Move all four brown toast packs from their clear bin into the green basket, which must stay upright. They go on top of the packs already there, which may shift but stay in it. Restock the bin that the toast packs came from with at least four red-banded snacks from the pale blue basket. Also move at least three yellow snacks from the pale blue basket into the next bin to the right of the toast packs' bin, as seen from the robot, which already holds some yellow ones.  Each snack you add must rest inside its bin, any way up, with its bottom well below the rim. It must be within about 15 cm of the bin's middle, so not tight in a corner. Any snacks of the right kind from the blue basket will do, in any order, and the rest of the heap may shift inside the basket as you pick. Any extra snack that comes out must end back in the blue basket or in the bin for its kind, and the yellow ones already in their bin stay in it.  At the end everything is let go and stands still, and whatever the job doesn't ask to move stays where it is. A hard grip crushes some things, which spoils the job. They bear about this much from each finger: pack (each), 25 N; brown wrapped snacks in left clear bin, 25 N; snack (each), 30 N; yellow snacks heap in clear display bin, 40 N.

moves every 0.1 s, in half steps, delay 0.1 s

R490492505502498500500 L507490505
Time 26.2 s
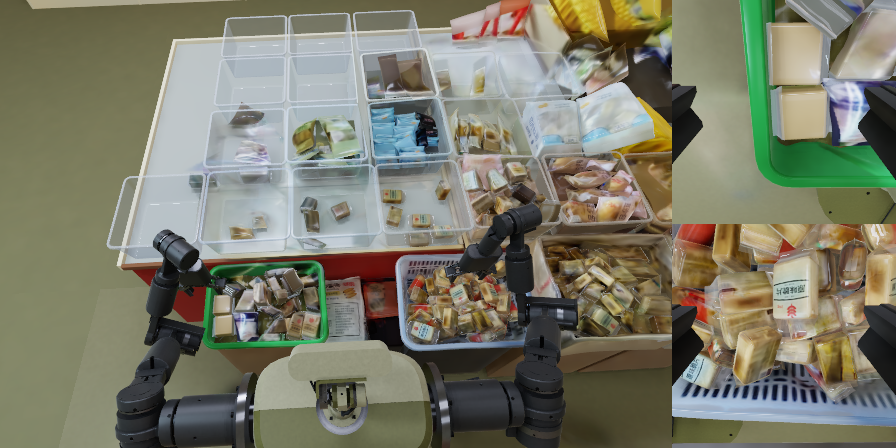C559 R600805380498600501600502509079e628768340 L394807369502600499600498505079e378772327

R479482510504494502500 L519482510504500500500
R456464520506488503500 L536462521510500501500
R439448530511484505500e487454535 L549446527512500501500e511466533
R420432540515480507500e480442542 L564446534514500501500e514460537
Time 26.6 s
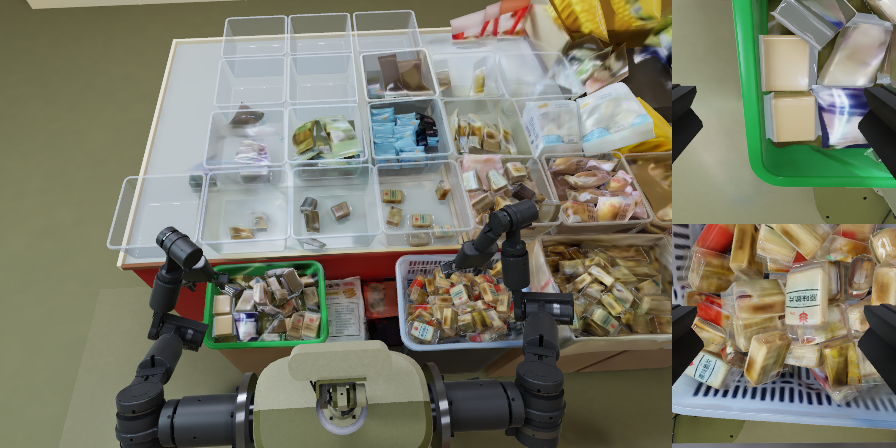C559 R594800383497600504599503513079e624765344 L399801372501600503600499506079e381770330

R408426547515476507500 L572454533514502501500
R396430550515476507500 L584468532514502501500
R392438549517476506500 L589478529514500501500
R388450549517476508500e453454529 L589486527514500501500e532480521
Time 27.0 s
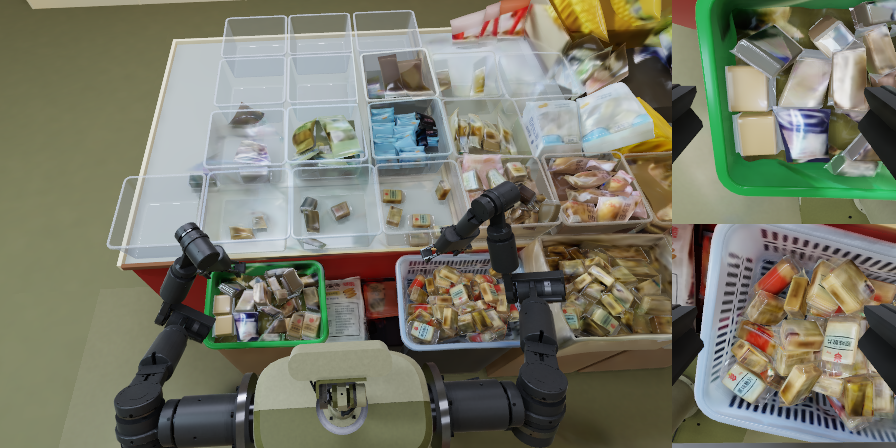C559 R575787393491599513596505528079e616754352 L413792379499599513600500506079e387763337

R385460552517476508500e454458523 L587492526512500501500e524478520
R382470550517474506500 L566496516508502499500
R378480548517474506500 L543498510506502499500
R378492548517476506500 L522498504
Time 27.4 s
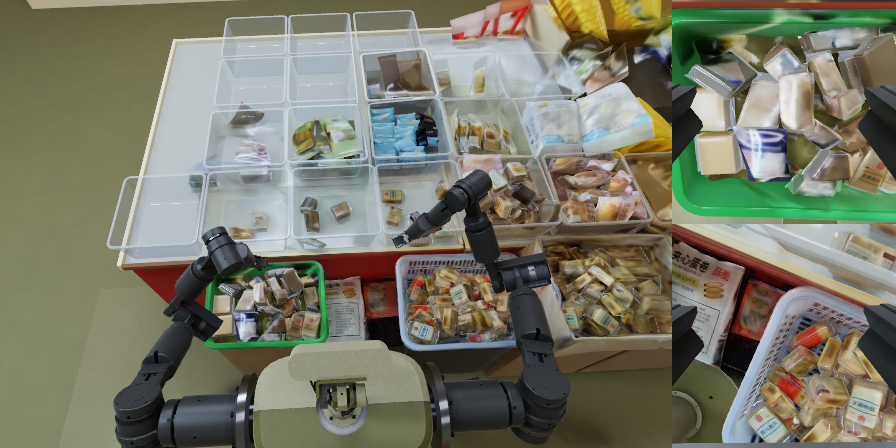C559 R551781404483596523589505545079e605747357 L428790384498598521600501506079e393760341

R378498548515478507500 L510500499e488490503
R378502548515478507500 L504502500e480488504
R378502546515478507500
R378504546515476507500 L506500499
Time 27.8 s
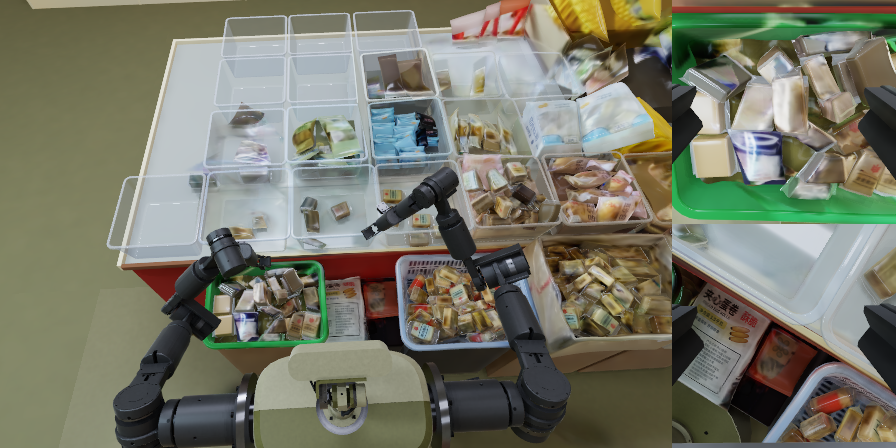C559 R527781415475592530581503559079e592745357 L429790384498597522600501506079e392758341

R378502546515476509500 L506500499
R378502546515478509500 Le480488504
R378502546515478507500 Le478484504
R389500539515480507500
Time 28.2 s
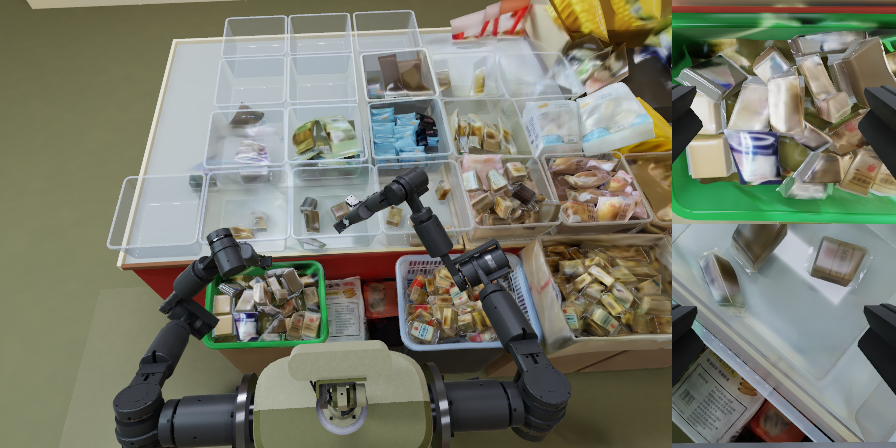C559 R502784426466587534570499572079e579741356 L430790384499597522600500506079e391758342

R403498532513484507500
R432496521509488505500
R455494510504492504500
R478494504 Le482486504
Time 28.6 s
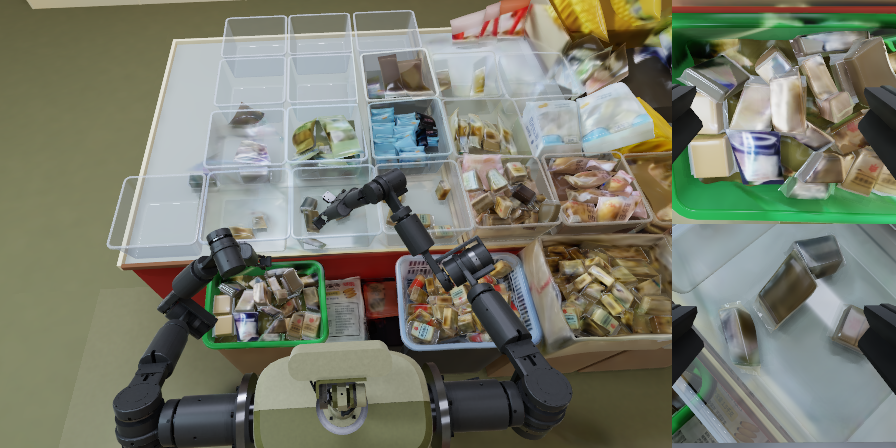C559 R486785432460584537562496578079e568735354 L430790384499597522600500505079e390757342

R492494501 Le484488504
R494492499
R494492499
R496494498
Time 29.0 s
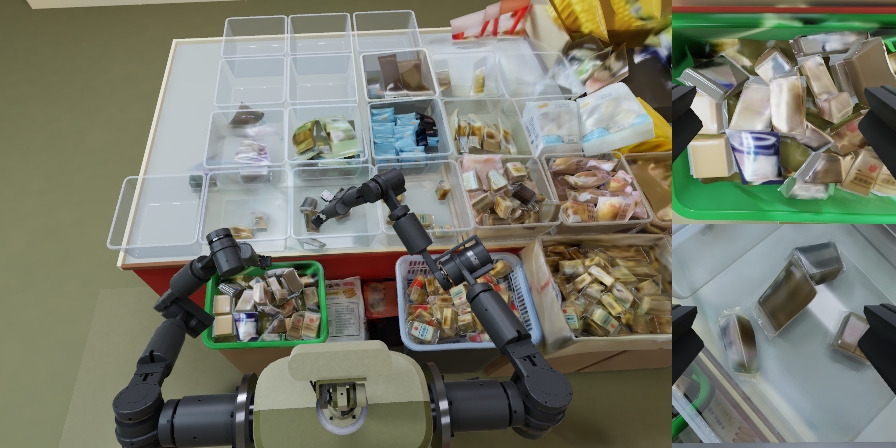C559 R485785433459584537562496579079e567734353 L430790384499597522600500506079e388756342

R496494498
R496496498
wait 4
R498508502498504504500 L512500499
R497516506497510506500 L522500500
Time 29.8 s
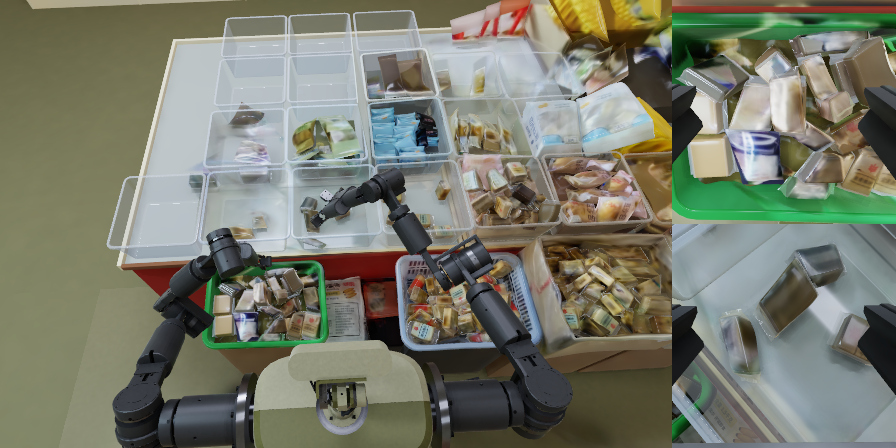C559 R484784433458583537562496579079e567735353 L430790384499597522600500506079e389755342

R489538515495522515500 L547500503
R486554523492530523500 L569500505
R482570526491536529500 L577500504
R481576532489544533500 L577500504
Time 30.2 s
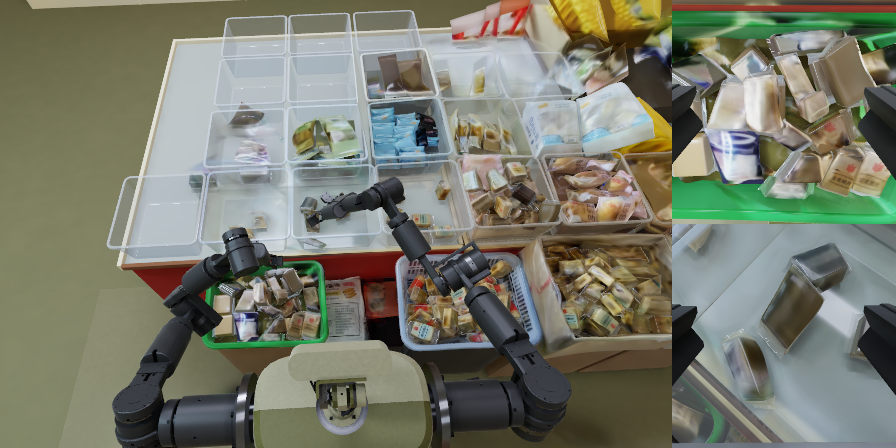C559 R481792437454579541574508566079e567741352 L441790385498598522600500506079e396754344

R483574530489540529500 L557498502
R486564525490534525500e499532486 L536498502
R489542515496524519500e503518492 L514500503
R495526511497514510500 L504500500
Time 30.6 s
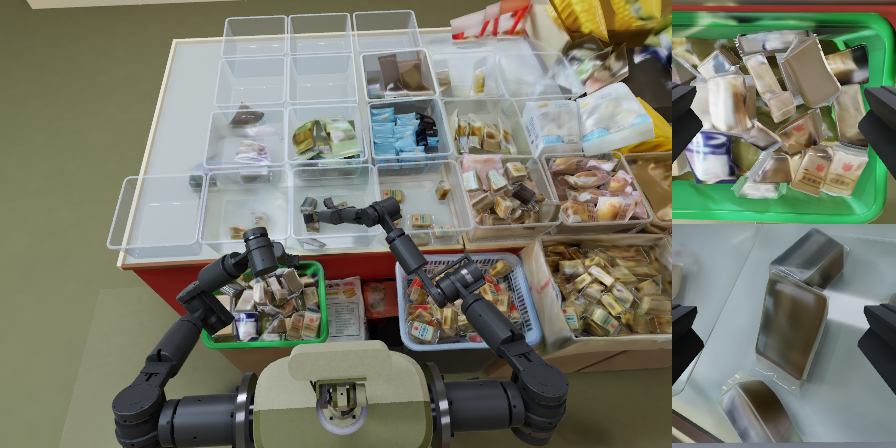C559 R478805443451572550586529542079e567751348 L451790385499597522600500506079e404752346

R499512506498506504500
hold
hold
hold
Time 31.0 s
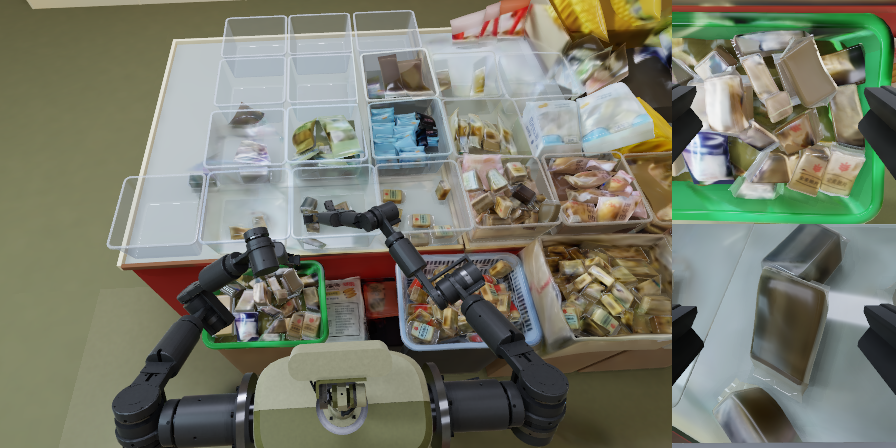C559 R478808444451571551587532538079e567752348 L451790385499597522600500506079e404752346

hold
R496510504498502502500 L490500499
R495518507496504502500 L478498500
R490532505496504502500 L452498499500502498500
R484542504498504504500 L429500497500504498500
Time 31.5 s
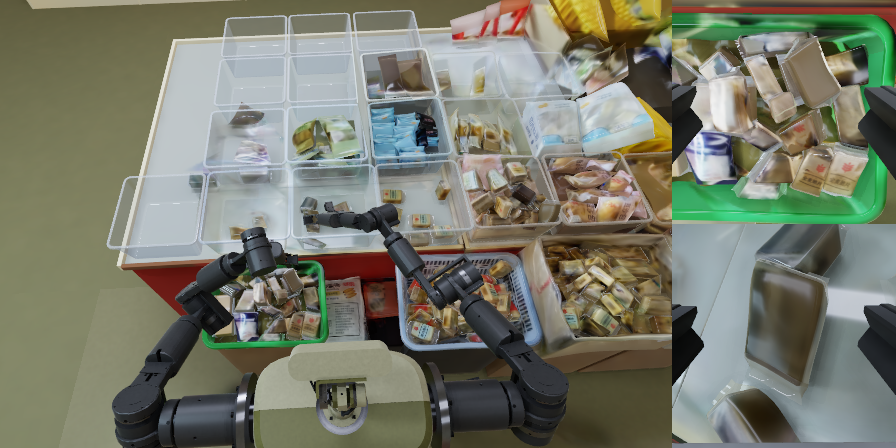C559 R477812445452571551587534536079e565751347 L448790385499597523600499505079e401753345

R486538499 L403500496500506498500
R490526497 L387498495500506498500
R492520497 L381498494500504498500
R492518497 L383498494500506498500
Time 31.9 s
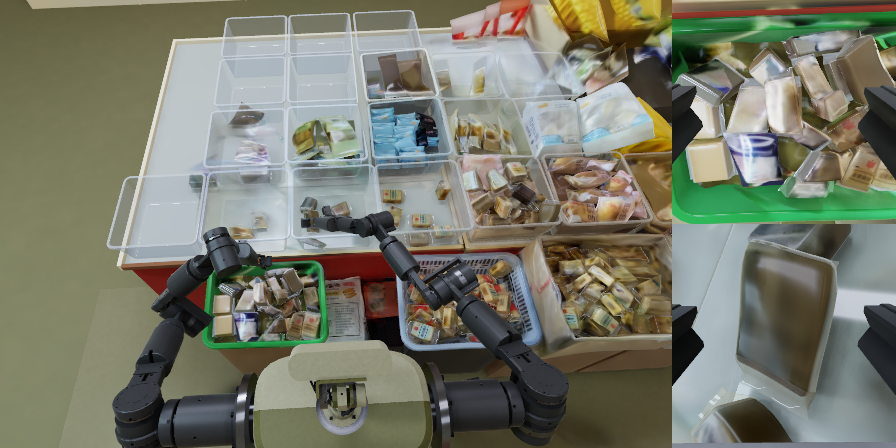C559 R475818445451571551587535534079e562749346 L428789384502597523600498501079e385755341

R494516497 L397498494e408496463
R494514499 L413498495500502498500e422492465
R496510498e490482503 L441500498
L464500498498502498500
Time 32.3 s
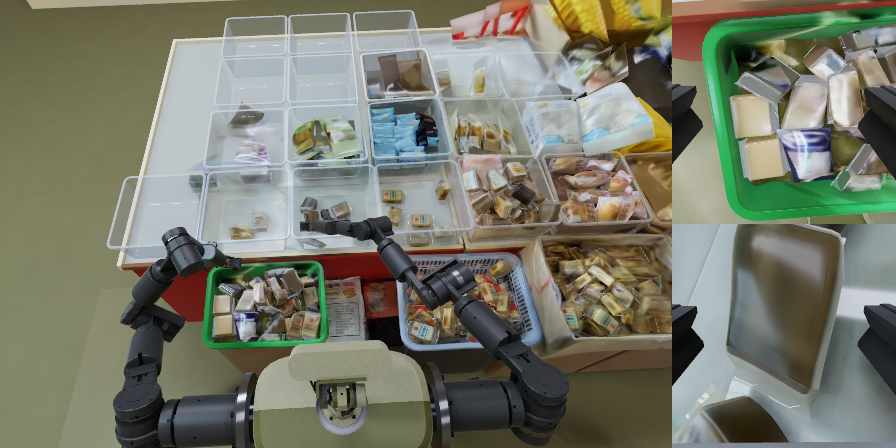C559 R473822444451571551587535534079e560748346 L407789383503597522600497498079e368755334

L486500499
L496500500
hold
hold
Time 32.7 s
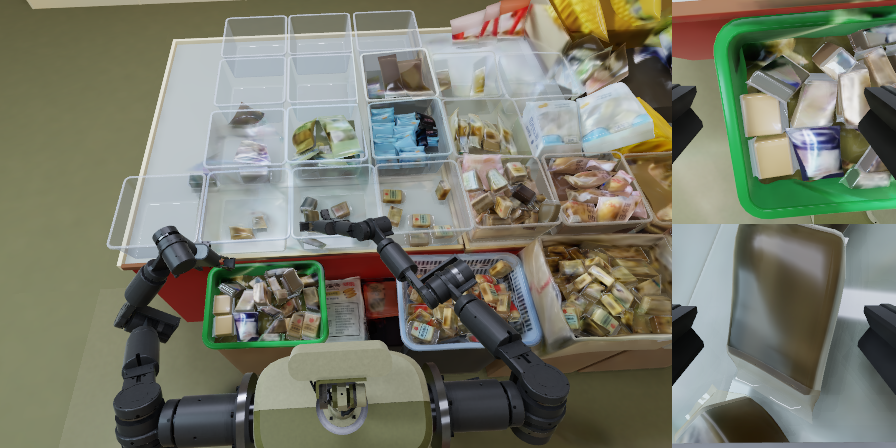C559 R473822444451571551587535535079e560746346 L405789383505598521600496497079e365755333

R500500500500500500495
R500500500500500500495
R500500500500500500495
R500500500500500500495
R500500502500500500495
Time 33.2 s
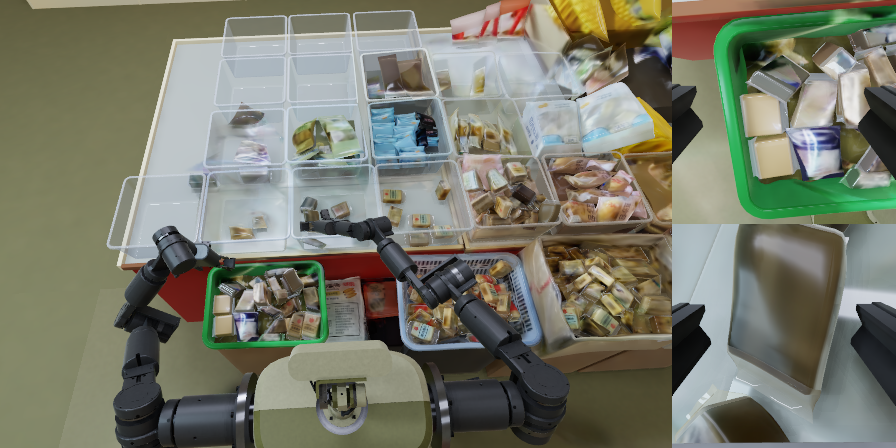C559 R473822444451571551587535535074e560746346 L405789383505598521600496497079e365755333

R500500500500500500495
R500498500500500500495
R500500500500500500495
R500500500498500500495
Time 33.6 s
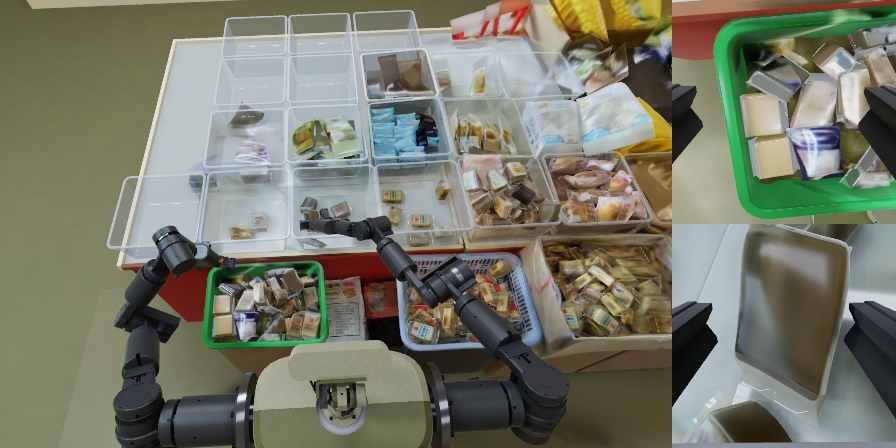C559 R473821444451571551587535535067e560746346 L405789383505598521600496497079e365755333

R500500500500500500495
R500498500500500500495
R500502500500500498495
R500500500500500500495
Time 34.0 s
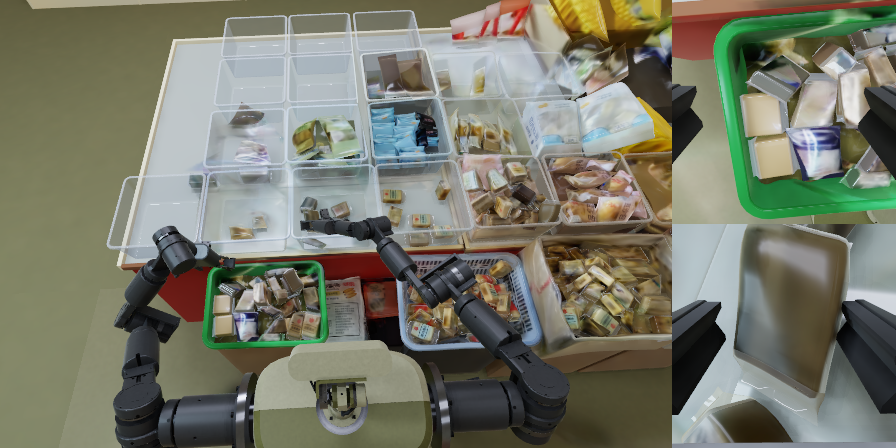C559 R473822444451571551587535534060e560746346 L405789383505598521600496497079e365755333

R498498500500500500495e504506500
R502504500500500500495
R502500500500500500495
R498500498500500500495e500494502
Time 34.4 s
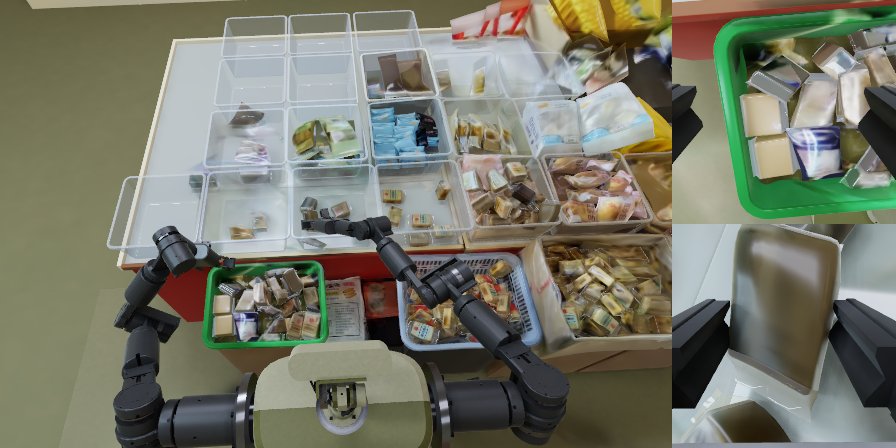C559 R473821444451571551587535535053e559746346 L405789383505598521600496497079e365755333

R500500502500500500495
R500500500500500500495
R500500500500500500495
R502500500500500500495
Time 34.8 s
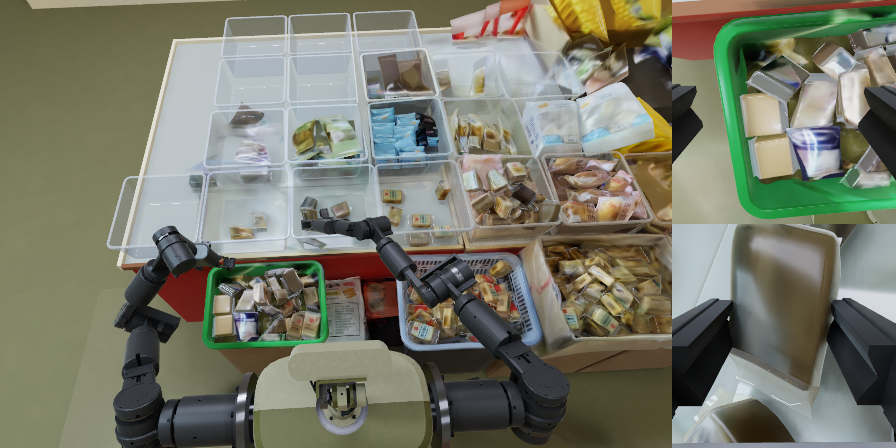C559 R473821444451571551587535534050e559745346 L405789383505598521600496497079e365755333

R500500500500500500495
R500498502500500500508
hold
hold
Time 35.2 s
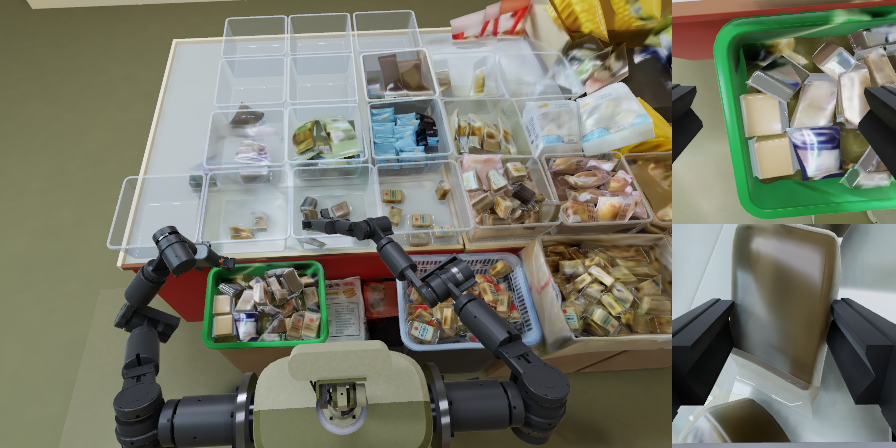C559 R473821444451571551587536534049e560745346 L405789383505598521600496497079e365755333

hold
R504490500500500500506
R506480501
R513470507
R515464505
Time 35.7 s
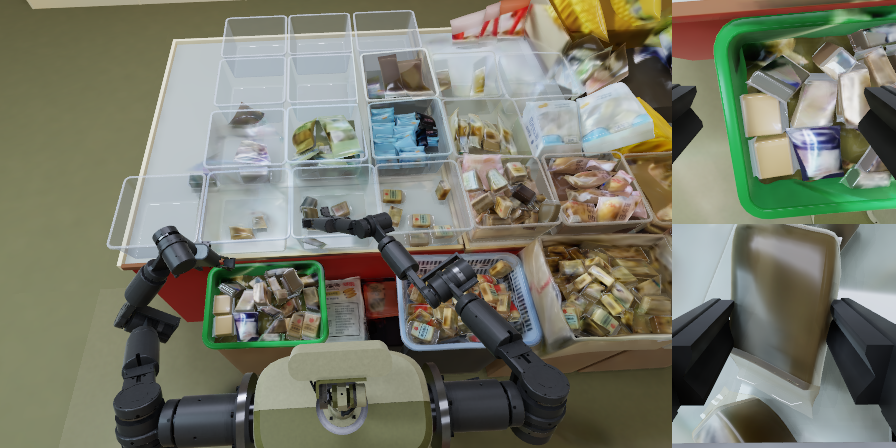C559 R474818445451571551587535534049e562747347 L405789383505598521600496497079e365755333

R523440508
R529420511
R538406514
R540394516
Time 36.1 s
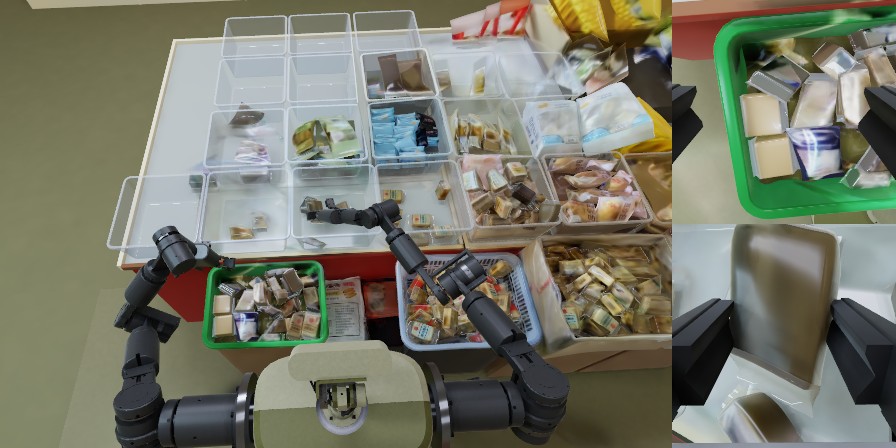C559 R479805446451571550587536534049e568748350 L405789383505598521600496497079e365755333

R538400514
R533408513
R523436510
R515460509
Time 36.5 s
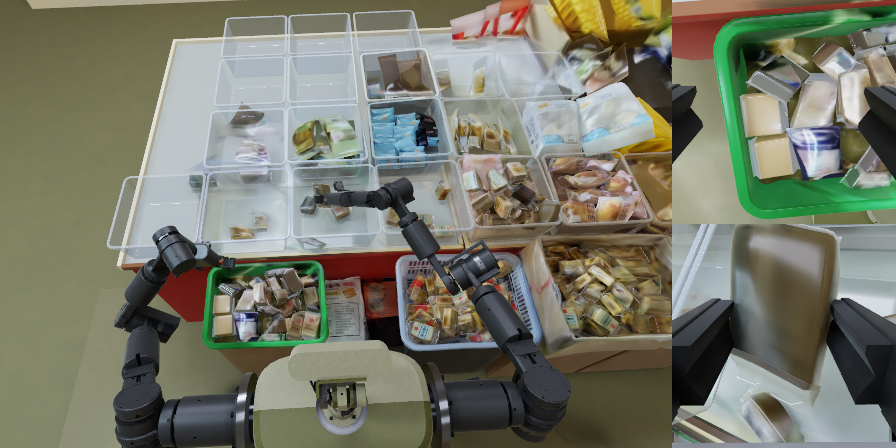C559 R486786449451571551587535534049e574742354 L405789383505598521600496497079e365755333

R506482503
R502496500
hold
hold
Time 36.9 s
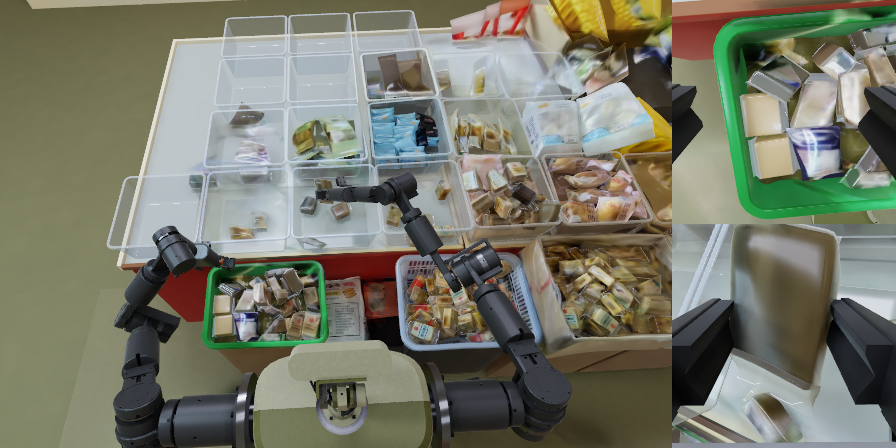C559 R487782449451571551587535534049e575740355 L405789383505598521600496497079e365755333

hold
R495496490
R490492479500496500500
R479488450500490498500
R472484424500488498500
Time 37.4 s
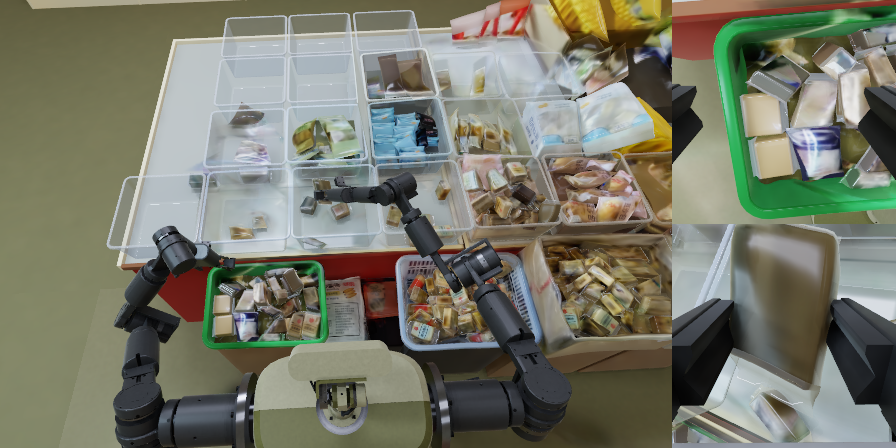C559 R486780446450571550586535536049e575741355 L405789383505598521600496497079e365755333

R464488401500486498500
R463496387498484498500
R460500381498482498500
R460502379498480498500
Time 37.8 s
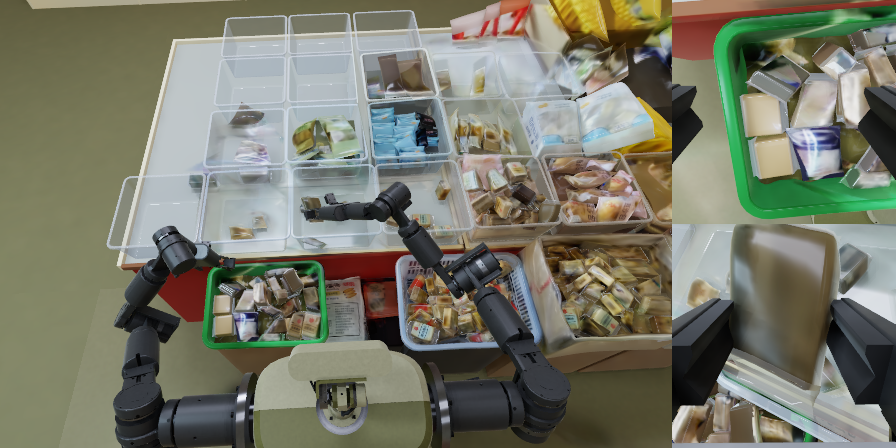C559 R478778425446572544582535545049e577747353 L405789383505598521600496497079e365755333

R462502379500480498500
R462502379500482498500
R460502379498482498500
R460502379498482498500
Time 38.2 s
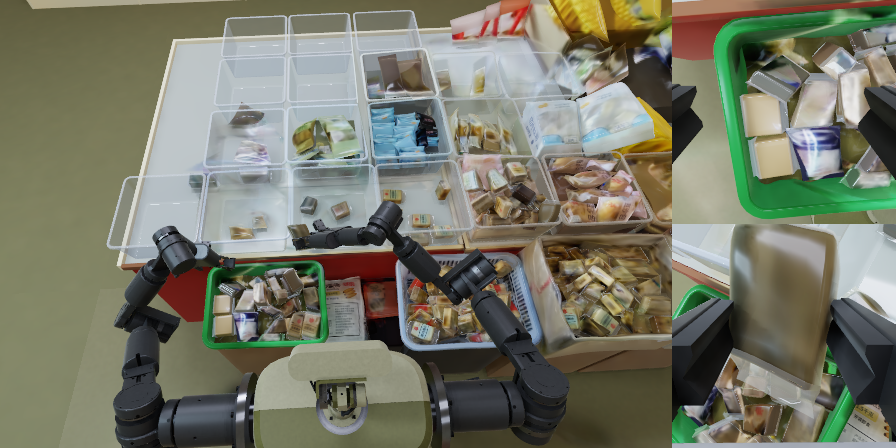C559 R470778399442573536576534555049e576753351 L405789383505598521600496497079e365755333

R458512380500482498500
R458524382500484498500e483510488
R460542401500488498500e488516485
R464556419500490498500
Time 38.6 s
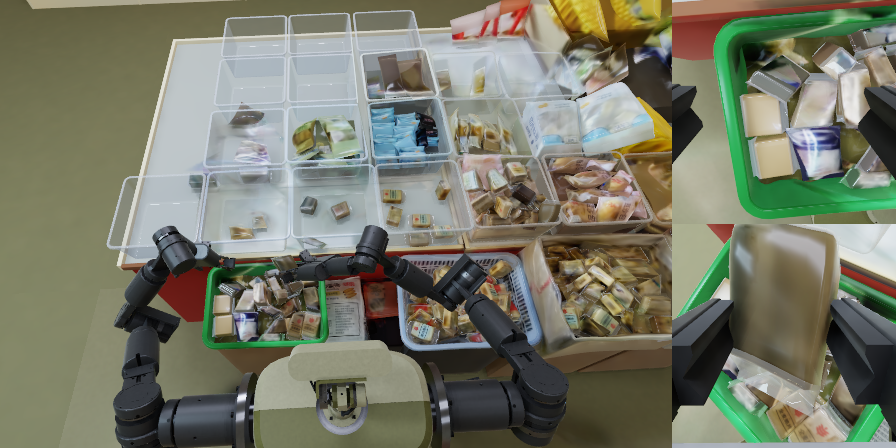C559 R461782375439574528570534563049e573756347 L405789383505598521600496497079e365755333

R468572439500494500500
R471580451500496500500
R474588460
R475592466
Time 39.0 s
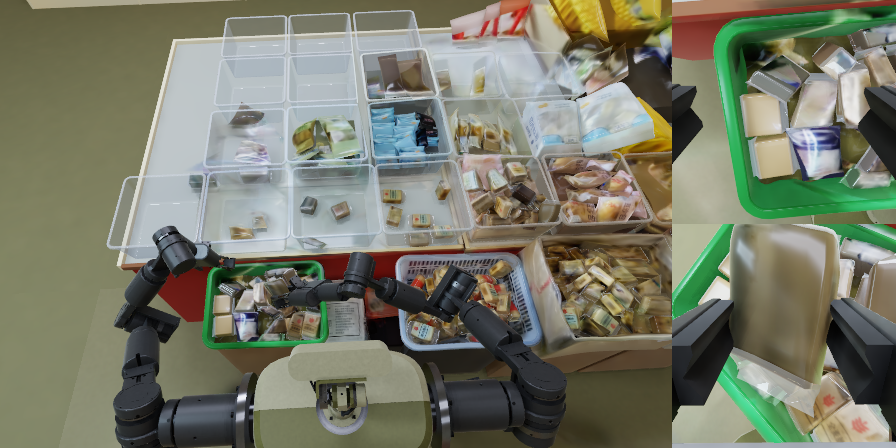C559 R454797362438574526567533566049e571764342 L405789383505598521600496497079e365755333

R477590472e501534474
R479584472e502528476
R486562481
R491544489
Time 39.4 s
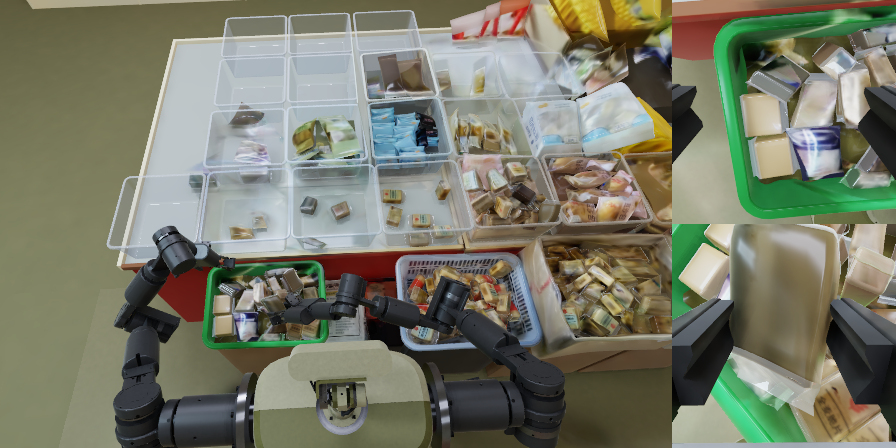C559 R450815356438574525567533567049e571770336 L405789383505598521600496497079e365755333

R496534496
R498530498
R500524500
R500522500
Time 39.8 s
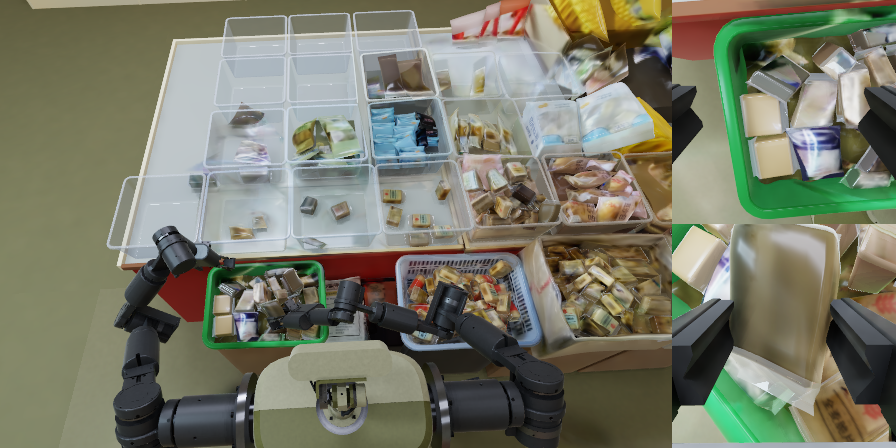C559 R449821355438574525567534566048e571773334 L405789383505598521600496497079e365755333

R500512500
R500504500
hold
hold
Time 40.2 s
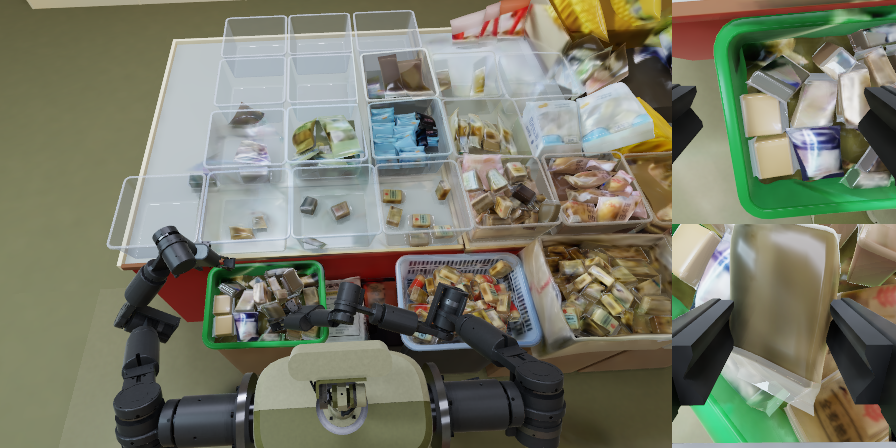C559 R449824355438574525567533566048e571774333 L405789383505598521600496497079e365755333

R500500500500500500529
R500500500500500500530
R500498500500500500524
R500498500500500500507
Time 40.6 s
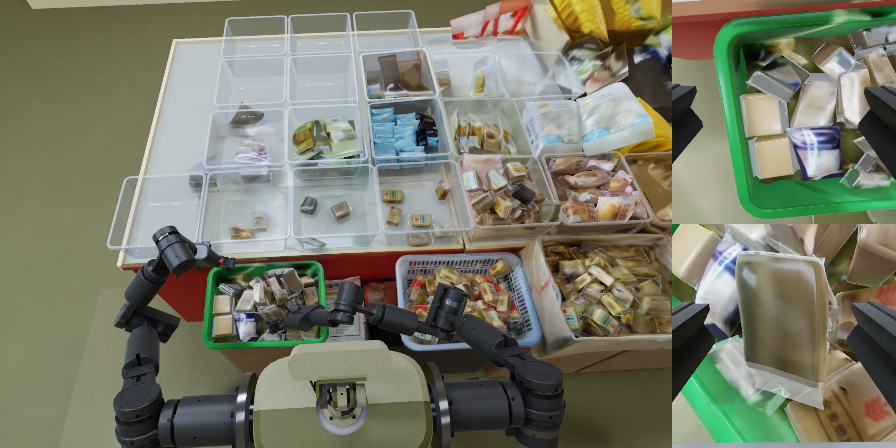C559 R449824355438574525567533566073e571774333 L405789383505598521600496497079e365755333

R504488498
R508478497
R514456499
R520438500
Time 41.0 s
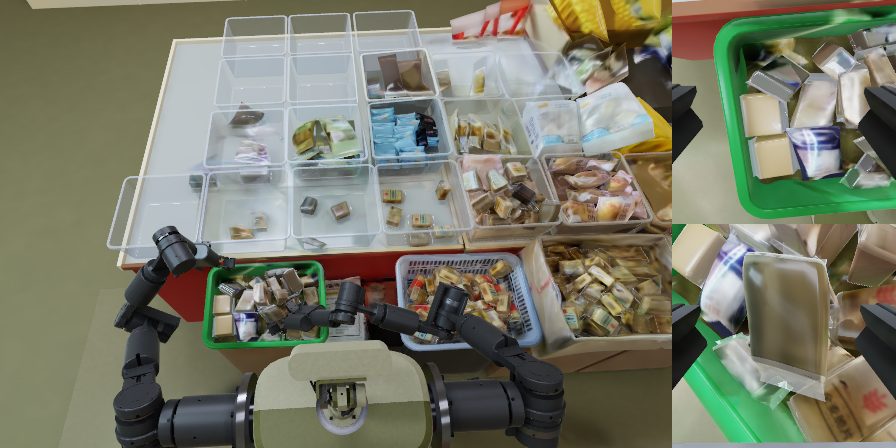C559 R450821355438574525567533567077e572773334 L405789383505598521600496497079e365755333

R520426520496504502500
R520424540492506503500
R522412556490508503500
R525400566488510503500
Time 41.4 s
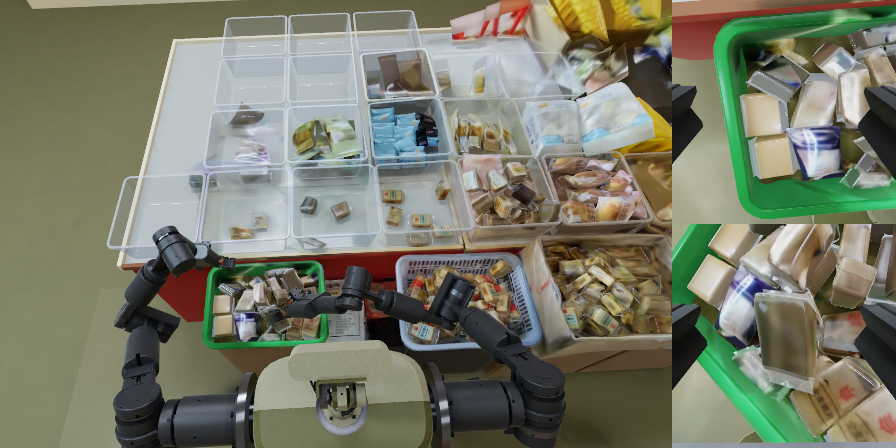C559 R454805360438575524569537563077e573767340 L405789383505598521600496497079e365755333

R530400575488512505500
R532406579488512505500
R539422591486512503500e520440540
R544434600486512503500e526444538
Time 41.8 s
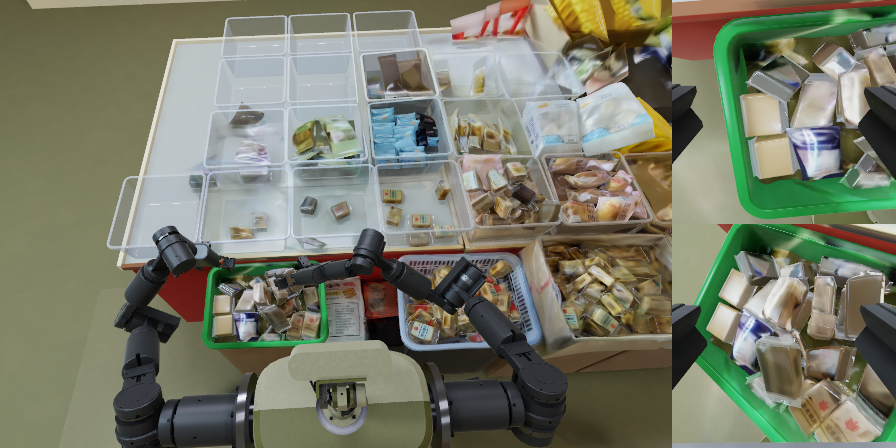C559 R460786376437575522572545553077e574757347 L405789383505598521600496497079e365755333

R551456610488512505500
R555474609488512505500
R559488611486512505500
R557494613486512505500
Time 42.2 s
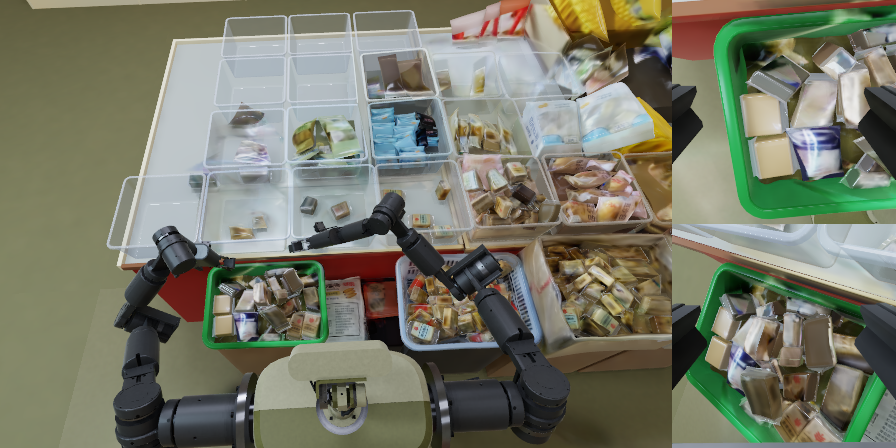C559 R471778399437575521575551543077e579748353 L405789383505598521600496497079e365755333

R557498613486512503500
R557496611488512503500
R552500601490512505500
R547506592490510505500
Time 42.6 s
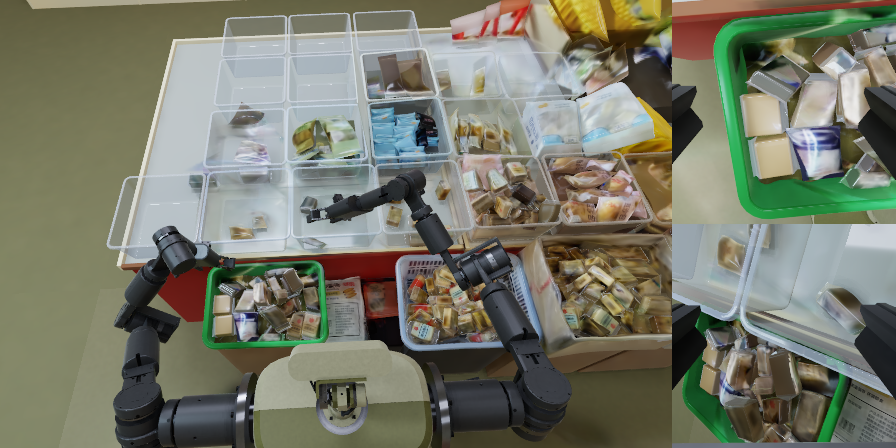C559 R483778422437575519576556532077e581740357 L405789383505598521600496497079e365755333

R537526571492506503500
R525542554496504502500
R515540533
R508528515
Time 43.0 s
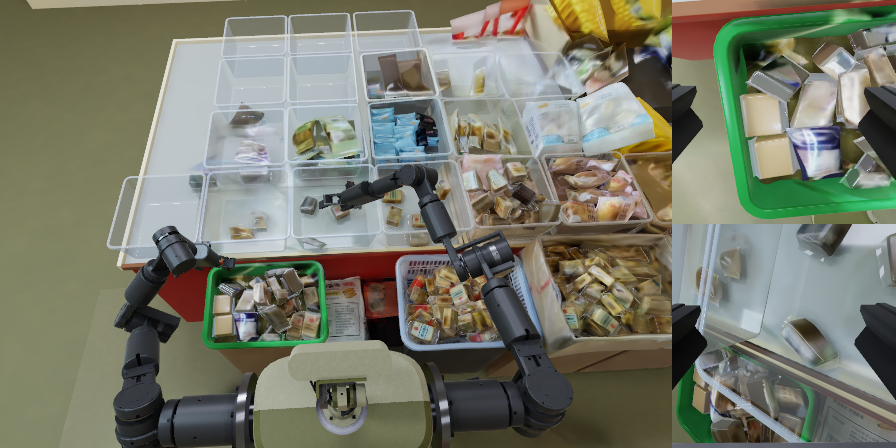C559 R491785436436575519576559526077e578731358 L405789383505598521600496497079e365755333

R501512506
hold
hold
hold
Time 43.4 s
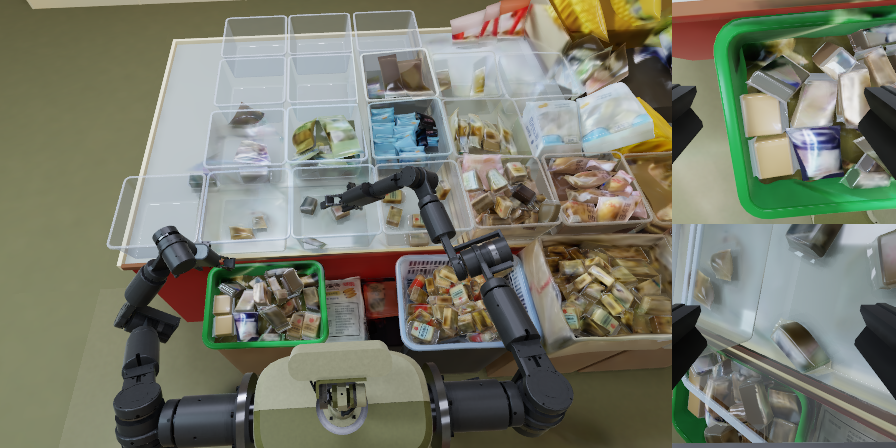C559 R492788437436574519576559526077e577729358 L405789383505598521600496497079e365755333

hold
R494510497500500500460
R487520493500500500460
R477534488500500502460
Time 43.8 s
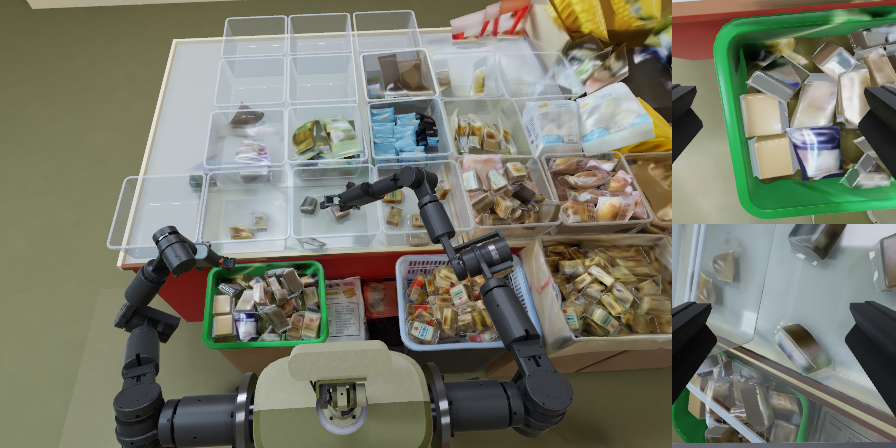C559 R491788437436574519576559526059e577730358 L405789383505598521600496497079e365755333

R472546483500500502460
R468550481500500502471
R468550483500500502485
R468550483
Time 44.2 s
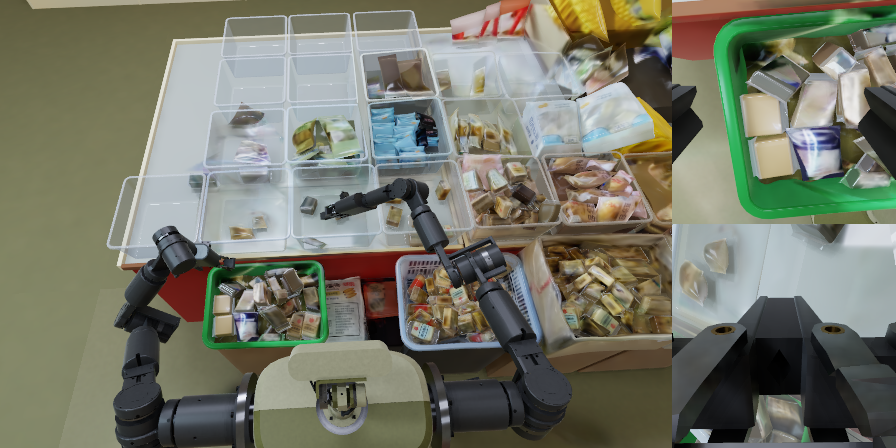C559 R485797434435573519575560527000e575737356 L405789383505598521600496497079e365755333

R468548483
R468548481500500502500
R468548481
R468550479
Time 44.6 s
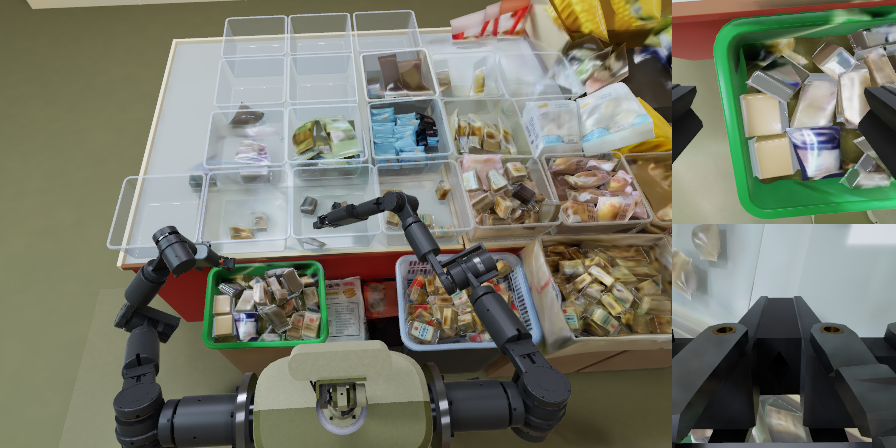C559 R478807431434572520575561526000e571742353 L405789383505598521600496497079e365755333

R466548479
R475534486
R483520492
R489514493
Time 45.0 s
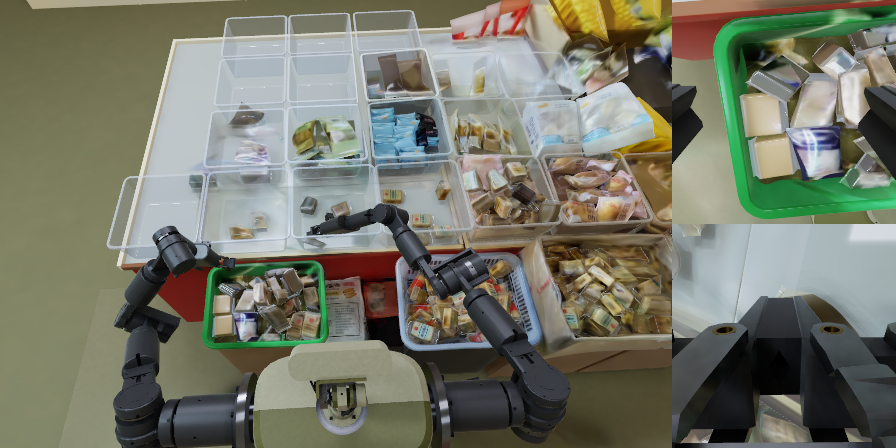C559 R472816427434573519575561526000e567743351 L405789383505598521600496497079e365755333

R491512493
R491514495
R491514495
R506508497498498498500
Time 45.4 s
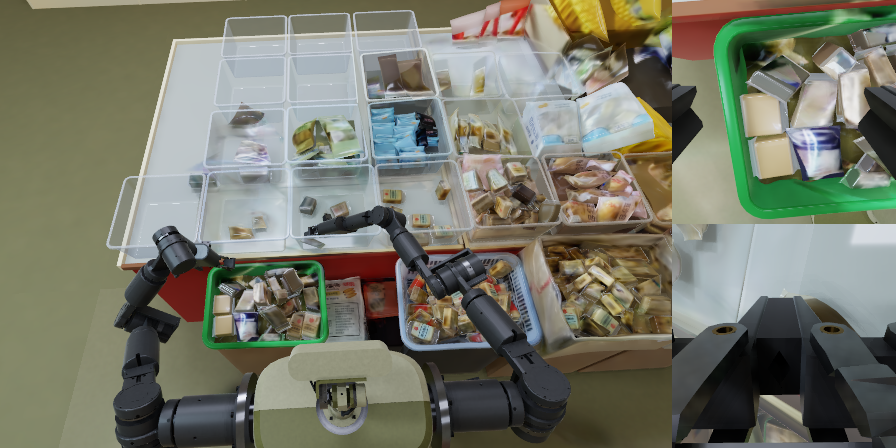C559 R470817427433572520574562526000e565741351 L405789383505598521600496497079e365755333

R500500500500500500500
R500500500500500500500
R493510493
R492504497
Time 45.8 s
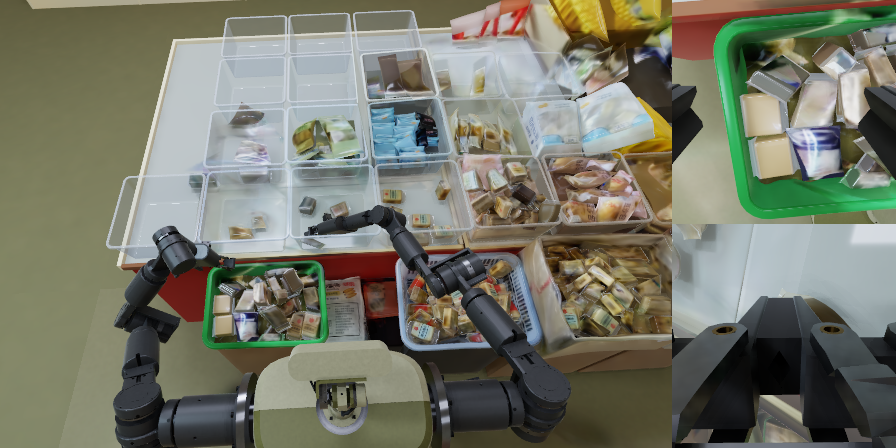C559 R470817428433572520574562526000e564740351 L405789383505598521600496497079e365755333

Re494492501
hold
hold
hold
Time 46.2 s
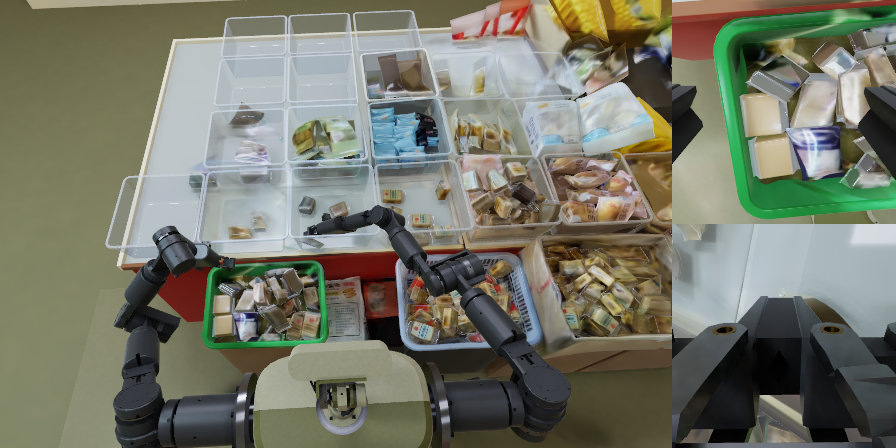C559 R470817428433572520574562526000e563738351 L405789383505598521600496497079e365755333

hold
hold
hold
R502502498
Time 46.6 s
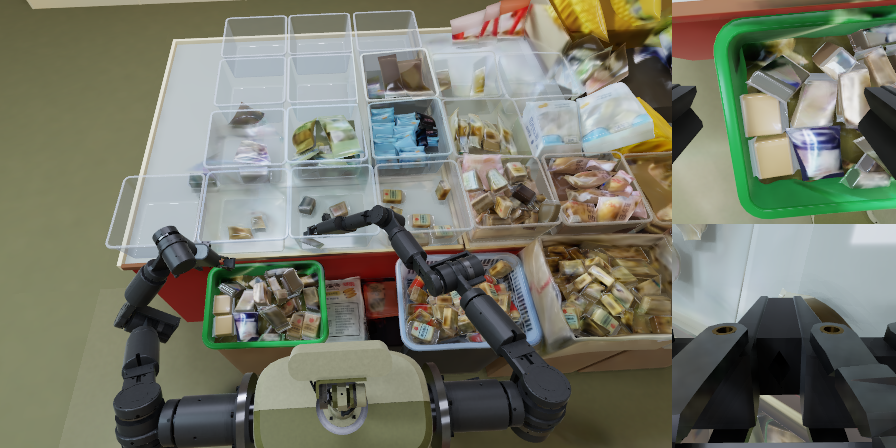C559 R470817428433572520574562526000e563738351 L405789383505598521600496497079e365755333

hold
R500504498
R510504497
R518504500498498502500
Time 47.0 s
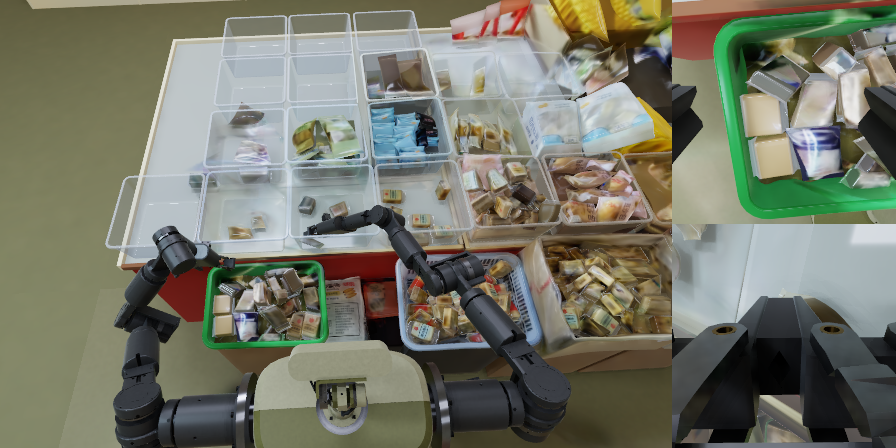C559 R470817428433572520574562527000e563738351 L405789383505598521600496497079e365755333

R524504500496498504500
R528504501496498502500
R530504503496498502500
R533504505e520518504
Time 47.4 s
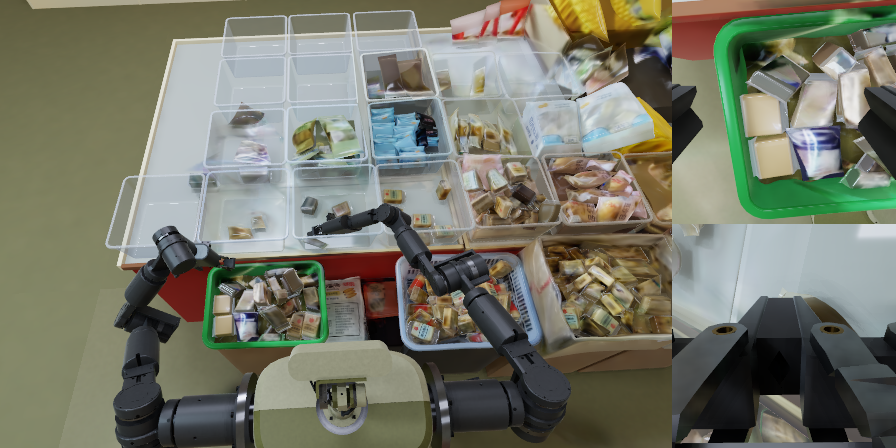C559 R474817427431570517572564526000e566740352 L405789383505598521600496497079e365755333

R533502505496500500500e519514504
R528502501
R518478500
R512462499e518528498
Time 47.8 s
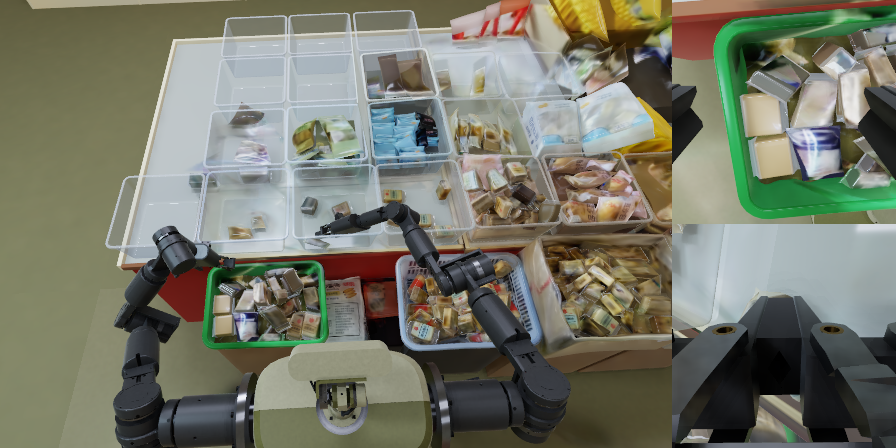C559 R480817428431571515572565525000e571744353 L405789383505598521600496497079e365755333

R512468497e514520499
R512474497e510510499
R508486499
Re496496500
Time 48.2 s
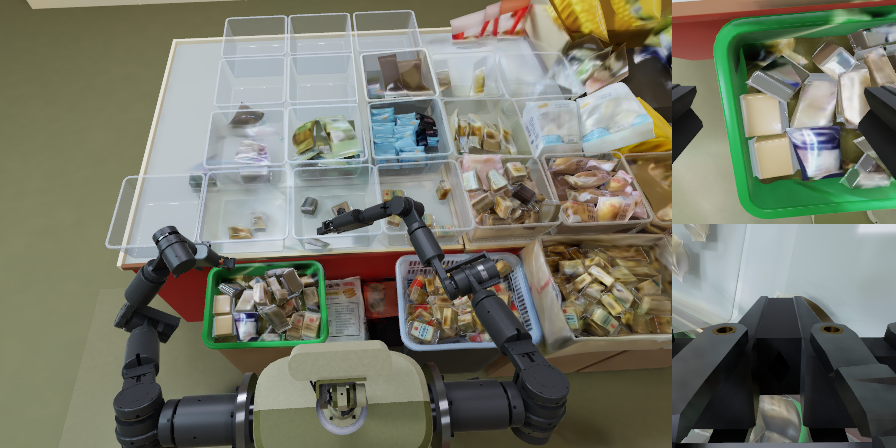C559 R482810428431571515572565525000e575749353 L405789383505598521600496497079e365755333

hold
hold
hold
hold
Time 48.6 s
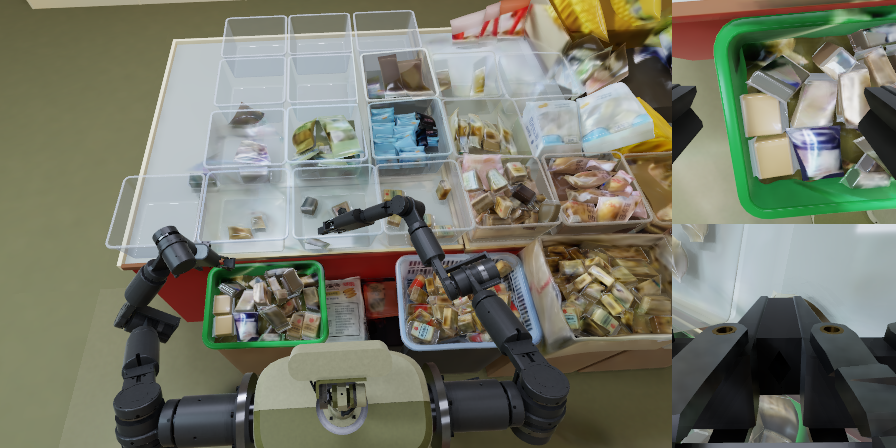C559 R483810428431571515572565525000e575748353 L405789383505598521600496497079e365755333

R500490502500498500540
R503482506502498498540
R504456516506498495540
R504438524508496495540
R507430527510496495538
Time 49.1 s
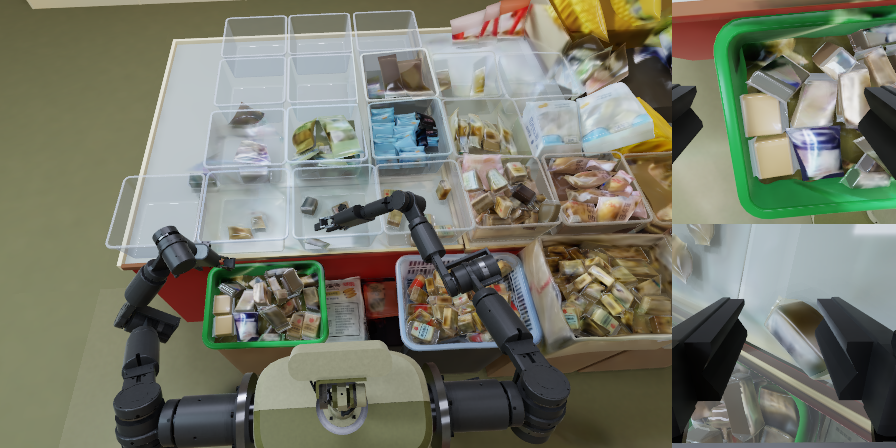C559 R484805430433572515573562528044e575744354 L405789383505598521600496497079e365755333

R507430525510498495528
R506450518508498495513
R503468512
R501486506
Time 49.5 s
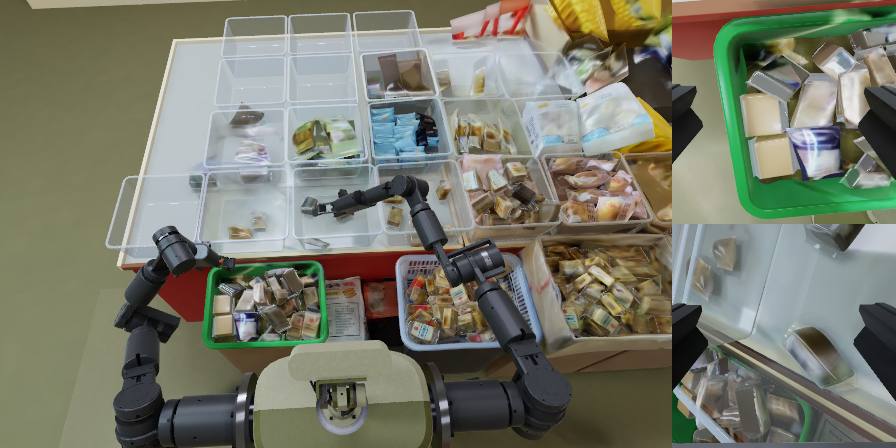C559 R485793434435573518574558533076e574735356 L405789383505598521600496497079e365755333

hold
hold
hold
R491510495500502500460
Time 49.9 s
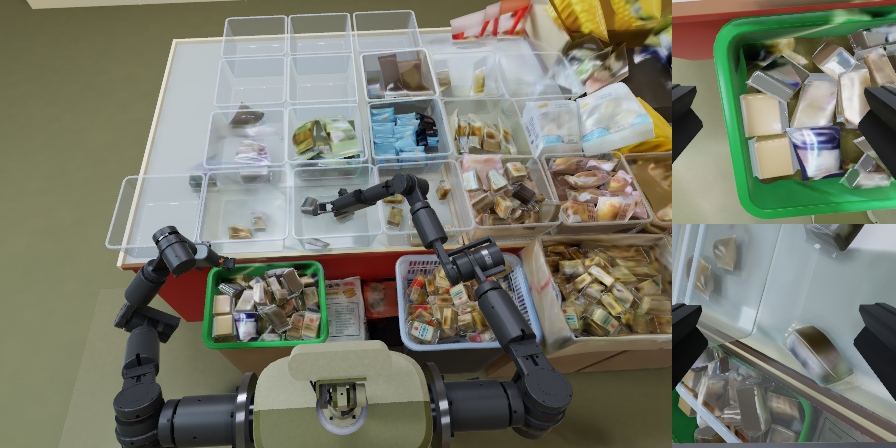C559 R485792434435574518575558533076e573733356 L405789383505598521600496497079e365755333

R483522492500502498460
R475538486498502496460
R466546483498506498460
R464548481498506498471e479522486
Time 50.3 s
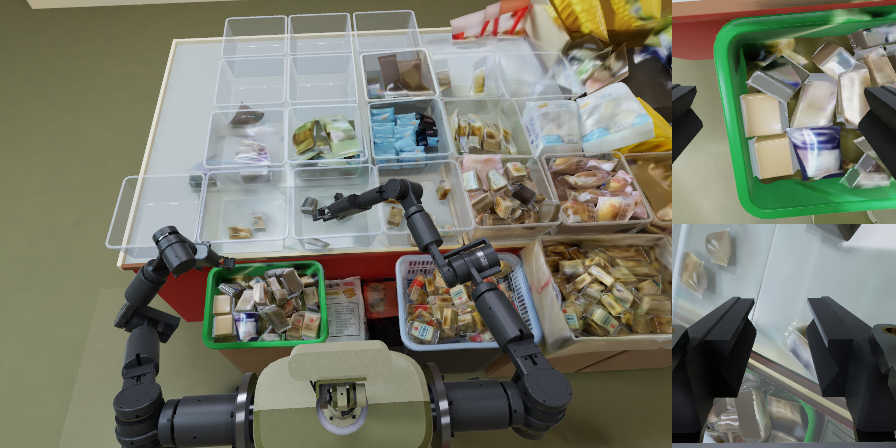C559 R481797433436575519576557531022e571734355 L405789383505598521600496497079e365755333

R466552481498504496485
R466550483498504496500
R468550481498504498500
R478546482e485518487
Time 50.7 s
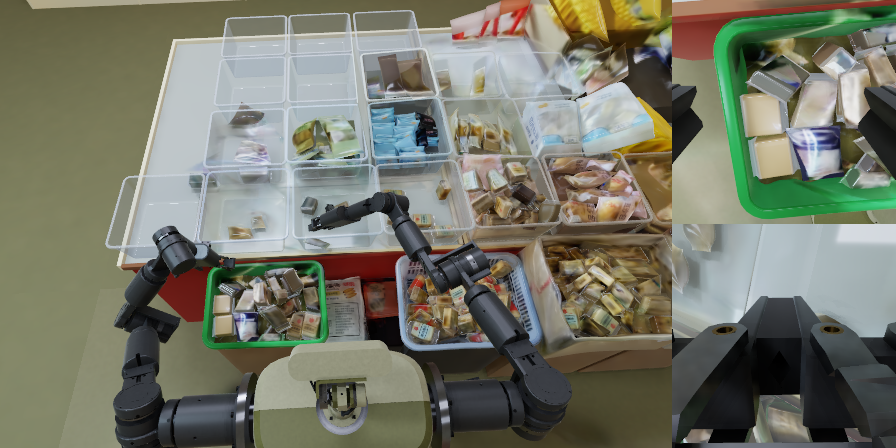C559 R474808429439576520578556527000e565736352 L405789383505598521600496497079e365755333

R486546483
R493536489
R499522494
R502516498
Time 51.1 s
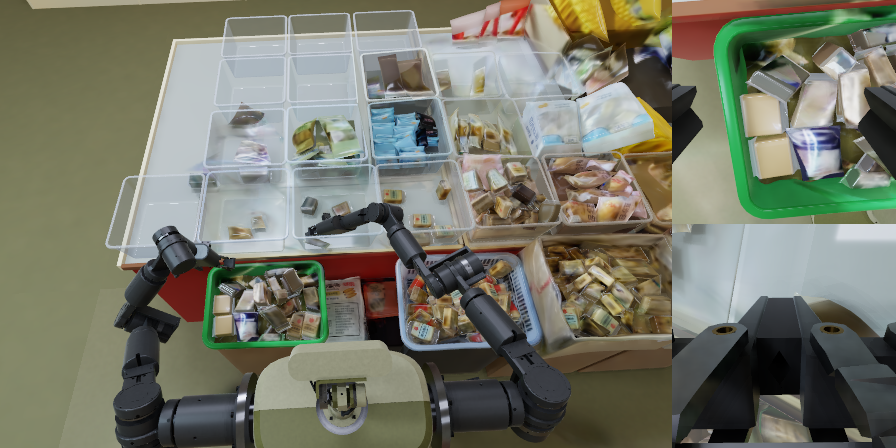C559 R472816427439576520578556526000e563739351 L405789383505598521600496497079e365755333

R502518498e494492499
R514512499496500500500e502494504
R524504504492502501500
R532506503490502503500
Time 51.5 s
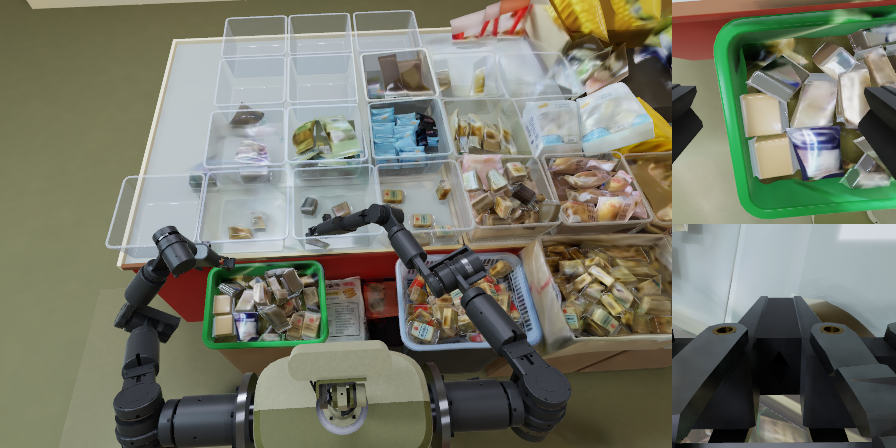C559 R472817427438576520578558525000e564739351 L405789383505598521600496497079e365755333

R535504505492500505500e525522508
R539504506494500503500e527528505
R538508502
R535504505496500500500
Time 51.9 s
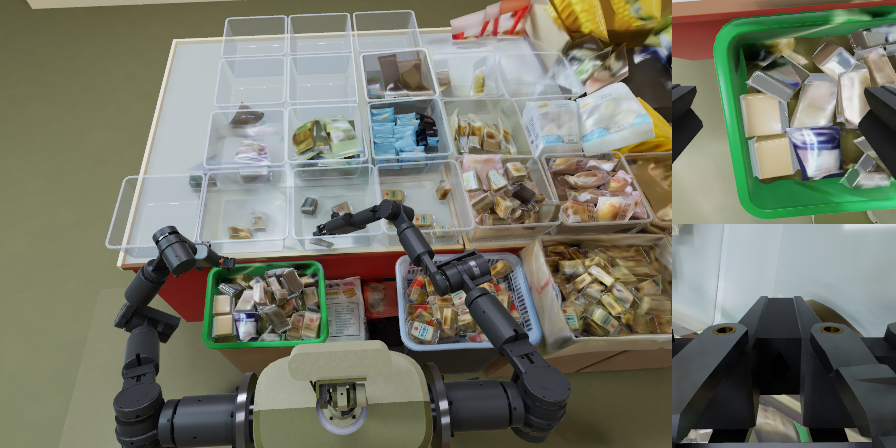C559 R479817428436575516576561522000e568741352 L405789383505598521600496497079e365755333

R532504503e517498508
R520480500
R514464499
R512462499e512512501
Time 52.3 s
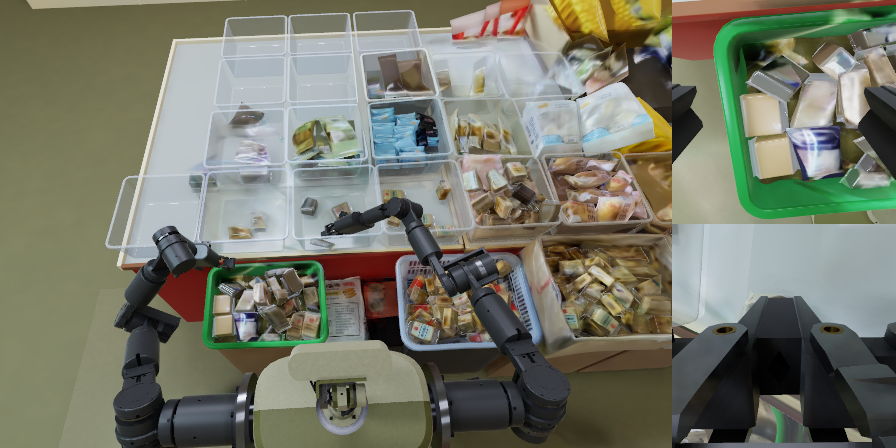C559 R485816428436576515577561521000e574745353 L405789383505598521600496497079e365755333

R512468499e508510499
R508484499
R502498500
R500502500
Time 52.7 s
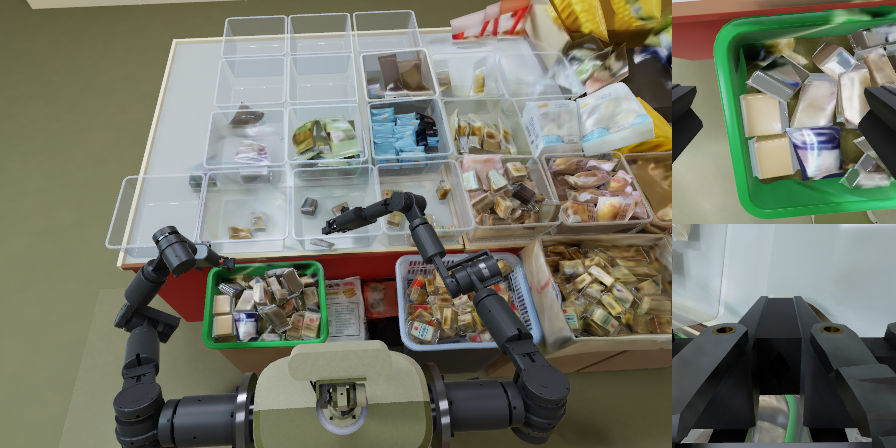C559 R487810428436575515577561522000e576747353 L405789383505598521600496497079e365755333

hold
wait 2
R505498510506500495540
R510496521511500491540
R521494546524500480540
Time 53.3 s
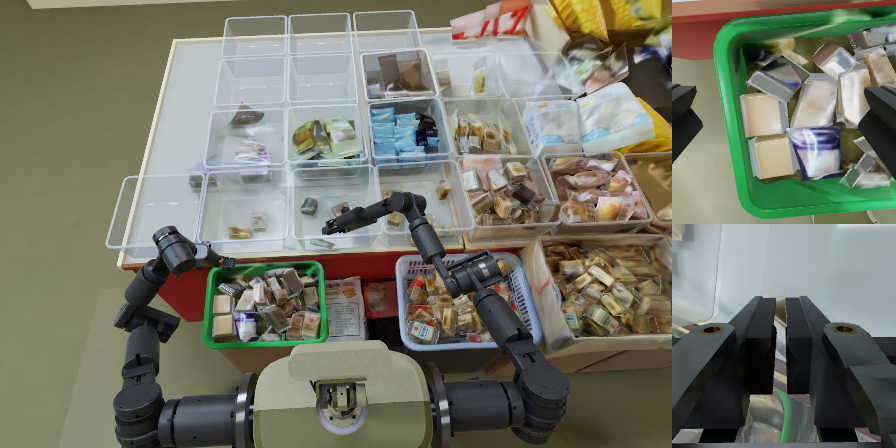C559 R488811429438577516578559522015e576747353 L405789383505598521600496497079e365755333

R527490568535502472540
R532486583545502465538
R537486591548502461529
R535484587545502465514
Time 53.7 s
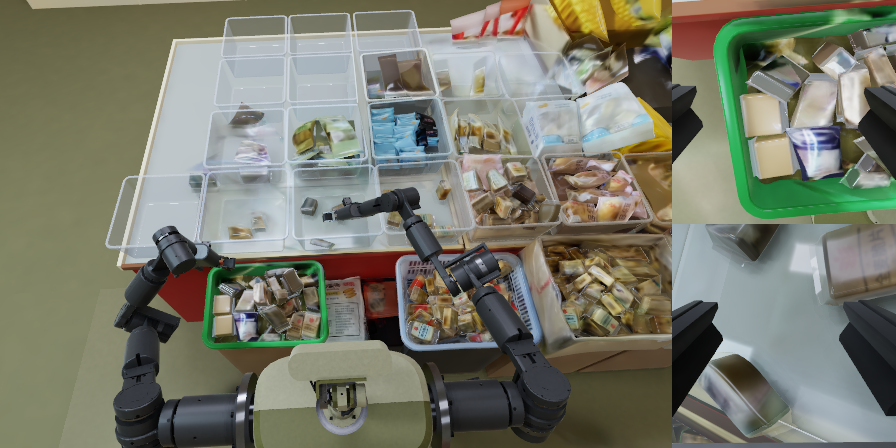C559 R494809444456581539588532534069e574744354 L405789383505598521600496497079e365755333

R530484579541502468500
R521490554530502477500
R511492531519500486500
R507498513507500493500
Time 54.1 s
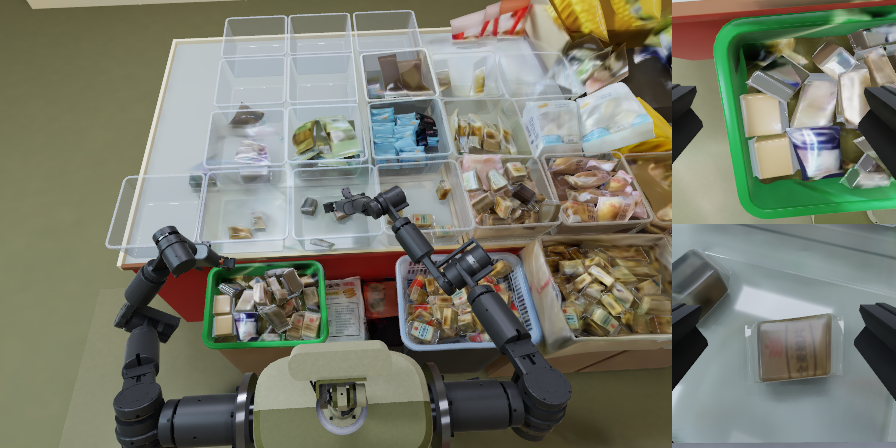C559 R500806458472575559593505537076e570740353 L405789383505598521600496497079e365755333

R502500504
hold
hold
hold
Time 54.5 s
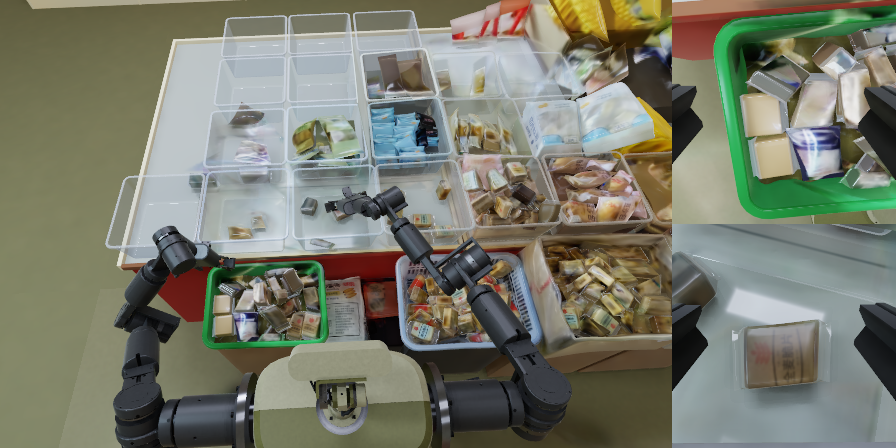C559 R501807459474575561593502537076e570740353 L405789383505598521600496497079e365755333

R500512496500498498500
R501526494500496496500
R501546492500494496500
R503560490499494494500
R501556492
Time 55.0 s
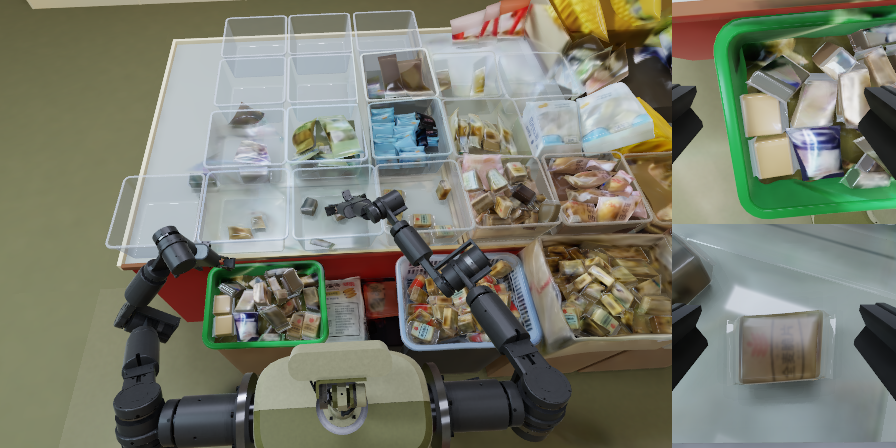C559 R501813458474575560592500540076e569742352 L405789383505598521600496497079e365755333

R500544496
R500532500
R500526500
R498522500
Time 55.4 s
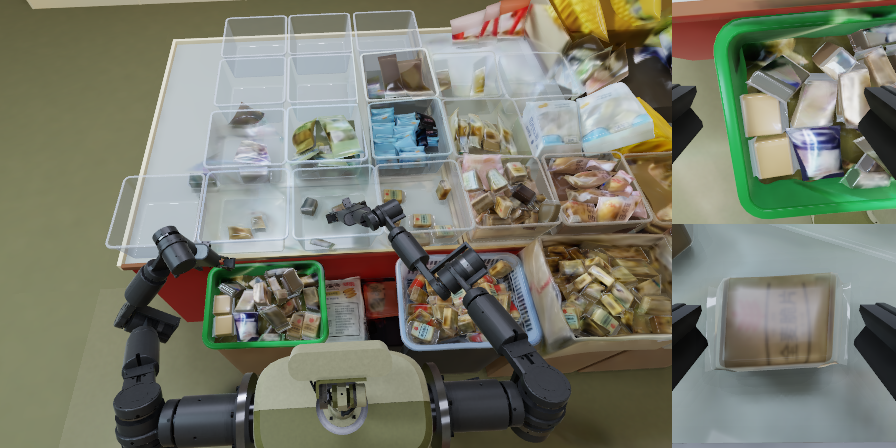C559 R501822457474576560591499541076e567743351 L405789383505598521600496497079e365755333

R500520500
R498510500e496502496
hold
hold
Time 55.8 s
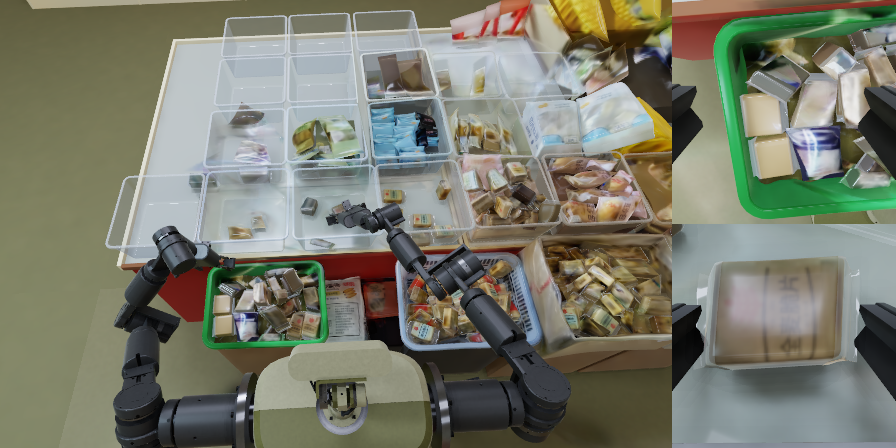C559 R501824458474576560591499541076e564742350 L405789383505598521600496497079e365755333

hold
hold
R500500500500500500495
R500500500500500500495
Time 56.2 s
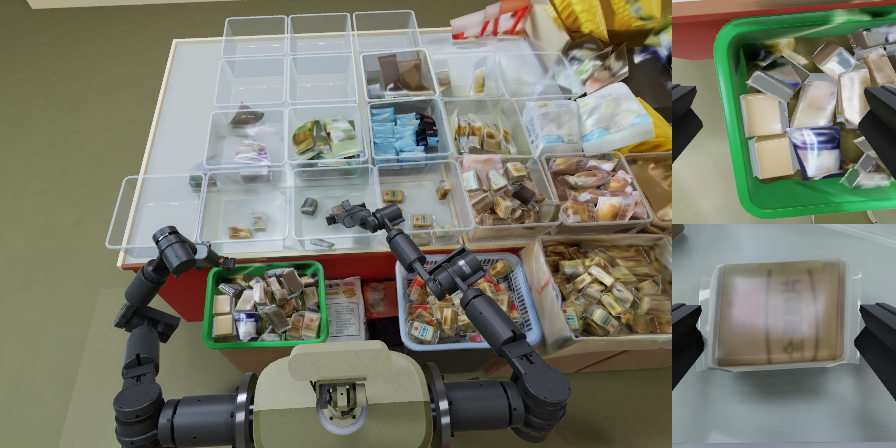C559 R501824458474576560591499541076e564742350 L405789383505598521600496497079e365755333

R500500500500500500495
R500500500500500500495
R500500500500500500495
R500500500500500500495
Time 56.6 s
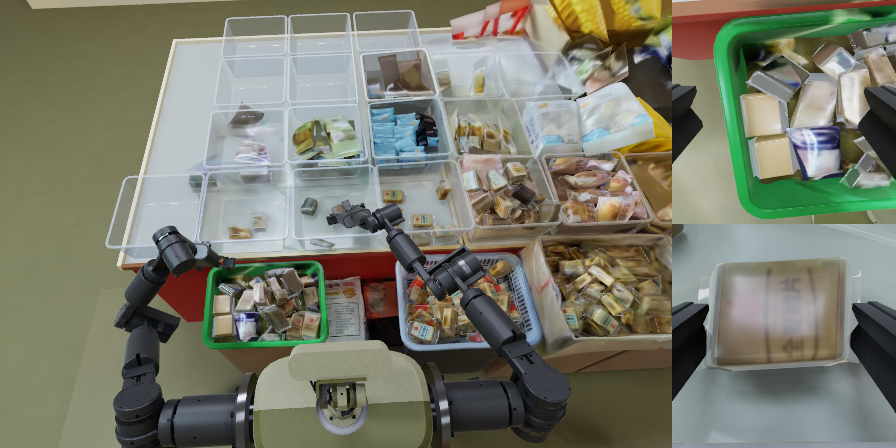C559 R501825458474576560591499541070e564742350 L405789383505598521600496497079e365755333

R500500500500500500495
R500500500500500500495
R500500500500500500495
R500500500500500500495
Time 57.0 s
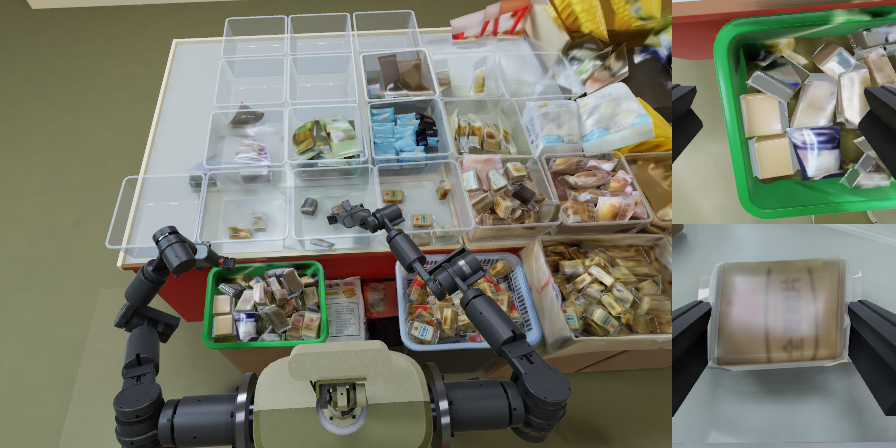C559 R501825458474576560591499541062e564742350 L405789383505598521600496497079e365755333

R500500500500500500495
R500500500500500500495
R500500500500500500495
R500500500500500500495
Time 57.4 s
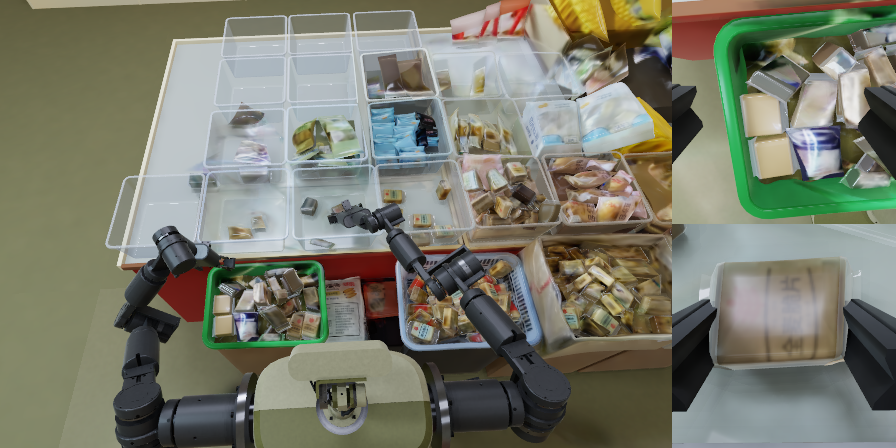C559 R501824458474576560591499541057e564742350 L405789383505598521600496497079e365755333

R500500500500500500495
R500500500500500500495
R500500500500500500508
hold
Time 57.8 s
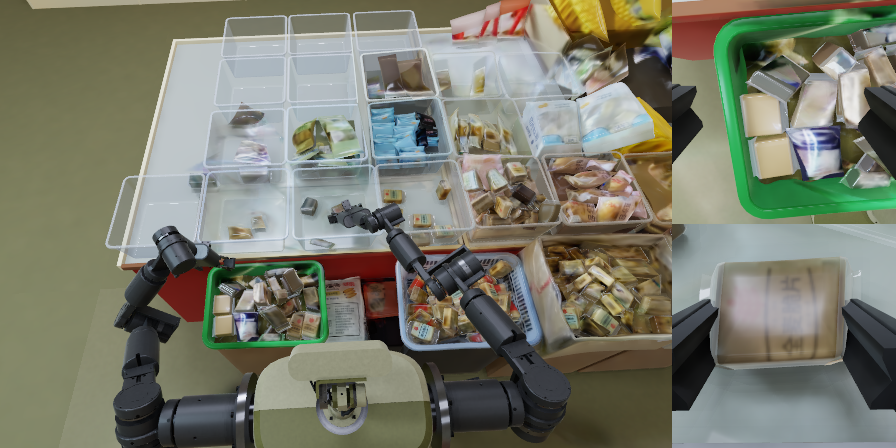C559 R501824458474576560591499541056e564742350 L405789383505598521600496497079e365755333

hold
hold
R500488500500500500506
R500478500
R500468500
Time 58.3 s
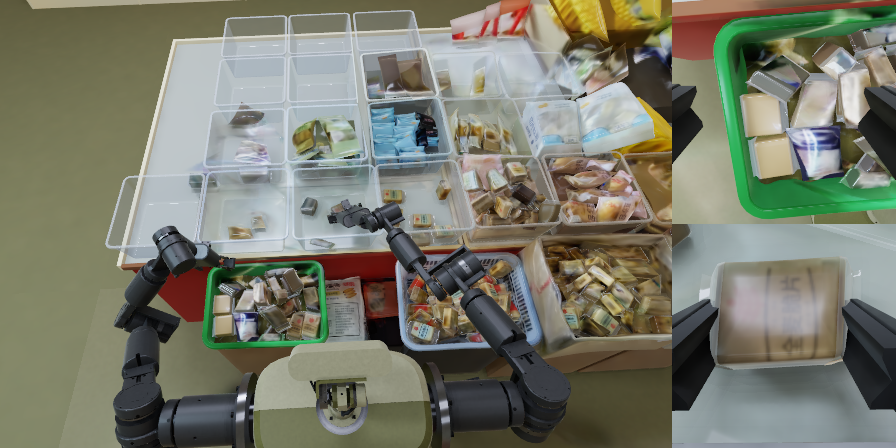C559 R500823457474576560591499541056e565743350 L405789383505598521600496497079e365755333

R502462498
R500436498
R502416498
R500396500
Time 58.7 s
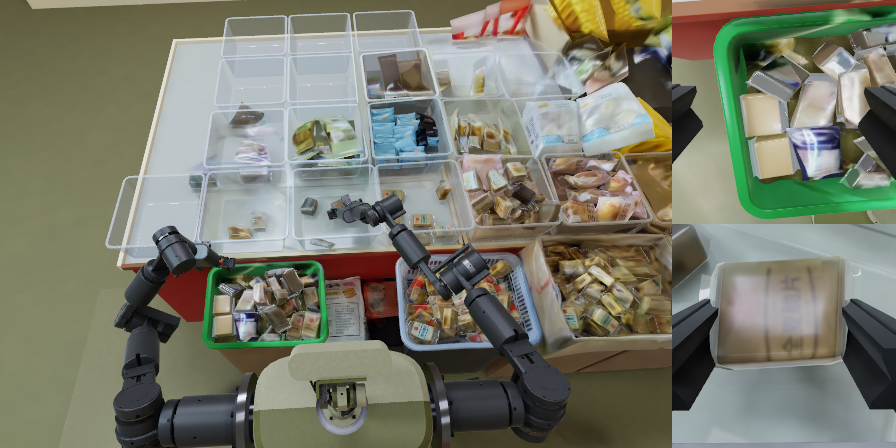C559 R501813457474576559591499541056e569743352 L405789383505598521600496497079e365755333

R500388500
R500392500
R500400498
R500430498
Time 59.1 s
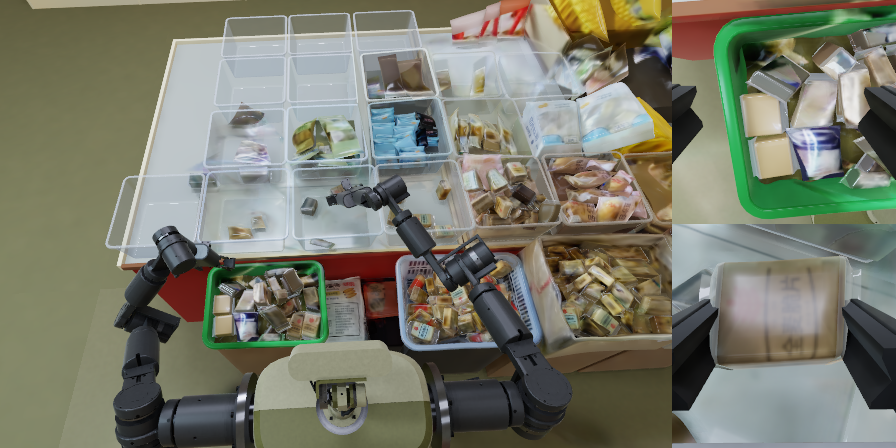C559 R501791456474576560591498541056e571736354 L405789383505598521600496497079e365755333

R500456500
R500482500
R500494500
R500500500
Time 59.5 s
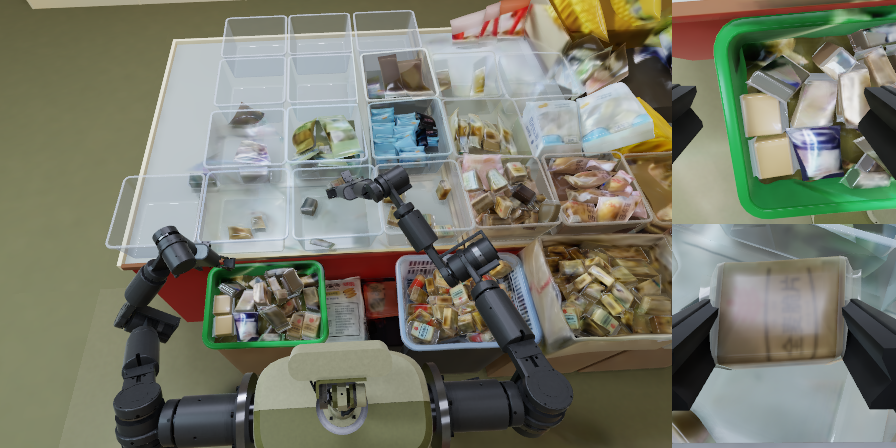C559 R501783456474576560591499541056e571732355 L405789383505598521600496497079e365755333

hold
R495498488500494500500
R492498477500490500500
R485500447500476500500
R478498420500466500500
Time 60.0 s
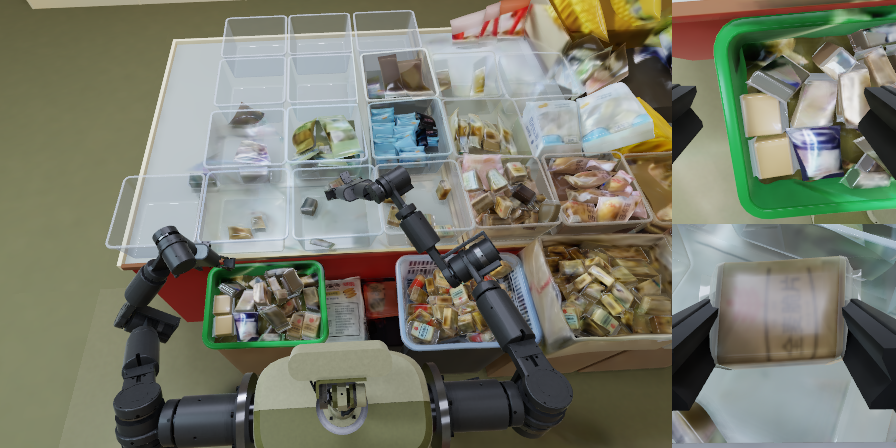C559 R499781453470575558588499547056e574735355 L405789383505598521600496497079e365755333

R474502396500456500500
R470502382500450500500
R472504376498448500500
R472504376498448500500
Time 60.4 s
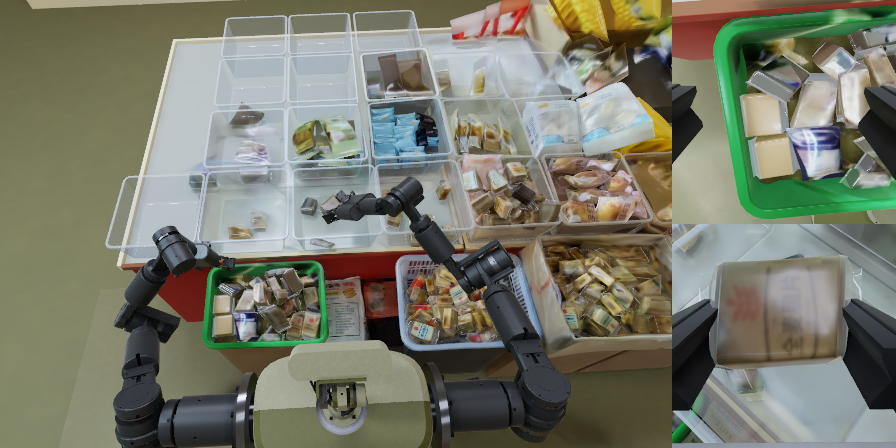C559 R492781430452575545568498574056e586746356 L405789383505598521600496497079e365755333

R472504376498448500500
R471502374498448500500
R469502374498448500500
R469502374500448500500
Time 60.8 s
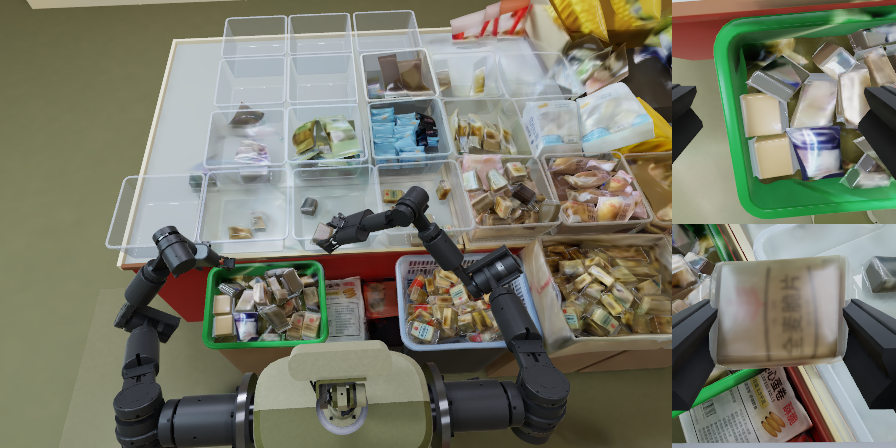C559 R486781404439576523534499594056e591751355 L405789383505598521600496497079e365755333

R469510374498450502500
R470518376498452500500
R469538393498462500500
R471550408498470500500e477542474
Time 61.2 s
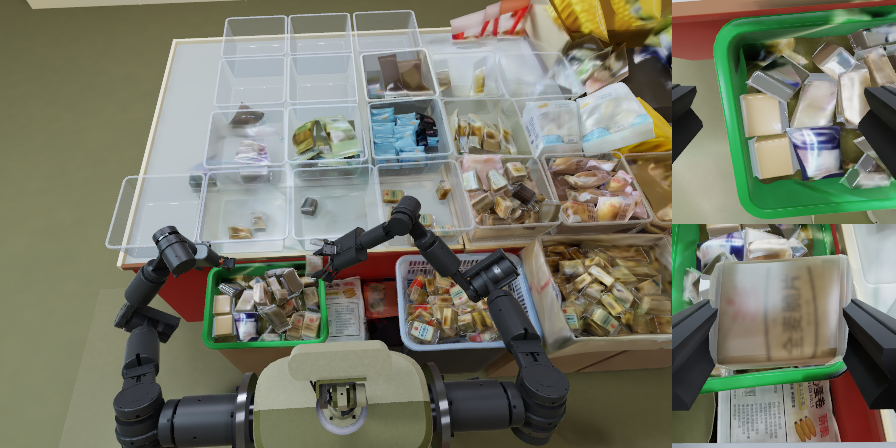C559 R480784379435576500498499600056e590755353 L405789383505598521600496497079e365755333

R473566426500482500500e481552470
R472576438500490500500
R477586448500494500500
R478588456
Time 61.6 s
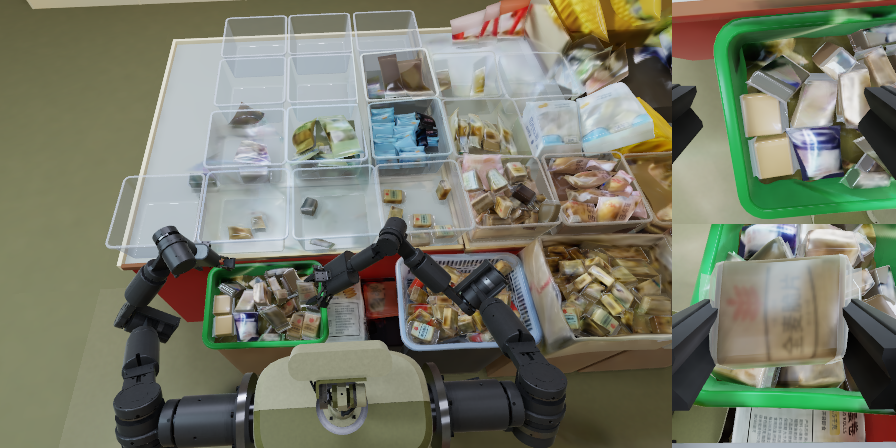C559 R474799364436576491486499599056e587764347 L405789383505598521600496497079e365755333

R478586462
R478582464
R485564473
R492544483
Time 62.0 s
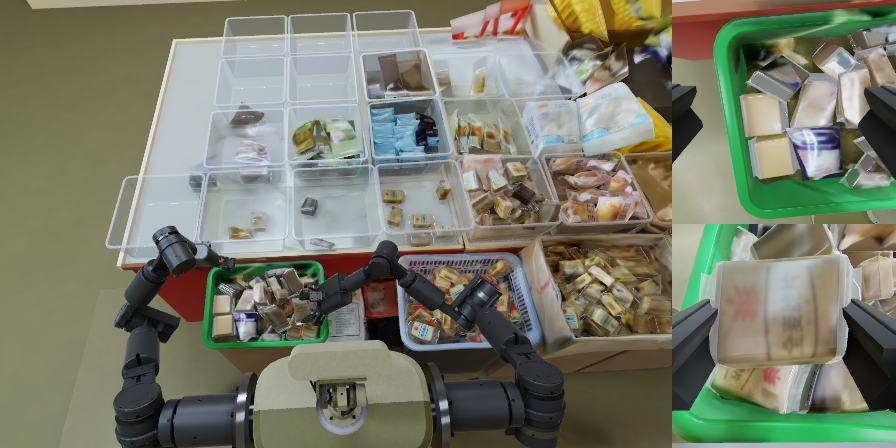C559 R470816356436576491485499599056e587773340 L405789383505598521600496497079e365755333

R497534492
R498530498
R500524498
R500522498
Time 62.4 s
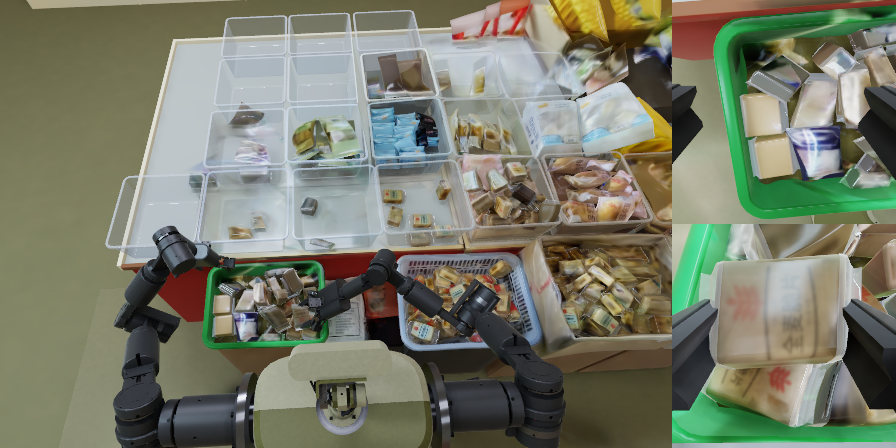C559 R469823355435576491485499599056e587776337 L405789383505598521600496497079e365755333

R500514500
R500504500
hold
hold
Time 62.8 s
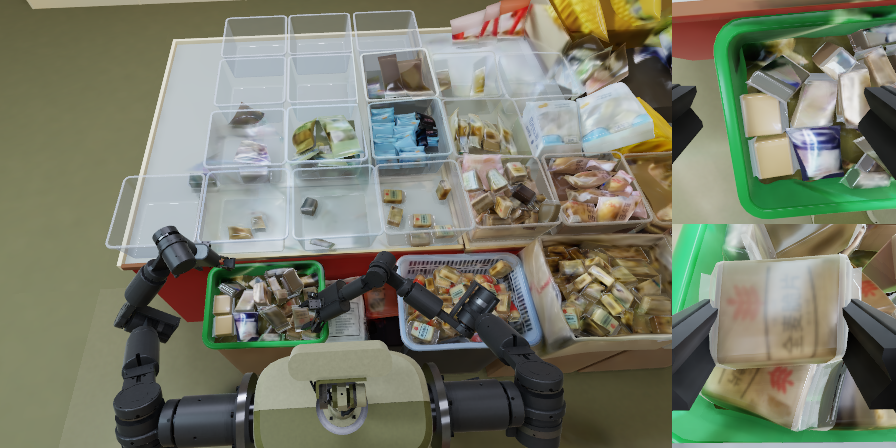C559 R469825354435576491485499599056e587777336 L405789383505598521600496497079e365755333

R500500500500500500522
R500500500500500500522
R500498500500500500518
R500498500500500500506
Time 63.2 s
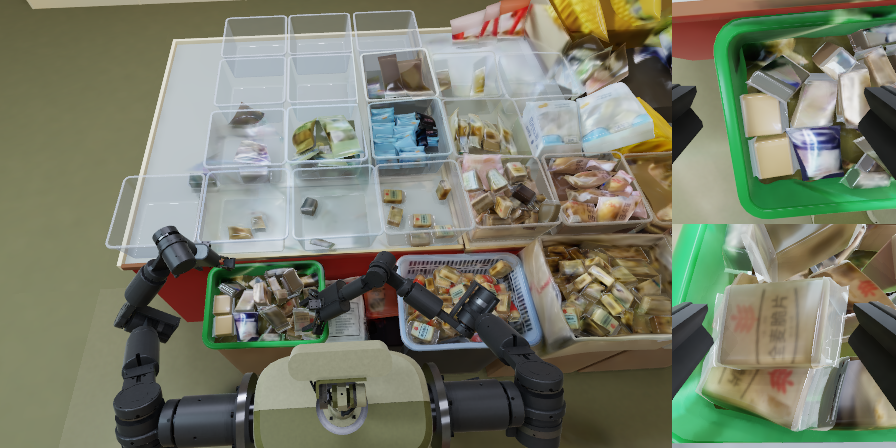C559 R469825354435576491485499599074e587777336 L405789383505598521600496497079e365755333

R504486500
R508474501
R515452507498502500500
R519434510496504500500
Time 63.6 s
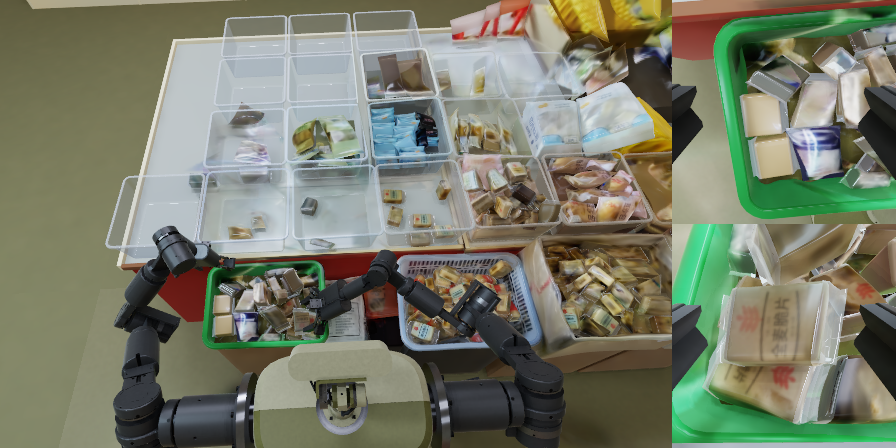C559 R470821354436576491485499599076e588776337 L405789383505598521600496497079e365755333

R513416533490520501500
R507406554482534502500
R505396566478540504500
R505388572476544504500
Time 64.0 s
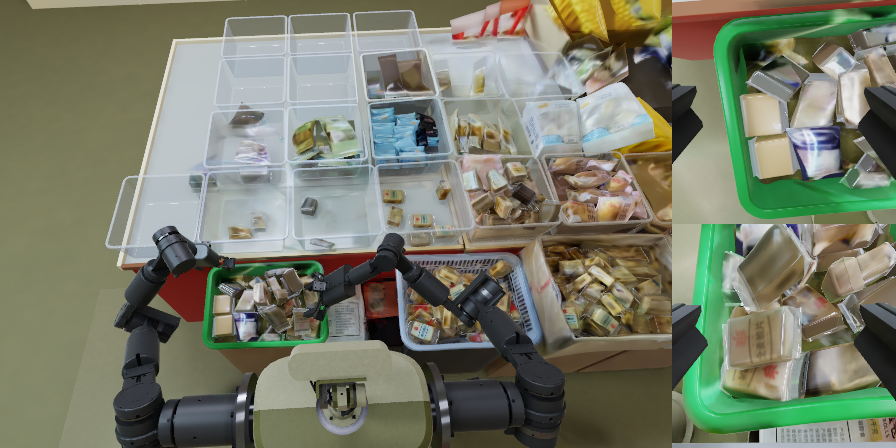C559 R473803363433574495504510599076e588770343 L405789383505598521600496497079e365755333

R508394584474546505500
R511406593472548505500e476458524
R517428609472550505500e478462520
R520446619472552505500
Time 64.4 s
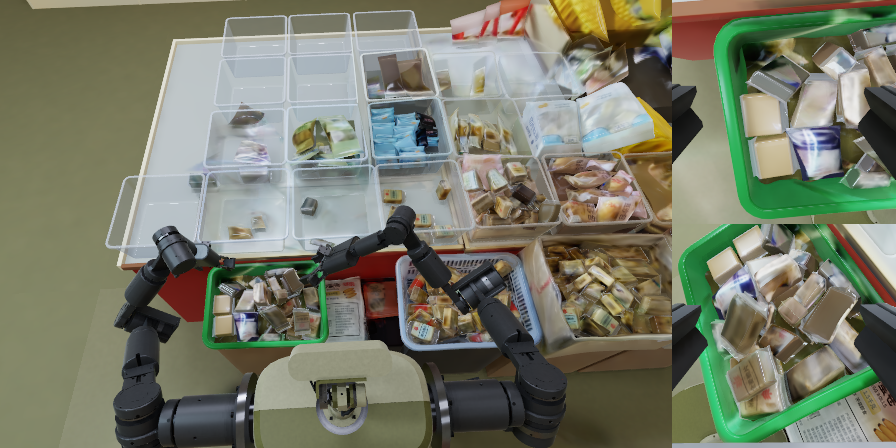C559 R474783381431572504537531588076e584761348 L405789383505598521600496497079e365755333

R525470628472550505500
R525486630474546505500
R527494630474546505500
R527494630474546505500
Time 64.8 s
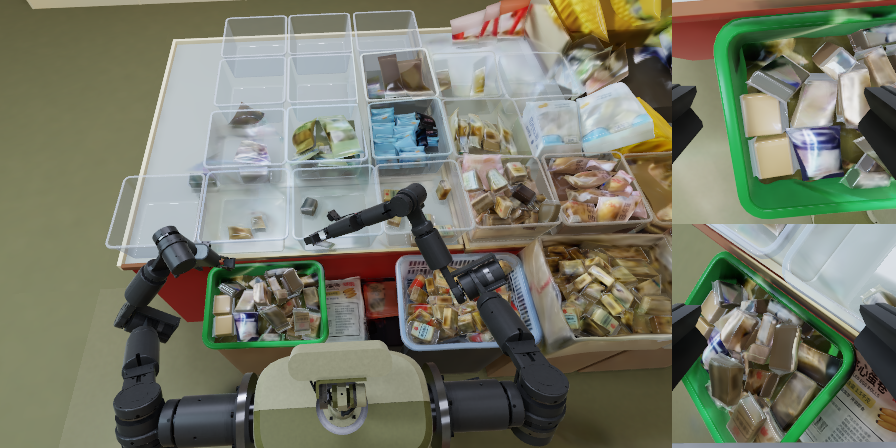C559 R480778408432572515564548561076e581752352 L405789383505598521600496497079e365755333

R526504620478542502500
R521512610480536502500
R517534587486524503500
R512552565492514503500
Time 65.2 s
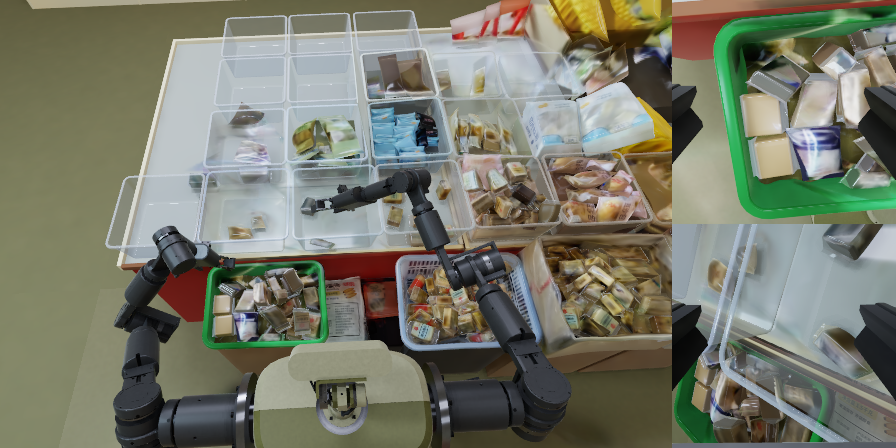C559 R485780433436573523576557532076e576739356 L405789383505598521600496497079e365755333

R508544539496506500500
R502530522
R499512510
Re502506500
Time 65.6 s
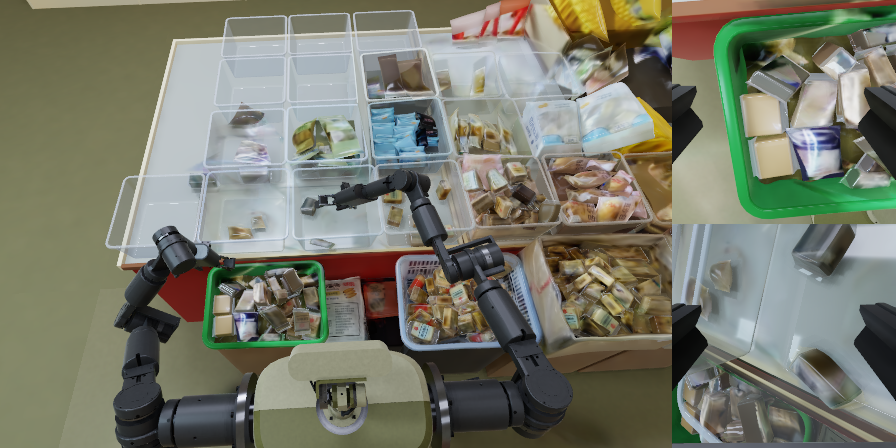C559 R487790440437574523577557528076e572730356 L405789383505598521600496497079e365755333

Re504512500
Re506510501
Re508506501
Re508506501
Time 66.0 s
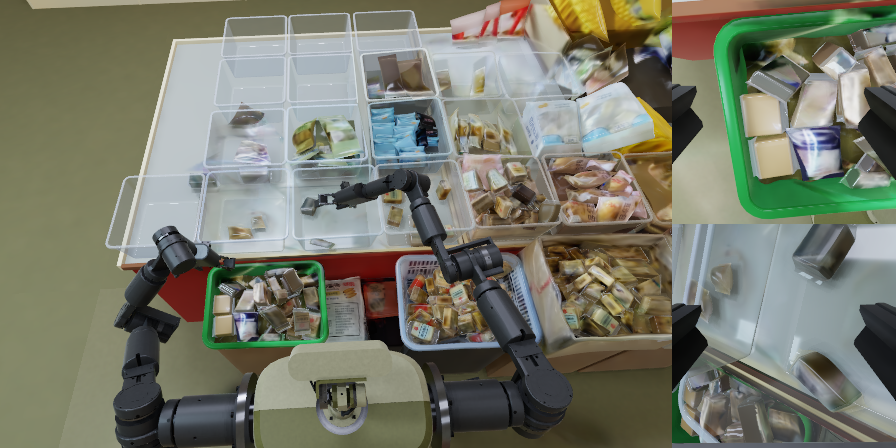C559 R487789440437574524577557528076e571730356 L405789383505598521600496497079e365755333

Re508508501
Re508508501
Re508506501
Re508506501
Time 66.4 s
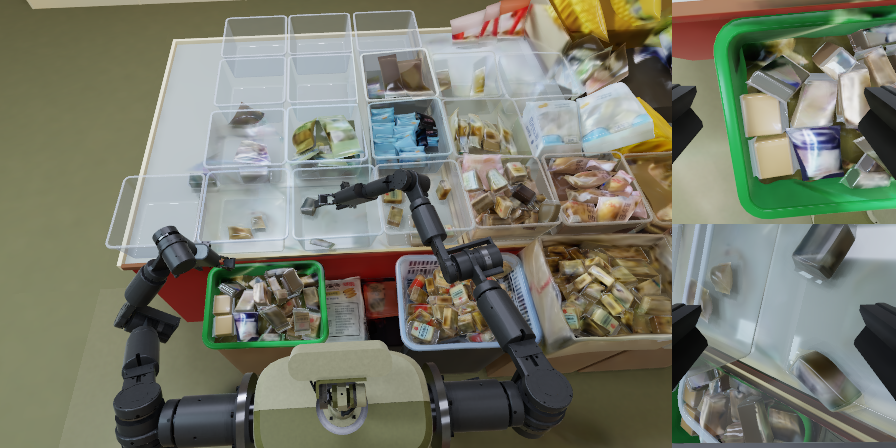C559 R487789440437574524577557528076e571731356 L405789383505598521600496497079e365755333

R493510495500500502460e502522498
R487518489500500502460e499532494
R478534480498500502460
R471540475498500502460
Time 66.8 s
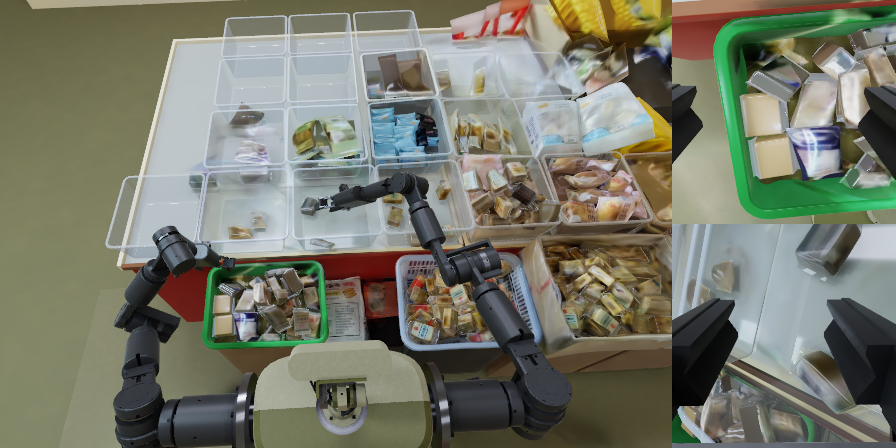C559 R485791439436573524576558528039e571734355 L405789383505598521600496497079e365755333

R467546473496498502471
R467544473496498502485
R467542473498500504500
R467544473498498504500
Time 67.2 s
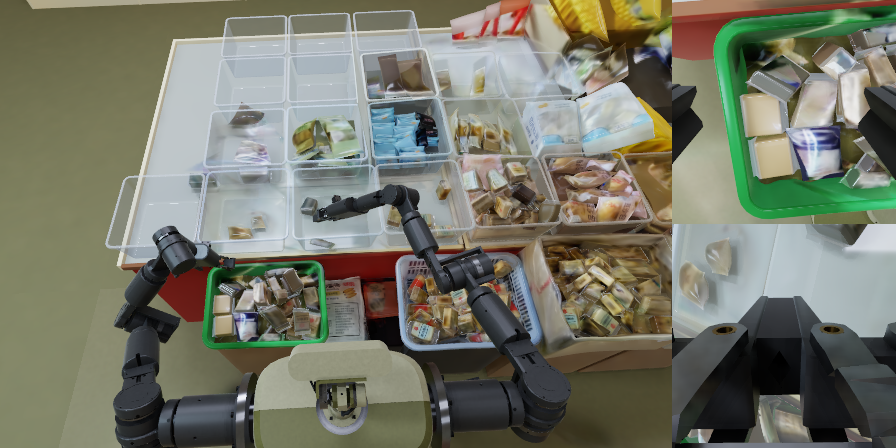C559 R478800433434572522575560527000e569741353 L405789383505598521600496497079e365755333

R469548473e489518489
R469544475
R474546478498500502500
R478550482
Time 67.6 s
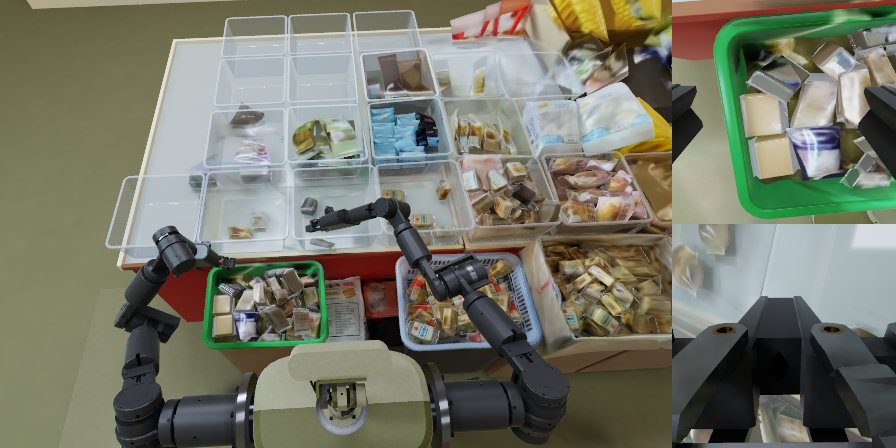C559 R472809428433571520574562527000e567746350 L405789383505598521600496497079e365755333

R487538489
R493526493
R498522498
R498520498
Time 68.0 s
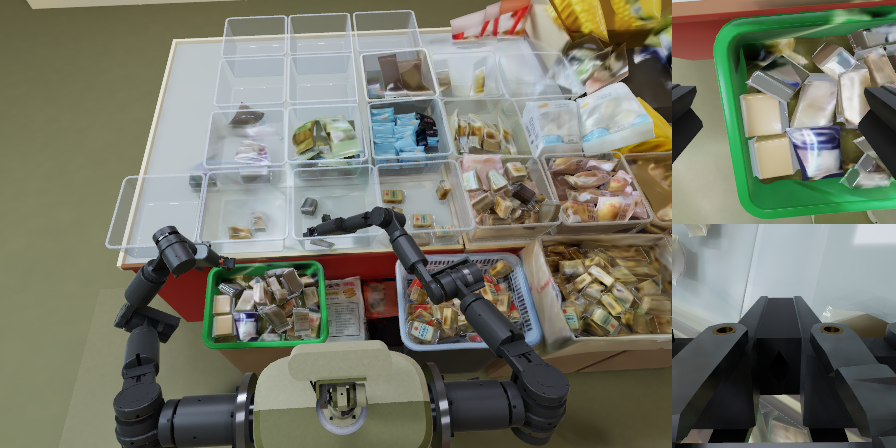C559 R469817426432571520573562527000e565747349 L405789383505598521600496497079e365755333

R510510501
R522504504496498500500
R531504507e513486513
R529500507496500502500
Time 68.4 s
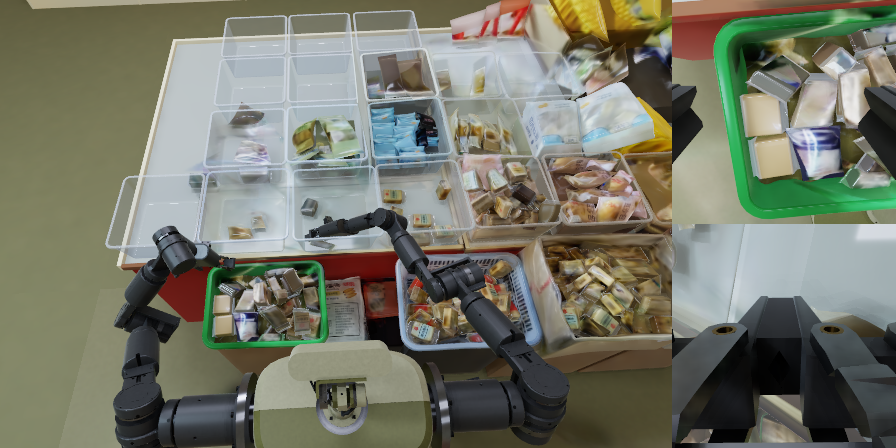C559 R472819426432571518573563527000e565746350 L405789383505598521600496497079e365755333

R531502507496498502500
R533502507496498502500
R525496506e517508504
R514490503498500502500
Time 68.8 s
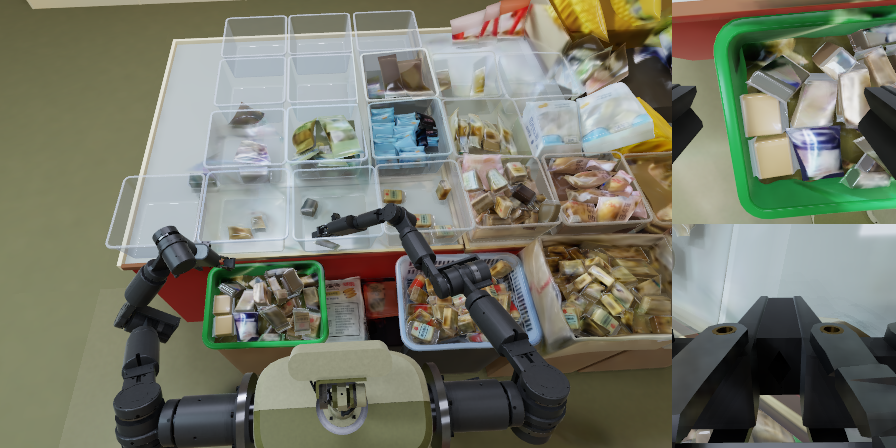C559 R478818428430570516571565526000e569745352 L405789383505598521600496497079e365755333

R512472501
R514454501
R514460501
R514472501
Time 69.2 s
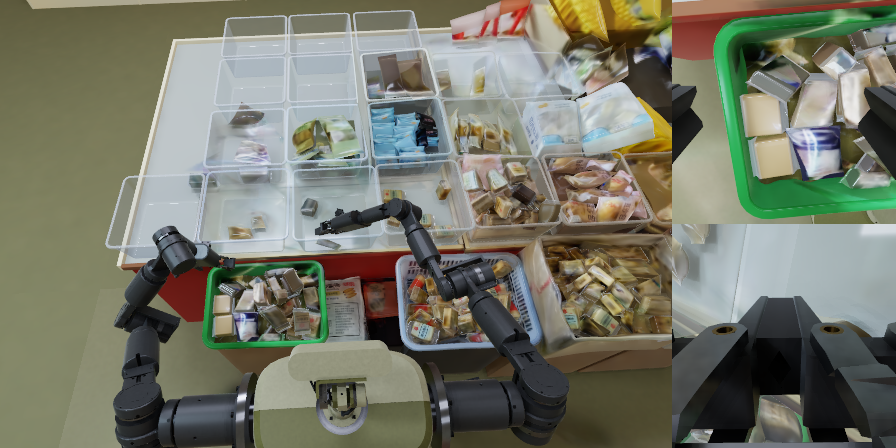C559 R480811429430569516571566526000e573749352 L405789383505598521600496497079e365755333

R508486499
R502496500
hold
hold
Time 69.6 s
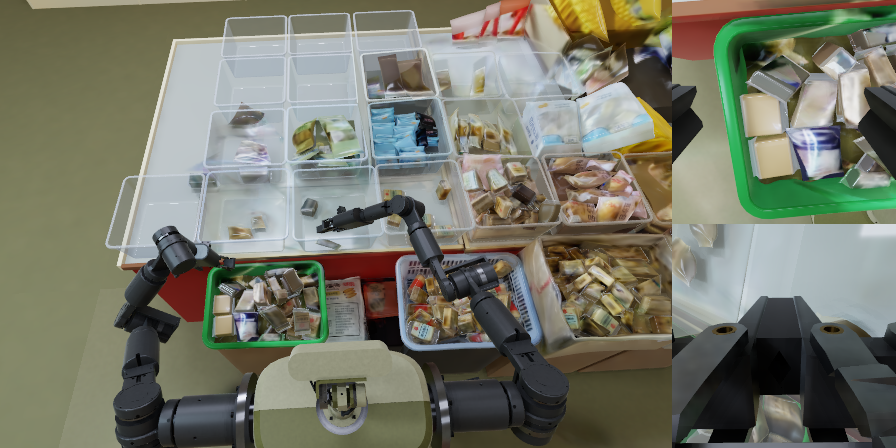C559 R482809429430570516571566526000e574749352 L405789383505598521600496497079e365755333

hold
R508494501500500498540
R514486501498500496540
R531466505497498492540
R545450508497498490540
R551444509497500488538
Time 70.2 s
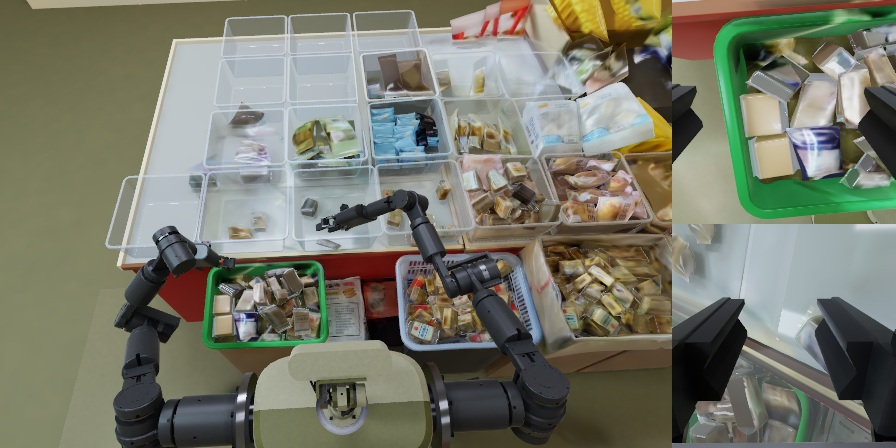C559 R486804429432572514573564525044e576746354 L405789383505598521600496497079e365755333

R553446507495500488528
R537460506497500492514
R522476504499500494500
R510488501
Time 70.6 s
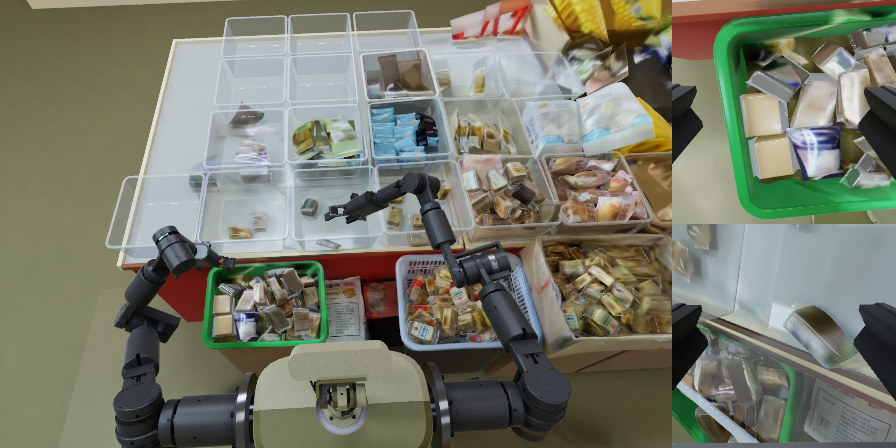C559 R495795430438577512577559523076e579739357 L405789383505598521600496497079e365755333

R502496500
R500500500
hold
R512492497
R521482494500500496500
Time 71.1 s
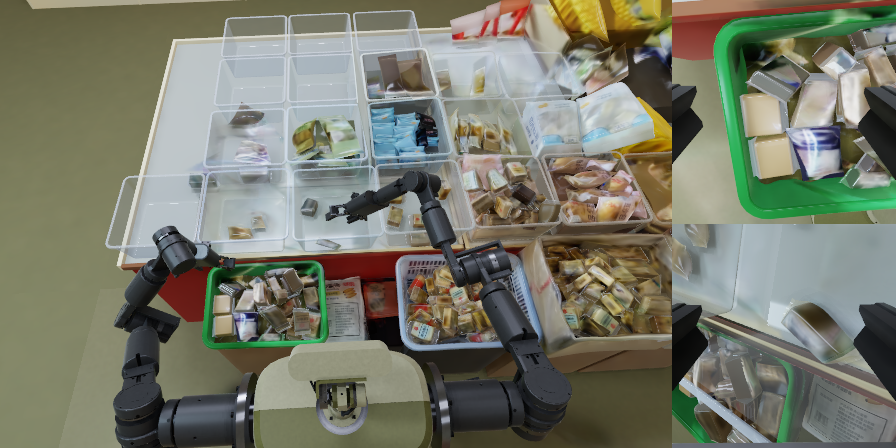C559 R496794430438578512578558523076e579738357 L405789383505598521600496497079e365755333

R545462490499502490500e527500505 L511496505
R565444484499504488500 L521492512
R586442479500504484500 L547484528502498496500
R598448474500504482500 L568478539501496494500
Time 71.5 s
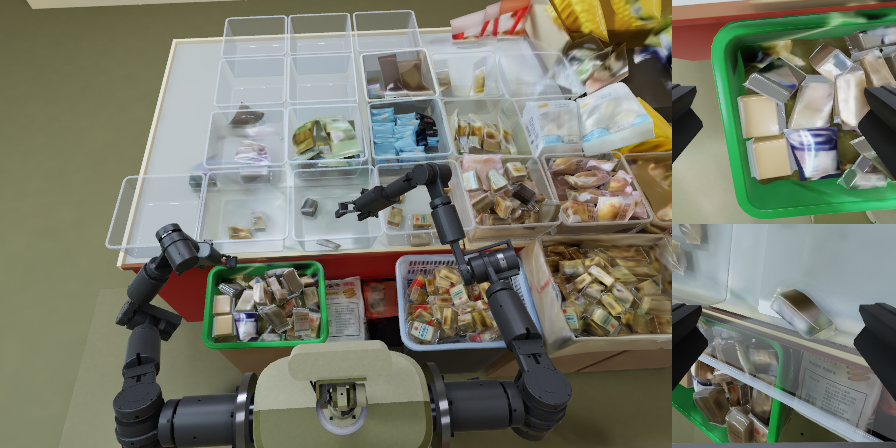C559 R507785427444582512583553521076e586738358 L408788385505598521600496497079e368753335

R611462469500504482500 L590476553501498494500
R623480464498506480500 L605474562499498492500
R627494461498506480500 L609478564499498492500
R629504461500506480500 L609482564501496492500
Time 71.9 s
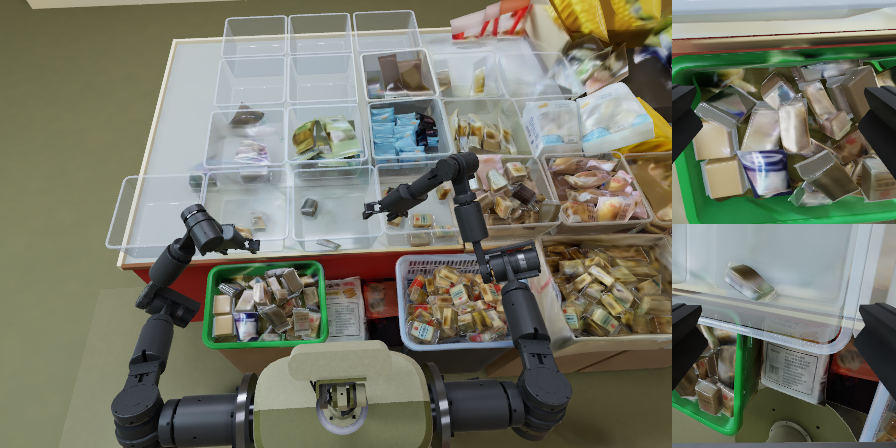C559 R531777420457589514590541517076e599739359 L426783396509597521600491499079e381747343

R629508459500506480500 L611490563501496492500
R629508459498504480500 L611494563501498492500e595470523
R629510459498504480500 L611496563501498492500e596464517
R627512459498506480500 L613496563499496492500
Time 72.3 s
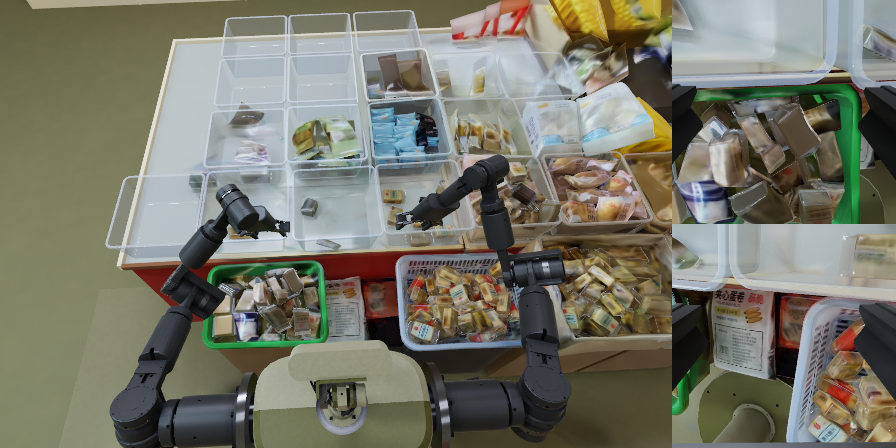C559 R558778411471594515595527514076e615742357 L449782410515596522599485502079e399740349

R627518459498506480500 L607500562499498492500
R627522459500506482500 L602504558501498492500
R627528459500506482500e571522465 L585524544501498494500
R627532459498506480500e569518461 L568542534
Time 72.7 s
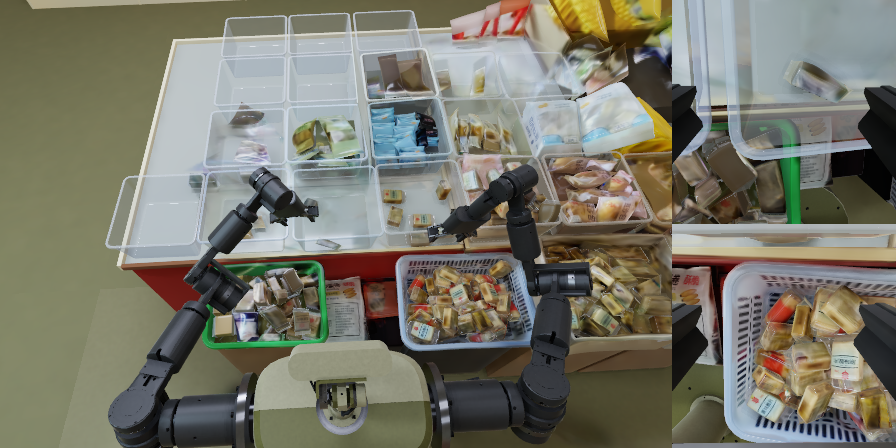C559 R584782403485598515599514510076e630744352 L471783423520595522598479504079e416730350

R611532463498506482500 L544562518
R597528466498506484500 L529572509500498498500
R566520477499504490500 L514560503
R541514486499502494500 L508538499
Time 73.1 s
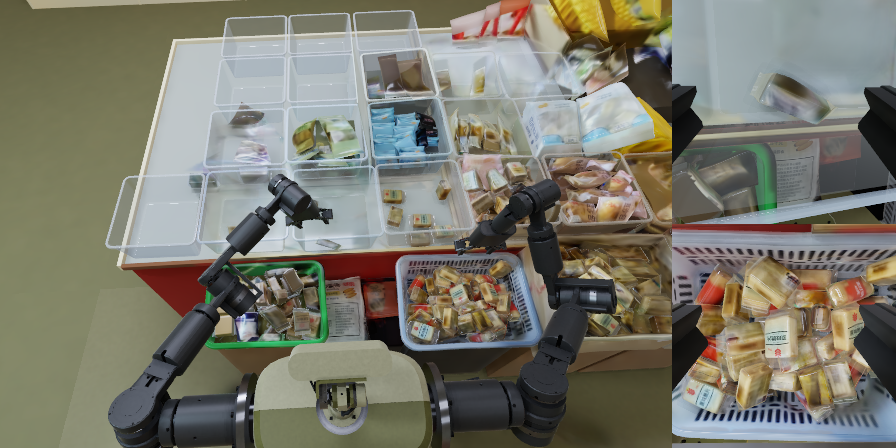C559 R606788395497599514600502505076e642747344 L479796426521595522597478505079e424729349

R517508492 L502518500e490502503
R506502497 L500506500e490496503
hold
hold
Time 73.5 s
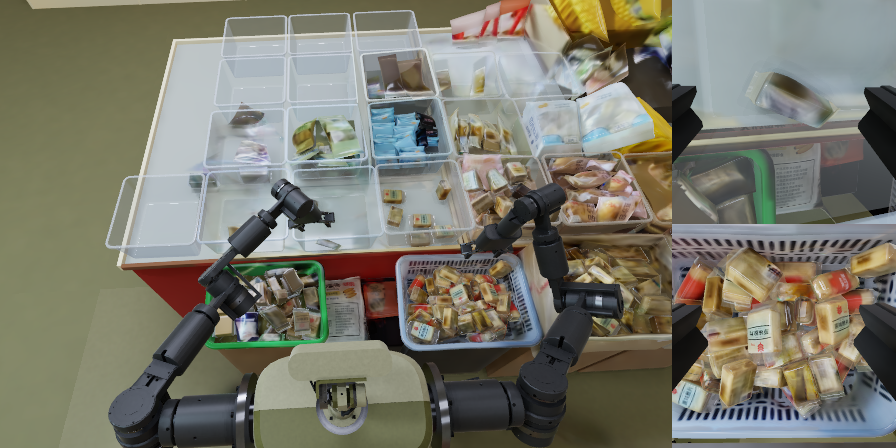C559 R610790394499599514600500504076e645748342 L481799426521595522597477504079e424730349

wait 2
L504512500502500500478
L506526501502500502478
L510544503502500504483
L517552504504500502500
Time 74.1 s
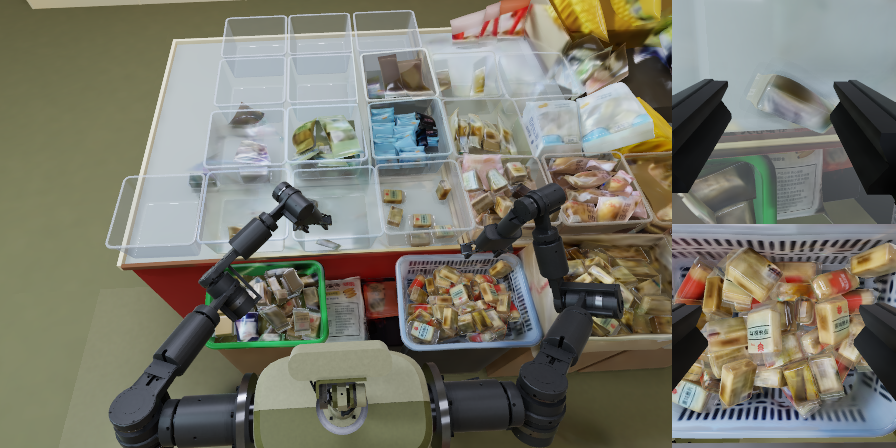C559 R610790394499599514600500504076e645748342 L480801427520595524597478505053e424732349

L500500500500500500500
L500500500500500500500
L509506511
L504516500
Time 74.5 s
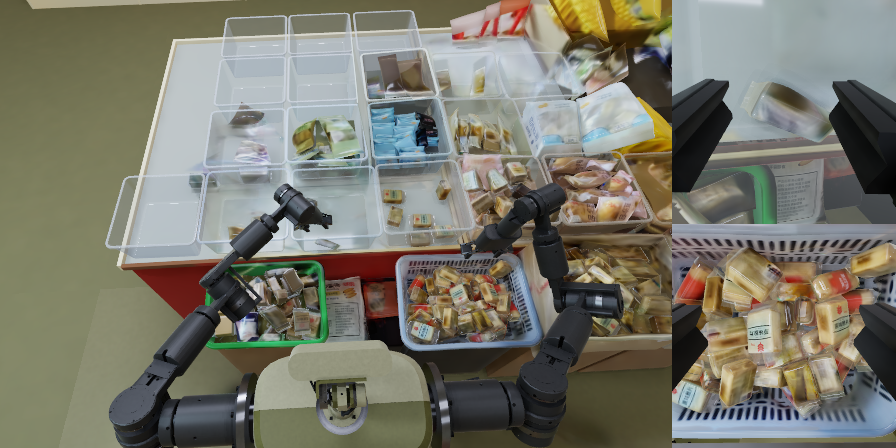C559 R610790394499599514600500504076e645748342 L481804428520595525598479505054e424733349

hold
hold
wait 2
L504506502
L508512501502500502500
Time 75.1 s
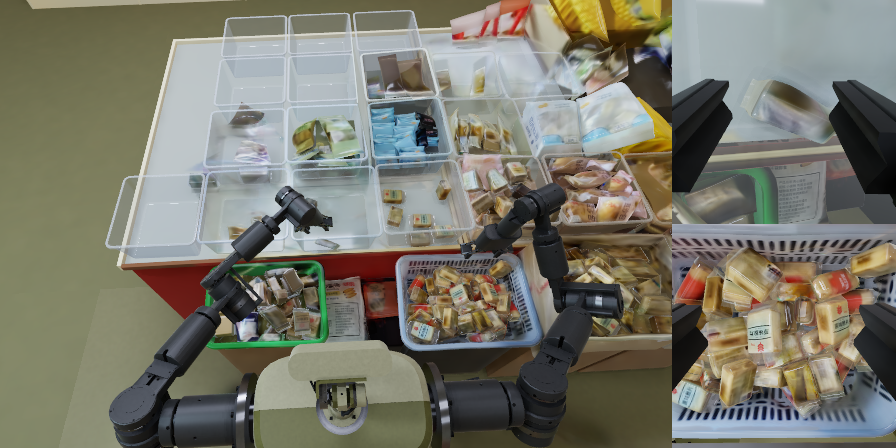C559 R610790394499599514600500504076e645748342 L481805428520595525598479505054e425734348

L512516501
L512522501
L508526501
L506530499
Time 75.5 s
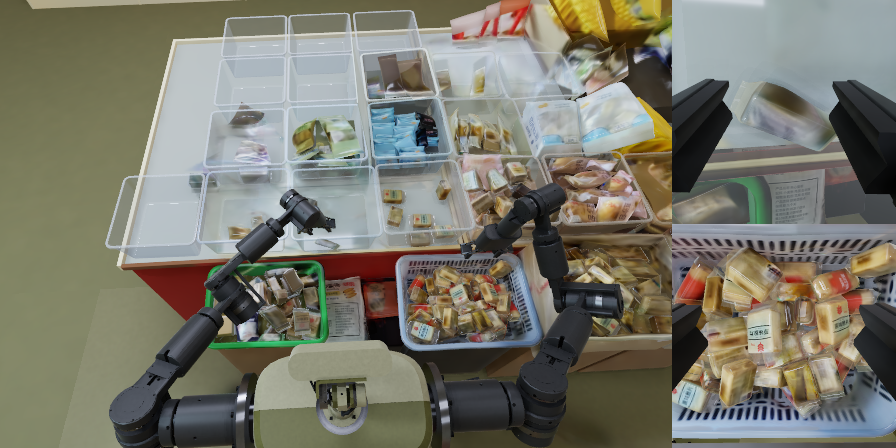C559 R610790394499599514600500504076e645748342 L483809428519595526598479505054e427735348

L504528500
L502524500
L500512500
hold
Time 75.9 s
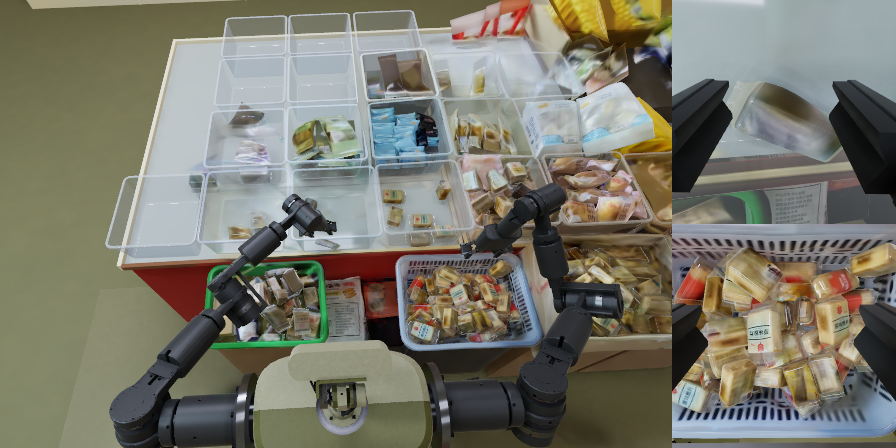C559 R610790394499599514600500504076e645748342 L484814428519595526598479505054e428736347

hold
hold
L500510498502500504500
L498518498
L496524496
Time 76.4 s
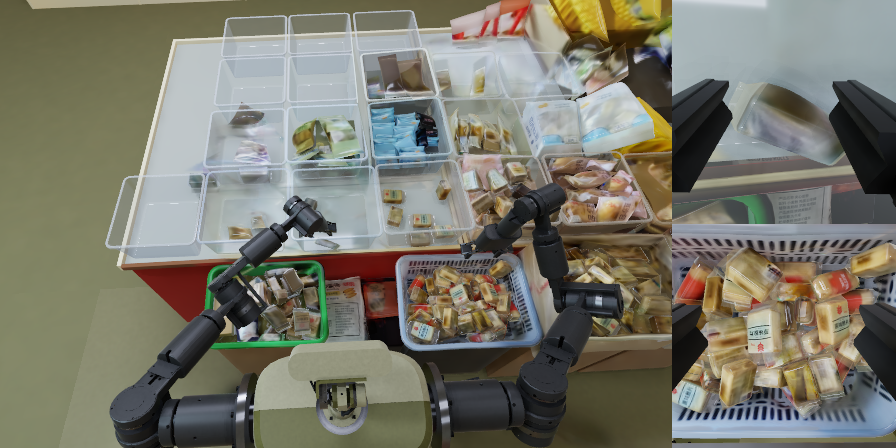C559 R610790394499599514600500504076e645748342 L484816428518595527598480505054e428737347

L498524498502498502500
L500522496500500502500
L499520494
L503512490496506496500
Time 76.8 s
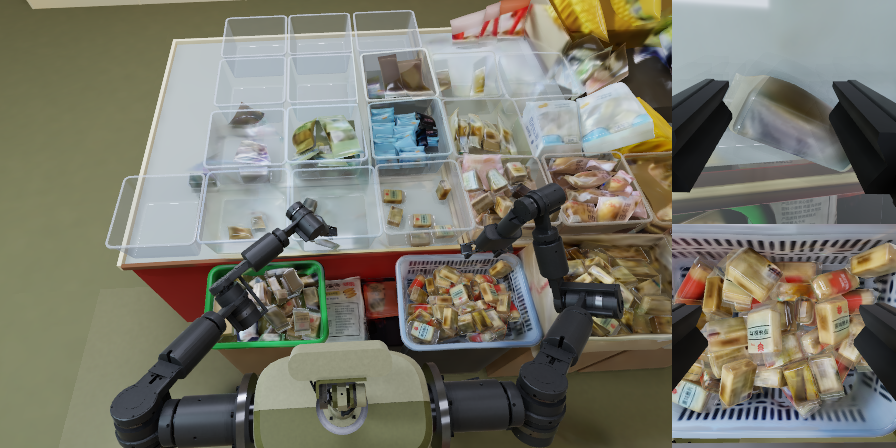C559 R609790394499599514600500504076e645748342 L484820427517595528598482504054e428740346

L503504488493510495500
L507498489493506493500
L511498493495504490500
L516498498497504488500e482494506
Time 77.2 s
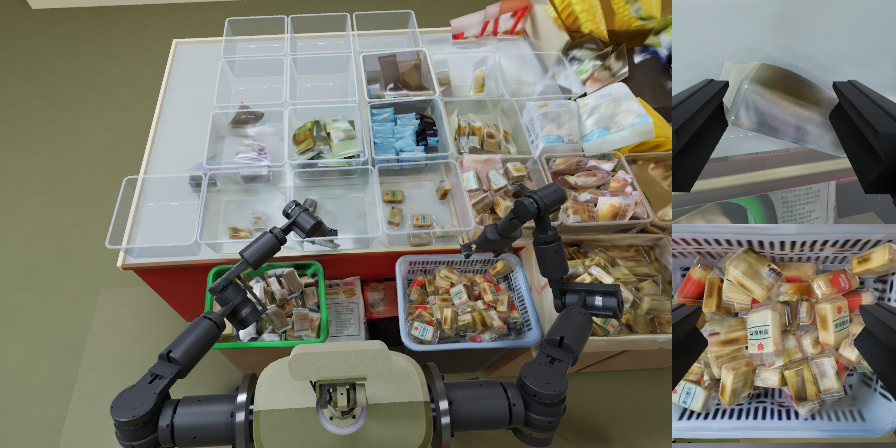C559 R609790394499599514600500504076e645748342 L486821425522595523597477500054e427740346

L519498504499502486500e483492508
L518496516505500487500
L517496526509500491500
L517498532511500493500
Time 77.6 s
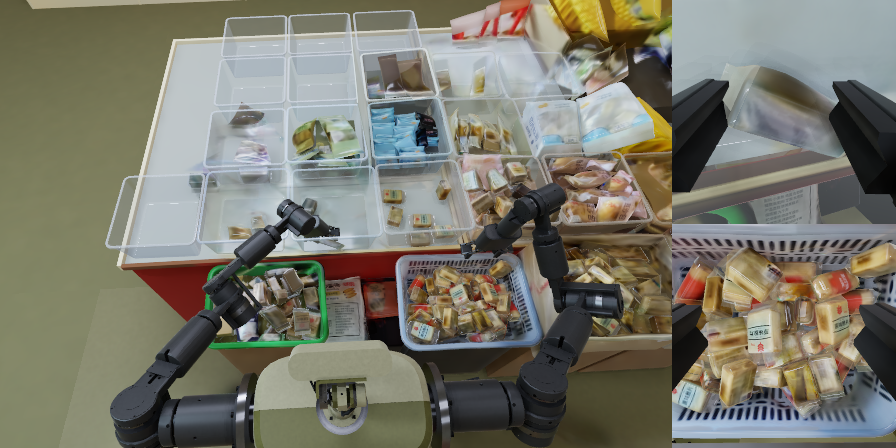C559 R609790394499599514600500504076e645748342 L490820427531592524595469498054e424740347

L517498534512500495500
L515498533514502497500
L517496532516502498500
L513500531514502499500
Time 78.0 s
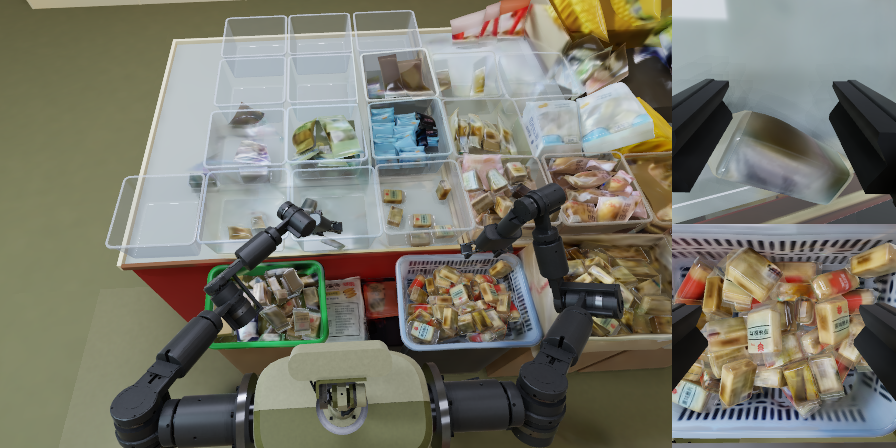C559 R609790394499599514600500504076e645748342 L493820434534588532594466494054e425741347

L511500529512504499500
L505484512506502501500
L498468496
L481456486497492506500
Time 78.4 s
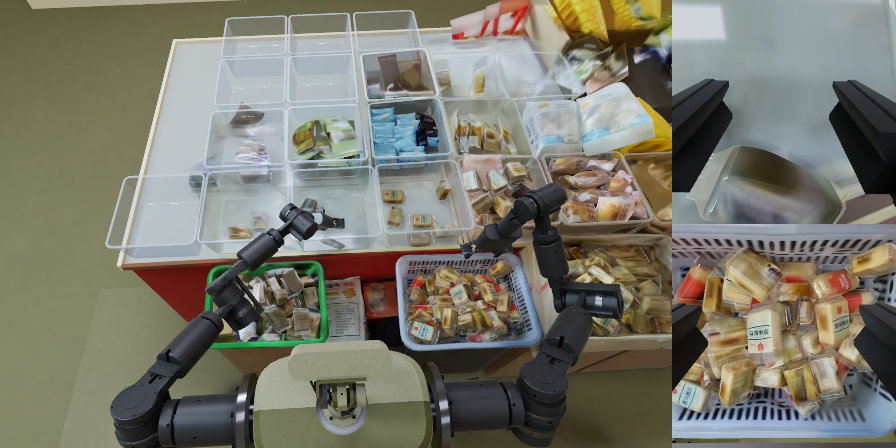C559 R609790394499599514600500504076e645748342 L495817438535586537594466490054e426741347

L464450481491486511500
L470458485493490511500
L481470490495492509500
L491486495496496504500
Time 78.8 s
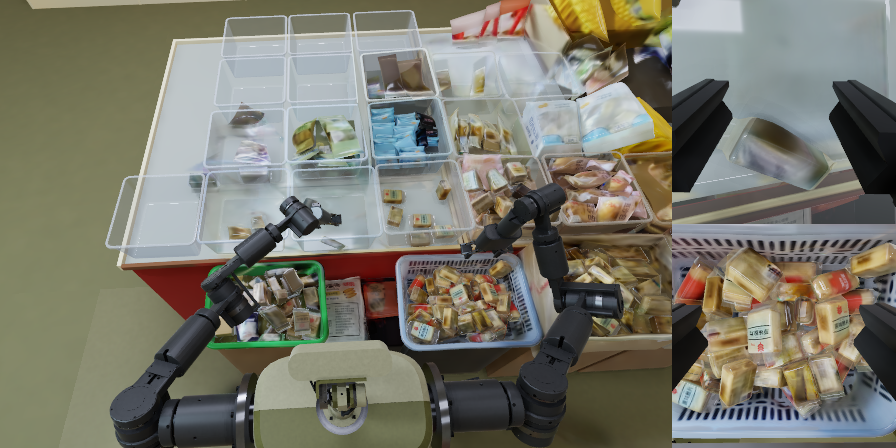C559 R609790394499599514600500504076e645748342 L489809435526590536596472499054e424738348

L496494500
hold
hold
hold
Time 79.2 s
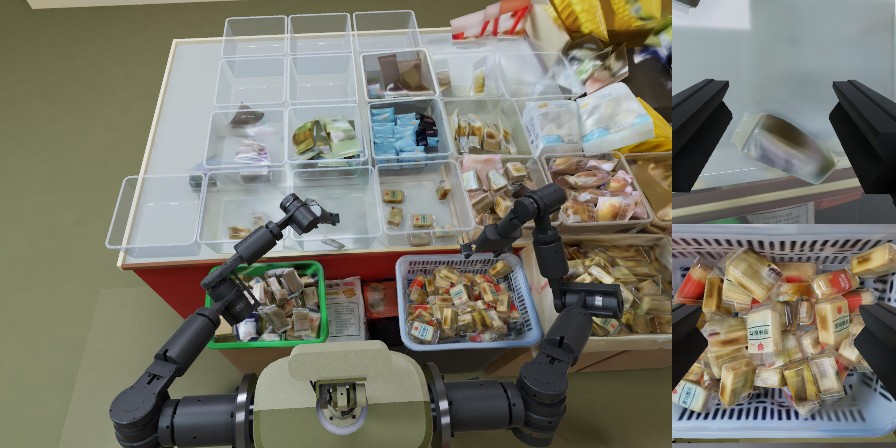C559 R609790394499599514600500504076e645748342 L488808435524591535597474501054e424736348

hold
L499510490496500498500
L500520482492500499500
L499530474488502497500
L501534470484502498500
L501532474488500497500
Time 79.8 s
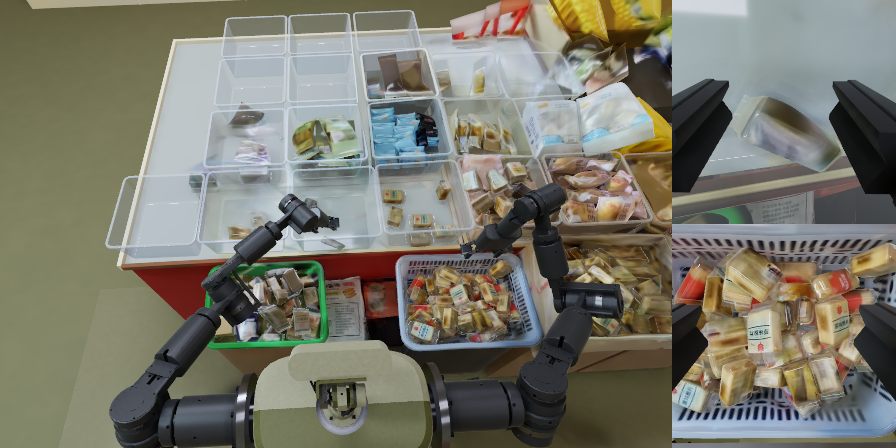C559 R609790394499599514600500504076e645748342 L487812431526592528596473502054e425736348

L502526482492500499500e502506498
L501528488
L503526494
L503520492498502496500
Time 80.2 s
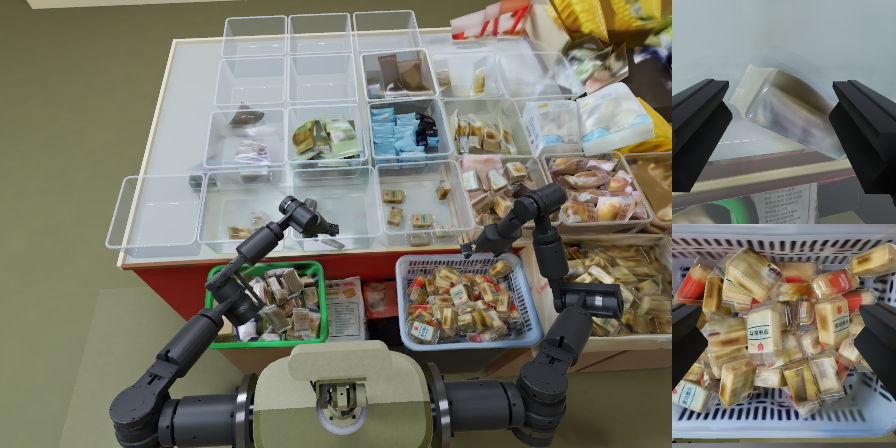C559 R609790394499599514600500504076e645748342 L488818427526594523596472503054e427737347

L503514488495502492500
L509506491493498487500
L510502495492496483500
L515496507492486481500
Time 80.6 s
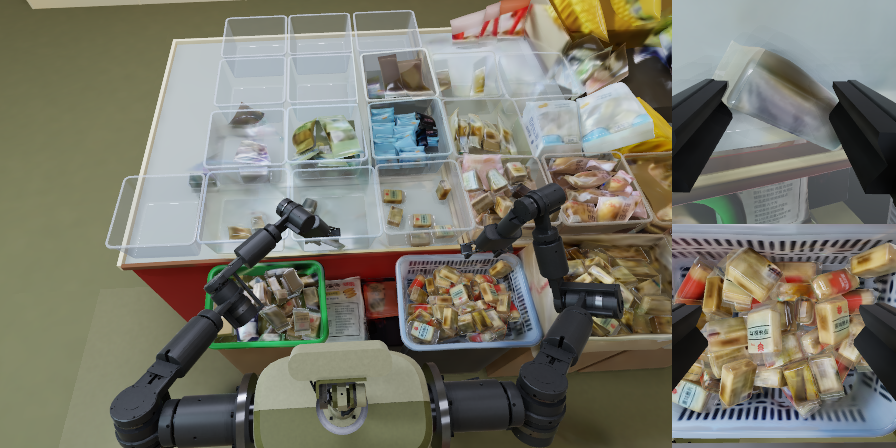C559 R609790394499599514600500504076e645748342 L490820425533592520594465504054e425739347

L516498517494478482500e490496503
L516496523496474482500
L513498525494472482500
L511498525494472482500
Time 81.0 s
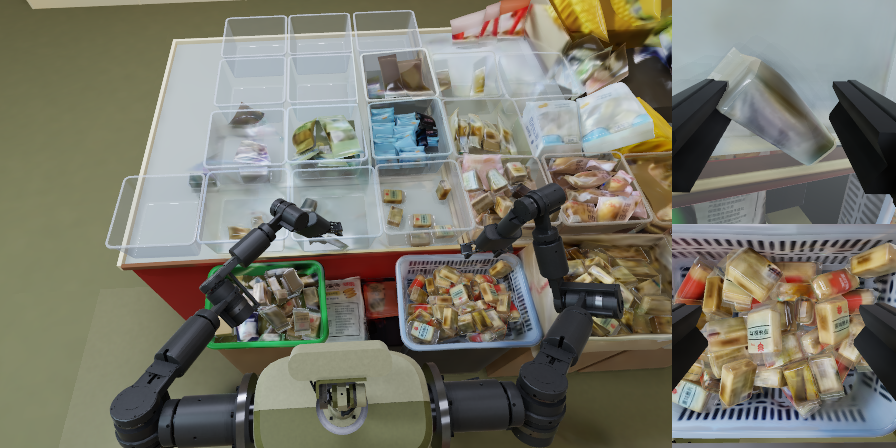C559 R609790394499599514600500504076e645748342 L494820428543588522586453520054e422740348

L513498525496472480500
L511500527499476486500
L509500527499478494500
L511498527502480498500
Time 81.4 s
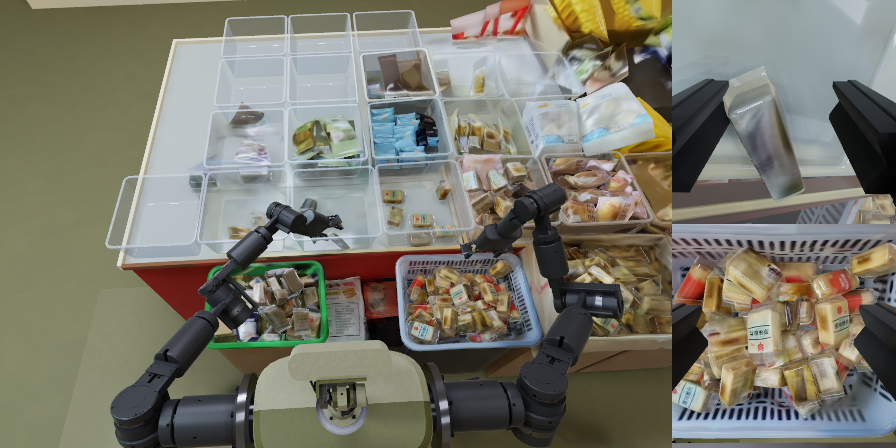C559 R609790394499599514600500504076e645748342 L495820434547584529574445538054e421743347

L515498527506484499500e510492501
L513498529508486499500
L513498529510490497500
L508490517508494499500
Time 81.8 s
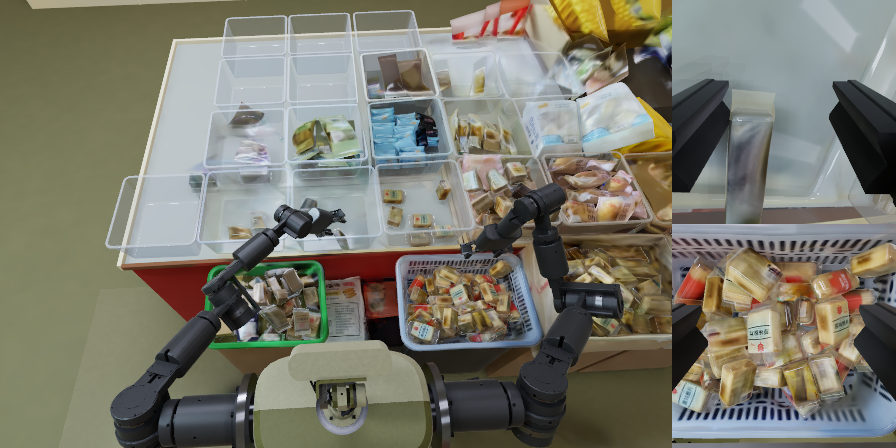C559 R609790394499599514600500504076e645748342 L498819440544581538568442544054e423742347

L499482506504496500500
L494478499504504504500
L489480493505510510500
L493478489508522519500
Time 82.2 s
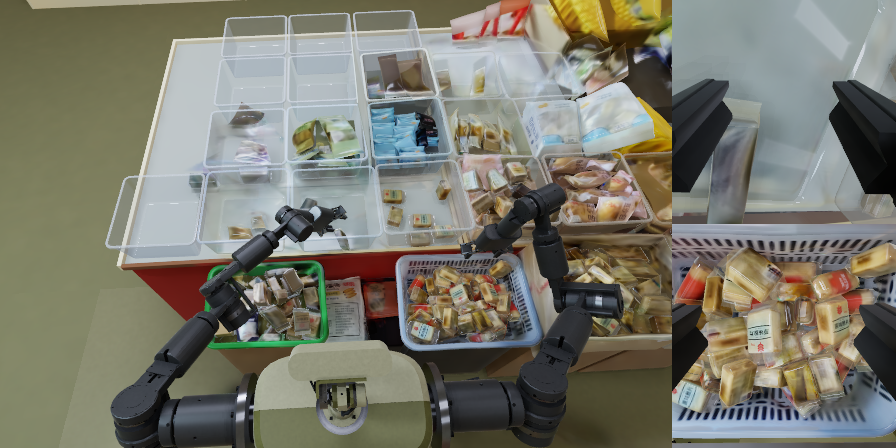C559 R609790394499599514600500504076e645748342 L499815441544580541569441542054e422743347

L495478488513532527500
L497478486515540533500e526476499
L498478484516544537500e532478497
L499478486513538533500
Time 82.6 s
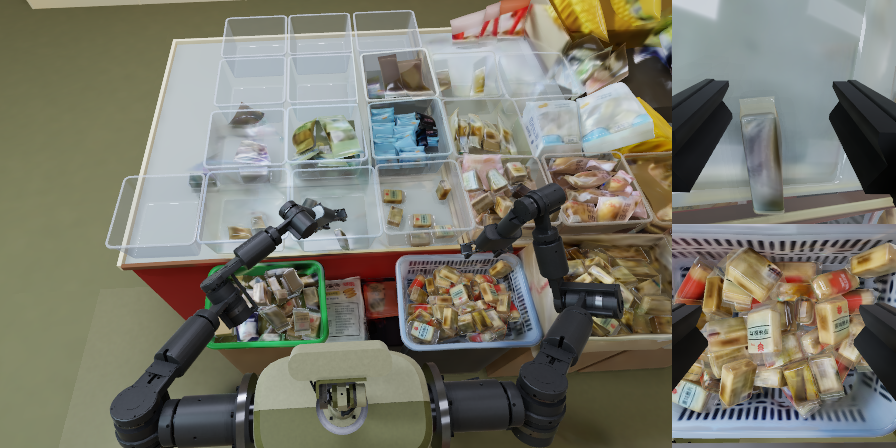C559 R609790394499599514600500504076e645748342 L497811438536585539588456516054e424739348

L499480488513534529500
L499486492510524521500
L499492494505514512500
L500496498503506506500e506508495
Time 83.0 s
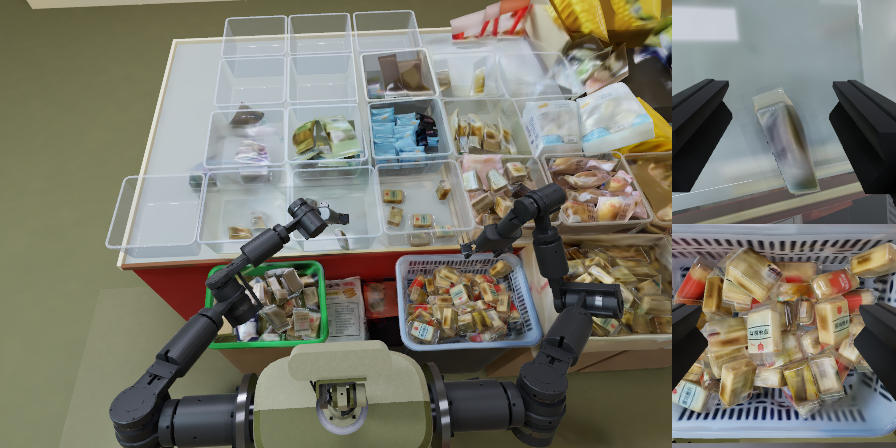C559 R609790394499599514600500504076e645748342 L496808436528588539596472493054e428735348

Le506510495
hold
hold
hold
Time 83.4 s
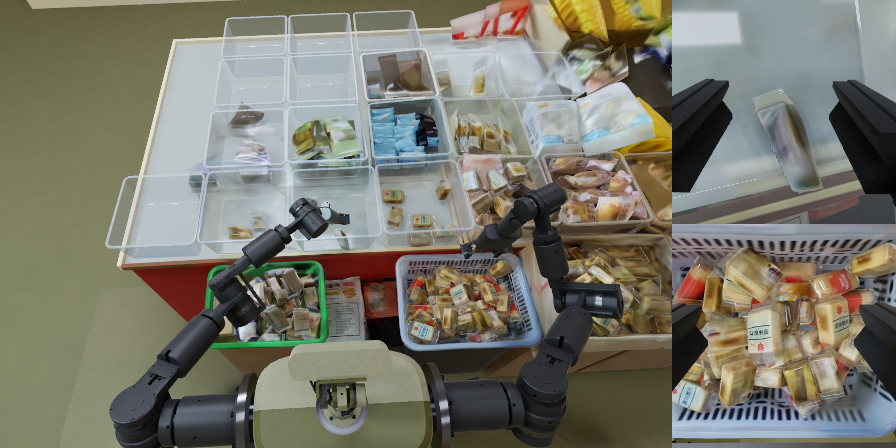C559 R609790394499599514600500504076e645748342 L497807436527588539596474491054e429736347

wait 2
L501510494498502496500
L503520488493502493500
L506538483491502489500
L508548481491502489500
L509544487493502495500
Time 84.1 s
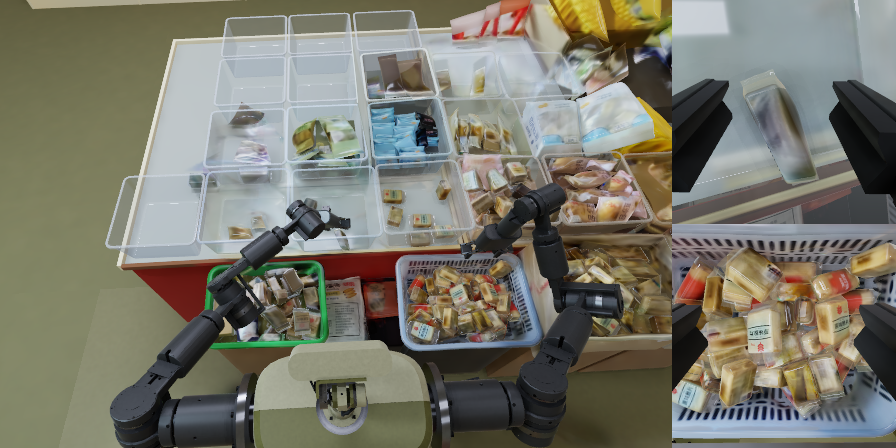C559 R609790394499599514600500504076e645748342 L499812433533588534594468490054e428738347

L511534493
L512524497
L510522497
L508518497
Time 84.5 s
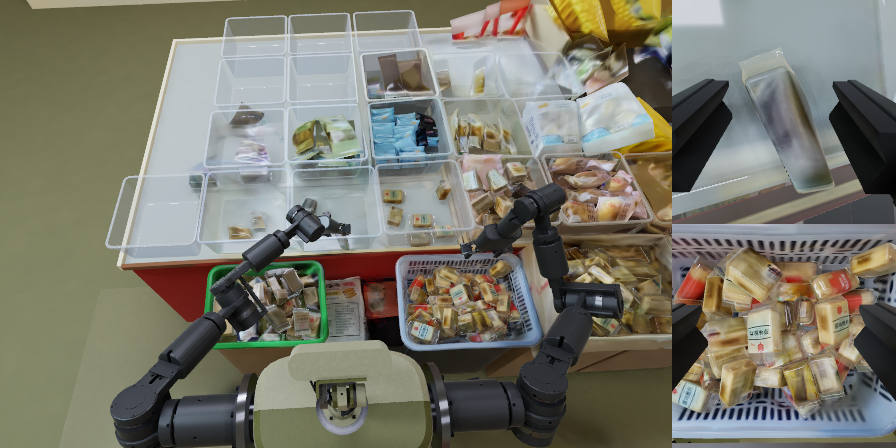C559 R609790394499599514600500504076e645748342 L499820432534588532594467491054e429740346

L508516497
L504510500
hold
Le498510498
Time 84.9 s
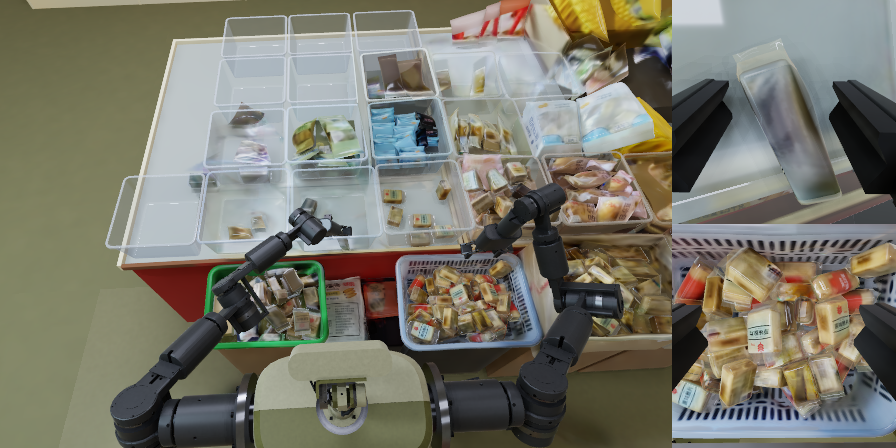C559 R609790394499599514600500504076e645748342 L500823432534588532594467491054e430740346

Le498510498
Le498510498
L500500498500500500495
L500500498500500500495
L500500500500500498495
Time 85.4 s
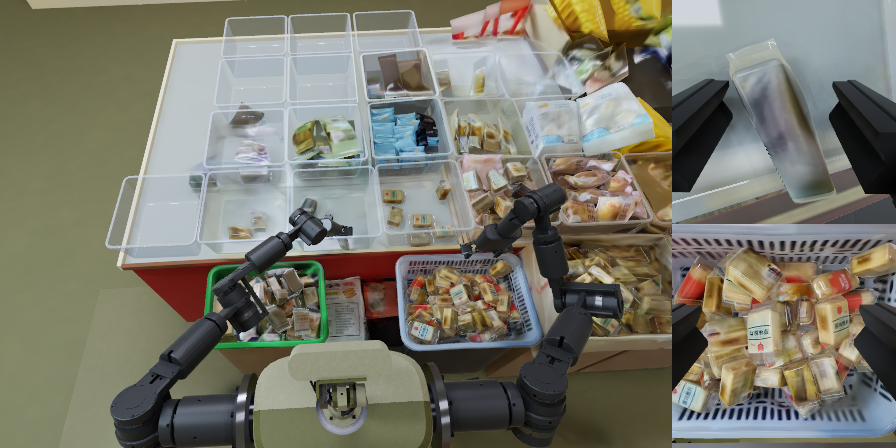C559 R609790394499599514600500504076e645748342 L501822431535588532594466490052e430740346

L500500500500500500495
L500500500500500500495
L500500500500500500495
L500500500500500500495
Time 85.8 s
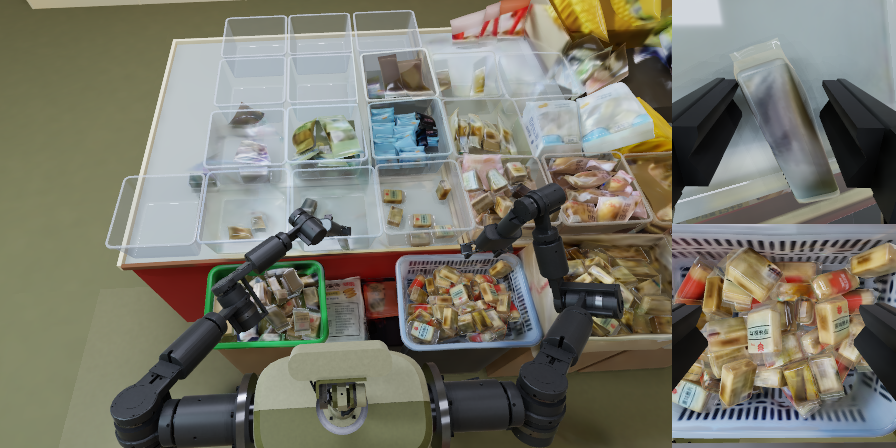C559 R609790394499599514600500504076e645748342 L501822432535588533594467491044e430740346

L502500500500500500495
L500500500500500500495
L498500500500500500495
L500500500500500500495
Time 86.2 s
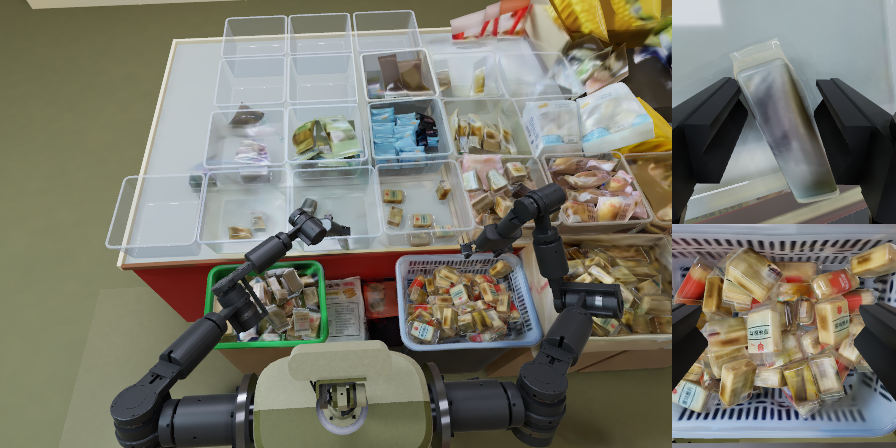C559 R609790394499599514600500504076e645748342 L501822432535588533594466490037e430740346

L500500500500500500495
L500500500500500500495
L500500500500500500495
L500500500500500500495
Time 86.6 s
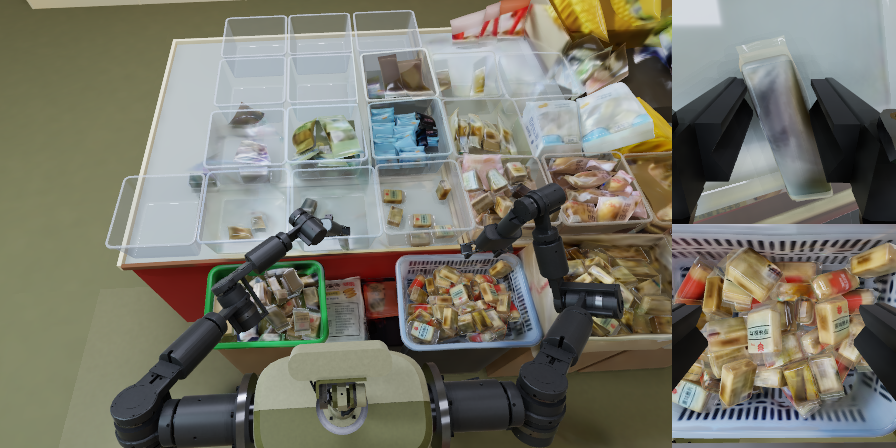C559 R609790394499599514600500505076e645748342 L501822432535588533594466491032e430740346

L500500500500500500495
L500500500500500500495
L500500500500500500495
L500500500500500500508
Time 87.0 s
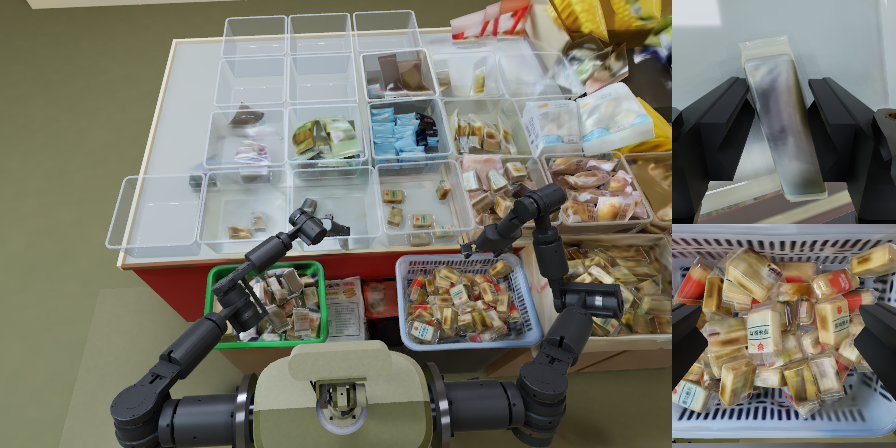C559 R609790394499599514600500505076e645748342 L501822432535588533594466491029e430740346

hold
hold
hold
L500498500500500500506
L500496500
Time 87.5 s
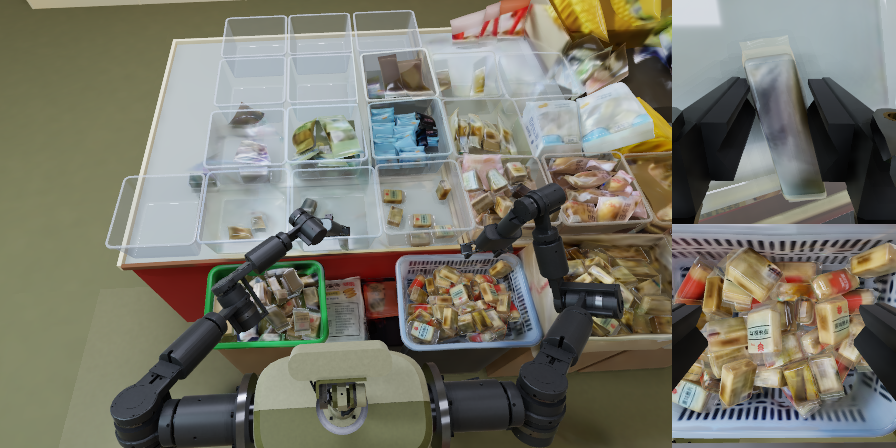C559 R609790394499599514600500505076e645748342 L501822432535588533594466491029e430740346

L500492500
L500492500
L500492500
L500492500500500500506
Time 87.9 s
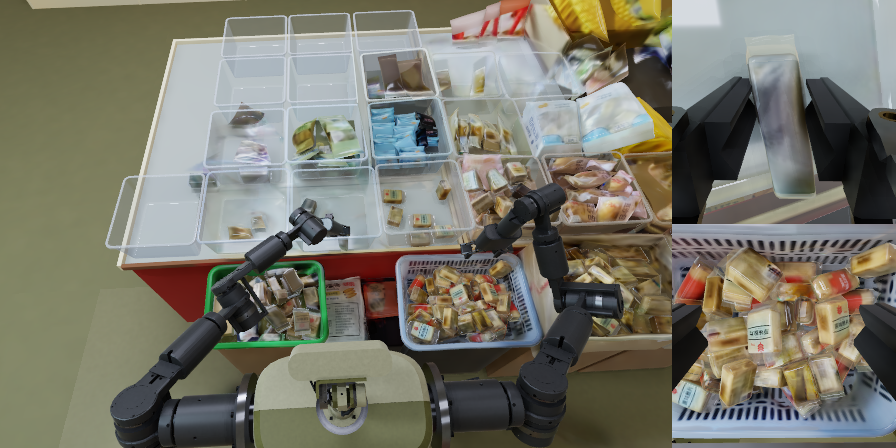C559 R609790394499599514600500505076e645748342 L502821431535588533594466490027e430740346

L494486501
L490480503
L486474505500500500506
L484466506
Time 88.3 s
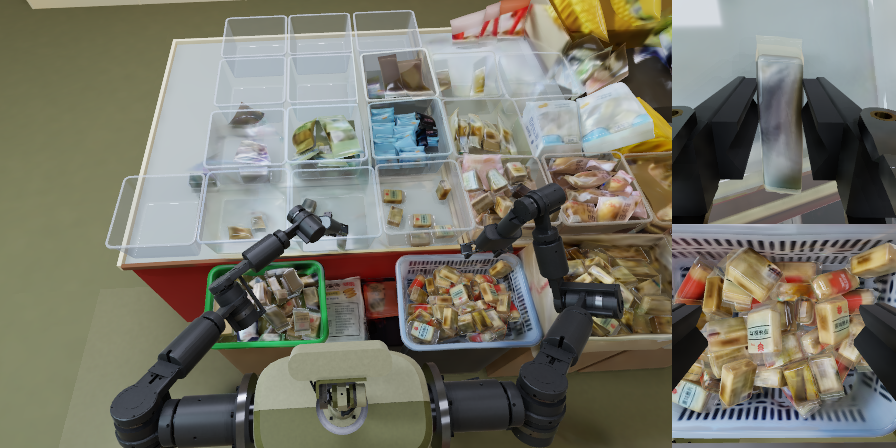C559 R609790394499599514600500505076e645748342 L500818432535588532594467490023e428739347

L479446508500498500506
L475430509500498500506
L500500500
L500500500500500500506
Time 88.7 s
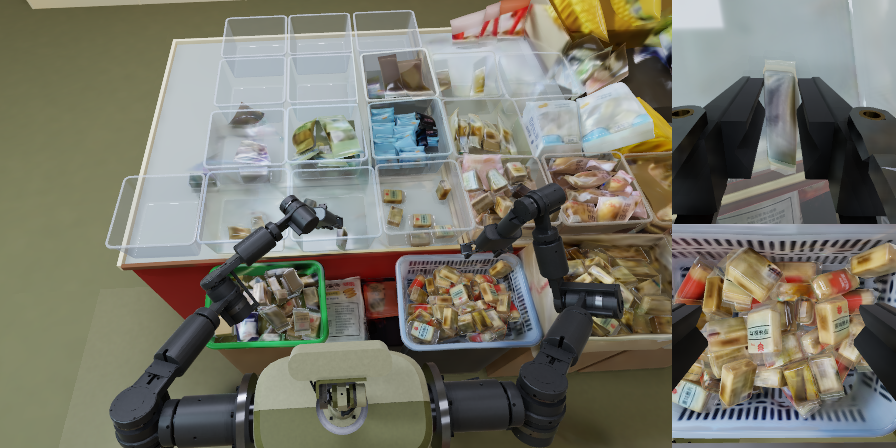C559 R609790394499599514600500505076e645748342 L496809433535588533594467490017e424736348

L494486499
L498484504500500500506
L500500500500500500506
hold
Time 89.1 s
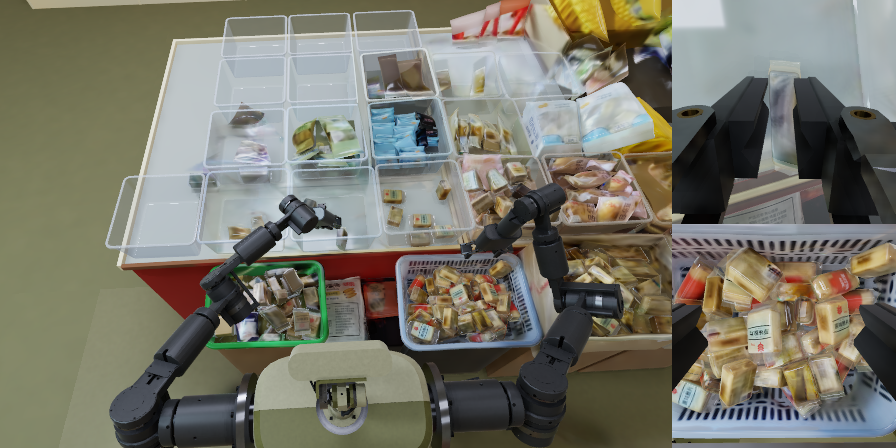C559 R609790394499599514600500505076e645748342 L495808433534588532594467491013e424736348

L500500500500500500506
hold
L500498500500500500506
L500498500500500500506
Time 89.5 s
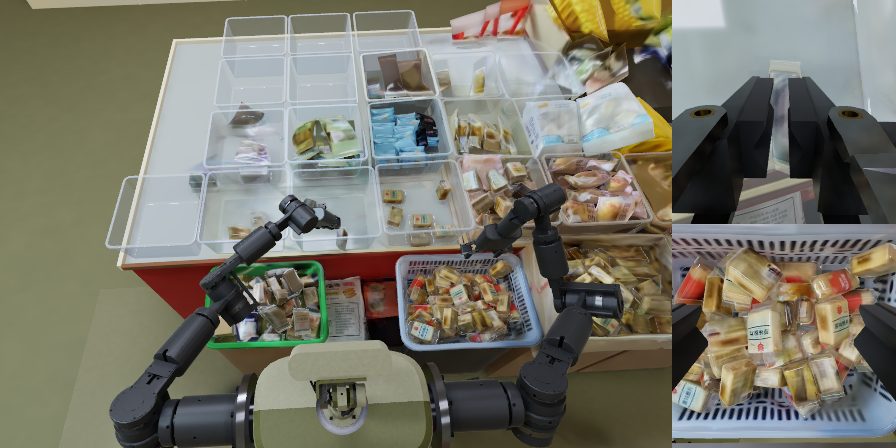C559 R609790394499599514600500505076e645748342 L495808433534588532594467490008e424736348

hold
L500500500500500500506
L500500500500500500506
hold
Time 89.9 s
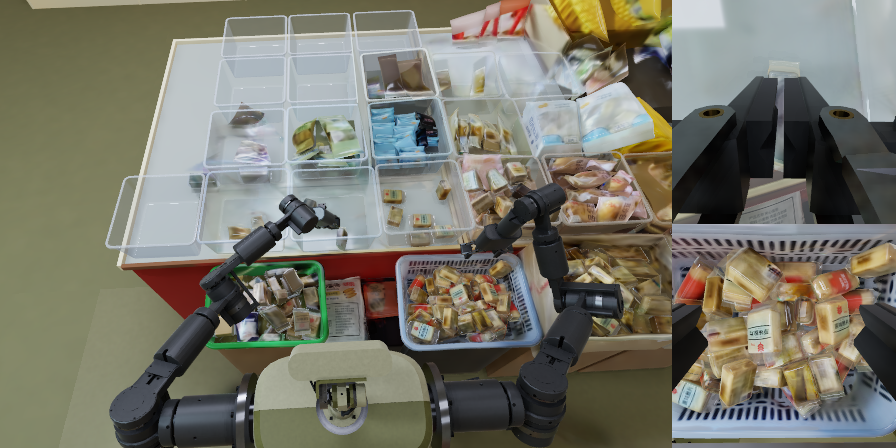C559 R609790394499599514600500505076e645748342 L496808433534588532594467490002e424736348

L500500500500500500506
hold
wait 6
L500500500500500500540
L500500500500500500540
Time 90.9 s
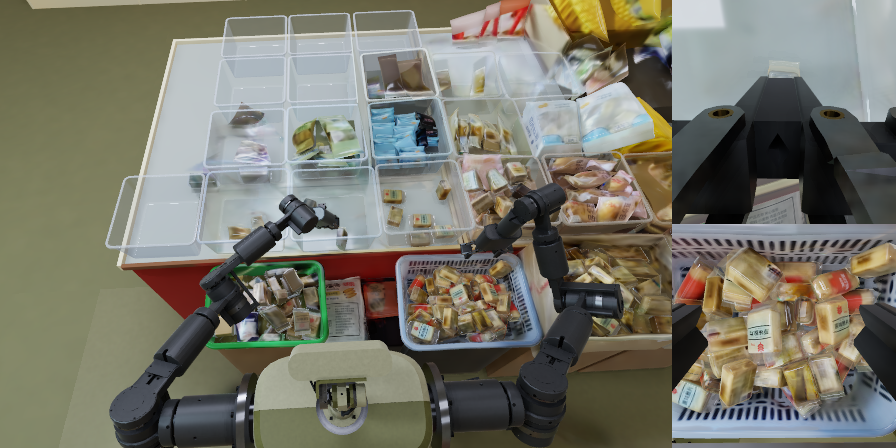C559 R609790394499599514600500505076e645748342 L496808433534588532594467490004e424736348

L500500500500500500540
L500500500500500500526
L500500500500500500513
L500500500500500500506
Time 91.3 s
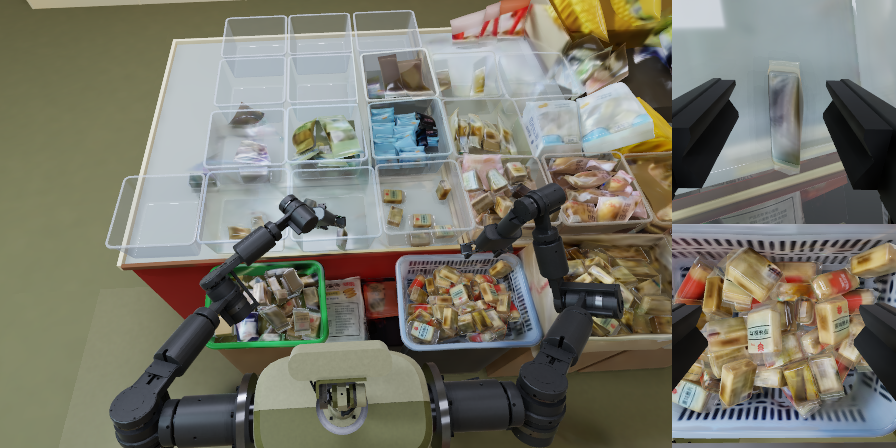C559 R609790394499599514600500505076e645748342 L496808433534588532594467490050e424736348

hold
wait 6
L504510504502498500500
L511520509504498500500
L517536508506498499500
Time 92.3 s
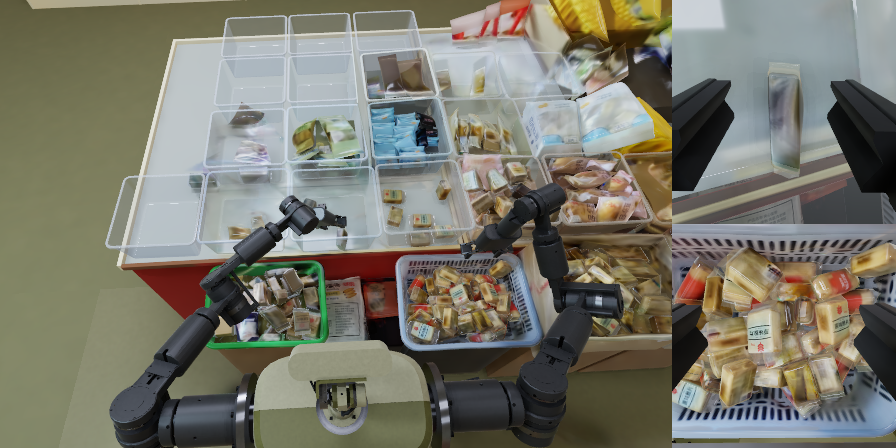C559 R609790394499599514600500505076e645748342 L496809434534588533594467491052e424737348

L521546508506498499500
L516544500
L514534497
L510526495
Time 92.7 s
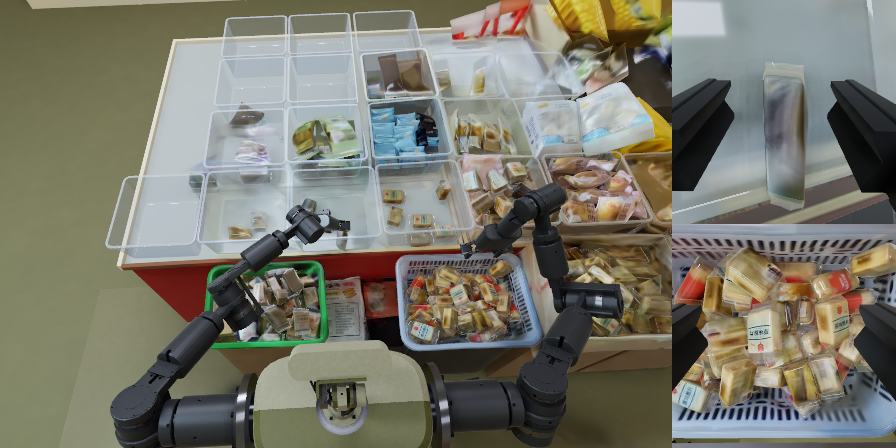C559 R609790394499599514600500505076e645748342 L499818435534587536594467491052e427740346

L510522495e513516491
L508520497e513514491
L508518495
L504508498
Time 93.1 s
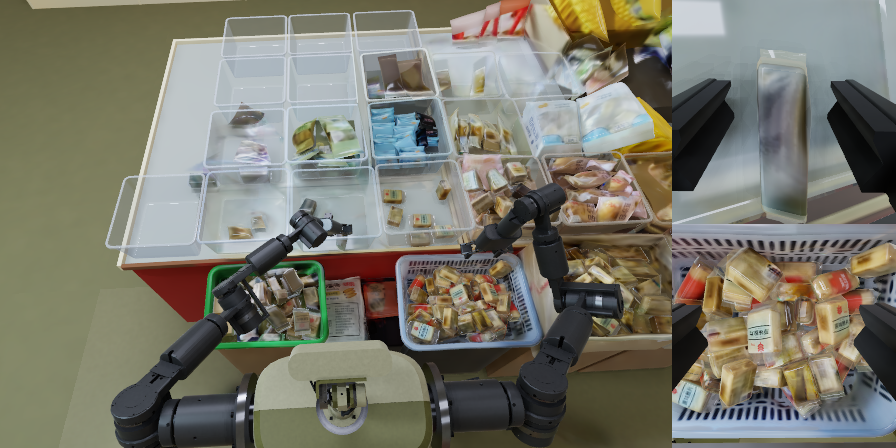C559 R609790394499599514600500505076e645748342 L501822434534587537594467491052e430742345

hold
hold
hold
L500502500500500500495
L500500500500500500495
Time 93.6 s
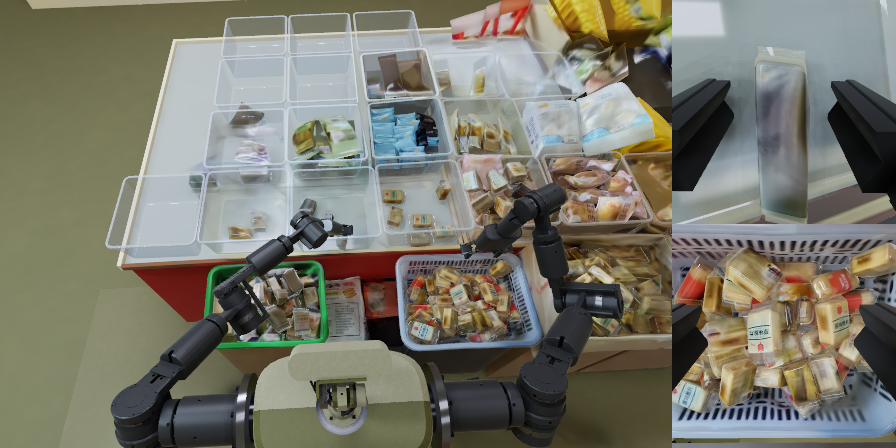C559 R609790394499599514600500505076e645748342 L501822434534587537594467491052e430742345

L500500500500500500495
L500500500500500500495
L500500500500500500495
L500500500500500500495
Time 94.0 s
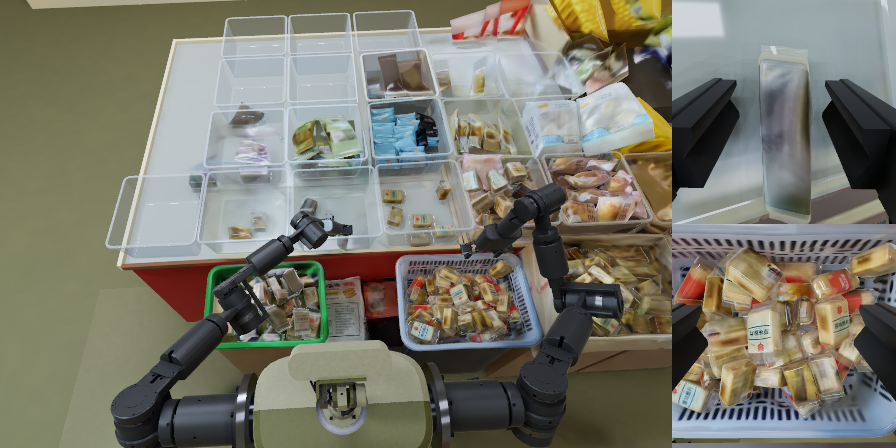C559 R609790394499599514600500505076e645748342 L501822434534586537594467490045e430742345

L500500500500500500495
L500500500500500500495
L500500500500500500495
L500500500500500500495
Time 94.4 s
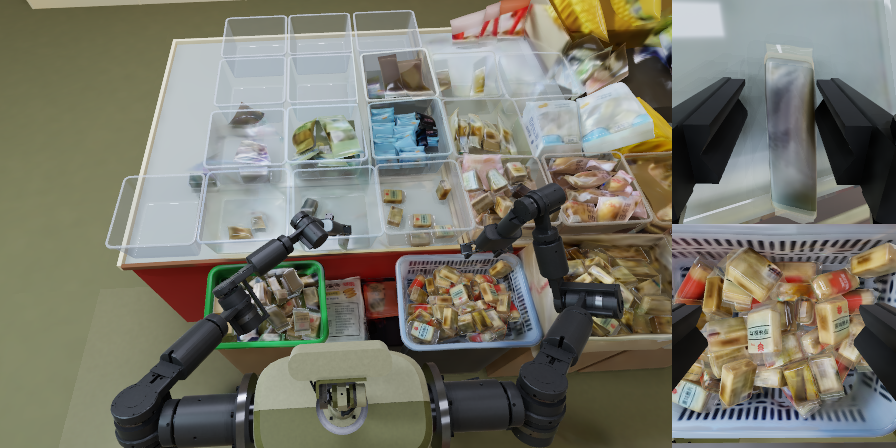C559 R609790394499599514600500505076e645748342 L501822434534586537594467490038e430742345

L500500500500500500495
L500500500500500500495
L500500500500500500495
L500500500500500500495
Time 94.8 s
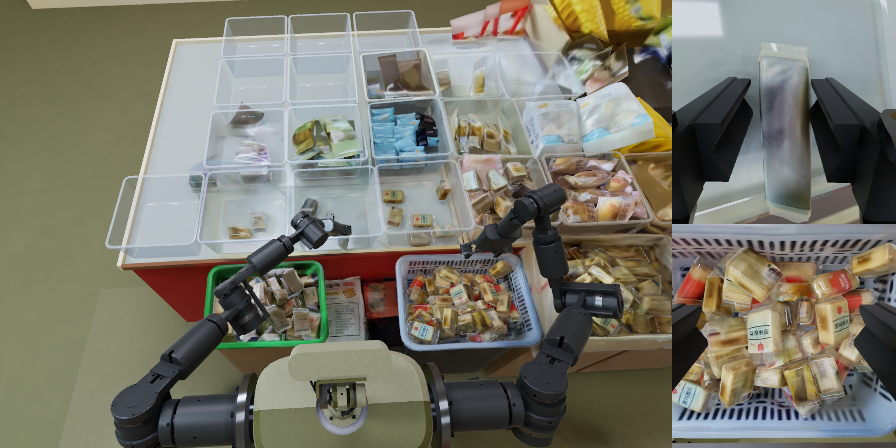C559 R609790394499599514600500505076e645748342 L502822434534586537594467491032e431742345

L500500500500500500495
L500500500500500500495
L500500500500500500495
L500500500500500500495
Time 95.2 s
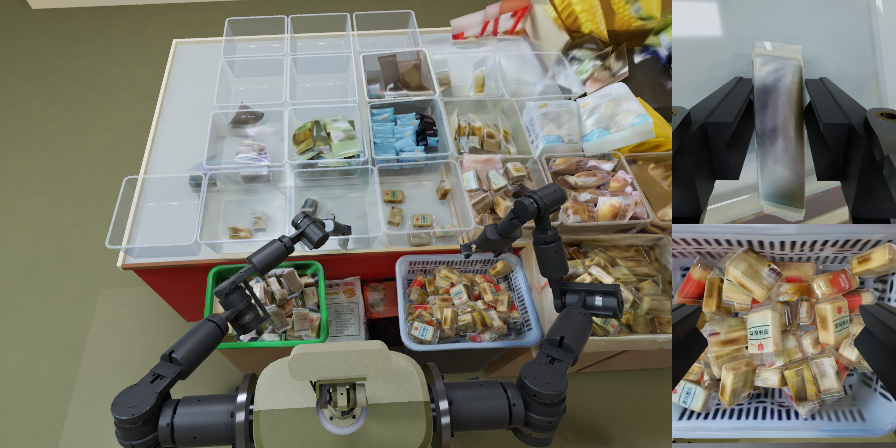C559 R609790394499599514600500505076e645748342 L503822434535586537594466490026e431742345

L500500500500500500495
L500500500500500500495
L500500500500500500508
hold
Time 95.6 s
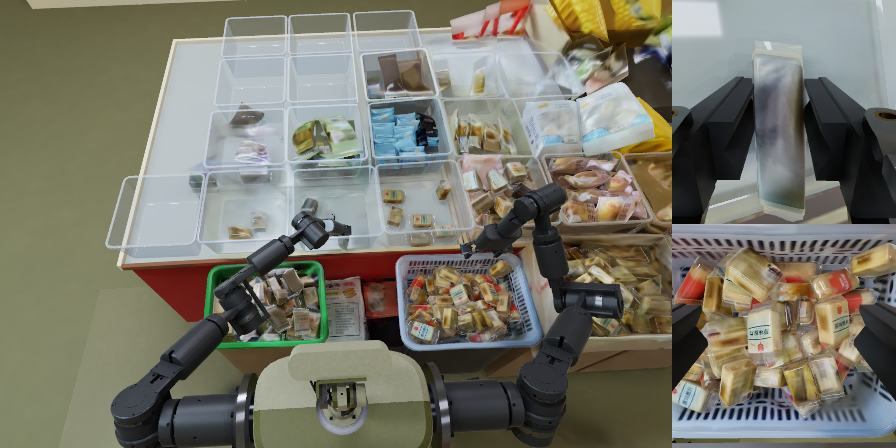C559 R609790394499599514600500505076e645748342 L503822434535586537594466490025e431742345

hold
hold
L500498500500500500506
L498496500
L500494500
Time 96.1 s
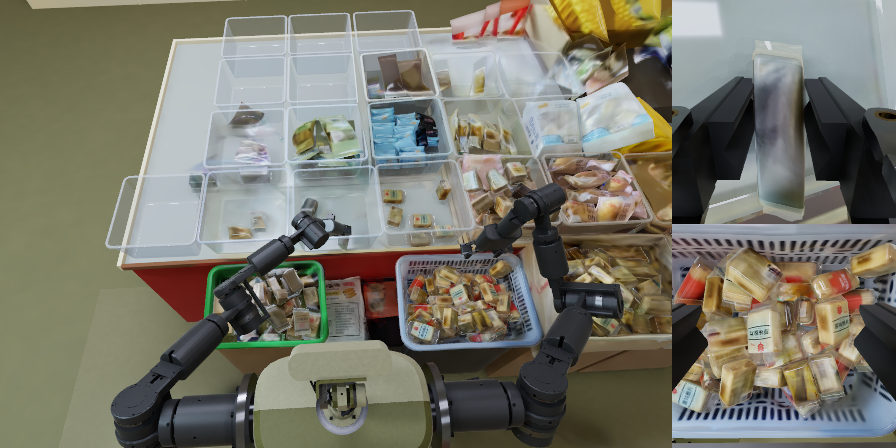C559 R609790394499599514600500505076e645748342 L503822434535586537594466490025e431742345

L500492500
L500492500
L500492500
L496484502
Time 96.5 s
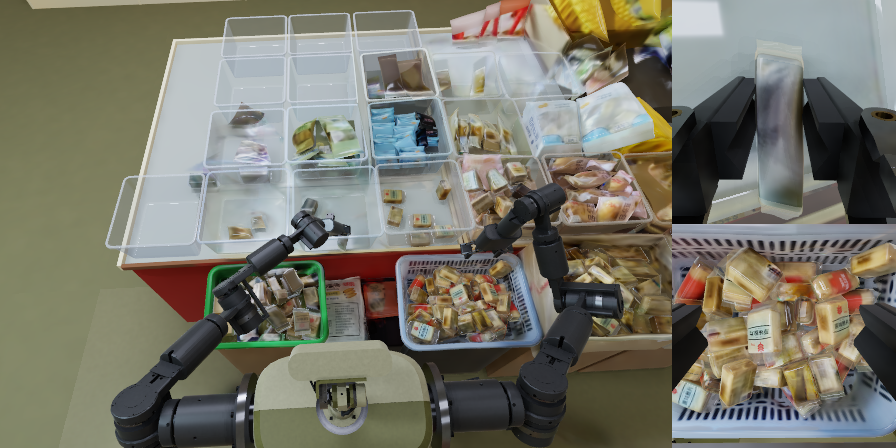C559 R609790394499599514600500505076e645748342 L502821433534587536594467490024e430742345

L490478505
L487472507
L487466507
L481446510
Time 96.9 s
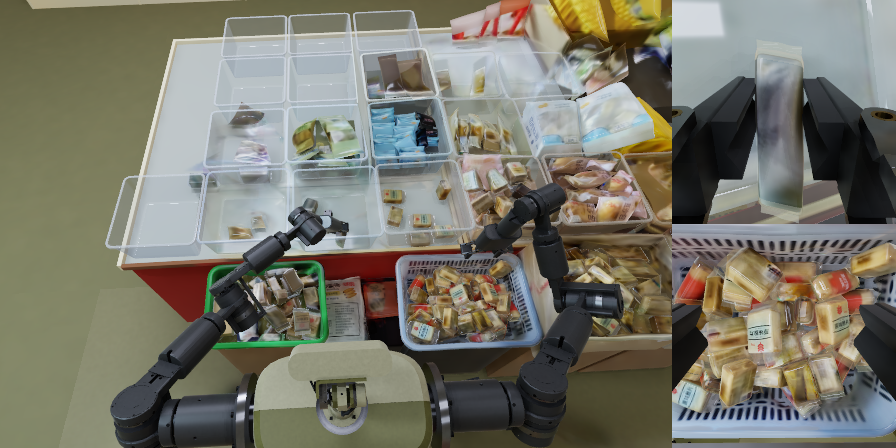C559 R609790394499599514600500505076e645748342 L500816434534587536594467490024e428741346

L477430512
L470408517502500500500
L466394517
L466398517504500500506
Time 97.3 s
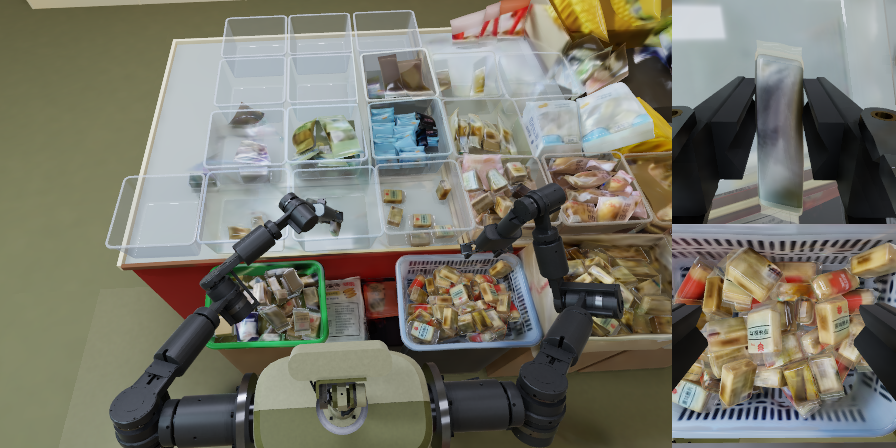C559 R609790394499599514600500505076e645748342 L495800437534587537594467490024e423735349

L472406517e481460508
L479436512
L489458507
L494482503
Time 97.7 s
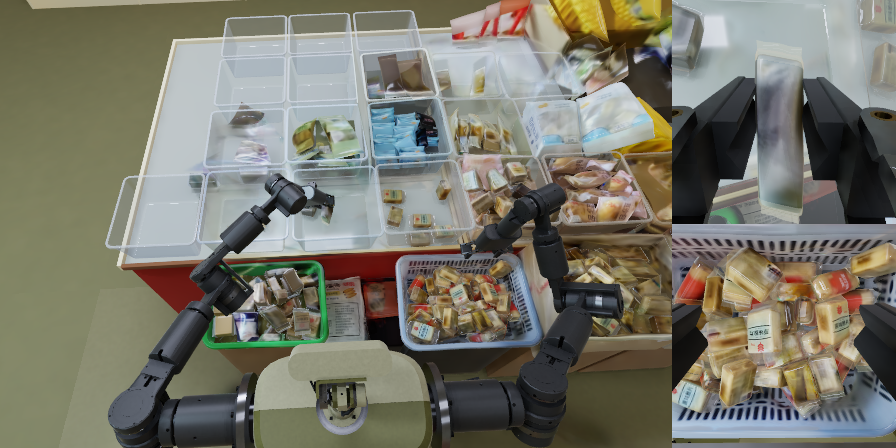C559 R609790394499599514600500505076e645748342 L489784440534586538594467490023e420727350

L498494500
hold
hold
hold
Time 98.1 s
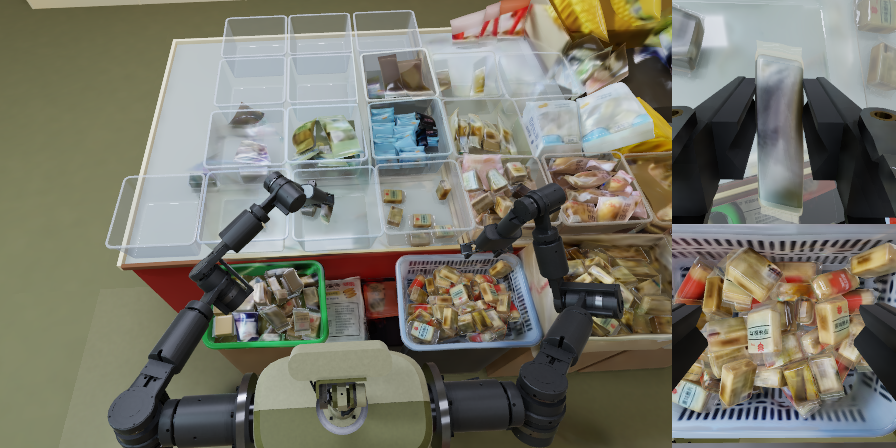C559 R609790394499599514600500505076e645748342 L489783440534586538594467490023e419726351

hold
L491494493500502498500
L484492483500504498500
L460490464500510500500
L441484448500516500500
L417492432498520502500
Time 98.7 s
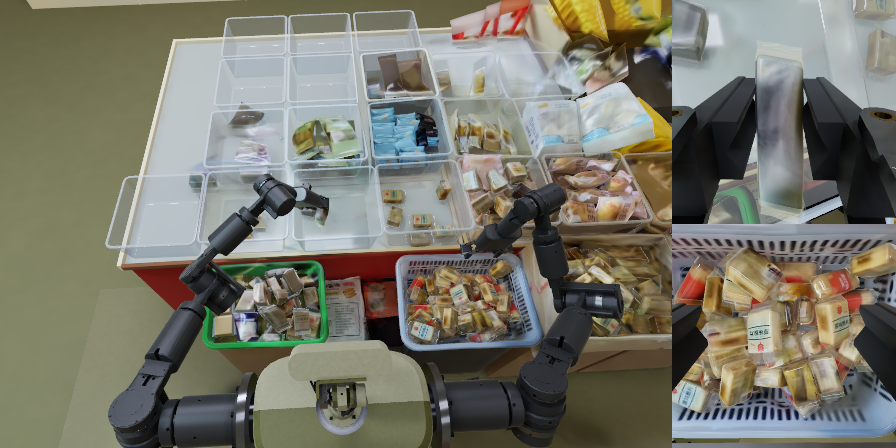C559 R609790394499599514600500505076e645748342 L484780434537585536593466484023e410731351

L408496421498524502500
L401500417500524500500e403560473
L401504415500522500500e410560467
L401506415498522500500
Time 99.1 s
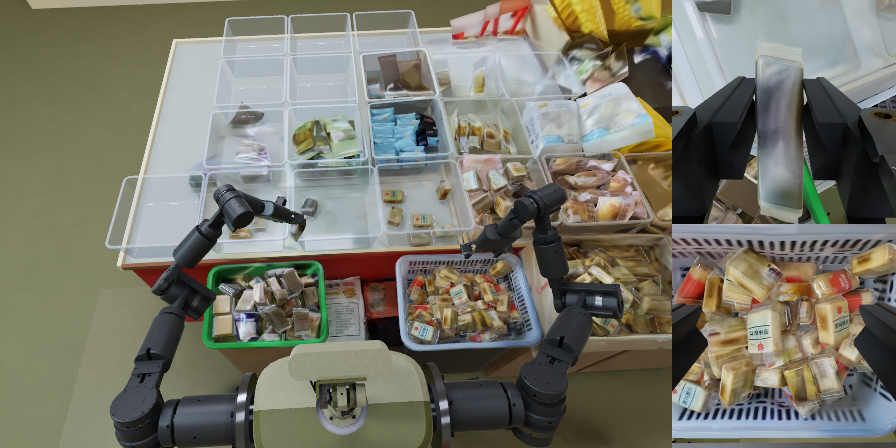C559 R609790394499599514600500505076e645748342 L465779417542586529589467468023e389742347

L403504417498524500500
L403504417498524502500
L403504415498524502500
L407516417498522500500
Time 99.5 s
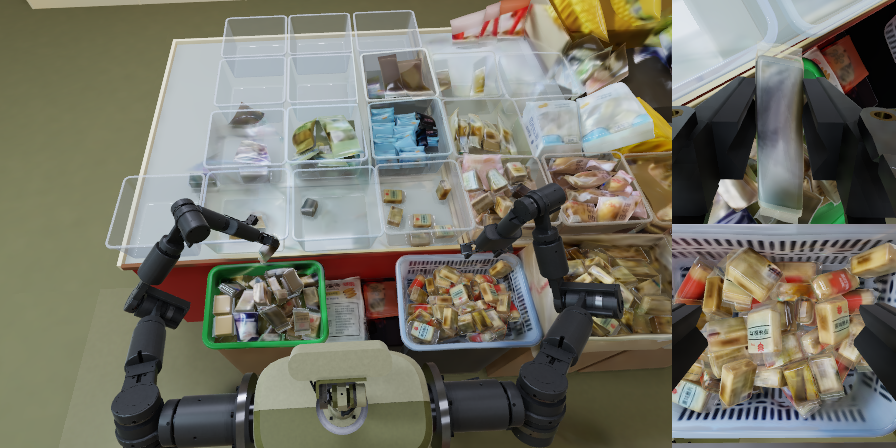C559 R609790394499599514600500505076e645748342 L445779399546586520582467452023e371748339

L410528419498520500500e432538438
L425548431498514500500e448546437
L440566444500510500500
L457582456500508500500
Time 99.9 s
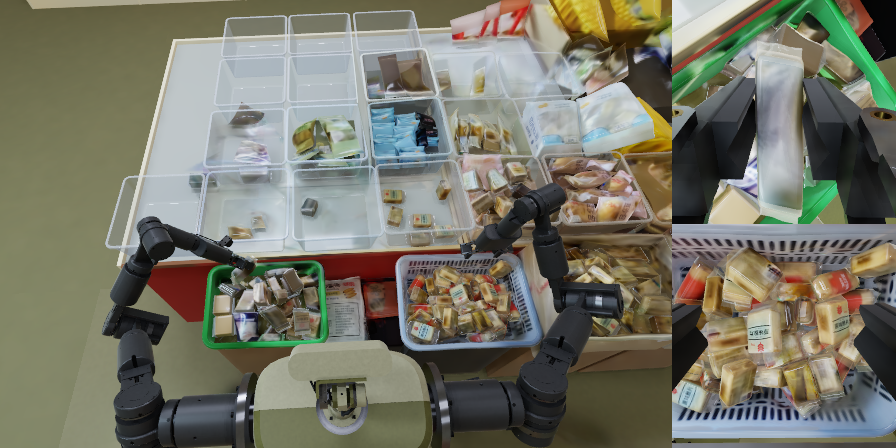C559 R609790394499599514600500505076e645748342 L428787384548587513575467442023e358756326

L468590465
L477594472
L482596476
L484594477
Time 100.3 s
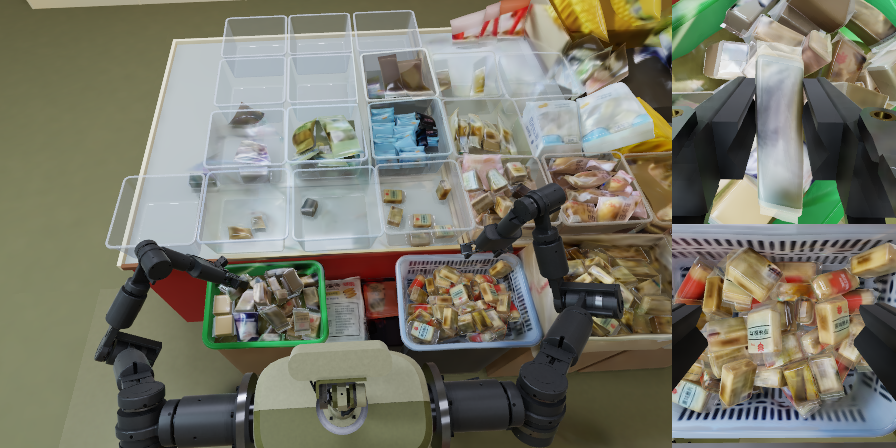C559 R609790394499599514600500505076e645748342 L422805377549586512573467440023e352766313

L484590479
L490566485
L495546490
L498534496
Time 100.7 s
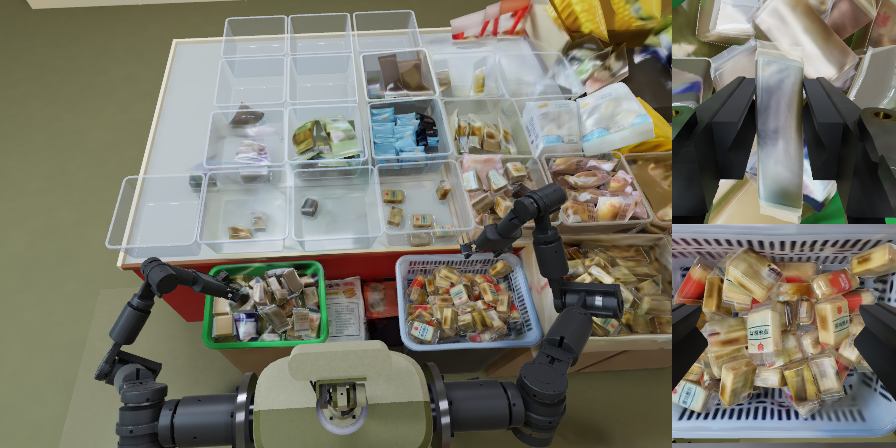C559 R609790394499599514600500505076e645748342 L419821373549587511573467440023e352773304

L500530498
L500524500
L500522500
L500512500
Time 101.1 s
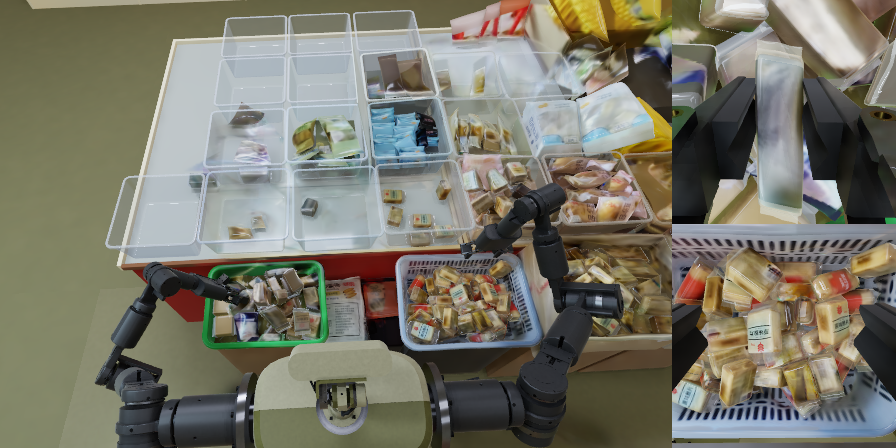C559 R609790394499599514600500505076e645748342 L418827373548587512573467440023e352775301

hold
hold
hold
L500500500500500500540
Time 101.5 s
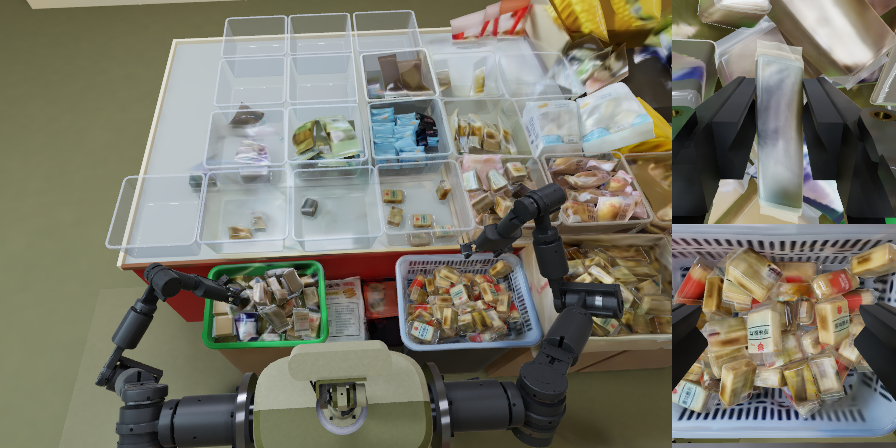C559 R609790394499599514600500505076e645748342 L418828373548587512573467440023e352776301

L500498500500500500540
L500498500500500500532
L500498500500500500513
L498488500
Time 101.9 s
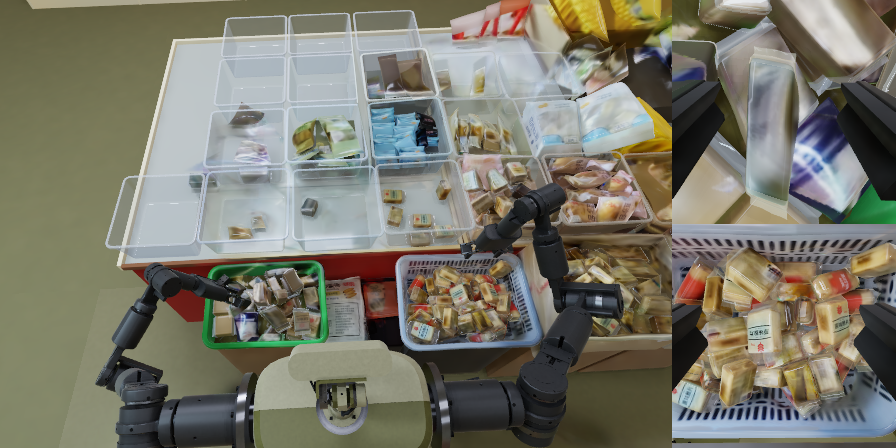C559 R609790394499599514600500505076e645748342 L418828373548587512573467440062e352775301

L494476499
L492454499
L490436501502502502500
L506428518509502507500
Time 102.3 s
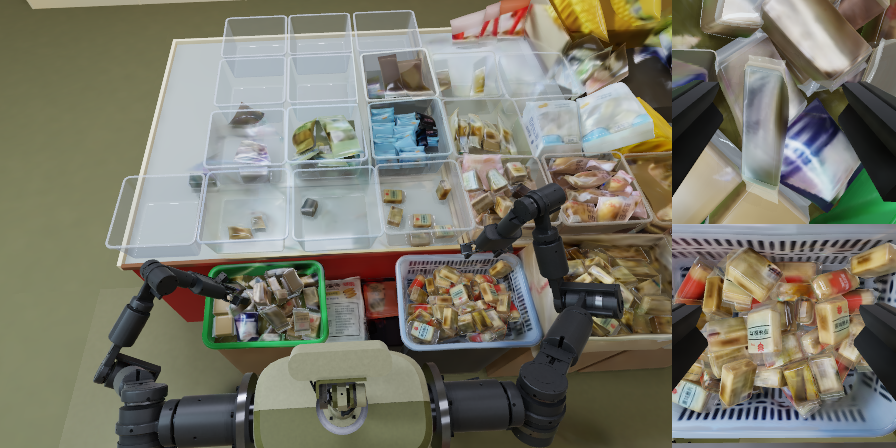C559 R609790394499599514600500505076e645748342 L418821373549587512573467440062e352773304

L521428532515502513500
L533414547518508518500
L544400558516510521500
L551394567522508524500
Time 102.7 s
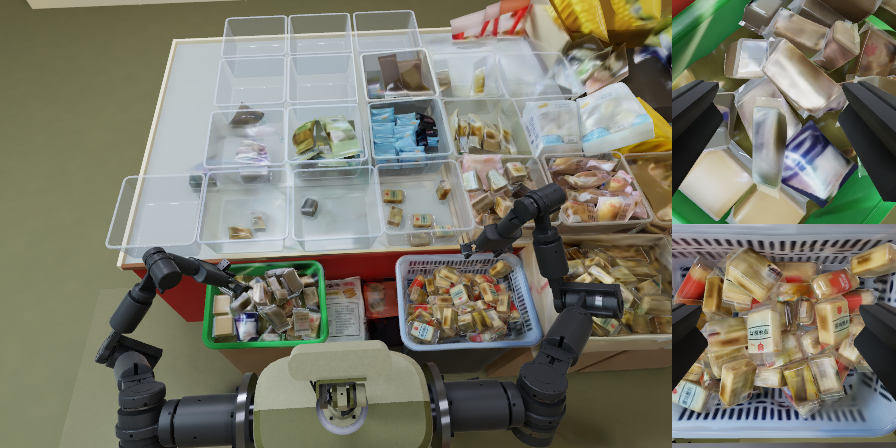C559 R609790394499599514600500505076e645748342 L422804381540590519573481435062e354765316

L553396569527508526500
L560410576533506527500
L563420586537504527500
L570438594543504526500
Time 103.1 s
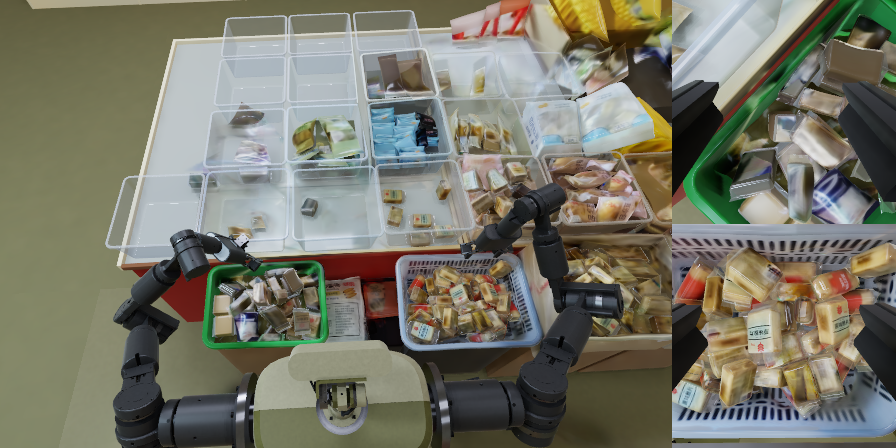C559 R609790394499599514600500505076e645748342 L434785396524590536572509431062e368752335

L574454601545502524500
L578472603538504522500
L578484603533506525500e607510526
L578492603531504525500e614520515
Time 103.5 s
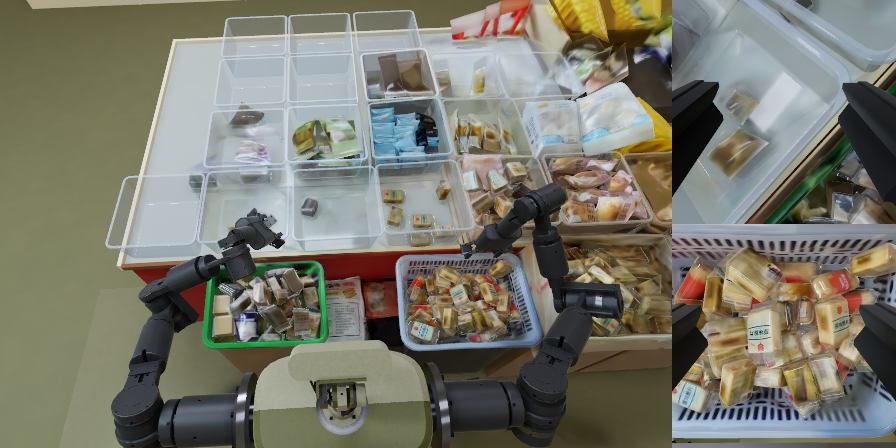C559 R609790394499599514600500505076e645748342 L449777417509579560565541436062e385747345

L582498600530504521500
L578502603528504521500
L578506603526504522500e604508496
L571528589522504518500e601524484
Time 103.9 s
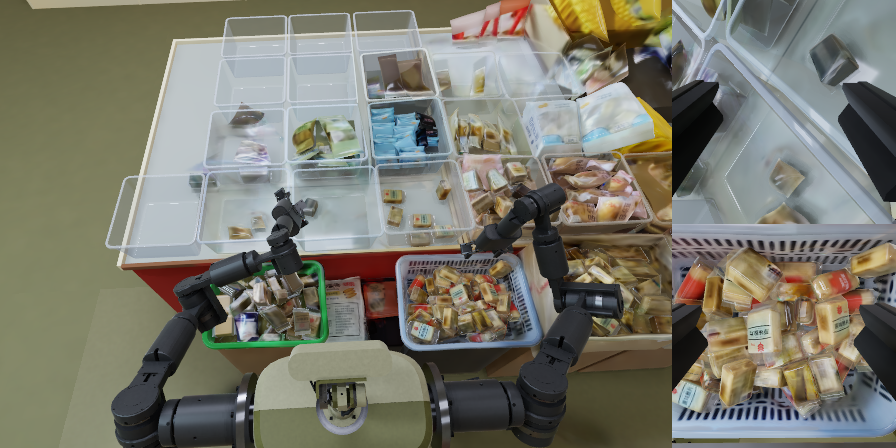C559 R609790394499599514600500505076e645748342 L465777440498565576554564446062e406748347

L566554576517502512500
L550574561511502507500
L543584550504502504500
L532588539e572516473
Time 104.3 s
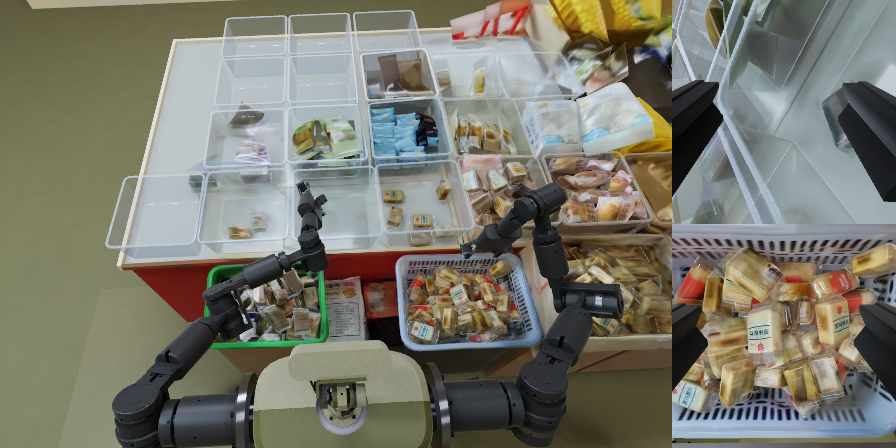C559 R609790394499599514600500505076e645748342 L477790455495556582548574453062e423750345

L531580533e565484486
L524562520
L508528515502504500500
L505514506
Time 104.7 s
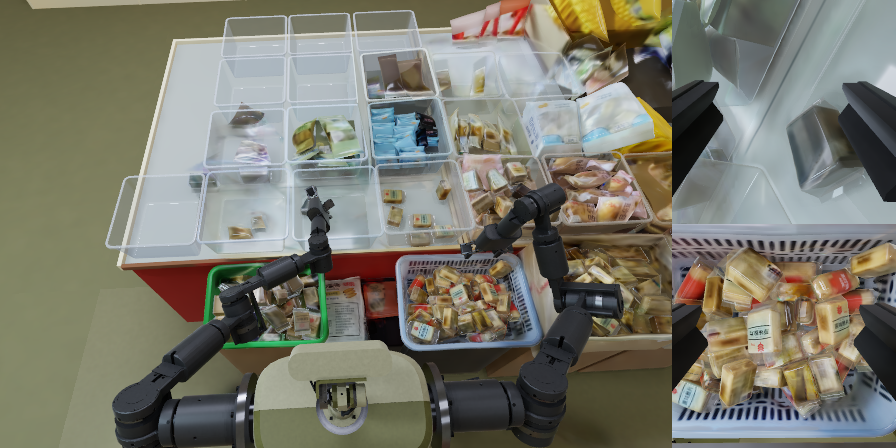C559 R609790394499599514600500505076e645748342 L481804462496556583547574452062e433748342

L500504500
hold
hold
hold
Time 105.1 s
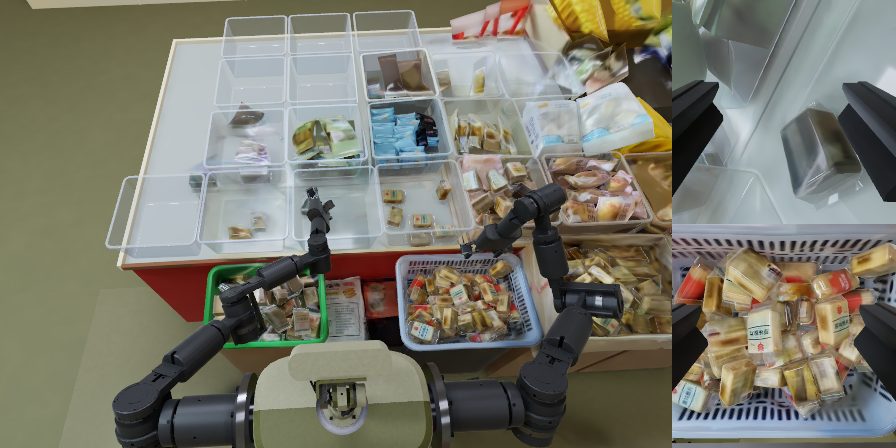C559 R609790394499599514600500505076e645748342 L482806462496556583547574452062e433749342

L500500500500500500460
L500500500500500500460
L500500500500500500460
L500500500500500500467
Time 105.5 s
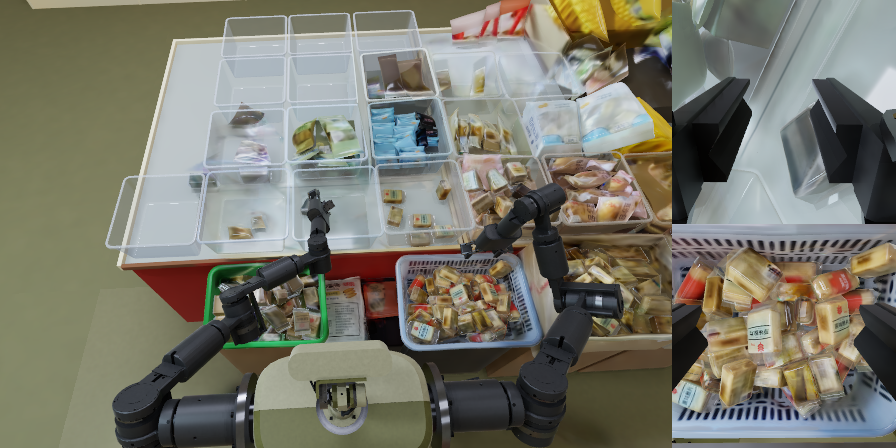C559 R609790394499599514600500505076e645748342 L482806462496556583547574452024e433749342

L500500500500500500487
hold
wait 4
L491508507
L483514512496500498500
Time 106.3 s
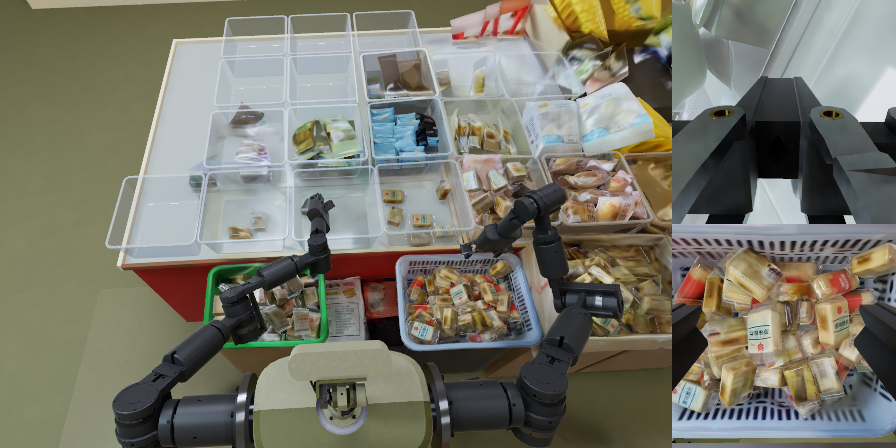C559 R609790394499599514600500505076e645748342 L482806462496556583547574452000e433749342

L472522517494500499500
L464526522494500499500
L468526519498502502500e496510496
L476522516503506506500e497520492
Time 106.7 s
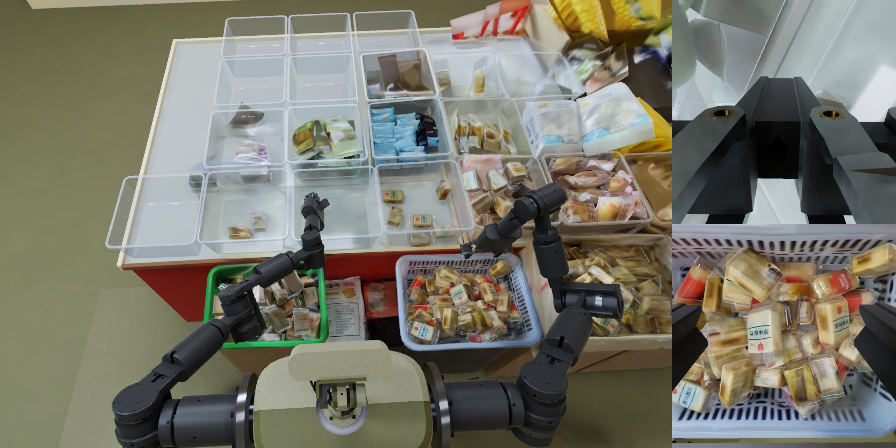C559 R609790394499599514600500505076e645748342 L476810466497558581547572450000e432748343

L483522510503508508500
L489518509503508508500
L492518505501508506500
L496516502499508506500
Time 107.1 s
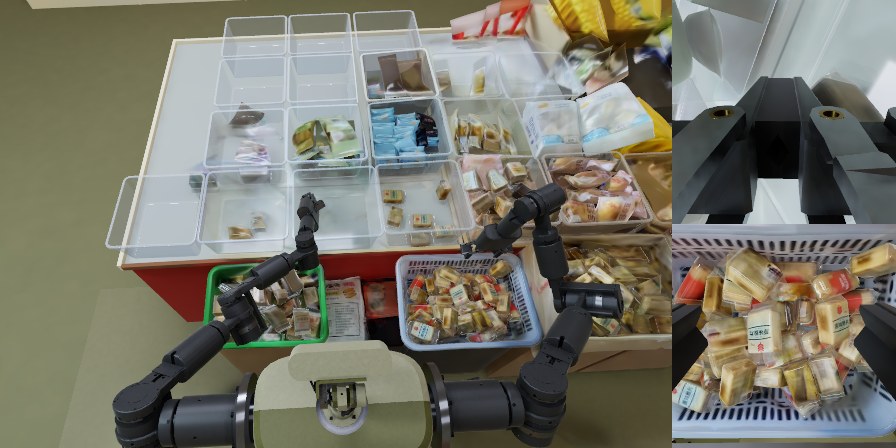C559 R609790394499599514600500505076e645748342 L473814468499557582541575448000e431751342

L504512498496506500500e501514494
L511508491492506497500e499514494
L517508484487504491500
L524504482483504488500
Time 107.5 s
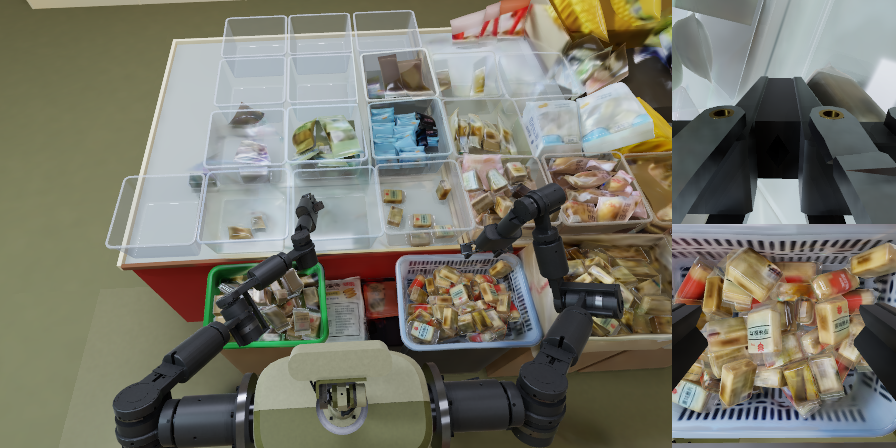C559 R609790394499599514600500505076e645748342 L474815467503560580537574443000e430752342

L526502479485504489500
L528502479487502491500
L528504479489502495500
L528502479489500495500
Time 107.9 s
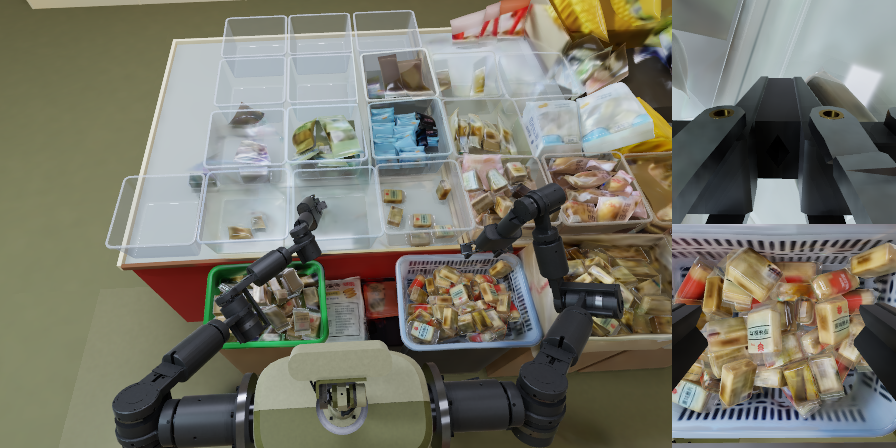C559 R609790394499599514600500505076e645748342 L479815464509567574539566436000e430750343

L526504479489500495500
L526502479491502495500
L528504477491502493500
L528504477489502493500
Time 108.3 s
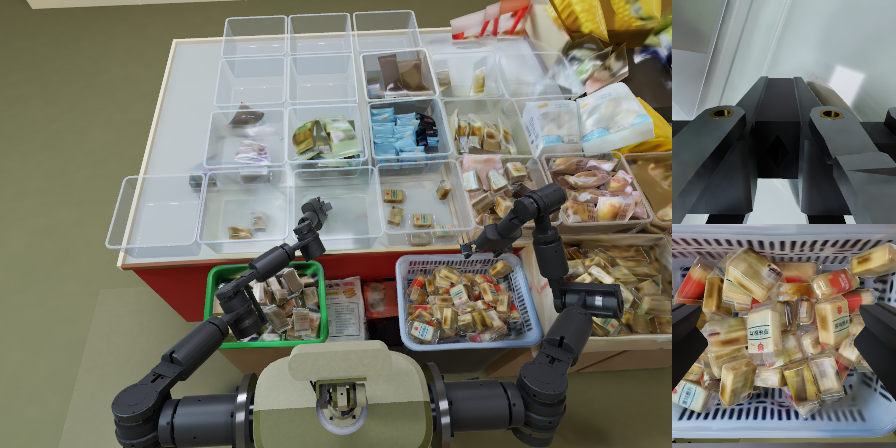C559 R609790394499599514600500505076e645748342 L484815460511571570540561431000e431745344

L528506477489502491500
L526504477489502491500
L522500480491504493500
L521496484493504493500
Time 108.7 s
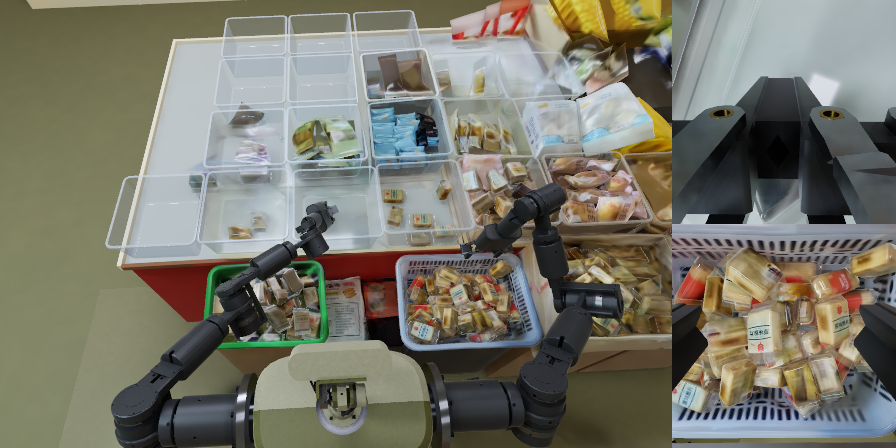C559 R609790394499599514600500505076e645748342 L491816455518575563542552426000e432743345

L511480489
L501462492
L495462490
L495468490e492518497
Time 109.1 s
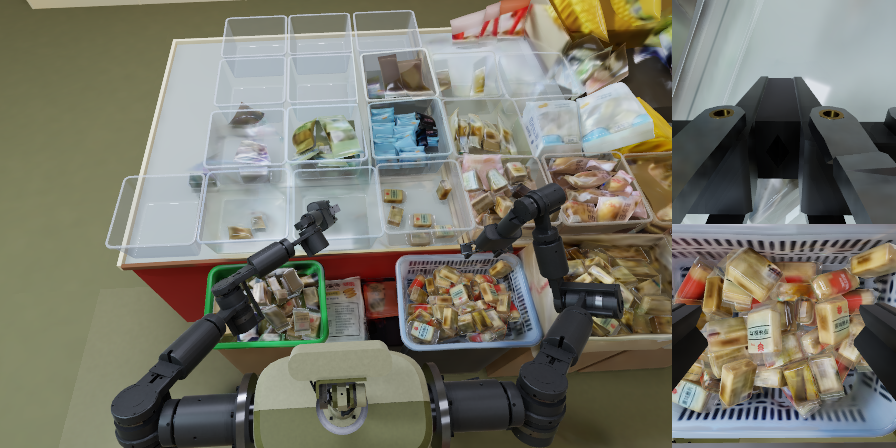C559 R609790394499599514600500505076e645748342 L494811452521576561542550424000e429743345

L495484494e503516494
L496500498
hold
hold
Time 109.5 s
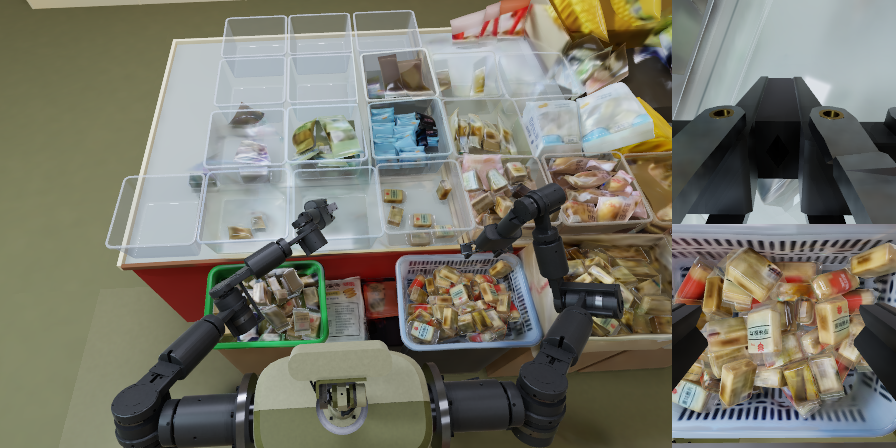C559 R609790394499599514600500505076e645748342 L491809451520576561542550424000e427745345

hold
L500500500498496496540
L498500500495492494540
L496498498492480485540
L498498496490472477540
L496500496487466473538
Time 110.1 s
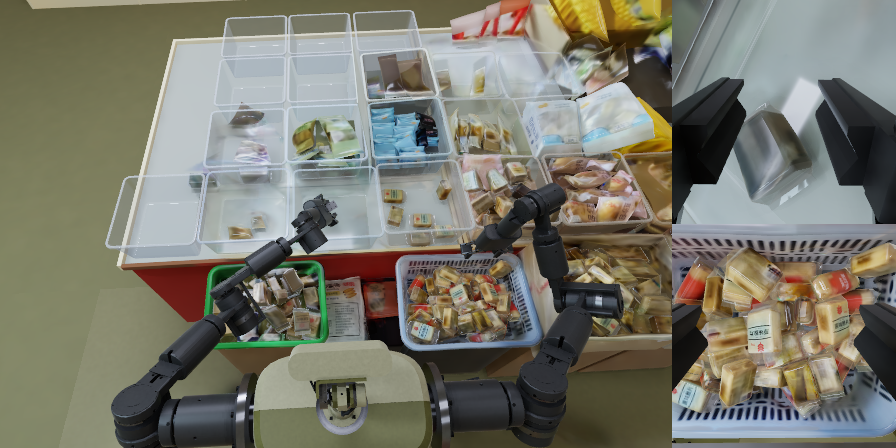C559 R609790394499599514600500505076e645748342 L491808451520577560554542427045e428745345

L494498497485460467528
L494498497485460465512
L494500497485460467500
L494500497485464471500
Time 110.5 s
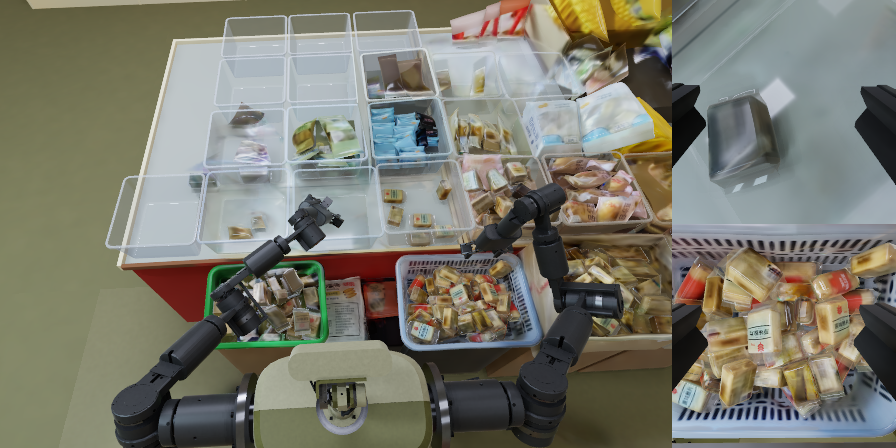C559 R609790394499599514600500505076e645748342 L490808451522579558581518444076e427746345

L496498496487470475500e485494508
L496500498492480483500e481492508
L494500501495488490500
L496500500498494496500
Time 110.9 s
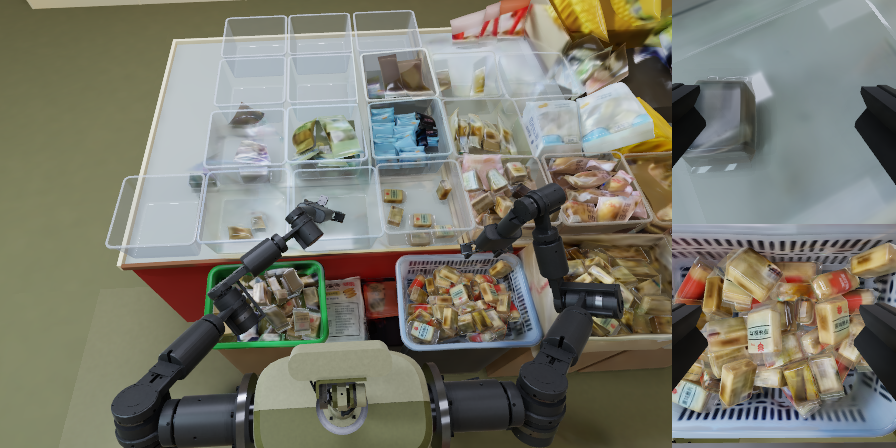C559 R609790394499599514600500505076e645748342 L490808450524579556592500460076e426745345

hold
hold
hold
L496502502502504504460
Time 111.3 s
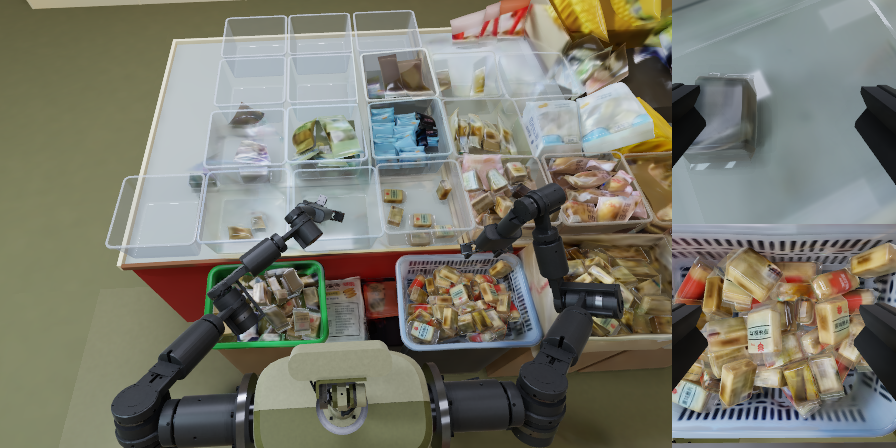C559 R609790394499599514600500505076e645748342 L490808450524579556592499462076e426745345

L494502503503508510460
L484502506506516521460
L479500510511522531460
L473500513514526539472
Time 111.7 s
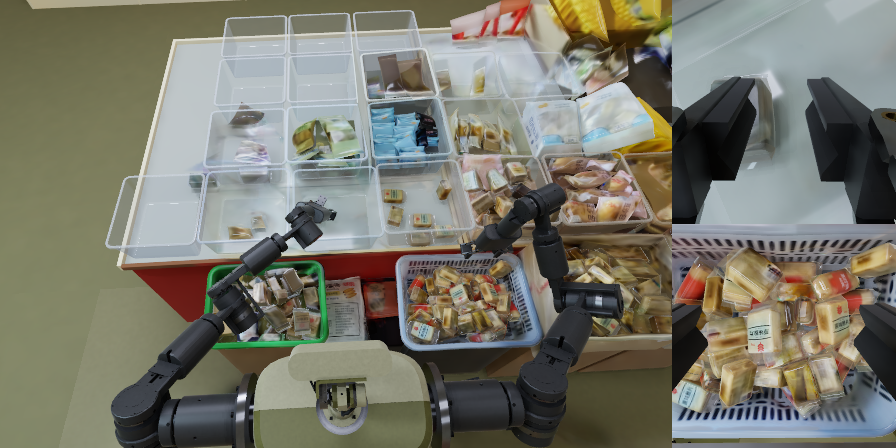C559 R609790394499599514600500505076e645748342 L487808451519580557588511454021e426744346

L469504511516532543486
L467504513516532545500
L465506513514532545500
L467502513514532545500
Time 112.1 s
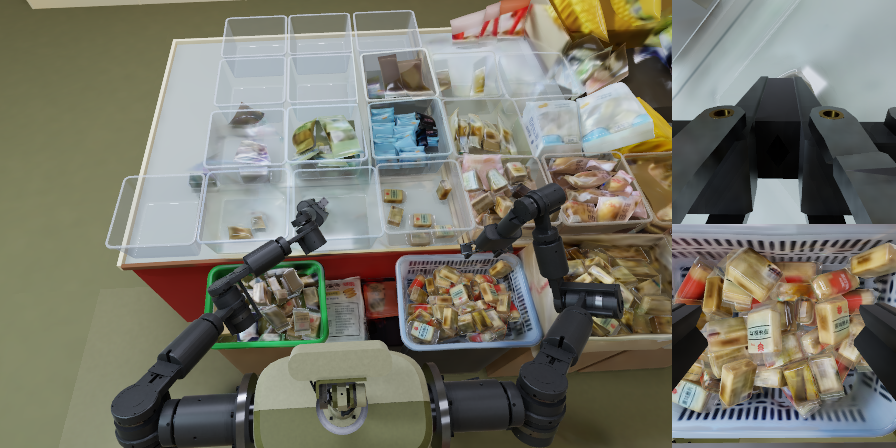C559 R609790394499599514600500505076e645748342 L482809453509577563567542439000e426744346

L467504513516532545500e497536488
L469506513514530543500e496544484
L469510511512526539500
L475512515511520527500
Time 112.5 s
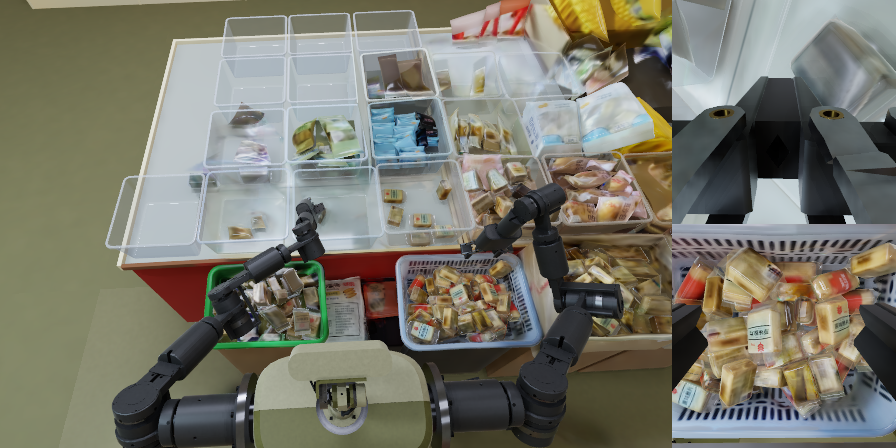C559 R609790394499599514600500505076e645748342 L474810456499572570533566433000e425749344

L477518516508514517500
L478524520503506510500e509520489
L482528522e521514488
L493530515
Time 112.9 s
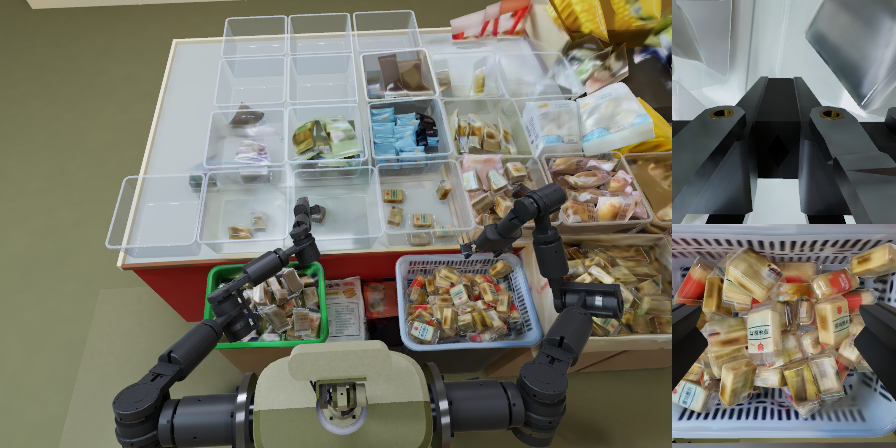C559 R609790394499599514600500505076e645748342 L469814460496568573520572434000e424752344

L499524512
L508514501496508500500
L517506490494512501500
L525502485492514501500
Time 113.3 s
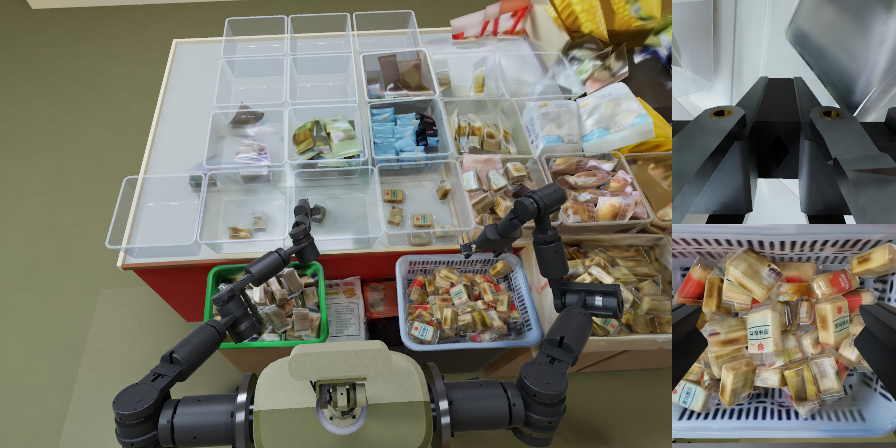C559 R609790394499599514600500505076e645748342 L470818461499569572517571432000e427751343

L528502481490518503500
L530502479488518501500
L530502479488518501500
L524498484492514501500
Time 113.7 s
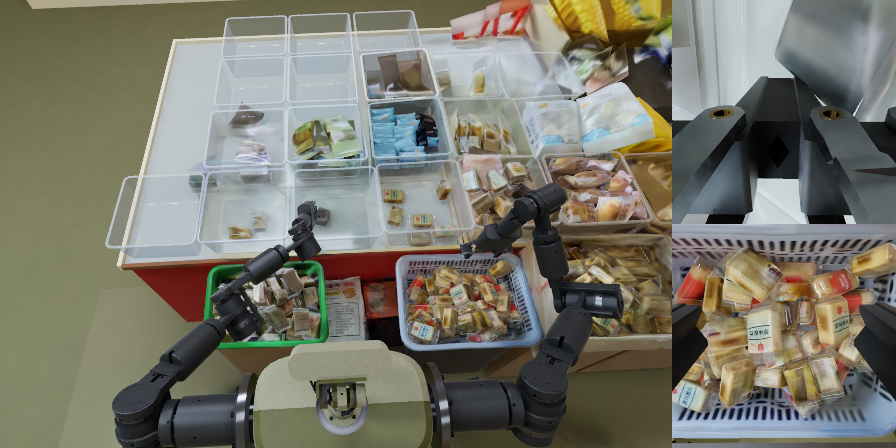C559 R609790394499599514600500505076e645748342 L476818457507575566506566425000e426750344

L517494488494510501500
L505478493496506500500
L495464494
L495464494
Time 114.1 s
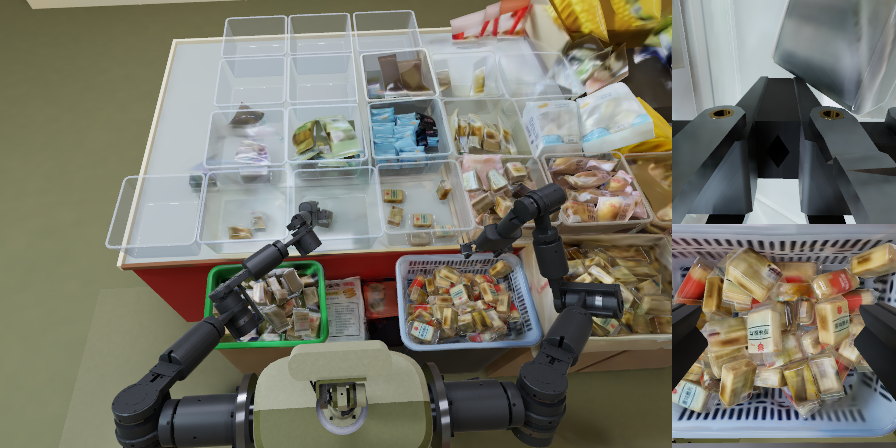C559 R609790394499599514600500505076e645748342 L479815455511577563501563422000e426748344

L497472492
L501484494
L500496498
hold
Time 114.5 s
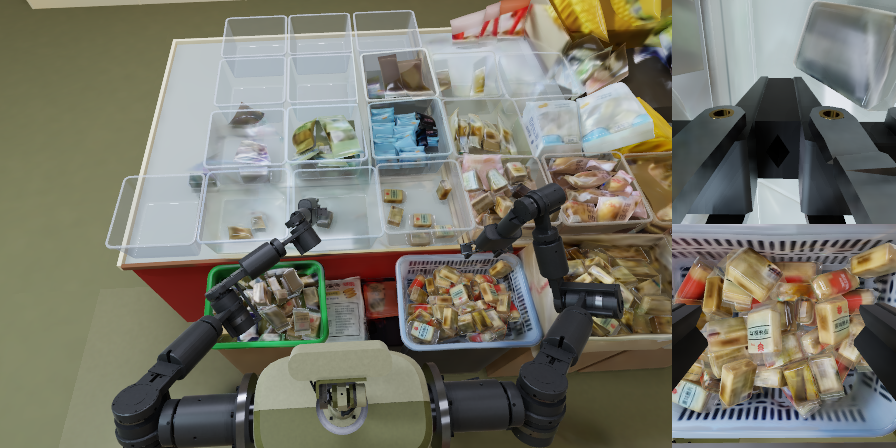C559 R609790394499599514600500505076e645748342 L479810454511577563500563422000e424748345

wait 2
L502500500500496496540
L504500500499490490540
L506500499496480480540
L510498499493472473540
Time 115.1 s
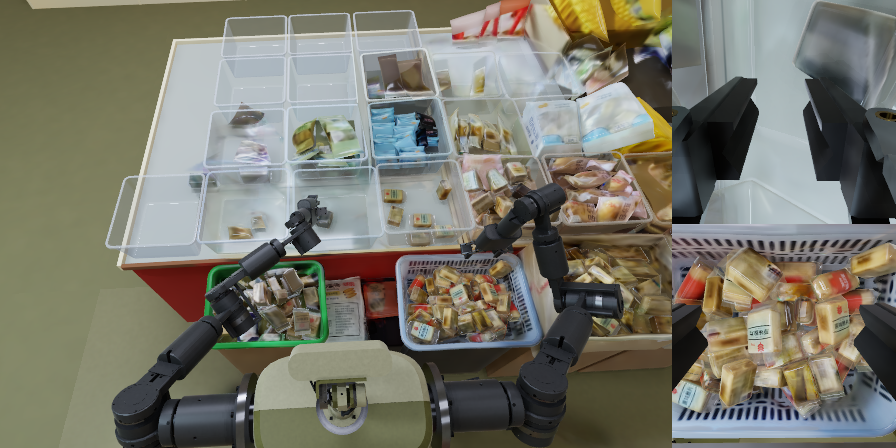C559 R609790394499599514600500505076e645748342 L479811454512577563509562422033e424749345

L512498499493464467531
L516498498492460463520
L516498498490460461507e500498502
L516498498490458461500e496496502
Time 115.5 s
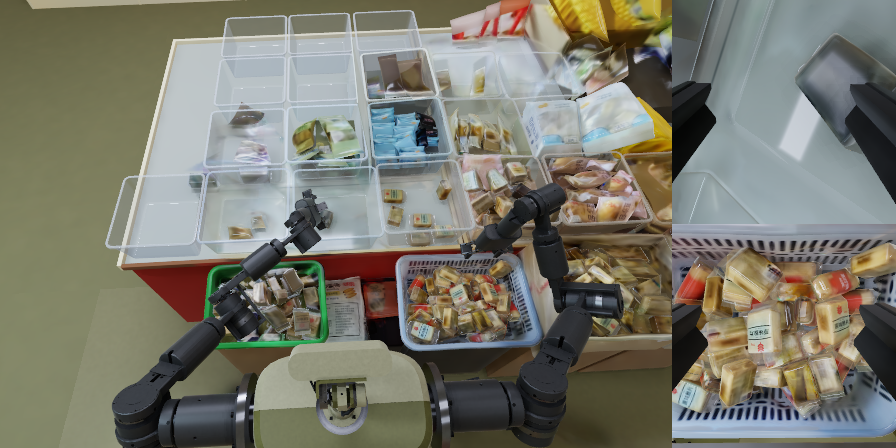C559 R609790394499599514600500505076e645748342 L482810453515577562545550426069e425750344

L514496499492460461500
L516498498492460461500
L516500498490458461500
L512500499490458461500e494502501
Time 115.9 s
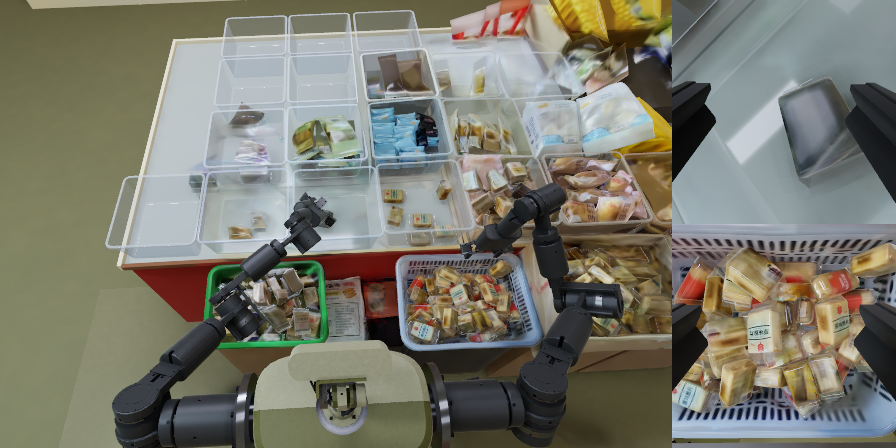C559 R609790394499599514600500505076e645748342 L485810453519576562578526444069e425751343

L514498499492464465500e486500503
L510498499493468471500
L508498499496478480500
L502500500499488488500
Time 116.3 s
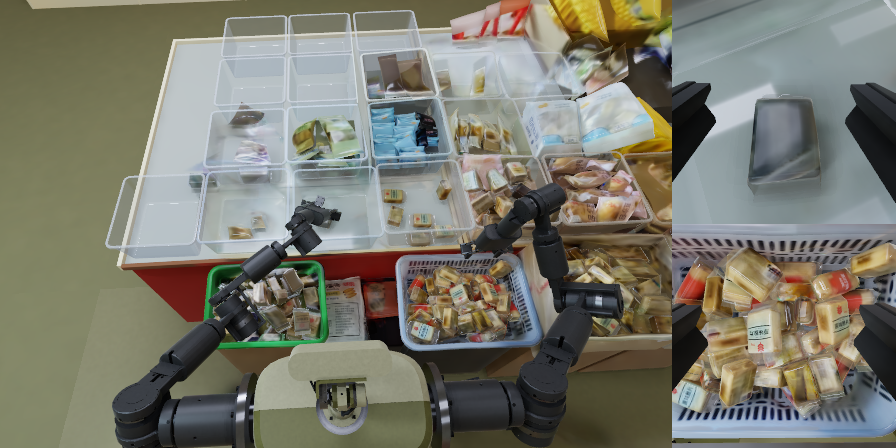C559 R609790394499599514600500505076e645748342 L487809453521575563594502466069e425752343

L502500500499494494500e490494505
Le491490507
hold
hold
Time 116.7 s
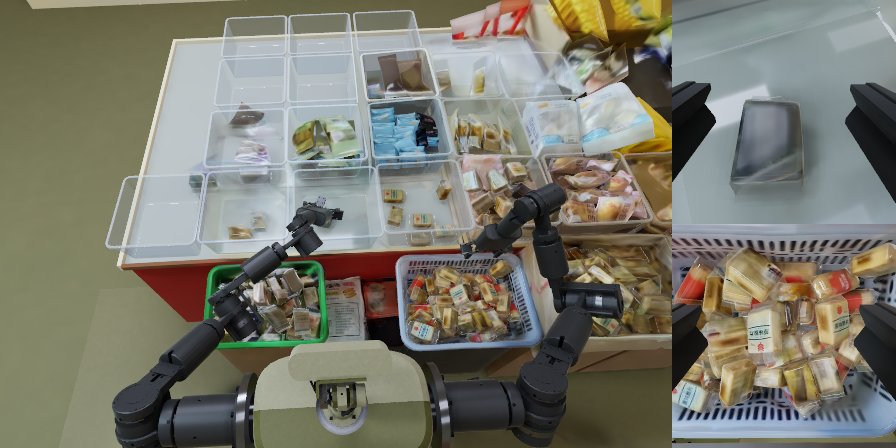C559 R609790394499599514600500505076e645748342 L489809453522574563595498470069e425752343

hold
L494514503500500500494
L490528505500500500494
L492542503500500500495
L496548498
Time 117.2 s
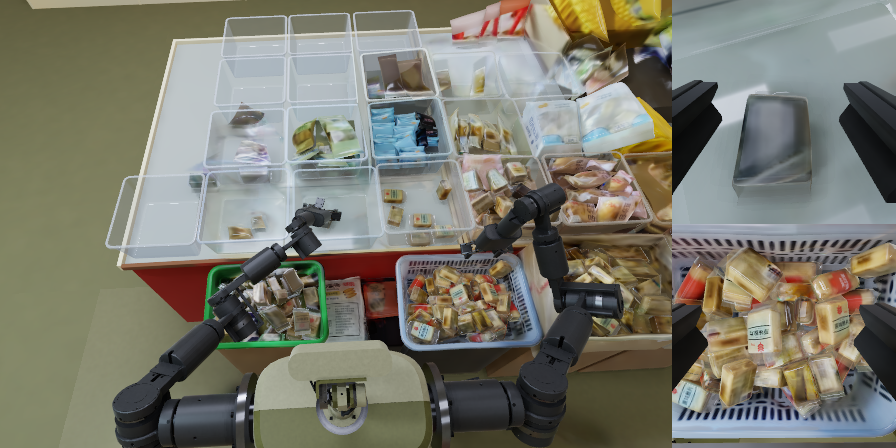C559 R609790394499599514600500505076e645748342 L488813453522574563595498470063e424753343

L498540498
L500530498
L500524498
L500522498
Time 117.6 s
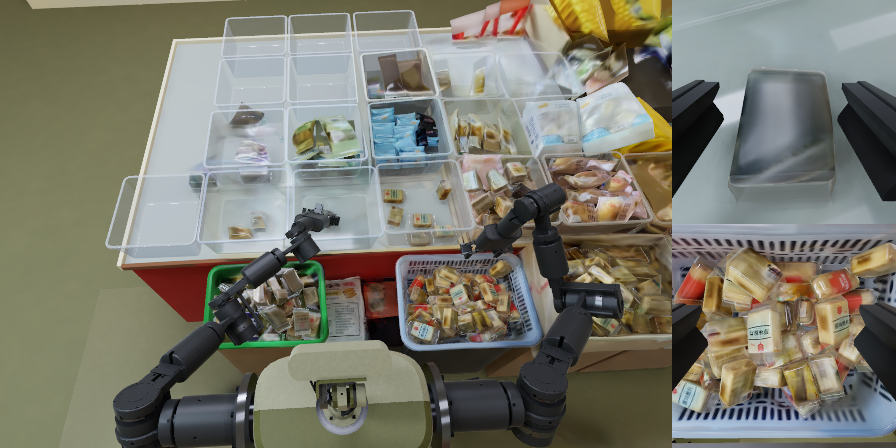C559 R609790394499599514600500505076e645748342 L486821453522574563595498470062e424755342

L502512500
hold
hold
hold
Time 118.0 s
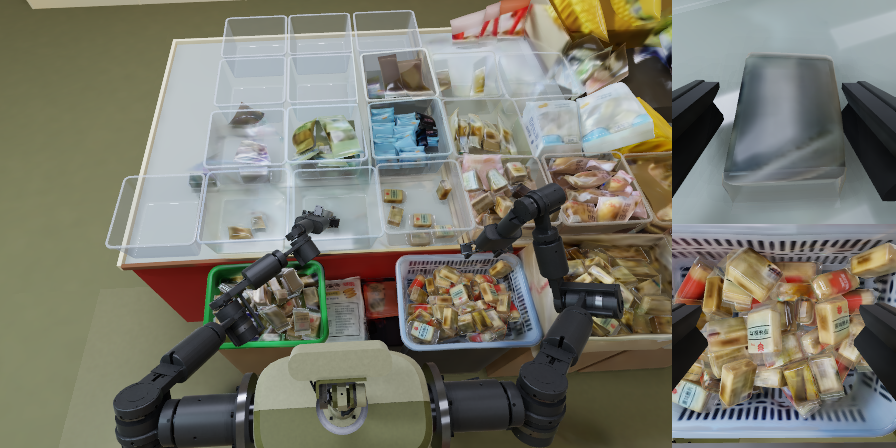C559 R609790394499599514600500505076e645748342 L486823453521574563595498470062e425756341

hold
L500500500500500500495
L500500500500500500495
L500500500500500500495
L500500500500500500495
L500500500500500500495
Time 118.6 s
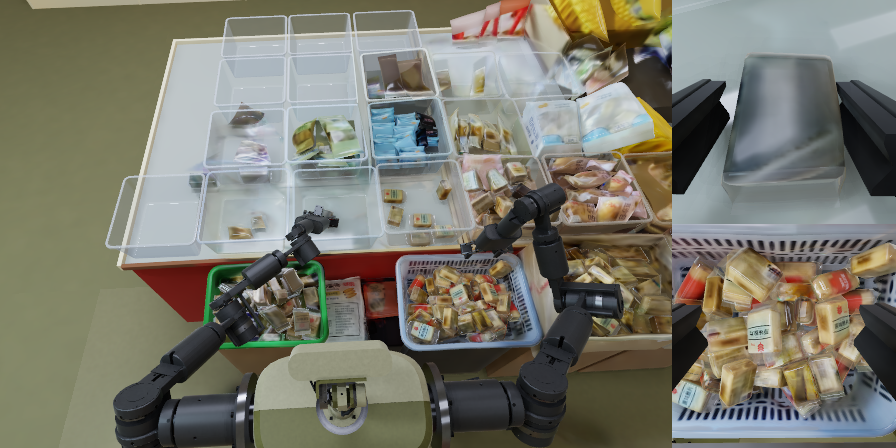C559 R609790394499599514600500505076e645748342 L486823453521574563595498470056e425756341

L500500500500500500495
L500500500500500500495
L500500500500500500495
L500500500500500500495
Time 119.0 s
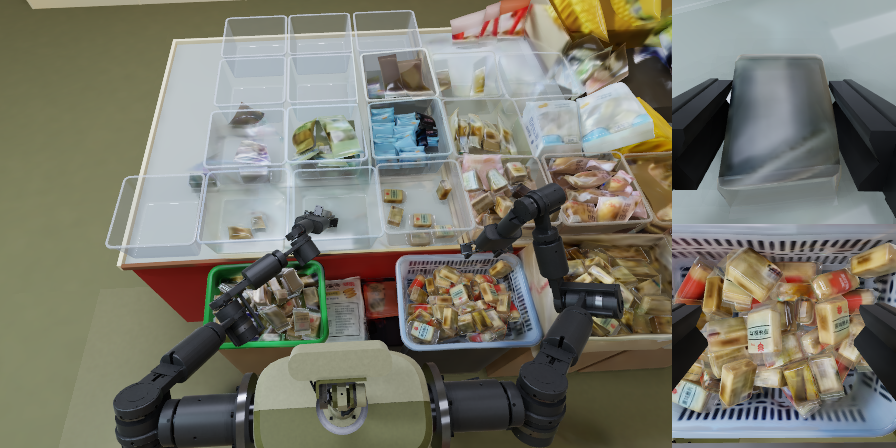C559 R609790394499599514600500505076e645748342 L486823453521574563595498470048e425756341

L500500500500500500495
L500500500500500500495
L500500500500500500495
L500500500500500500495
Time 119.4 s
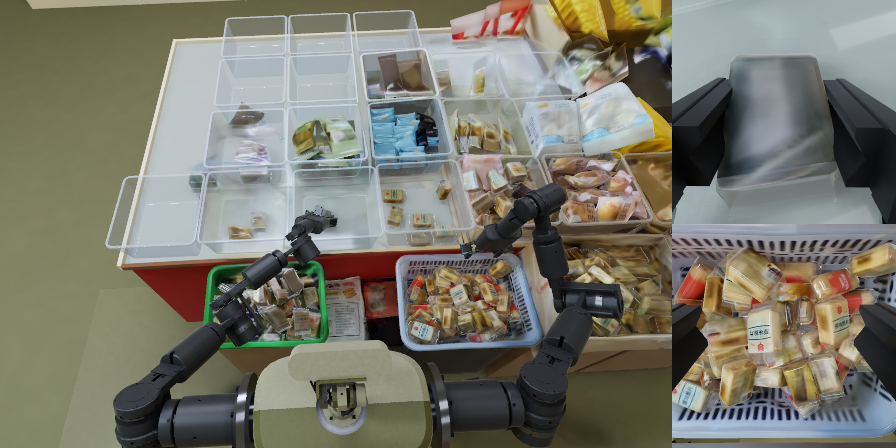C559 R609790394499599514600500505076e645748342 L486823453521574563595498470043e425756341

L500500500500500500495
L500500500500500500495
L500500500500500500508
hold
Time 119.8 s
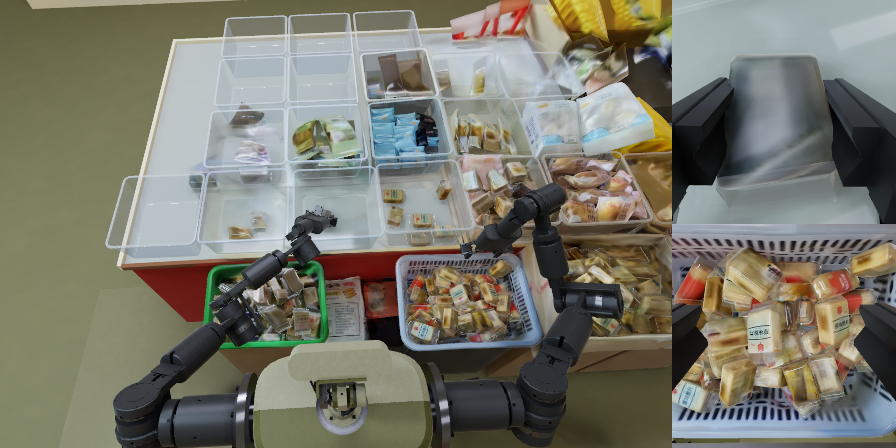C559 R609790394499599514600500505076e645748342 L486823453521574563595498470042e425756341

hold
hold
L500490500500500500506
L500478500
L498466502
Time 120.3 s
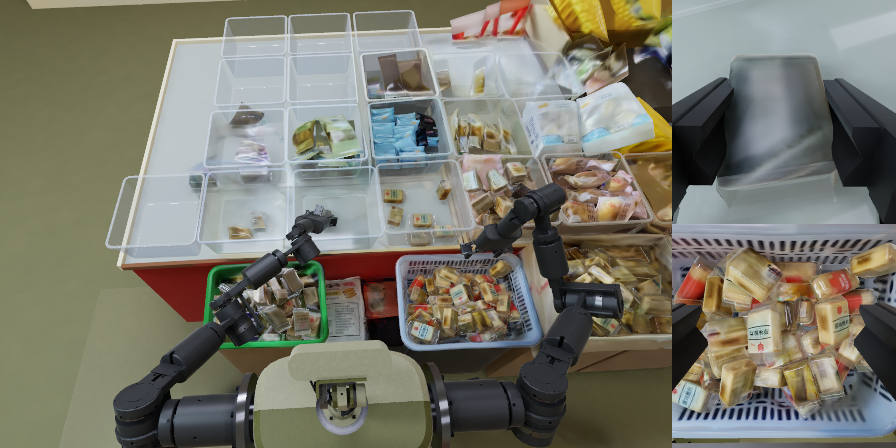C559 R609790394499599514600500505076e645748342 L487821453522574563595498470042e425755342

L498460502
L500436504
L499414506
L499396508e488446523
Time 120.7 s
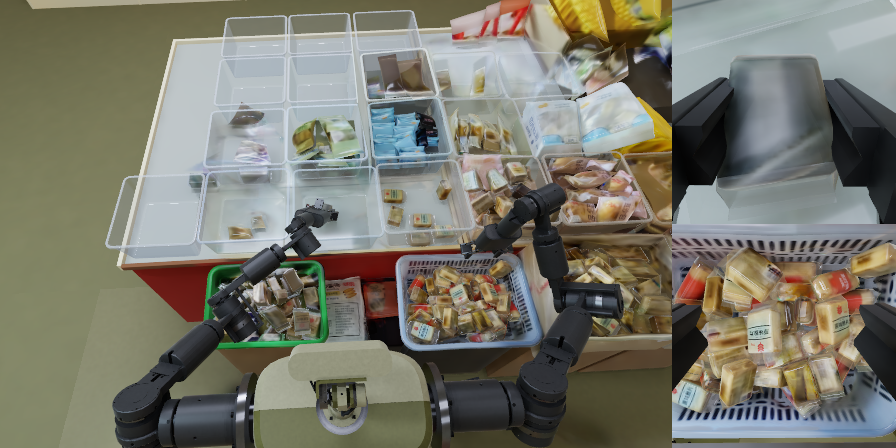C559 R609790394499599514600500505076e645748342 L487810453522574563595498470042e424752343

L499388506e492434525
L499392506
L499400506
L499430506
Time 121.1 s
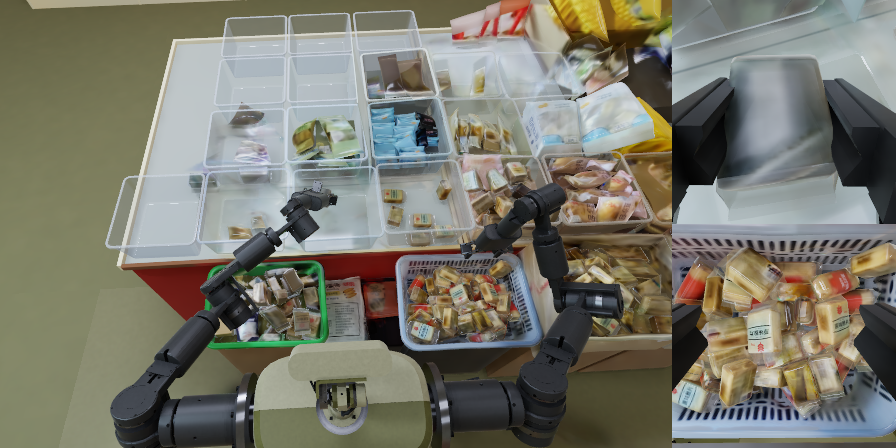C559 R609790394499599514600500505076e645748342 L486788455522574564595498470042e422741348

L500456504
L500482500
L500494500
hold
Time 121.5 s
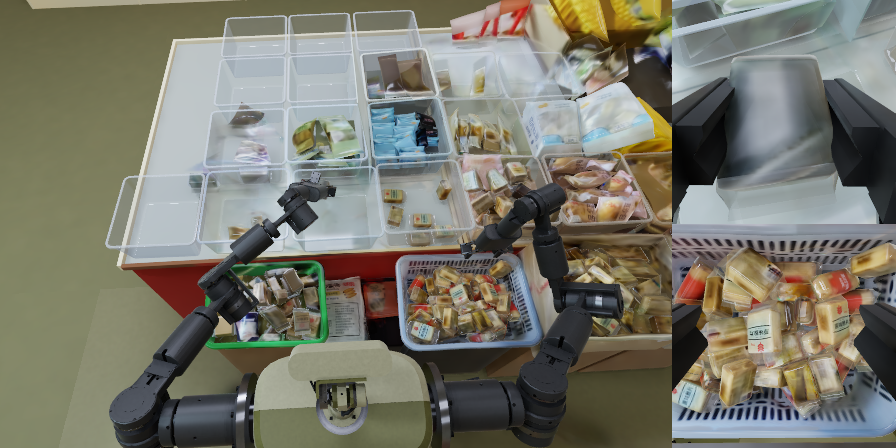C559 R609790394499599514600500505076e645748342 L486780456521574564595498470042e422735349

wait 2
L498488496500504500500
L495476492500508500500
L490446481500520500500
L483422474500528500500
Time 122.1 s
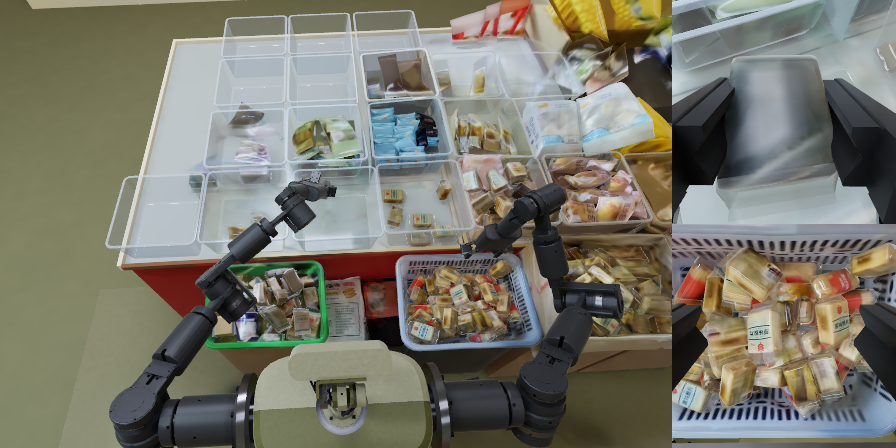C559 R609790394499599514600500505076e645748342 L486776453525574562593498464042e420735349

L474414462500534500500
L467418451500538500500
L453444432498538498500
L444468419498538498500
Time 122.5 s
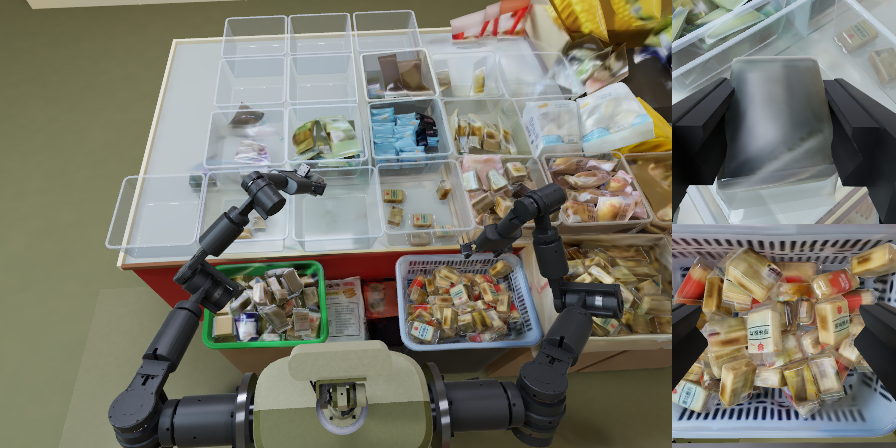C559 R609790394499599514600500505076e645748342 L481760444541574553580499441042e406731351

L430490406498538500500
L425498397500540500500
L423506395500542500500e421548472
L425506393498542500500e435542470
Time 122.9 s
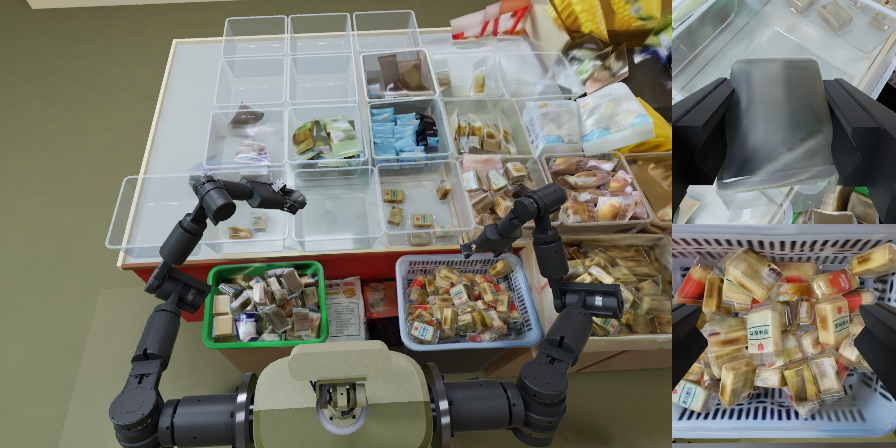C559 R609790394499599514600500505076e645748342 L467757424555575538559499419042e387738348

L432522398498538498500
L432540404500536498500
L448562421498528500500
L462574437498518500500
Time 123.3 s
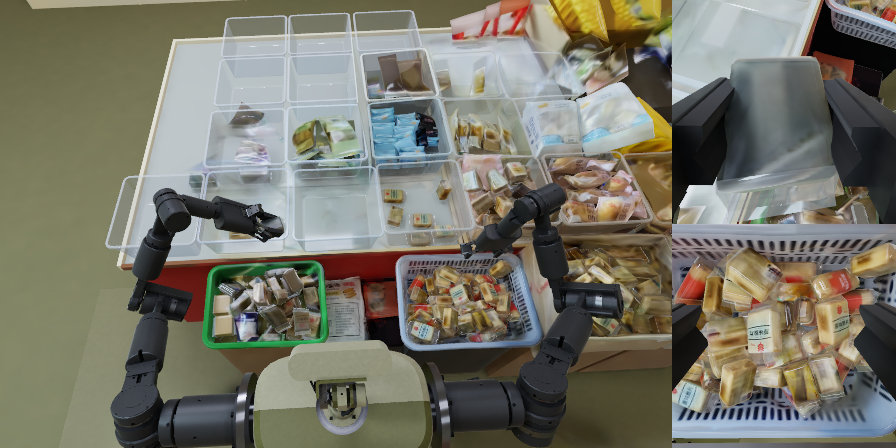C559 R609790394499599514600500505076e645748342 L453763403563574521534498406042e374747340

L476588456498510500500
L483598468498506500500
L492602477
L496602480
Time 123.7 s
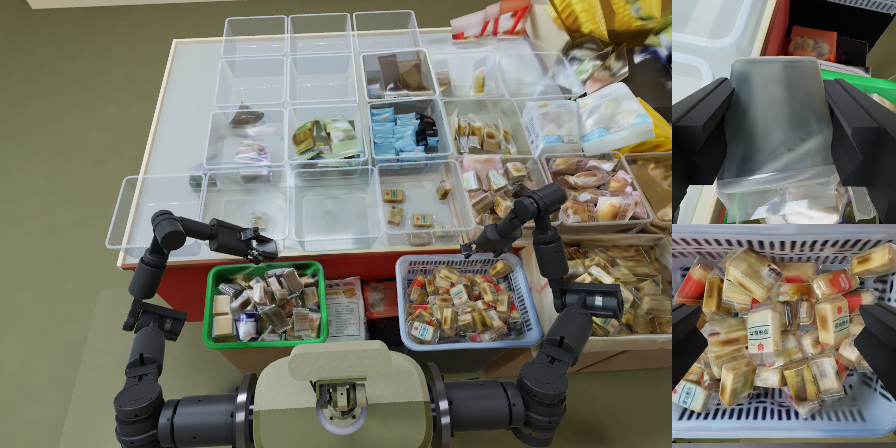C559 R609790394499599514600500505076e645748342 L449781394565575515525498403042e368760331

L496604482e507568451
L496604484e511564451
L498598484
L498594484
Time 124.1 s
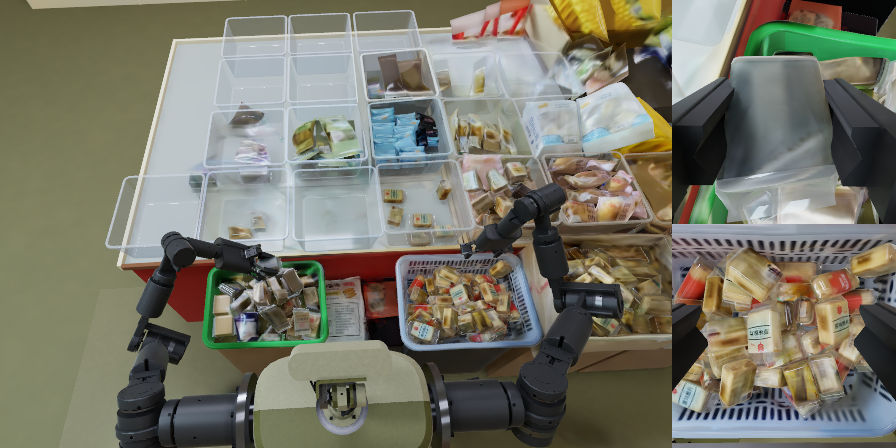C559 R609790394499599514600500505076e645748342 L447803391564575515526498403042e368773321

L499572488
L499552492
L500536498
L500530500
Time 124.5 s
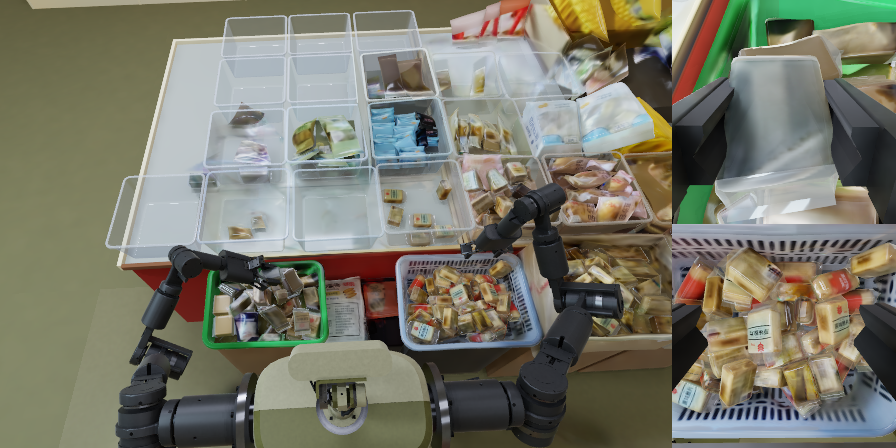C559 R609790394499599514600500505076e645748342 L447816389565575515526498403042e369779315

L502524500
L500524498
L500514500
hold
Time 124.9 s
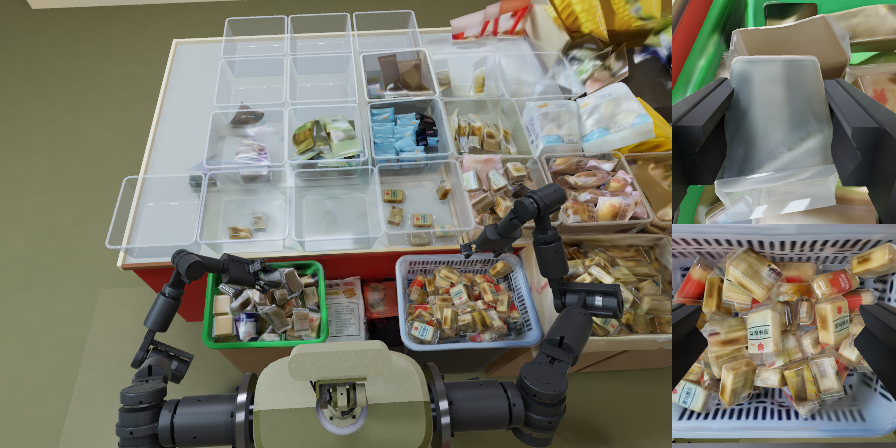C559 R609790394499599514600500505076e645748342 L447822389565575515526497403042e370781313

hold
hold
hold
R500502500500506500488 L500500500500500500537
R502506500498512498488 L500498500500500500537
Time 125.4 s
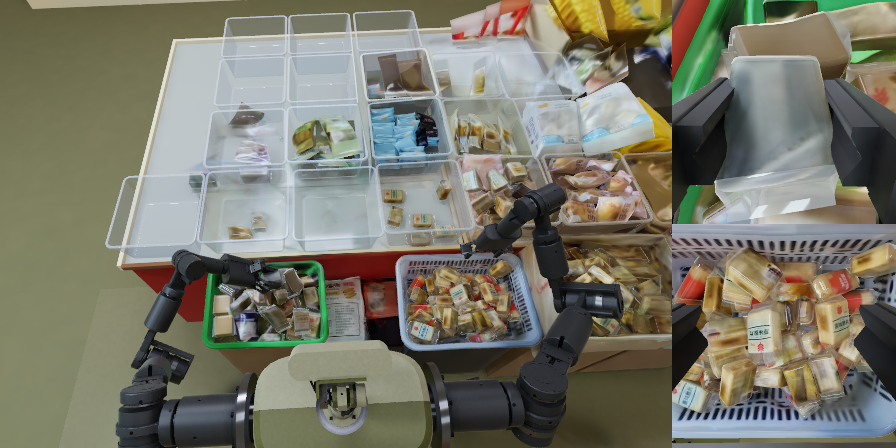C559 R609790394499599514600500504075e645748342 L447822389565575515526497403045e370781313

R506512499496526496490 L500498500500500500528
R508518499495538494500 L500498500500500500510
R510524497495546494500 L496488498
R510526497493554493500 L492480499
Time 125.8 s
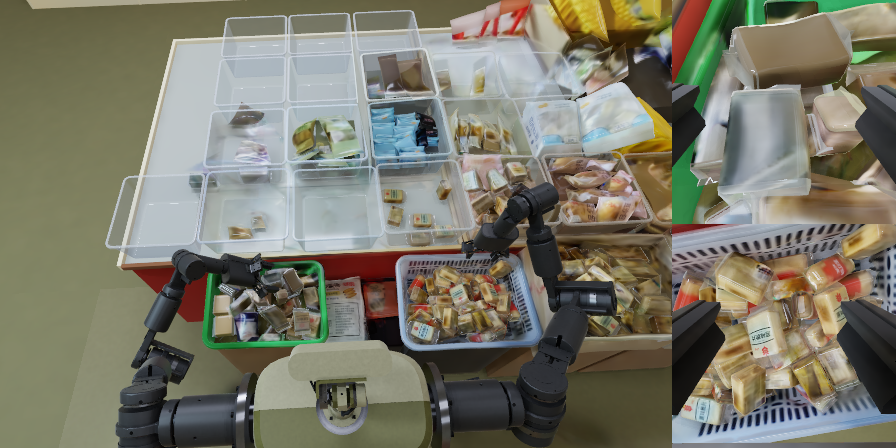C559 R611792394505599511598497481062e642749344 L447821389565575515526498403077e369781313

R510528497493556493500 L483460496
R510528497493556493500e479502510 L477444492
R512528497493558493500e481498510 L462444482500504504500
R512528497493556493500 L449448469499506508500
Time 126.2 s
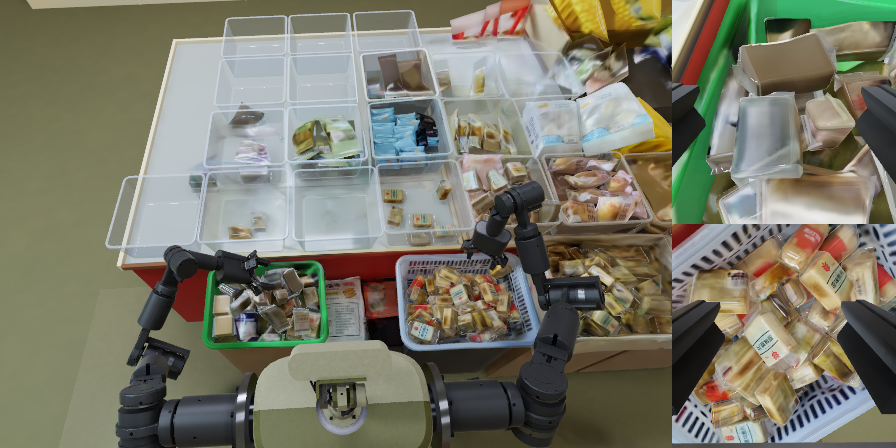C559 R613799393513599501581490442062e637751346 L444812387565575515525498403077e366777314

R510528497493556493500 L434446458497508510500
R510530497493556493500 L425444453495510513500
R510534497493556493500 L423442451495508513500
R510536497493558493500 L421442452497508512500
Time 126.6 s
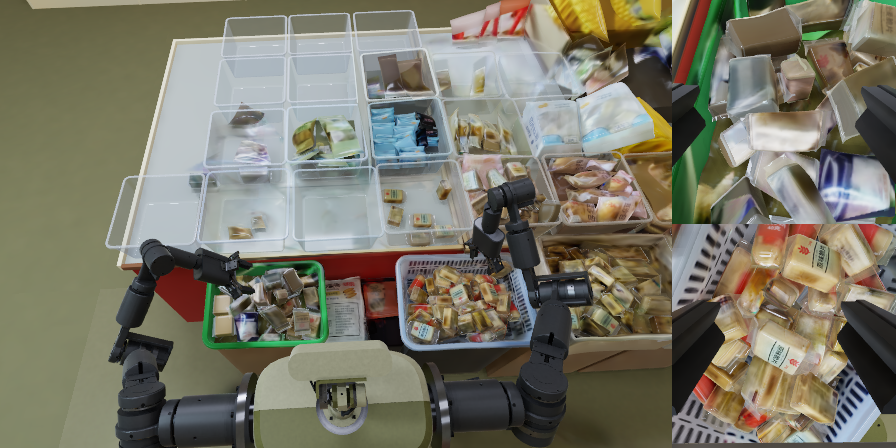C559 R616805392517598490548483414062e631753348 L430801378559580509519497402077e357769315

R508542497493554493500 L429448455497508510500
R508548497493548493500 L438452460497508510500
R506556497495536494500 L457468472497506506500
R504560498498526498500 L472480485498502504500
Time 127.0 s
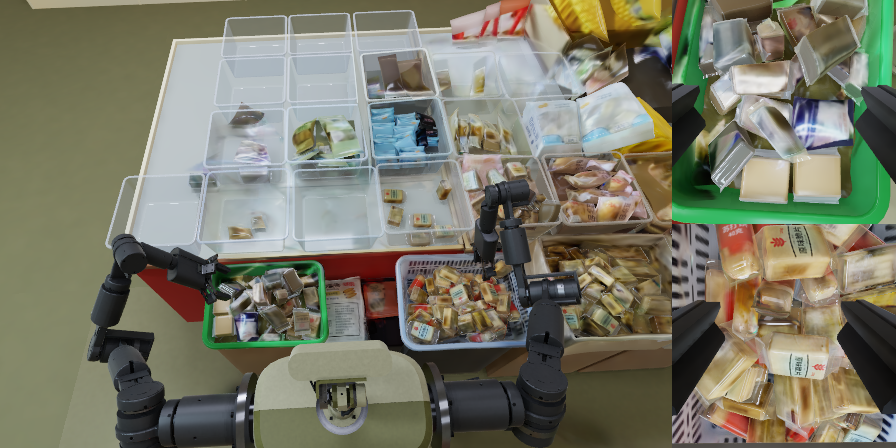C559 R618814392517596479512477403062e626755349 L416791369554584504514496401077e349760314

R502548500498514500500e499512494 L487490493
R502534500 L496496498
R500516500
hold
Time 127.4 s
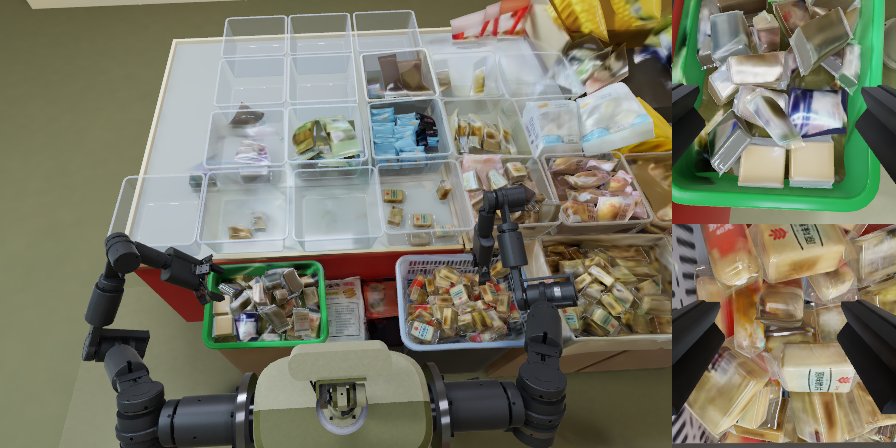C559 R618823392515596477503476403062e625758348 L414789368553585503513496401077e347758314

hold
hold
R500512496500504500491
R499522494500508500491
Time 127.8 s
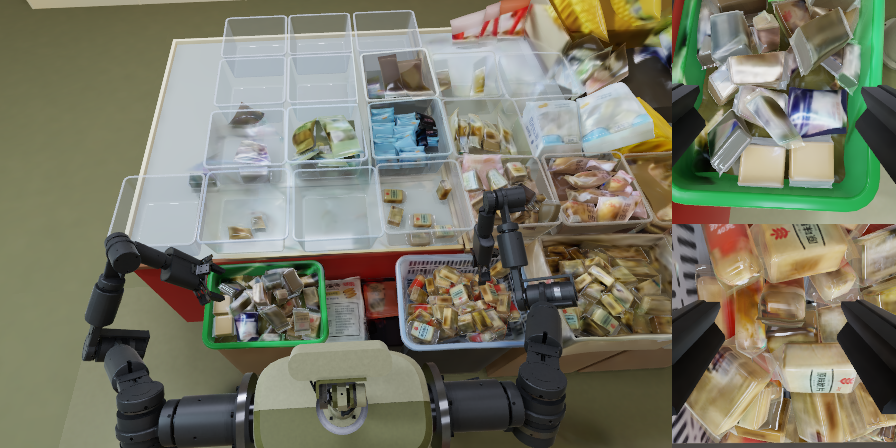C559 R618824392515596477502476403061e625758347 L414789368553585503513495401077e347758314

R503536490500508500492
R503546488500508500500
R503540488
R503528492
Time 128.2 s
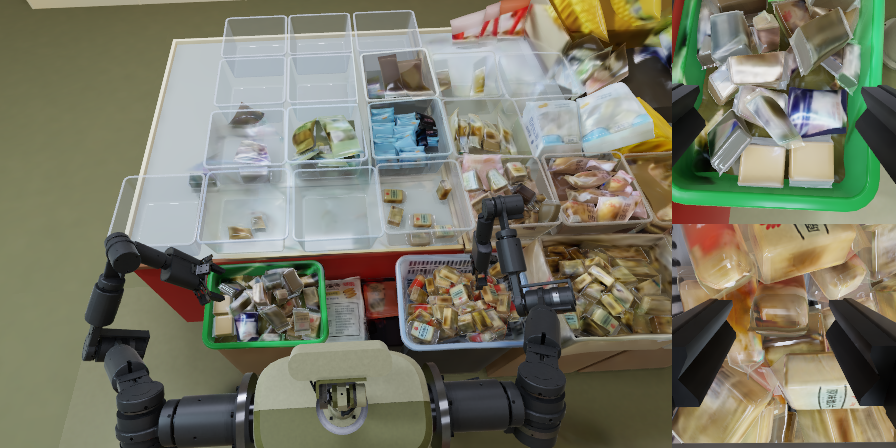C559 R618831389514596476497476403051e625762345 L414789368553585503513495401077e347758314

R503524494
R504522496
R504518496
R504516496
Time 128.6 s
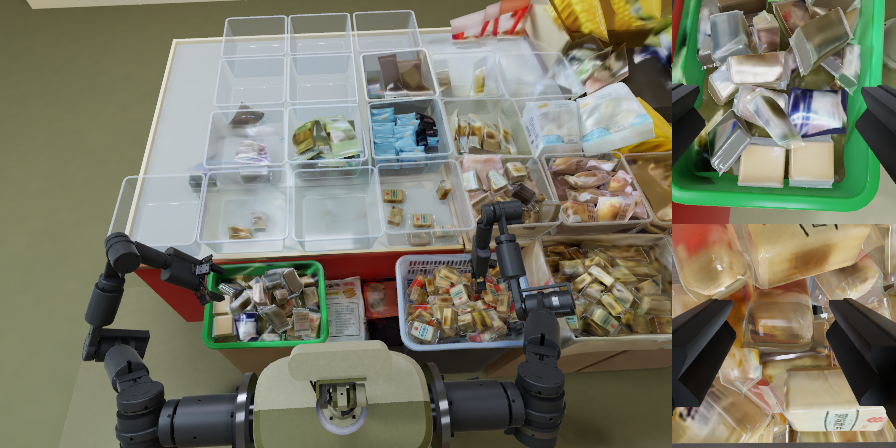C559 R619836388514596476497476403051e626765343 L414789368553585503513495401077e347758314

R502510496
hold
hold
hold
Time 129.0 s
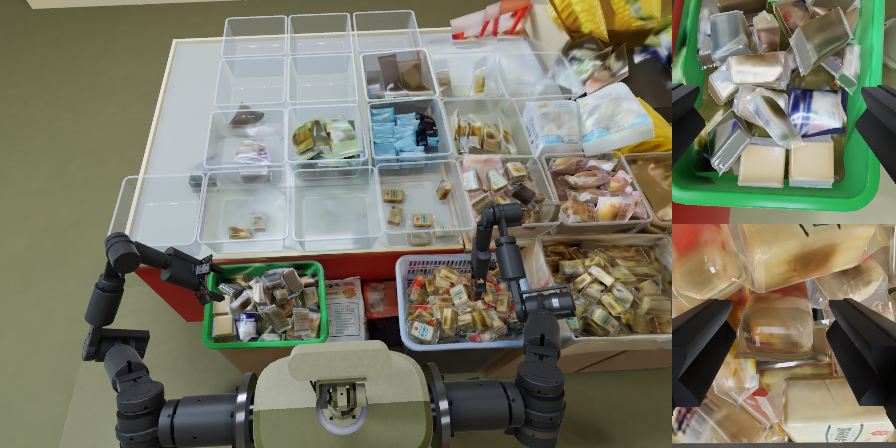C559 R619838388514596476497476403051e626765343 L414789368553585503513495401077e347758314

R500500502500500500495
R500500500500500500495
R500500500500500500495
R500500500500500500492
R500500500500500500492
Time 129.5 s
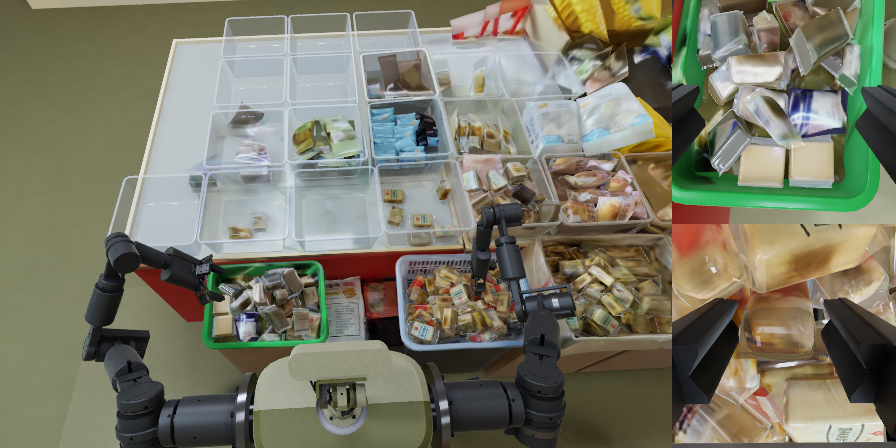C559 R619838388514596476497476403045e626765343 L414789368553585503513495401077e347758314

R500500500500500500492
R500500500500500500492
R500500500500500500495
R500500500500500500495
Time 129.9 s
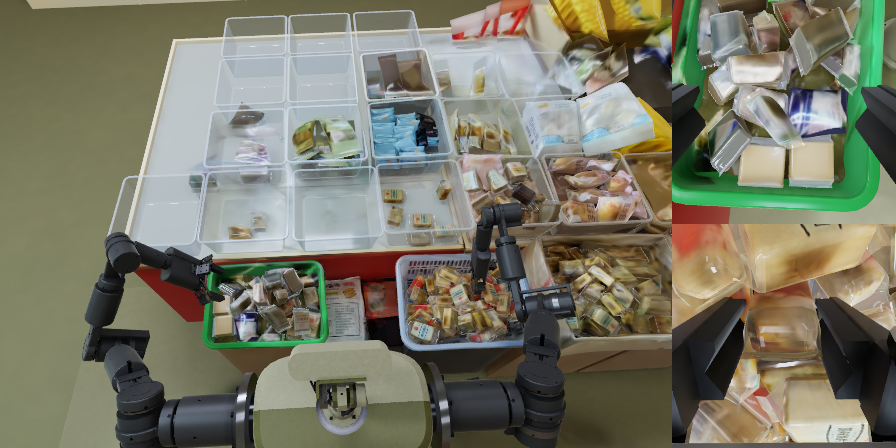C559 R619838388514596476497476403037e626765343 L414789368553585503513495401077e347758314

R500500500500500500506
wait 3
R498490502
R496482504
R495464509
R493450513
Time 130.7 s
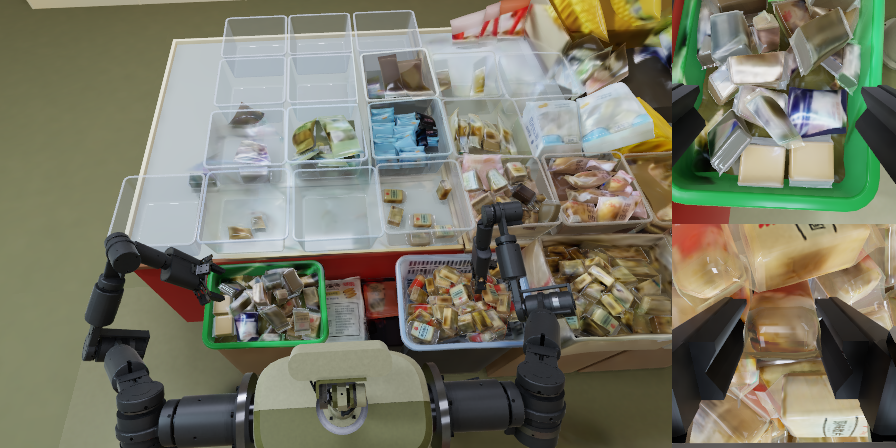C559 R619835388514596476497476403037e626764344 L414789368553585503513495401077e347758314

R495426511
R498408504
R500398502
R500396502
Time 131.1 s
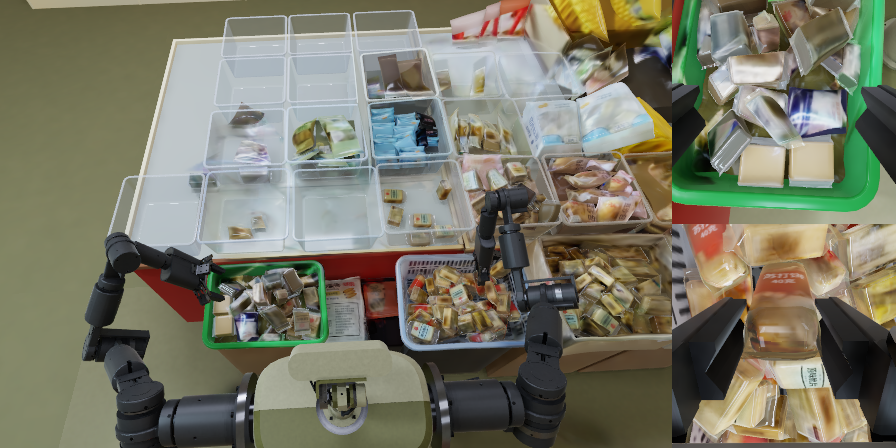C559 R618819389514596475497476403037e626758348 L414789368553585503513495401077e347758314

R500424502
R500452502
R500478500
R500494500
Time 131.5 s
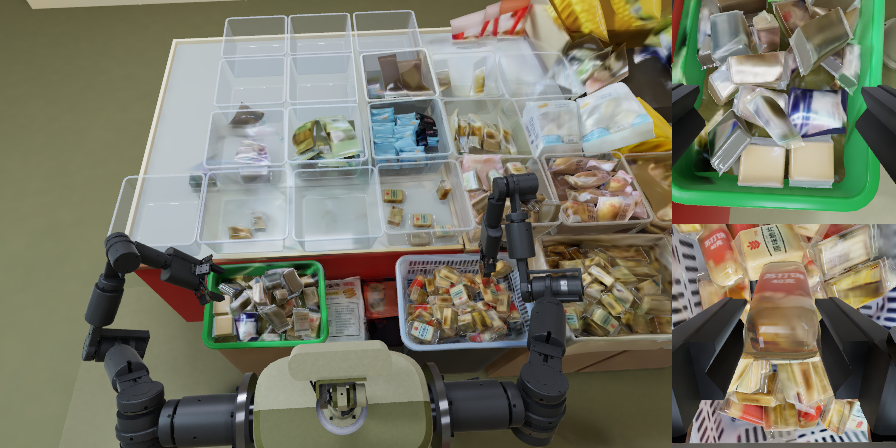C559 R618805390514596476496476403037e626751351 L414789368553585503513495401077e347758314

hold
hold
R490490503502496500500
R482480504506490497500
R460458506510478497500
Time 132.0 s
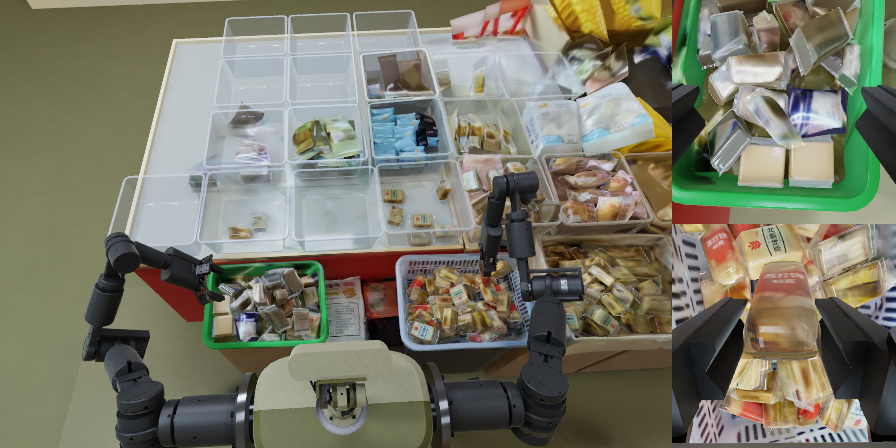C559 R617804390514596477498477403037e626750351 L414789368553585503513495401077e347758314

R442440508514470497500
R425422511520462494500
R415412514521456494500
R405412519521452494500e460446526
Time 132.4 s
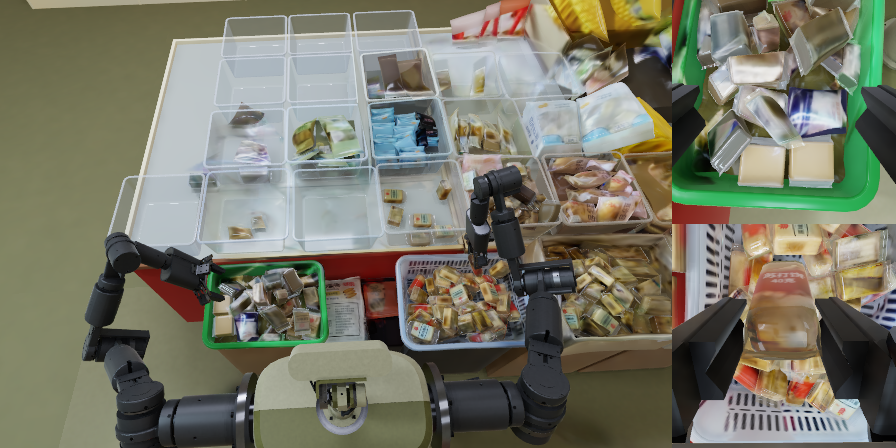C559 R604790392521597493521488403037e620746354 L414789368553585503513495401077e347758314

R402418522523452494500e458440524
R396426526523450494500
R390436529523450494500
R385448535523450494500
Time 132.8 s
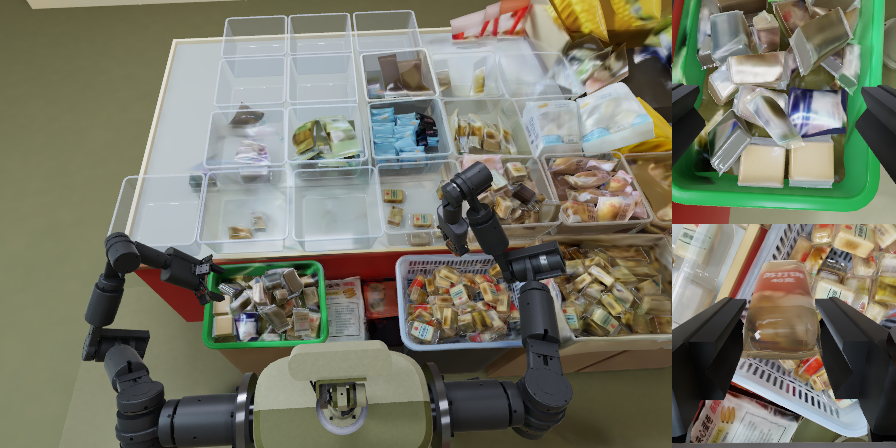C559 R583774397524596517554501416037e610736359 L414789368553585503513495401077e347758314

R381458540523450494500
R380470542523450494500e454468505
R378480544523452494500e460474502
R378490548523454494500
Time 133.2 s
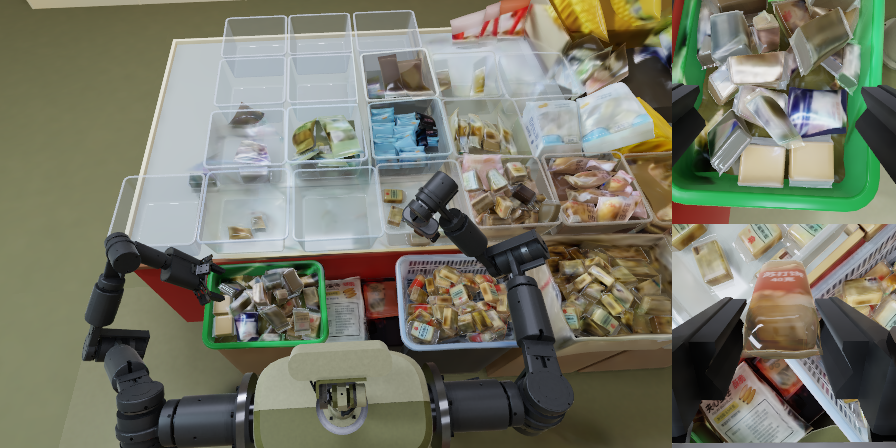C559 R558766406518589541581511442037e598730360 L414789368553585503513495401077e347758314

R378496550524454496500
R380498548522454496500
R380500548521454494500
R385512554520458494500
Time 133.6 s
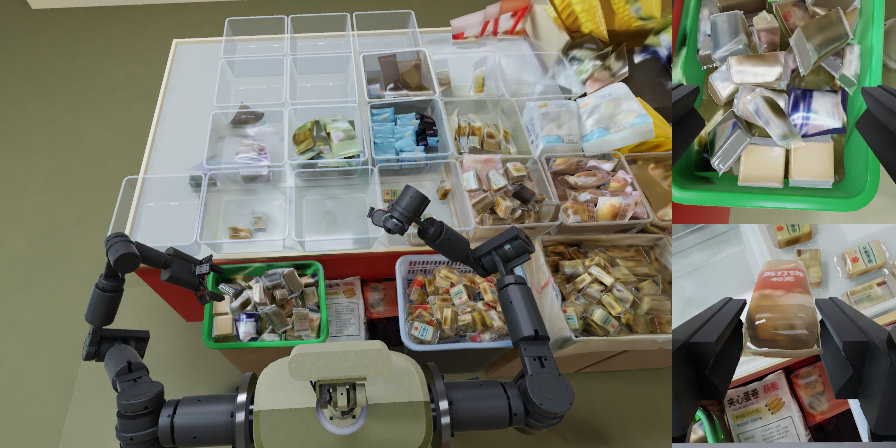C559 R533765417503580559596514476037e591729360 L414789368553585503513495401077e347758314

R389524557520460496500
R413542553516470496500
R434554549510480497500e481542490
R457566549506486497500
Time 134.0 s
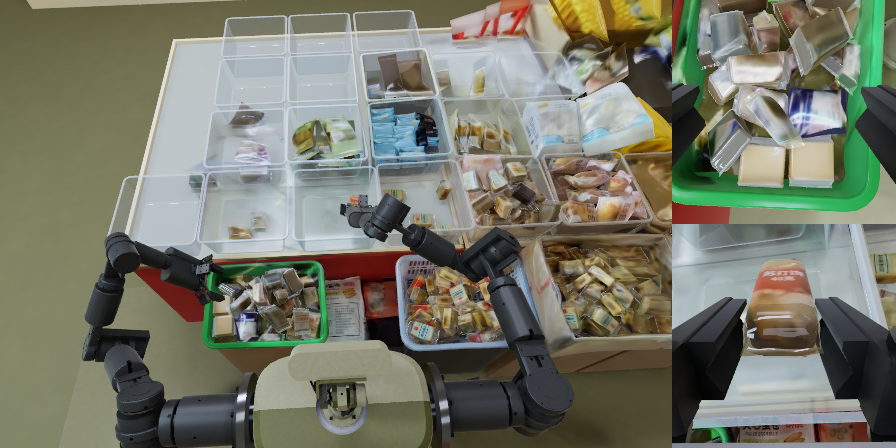C559 R512771429489572568599511503037e586733358 L414789368553585503513495401077e347758314

R468574545504492500500
R480578544
R486580542
R490582541
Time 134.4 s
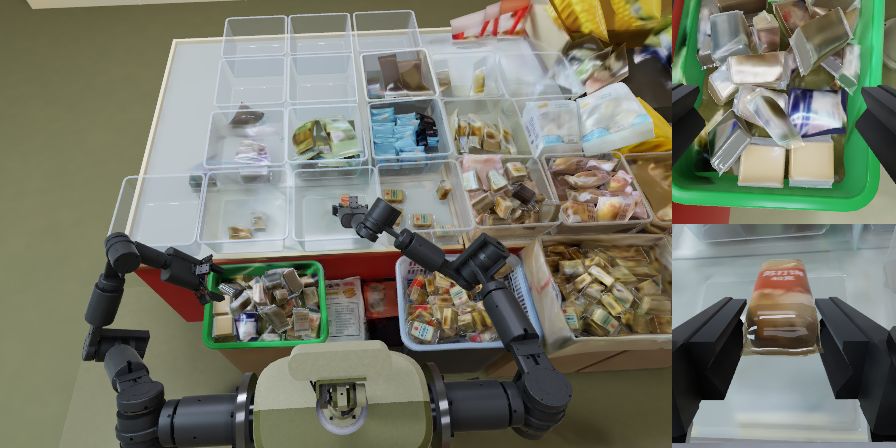C559 R506786439486570570599511509037e582741356 L414789368553585503513495401077e347758314

R490582541
R492576537
R491570535
R493552527
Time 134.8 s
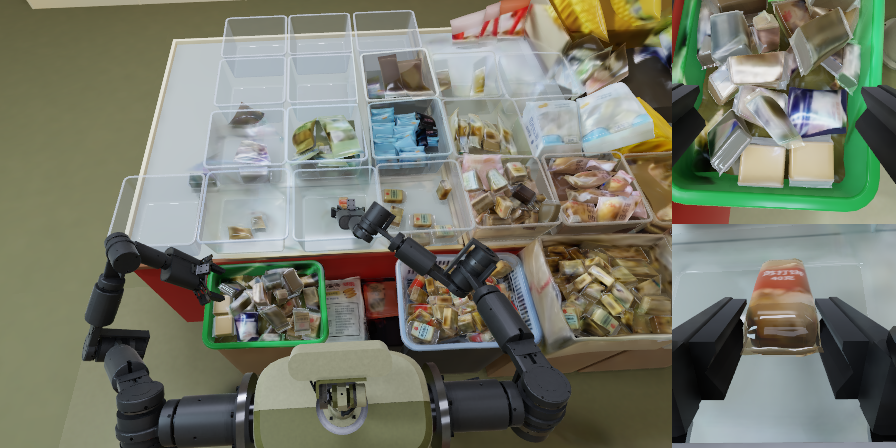C559 R505803447487571570599510509037e578746353 L414789368553585503513495401077e347758314

R494536517
R495526513
R497524510
R497512506
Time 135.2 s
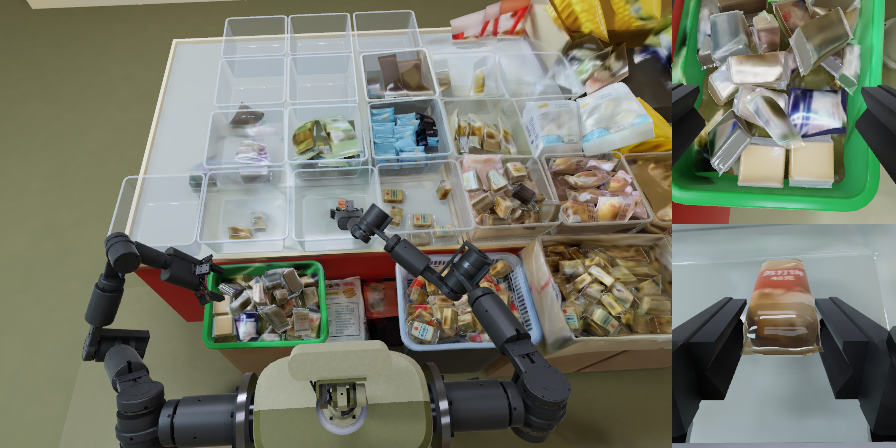C559 R504810451487571570599510509037e574747352 L414789368553585503513495401077e347758314

hold
hold
hold
hold
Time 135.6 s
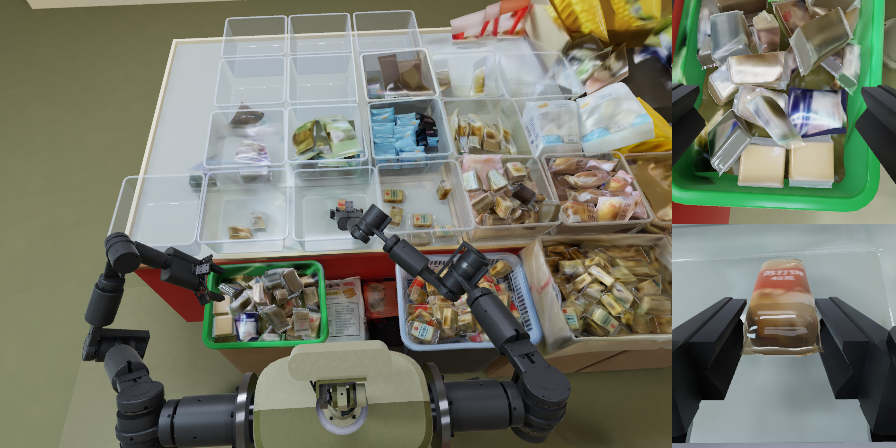C559 R504812451487571569599510509037e573747351 L414789368553585503513495401077e347758314

R500500500500498500531
R500500500500498500531
R500500500500500500525
R500498500500500500508
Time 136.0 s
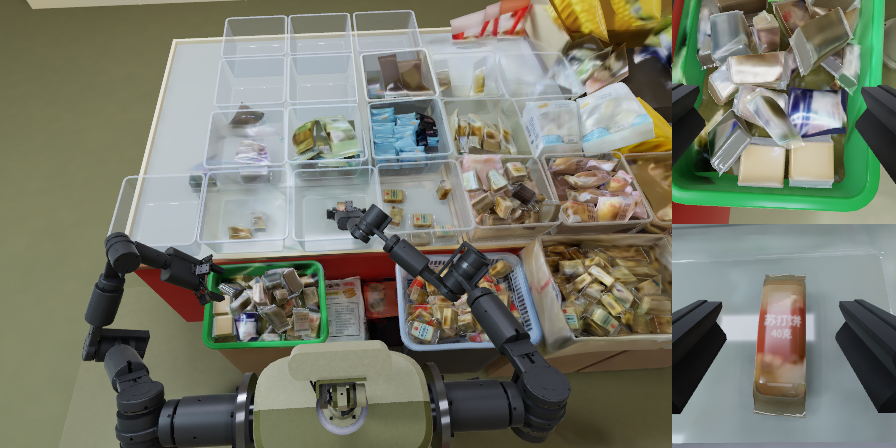C559 R503811452486570570599510510063e574747352 L414789368553585503513495401077e347758314

R501488492
R504478483
R509452469
R510430459
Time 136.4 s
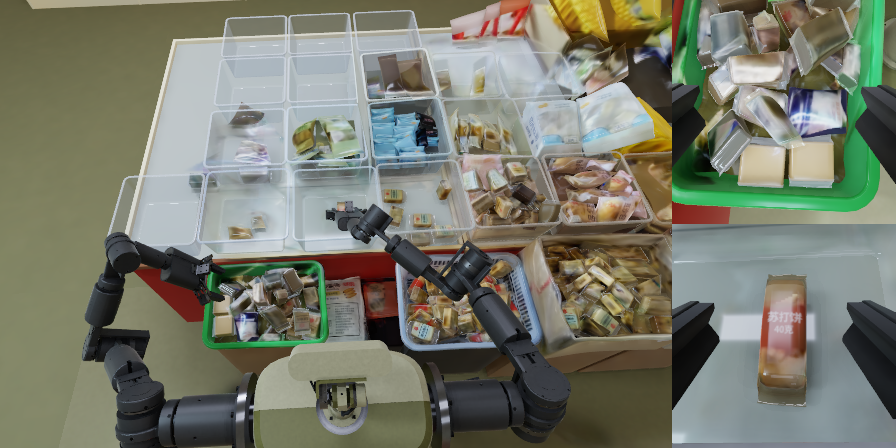C559 R503808449486571569599510510067e576747352 L414789368553585503513495401077e347758314

R515410452
R519398450
R535418450496500500500
R550440453492498501500
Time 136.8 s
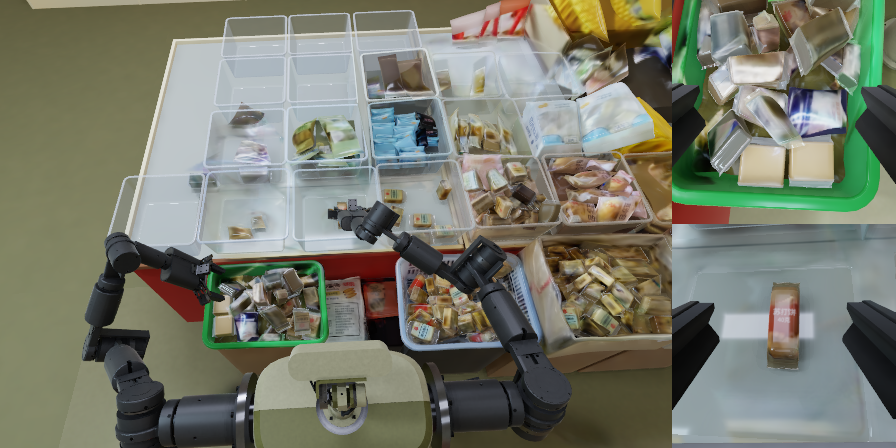C559 R507789438486571569599510510067e585743356 L414789368553585503513495401077e347758314

R582470452488498501500
R603488448484496502500
R619498446482496500500
R621500444482496502500e607516487
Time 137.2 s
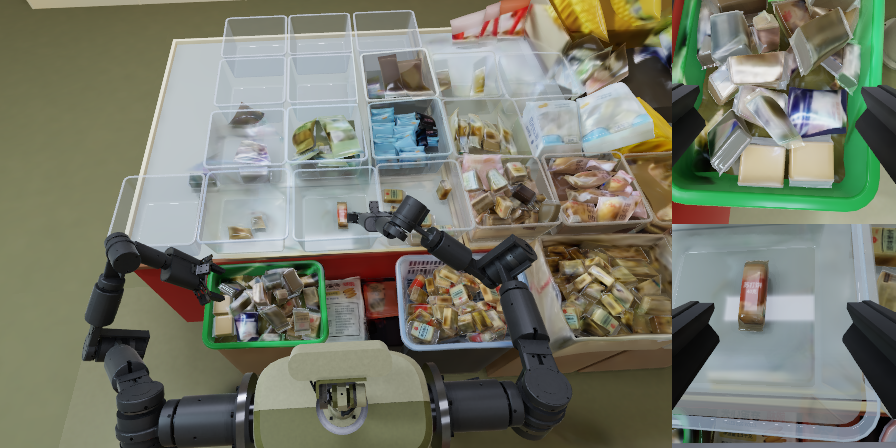C559 R524783427483577561599513511067e601741358 L414789368553585503513495401077e347758314

R623502442482496502500e608516479
R625504441480496502500
R623502442480496502500
R623502442480496502500
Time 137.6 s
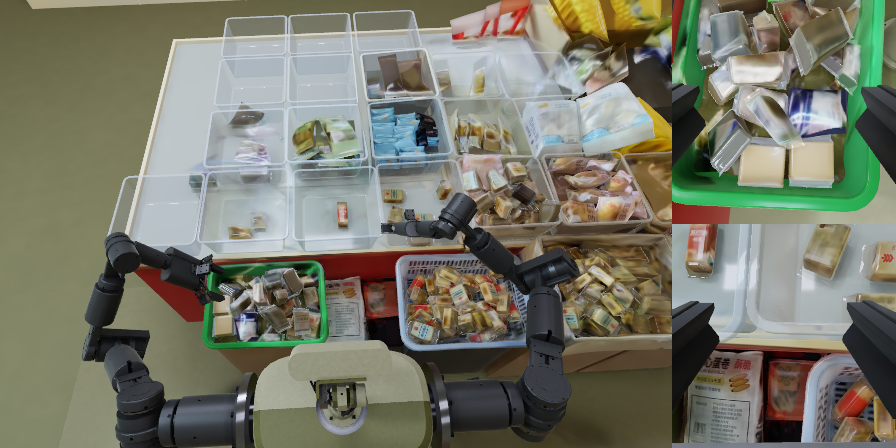C559 R549783415480585549598516512067e625743353 L414789368553585503513495401077e347758314

R625502441480496500500
R625504441480496502500
R623516446480496502500
R626524451480496502500
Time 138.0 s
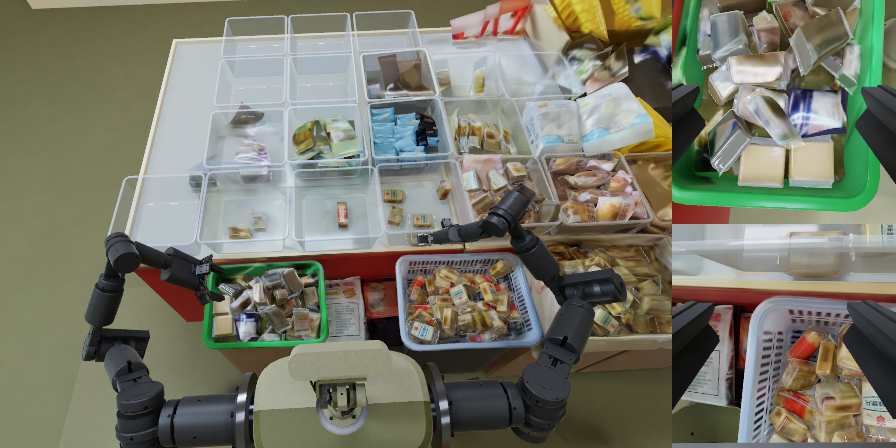C559 R574784402477591536597519514067e646741343 L414789368553585503513495401077e347758314

R624538458480496502500
R623548464480498502500
R618560470478498502500
R614568477478498502500
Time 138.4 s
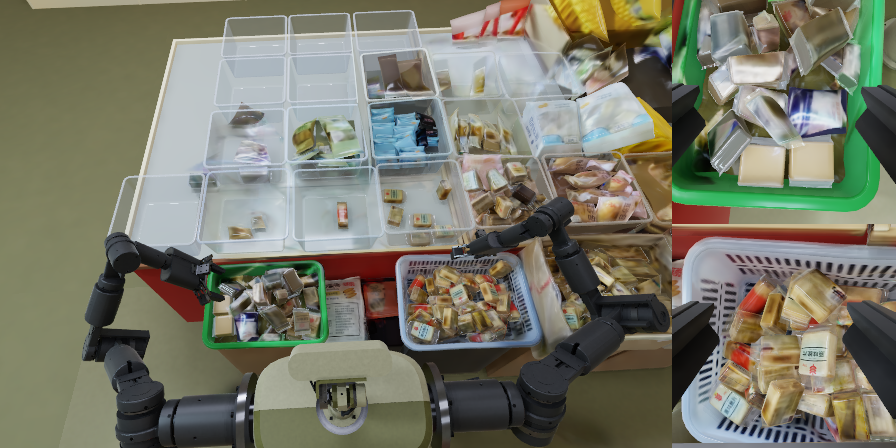C559 R600793394475595521596522514067e662739328 L414789368553585503513495401077e347758314

R609576481480498502500
R607580483480496502500
R599582486482496502500
R591582487482498500500
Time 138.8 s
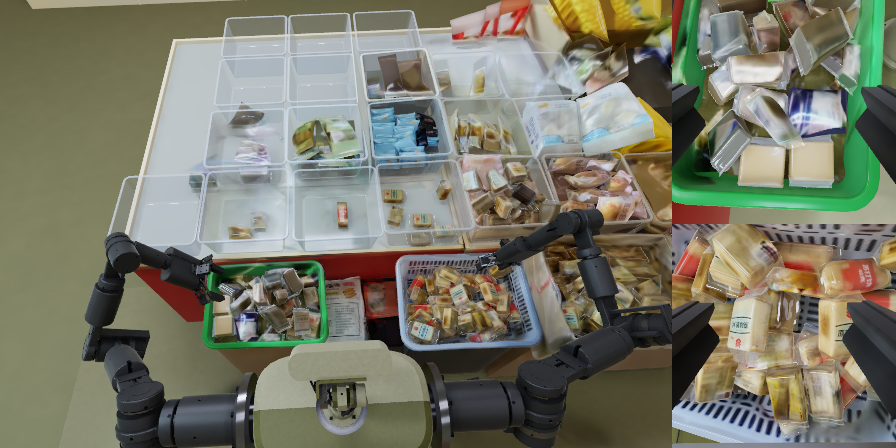C559 R623808391473596507595526515067e667741321 L414789368553585503513495401077e347758314

R561586490488500499500
R532588495494500501500
R514566497e488534499
R504542498e490528501
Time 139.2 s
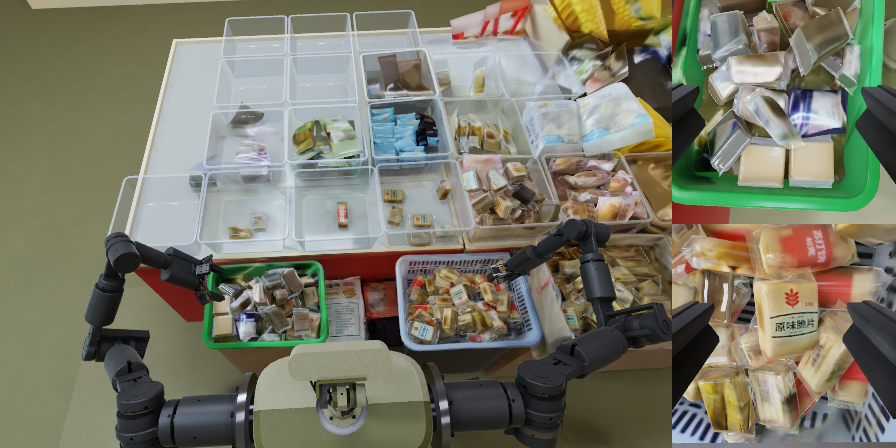C559 R635826389473596499595527513067e666745321 L414789368553585503513495401077e347758314

R498520498
R500506498
hold
hold
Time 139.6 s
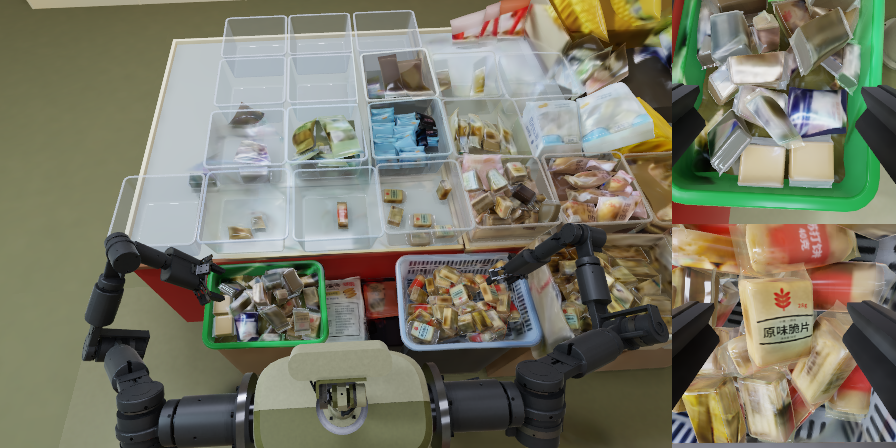C559 R635830388473596499595527513067e664748321 L414789368553585503513495401077e347758314

hold
R494510501500496500500
R488520501500492500500
R482534500500490500500
R480546498498490500500
R484540498
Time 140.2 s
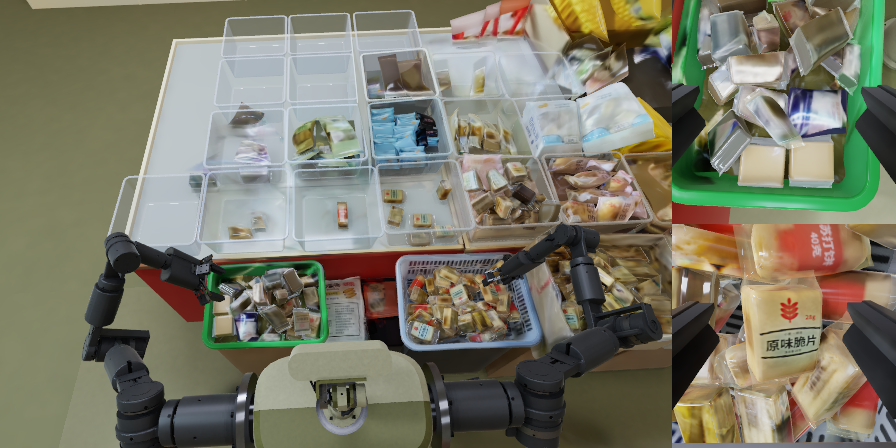C559 R632835389473596497594527519067e663751322 L414789368553585503513495401077e347758314

R490530499
R494524499
R494522499
R494520499
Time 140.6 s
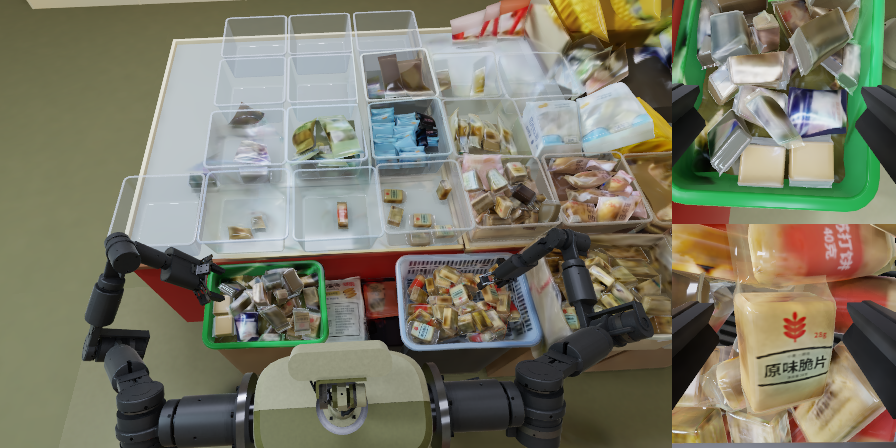C559 R630841389473596496594527520067e660754323 L414789368553585503513495401077e347758314

R494518499
R496510498
hold
hold
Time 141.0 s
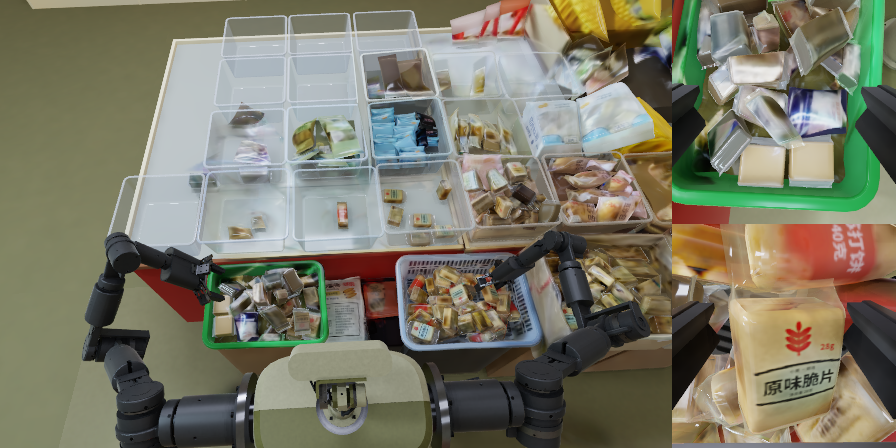C559 R629844388473596496594527520067e660755323 L414789368553585503513495401077e347758314

hold
R502500500500500500495
R500500500500500500495
R500500500500500500495
R500500500502500500492
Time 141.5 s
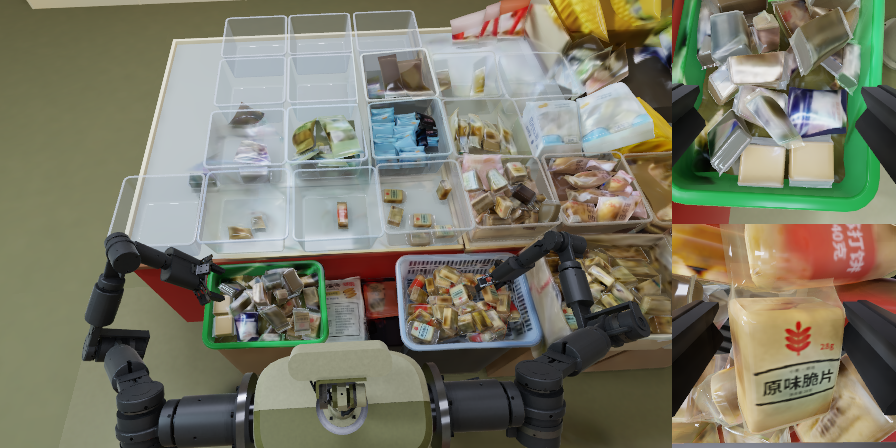C559 R629844388473596496594527520062e660755323 L414789368553585503513495401077e347758314

R500500500500500500492
R502500500500500500492
R500500500500500500492
R500500500500500500495
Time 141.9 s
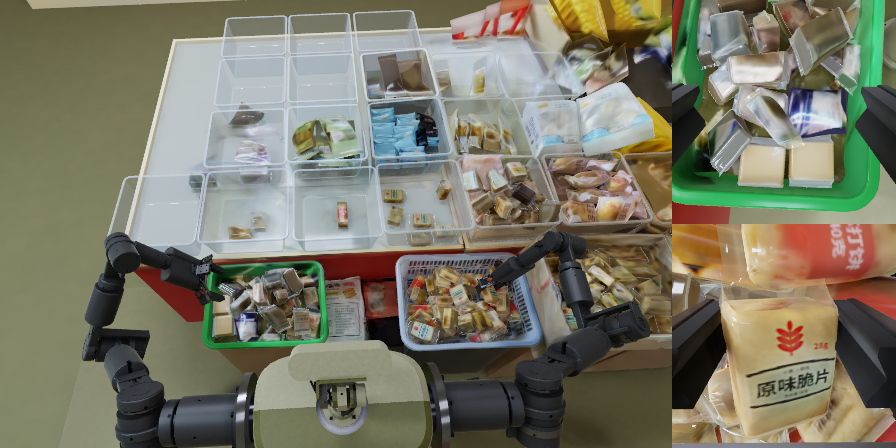C559 R629844388473596496594527520054e660755322 L414789368553585503513495401077e347758314

R498500500500500500495
R500500500500500500506
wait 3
R502492500
R504484500
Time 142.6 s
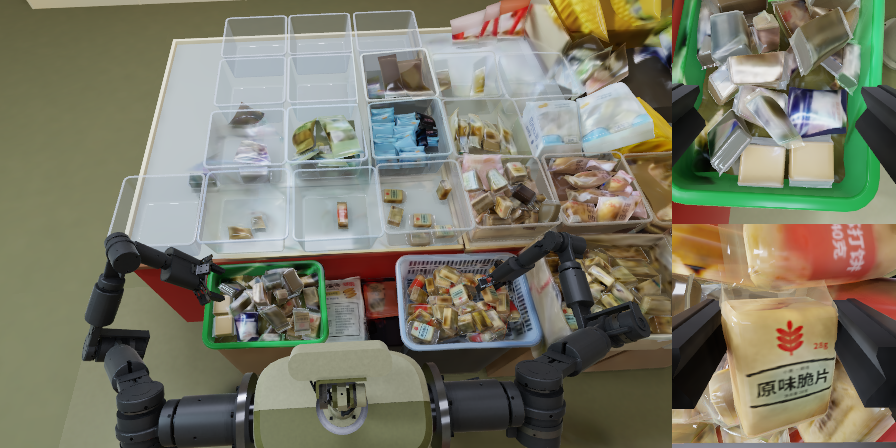C559 R629844388473596496594527520054e660755322 L414789368553585503513495401077e347758314

R510470501
R512458503
R510438503
R506424501
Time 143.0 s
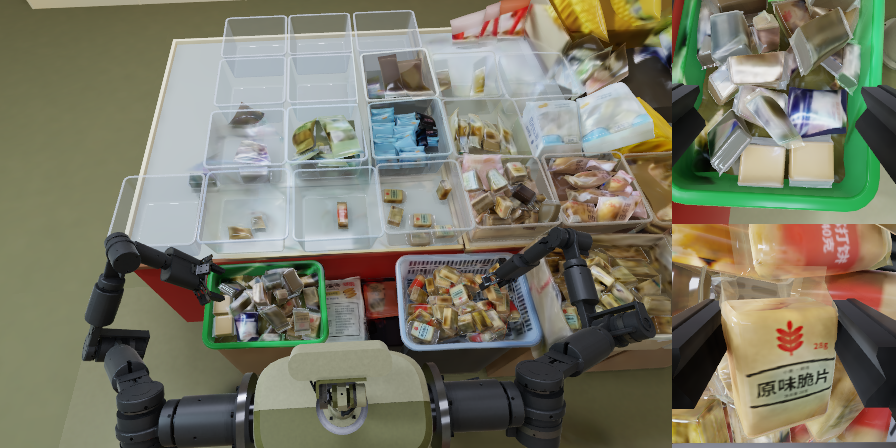C559 R631837388473596496594527520054e661752323 L414789368553585503513495401077e347758314

R504406502
R502392502
R500396502
R500406502
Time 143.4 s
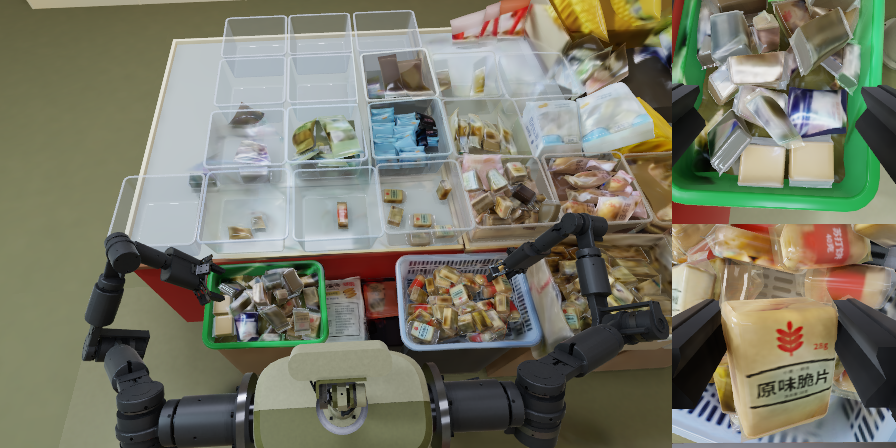C559 R631818388473596496594527520054e664745324 L414789368553585503513495401077e347758314

R500434502
R500458502
R500482500
R500496500
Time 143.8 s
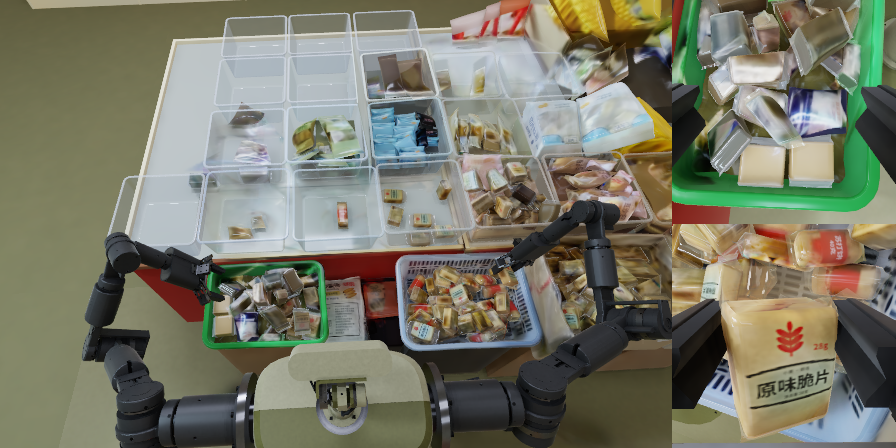C559 R631805388473596496594527520054e664740326 L414789368553585503513495401077e347758314

hold
hold
R498486504504500500500
R495474507506498497500
R488446517511496493500
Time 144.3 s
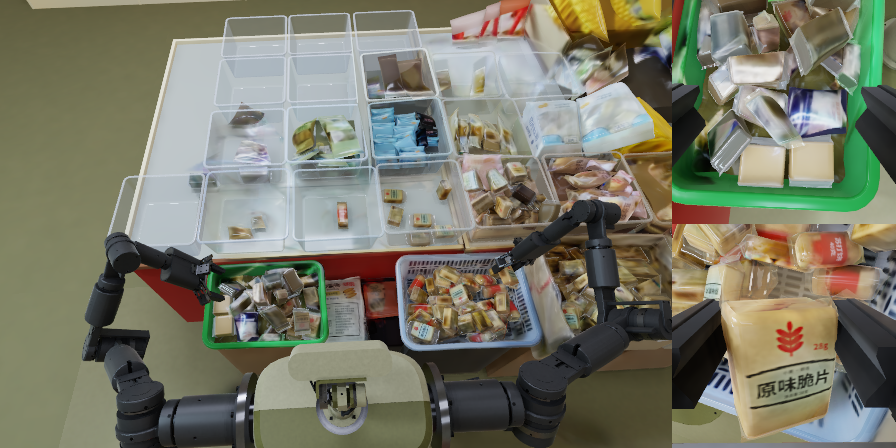C559 R631803389473596497594527521054e664739326 L414789368553585503513495401077e347758314

R479422528519494490500
R465410550527490487500
R452408565531490485500
R436428583531488485500
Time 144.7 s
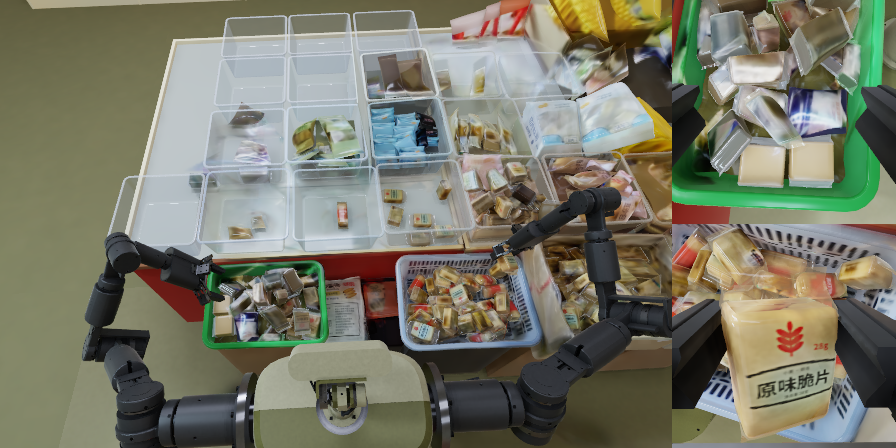C559 R626788397481598511595515529054e662735330 L414789368553585503513495401077e347758314

R427450594531488485500
R419474598531490485500
R418490601529490485500
R418498603527490485500
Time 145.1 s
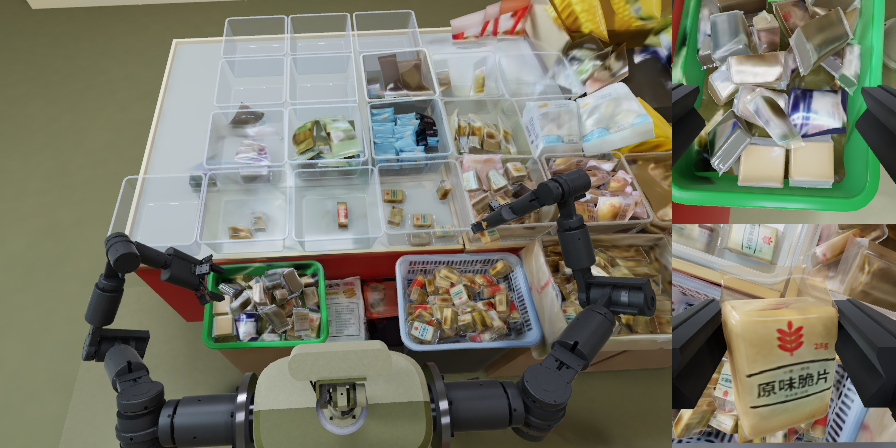C559 R611779416491594531593497537054e652734341 L414789368553585503513495401077e347758314

R416496603527490487500e423520550
R416498603527490487500e420522544
R416500603527490487500
R423514598525490487500
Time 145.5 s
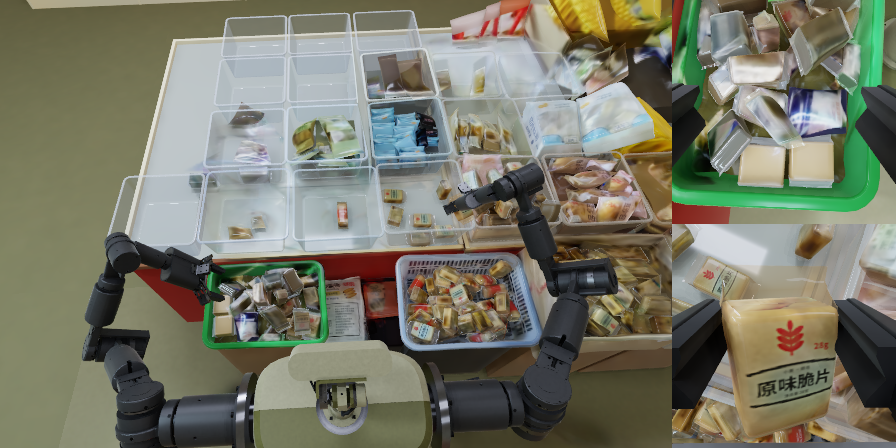C559 R594778439497587549589480541054e636737350 L414789368553585503513495401077e347758314

R429526597521492488500
R448544582515494490500
R463556568512496495500
R479570556508498497500
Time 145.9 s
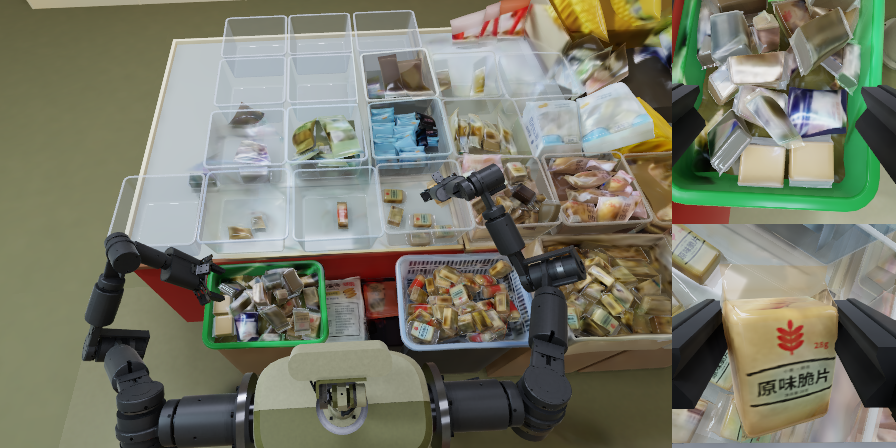C559 R581785458500579561585467542054e623741355 L414789368553585503513495401077e347758314

R487578548
R494584541
R498584538
R499578534
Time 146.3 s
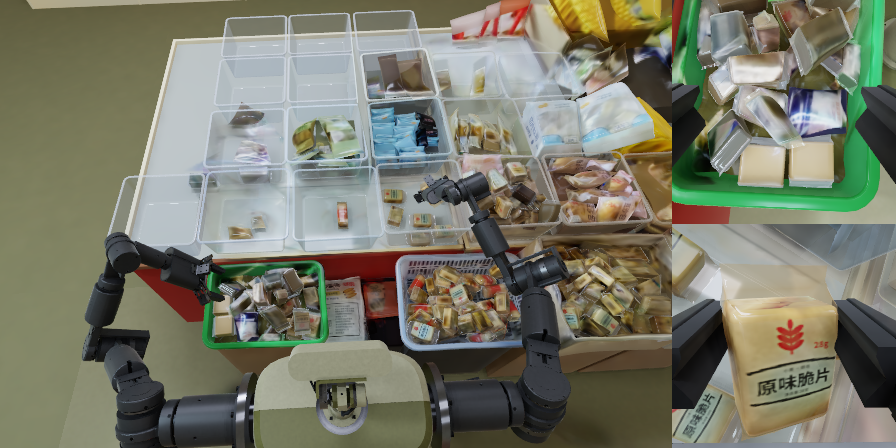C559 R579801468501578563584465542054e616746355 L414789368553585503513495401077e347758314

R497572532
R496554524
R498538516
R499526512
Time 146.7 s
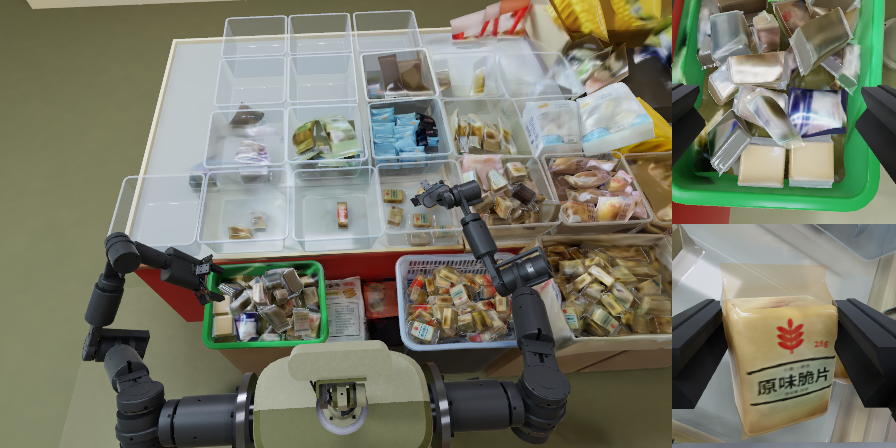C559 R579815473501578562584465542054e609749355 L414789368553585503513495401077e347758314

R499522510
R499512506
R498504502
hold
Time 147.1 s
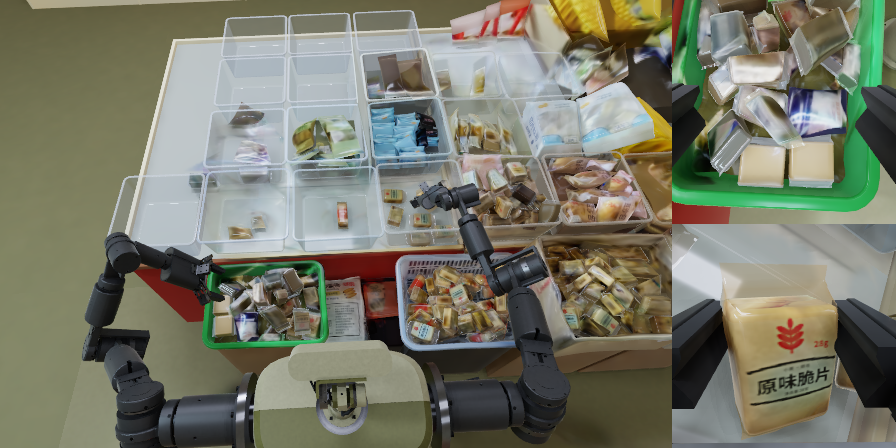C559 R580820475501578562584466542054e606749356 L414789368553585503513495401077e347758314

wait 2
R500498500500500500514
R500498500500500500514
R500498500500500500512
hold
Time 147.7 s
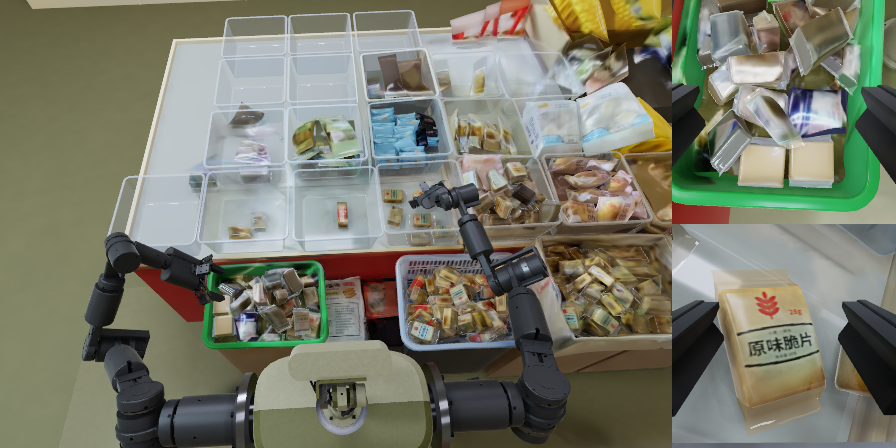C559 R579819475501578562584465542064e606749356 L414789368553585503513495401077e347758314

R499490494
R501478488
R501454474
R500432464
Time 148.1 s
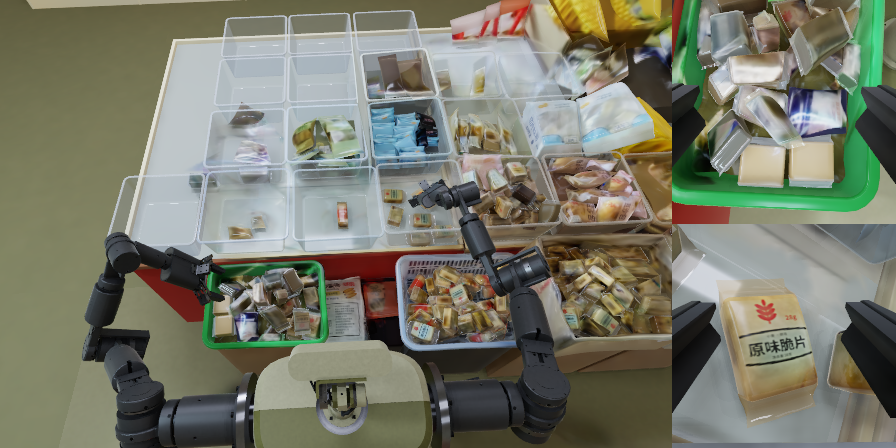C559 R579814473501578563584465542066e609749355 L414789368553585503513495401077e347758314

R502408456
R503392451
R511394447500506500500
R518402440498510502500
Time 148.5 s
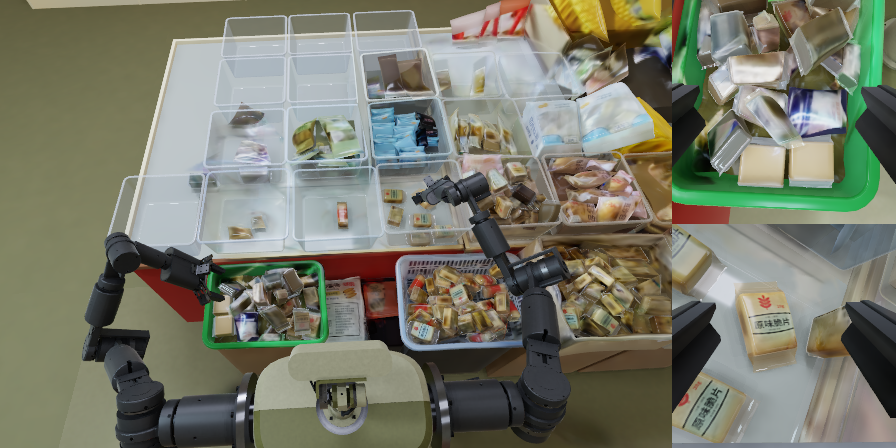C559 R579796464501578563584466541066e618746355 L414789368553585503513495401077e347758314

R535426430496522504500
R551448423495534509500
R564472411493546511500
R575490404493554513500e525514487
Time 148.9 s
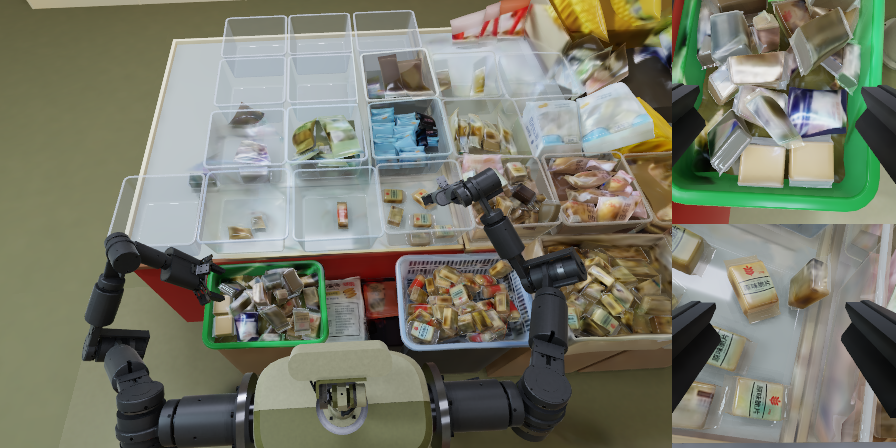C559 R587782448509580559593472524066e625741354 L414789368553585503513495401077e347758314

R581498402491556513500e525520485
R583502401491556515500
R581502402491556515500
R579502402491556515500
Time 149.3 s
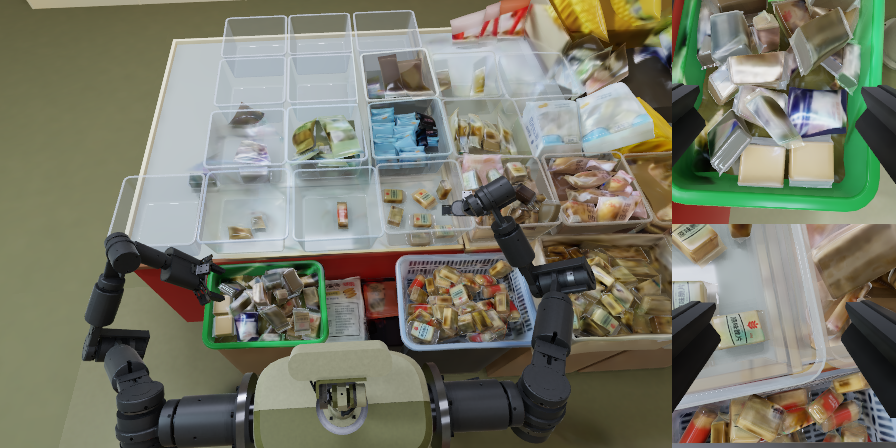C559 R603780428523585548597483484066e631744351 L414789368553585503513495401077e347758314

R571514409491558515500
R566526417491556515500
R555550430489556515500
R546568441489556515500
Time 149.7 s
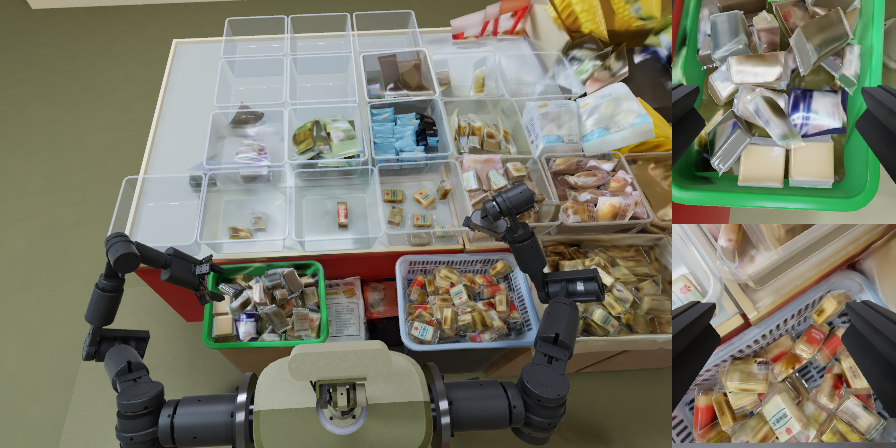C559 R617785409529591531583492445066e636747348 L414789368553585503513495401077e347758314

R534592454489556515500
R525610465491558515500
R517620472491552513500
R514622477491546513500
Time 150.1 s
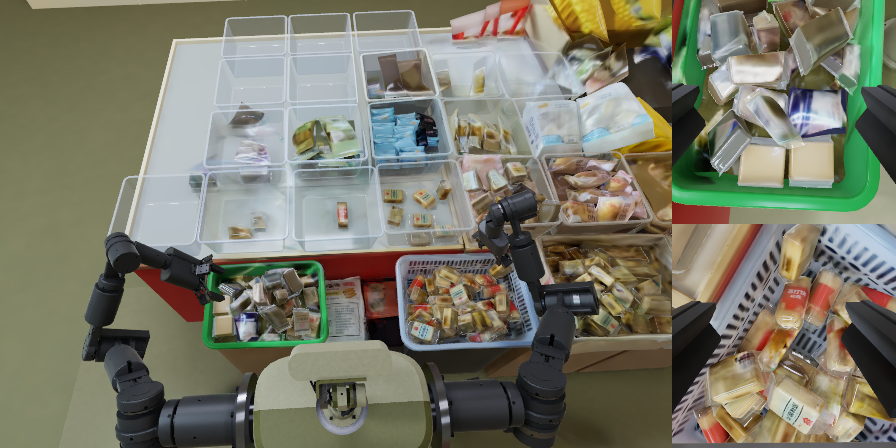C559 R624805400528595512553495416066e636758343 L414789368553585503513495401077e347758314

R511608485495532509500
R505596491496518504500
R502566496498506502500
R500542496
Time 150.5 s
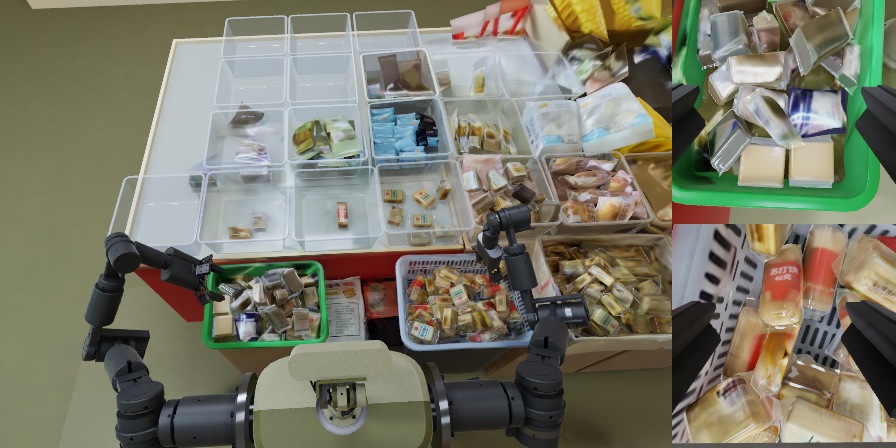C559 R626826398524597504536495407066e634767337 L414789368553585503513495401077e347758314

R500518498
R500504500
hold
hold
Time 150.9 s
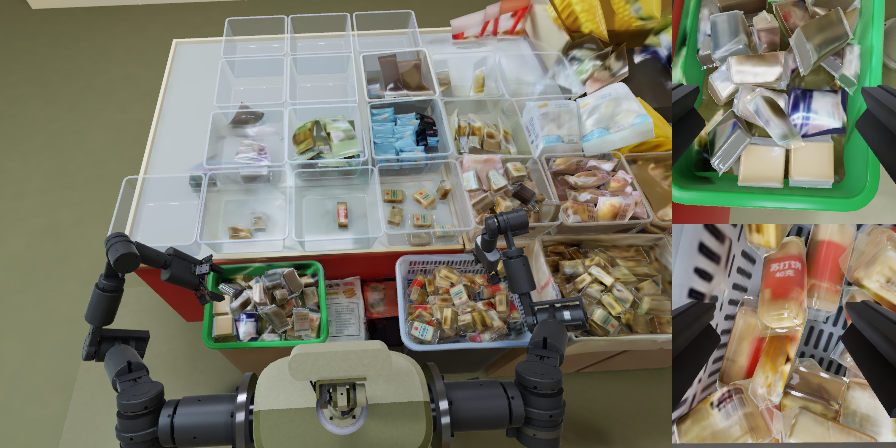C559 R626829398524597504535495407066e634769336 L414789368553585503513495401077e347758314

R504510500500498500489
R508520499500496500489
R512536499500496500491
R514548501500496498500
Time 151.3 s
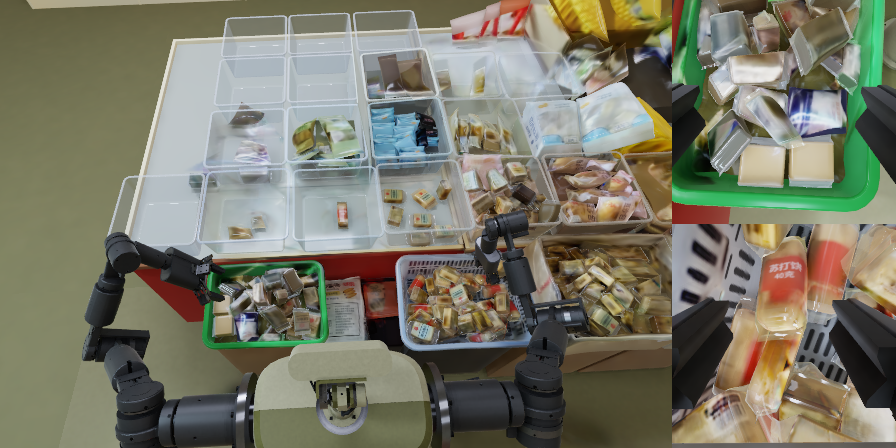C559 R627832398524597505537495407053e634770335 L414789368553585503513495401077e347758314

R512540499
R508528499
R506524501
R504522500
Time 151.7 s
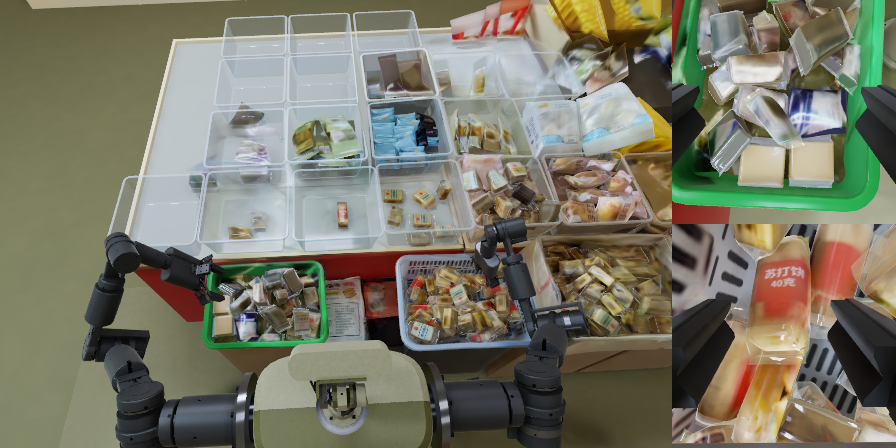C559 R629840398524597505538495408053e635772332 L414789368553585503513495401077e347758314

R504518500
R504518500
R502510500
hold
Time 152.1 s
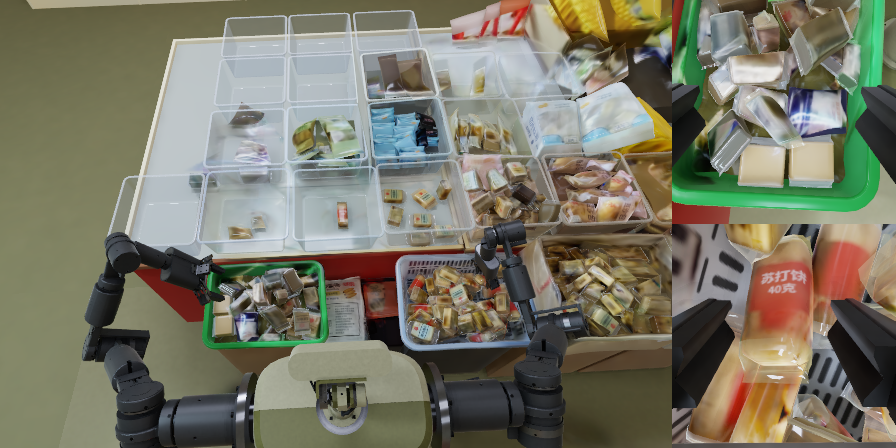C559 R630844398524597505538495408053e635773331 L414789368553585503513495401077e347758314

hold
hold
R500500500500500500495
R500500500500500500495
R500500500500500500495
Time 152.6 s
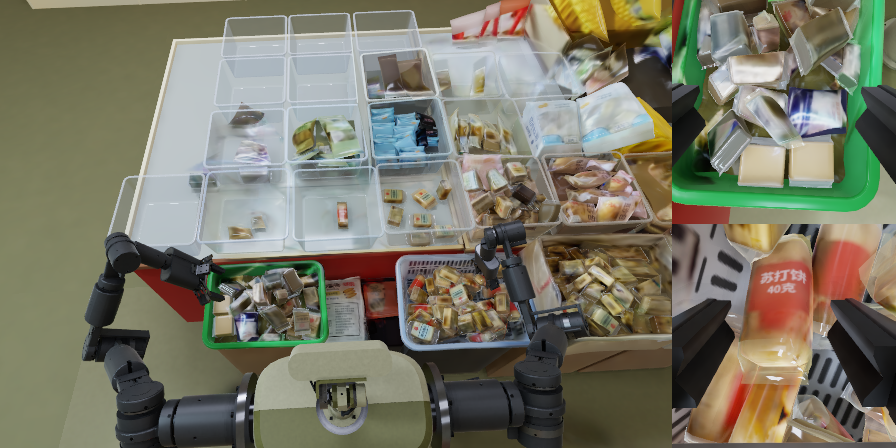C559 R630844398524597505538495408051e635774331 L414789368553585503513495401077e347758314

R500500500500500500492
R500500500500500500492
R500500500500500500492
R500500500500500500492
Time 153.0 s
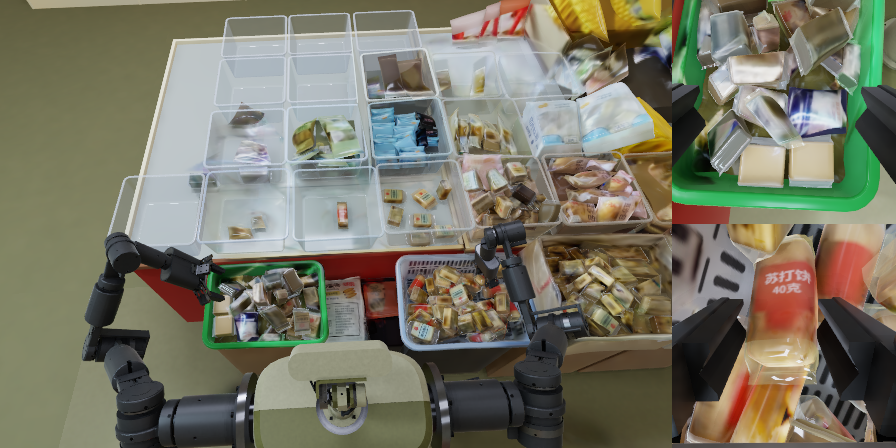C559 R630844398524597505538495408040e635774331 L414789368553585503513495401077e347758314

R500500500500500500495
R500500500500500500495
R500500500500500500506
hold
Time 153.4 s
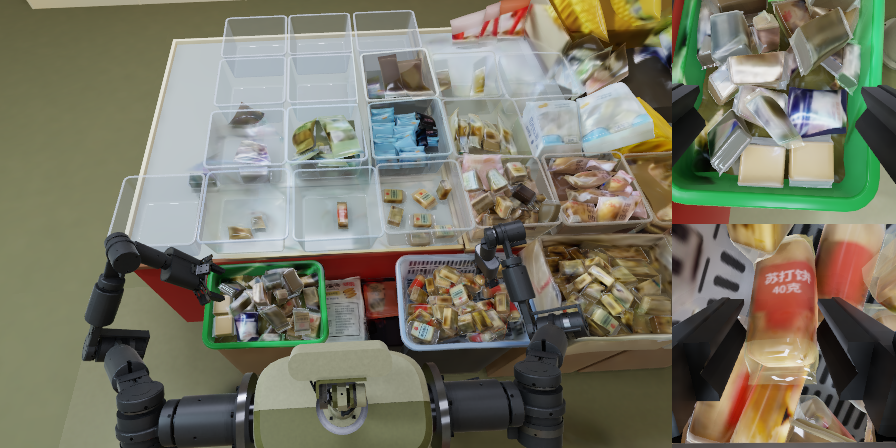C559 R630844398524597505538495408040e635773331 L414789368553585503513495401077e347758314

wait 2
R498492500
R496484498
R494470499
R490458499
R492440501
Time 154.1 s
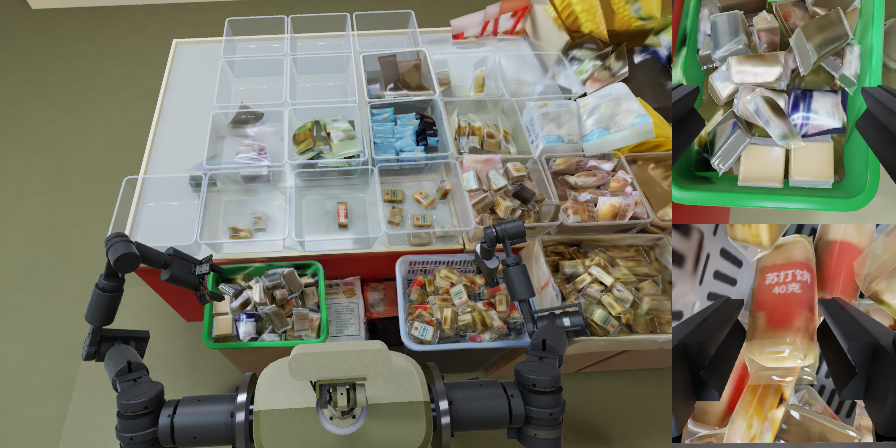C559 R629840397525597504538494408040e635772332 L414789368553585503513495401077e347758314

R494426501
R498406502
R500392502
R500396502
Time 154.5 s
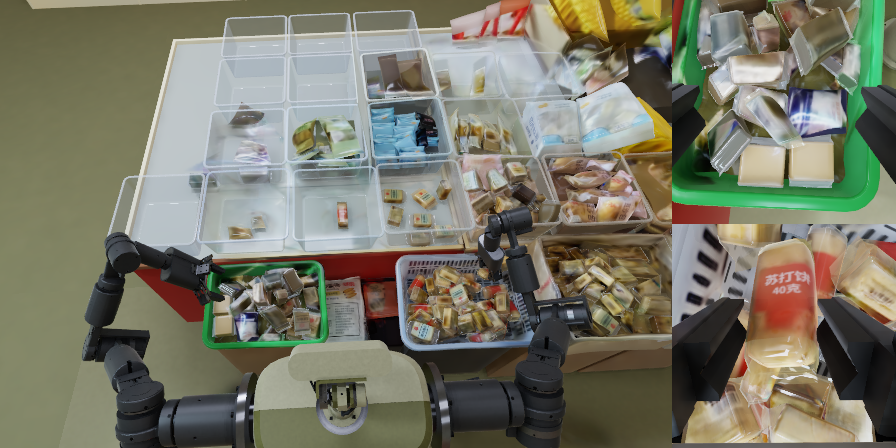C559 R628823397524597504538494408040e636766337 L414789368553585503513495401077e347758314

R500406502
R500434502
R500460502
R500482502
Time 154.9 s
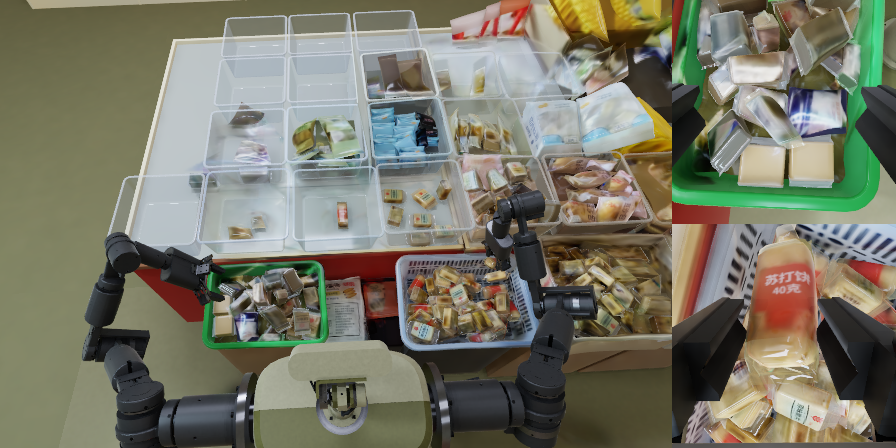C559 R628806397524597504538495408040e636759342 L414789368553585503513495401077e347758314

R498494500
hold
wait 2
R490490501502496502500
R480480502504492502500
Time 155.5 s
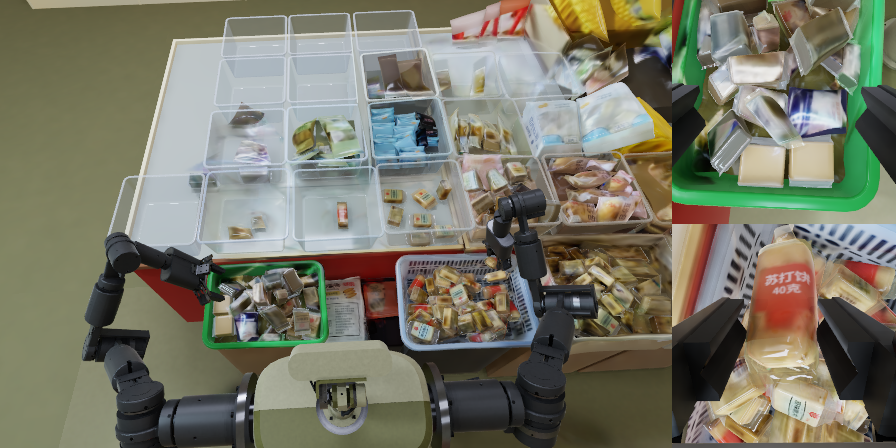C559 R627805397524597505538495408040e636758343 L414789368553585503513495401077e347758314

R454458505508482503500
R430438507513474505500
R412420507517466504500
R404412507520462504500
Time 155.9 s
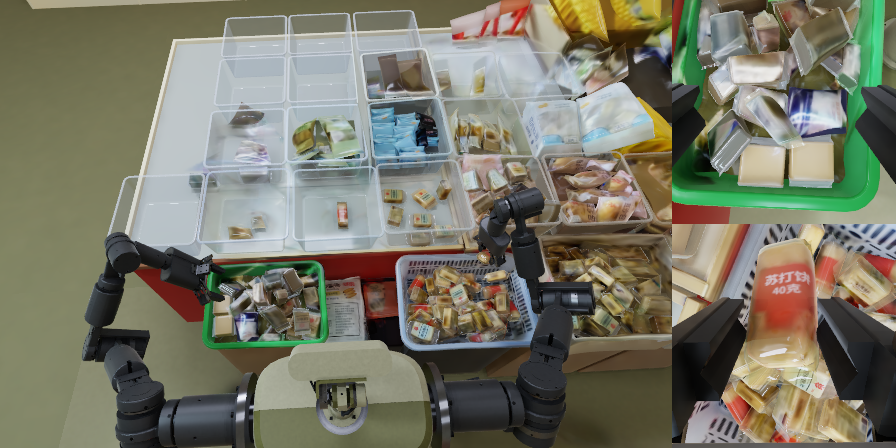C559 R616794398520597515552502414040e633755346 L414789368553585503513495401077e347758314

R397414512521460506500e477456530
R391418515521460506500e477450530
R385428519520460504500
R380438522520458504500
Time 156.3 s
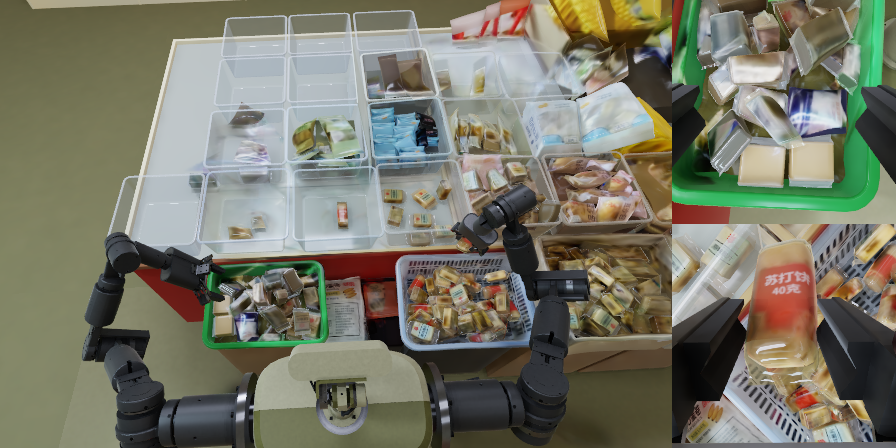C559 R594777401510594534574516434040e628748352 L414789368553585503513495401077e347758314

R374450527521458506500
R372460531521458506500e465480515
R371474535521460506500e469490509
R371482539521460506500
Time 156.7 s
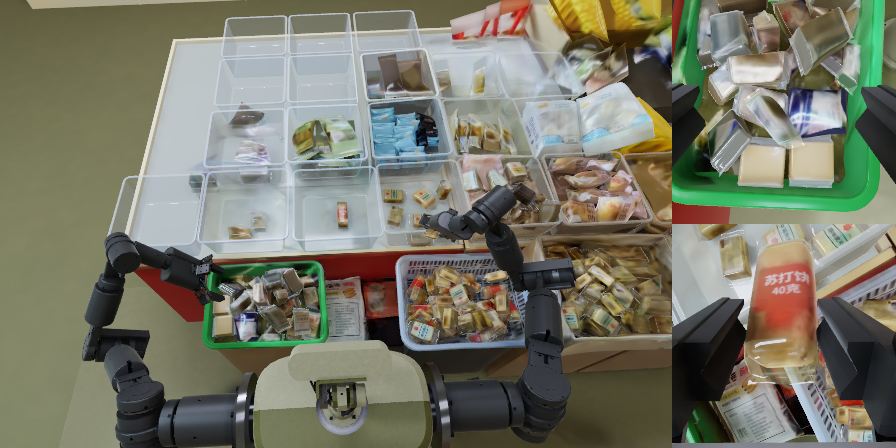C559 R568767407493587548589527463040e618744356 L414789368553585503513495401077e347758314

R369492541521462506500
R369498541519462506500
R369500541519462506500
R369498541519464506500
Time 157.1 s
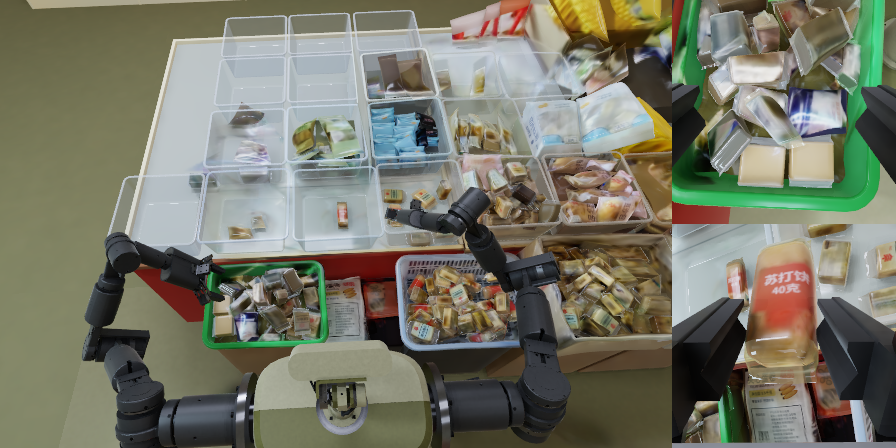C559 R540765416474579556594534495040e610746356 L414789368553585503513495401077e347758314

R372508543519464506500
R374518545517466504500
R394536543513474505500
R410546541511480505500
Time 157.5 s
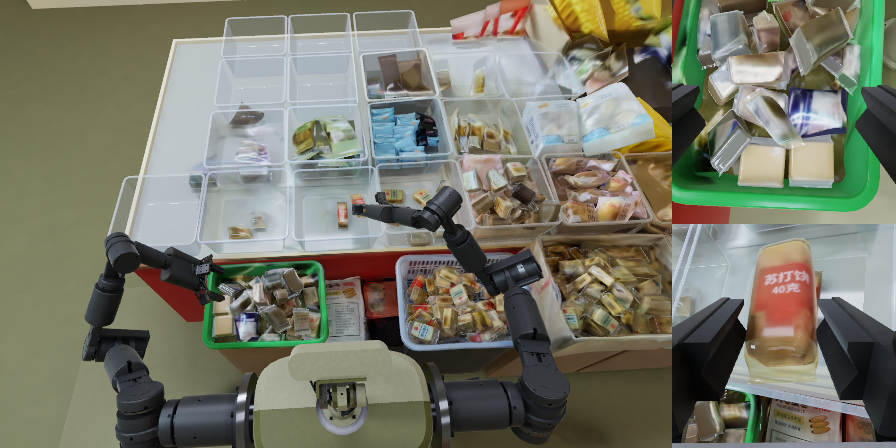C559 R514768426457570557590536524040e602750355 L414789368553585503513495401077e347758314

R431560539506488501500
R441566538504492502500
R453574537
R461580534
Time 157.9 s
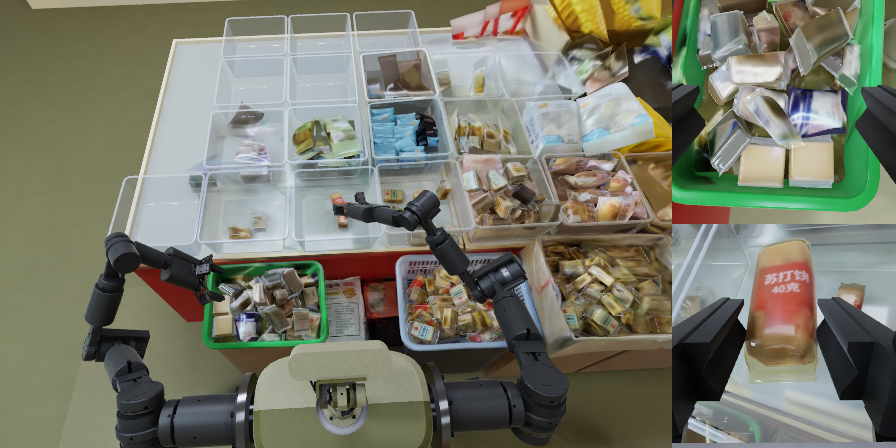C559 R500781435451567556587535534040e595756353 L414789368553585503513495401077e347758314

R465582534
R467584533
R465584534
R465582534
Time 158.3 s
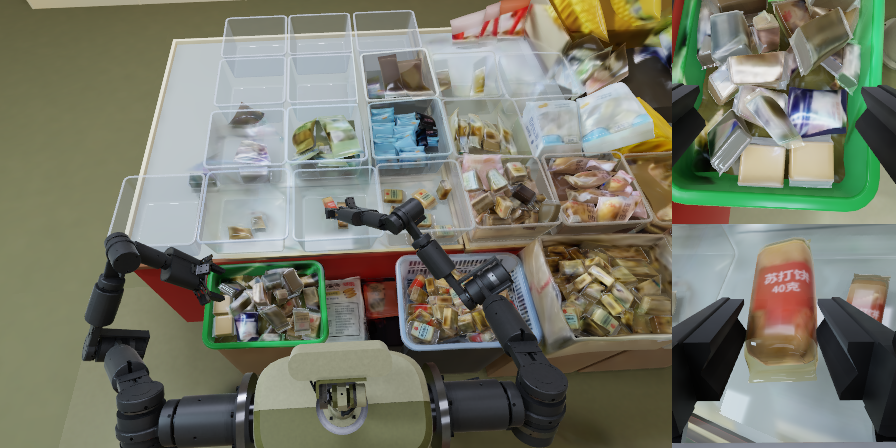C559 R493799442451567556587535534040e587759350 L414789368553585503513495401077e347758314

R467576531
R469572531
R476554522
R481536514
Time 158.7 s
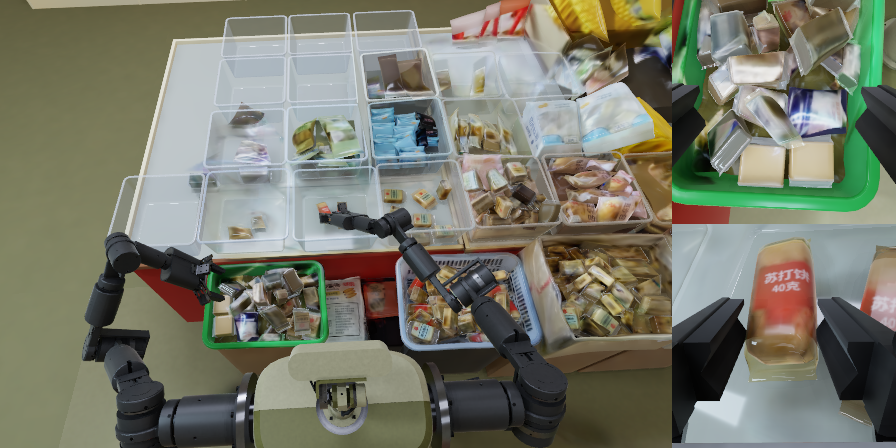C559 R487816449452568556587535534040e577759348 L414789368553585503513495401077e347758314

R485524512
R489520509
R492510505
R498504502
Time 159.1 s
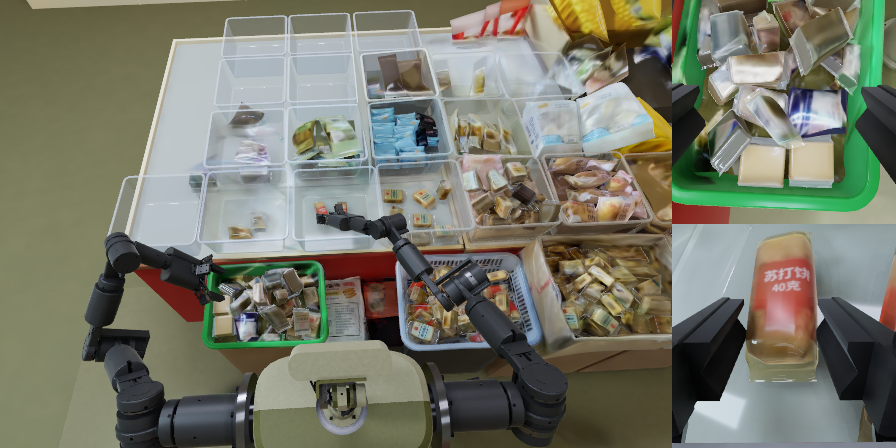C559 R485821451451567556587535535040e572756348 L414789368553585503513495401077e347758314

R500500500
hold
hold
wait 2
R500500500500498500523
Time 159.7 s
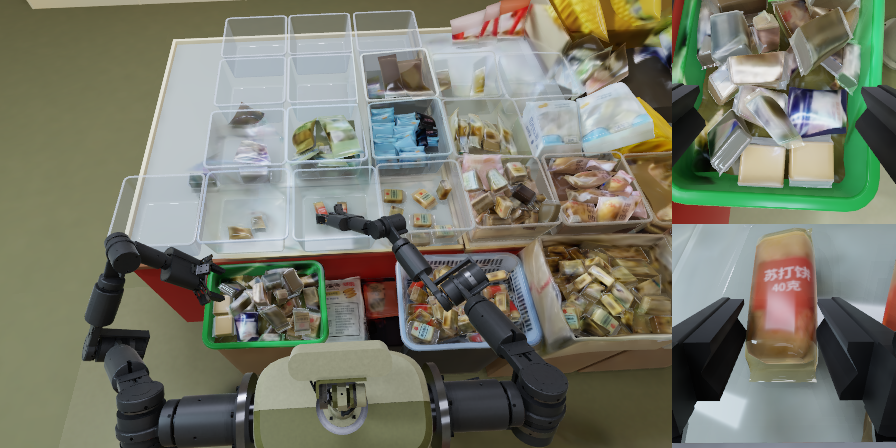C559 R484821451451567556587535534040e571755348 L414789368553585503513495401077e347758314

R500498500500498500523
R500498500498500500519
R500500500500500500505
R505488493
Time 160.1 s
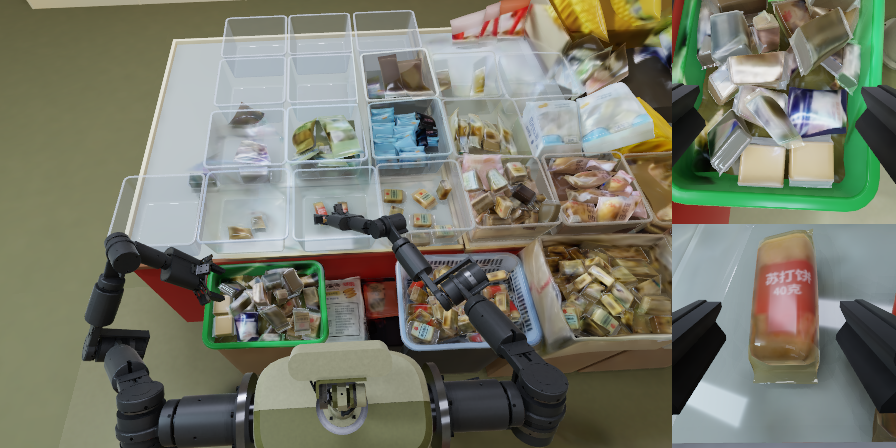C559 R484820451451567555587535535061e572755348 L414789368553585503513495401077e347758314

R511476489
R526456473
R533432465
R542410458
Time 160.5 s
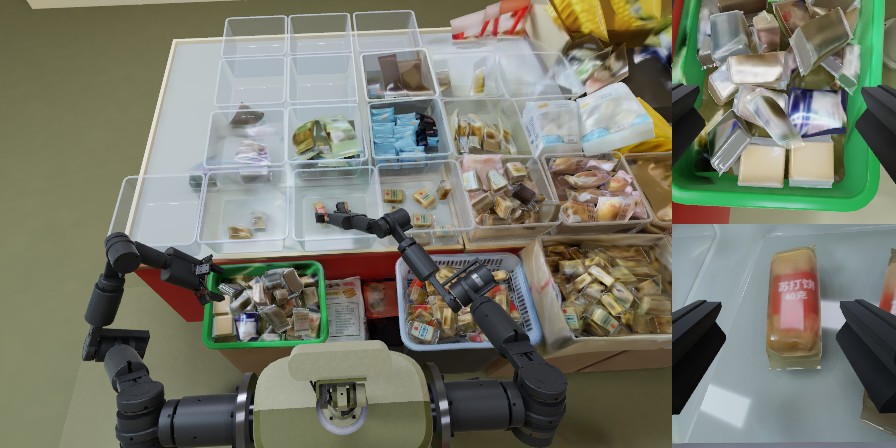C559 R487812447450566556587536534061e579759348 L414789368553585503513495401077e347758314

R546394455
R558394452498504498500
R565398449494508499500
R585422447488516501500
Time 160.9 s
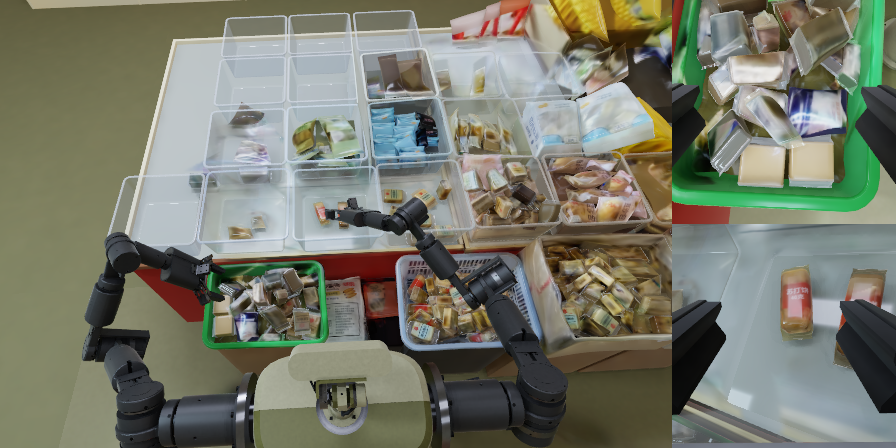C559 R497791437452568556588536532061e592759351 L414789368553585503513495401077e347758314

R601442448484524504500
R617474448478530502500
R625492447474534505500
R628500449472538505500
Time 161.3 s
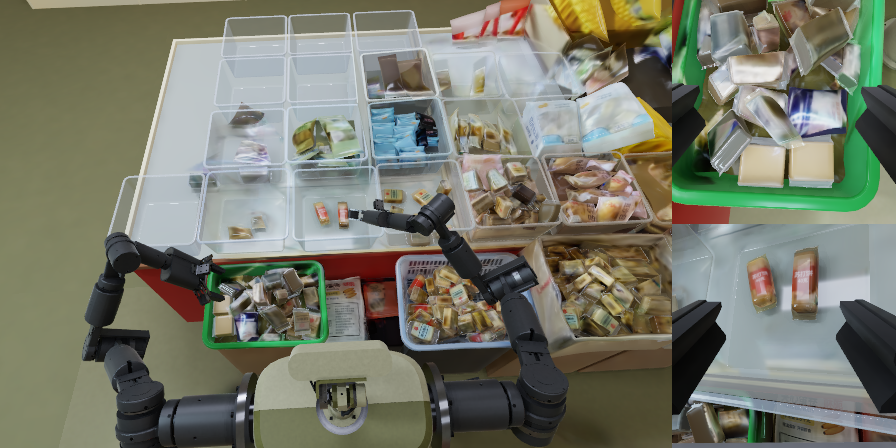C559 R519780426460574555590542508061e604757352 L414789368553585503513495401077e347758314

R628504449472538505500
R626500449472536505500
R628500449472538505500
R626504449472538505500
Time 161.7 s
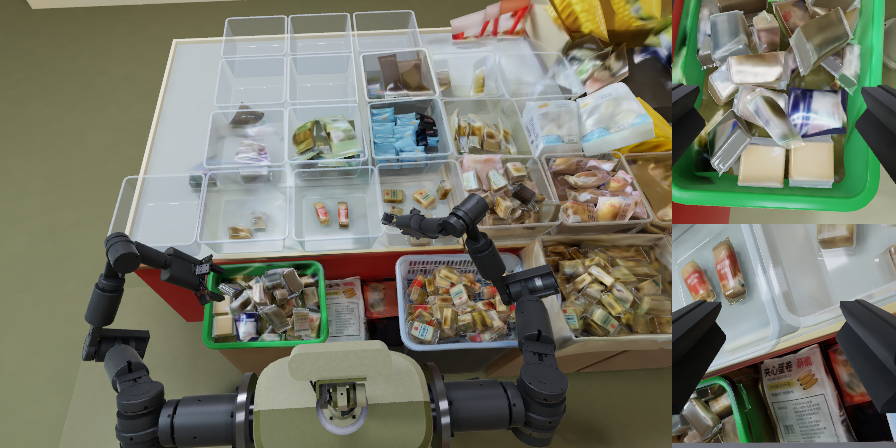C559 R546780415472583548585545473061e616756351 L414789368553585503513495401077e347758314

R626508449470538505500
R626518453470540505500
R626528457470540505500
R623544462469540507500
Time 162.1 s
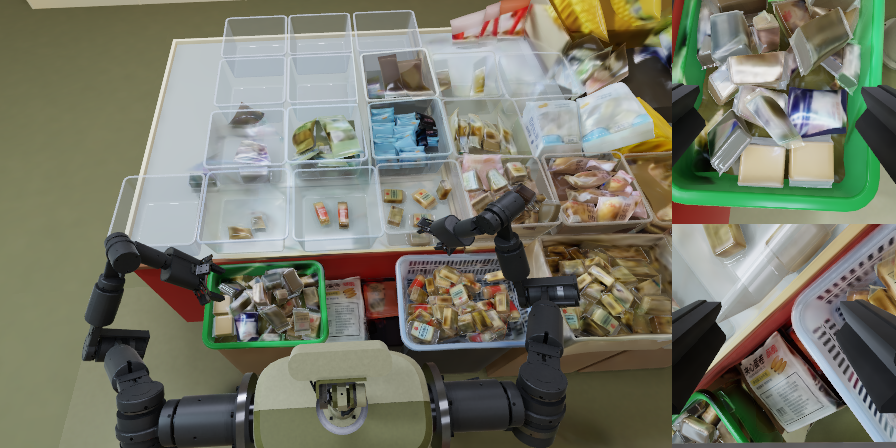C559 R572783405481591536570539440061e627756348 L414789368553585503513495401077e347758314

R619556466469540507500
R614568473470540505500
R610578477470540505500
R605586482471540507500
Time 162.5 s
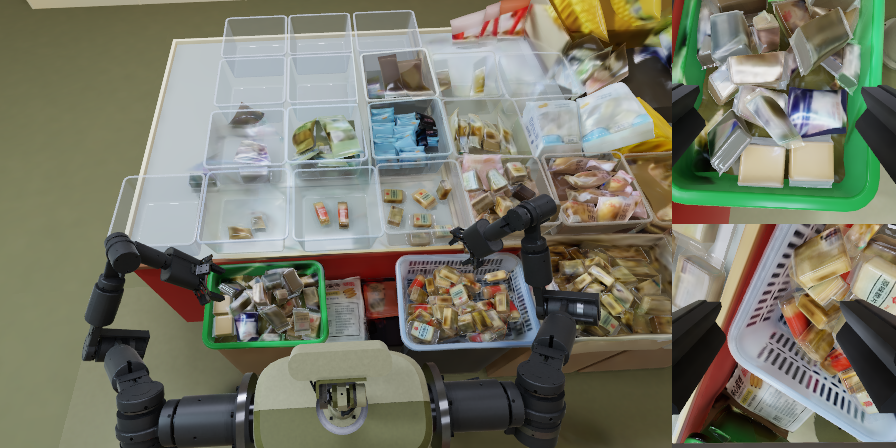C559 R597796398485597520547525415061e639760340 L414789368553585503513495401077e347758314

R599590486471540507500
R593592487472536505500
R589592487474534505500
R561594490482524504500
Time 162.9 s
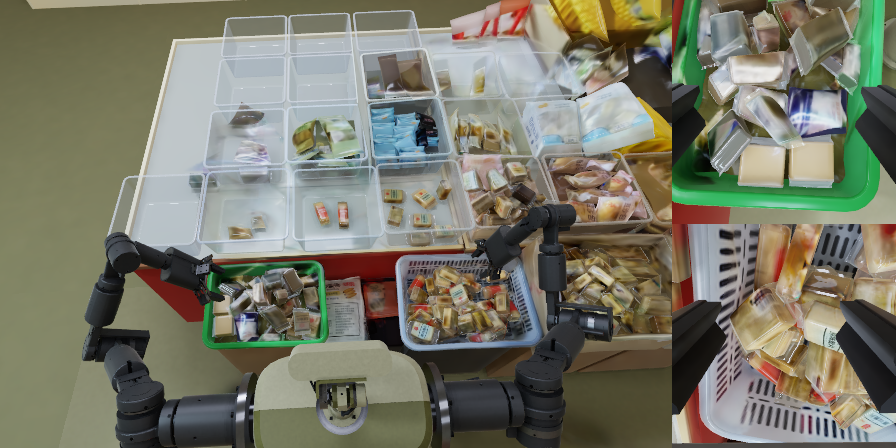C559 R617815395485599504519507402061e645764333 L414789368553585503513495401077e347758314

R534594495490514503500e492532479
R514568497496506502500e488528485
R502544498
R498520498
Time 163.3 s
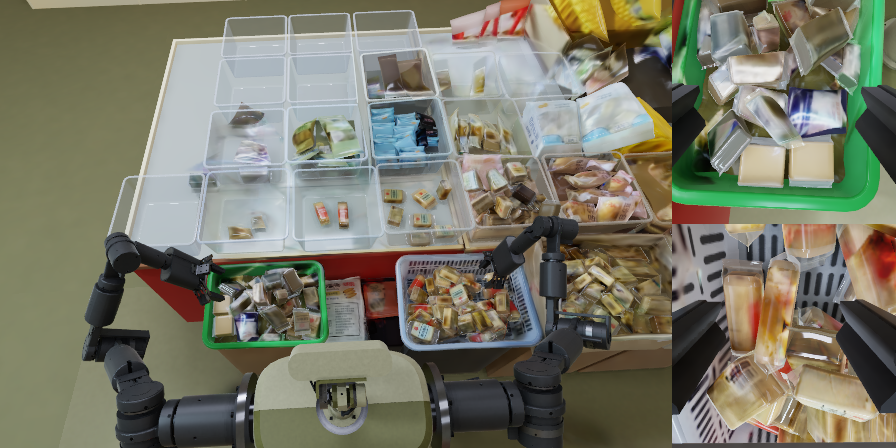C559 R625831394484599499509501400061e645768329 L414789368553585503513495401077e347758314

R498504500
hold
hold
R496510498500502500488
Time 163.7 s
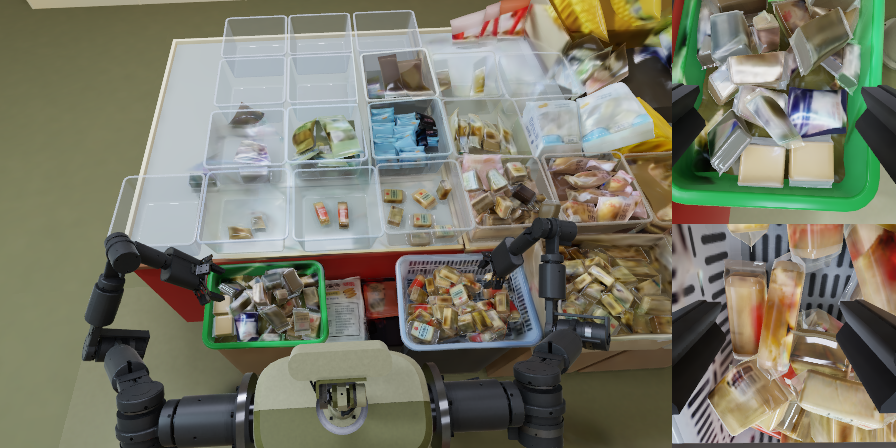C559 R625833394483599500509501400061e645769329 L414789368553585503513495401077e347758314

R494520497500504500488
R492536497500504502490
R490548497
R492542497
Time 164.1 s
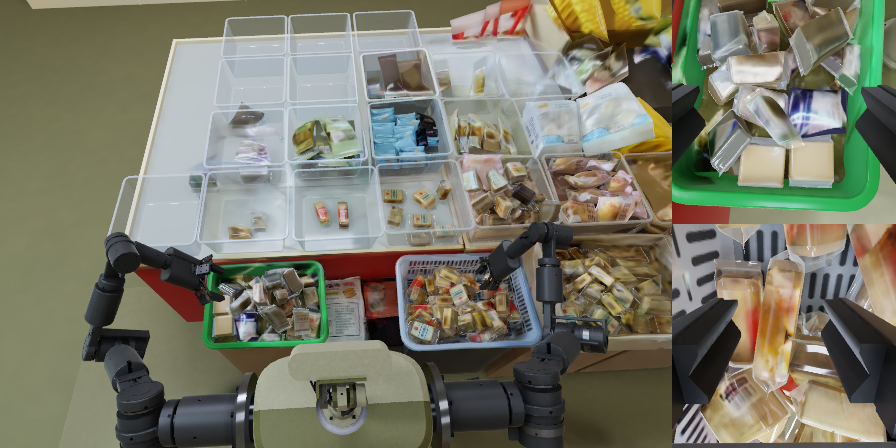C559 R623838394483599500507502400046e644771327 L414789368553585503513495401077e347758314

R494528499
R494522499
R494522499
R496520500
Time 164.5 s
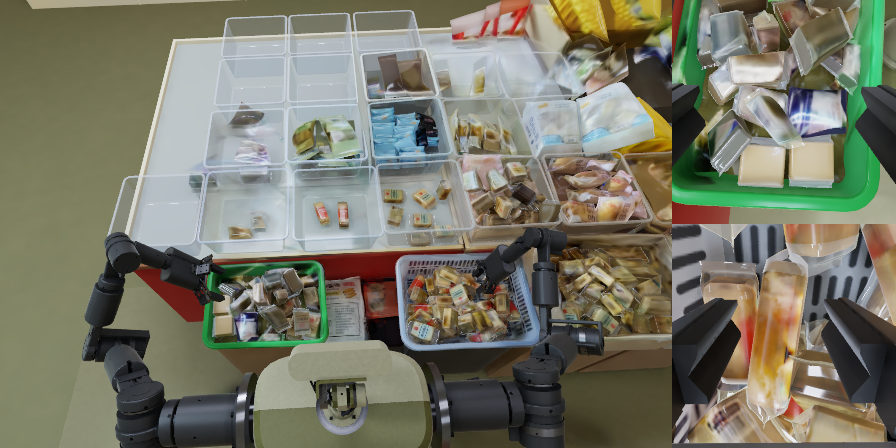C559 R622844393483599500507502400046e642774325 L414789368553585503513495401077e347758314

R496518500
R498510500
hold
hold
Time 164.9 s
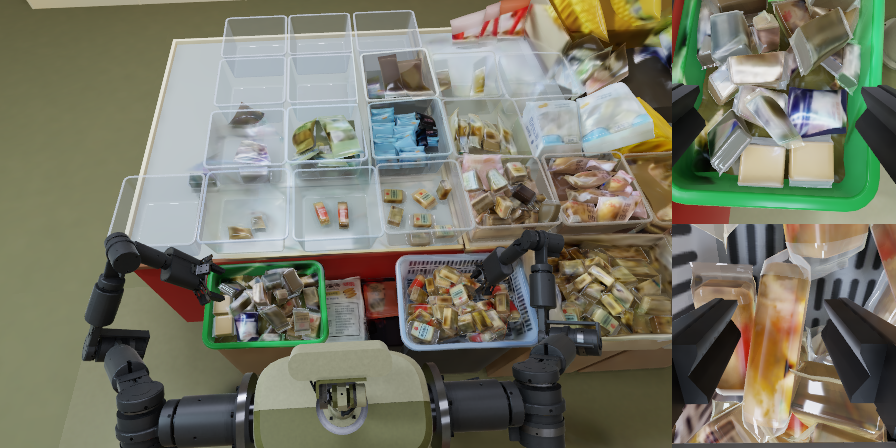C559 R622847393483599500507501400046e642775325 L414789368553585503513495401077e347758314

hold
R500498500500500500495
R500498500500500500495
R500500500500500500495
R500500500500502500492
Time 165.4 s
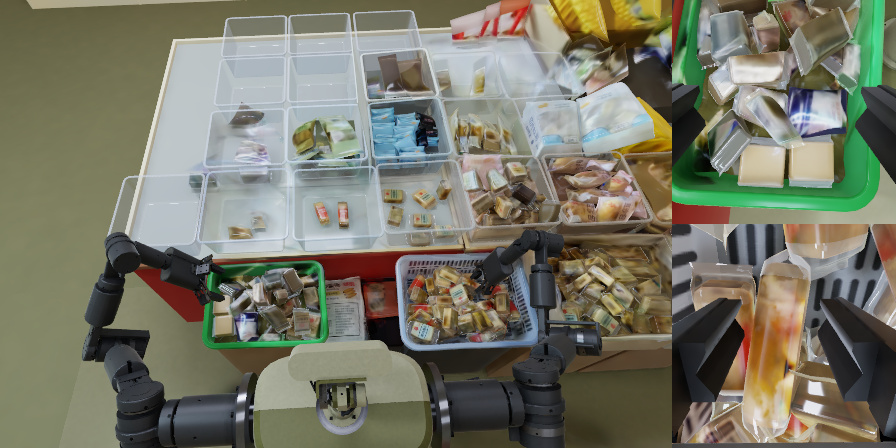C559 R622847393483599500507501400042e642775325 L414789368553585503513495401077e347758314

R500500500500502500492
R500500500500500500492
R500500498500500500492
R500500500500500500492
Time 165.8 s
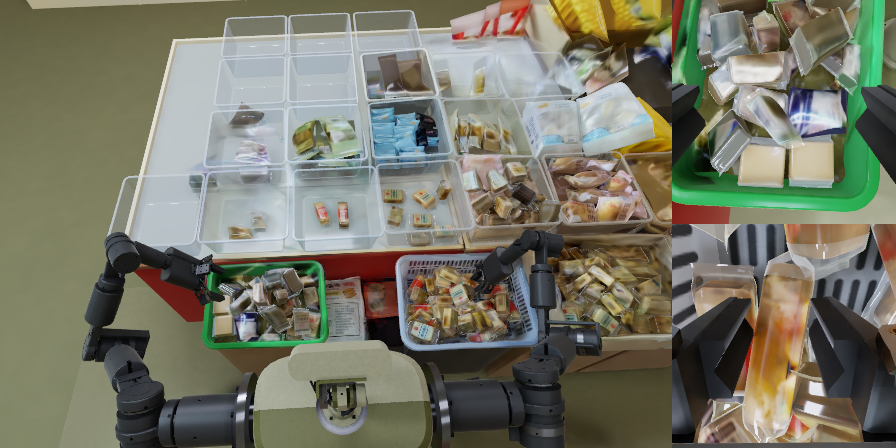C559 R622847394483599501506502400032e642775325 L414789368553585503513495401077e347758314

R500500500500500500492
R498500500500500500492
R500500500500500500495
R500500500500500500506
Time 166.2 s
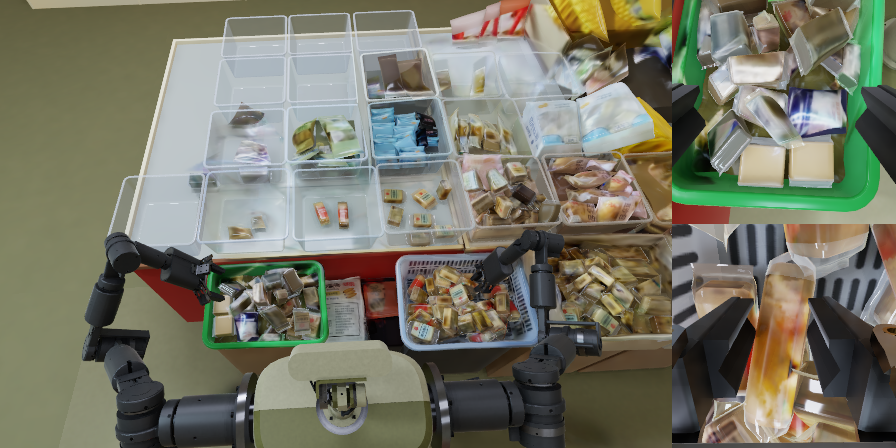C559 R622847394483599501506502400030e642775325 L414789368553585503513495401077e347758314

hold
hold
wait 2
R502490500
R504482500
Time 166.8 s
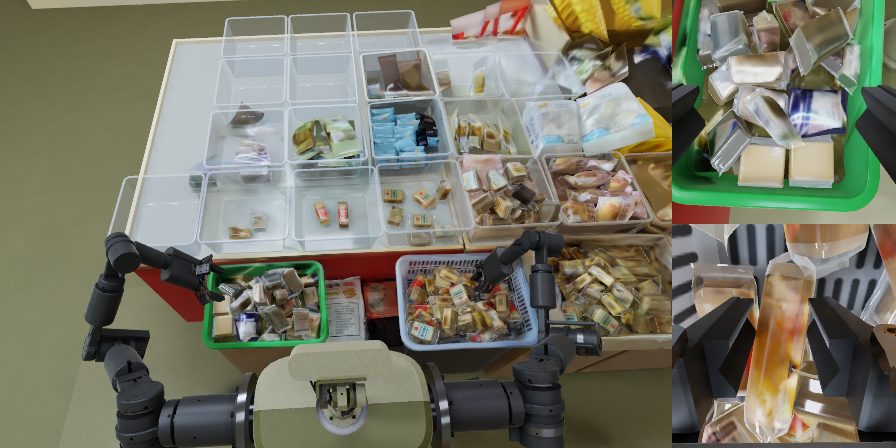C559 R622847393483599500506501400030e642775325 L414789368553585503513495401077e347758314

R506466499
R508454499
R506434501
R502416502
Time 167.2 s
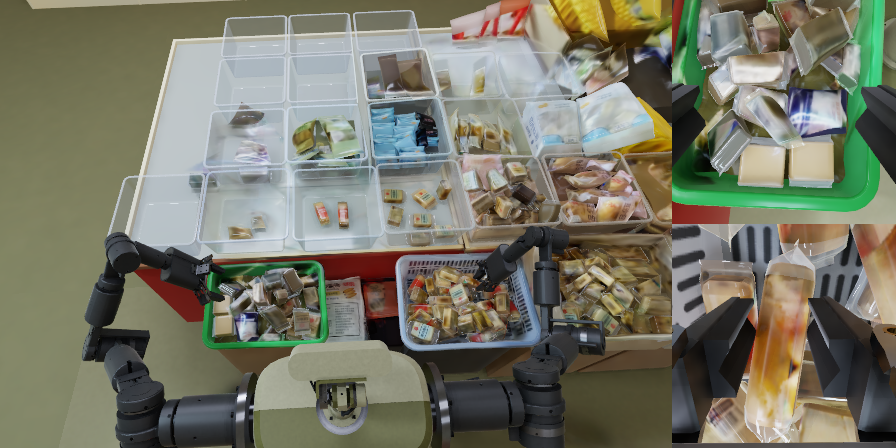C559 R623840393483599500507501400030e643772326 L414789368553585503513495401077e347758314

R502398502
R500386502
R500390502
R500400502
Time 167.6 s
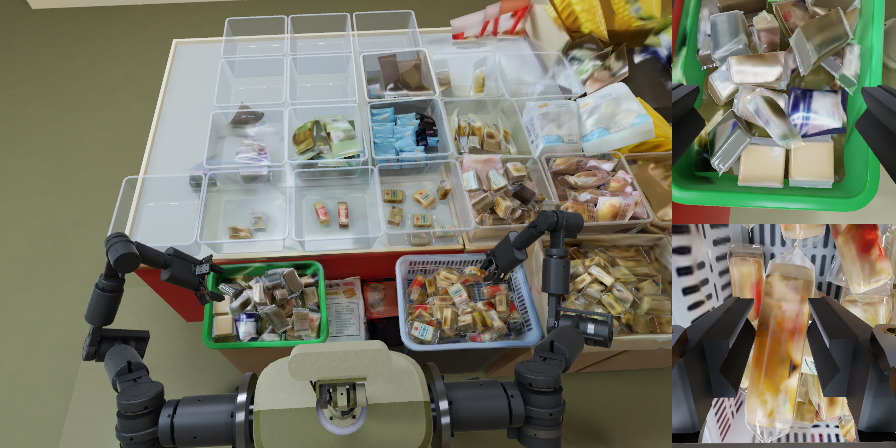C559 R623818393483599499507501400029e645765332 L414789368553585503513495401077e347758314

R500430502
R500456502
R500480500
R500494502
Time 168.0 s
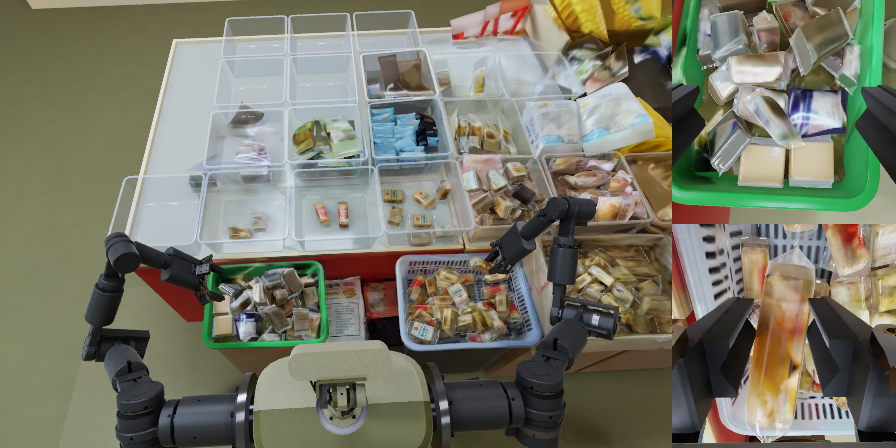C559 R623805393483599500507501400029e646759336 L414789368553585503513495401077e347758314

hold
hold
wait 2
R490492501502496500500
R480486502504490498500
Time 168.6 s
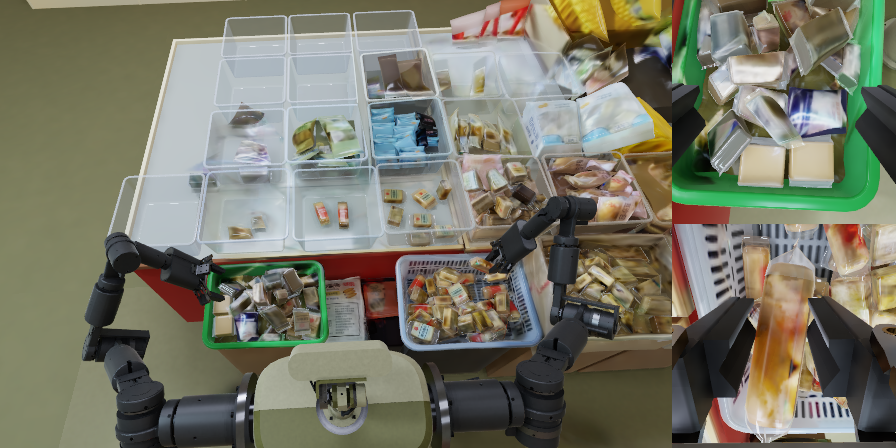C559 R623805393483599500507502400029e645758337 L414789368553585503513495401077e347758314

R454468505510480497500
R433452509514470497500
R413438511520462494500
R399428514521458494500
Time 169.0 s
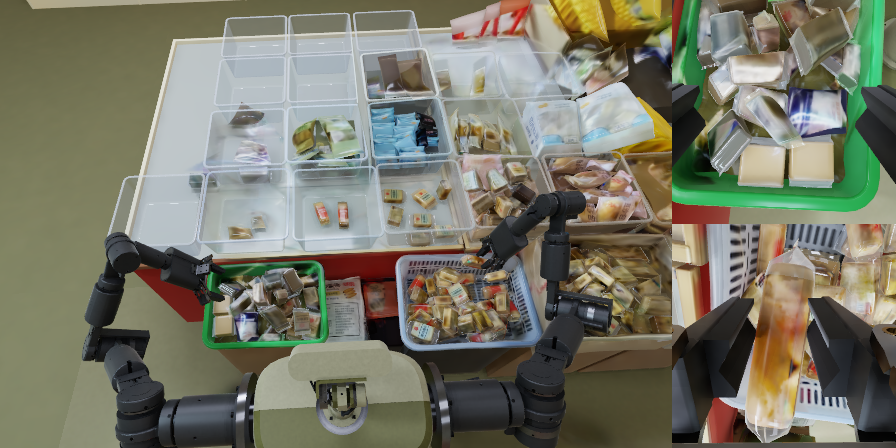C559 R612797395485599505524509403029e641756341 L414789368553585503513495401077e347758314

R393430519523454494500
R392436523523454492500e454462541
R386444527523452492500e450460539
R385450534523452494500
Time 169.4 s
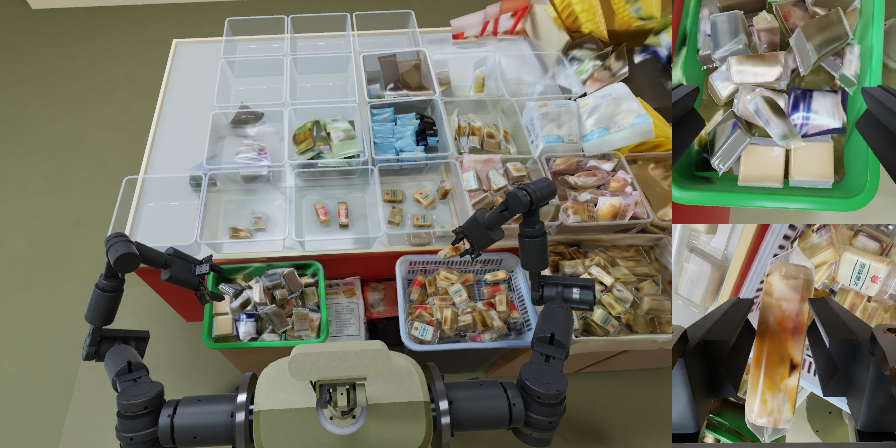C559 R590783398487598517555521419029e631750349 L414789368553585503513495401077e347758314

R383460538523454494500
R382468544523454494500
R382478548523454494500
R383486552523454494500
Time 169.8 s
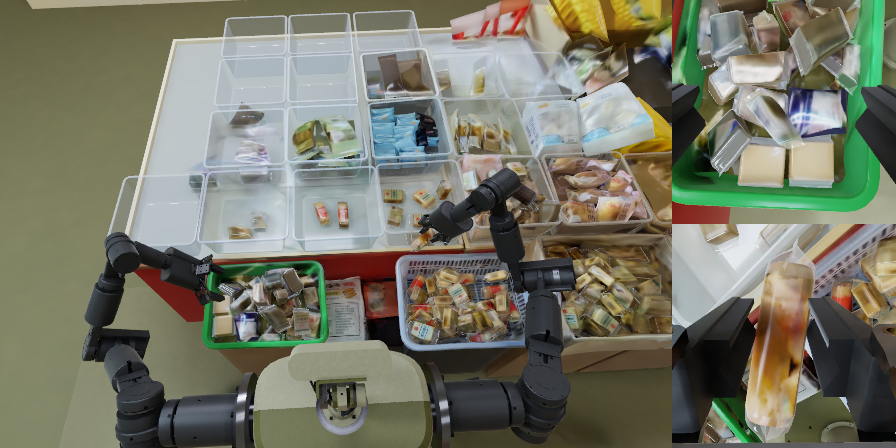C559 R565776407483594528580530448029e618744355 L414789368553585503513495401077e347758314

R383492554523454494500
R383496556523456494500
R383498558521458494500
R383498558521458494500
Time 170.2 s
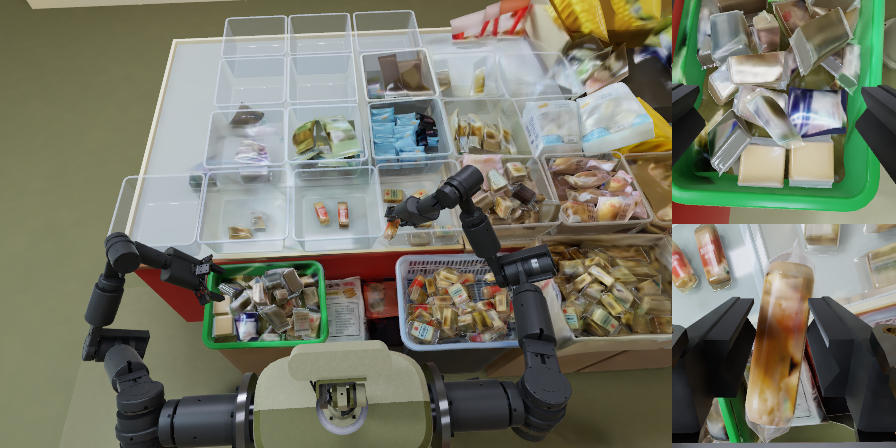C559 R541775419477590537594531484029e606741358 L414789368553585503513495401077e347758314

R383498556521456494500
R385498556521456494500
R391508553521460494500
R394518551520462494500
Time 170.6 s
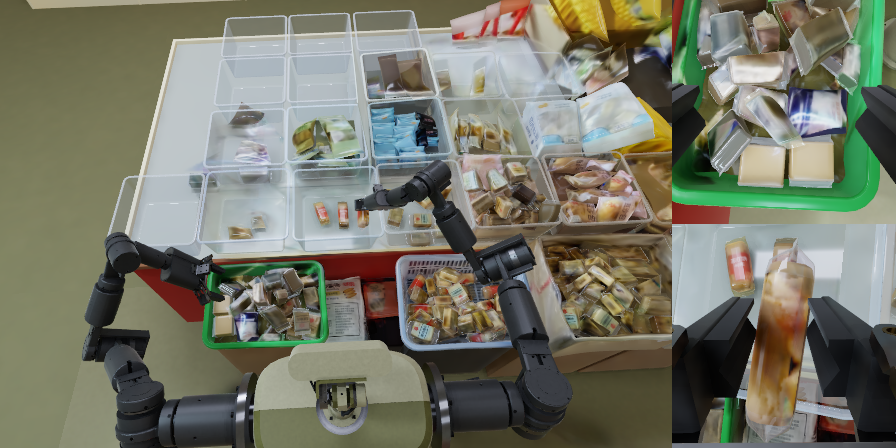C559 R517775431468585542595526520029e593738359 L414789368553585503513495401077e347758314

R416540541514470497500
R435556531510480499500
R458574522506488499500
R473584515504494500500
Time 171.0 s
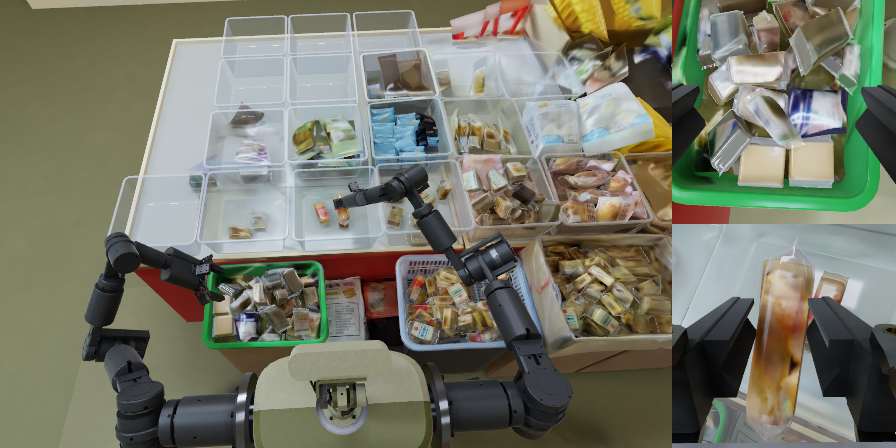C559 R501784440461581544589520541029e583738357 L414789368553585503513495401077e347758314

R485592510
R491592507
R493584507
R493578507
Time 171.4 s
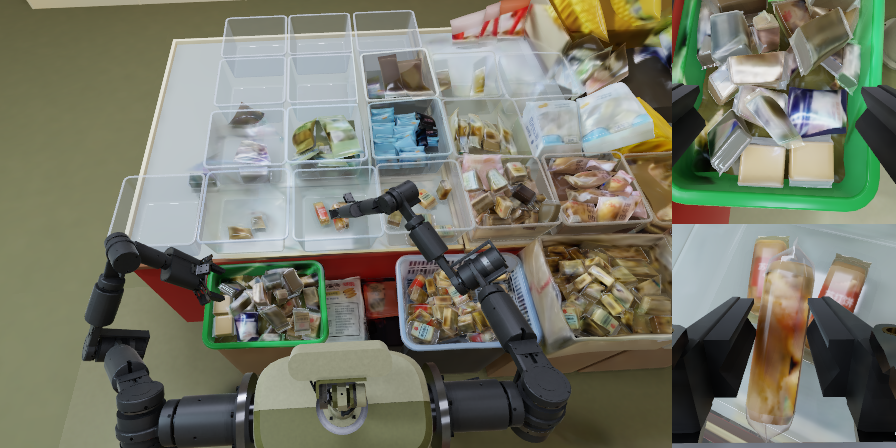C559 R498802442461581544588519543029e580745355 L414789368553585503513495401077e347758314

R494558505
R496542502
R496530502
R498526500
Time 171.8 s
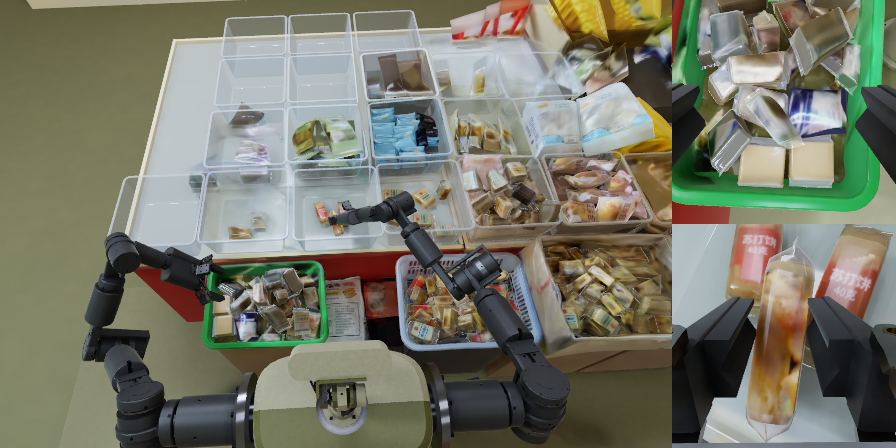C559 R496813443461581544588519544029e578749353 L414789368553585503513495401077e347758314

R500514500
hold
hold
hold
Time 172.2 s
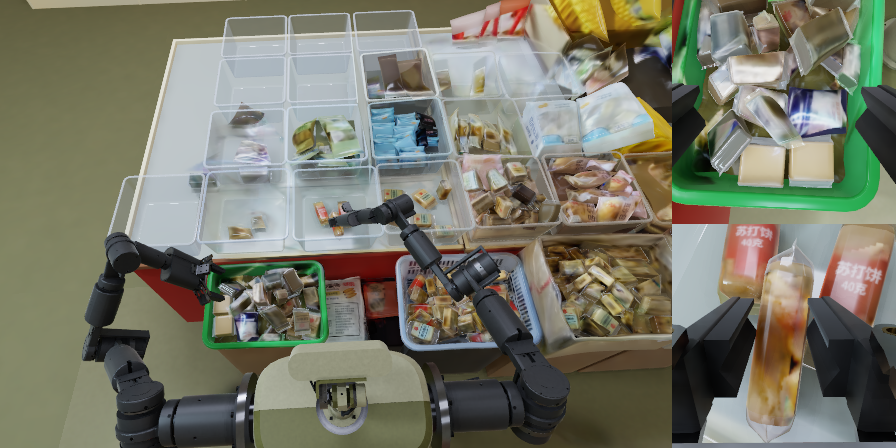C559 R496816444461580545588519543029e577750352 L414789368553585503513495401077e347758314

R500500500500500498533
R500500500500500498533
R500498500500500500526
R500498500500500500508
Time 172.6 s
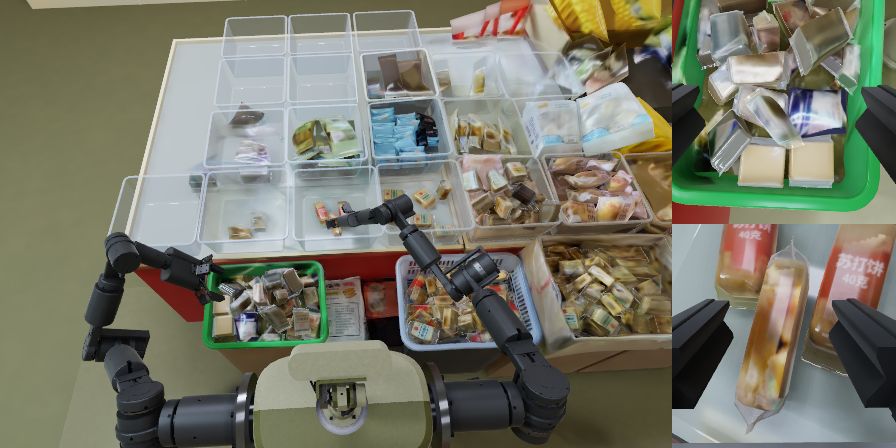C559 R497817443461581544588519543057e577750352 L414789368553585503513495401077e347758314

R504486496
R509476491
R516448482
R524424474
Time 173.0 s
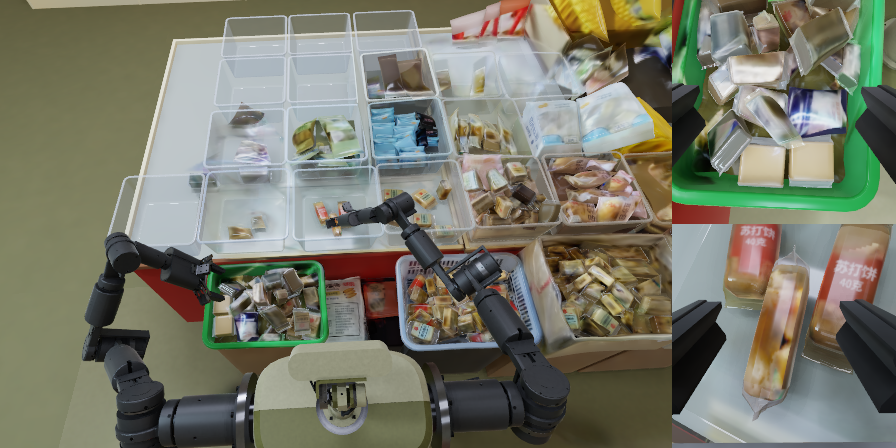C559 R498812441461581544588518544061e580749353 L414789368553585503513495401077e347758314

R531400469
R535386466
R546402457496500498500
R555424448493500495500
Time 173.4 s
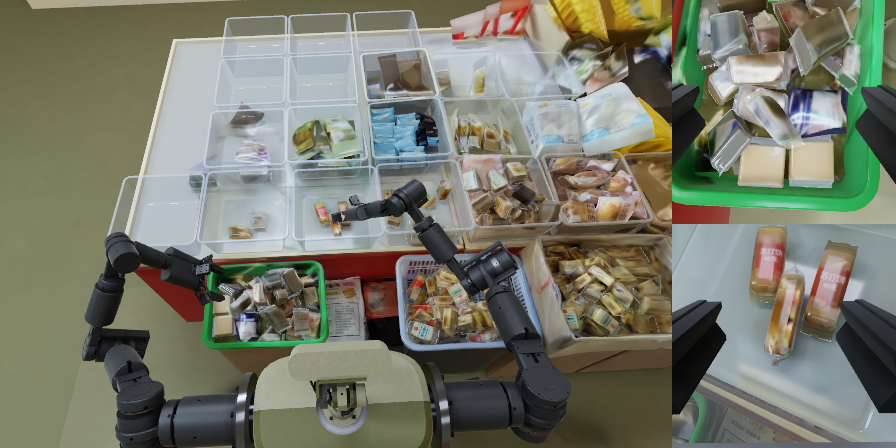C559 R504792434462581543588518543061e589746356 L414789368553585503513495401077e347758314

R572456437489502491500
R585478423485502487500
R596492416481502486500
R600498412479502486500
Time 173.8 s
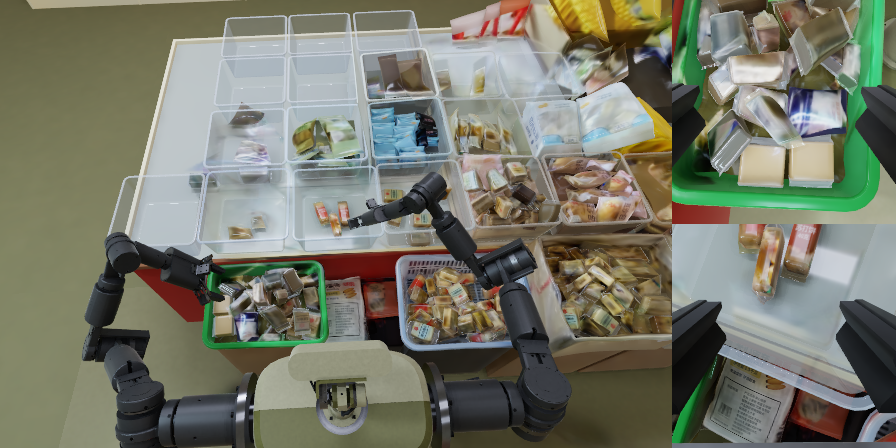C559 R519783419468588535590517541061e599743358 L414789368553585503513495401077e347758314

R602500410478502484500
R602500410480502484500
R602500410481502486500e544508494
R602500410479502486500e541510492
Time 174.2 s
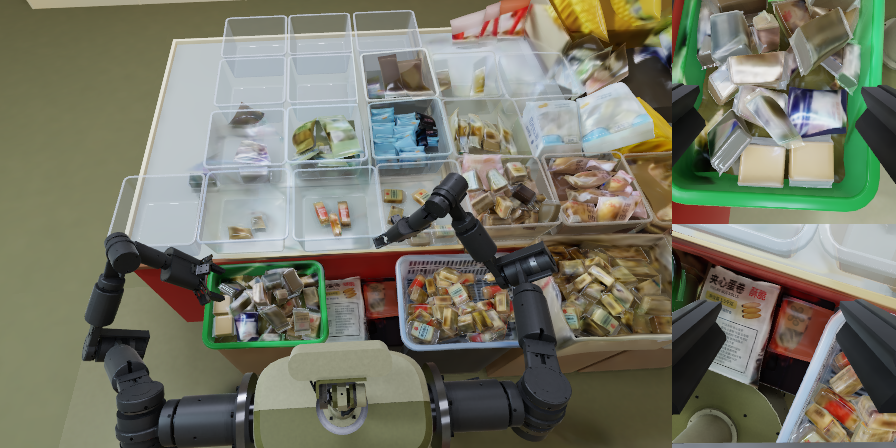C559 R540783400478595522592513537061e609742357 L414789368553585503513495401077e347758314

R602502410478502484500
R602500410480502484500
R602502412481502486500
R602506412481502486500
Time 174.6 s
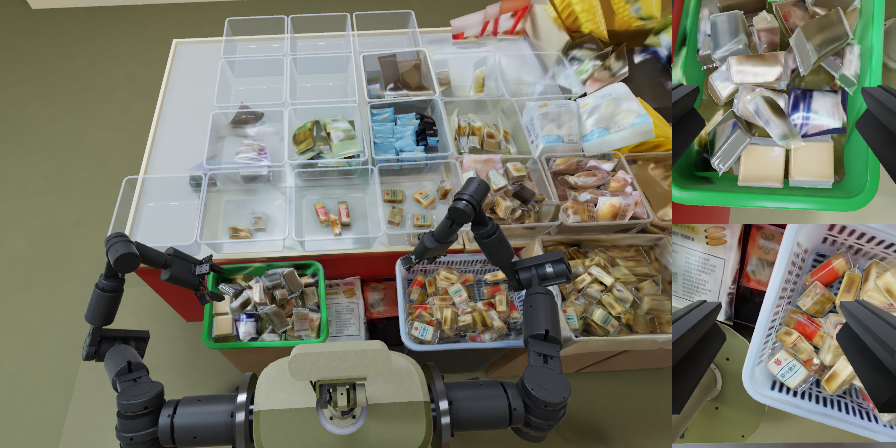C559 R562783381489599507594508534061e619743355 L414789368553585503513495401077e347758314

R607518421481502488500
R612528431483502488500e599496460
R615544444487502489500e617490446
R616554456489502491500
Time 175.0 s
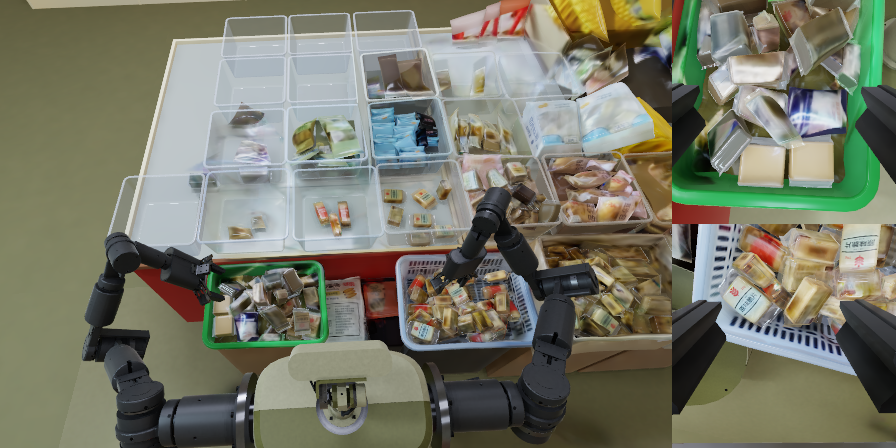C559 R584788365498600494595504532061e635745348 L414789368553585503513495401077e347758314

R616568470491504493500
R613576481494502497500
R605578486496502496500e588496413
R597578486495504494500e573490420
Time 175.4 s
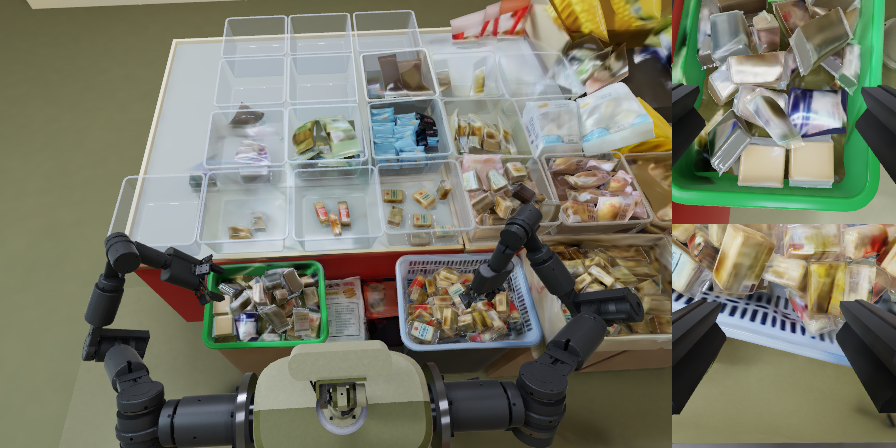C559 R607802359501599489595502532061e655746333 L414789368553585503513495401077e347758314

R567584489496504496500
R541588492
R518566494
R506544497
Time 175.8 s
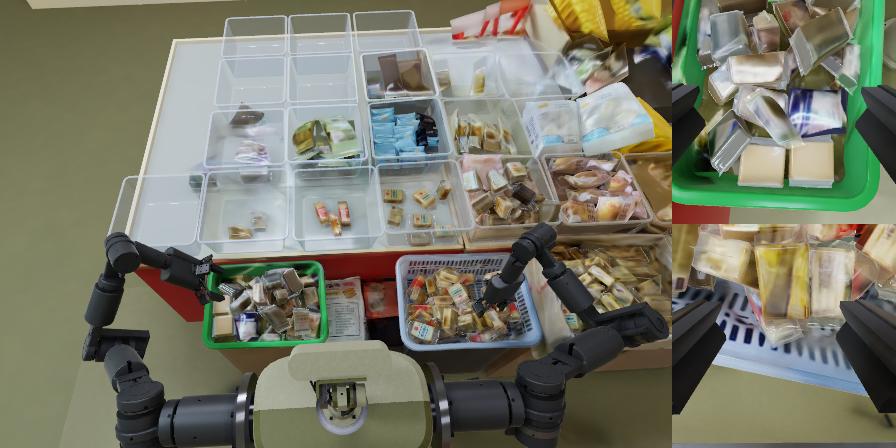C559 R620819357503599487595501530061e665747321 L414789368553585503513495401077e347758314

R500520500
R500504500
R500500500
hold
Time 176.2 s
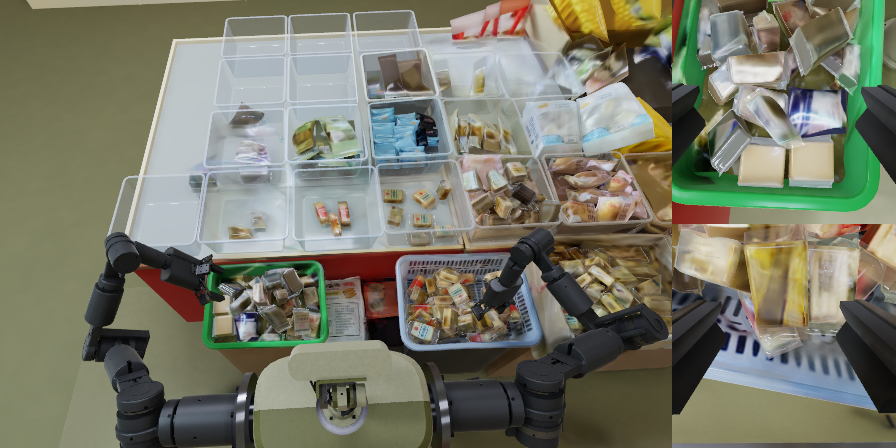C559 R620823357503599487595501530061e665748319 L414789368553585503513495401077e347758314

R500512498500498500500
R498522496500494500500
R499538494
R499548492498496500500
R501542492
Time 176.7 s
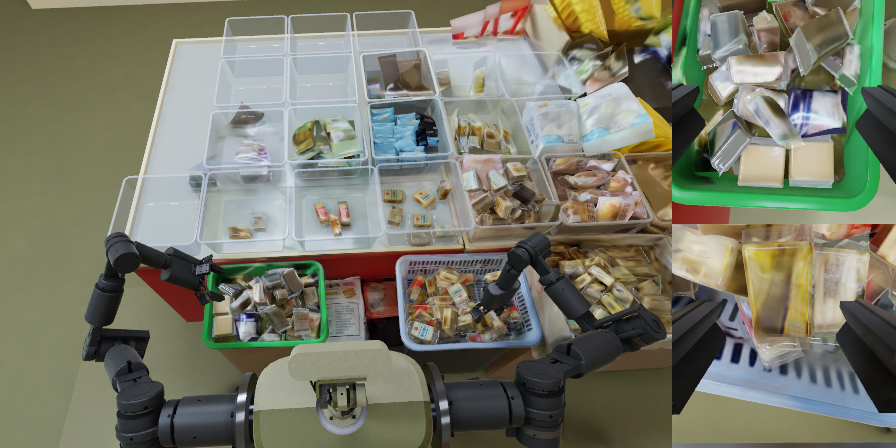C559 R620828356503599487594501533061e665750318 L414789368553585503513495401077e347758314

R501530494
R502524496
R502522496
R500520496
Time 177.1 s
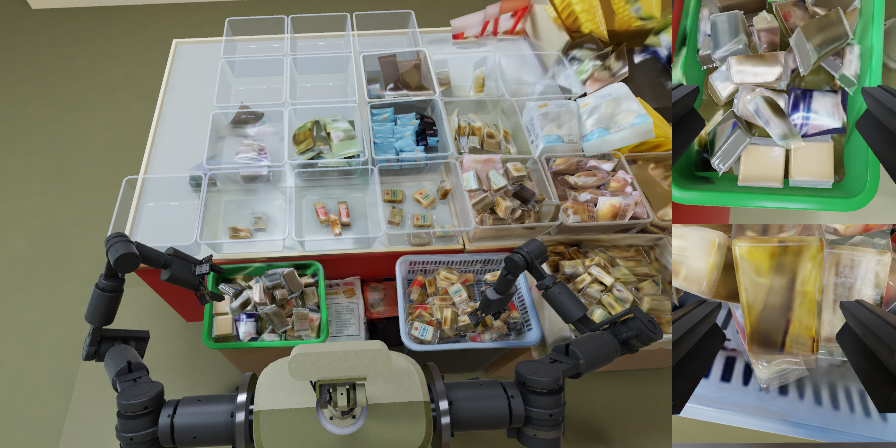C559 R620835355504599486594501534061e665752317 L414789368553585503513495401077e347758314

R500518498
R500510500e502494502
Re502490502
hold
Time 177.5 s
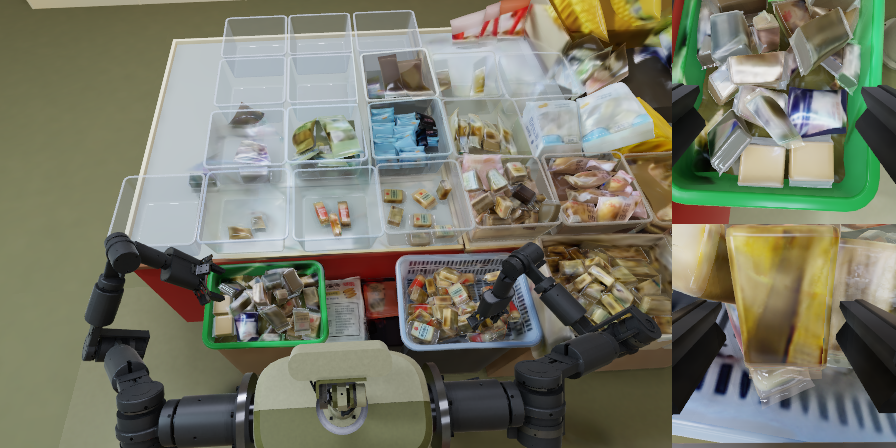C559 R620838354504599486594501535061e665753316 L414789368553585503513495401077e347758314

hold
hold
R500500500500500500495
R500500500500500500495
R500500500500500500495
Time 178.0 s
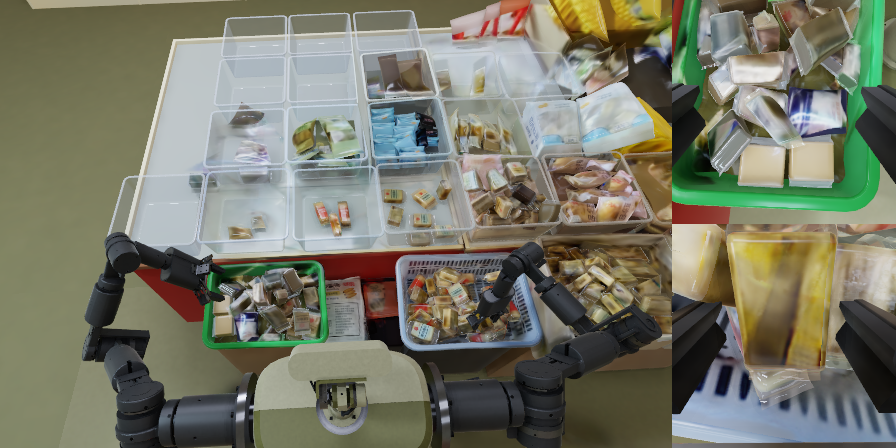C559 R620838354504599486594501535059e665752317 L414789368553585503513495401077e347758314

R500500500500500500492
R500500500500500500492
R500500500500500500492
R500500500500500500492
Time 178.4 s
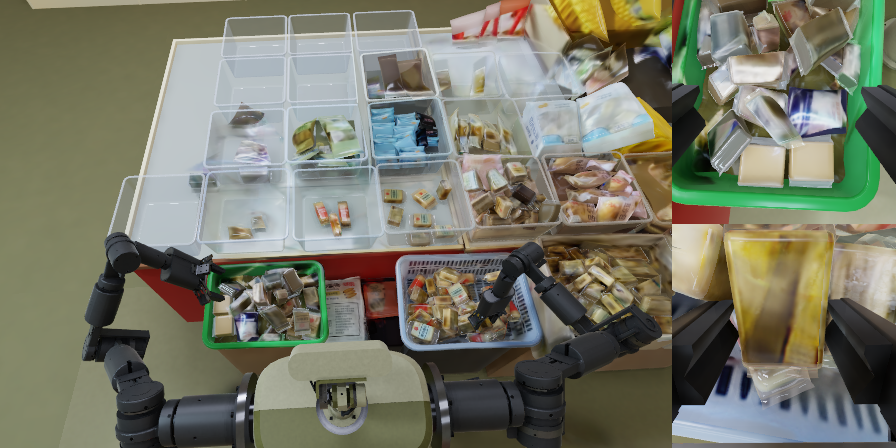C559 R620838354504599486594502534048e665752317 L414789368553585503513495401077e347758314

R500500500500500500495
R500500500500500500495
R500500500500500500506
hold
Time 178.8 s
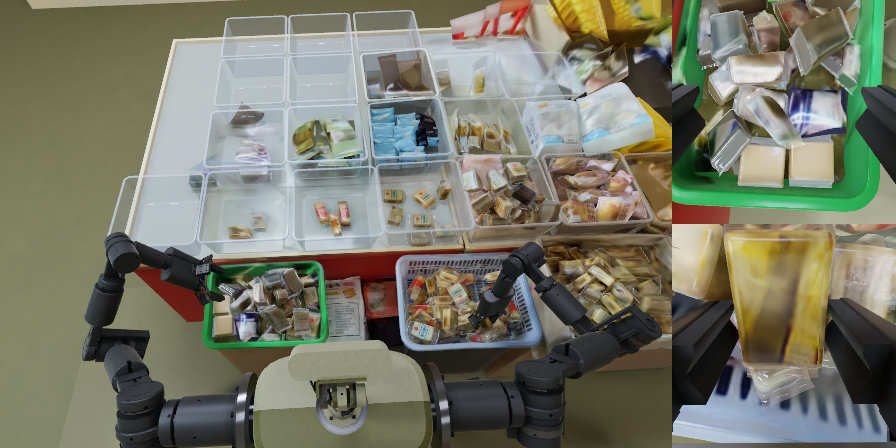C559 R620838354504599486594502534048e665752317 L414789368553585503513495401077e347758314

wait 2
R500490500
R500480502
R498464504
R497450506
R499426506
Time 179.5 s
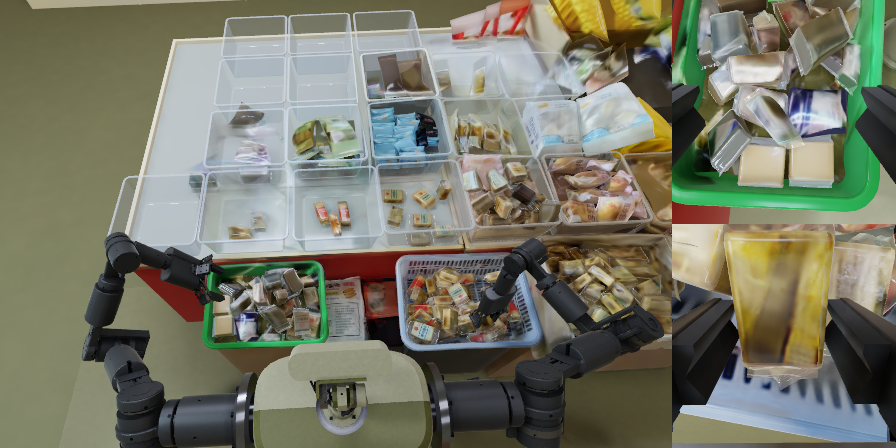C559 R620833355504599486594502534048e665750318 L414789368553585503513495401077e347758314

R500408504
R500400502
R498398502
R500426502
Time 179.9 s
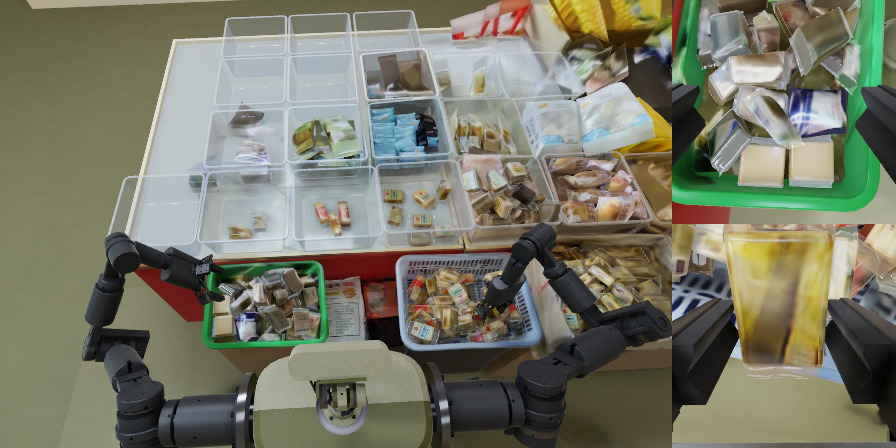C559 R620814355504599486594502534048e665744321 L414789368553585503513495401077e347758314

R500454502
R500480500
R500494502
hold
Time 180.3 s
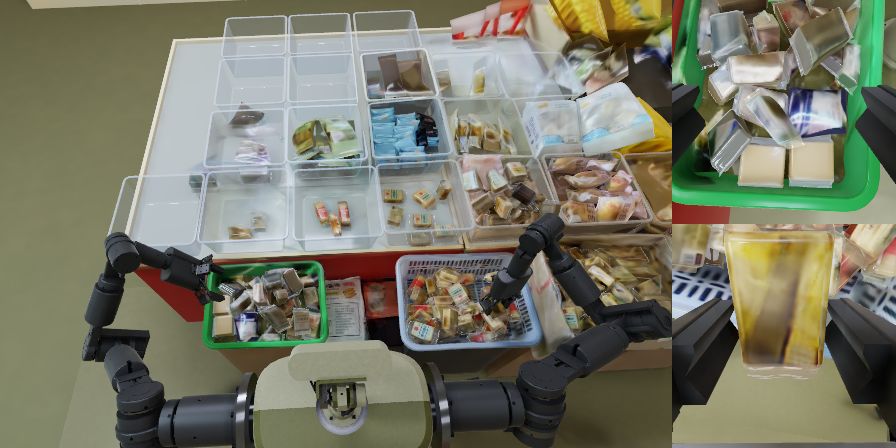C559 R620805356503599486594502534048e665741324 L414789368553585503513495401077e347758314

hold
R496486502502500500500
R495472507504500502500
R490442521510502503500
R485416532515504505500
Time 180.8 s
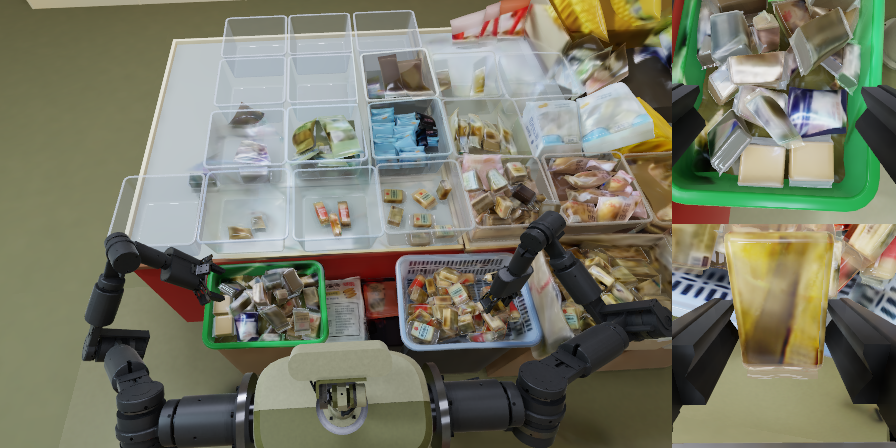C559 R619801357503599488594501534048e664739325 L414789368553585503513495401077e347758314

R471406555521502508500
R459406576523502510500
R449432595523504510500
R442456608525504510500
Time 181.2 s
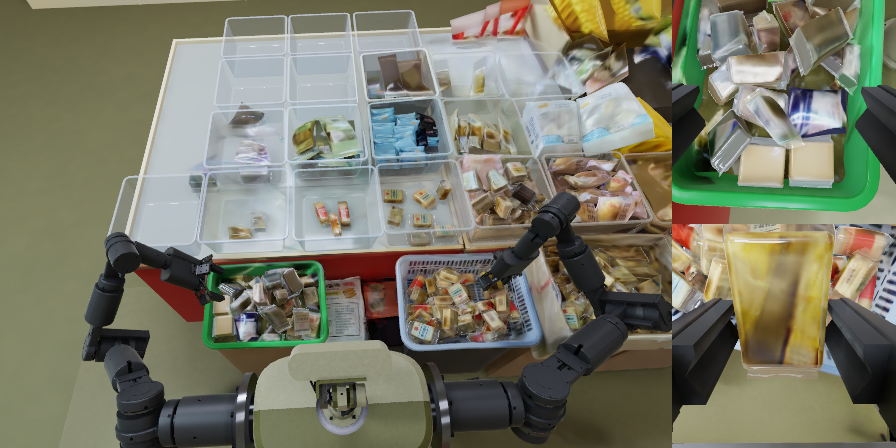C559 R612782370497600503595502531048e660734332 L414789368553585503513495401077e347758314

R437478617523504508500
R435492619521504508500
R433498619521504508500
R435500619519504508500
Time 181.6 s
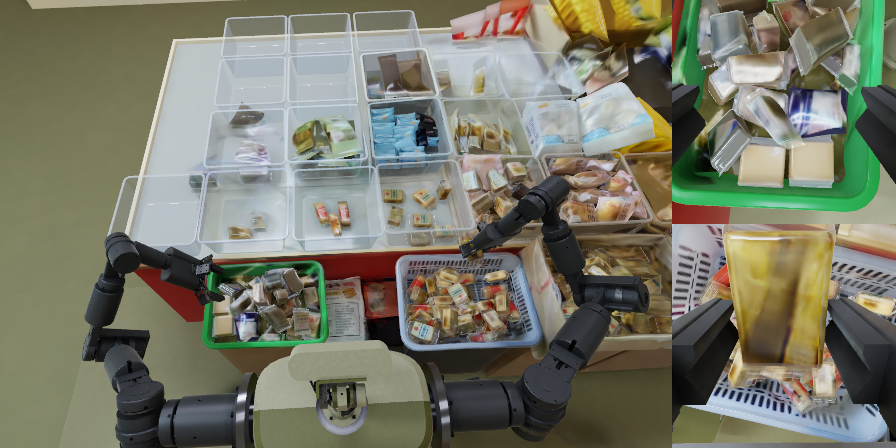C559 R599778395491598520596503528048e650734342 L414789368553585503513495401077e347758314

R435500619519502508500
R435500619521504508500
R435500619521504506500
R435500619521502506500
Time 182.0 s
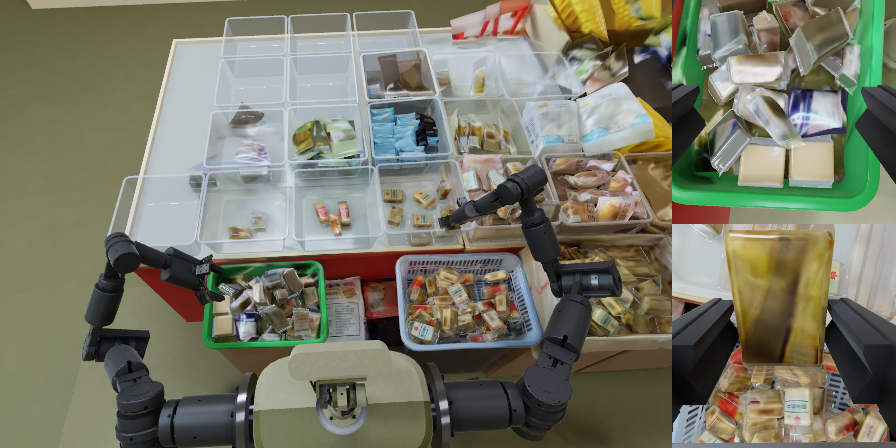C559 R586778420487593534596504526048e638736349 L414789368553585503513495401077e347758314

R435506617519504508500
R437514615519504508500
R447534598515502505500
R458552581510502503500e443530510
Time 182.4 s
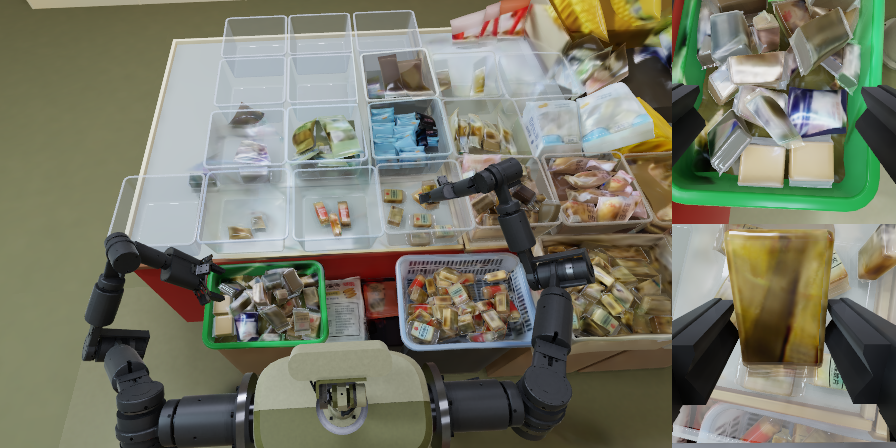C559 R574780445483586547597506524048e626738355 L414789368553585503513495401077e347758314

R470570561506502503500e452536505
R475580549
R484588538
R485588532
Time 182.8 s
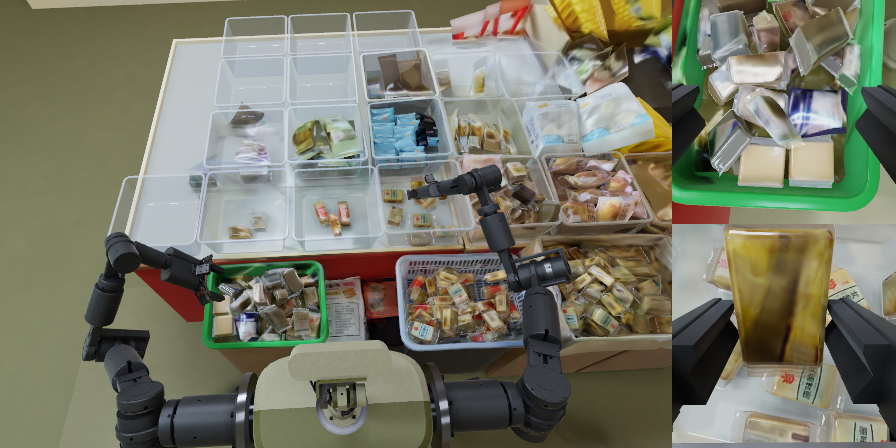C559 R568795458482584551597506524048e616744356 L414789368553585503513495401077e347758314

R489586527
R487582527
R490560521
R493542513
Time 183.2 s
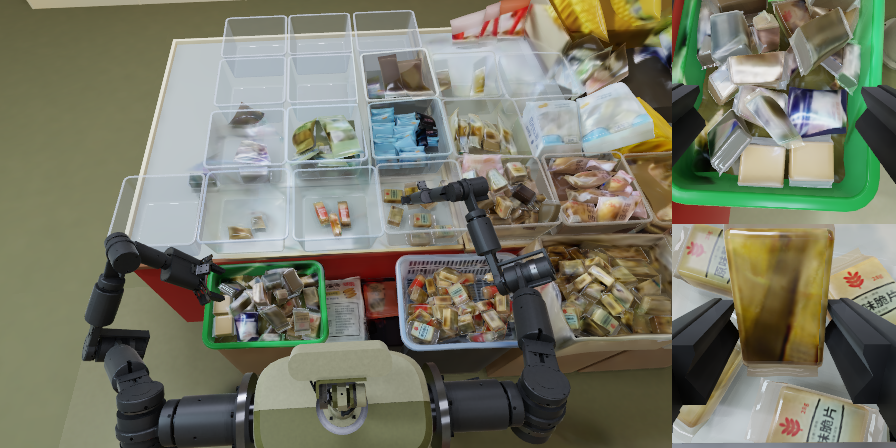C559 R566813464482584551597506524048e609748356 L414789368553585503513495401077e347758314

R495530511
R495526509
R496512504
hold
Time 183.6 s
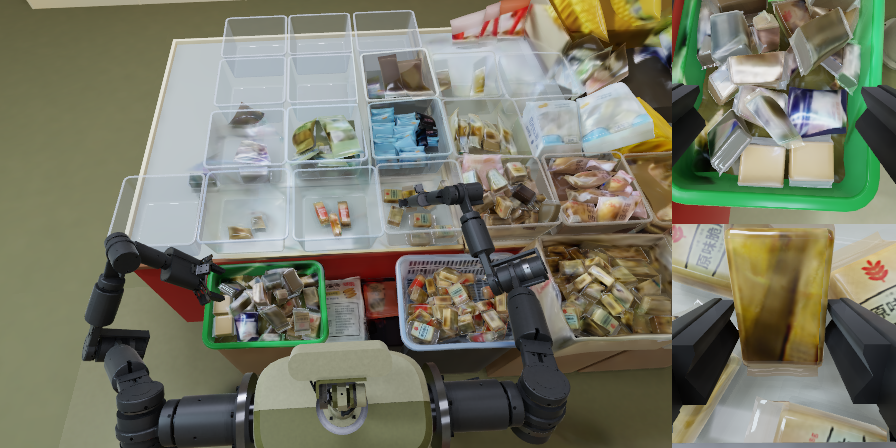C559 R565820465482585550597506524048e606749356 L414789368553585503513495401077e347758314

hold
hold
hold
R500500500500500500515
R500500500500500500515
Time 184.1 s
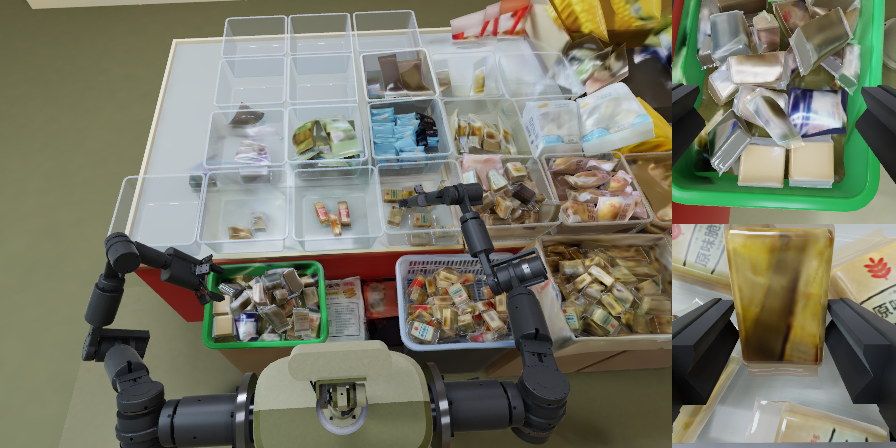C559 R565820465482585550597506524048e605749356 L414789368553585503513495401077e347758314

R500498500500500500513
hold
R502488496
R505476489
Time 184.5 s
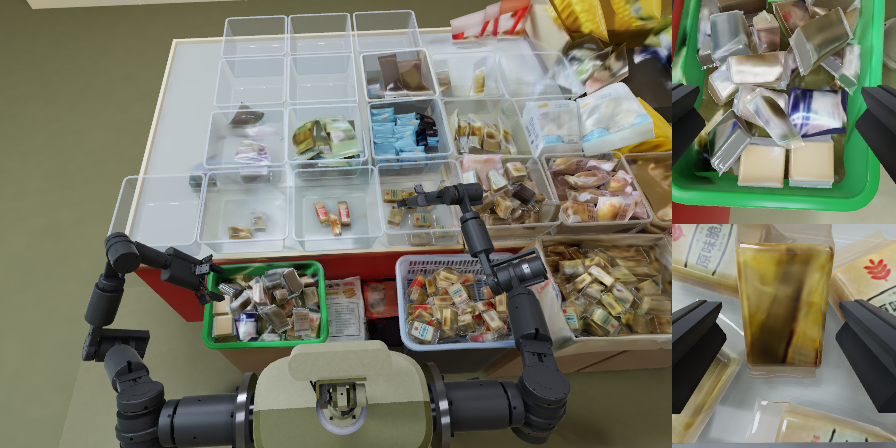C559 R565819465482584551597506524060e606749356 L414789368553585503513495401077e347758314

R510448479
R513426469
R516402462
R516386460
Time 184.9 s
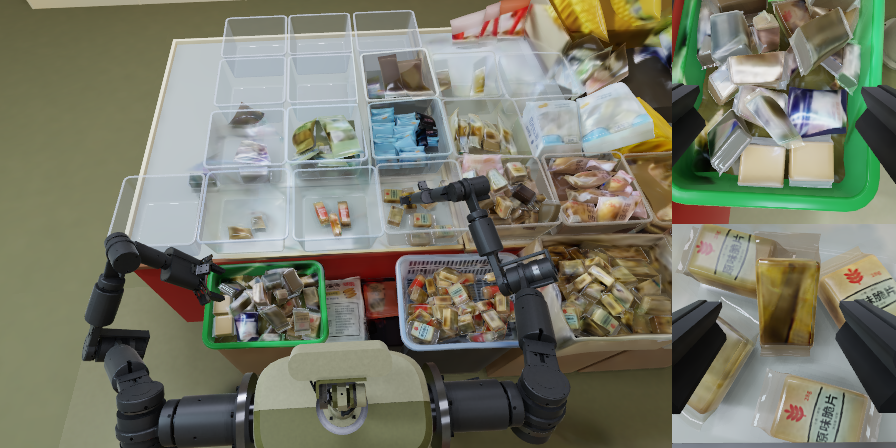C559 R566806460482584551597506524060e613748355 L414789368553585503513495401077e347758314

R523398451498498498500
R528418441496498498500
R540450420489498495500
R549472405485496493500
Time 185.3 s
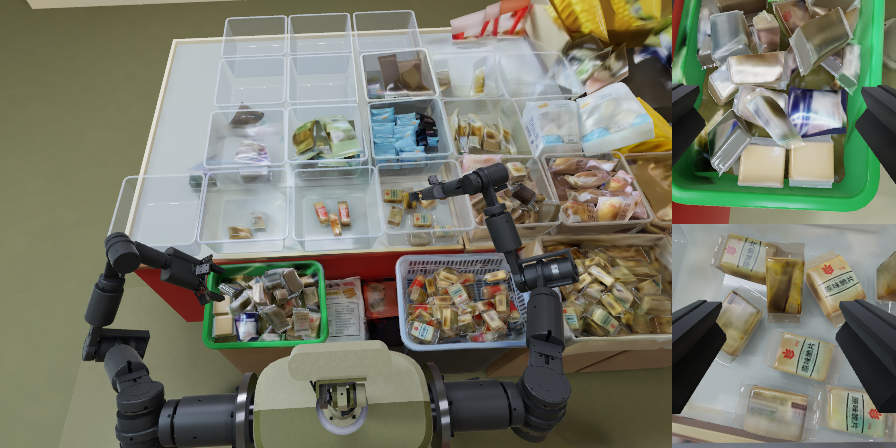C559 R571787449483586548597506525060e622743355 L414789368553585503513495401077e347758314

R556488392483496494500
R561498383483496494500e558510474
R563502381481496492500e554512473
R563502381481496492500
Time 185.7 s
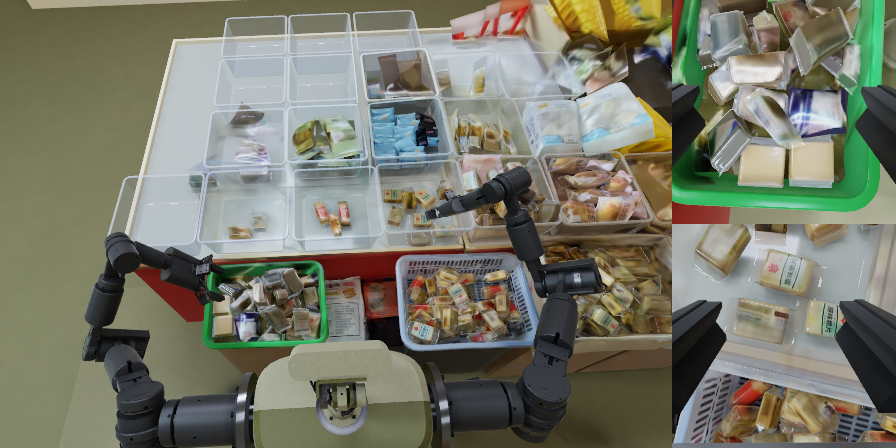C559 R582784426485592537596504527060e634742350 L414789368553585503513495401077e347758314

R561500381481496492500
R561500381481496492500
R563500381481496492500
R563502381481496494500
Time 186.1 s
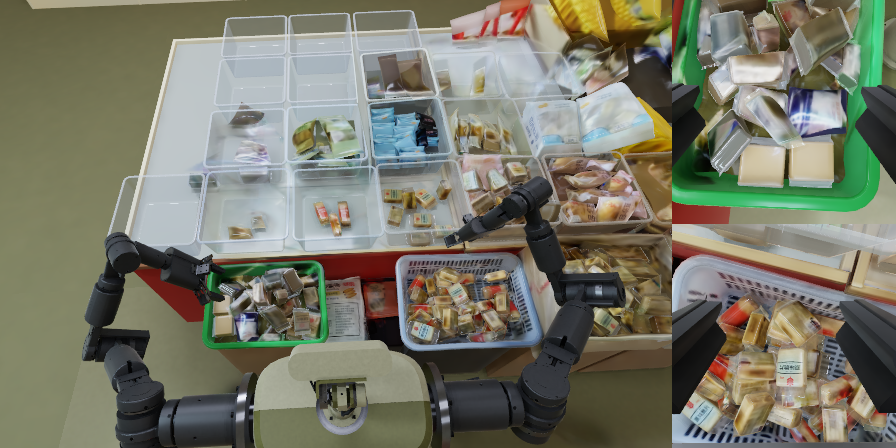C559 R595784401490597523595503530060e645741344 L414789368553585503513495401077e347758314

R563506381481496492500
R565512383479496492500
R569534401479496492500
R572554415479496492500
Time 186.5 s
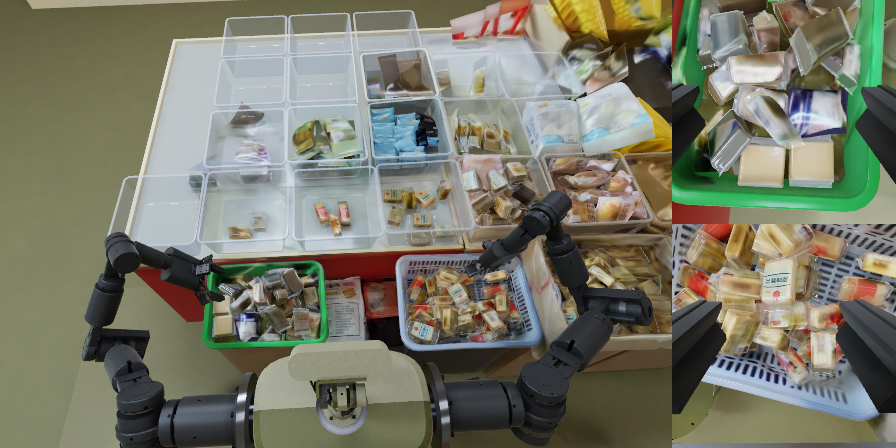C559 R608786376494599509595503532060e657741335 L414789368553585503513495401077e347758314

R574580438479496492500
R574598455479496492500
R569610467481498492500
R566614475481498492500
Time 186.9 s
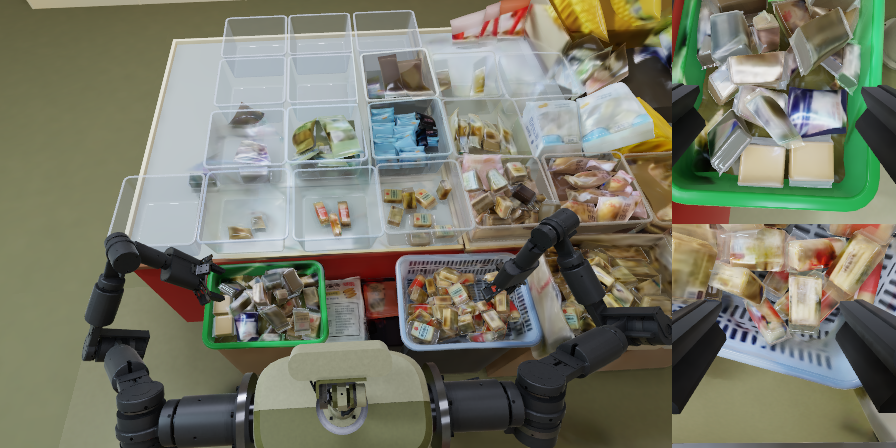C559 R623803364500600494594502535060e665743323 L414789368553585503513495401077e347758314

R545608484487500495500
R525600487494500497500
R511570493
R504542496
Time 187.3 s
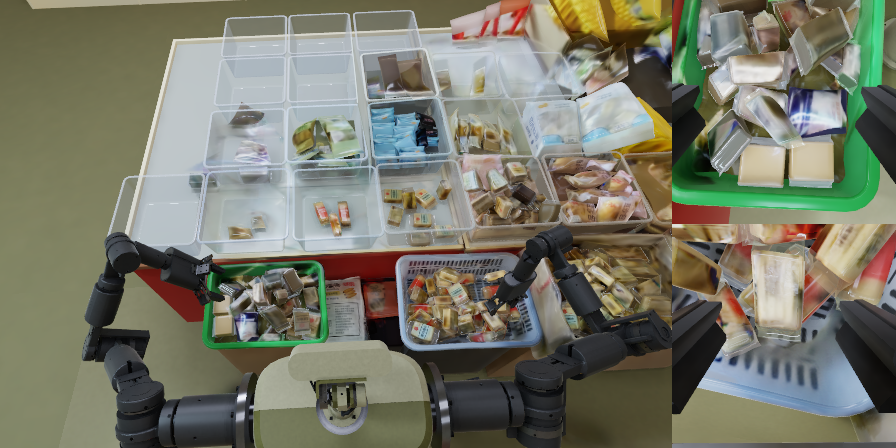C559 R631825361504599486593502536060e667748317 L414789368553585503513495401077e347758314

R500518498
R500506500
hold
hold
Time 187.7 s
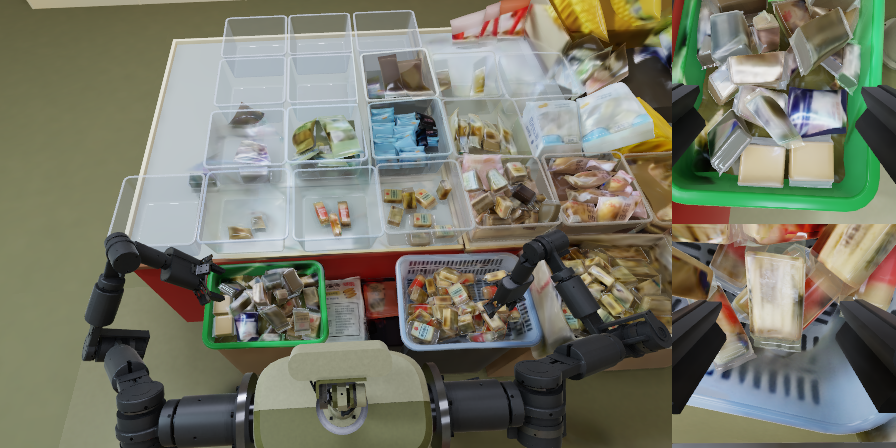C559 R631828361504599486593502536060e667750316 L414789368553585503513495401077e347758314

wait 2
R498510498
R498522496
R497538494
R497548494
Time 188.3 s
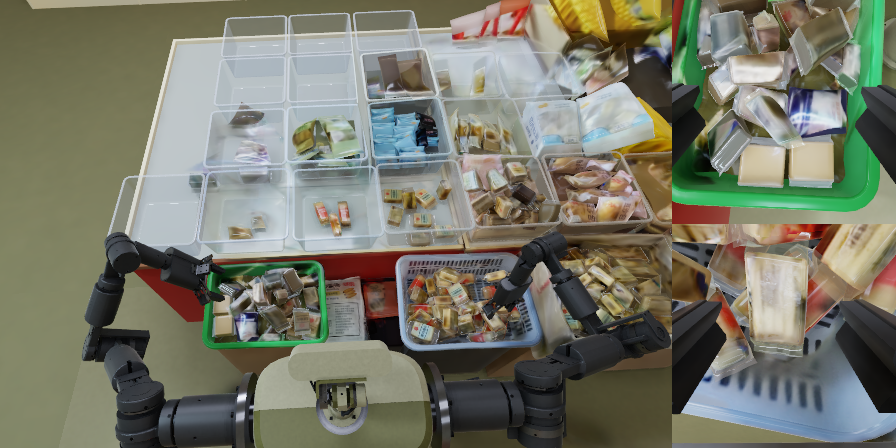C559 R631831361504599487593501536060e666751315 L414789368553585503513495401077e347758314

R499540494
R501530494
R502524496
R500522496
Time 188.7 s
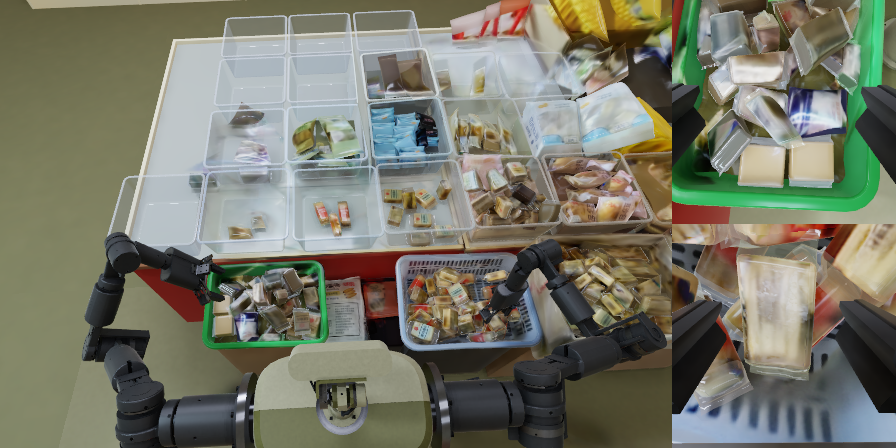C559 R631839360504599486593501536060e666754314 L414789368553585503513495401077e347758314

R500520496
R502518498
R502510498
hold
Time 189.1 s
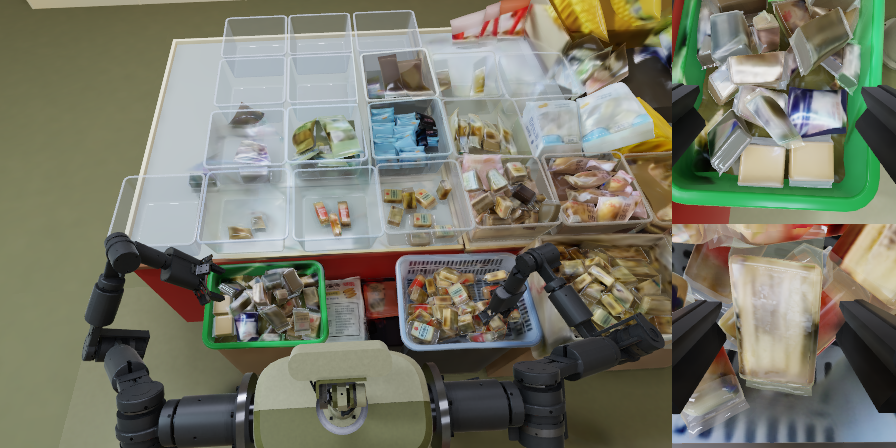C559 R631843360504599486593501536060e666755313 L414789368553585503513495401077e347758314

hold
hold
R500500500500500500495
R500500500500502500495
R500500500500502500495
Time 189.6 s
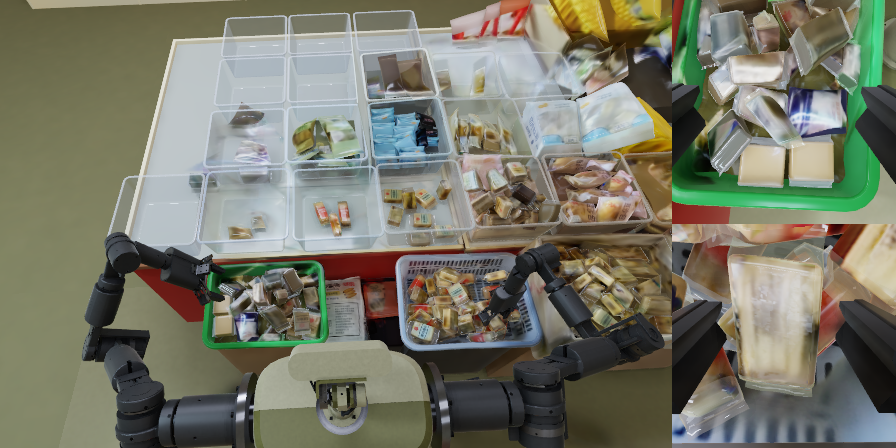C559 R631843359504599486593501536059e666755313 L414789368553585503513495401077e347758314

R498500500500500500492
R500500500500500500492
R500500500500500500492
R500500500500500500492
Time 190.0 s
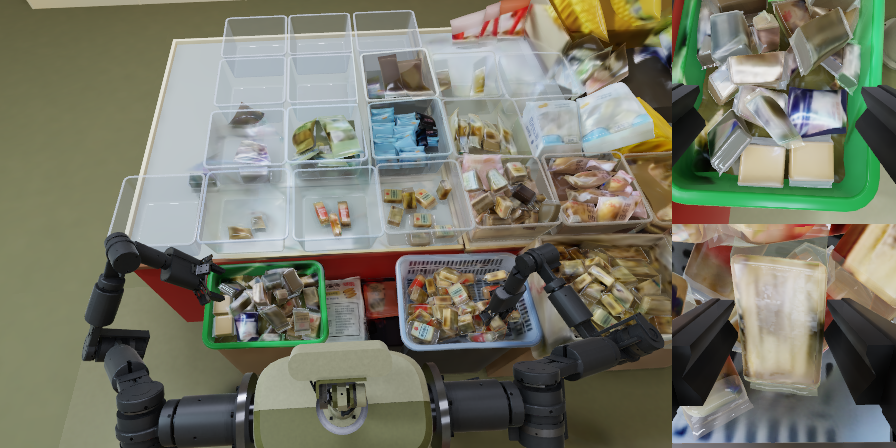C559 R631843359504599486593502536049e666755313 L414789368553585503513495401077e347758314

R500500500500500500495
R500500500500500500495
R500500500500500500495
R500500500500500500506
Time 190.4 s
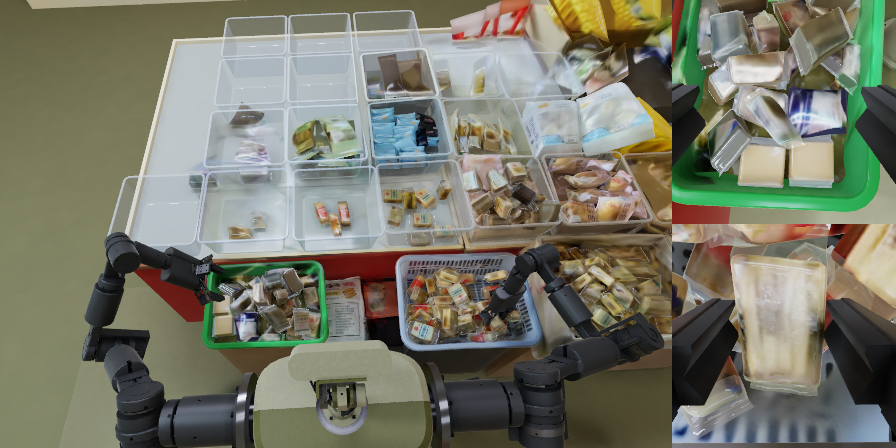C559 R631843359504599486593502536049e666755313 L414789368553585503513495401077e347758314

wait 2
R500492500
R498482502
R499468506
R499458506
R499442506
R500430504
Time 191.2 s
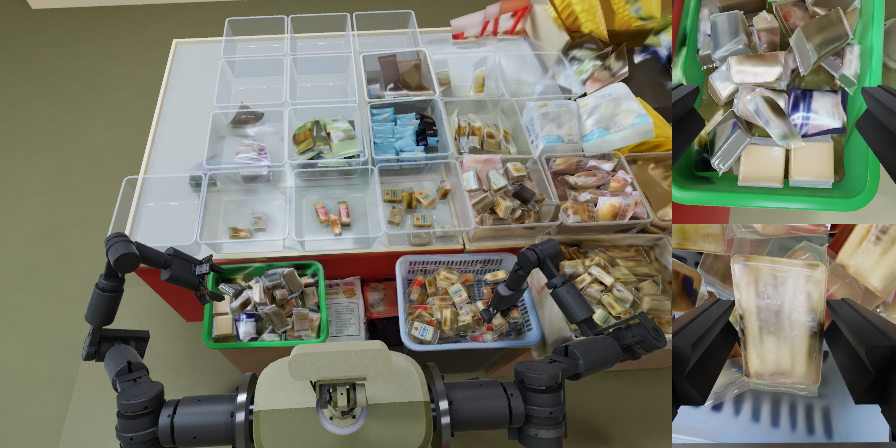C559 R631836360504599486593502536049e666752314 L414789368553585503513495401077e347758314

R500410504
R500394502
R500398502
R500410502
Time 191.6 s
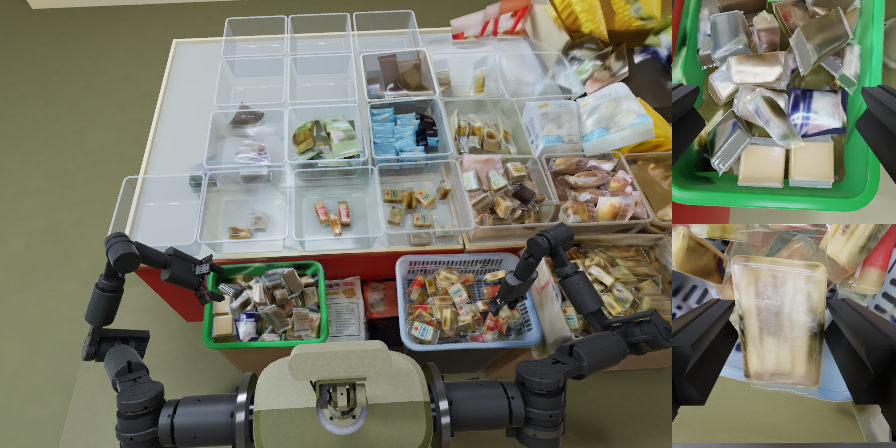C559 R631817360504599486593502536049e667746318 L414789368553585503513495401077e347758314

R500438502
R500462502
R500482502
R500494502
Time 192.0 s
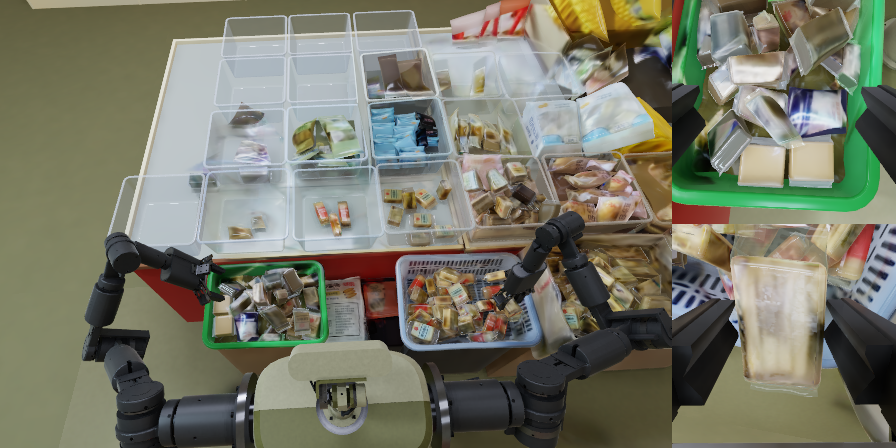C559 R631805360504599486593502536049e667742321 L414789368553585503513495401077e347758314

hold
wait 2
R490490503
R482482504502502500500
R463460512506506501500
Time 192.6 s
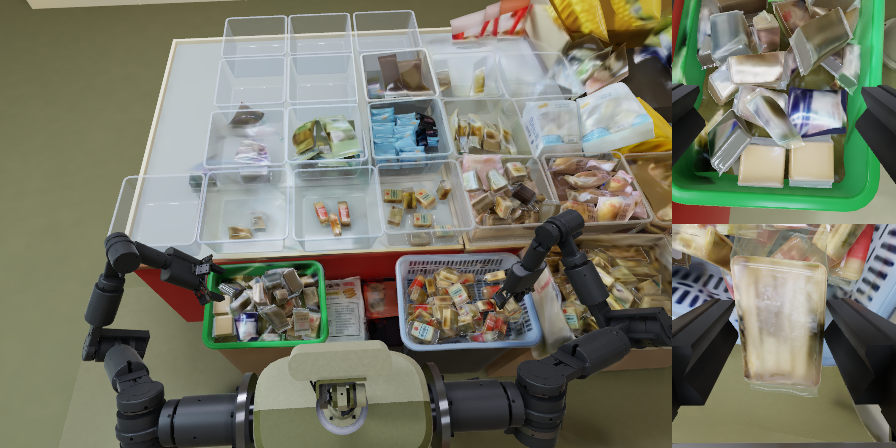C559 R630804361504599486594501535049e666742322 L414789368553585503513495401077e347758314

R445440517510510503500
R427428533512512503500
R416424544514512503500
R412432563516512502500
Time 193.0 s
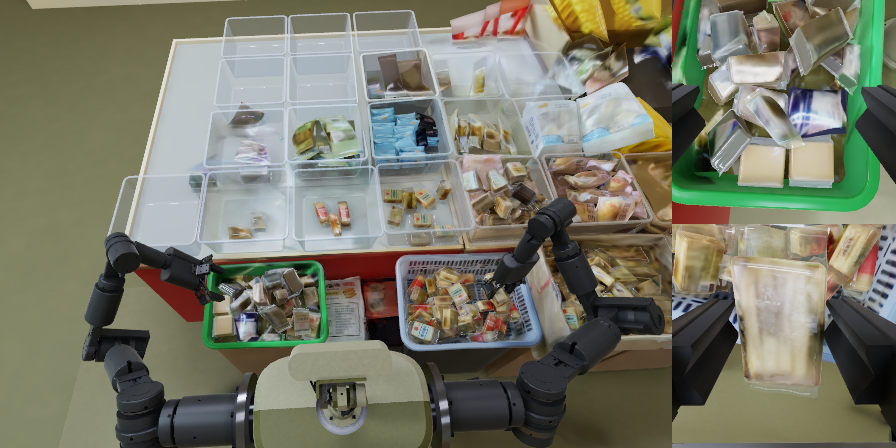C559 R617791365501600493596501527049e659741332 L414789368553585503513495401077e347758314

R413442575516514502500e432464569
R414460589514514503500e434464561
R421472598514514503500
R426486602514514503500
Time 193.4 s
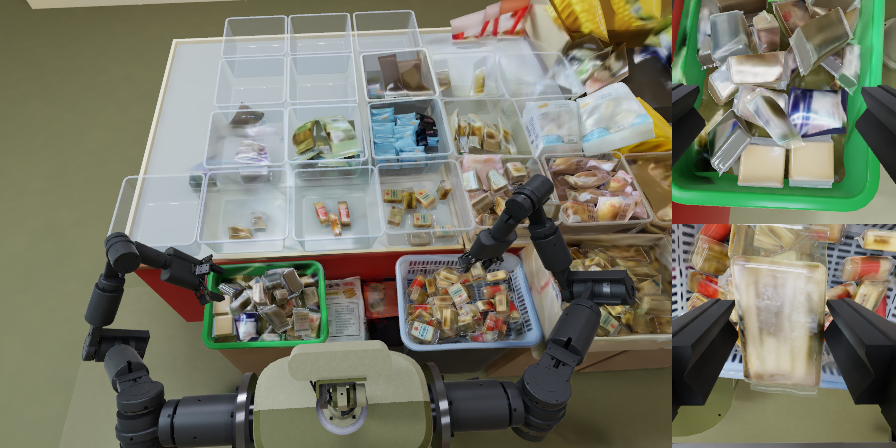C559 R599781382499600504599500516049e644736346 L414789368553585503513495401077e347758314

R430494605514514503500
R432498609514514501500
R432498609514512501500
R432498607512512503500
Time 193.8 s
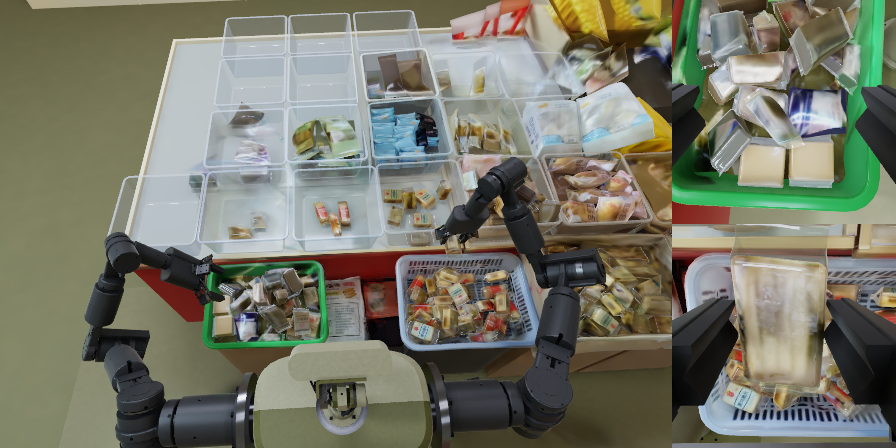C559 R585780405499599514600500505049e629733355 L414789368553585503513495401077e347758314

R432500607512514503500
R432500607514514501500
R432500607514514501500
R441514592512512503500
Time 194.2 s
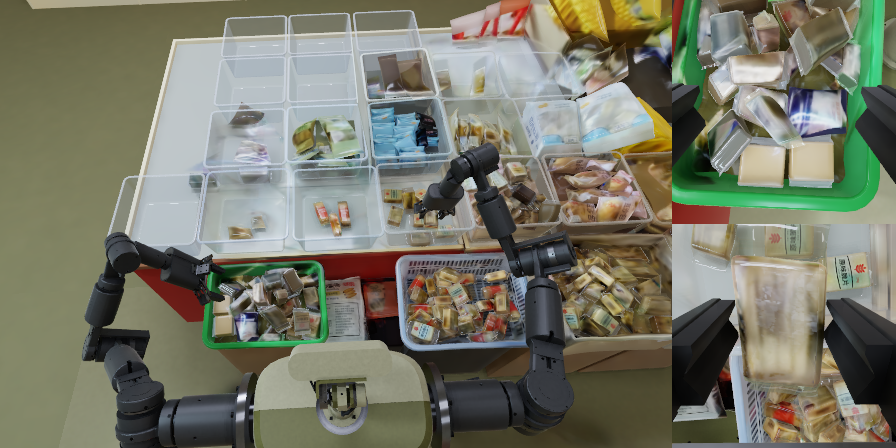C559 R571780428500597524600502494049e612728360 L414789368553585503513495401077e347758314

R449528575510508501500
R465552554506506501500
R476568539
R490584521
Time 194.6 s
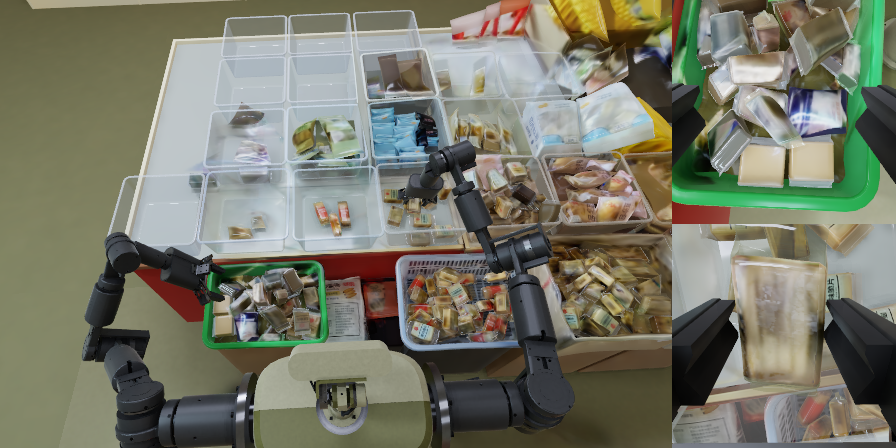C559 R562788443500595530599504489049e599726361 L414789368553585503513495401077e347758314

R495588511
R498584504
R500578504e493548493
R500560502e493538493
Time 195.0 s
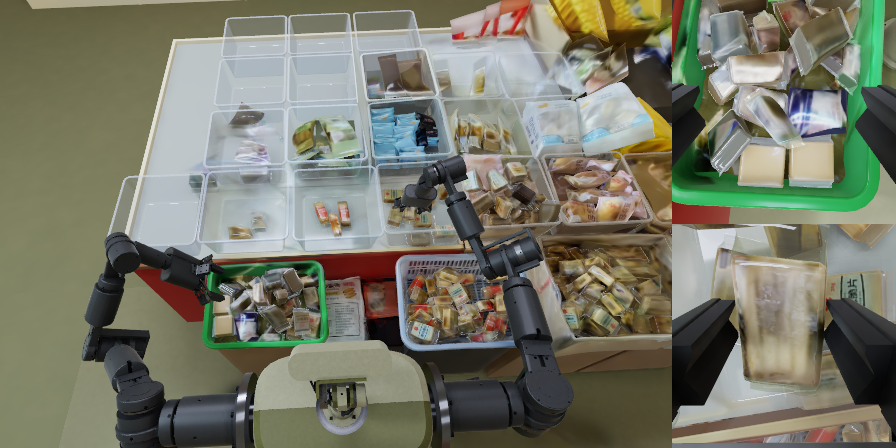C559 R562805446500595530599504489049e597734360 L414789368553585503513495401077e347758314

R500542500
R500530500
R500526500
R500514500
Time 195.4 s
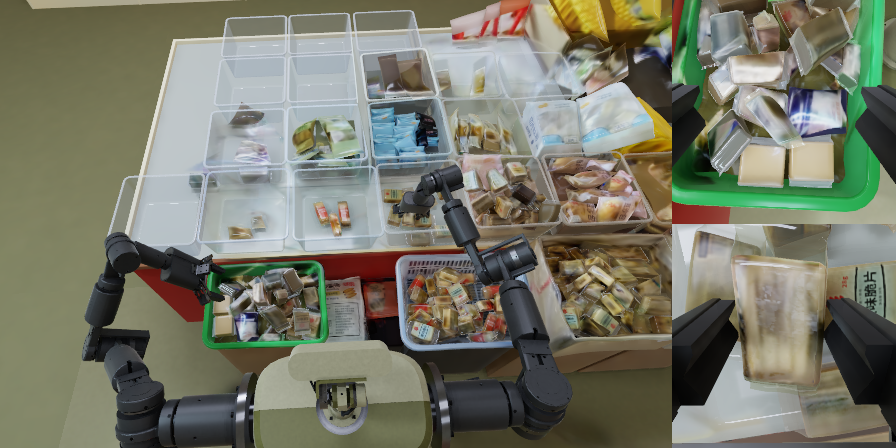C559 R562814446500595530599504489049e596739359 L414789368553585503513495401077e347758314

hold
hold
hold
R500500500502500500514
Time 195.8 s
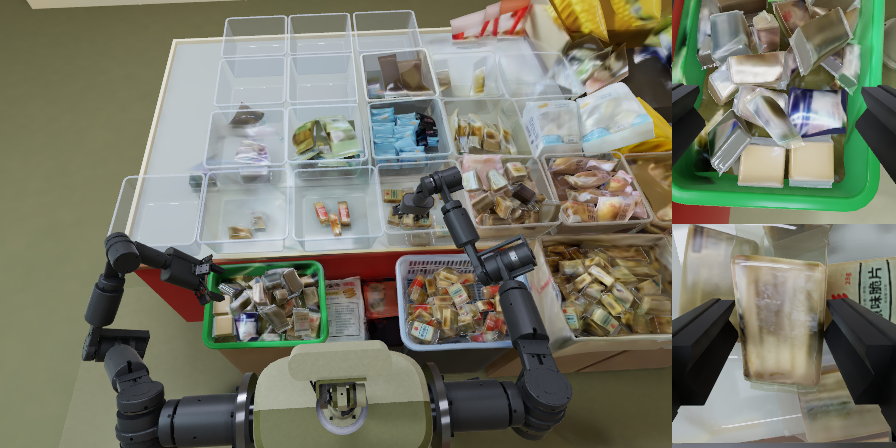C559 R562815446500595530599504489049e596739359 L414789368553585503513495401077e347758314

R500500500502500500514
R500500500500500500512
hold
R500486498
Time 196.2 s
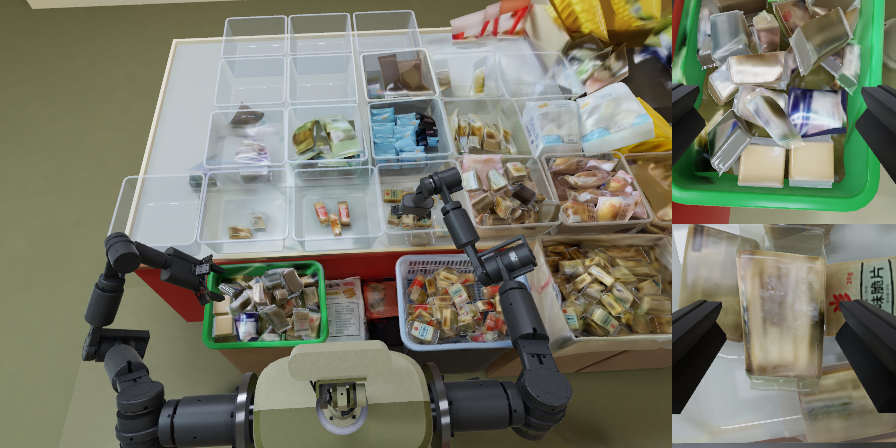C559 R562815446500595530599503489060e596740359 L414789368553585503513495401077e347758314

R499472494
R501442488
R500418482
R502400480
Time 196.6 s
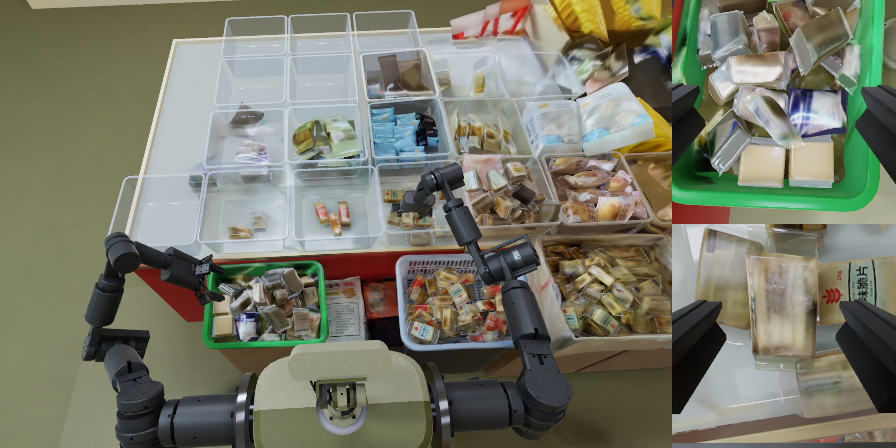C559 R561807444500595530599503489060e598737359 L414789368553585503513495401077e347758314

R506394477500502500500
R519416464498508500500
R529442451498514498500
R553472428496520498500
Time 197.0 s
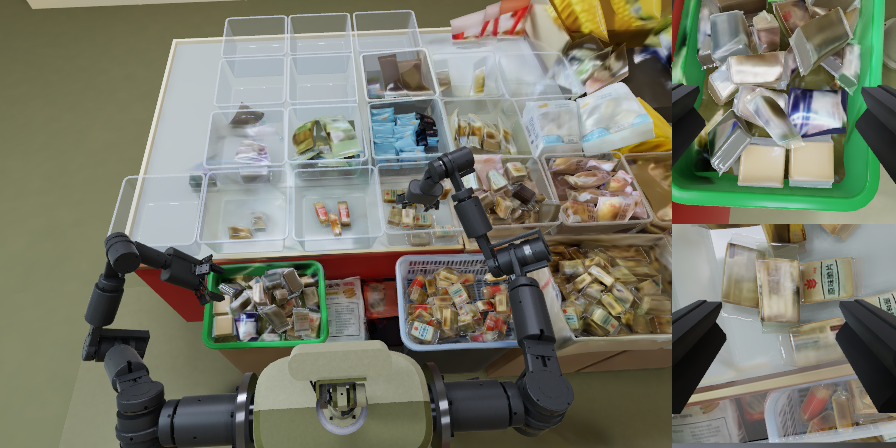C559 R563787437501595530599503485060e603732360 L414789368553585503513495401077e347758314

R570492411494526499500
R582502397492532499500
R582502393492532499500
R584502391492532499500e558542478
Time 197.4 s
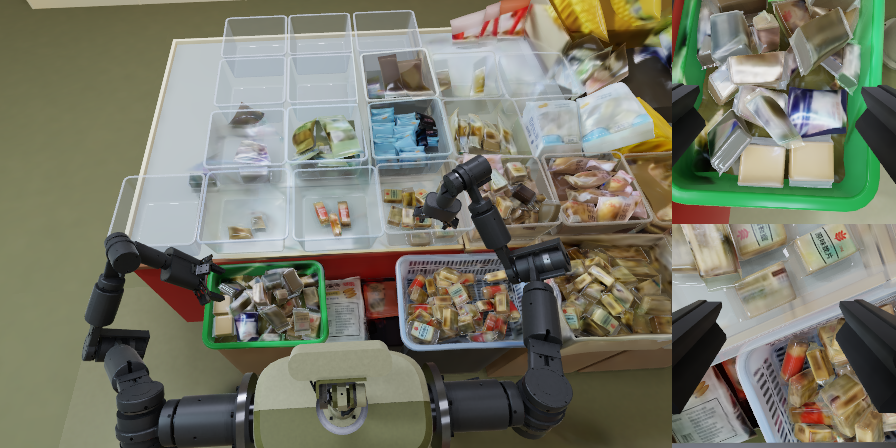C559 R577785418507597525593502464060e615737358 L414789368553585503513495401077e347758314

R584502391490532499500e554540475
R586508393490534499500
R586512395492536497500
R589538407492536497500
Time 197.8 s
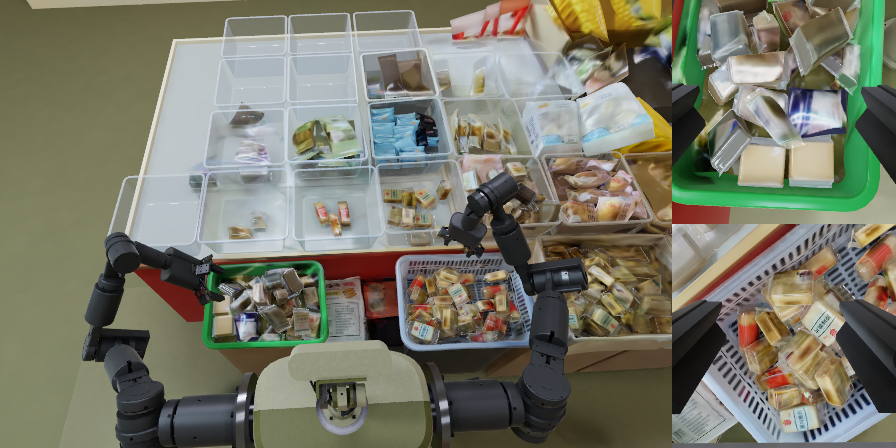C559 R595785395513598516581499441060e628745352 L414789368553585503513495401077e347758314

R590560419490536499500e585532445
R586584439490538499500e586530435
R582598458490536499500
R575612468490532499500
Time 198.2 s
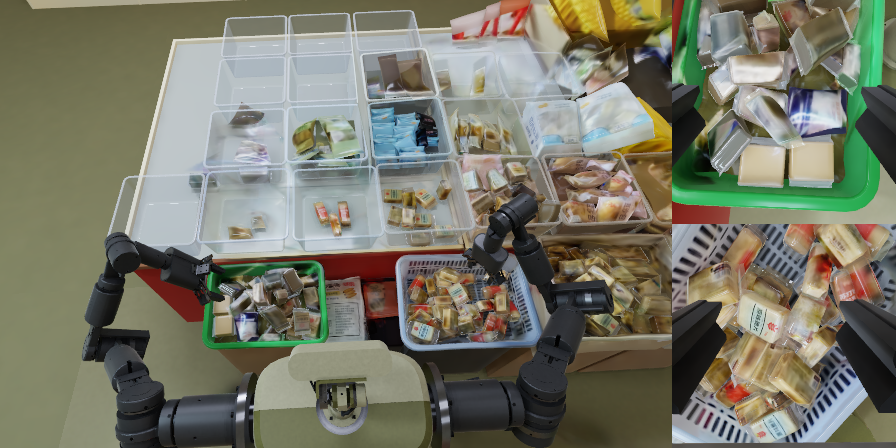C559 R612799381516599505562494422060e643752341 L414789368553585503513495401077e347758314

R570616475492532499500
R547610483494522499500
R529604487496512498500
R513574493
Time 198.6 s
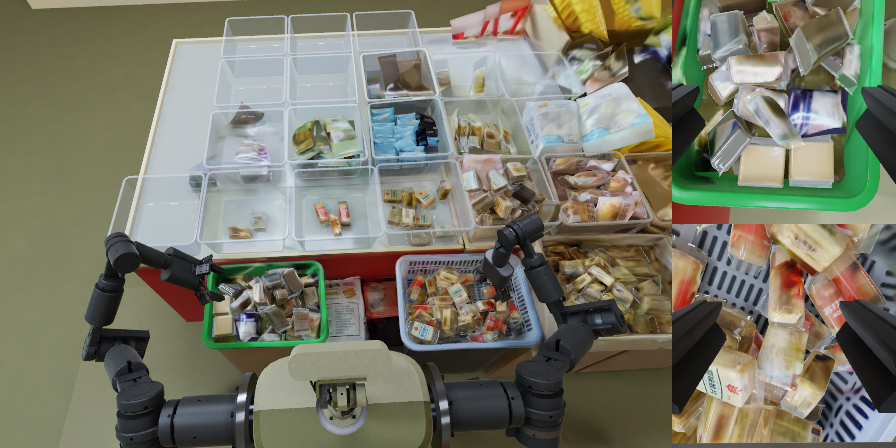C559 R624822377517599497546490412060e651760330 L414789368553585503513495401077e347758314

R506544495
R500520498
R500506498
hold
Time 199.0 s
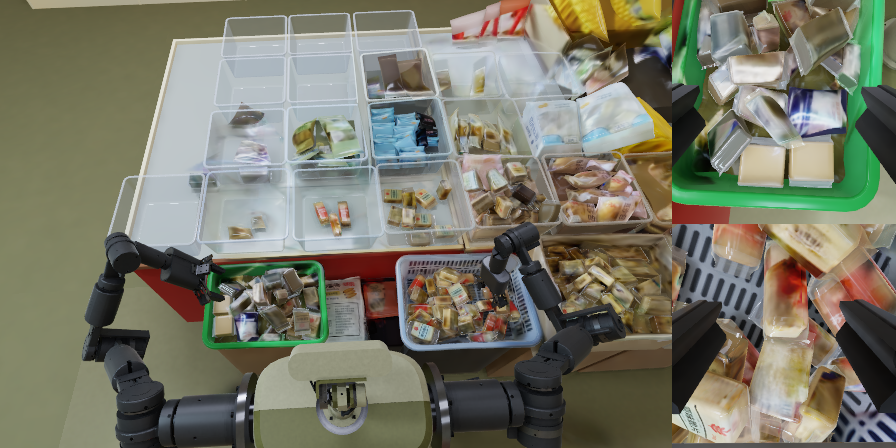C559 R625830376517598496544489411060e651764326 L414789368553585503513495401077e347758314

hold
R502512498500502500492
R504522498500504500492
R506536497500504500493
R508548495500504500500
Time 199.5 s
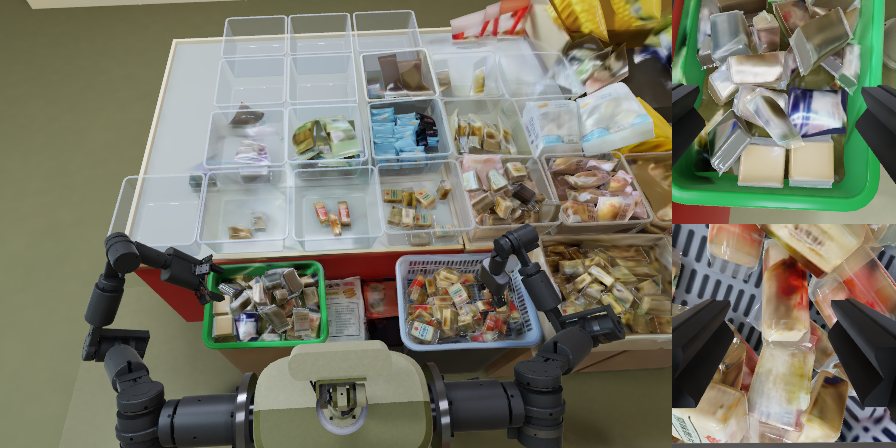C559 R626834376517598496543489410052e651765325 L414789368553585503513495401077e347758314

R508540495
R506528497
R504524500
R504522498
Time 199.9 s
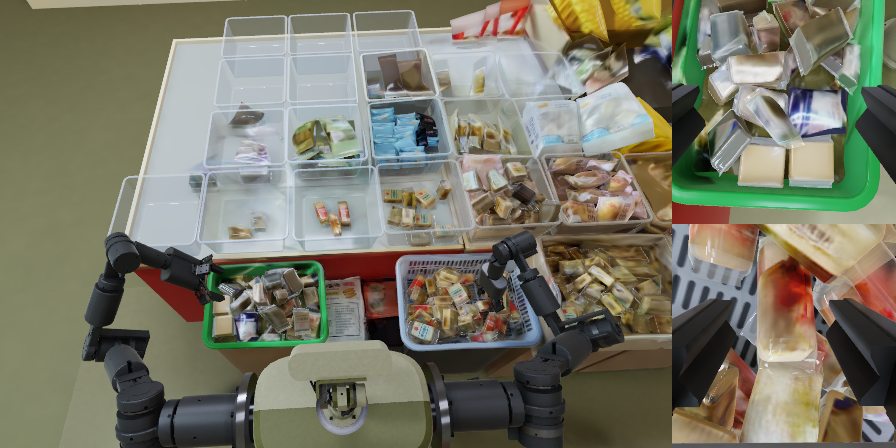C559 R627841375517598496541489410051e651767322 L414789368553585503513495401077e347758314

R504520498
R504518500
R502510500
hold
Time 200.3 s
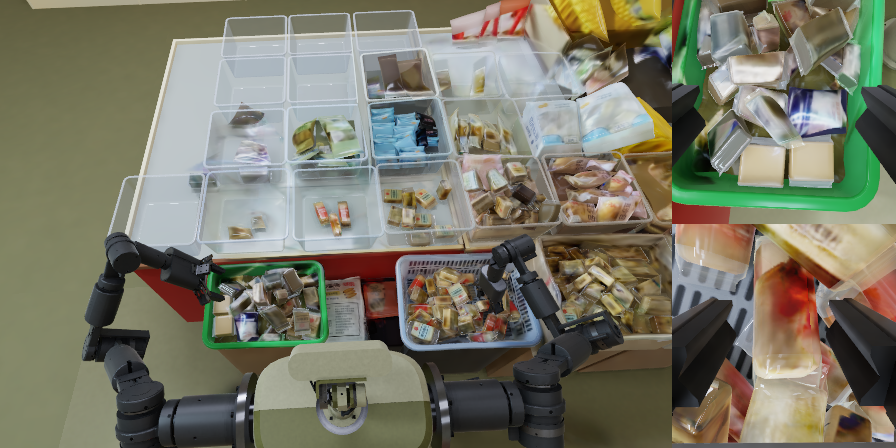C559 R628845375517598496541489410051e651768321 L414789368553585503513495401077e347758314

hold
hold
R500500500500500500495
R500500500500500500495
R500500500500500500495
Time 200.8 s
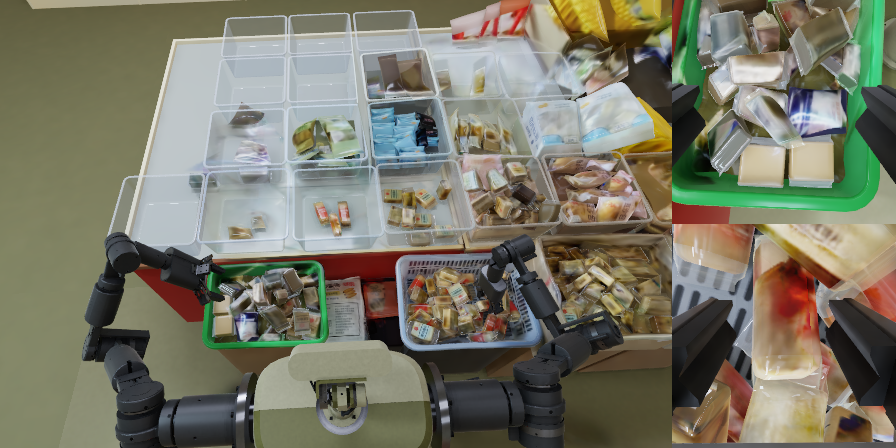C559 R628845375517598496541489410049e651769321 L414789368553585503513495401077e347758314

R500500500500500500492
R500500500500500500492
R500500500500500500492
R500500500500500500492
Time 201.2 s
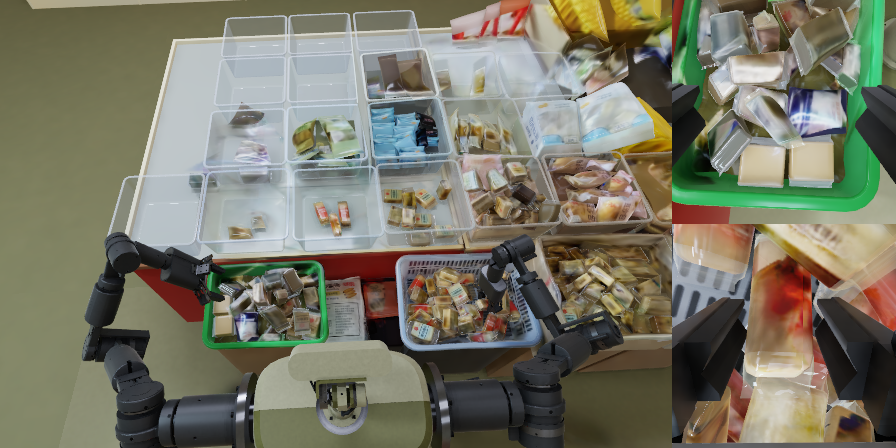C559 R628845375517598496541489410039e651769321 L414789368553585503513495401077e347758314

R500500500500500500495
R500500500500500500495
R500500500500500500506
hold
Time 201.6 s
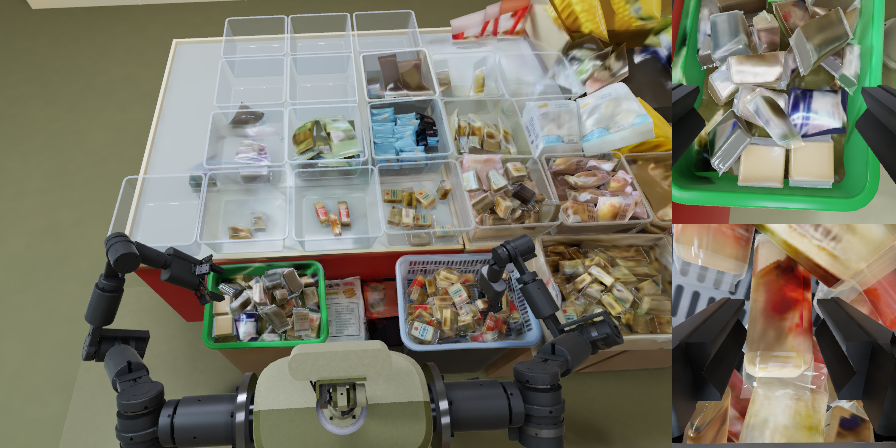C559 R628845375517598496541489410039e651768321 L414789368553585503513495401077e347758314

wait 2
R498490500
R496482500
R494470501
R494456503
R494438503
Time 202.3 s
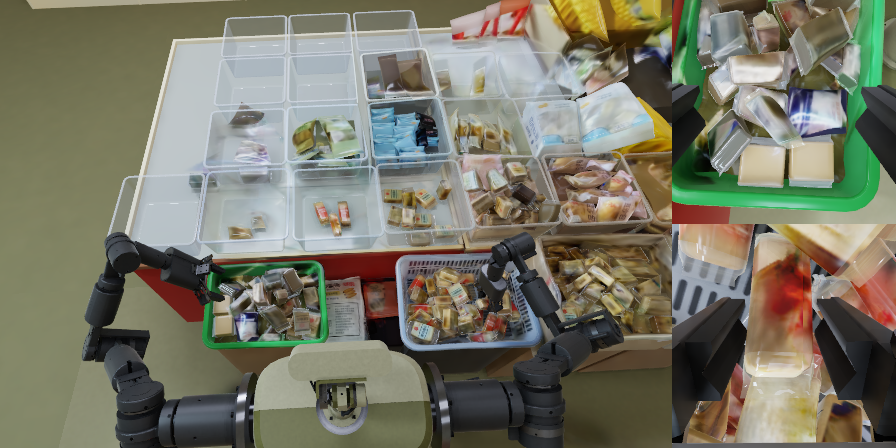C559 R627841375517598495542488410039e651767323 L414789368553585503513495401077e347758314

R496424502
R498404502
R500390502
R500394502
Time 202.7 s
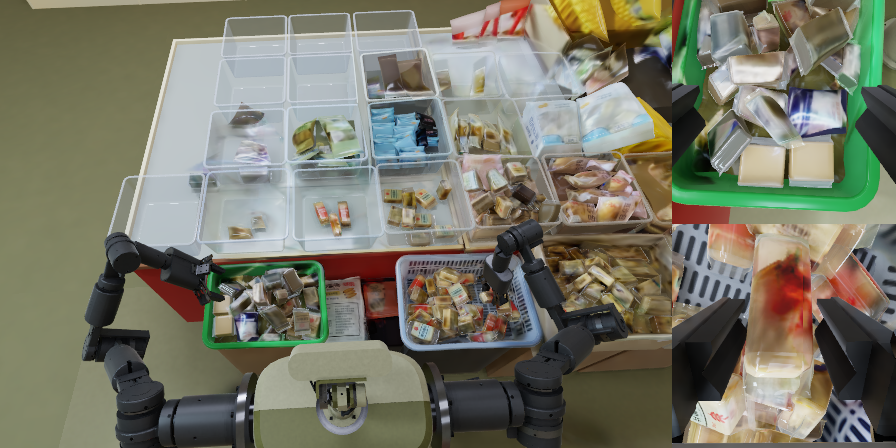C559 R626823375517598495542488410039e651761328 L414789368553585503513495401077e347758314

R500404502
R500434502
R498460502
R498482500
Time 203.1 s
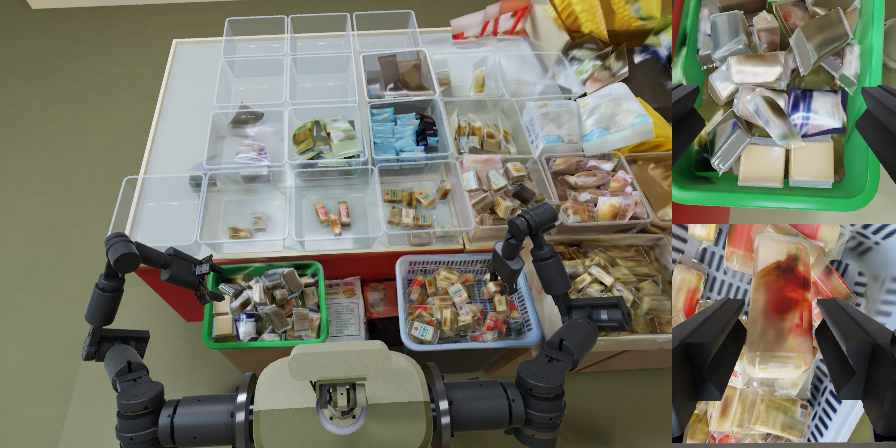C559 R626806375517598495541489410039e651754333 L414789368553585503513495401077e347758314

R500494500e506490499
Re506492499
hold
hold
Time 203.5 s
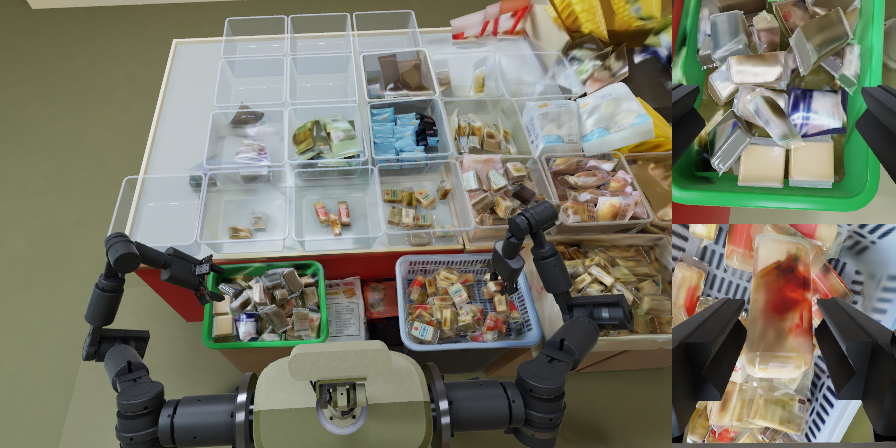C559 R626805375517598495542489410039e651753334 L414789368553585503513495401077e347758314

hold
R488492501502498500500
R476486502504494502500
R446466505506486503500
R422450508509480505500
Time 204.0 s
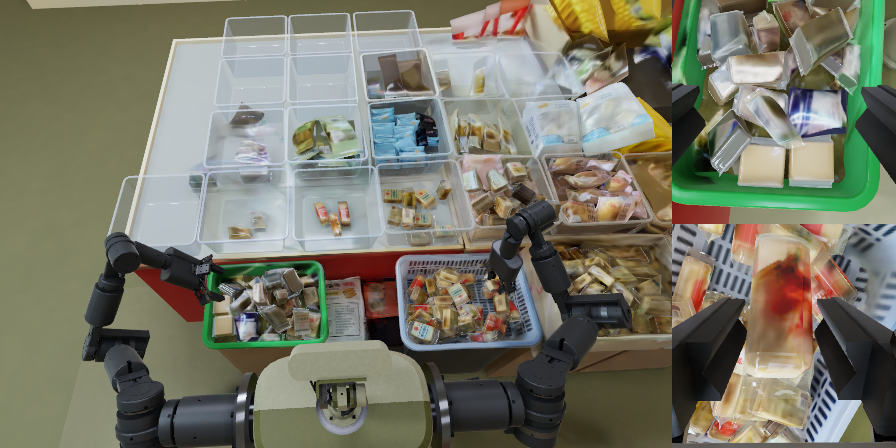C559 R622803376516599498545491411039e650752336 L414789368553585503513495401077e347758314

R401438514513474507500e462462546
R389432515515470507500e457452551
R384434522515466509500
R378438526515466509500
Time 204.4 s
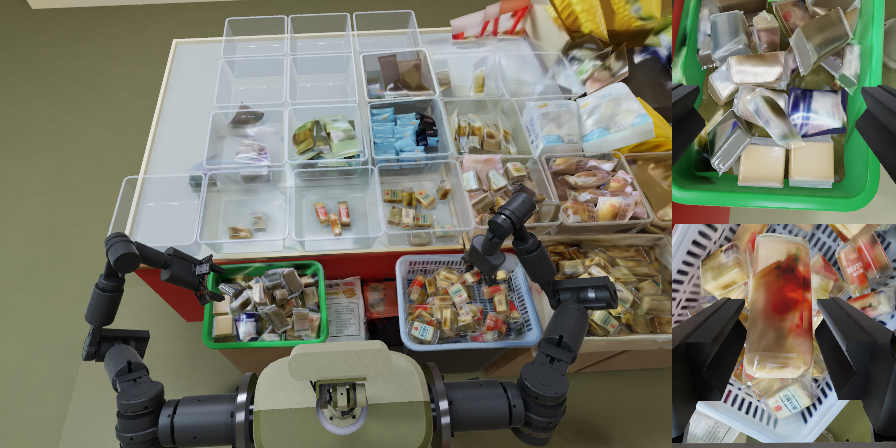C559 R601790379511599510561501421039e640746345 L414789368553585503513495401077e347758314

R377448532517466508500
R375456536517464508500e443456536
R376466544517464508500e451458529
R376472550517462508500
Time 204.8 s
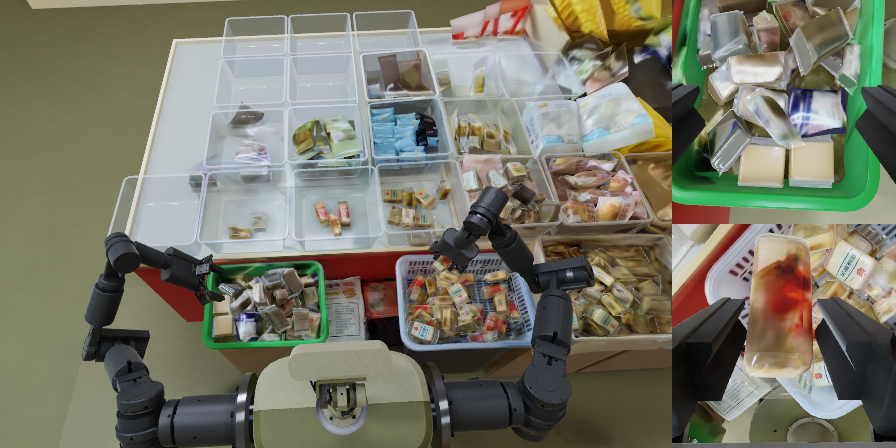C559 R575780386501597523579514440039e627740354 L414789368553585503513495401077e347758314

R377484554517464510500
R377490558519464510500
R380496562519464510500
R380498564517464510500
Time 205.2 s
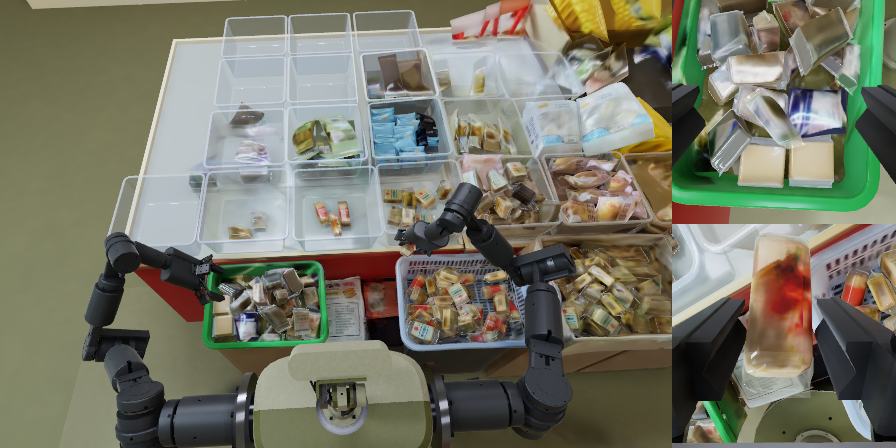C559 R549777398486593534591526467039e616738357 L414789368553585503513495401077e347758314

R380500562517464508500
R378500562517464508500
R378500562517462510500
R380500562517464510500
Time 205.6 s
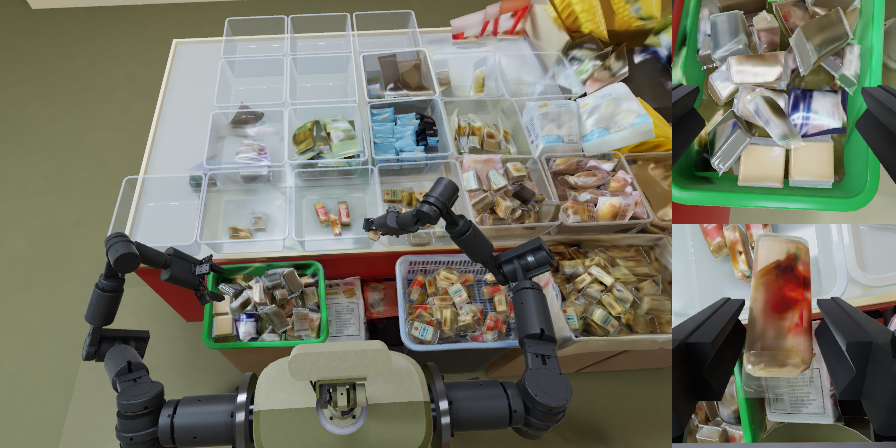C559 R524776412470587539594534497039e605739359 L414789368553585503513495401077e347758314

R383512560515468509500e435518496
R385524560515468509500e431520493
R406542549511476507500
R426556542507486505500
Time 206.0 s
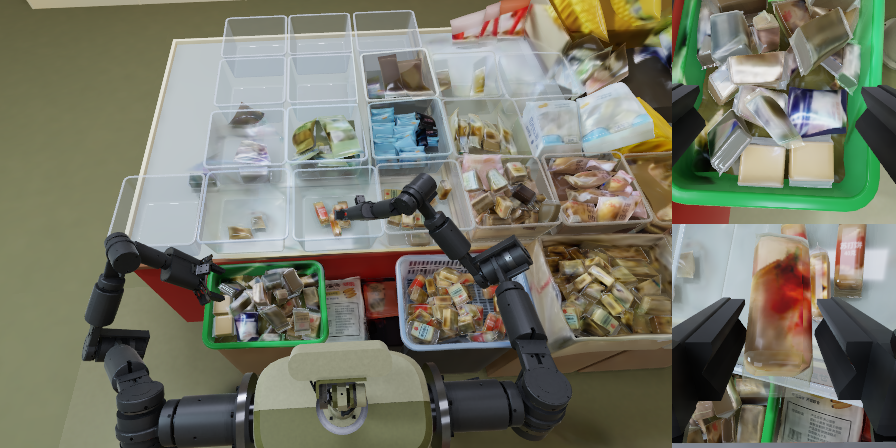C559 R500780425455580540589538524039e593742358 L414789368553585503513495401077e347758314

R441568534502492504500
R451578529500494502500
R460584526
R466584523
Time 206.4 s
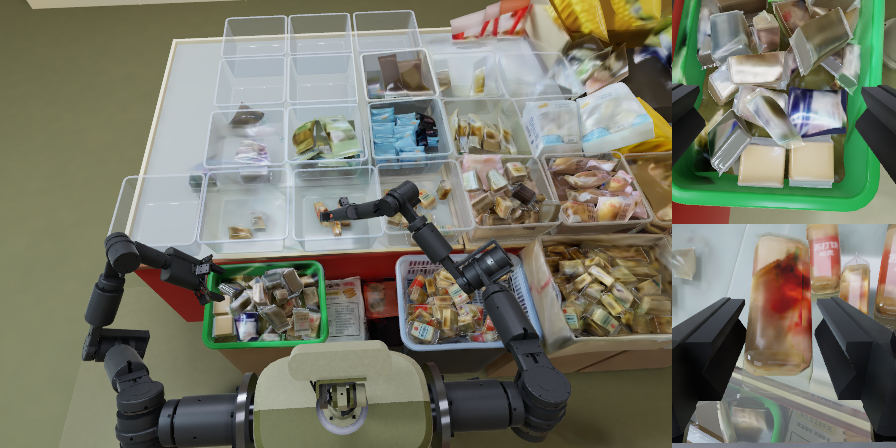C559 R489795432451578538587539531039e583745355 L414789368553585503513495401077e347758314

R470582519
R470578519
R475558515
R481540510
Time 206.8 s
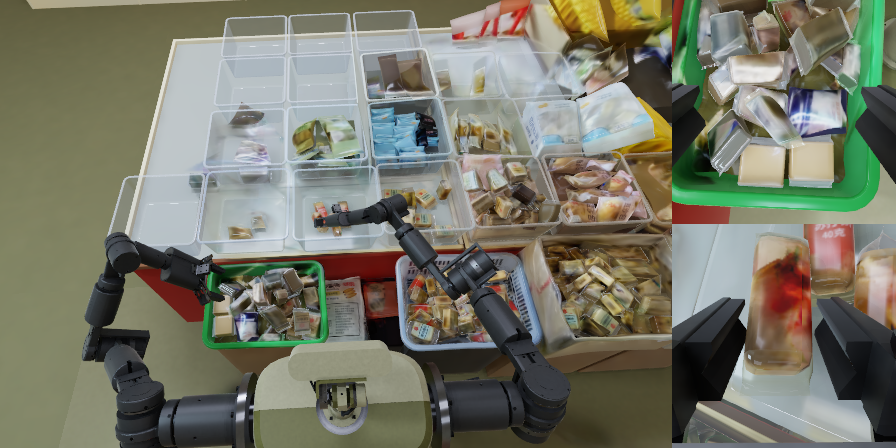C559 R483812437451579538587539531039e574747352 L414789368553585503513495401077e347758314

R487528507
R490524505e481498494
R494512503
hold
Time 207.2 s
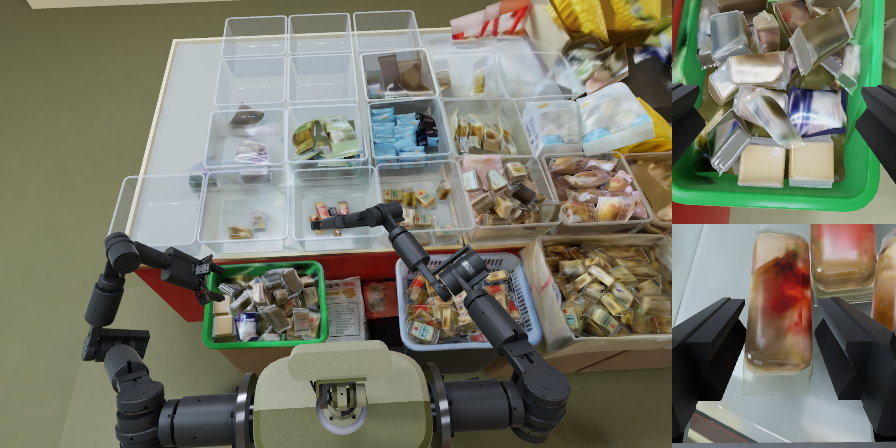C559 R481817438451578538587539532039e568745351 L414789368553585503513495401077e347758314

hold
hold
R500500502500500500524
R500498502500500500524
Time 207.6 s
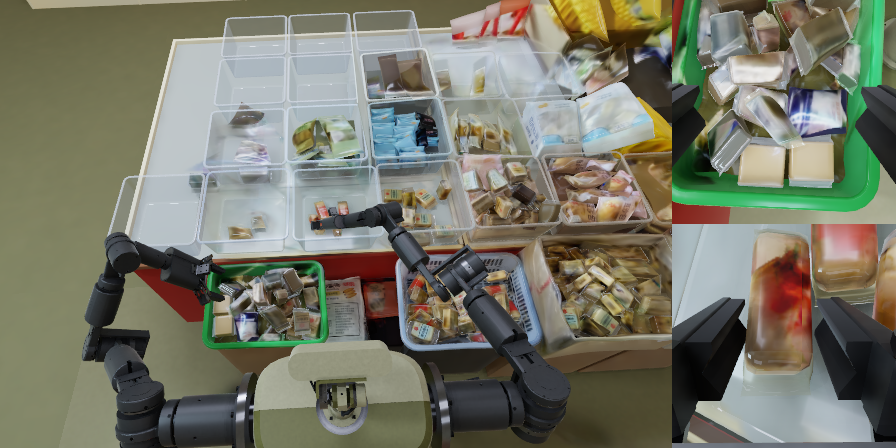C559 R480818438451578538587539531041e568745350 L414789368553585503513495401077e347758314

R500498500500500500519e506506499
R500498500502500500505e506508499
R506488495
R513478491
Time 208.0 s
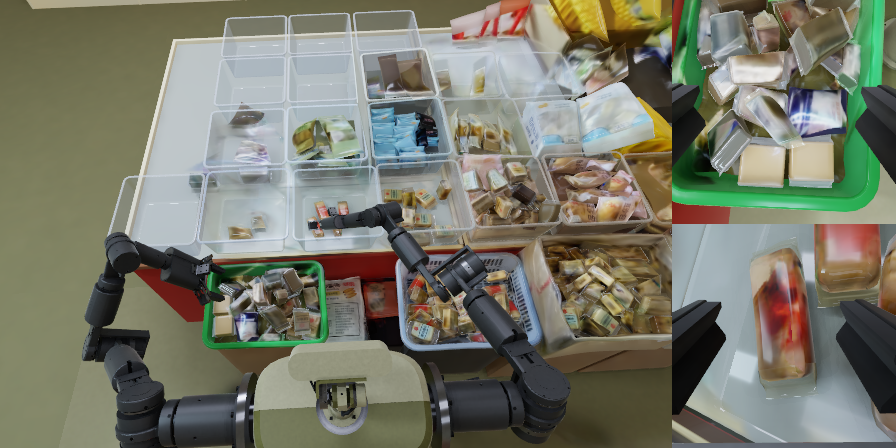C559 R480817438451578539587539532061e569746351 L414789368553585503513495401077e347758314

R521448486
R526422481
R528396481
R527378485
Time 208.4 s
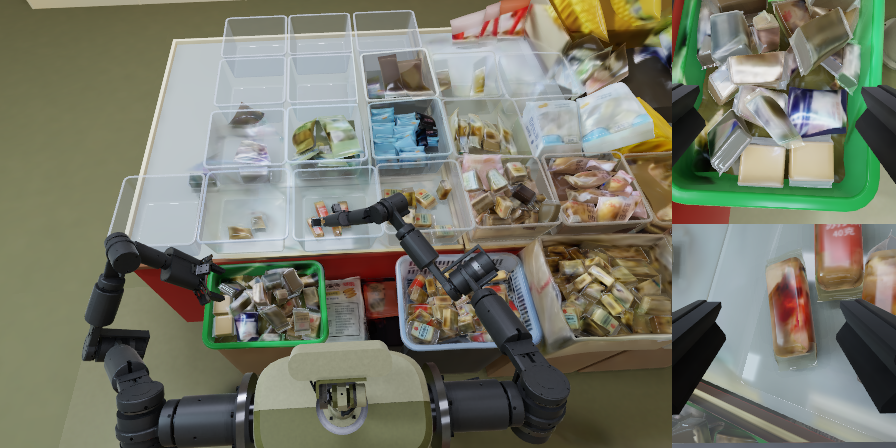C559 R484805434451578538587539531061e577748353 L414789368553585503513495401077e347758314

R540384478508506495500
R555398468513510491500
R578428456522512482500
R596446450528516477500
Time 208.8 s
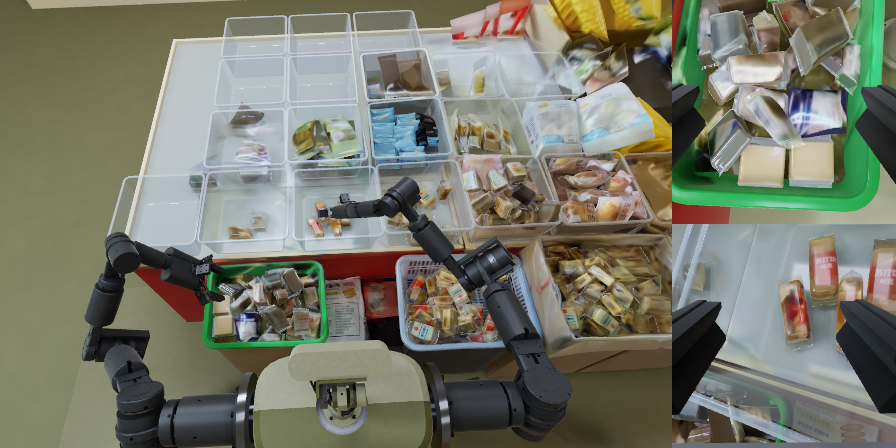C559 R493782428456577546590533529061e586743357 L414789368553585503513495401077e347758314

R601456446530518475500
R601456446530518475500
R593458449530518477500
R588462453528516479500e512488503
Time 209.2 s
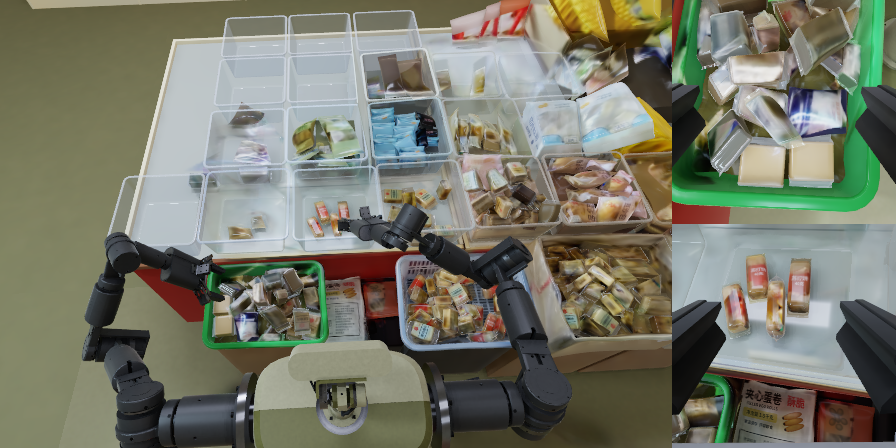C559 R514772417477572566597512521061e596741358 L414789368553585503513495401077e347758314

R559472466519510486500
R536482478511508493500
R517490490506504497500
R504496498
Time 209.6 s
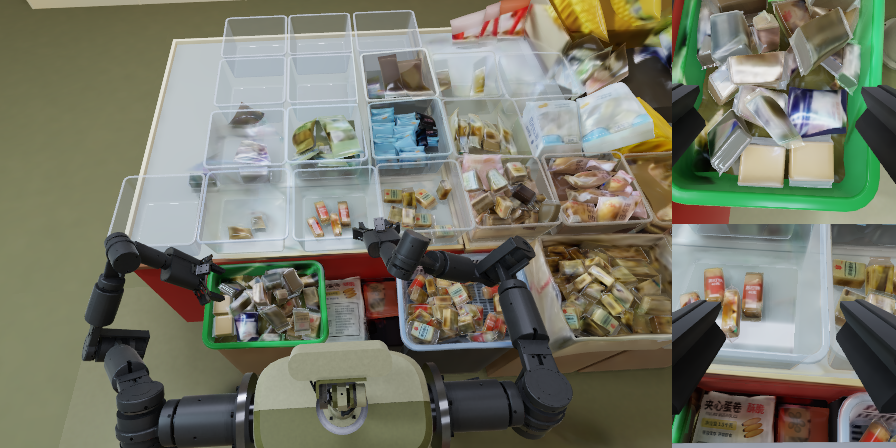C559 R525767411489565575599500515061e597739358 L414789368553585503513495401077e347758314

hold
hold
hold
hold
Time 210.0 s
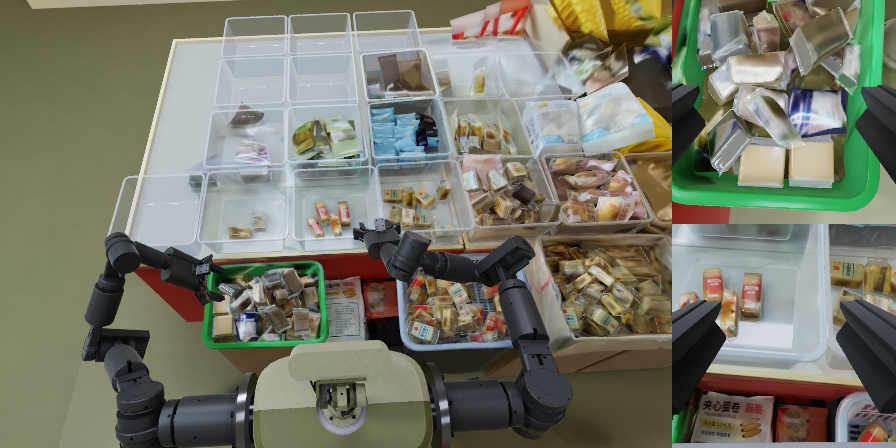C559 R525767410489565575599500514061e597739358 L414789368553585503513495401077e347758314

hold
hold
hold
hold
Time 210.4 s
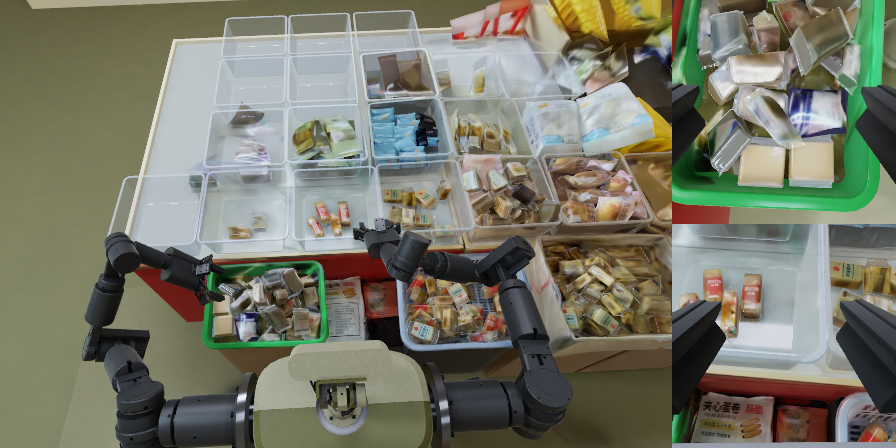C559 R525767410489565575599500514061e597739358 L414789368553585503513495401077e347758314

hold
hold
hold
hold
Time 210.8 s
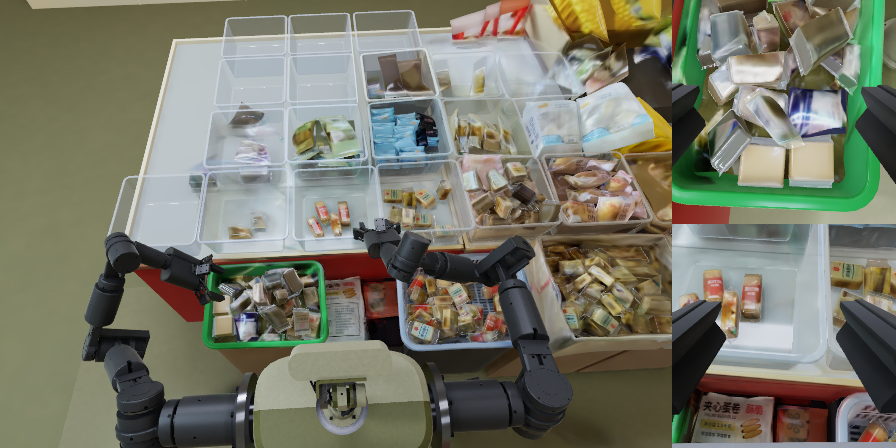C559 R525767410489565575599500514061e597739358 L414789368553585503513495401077e347758314

done
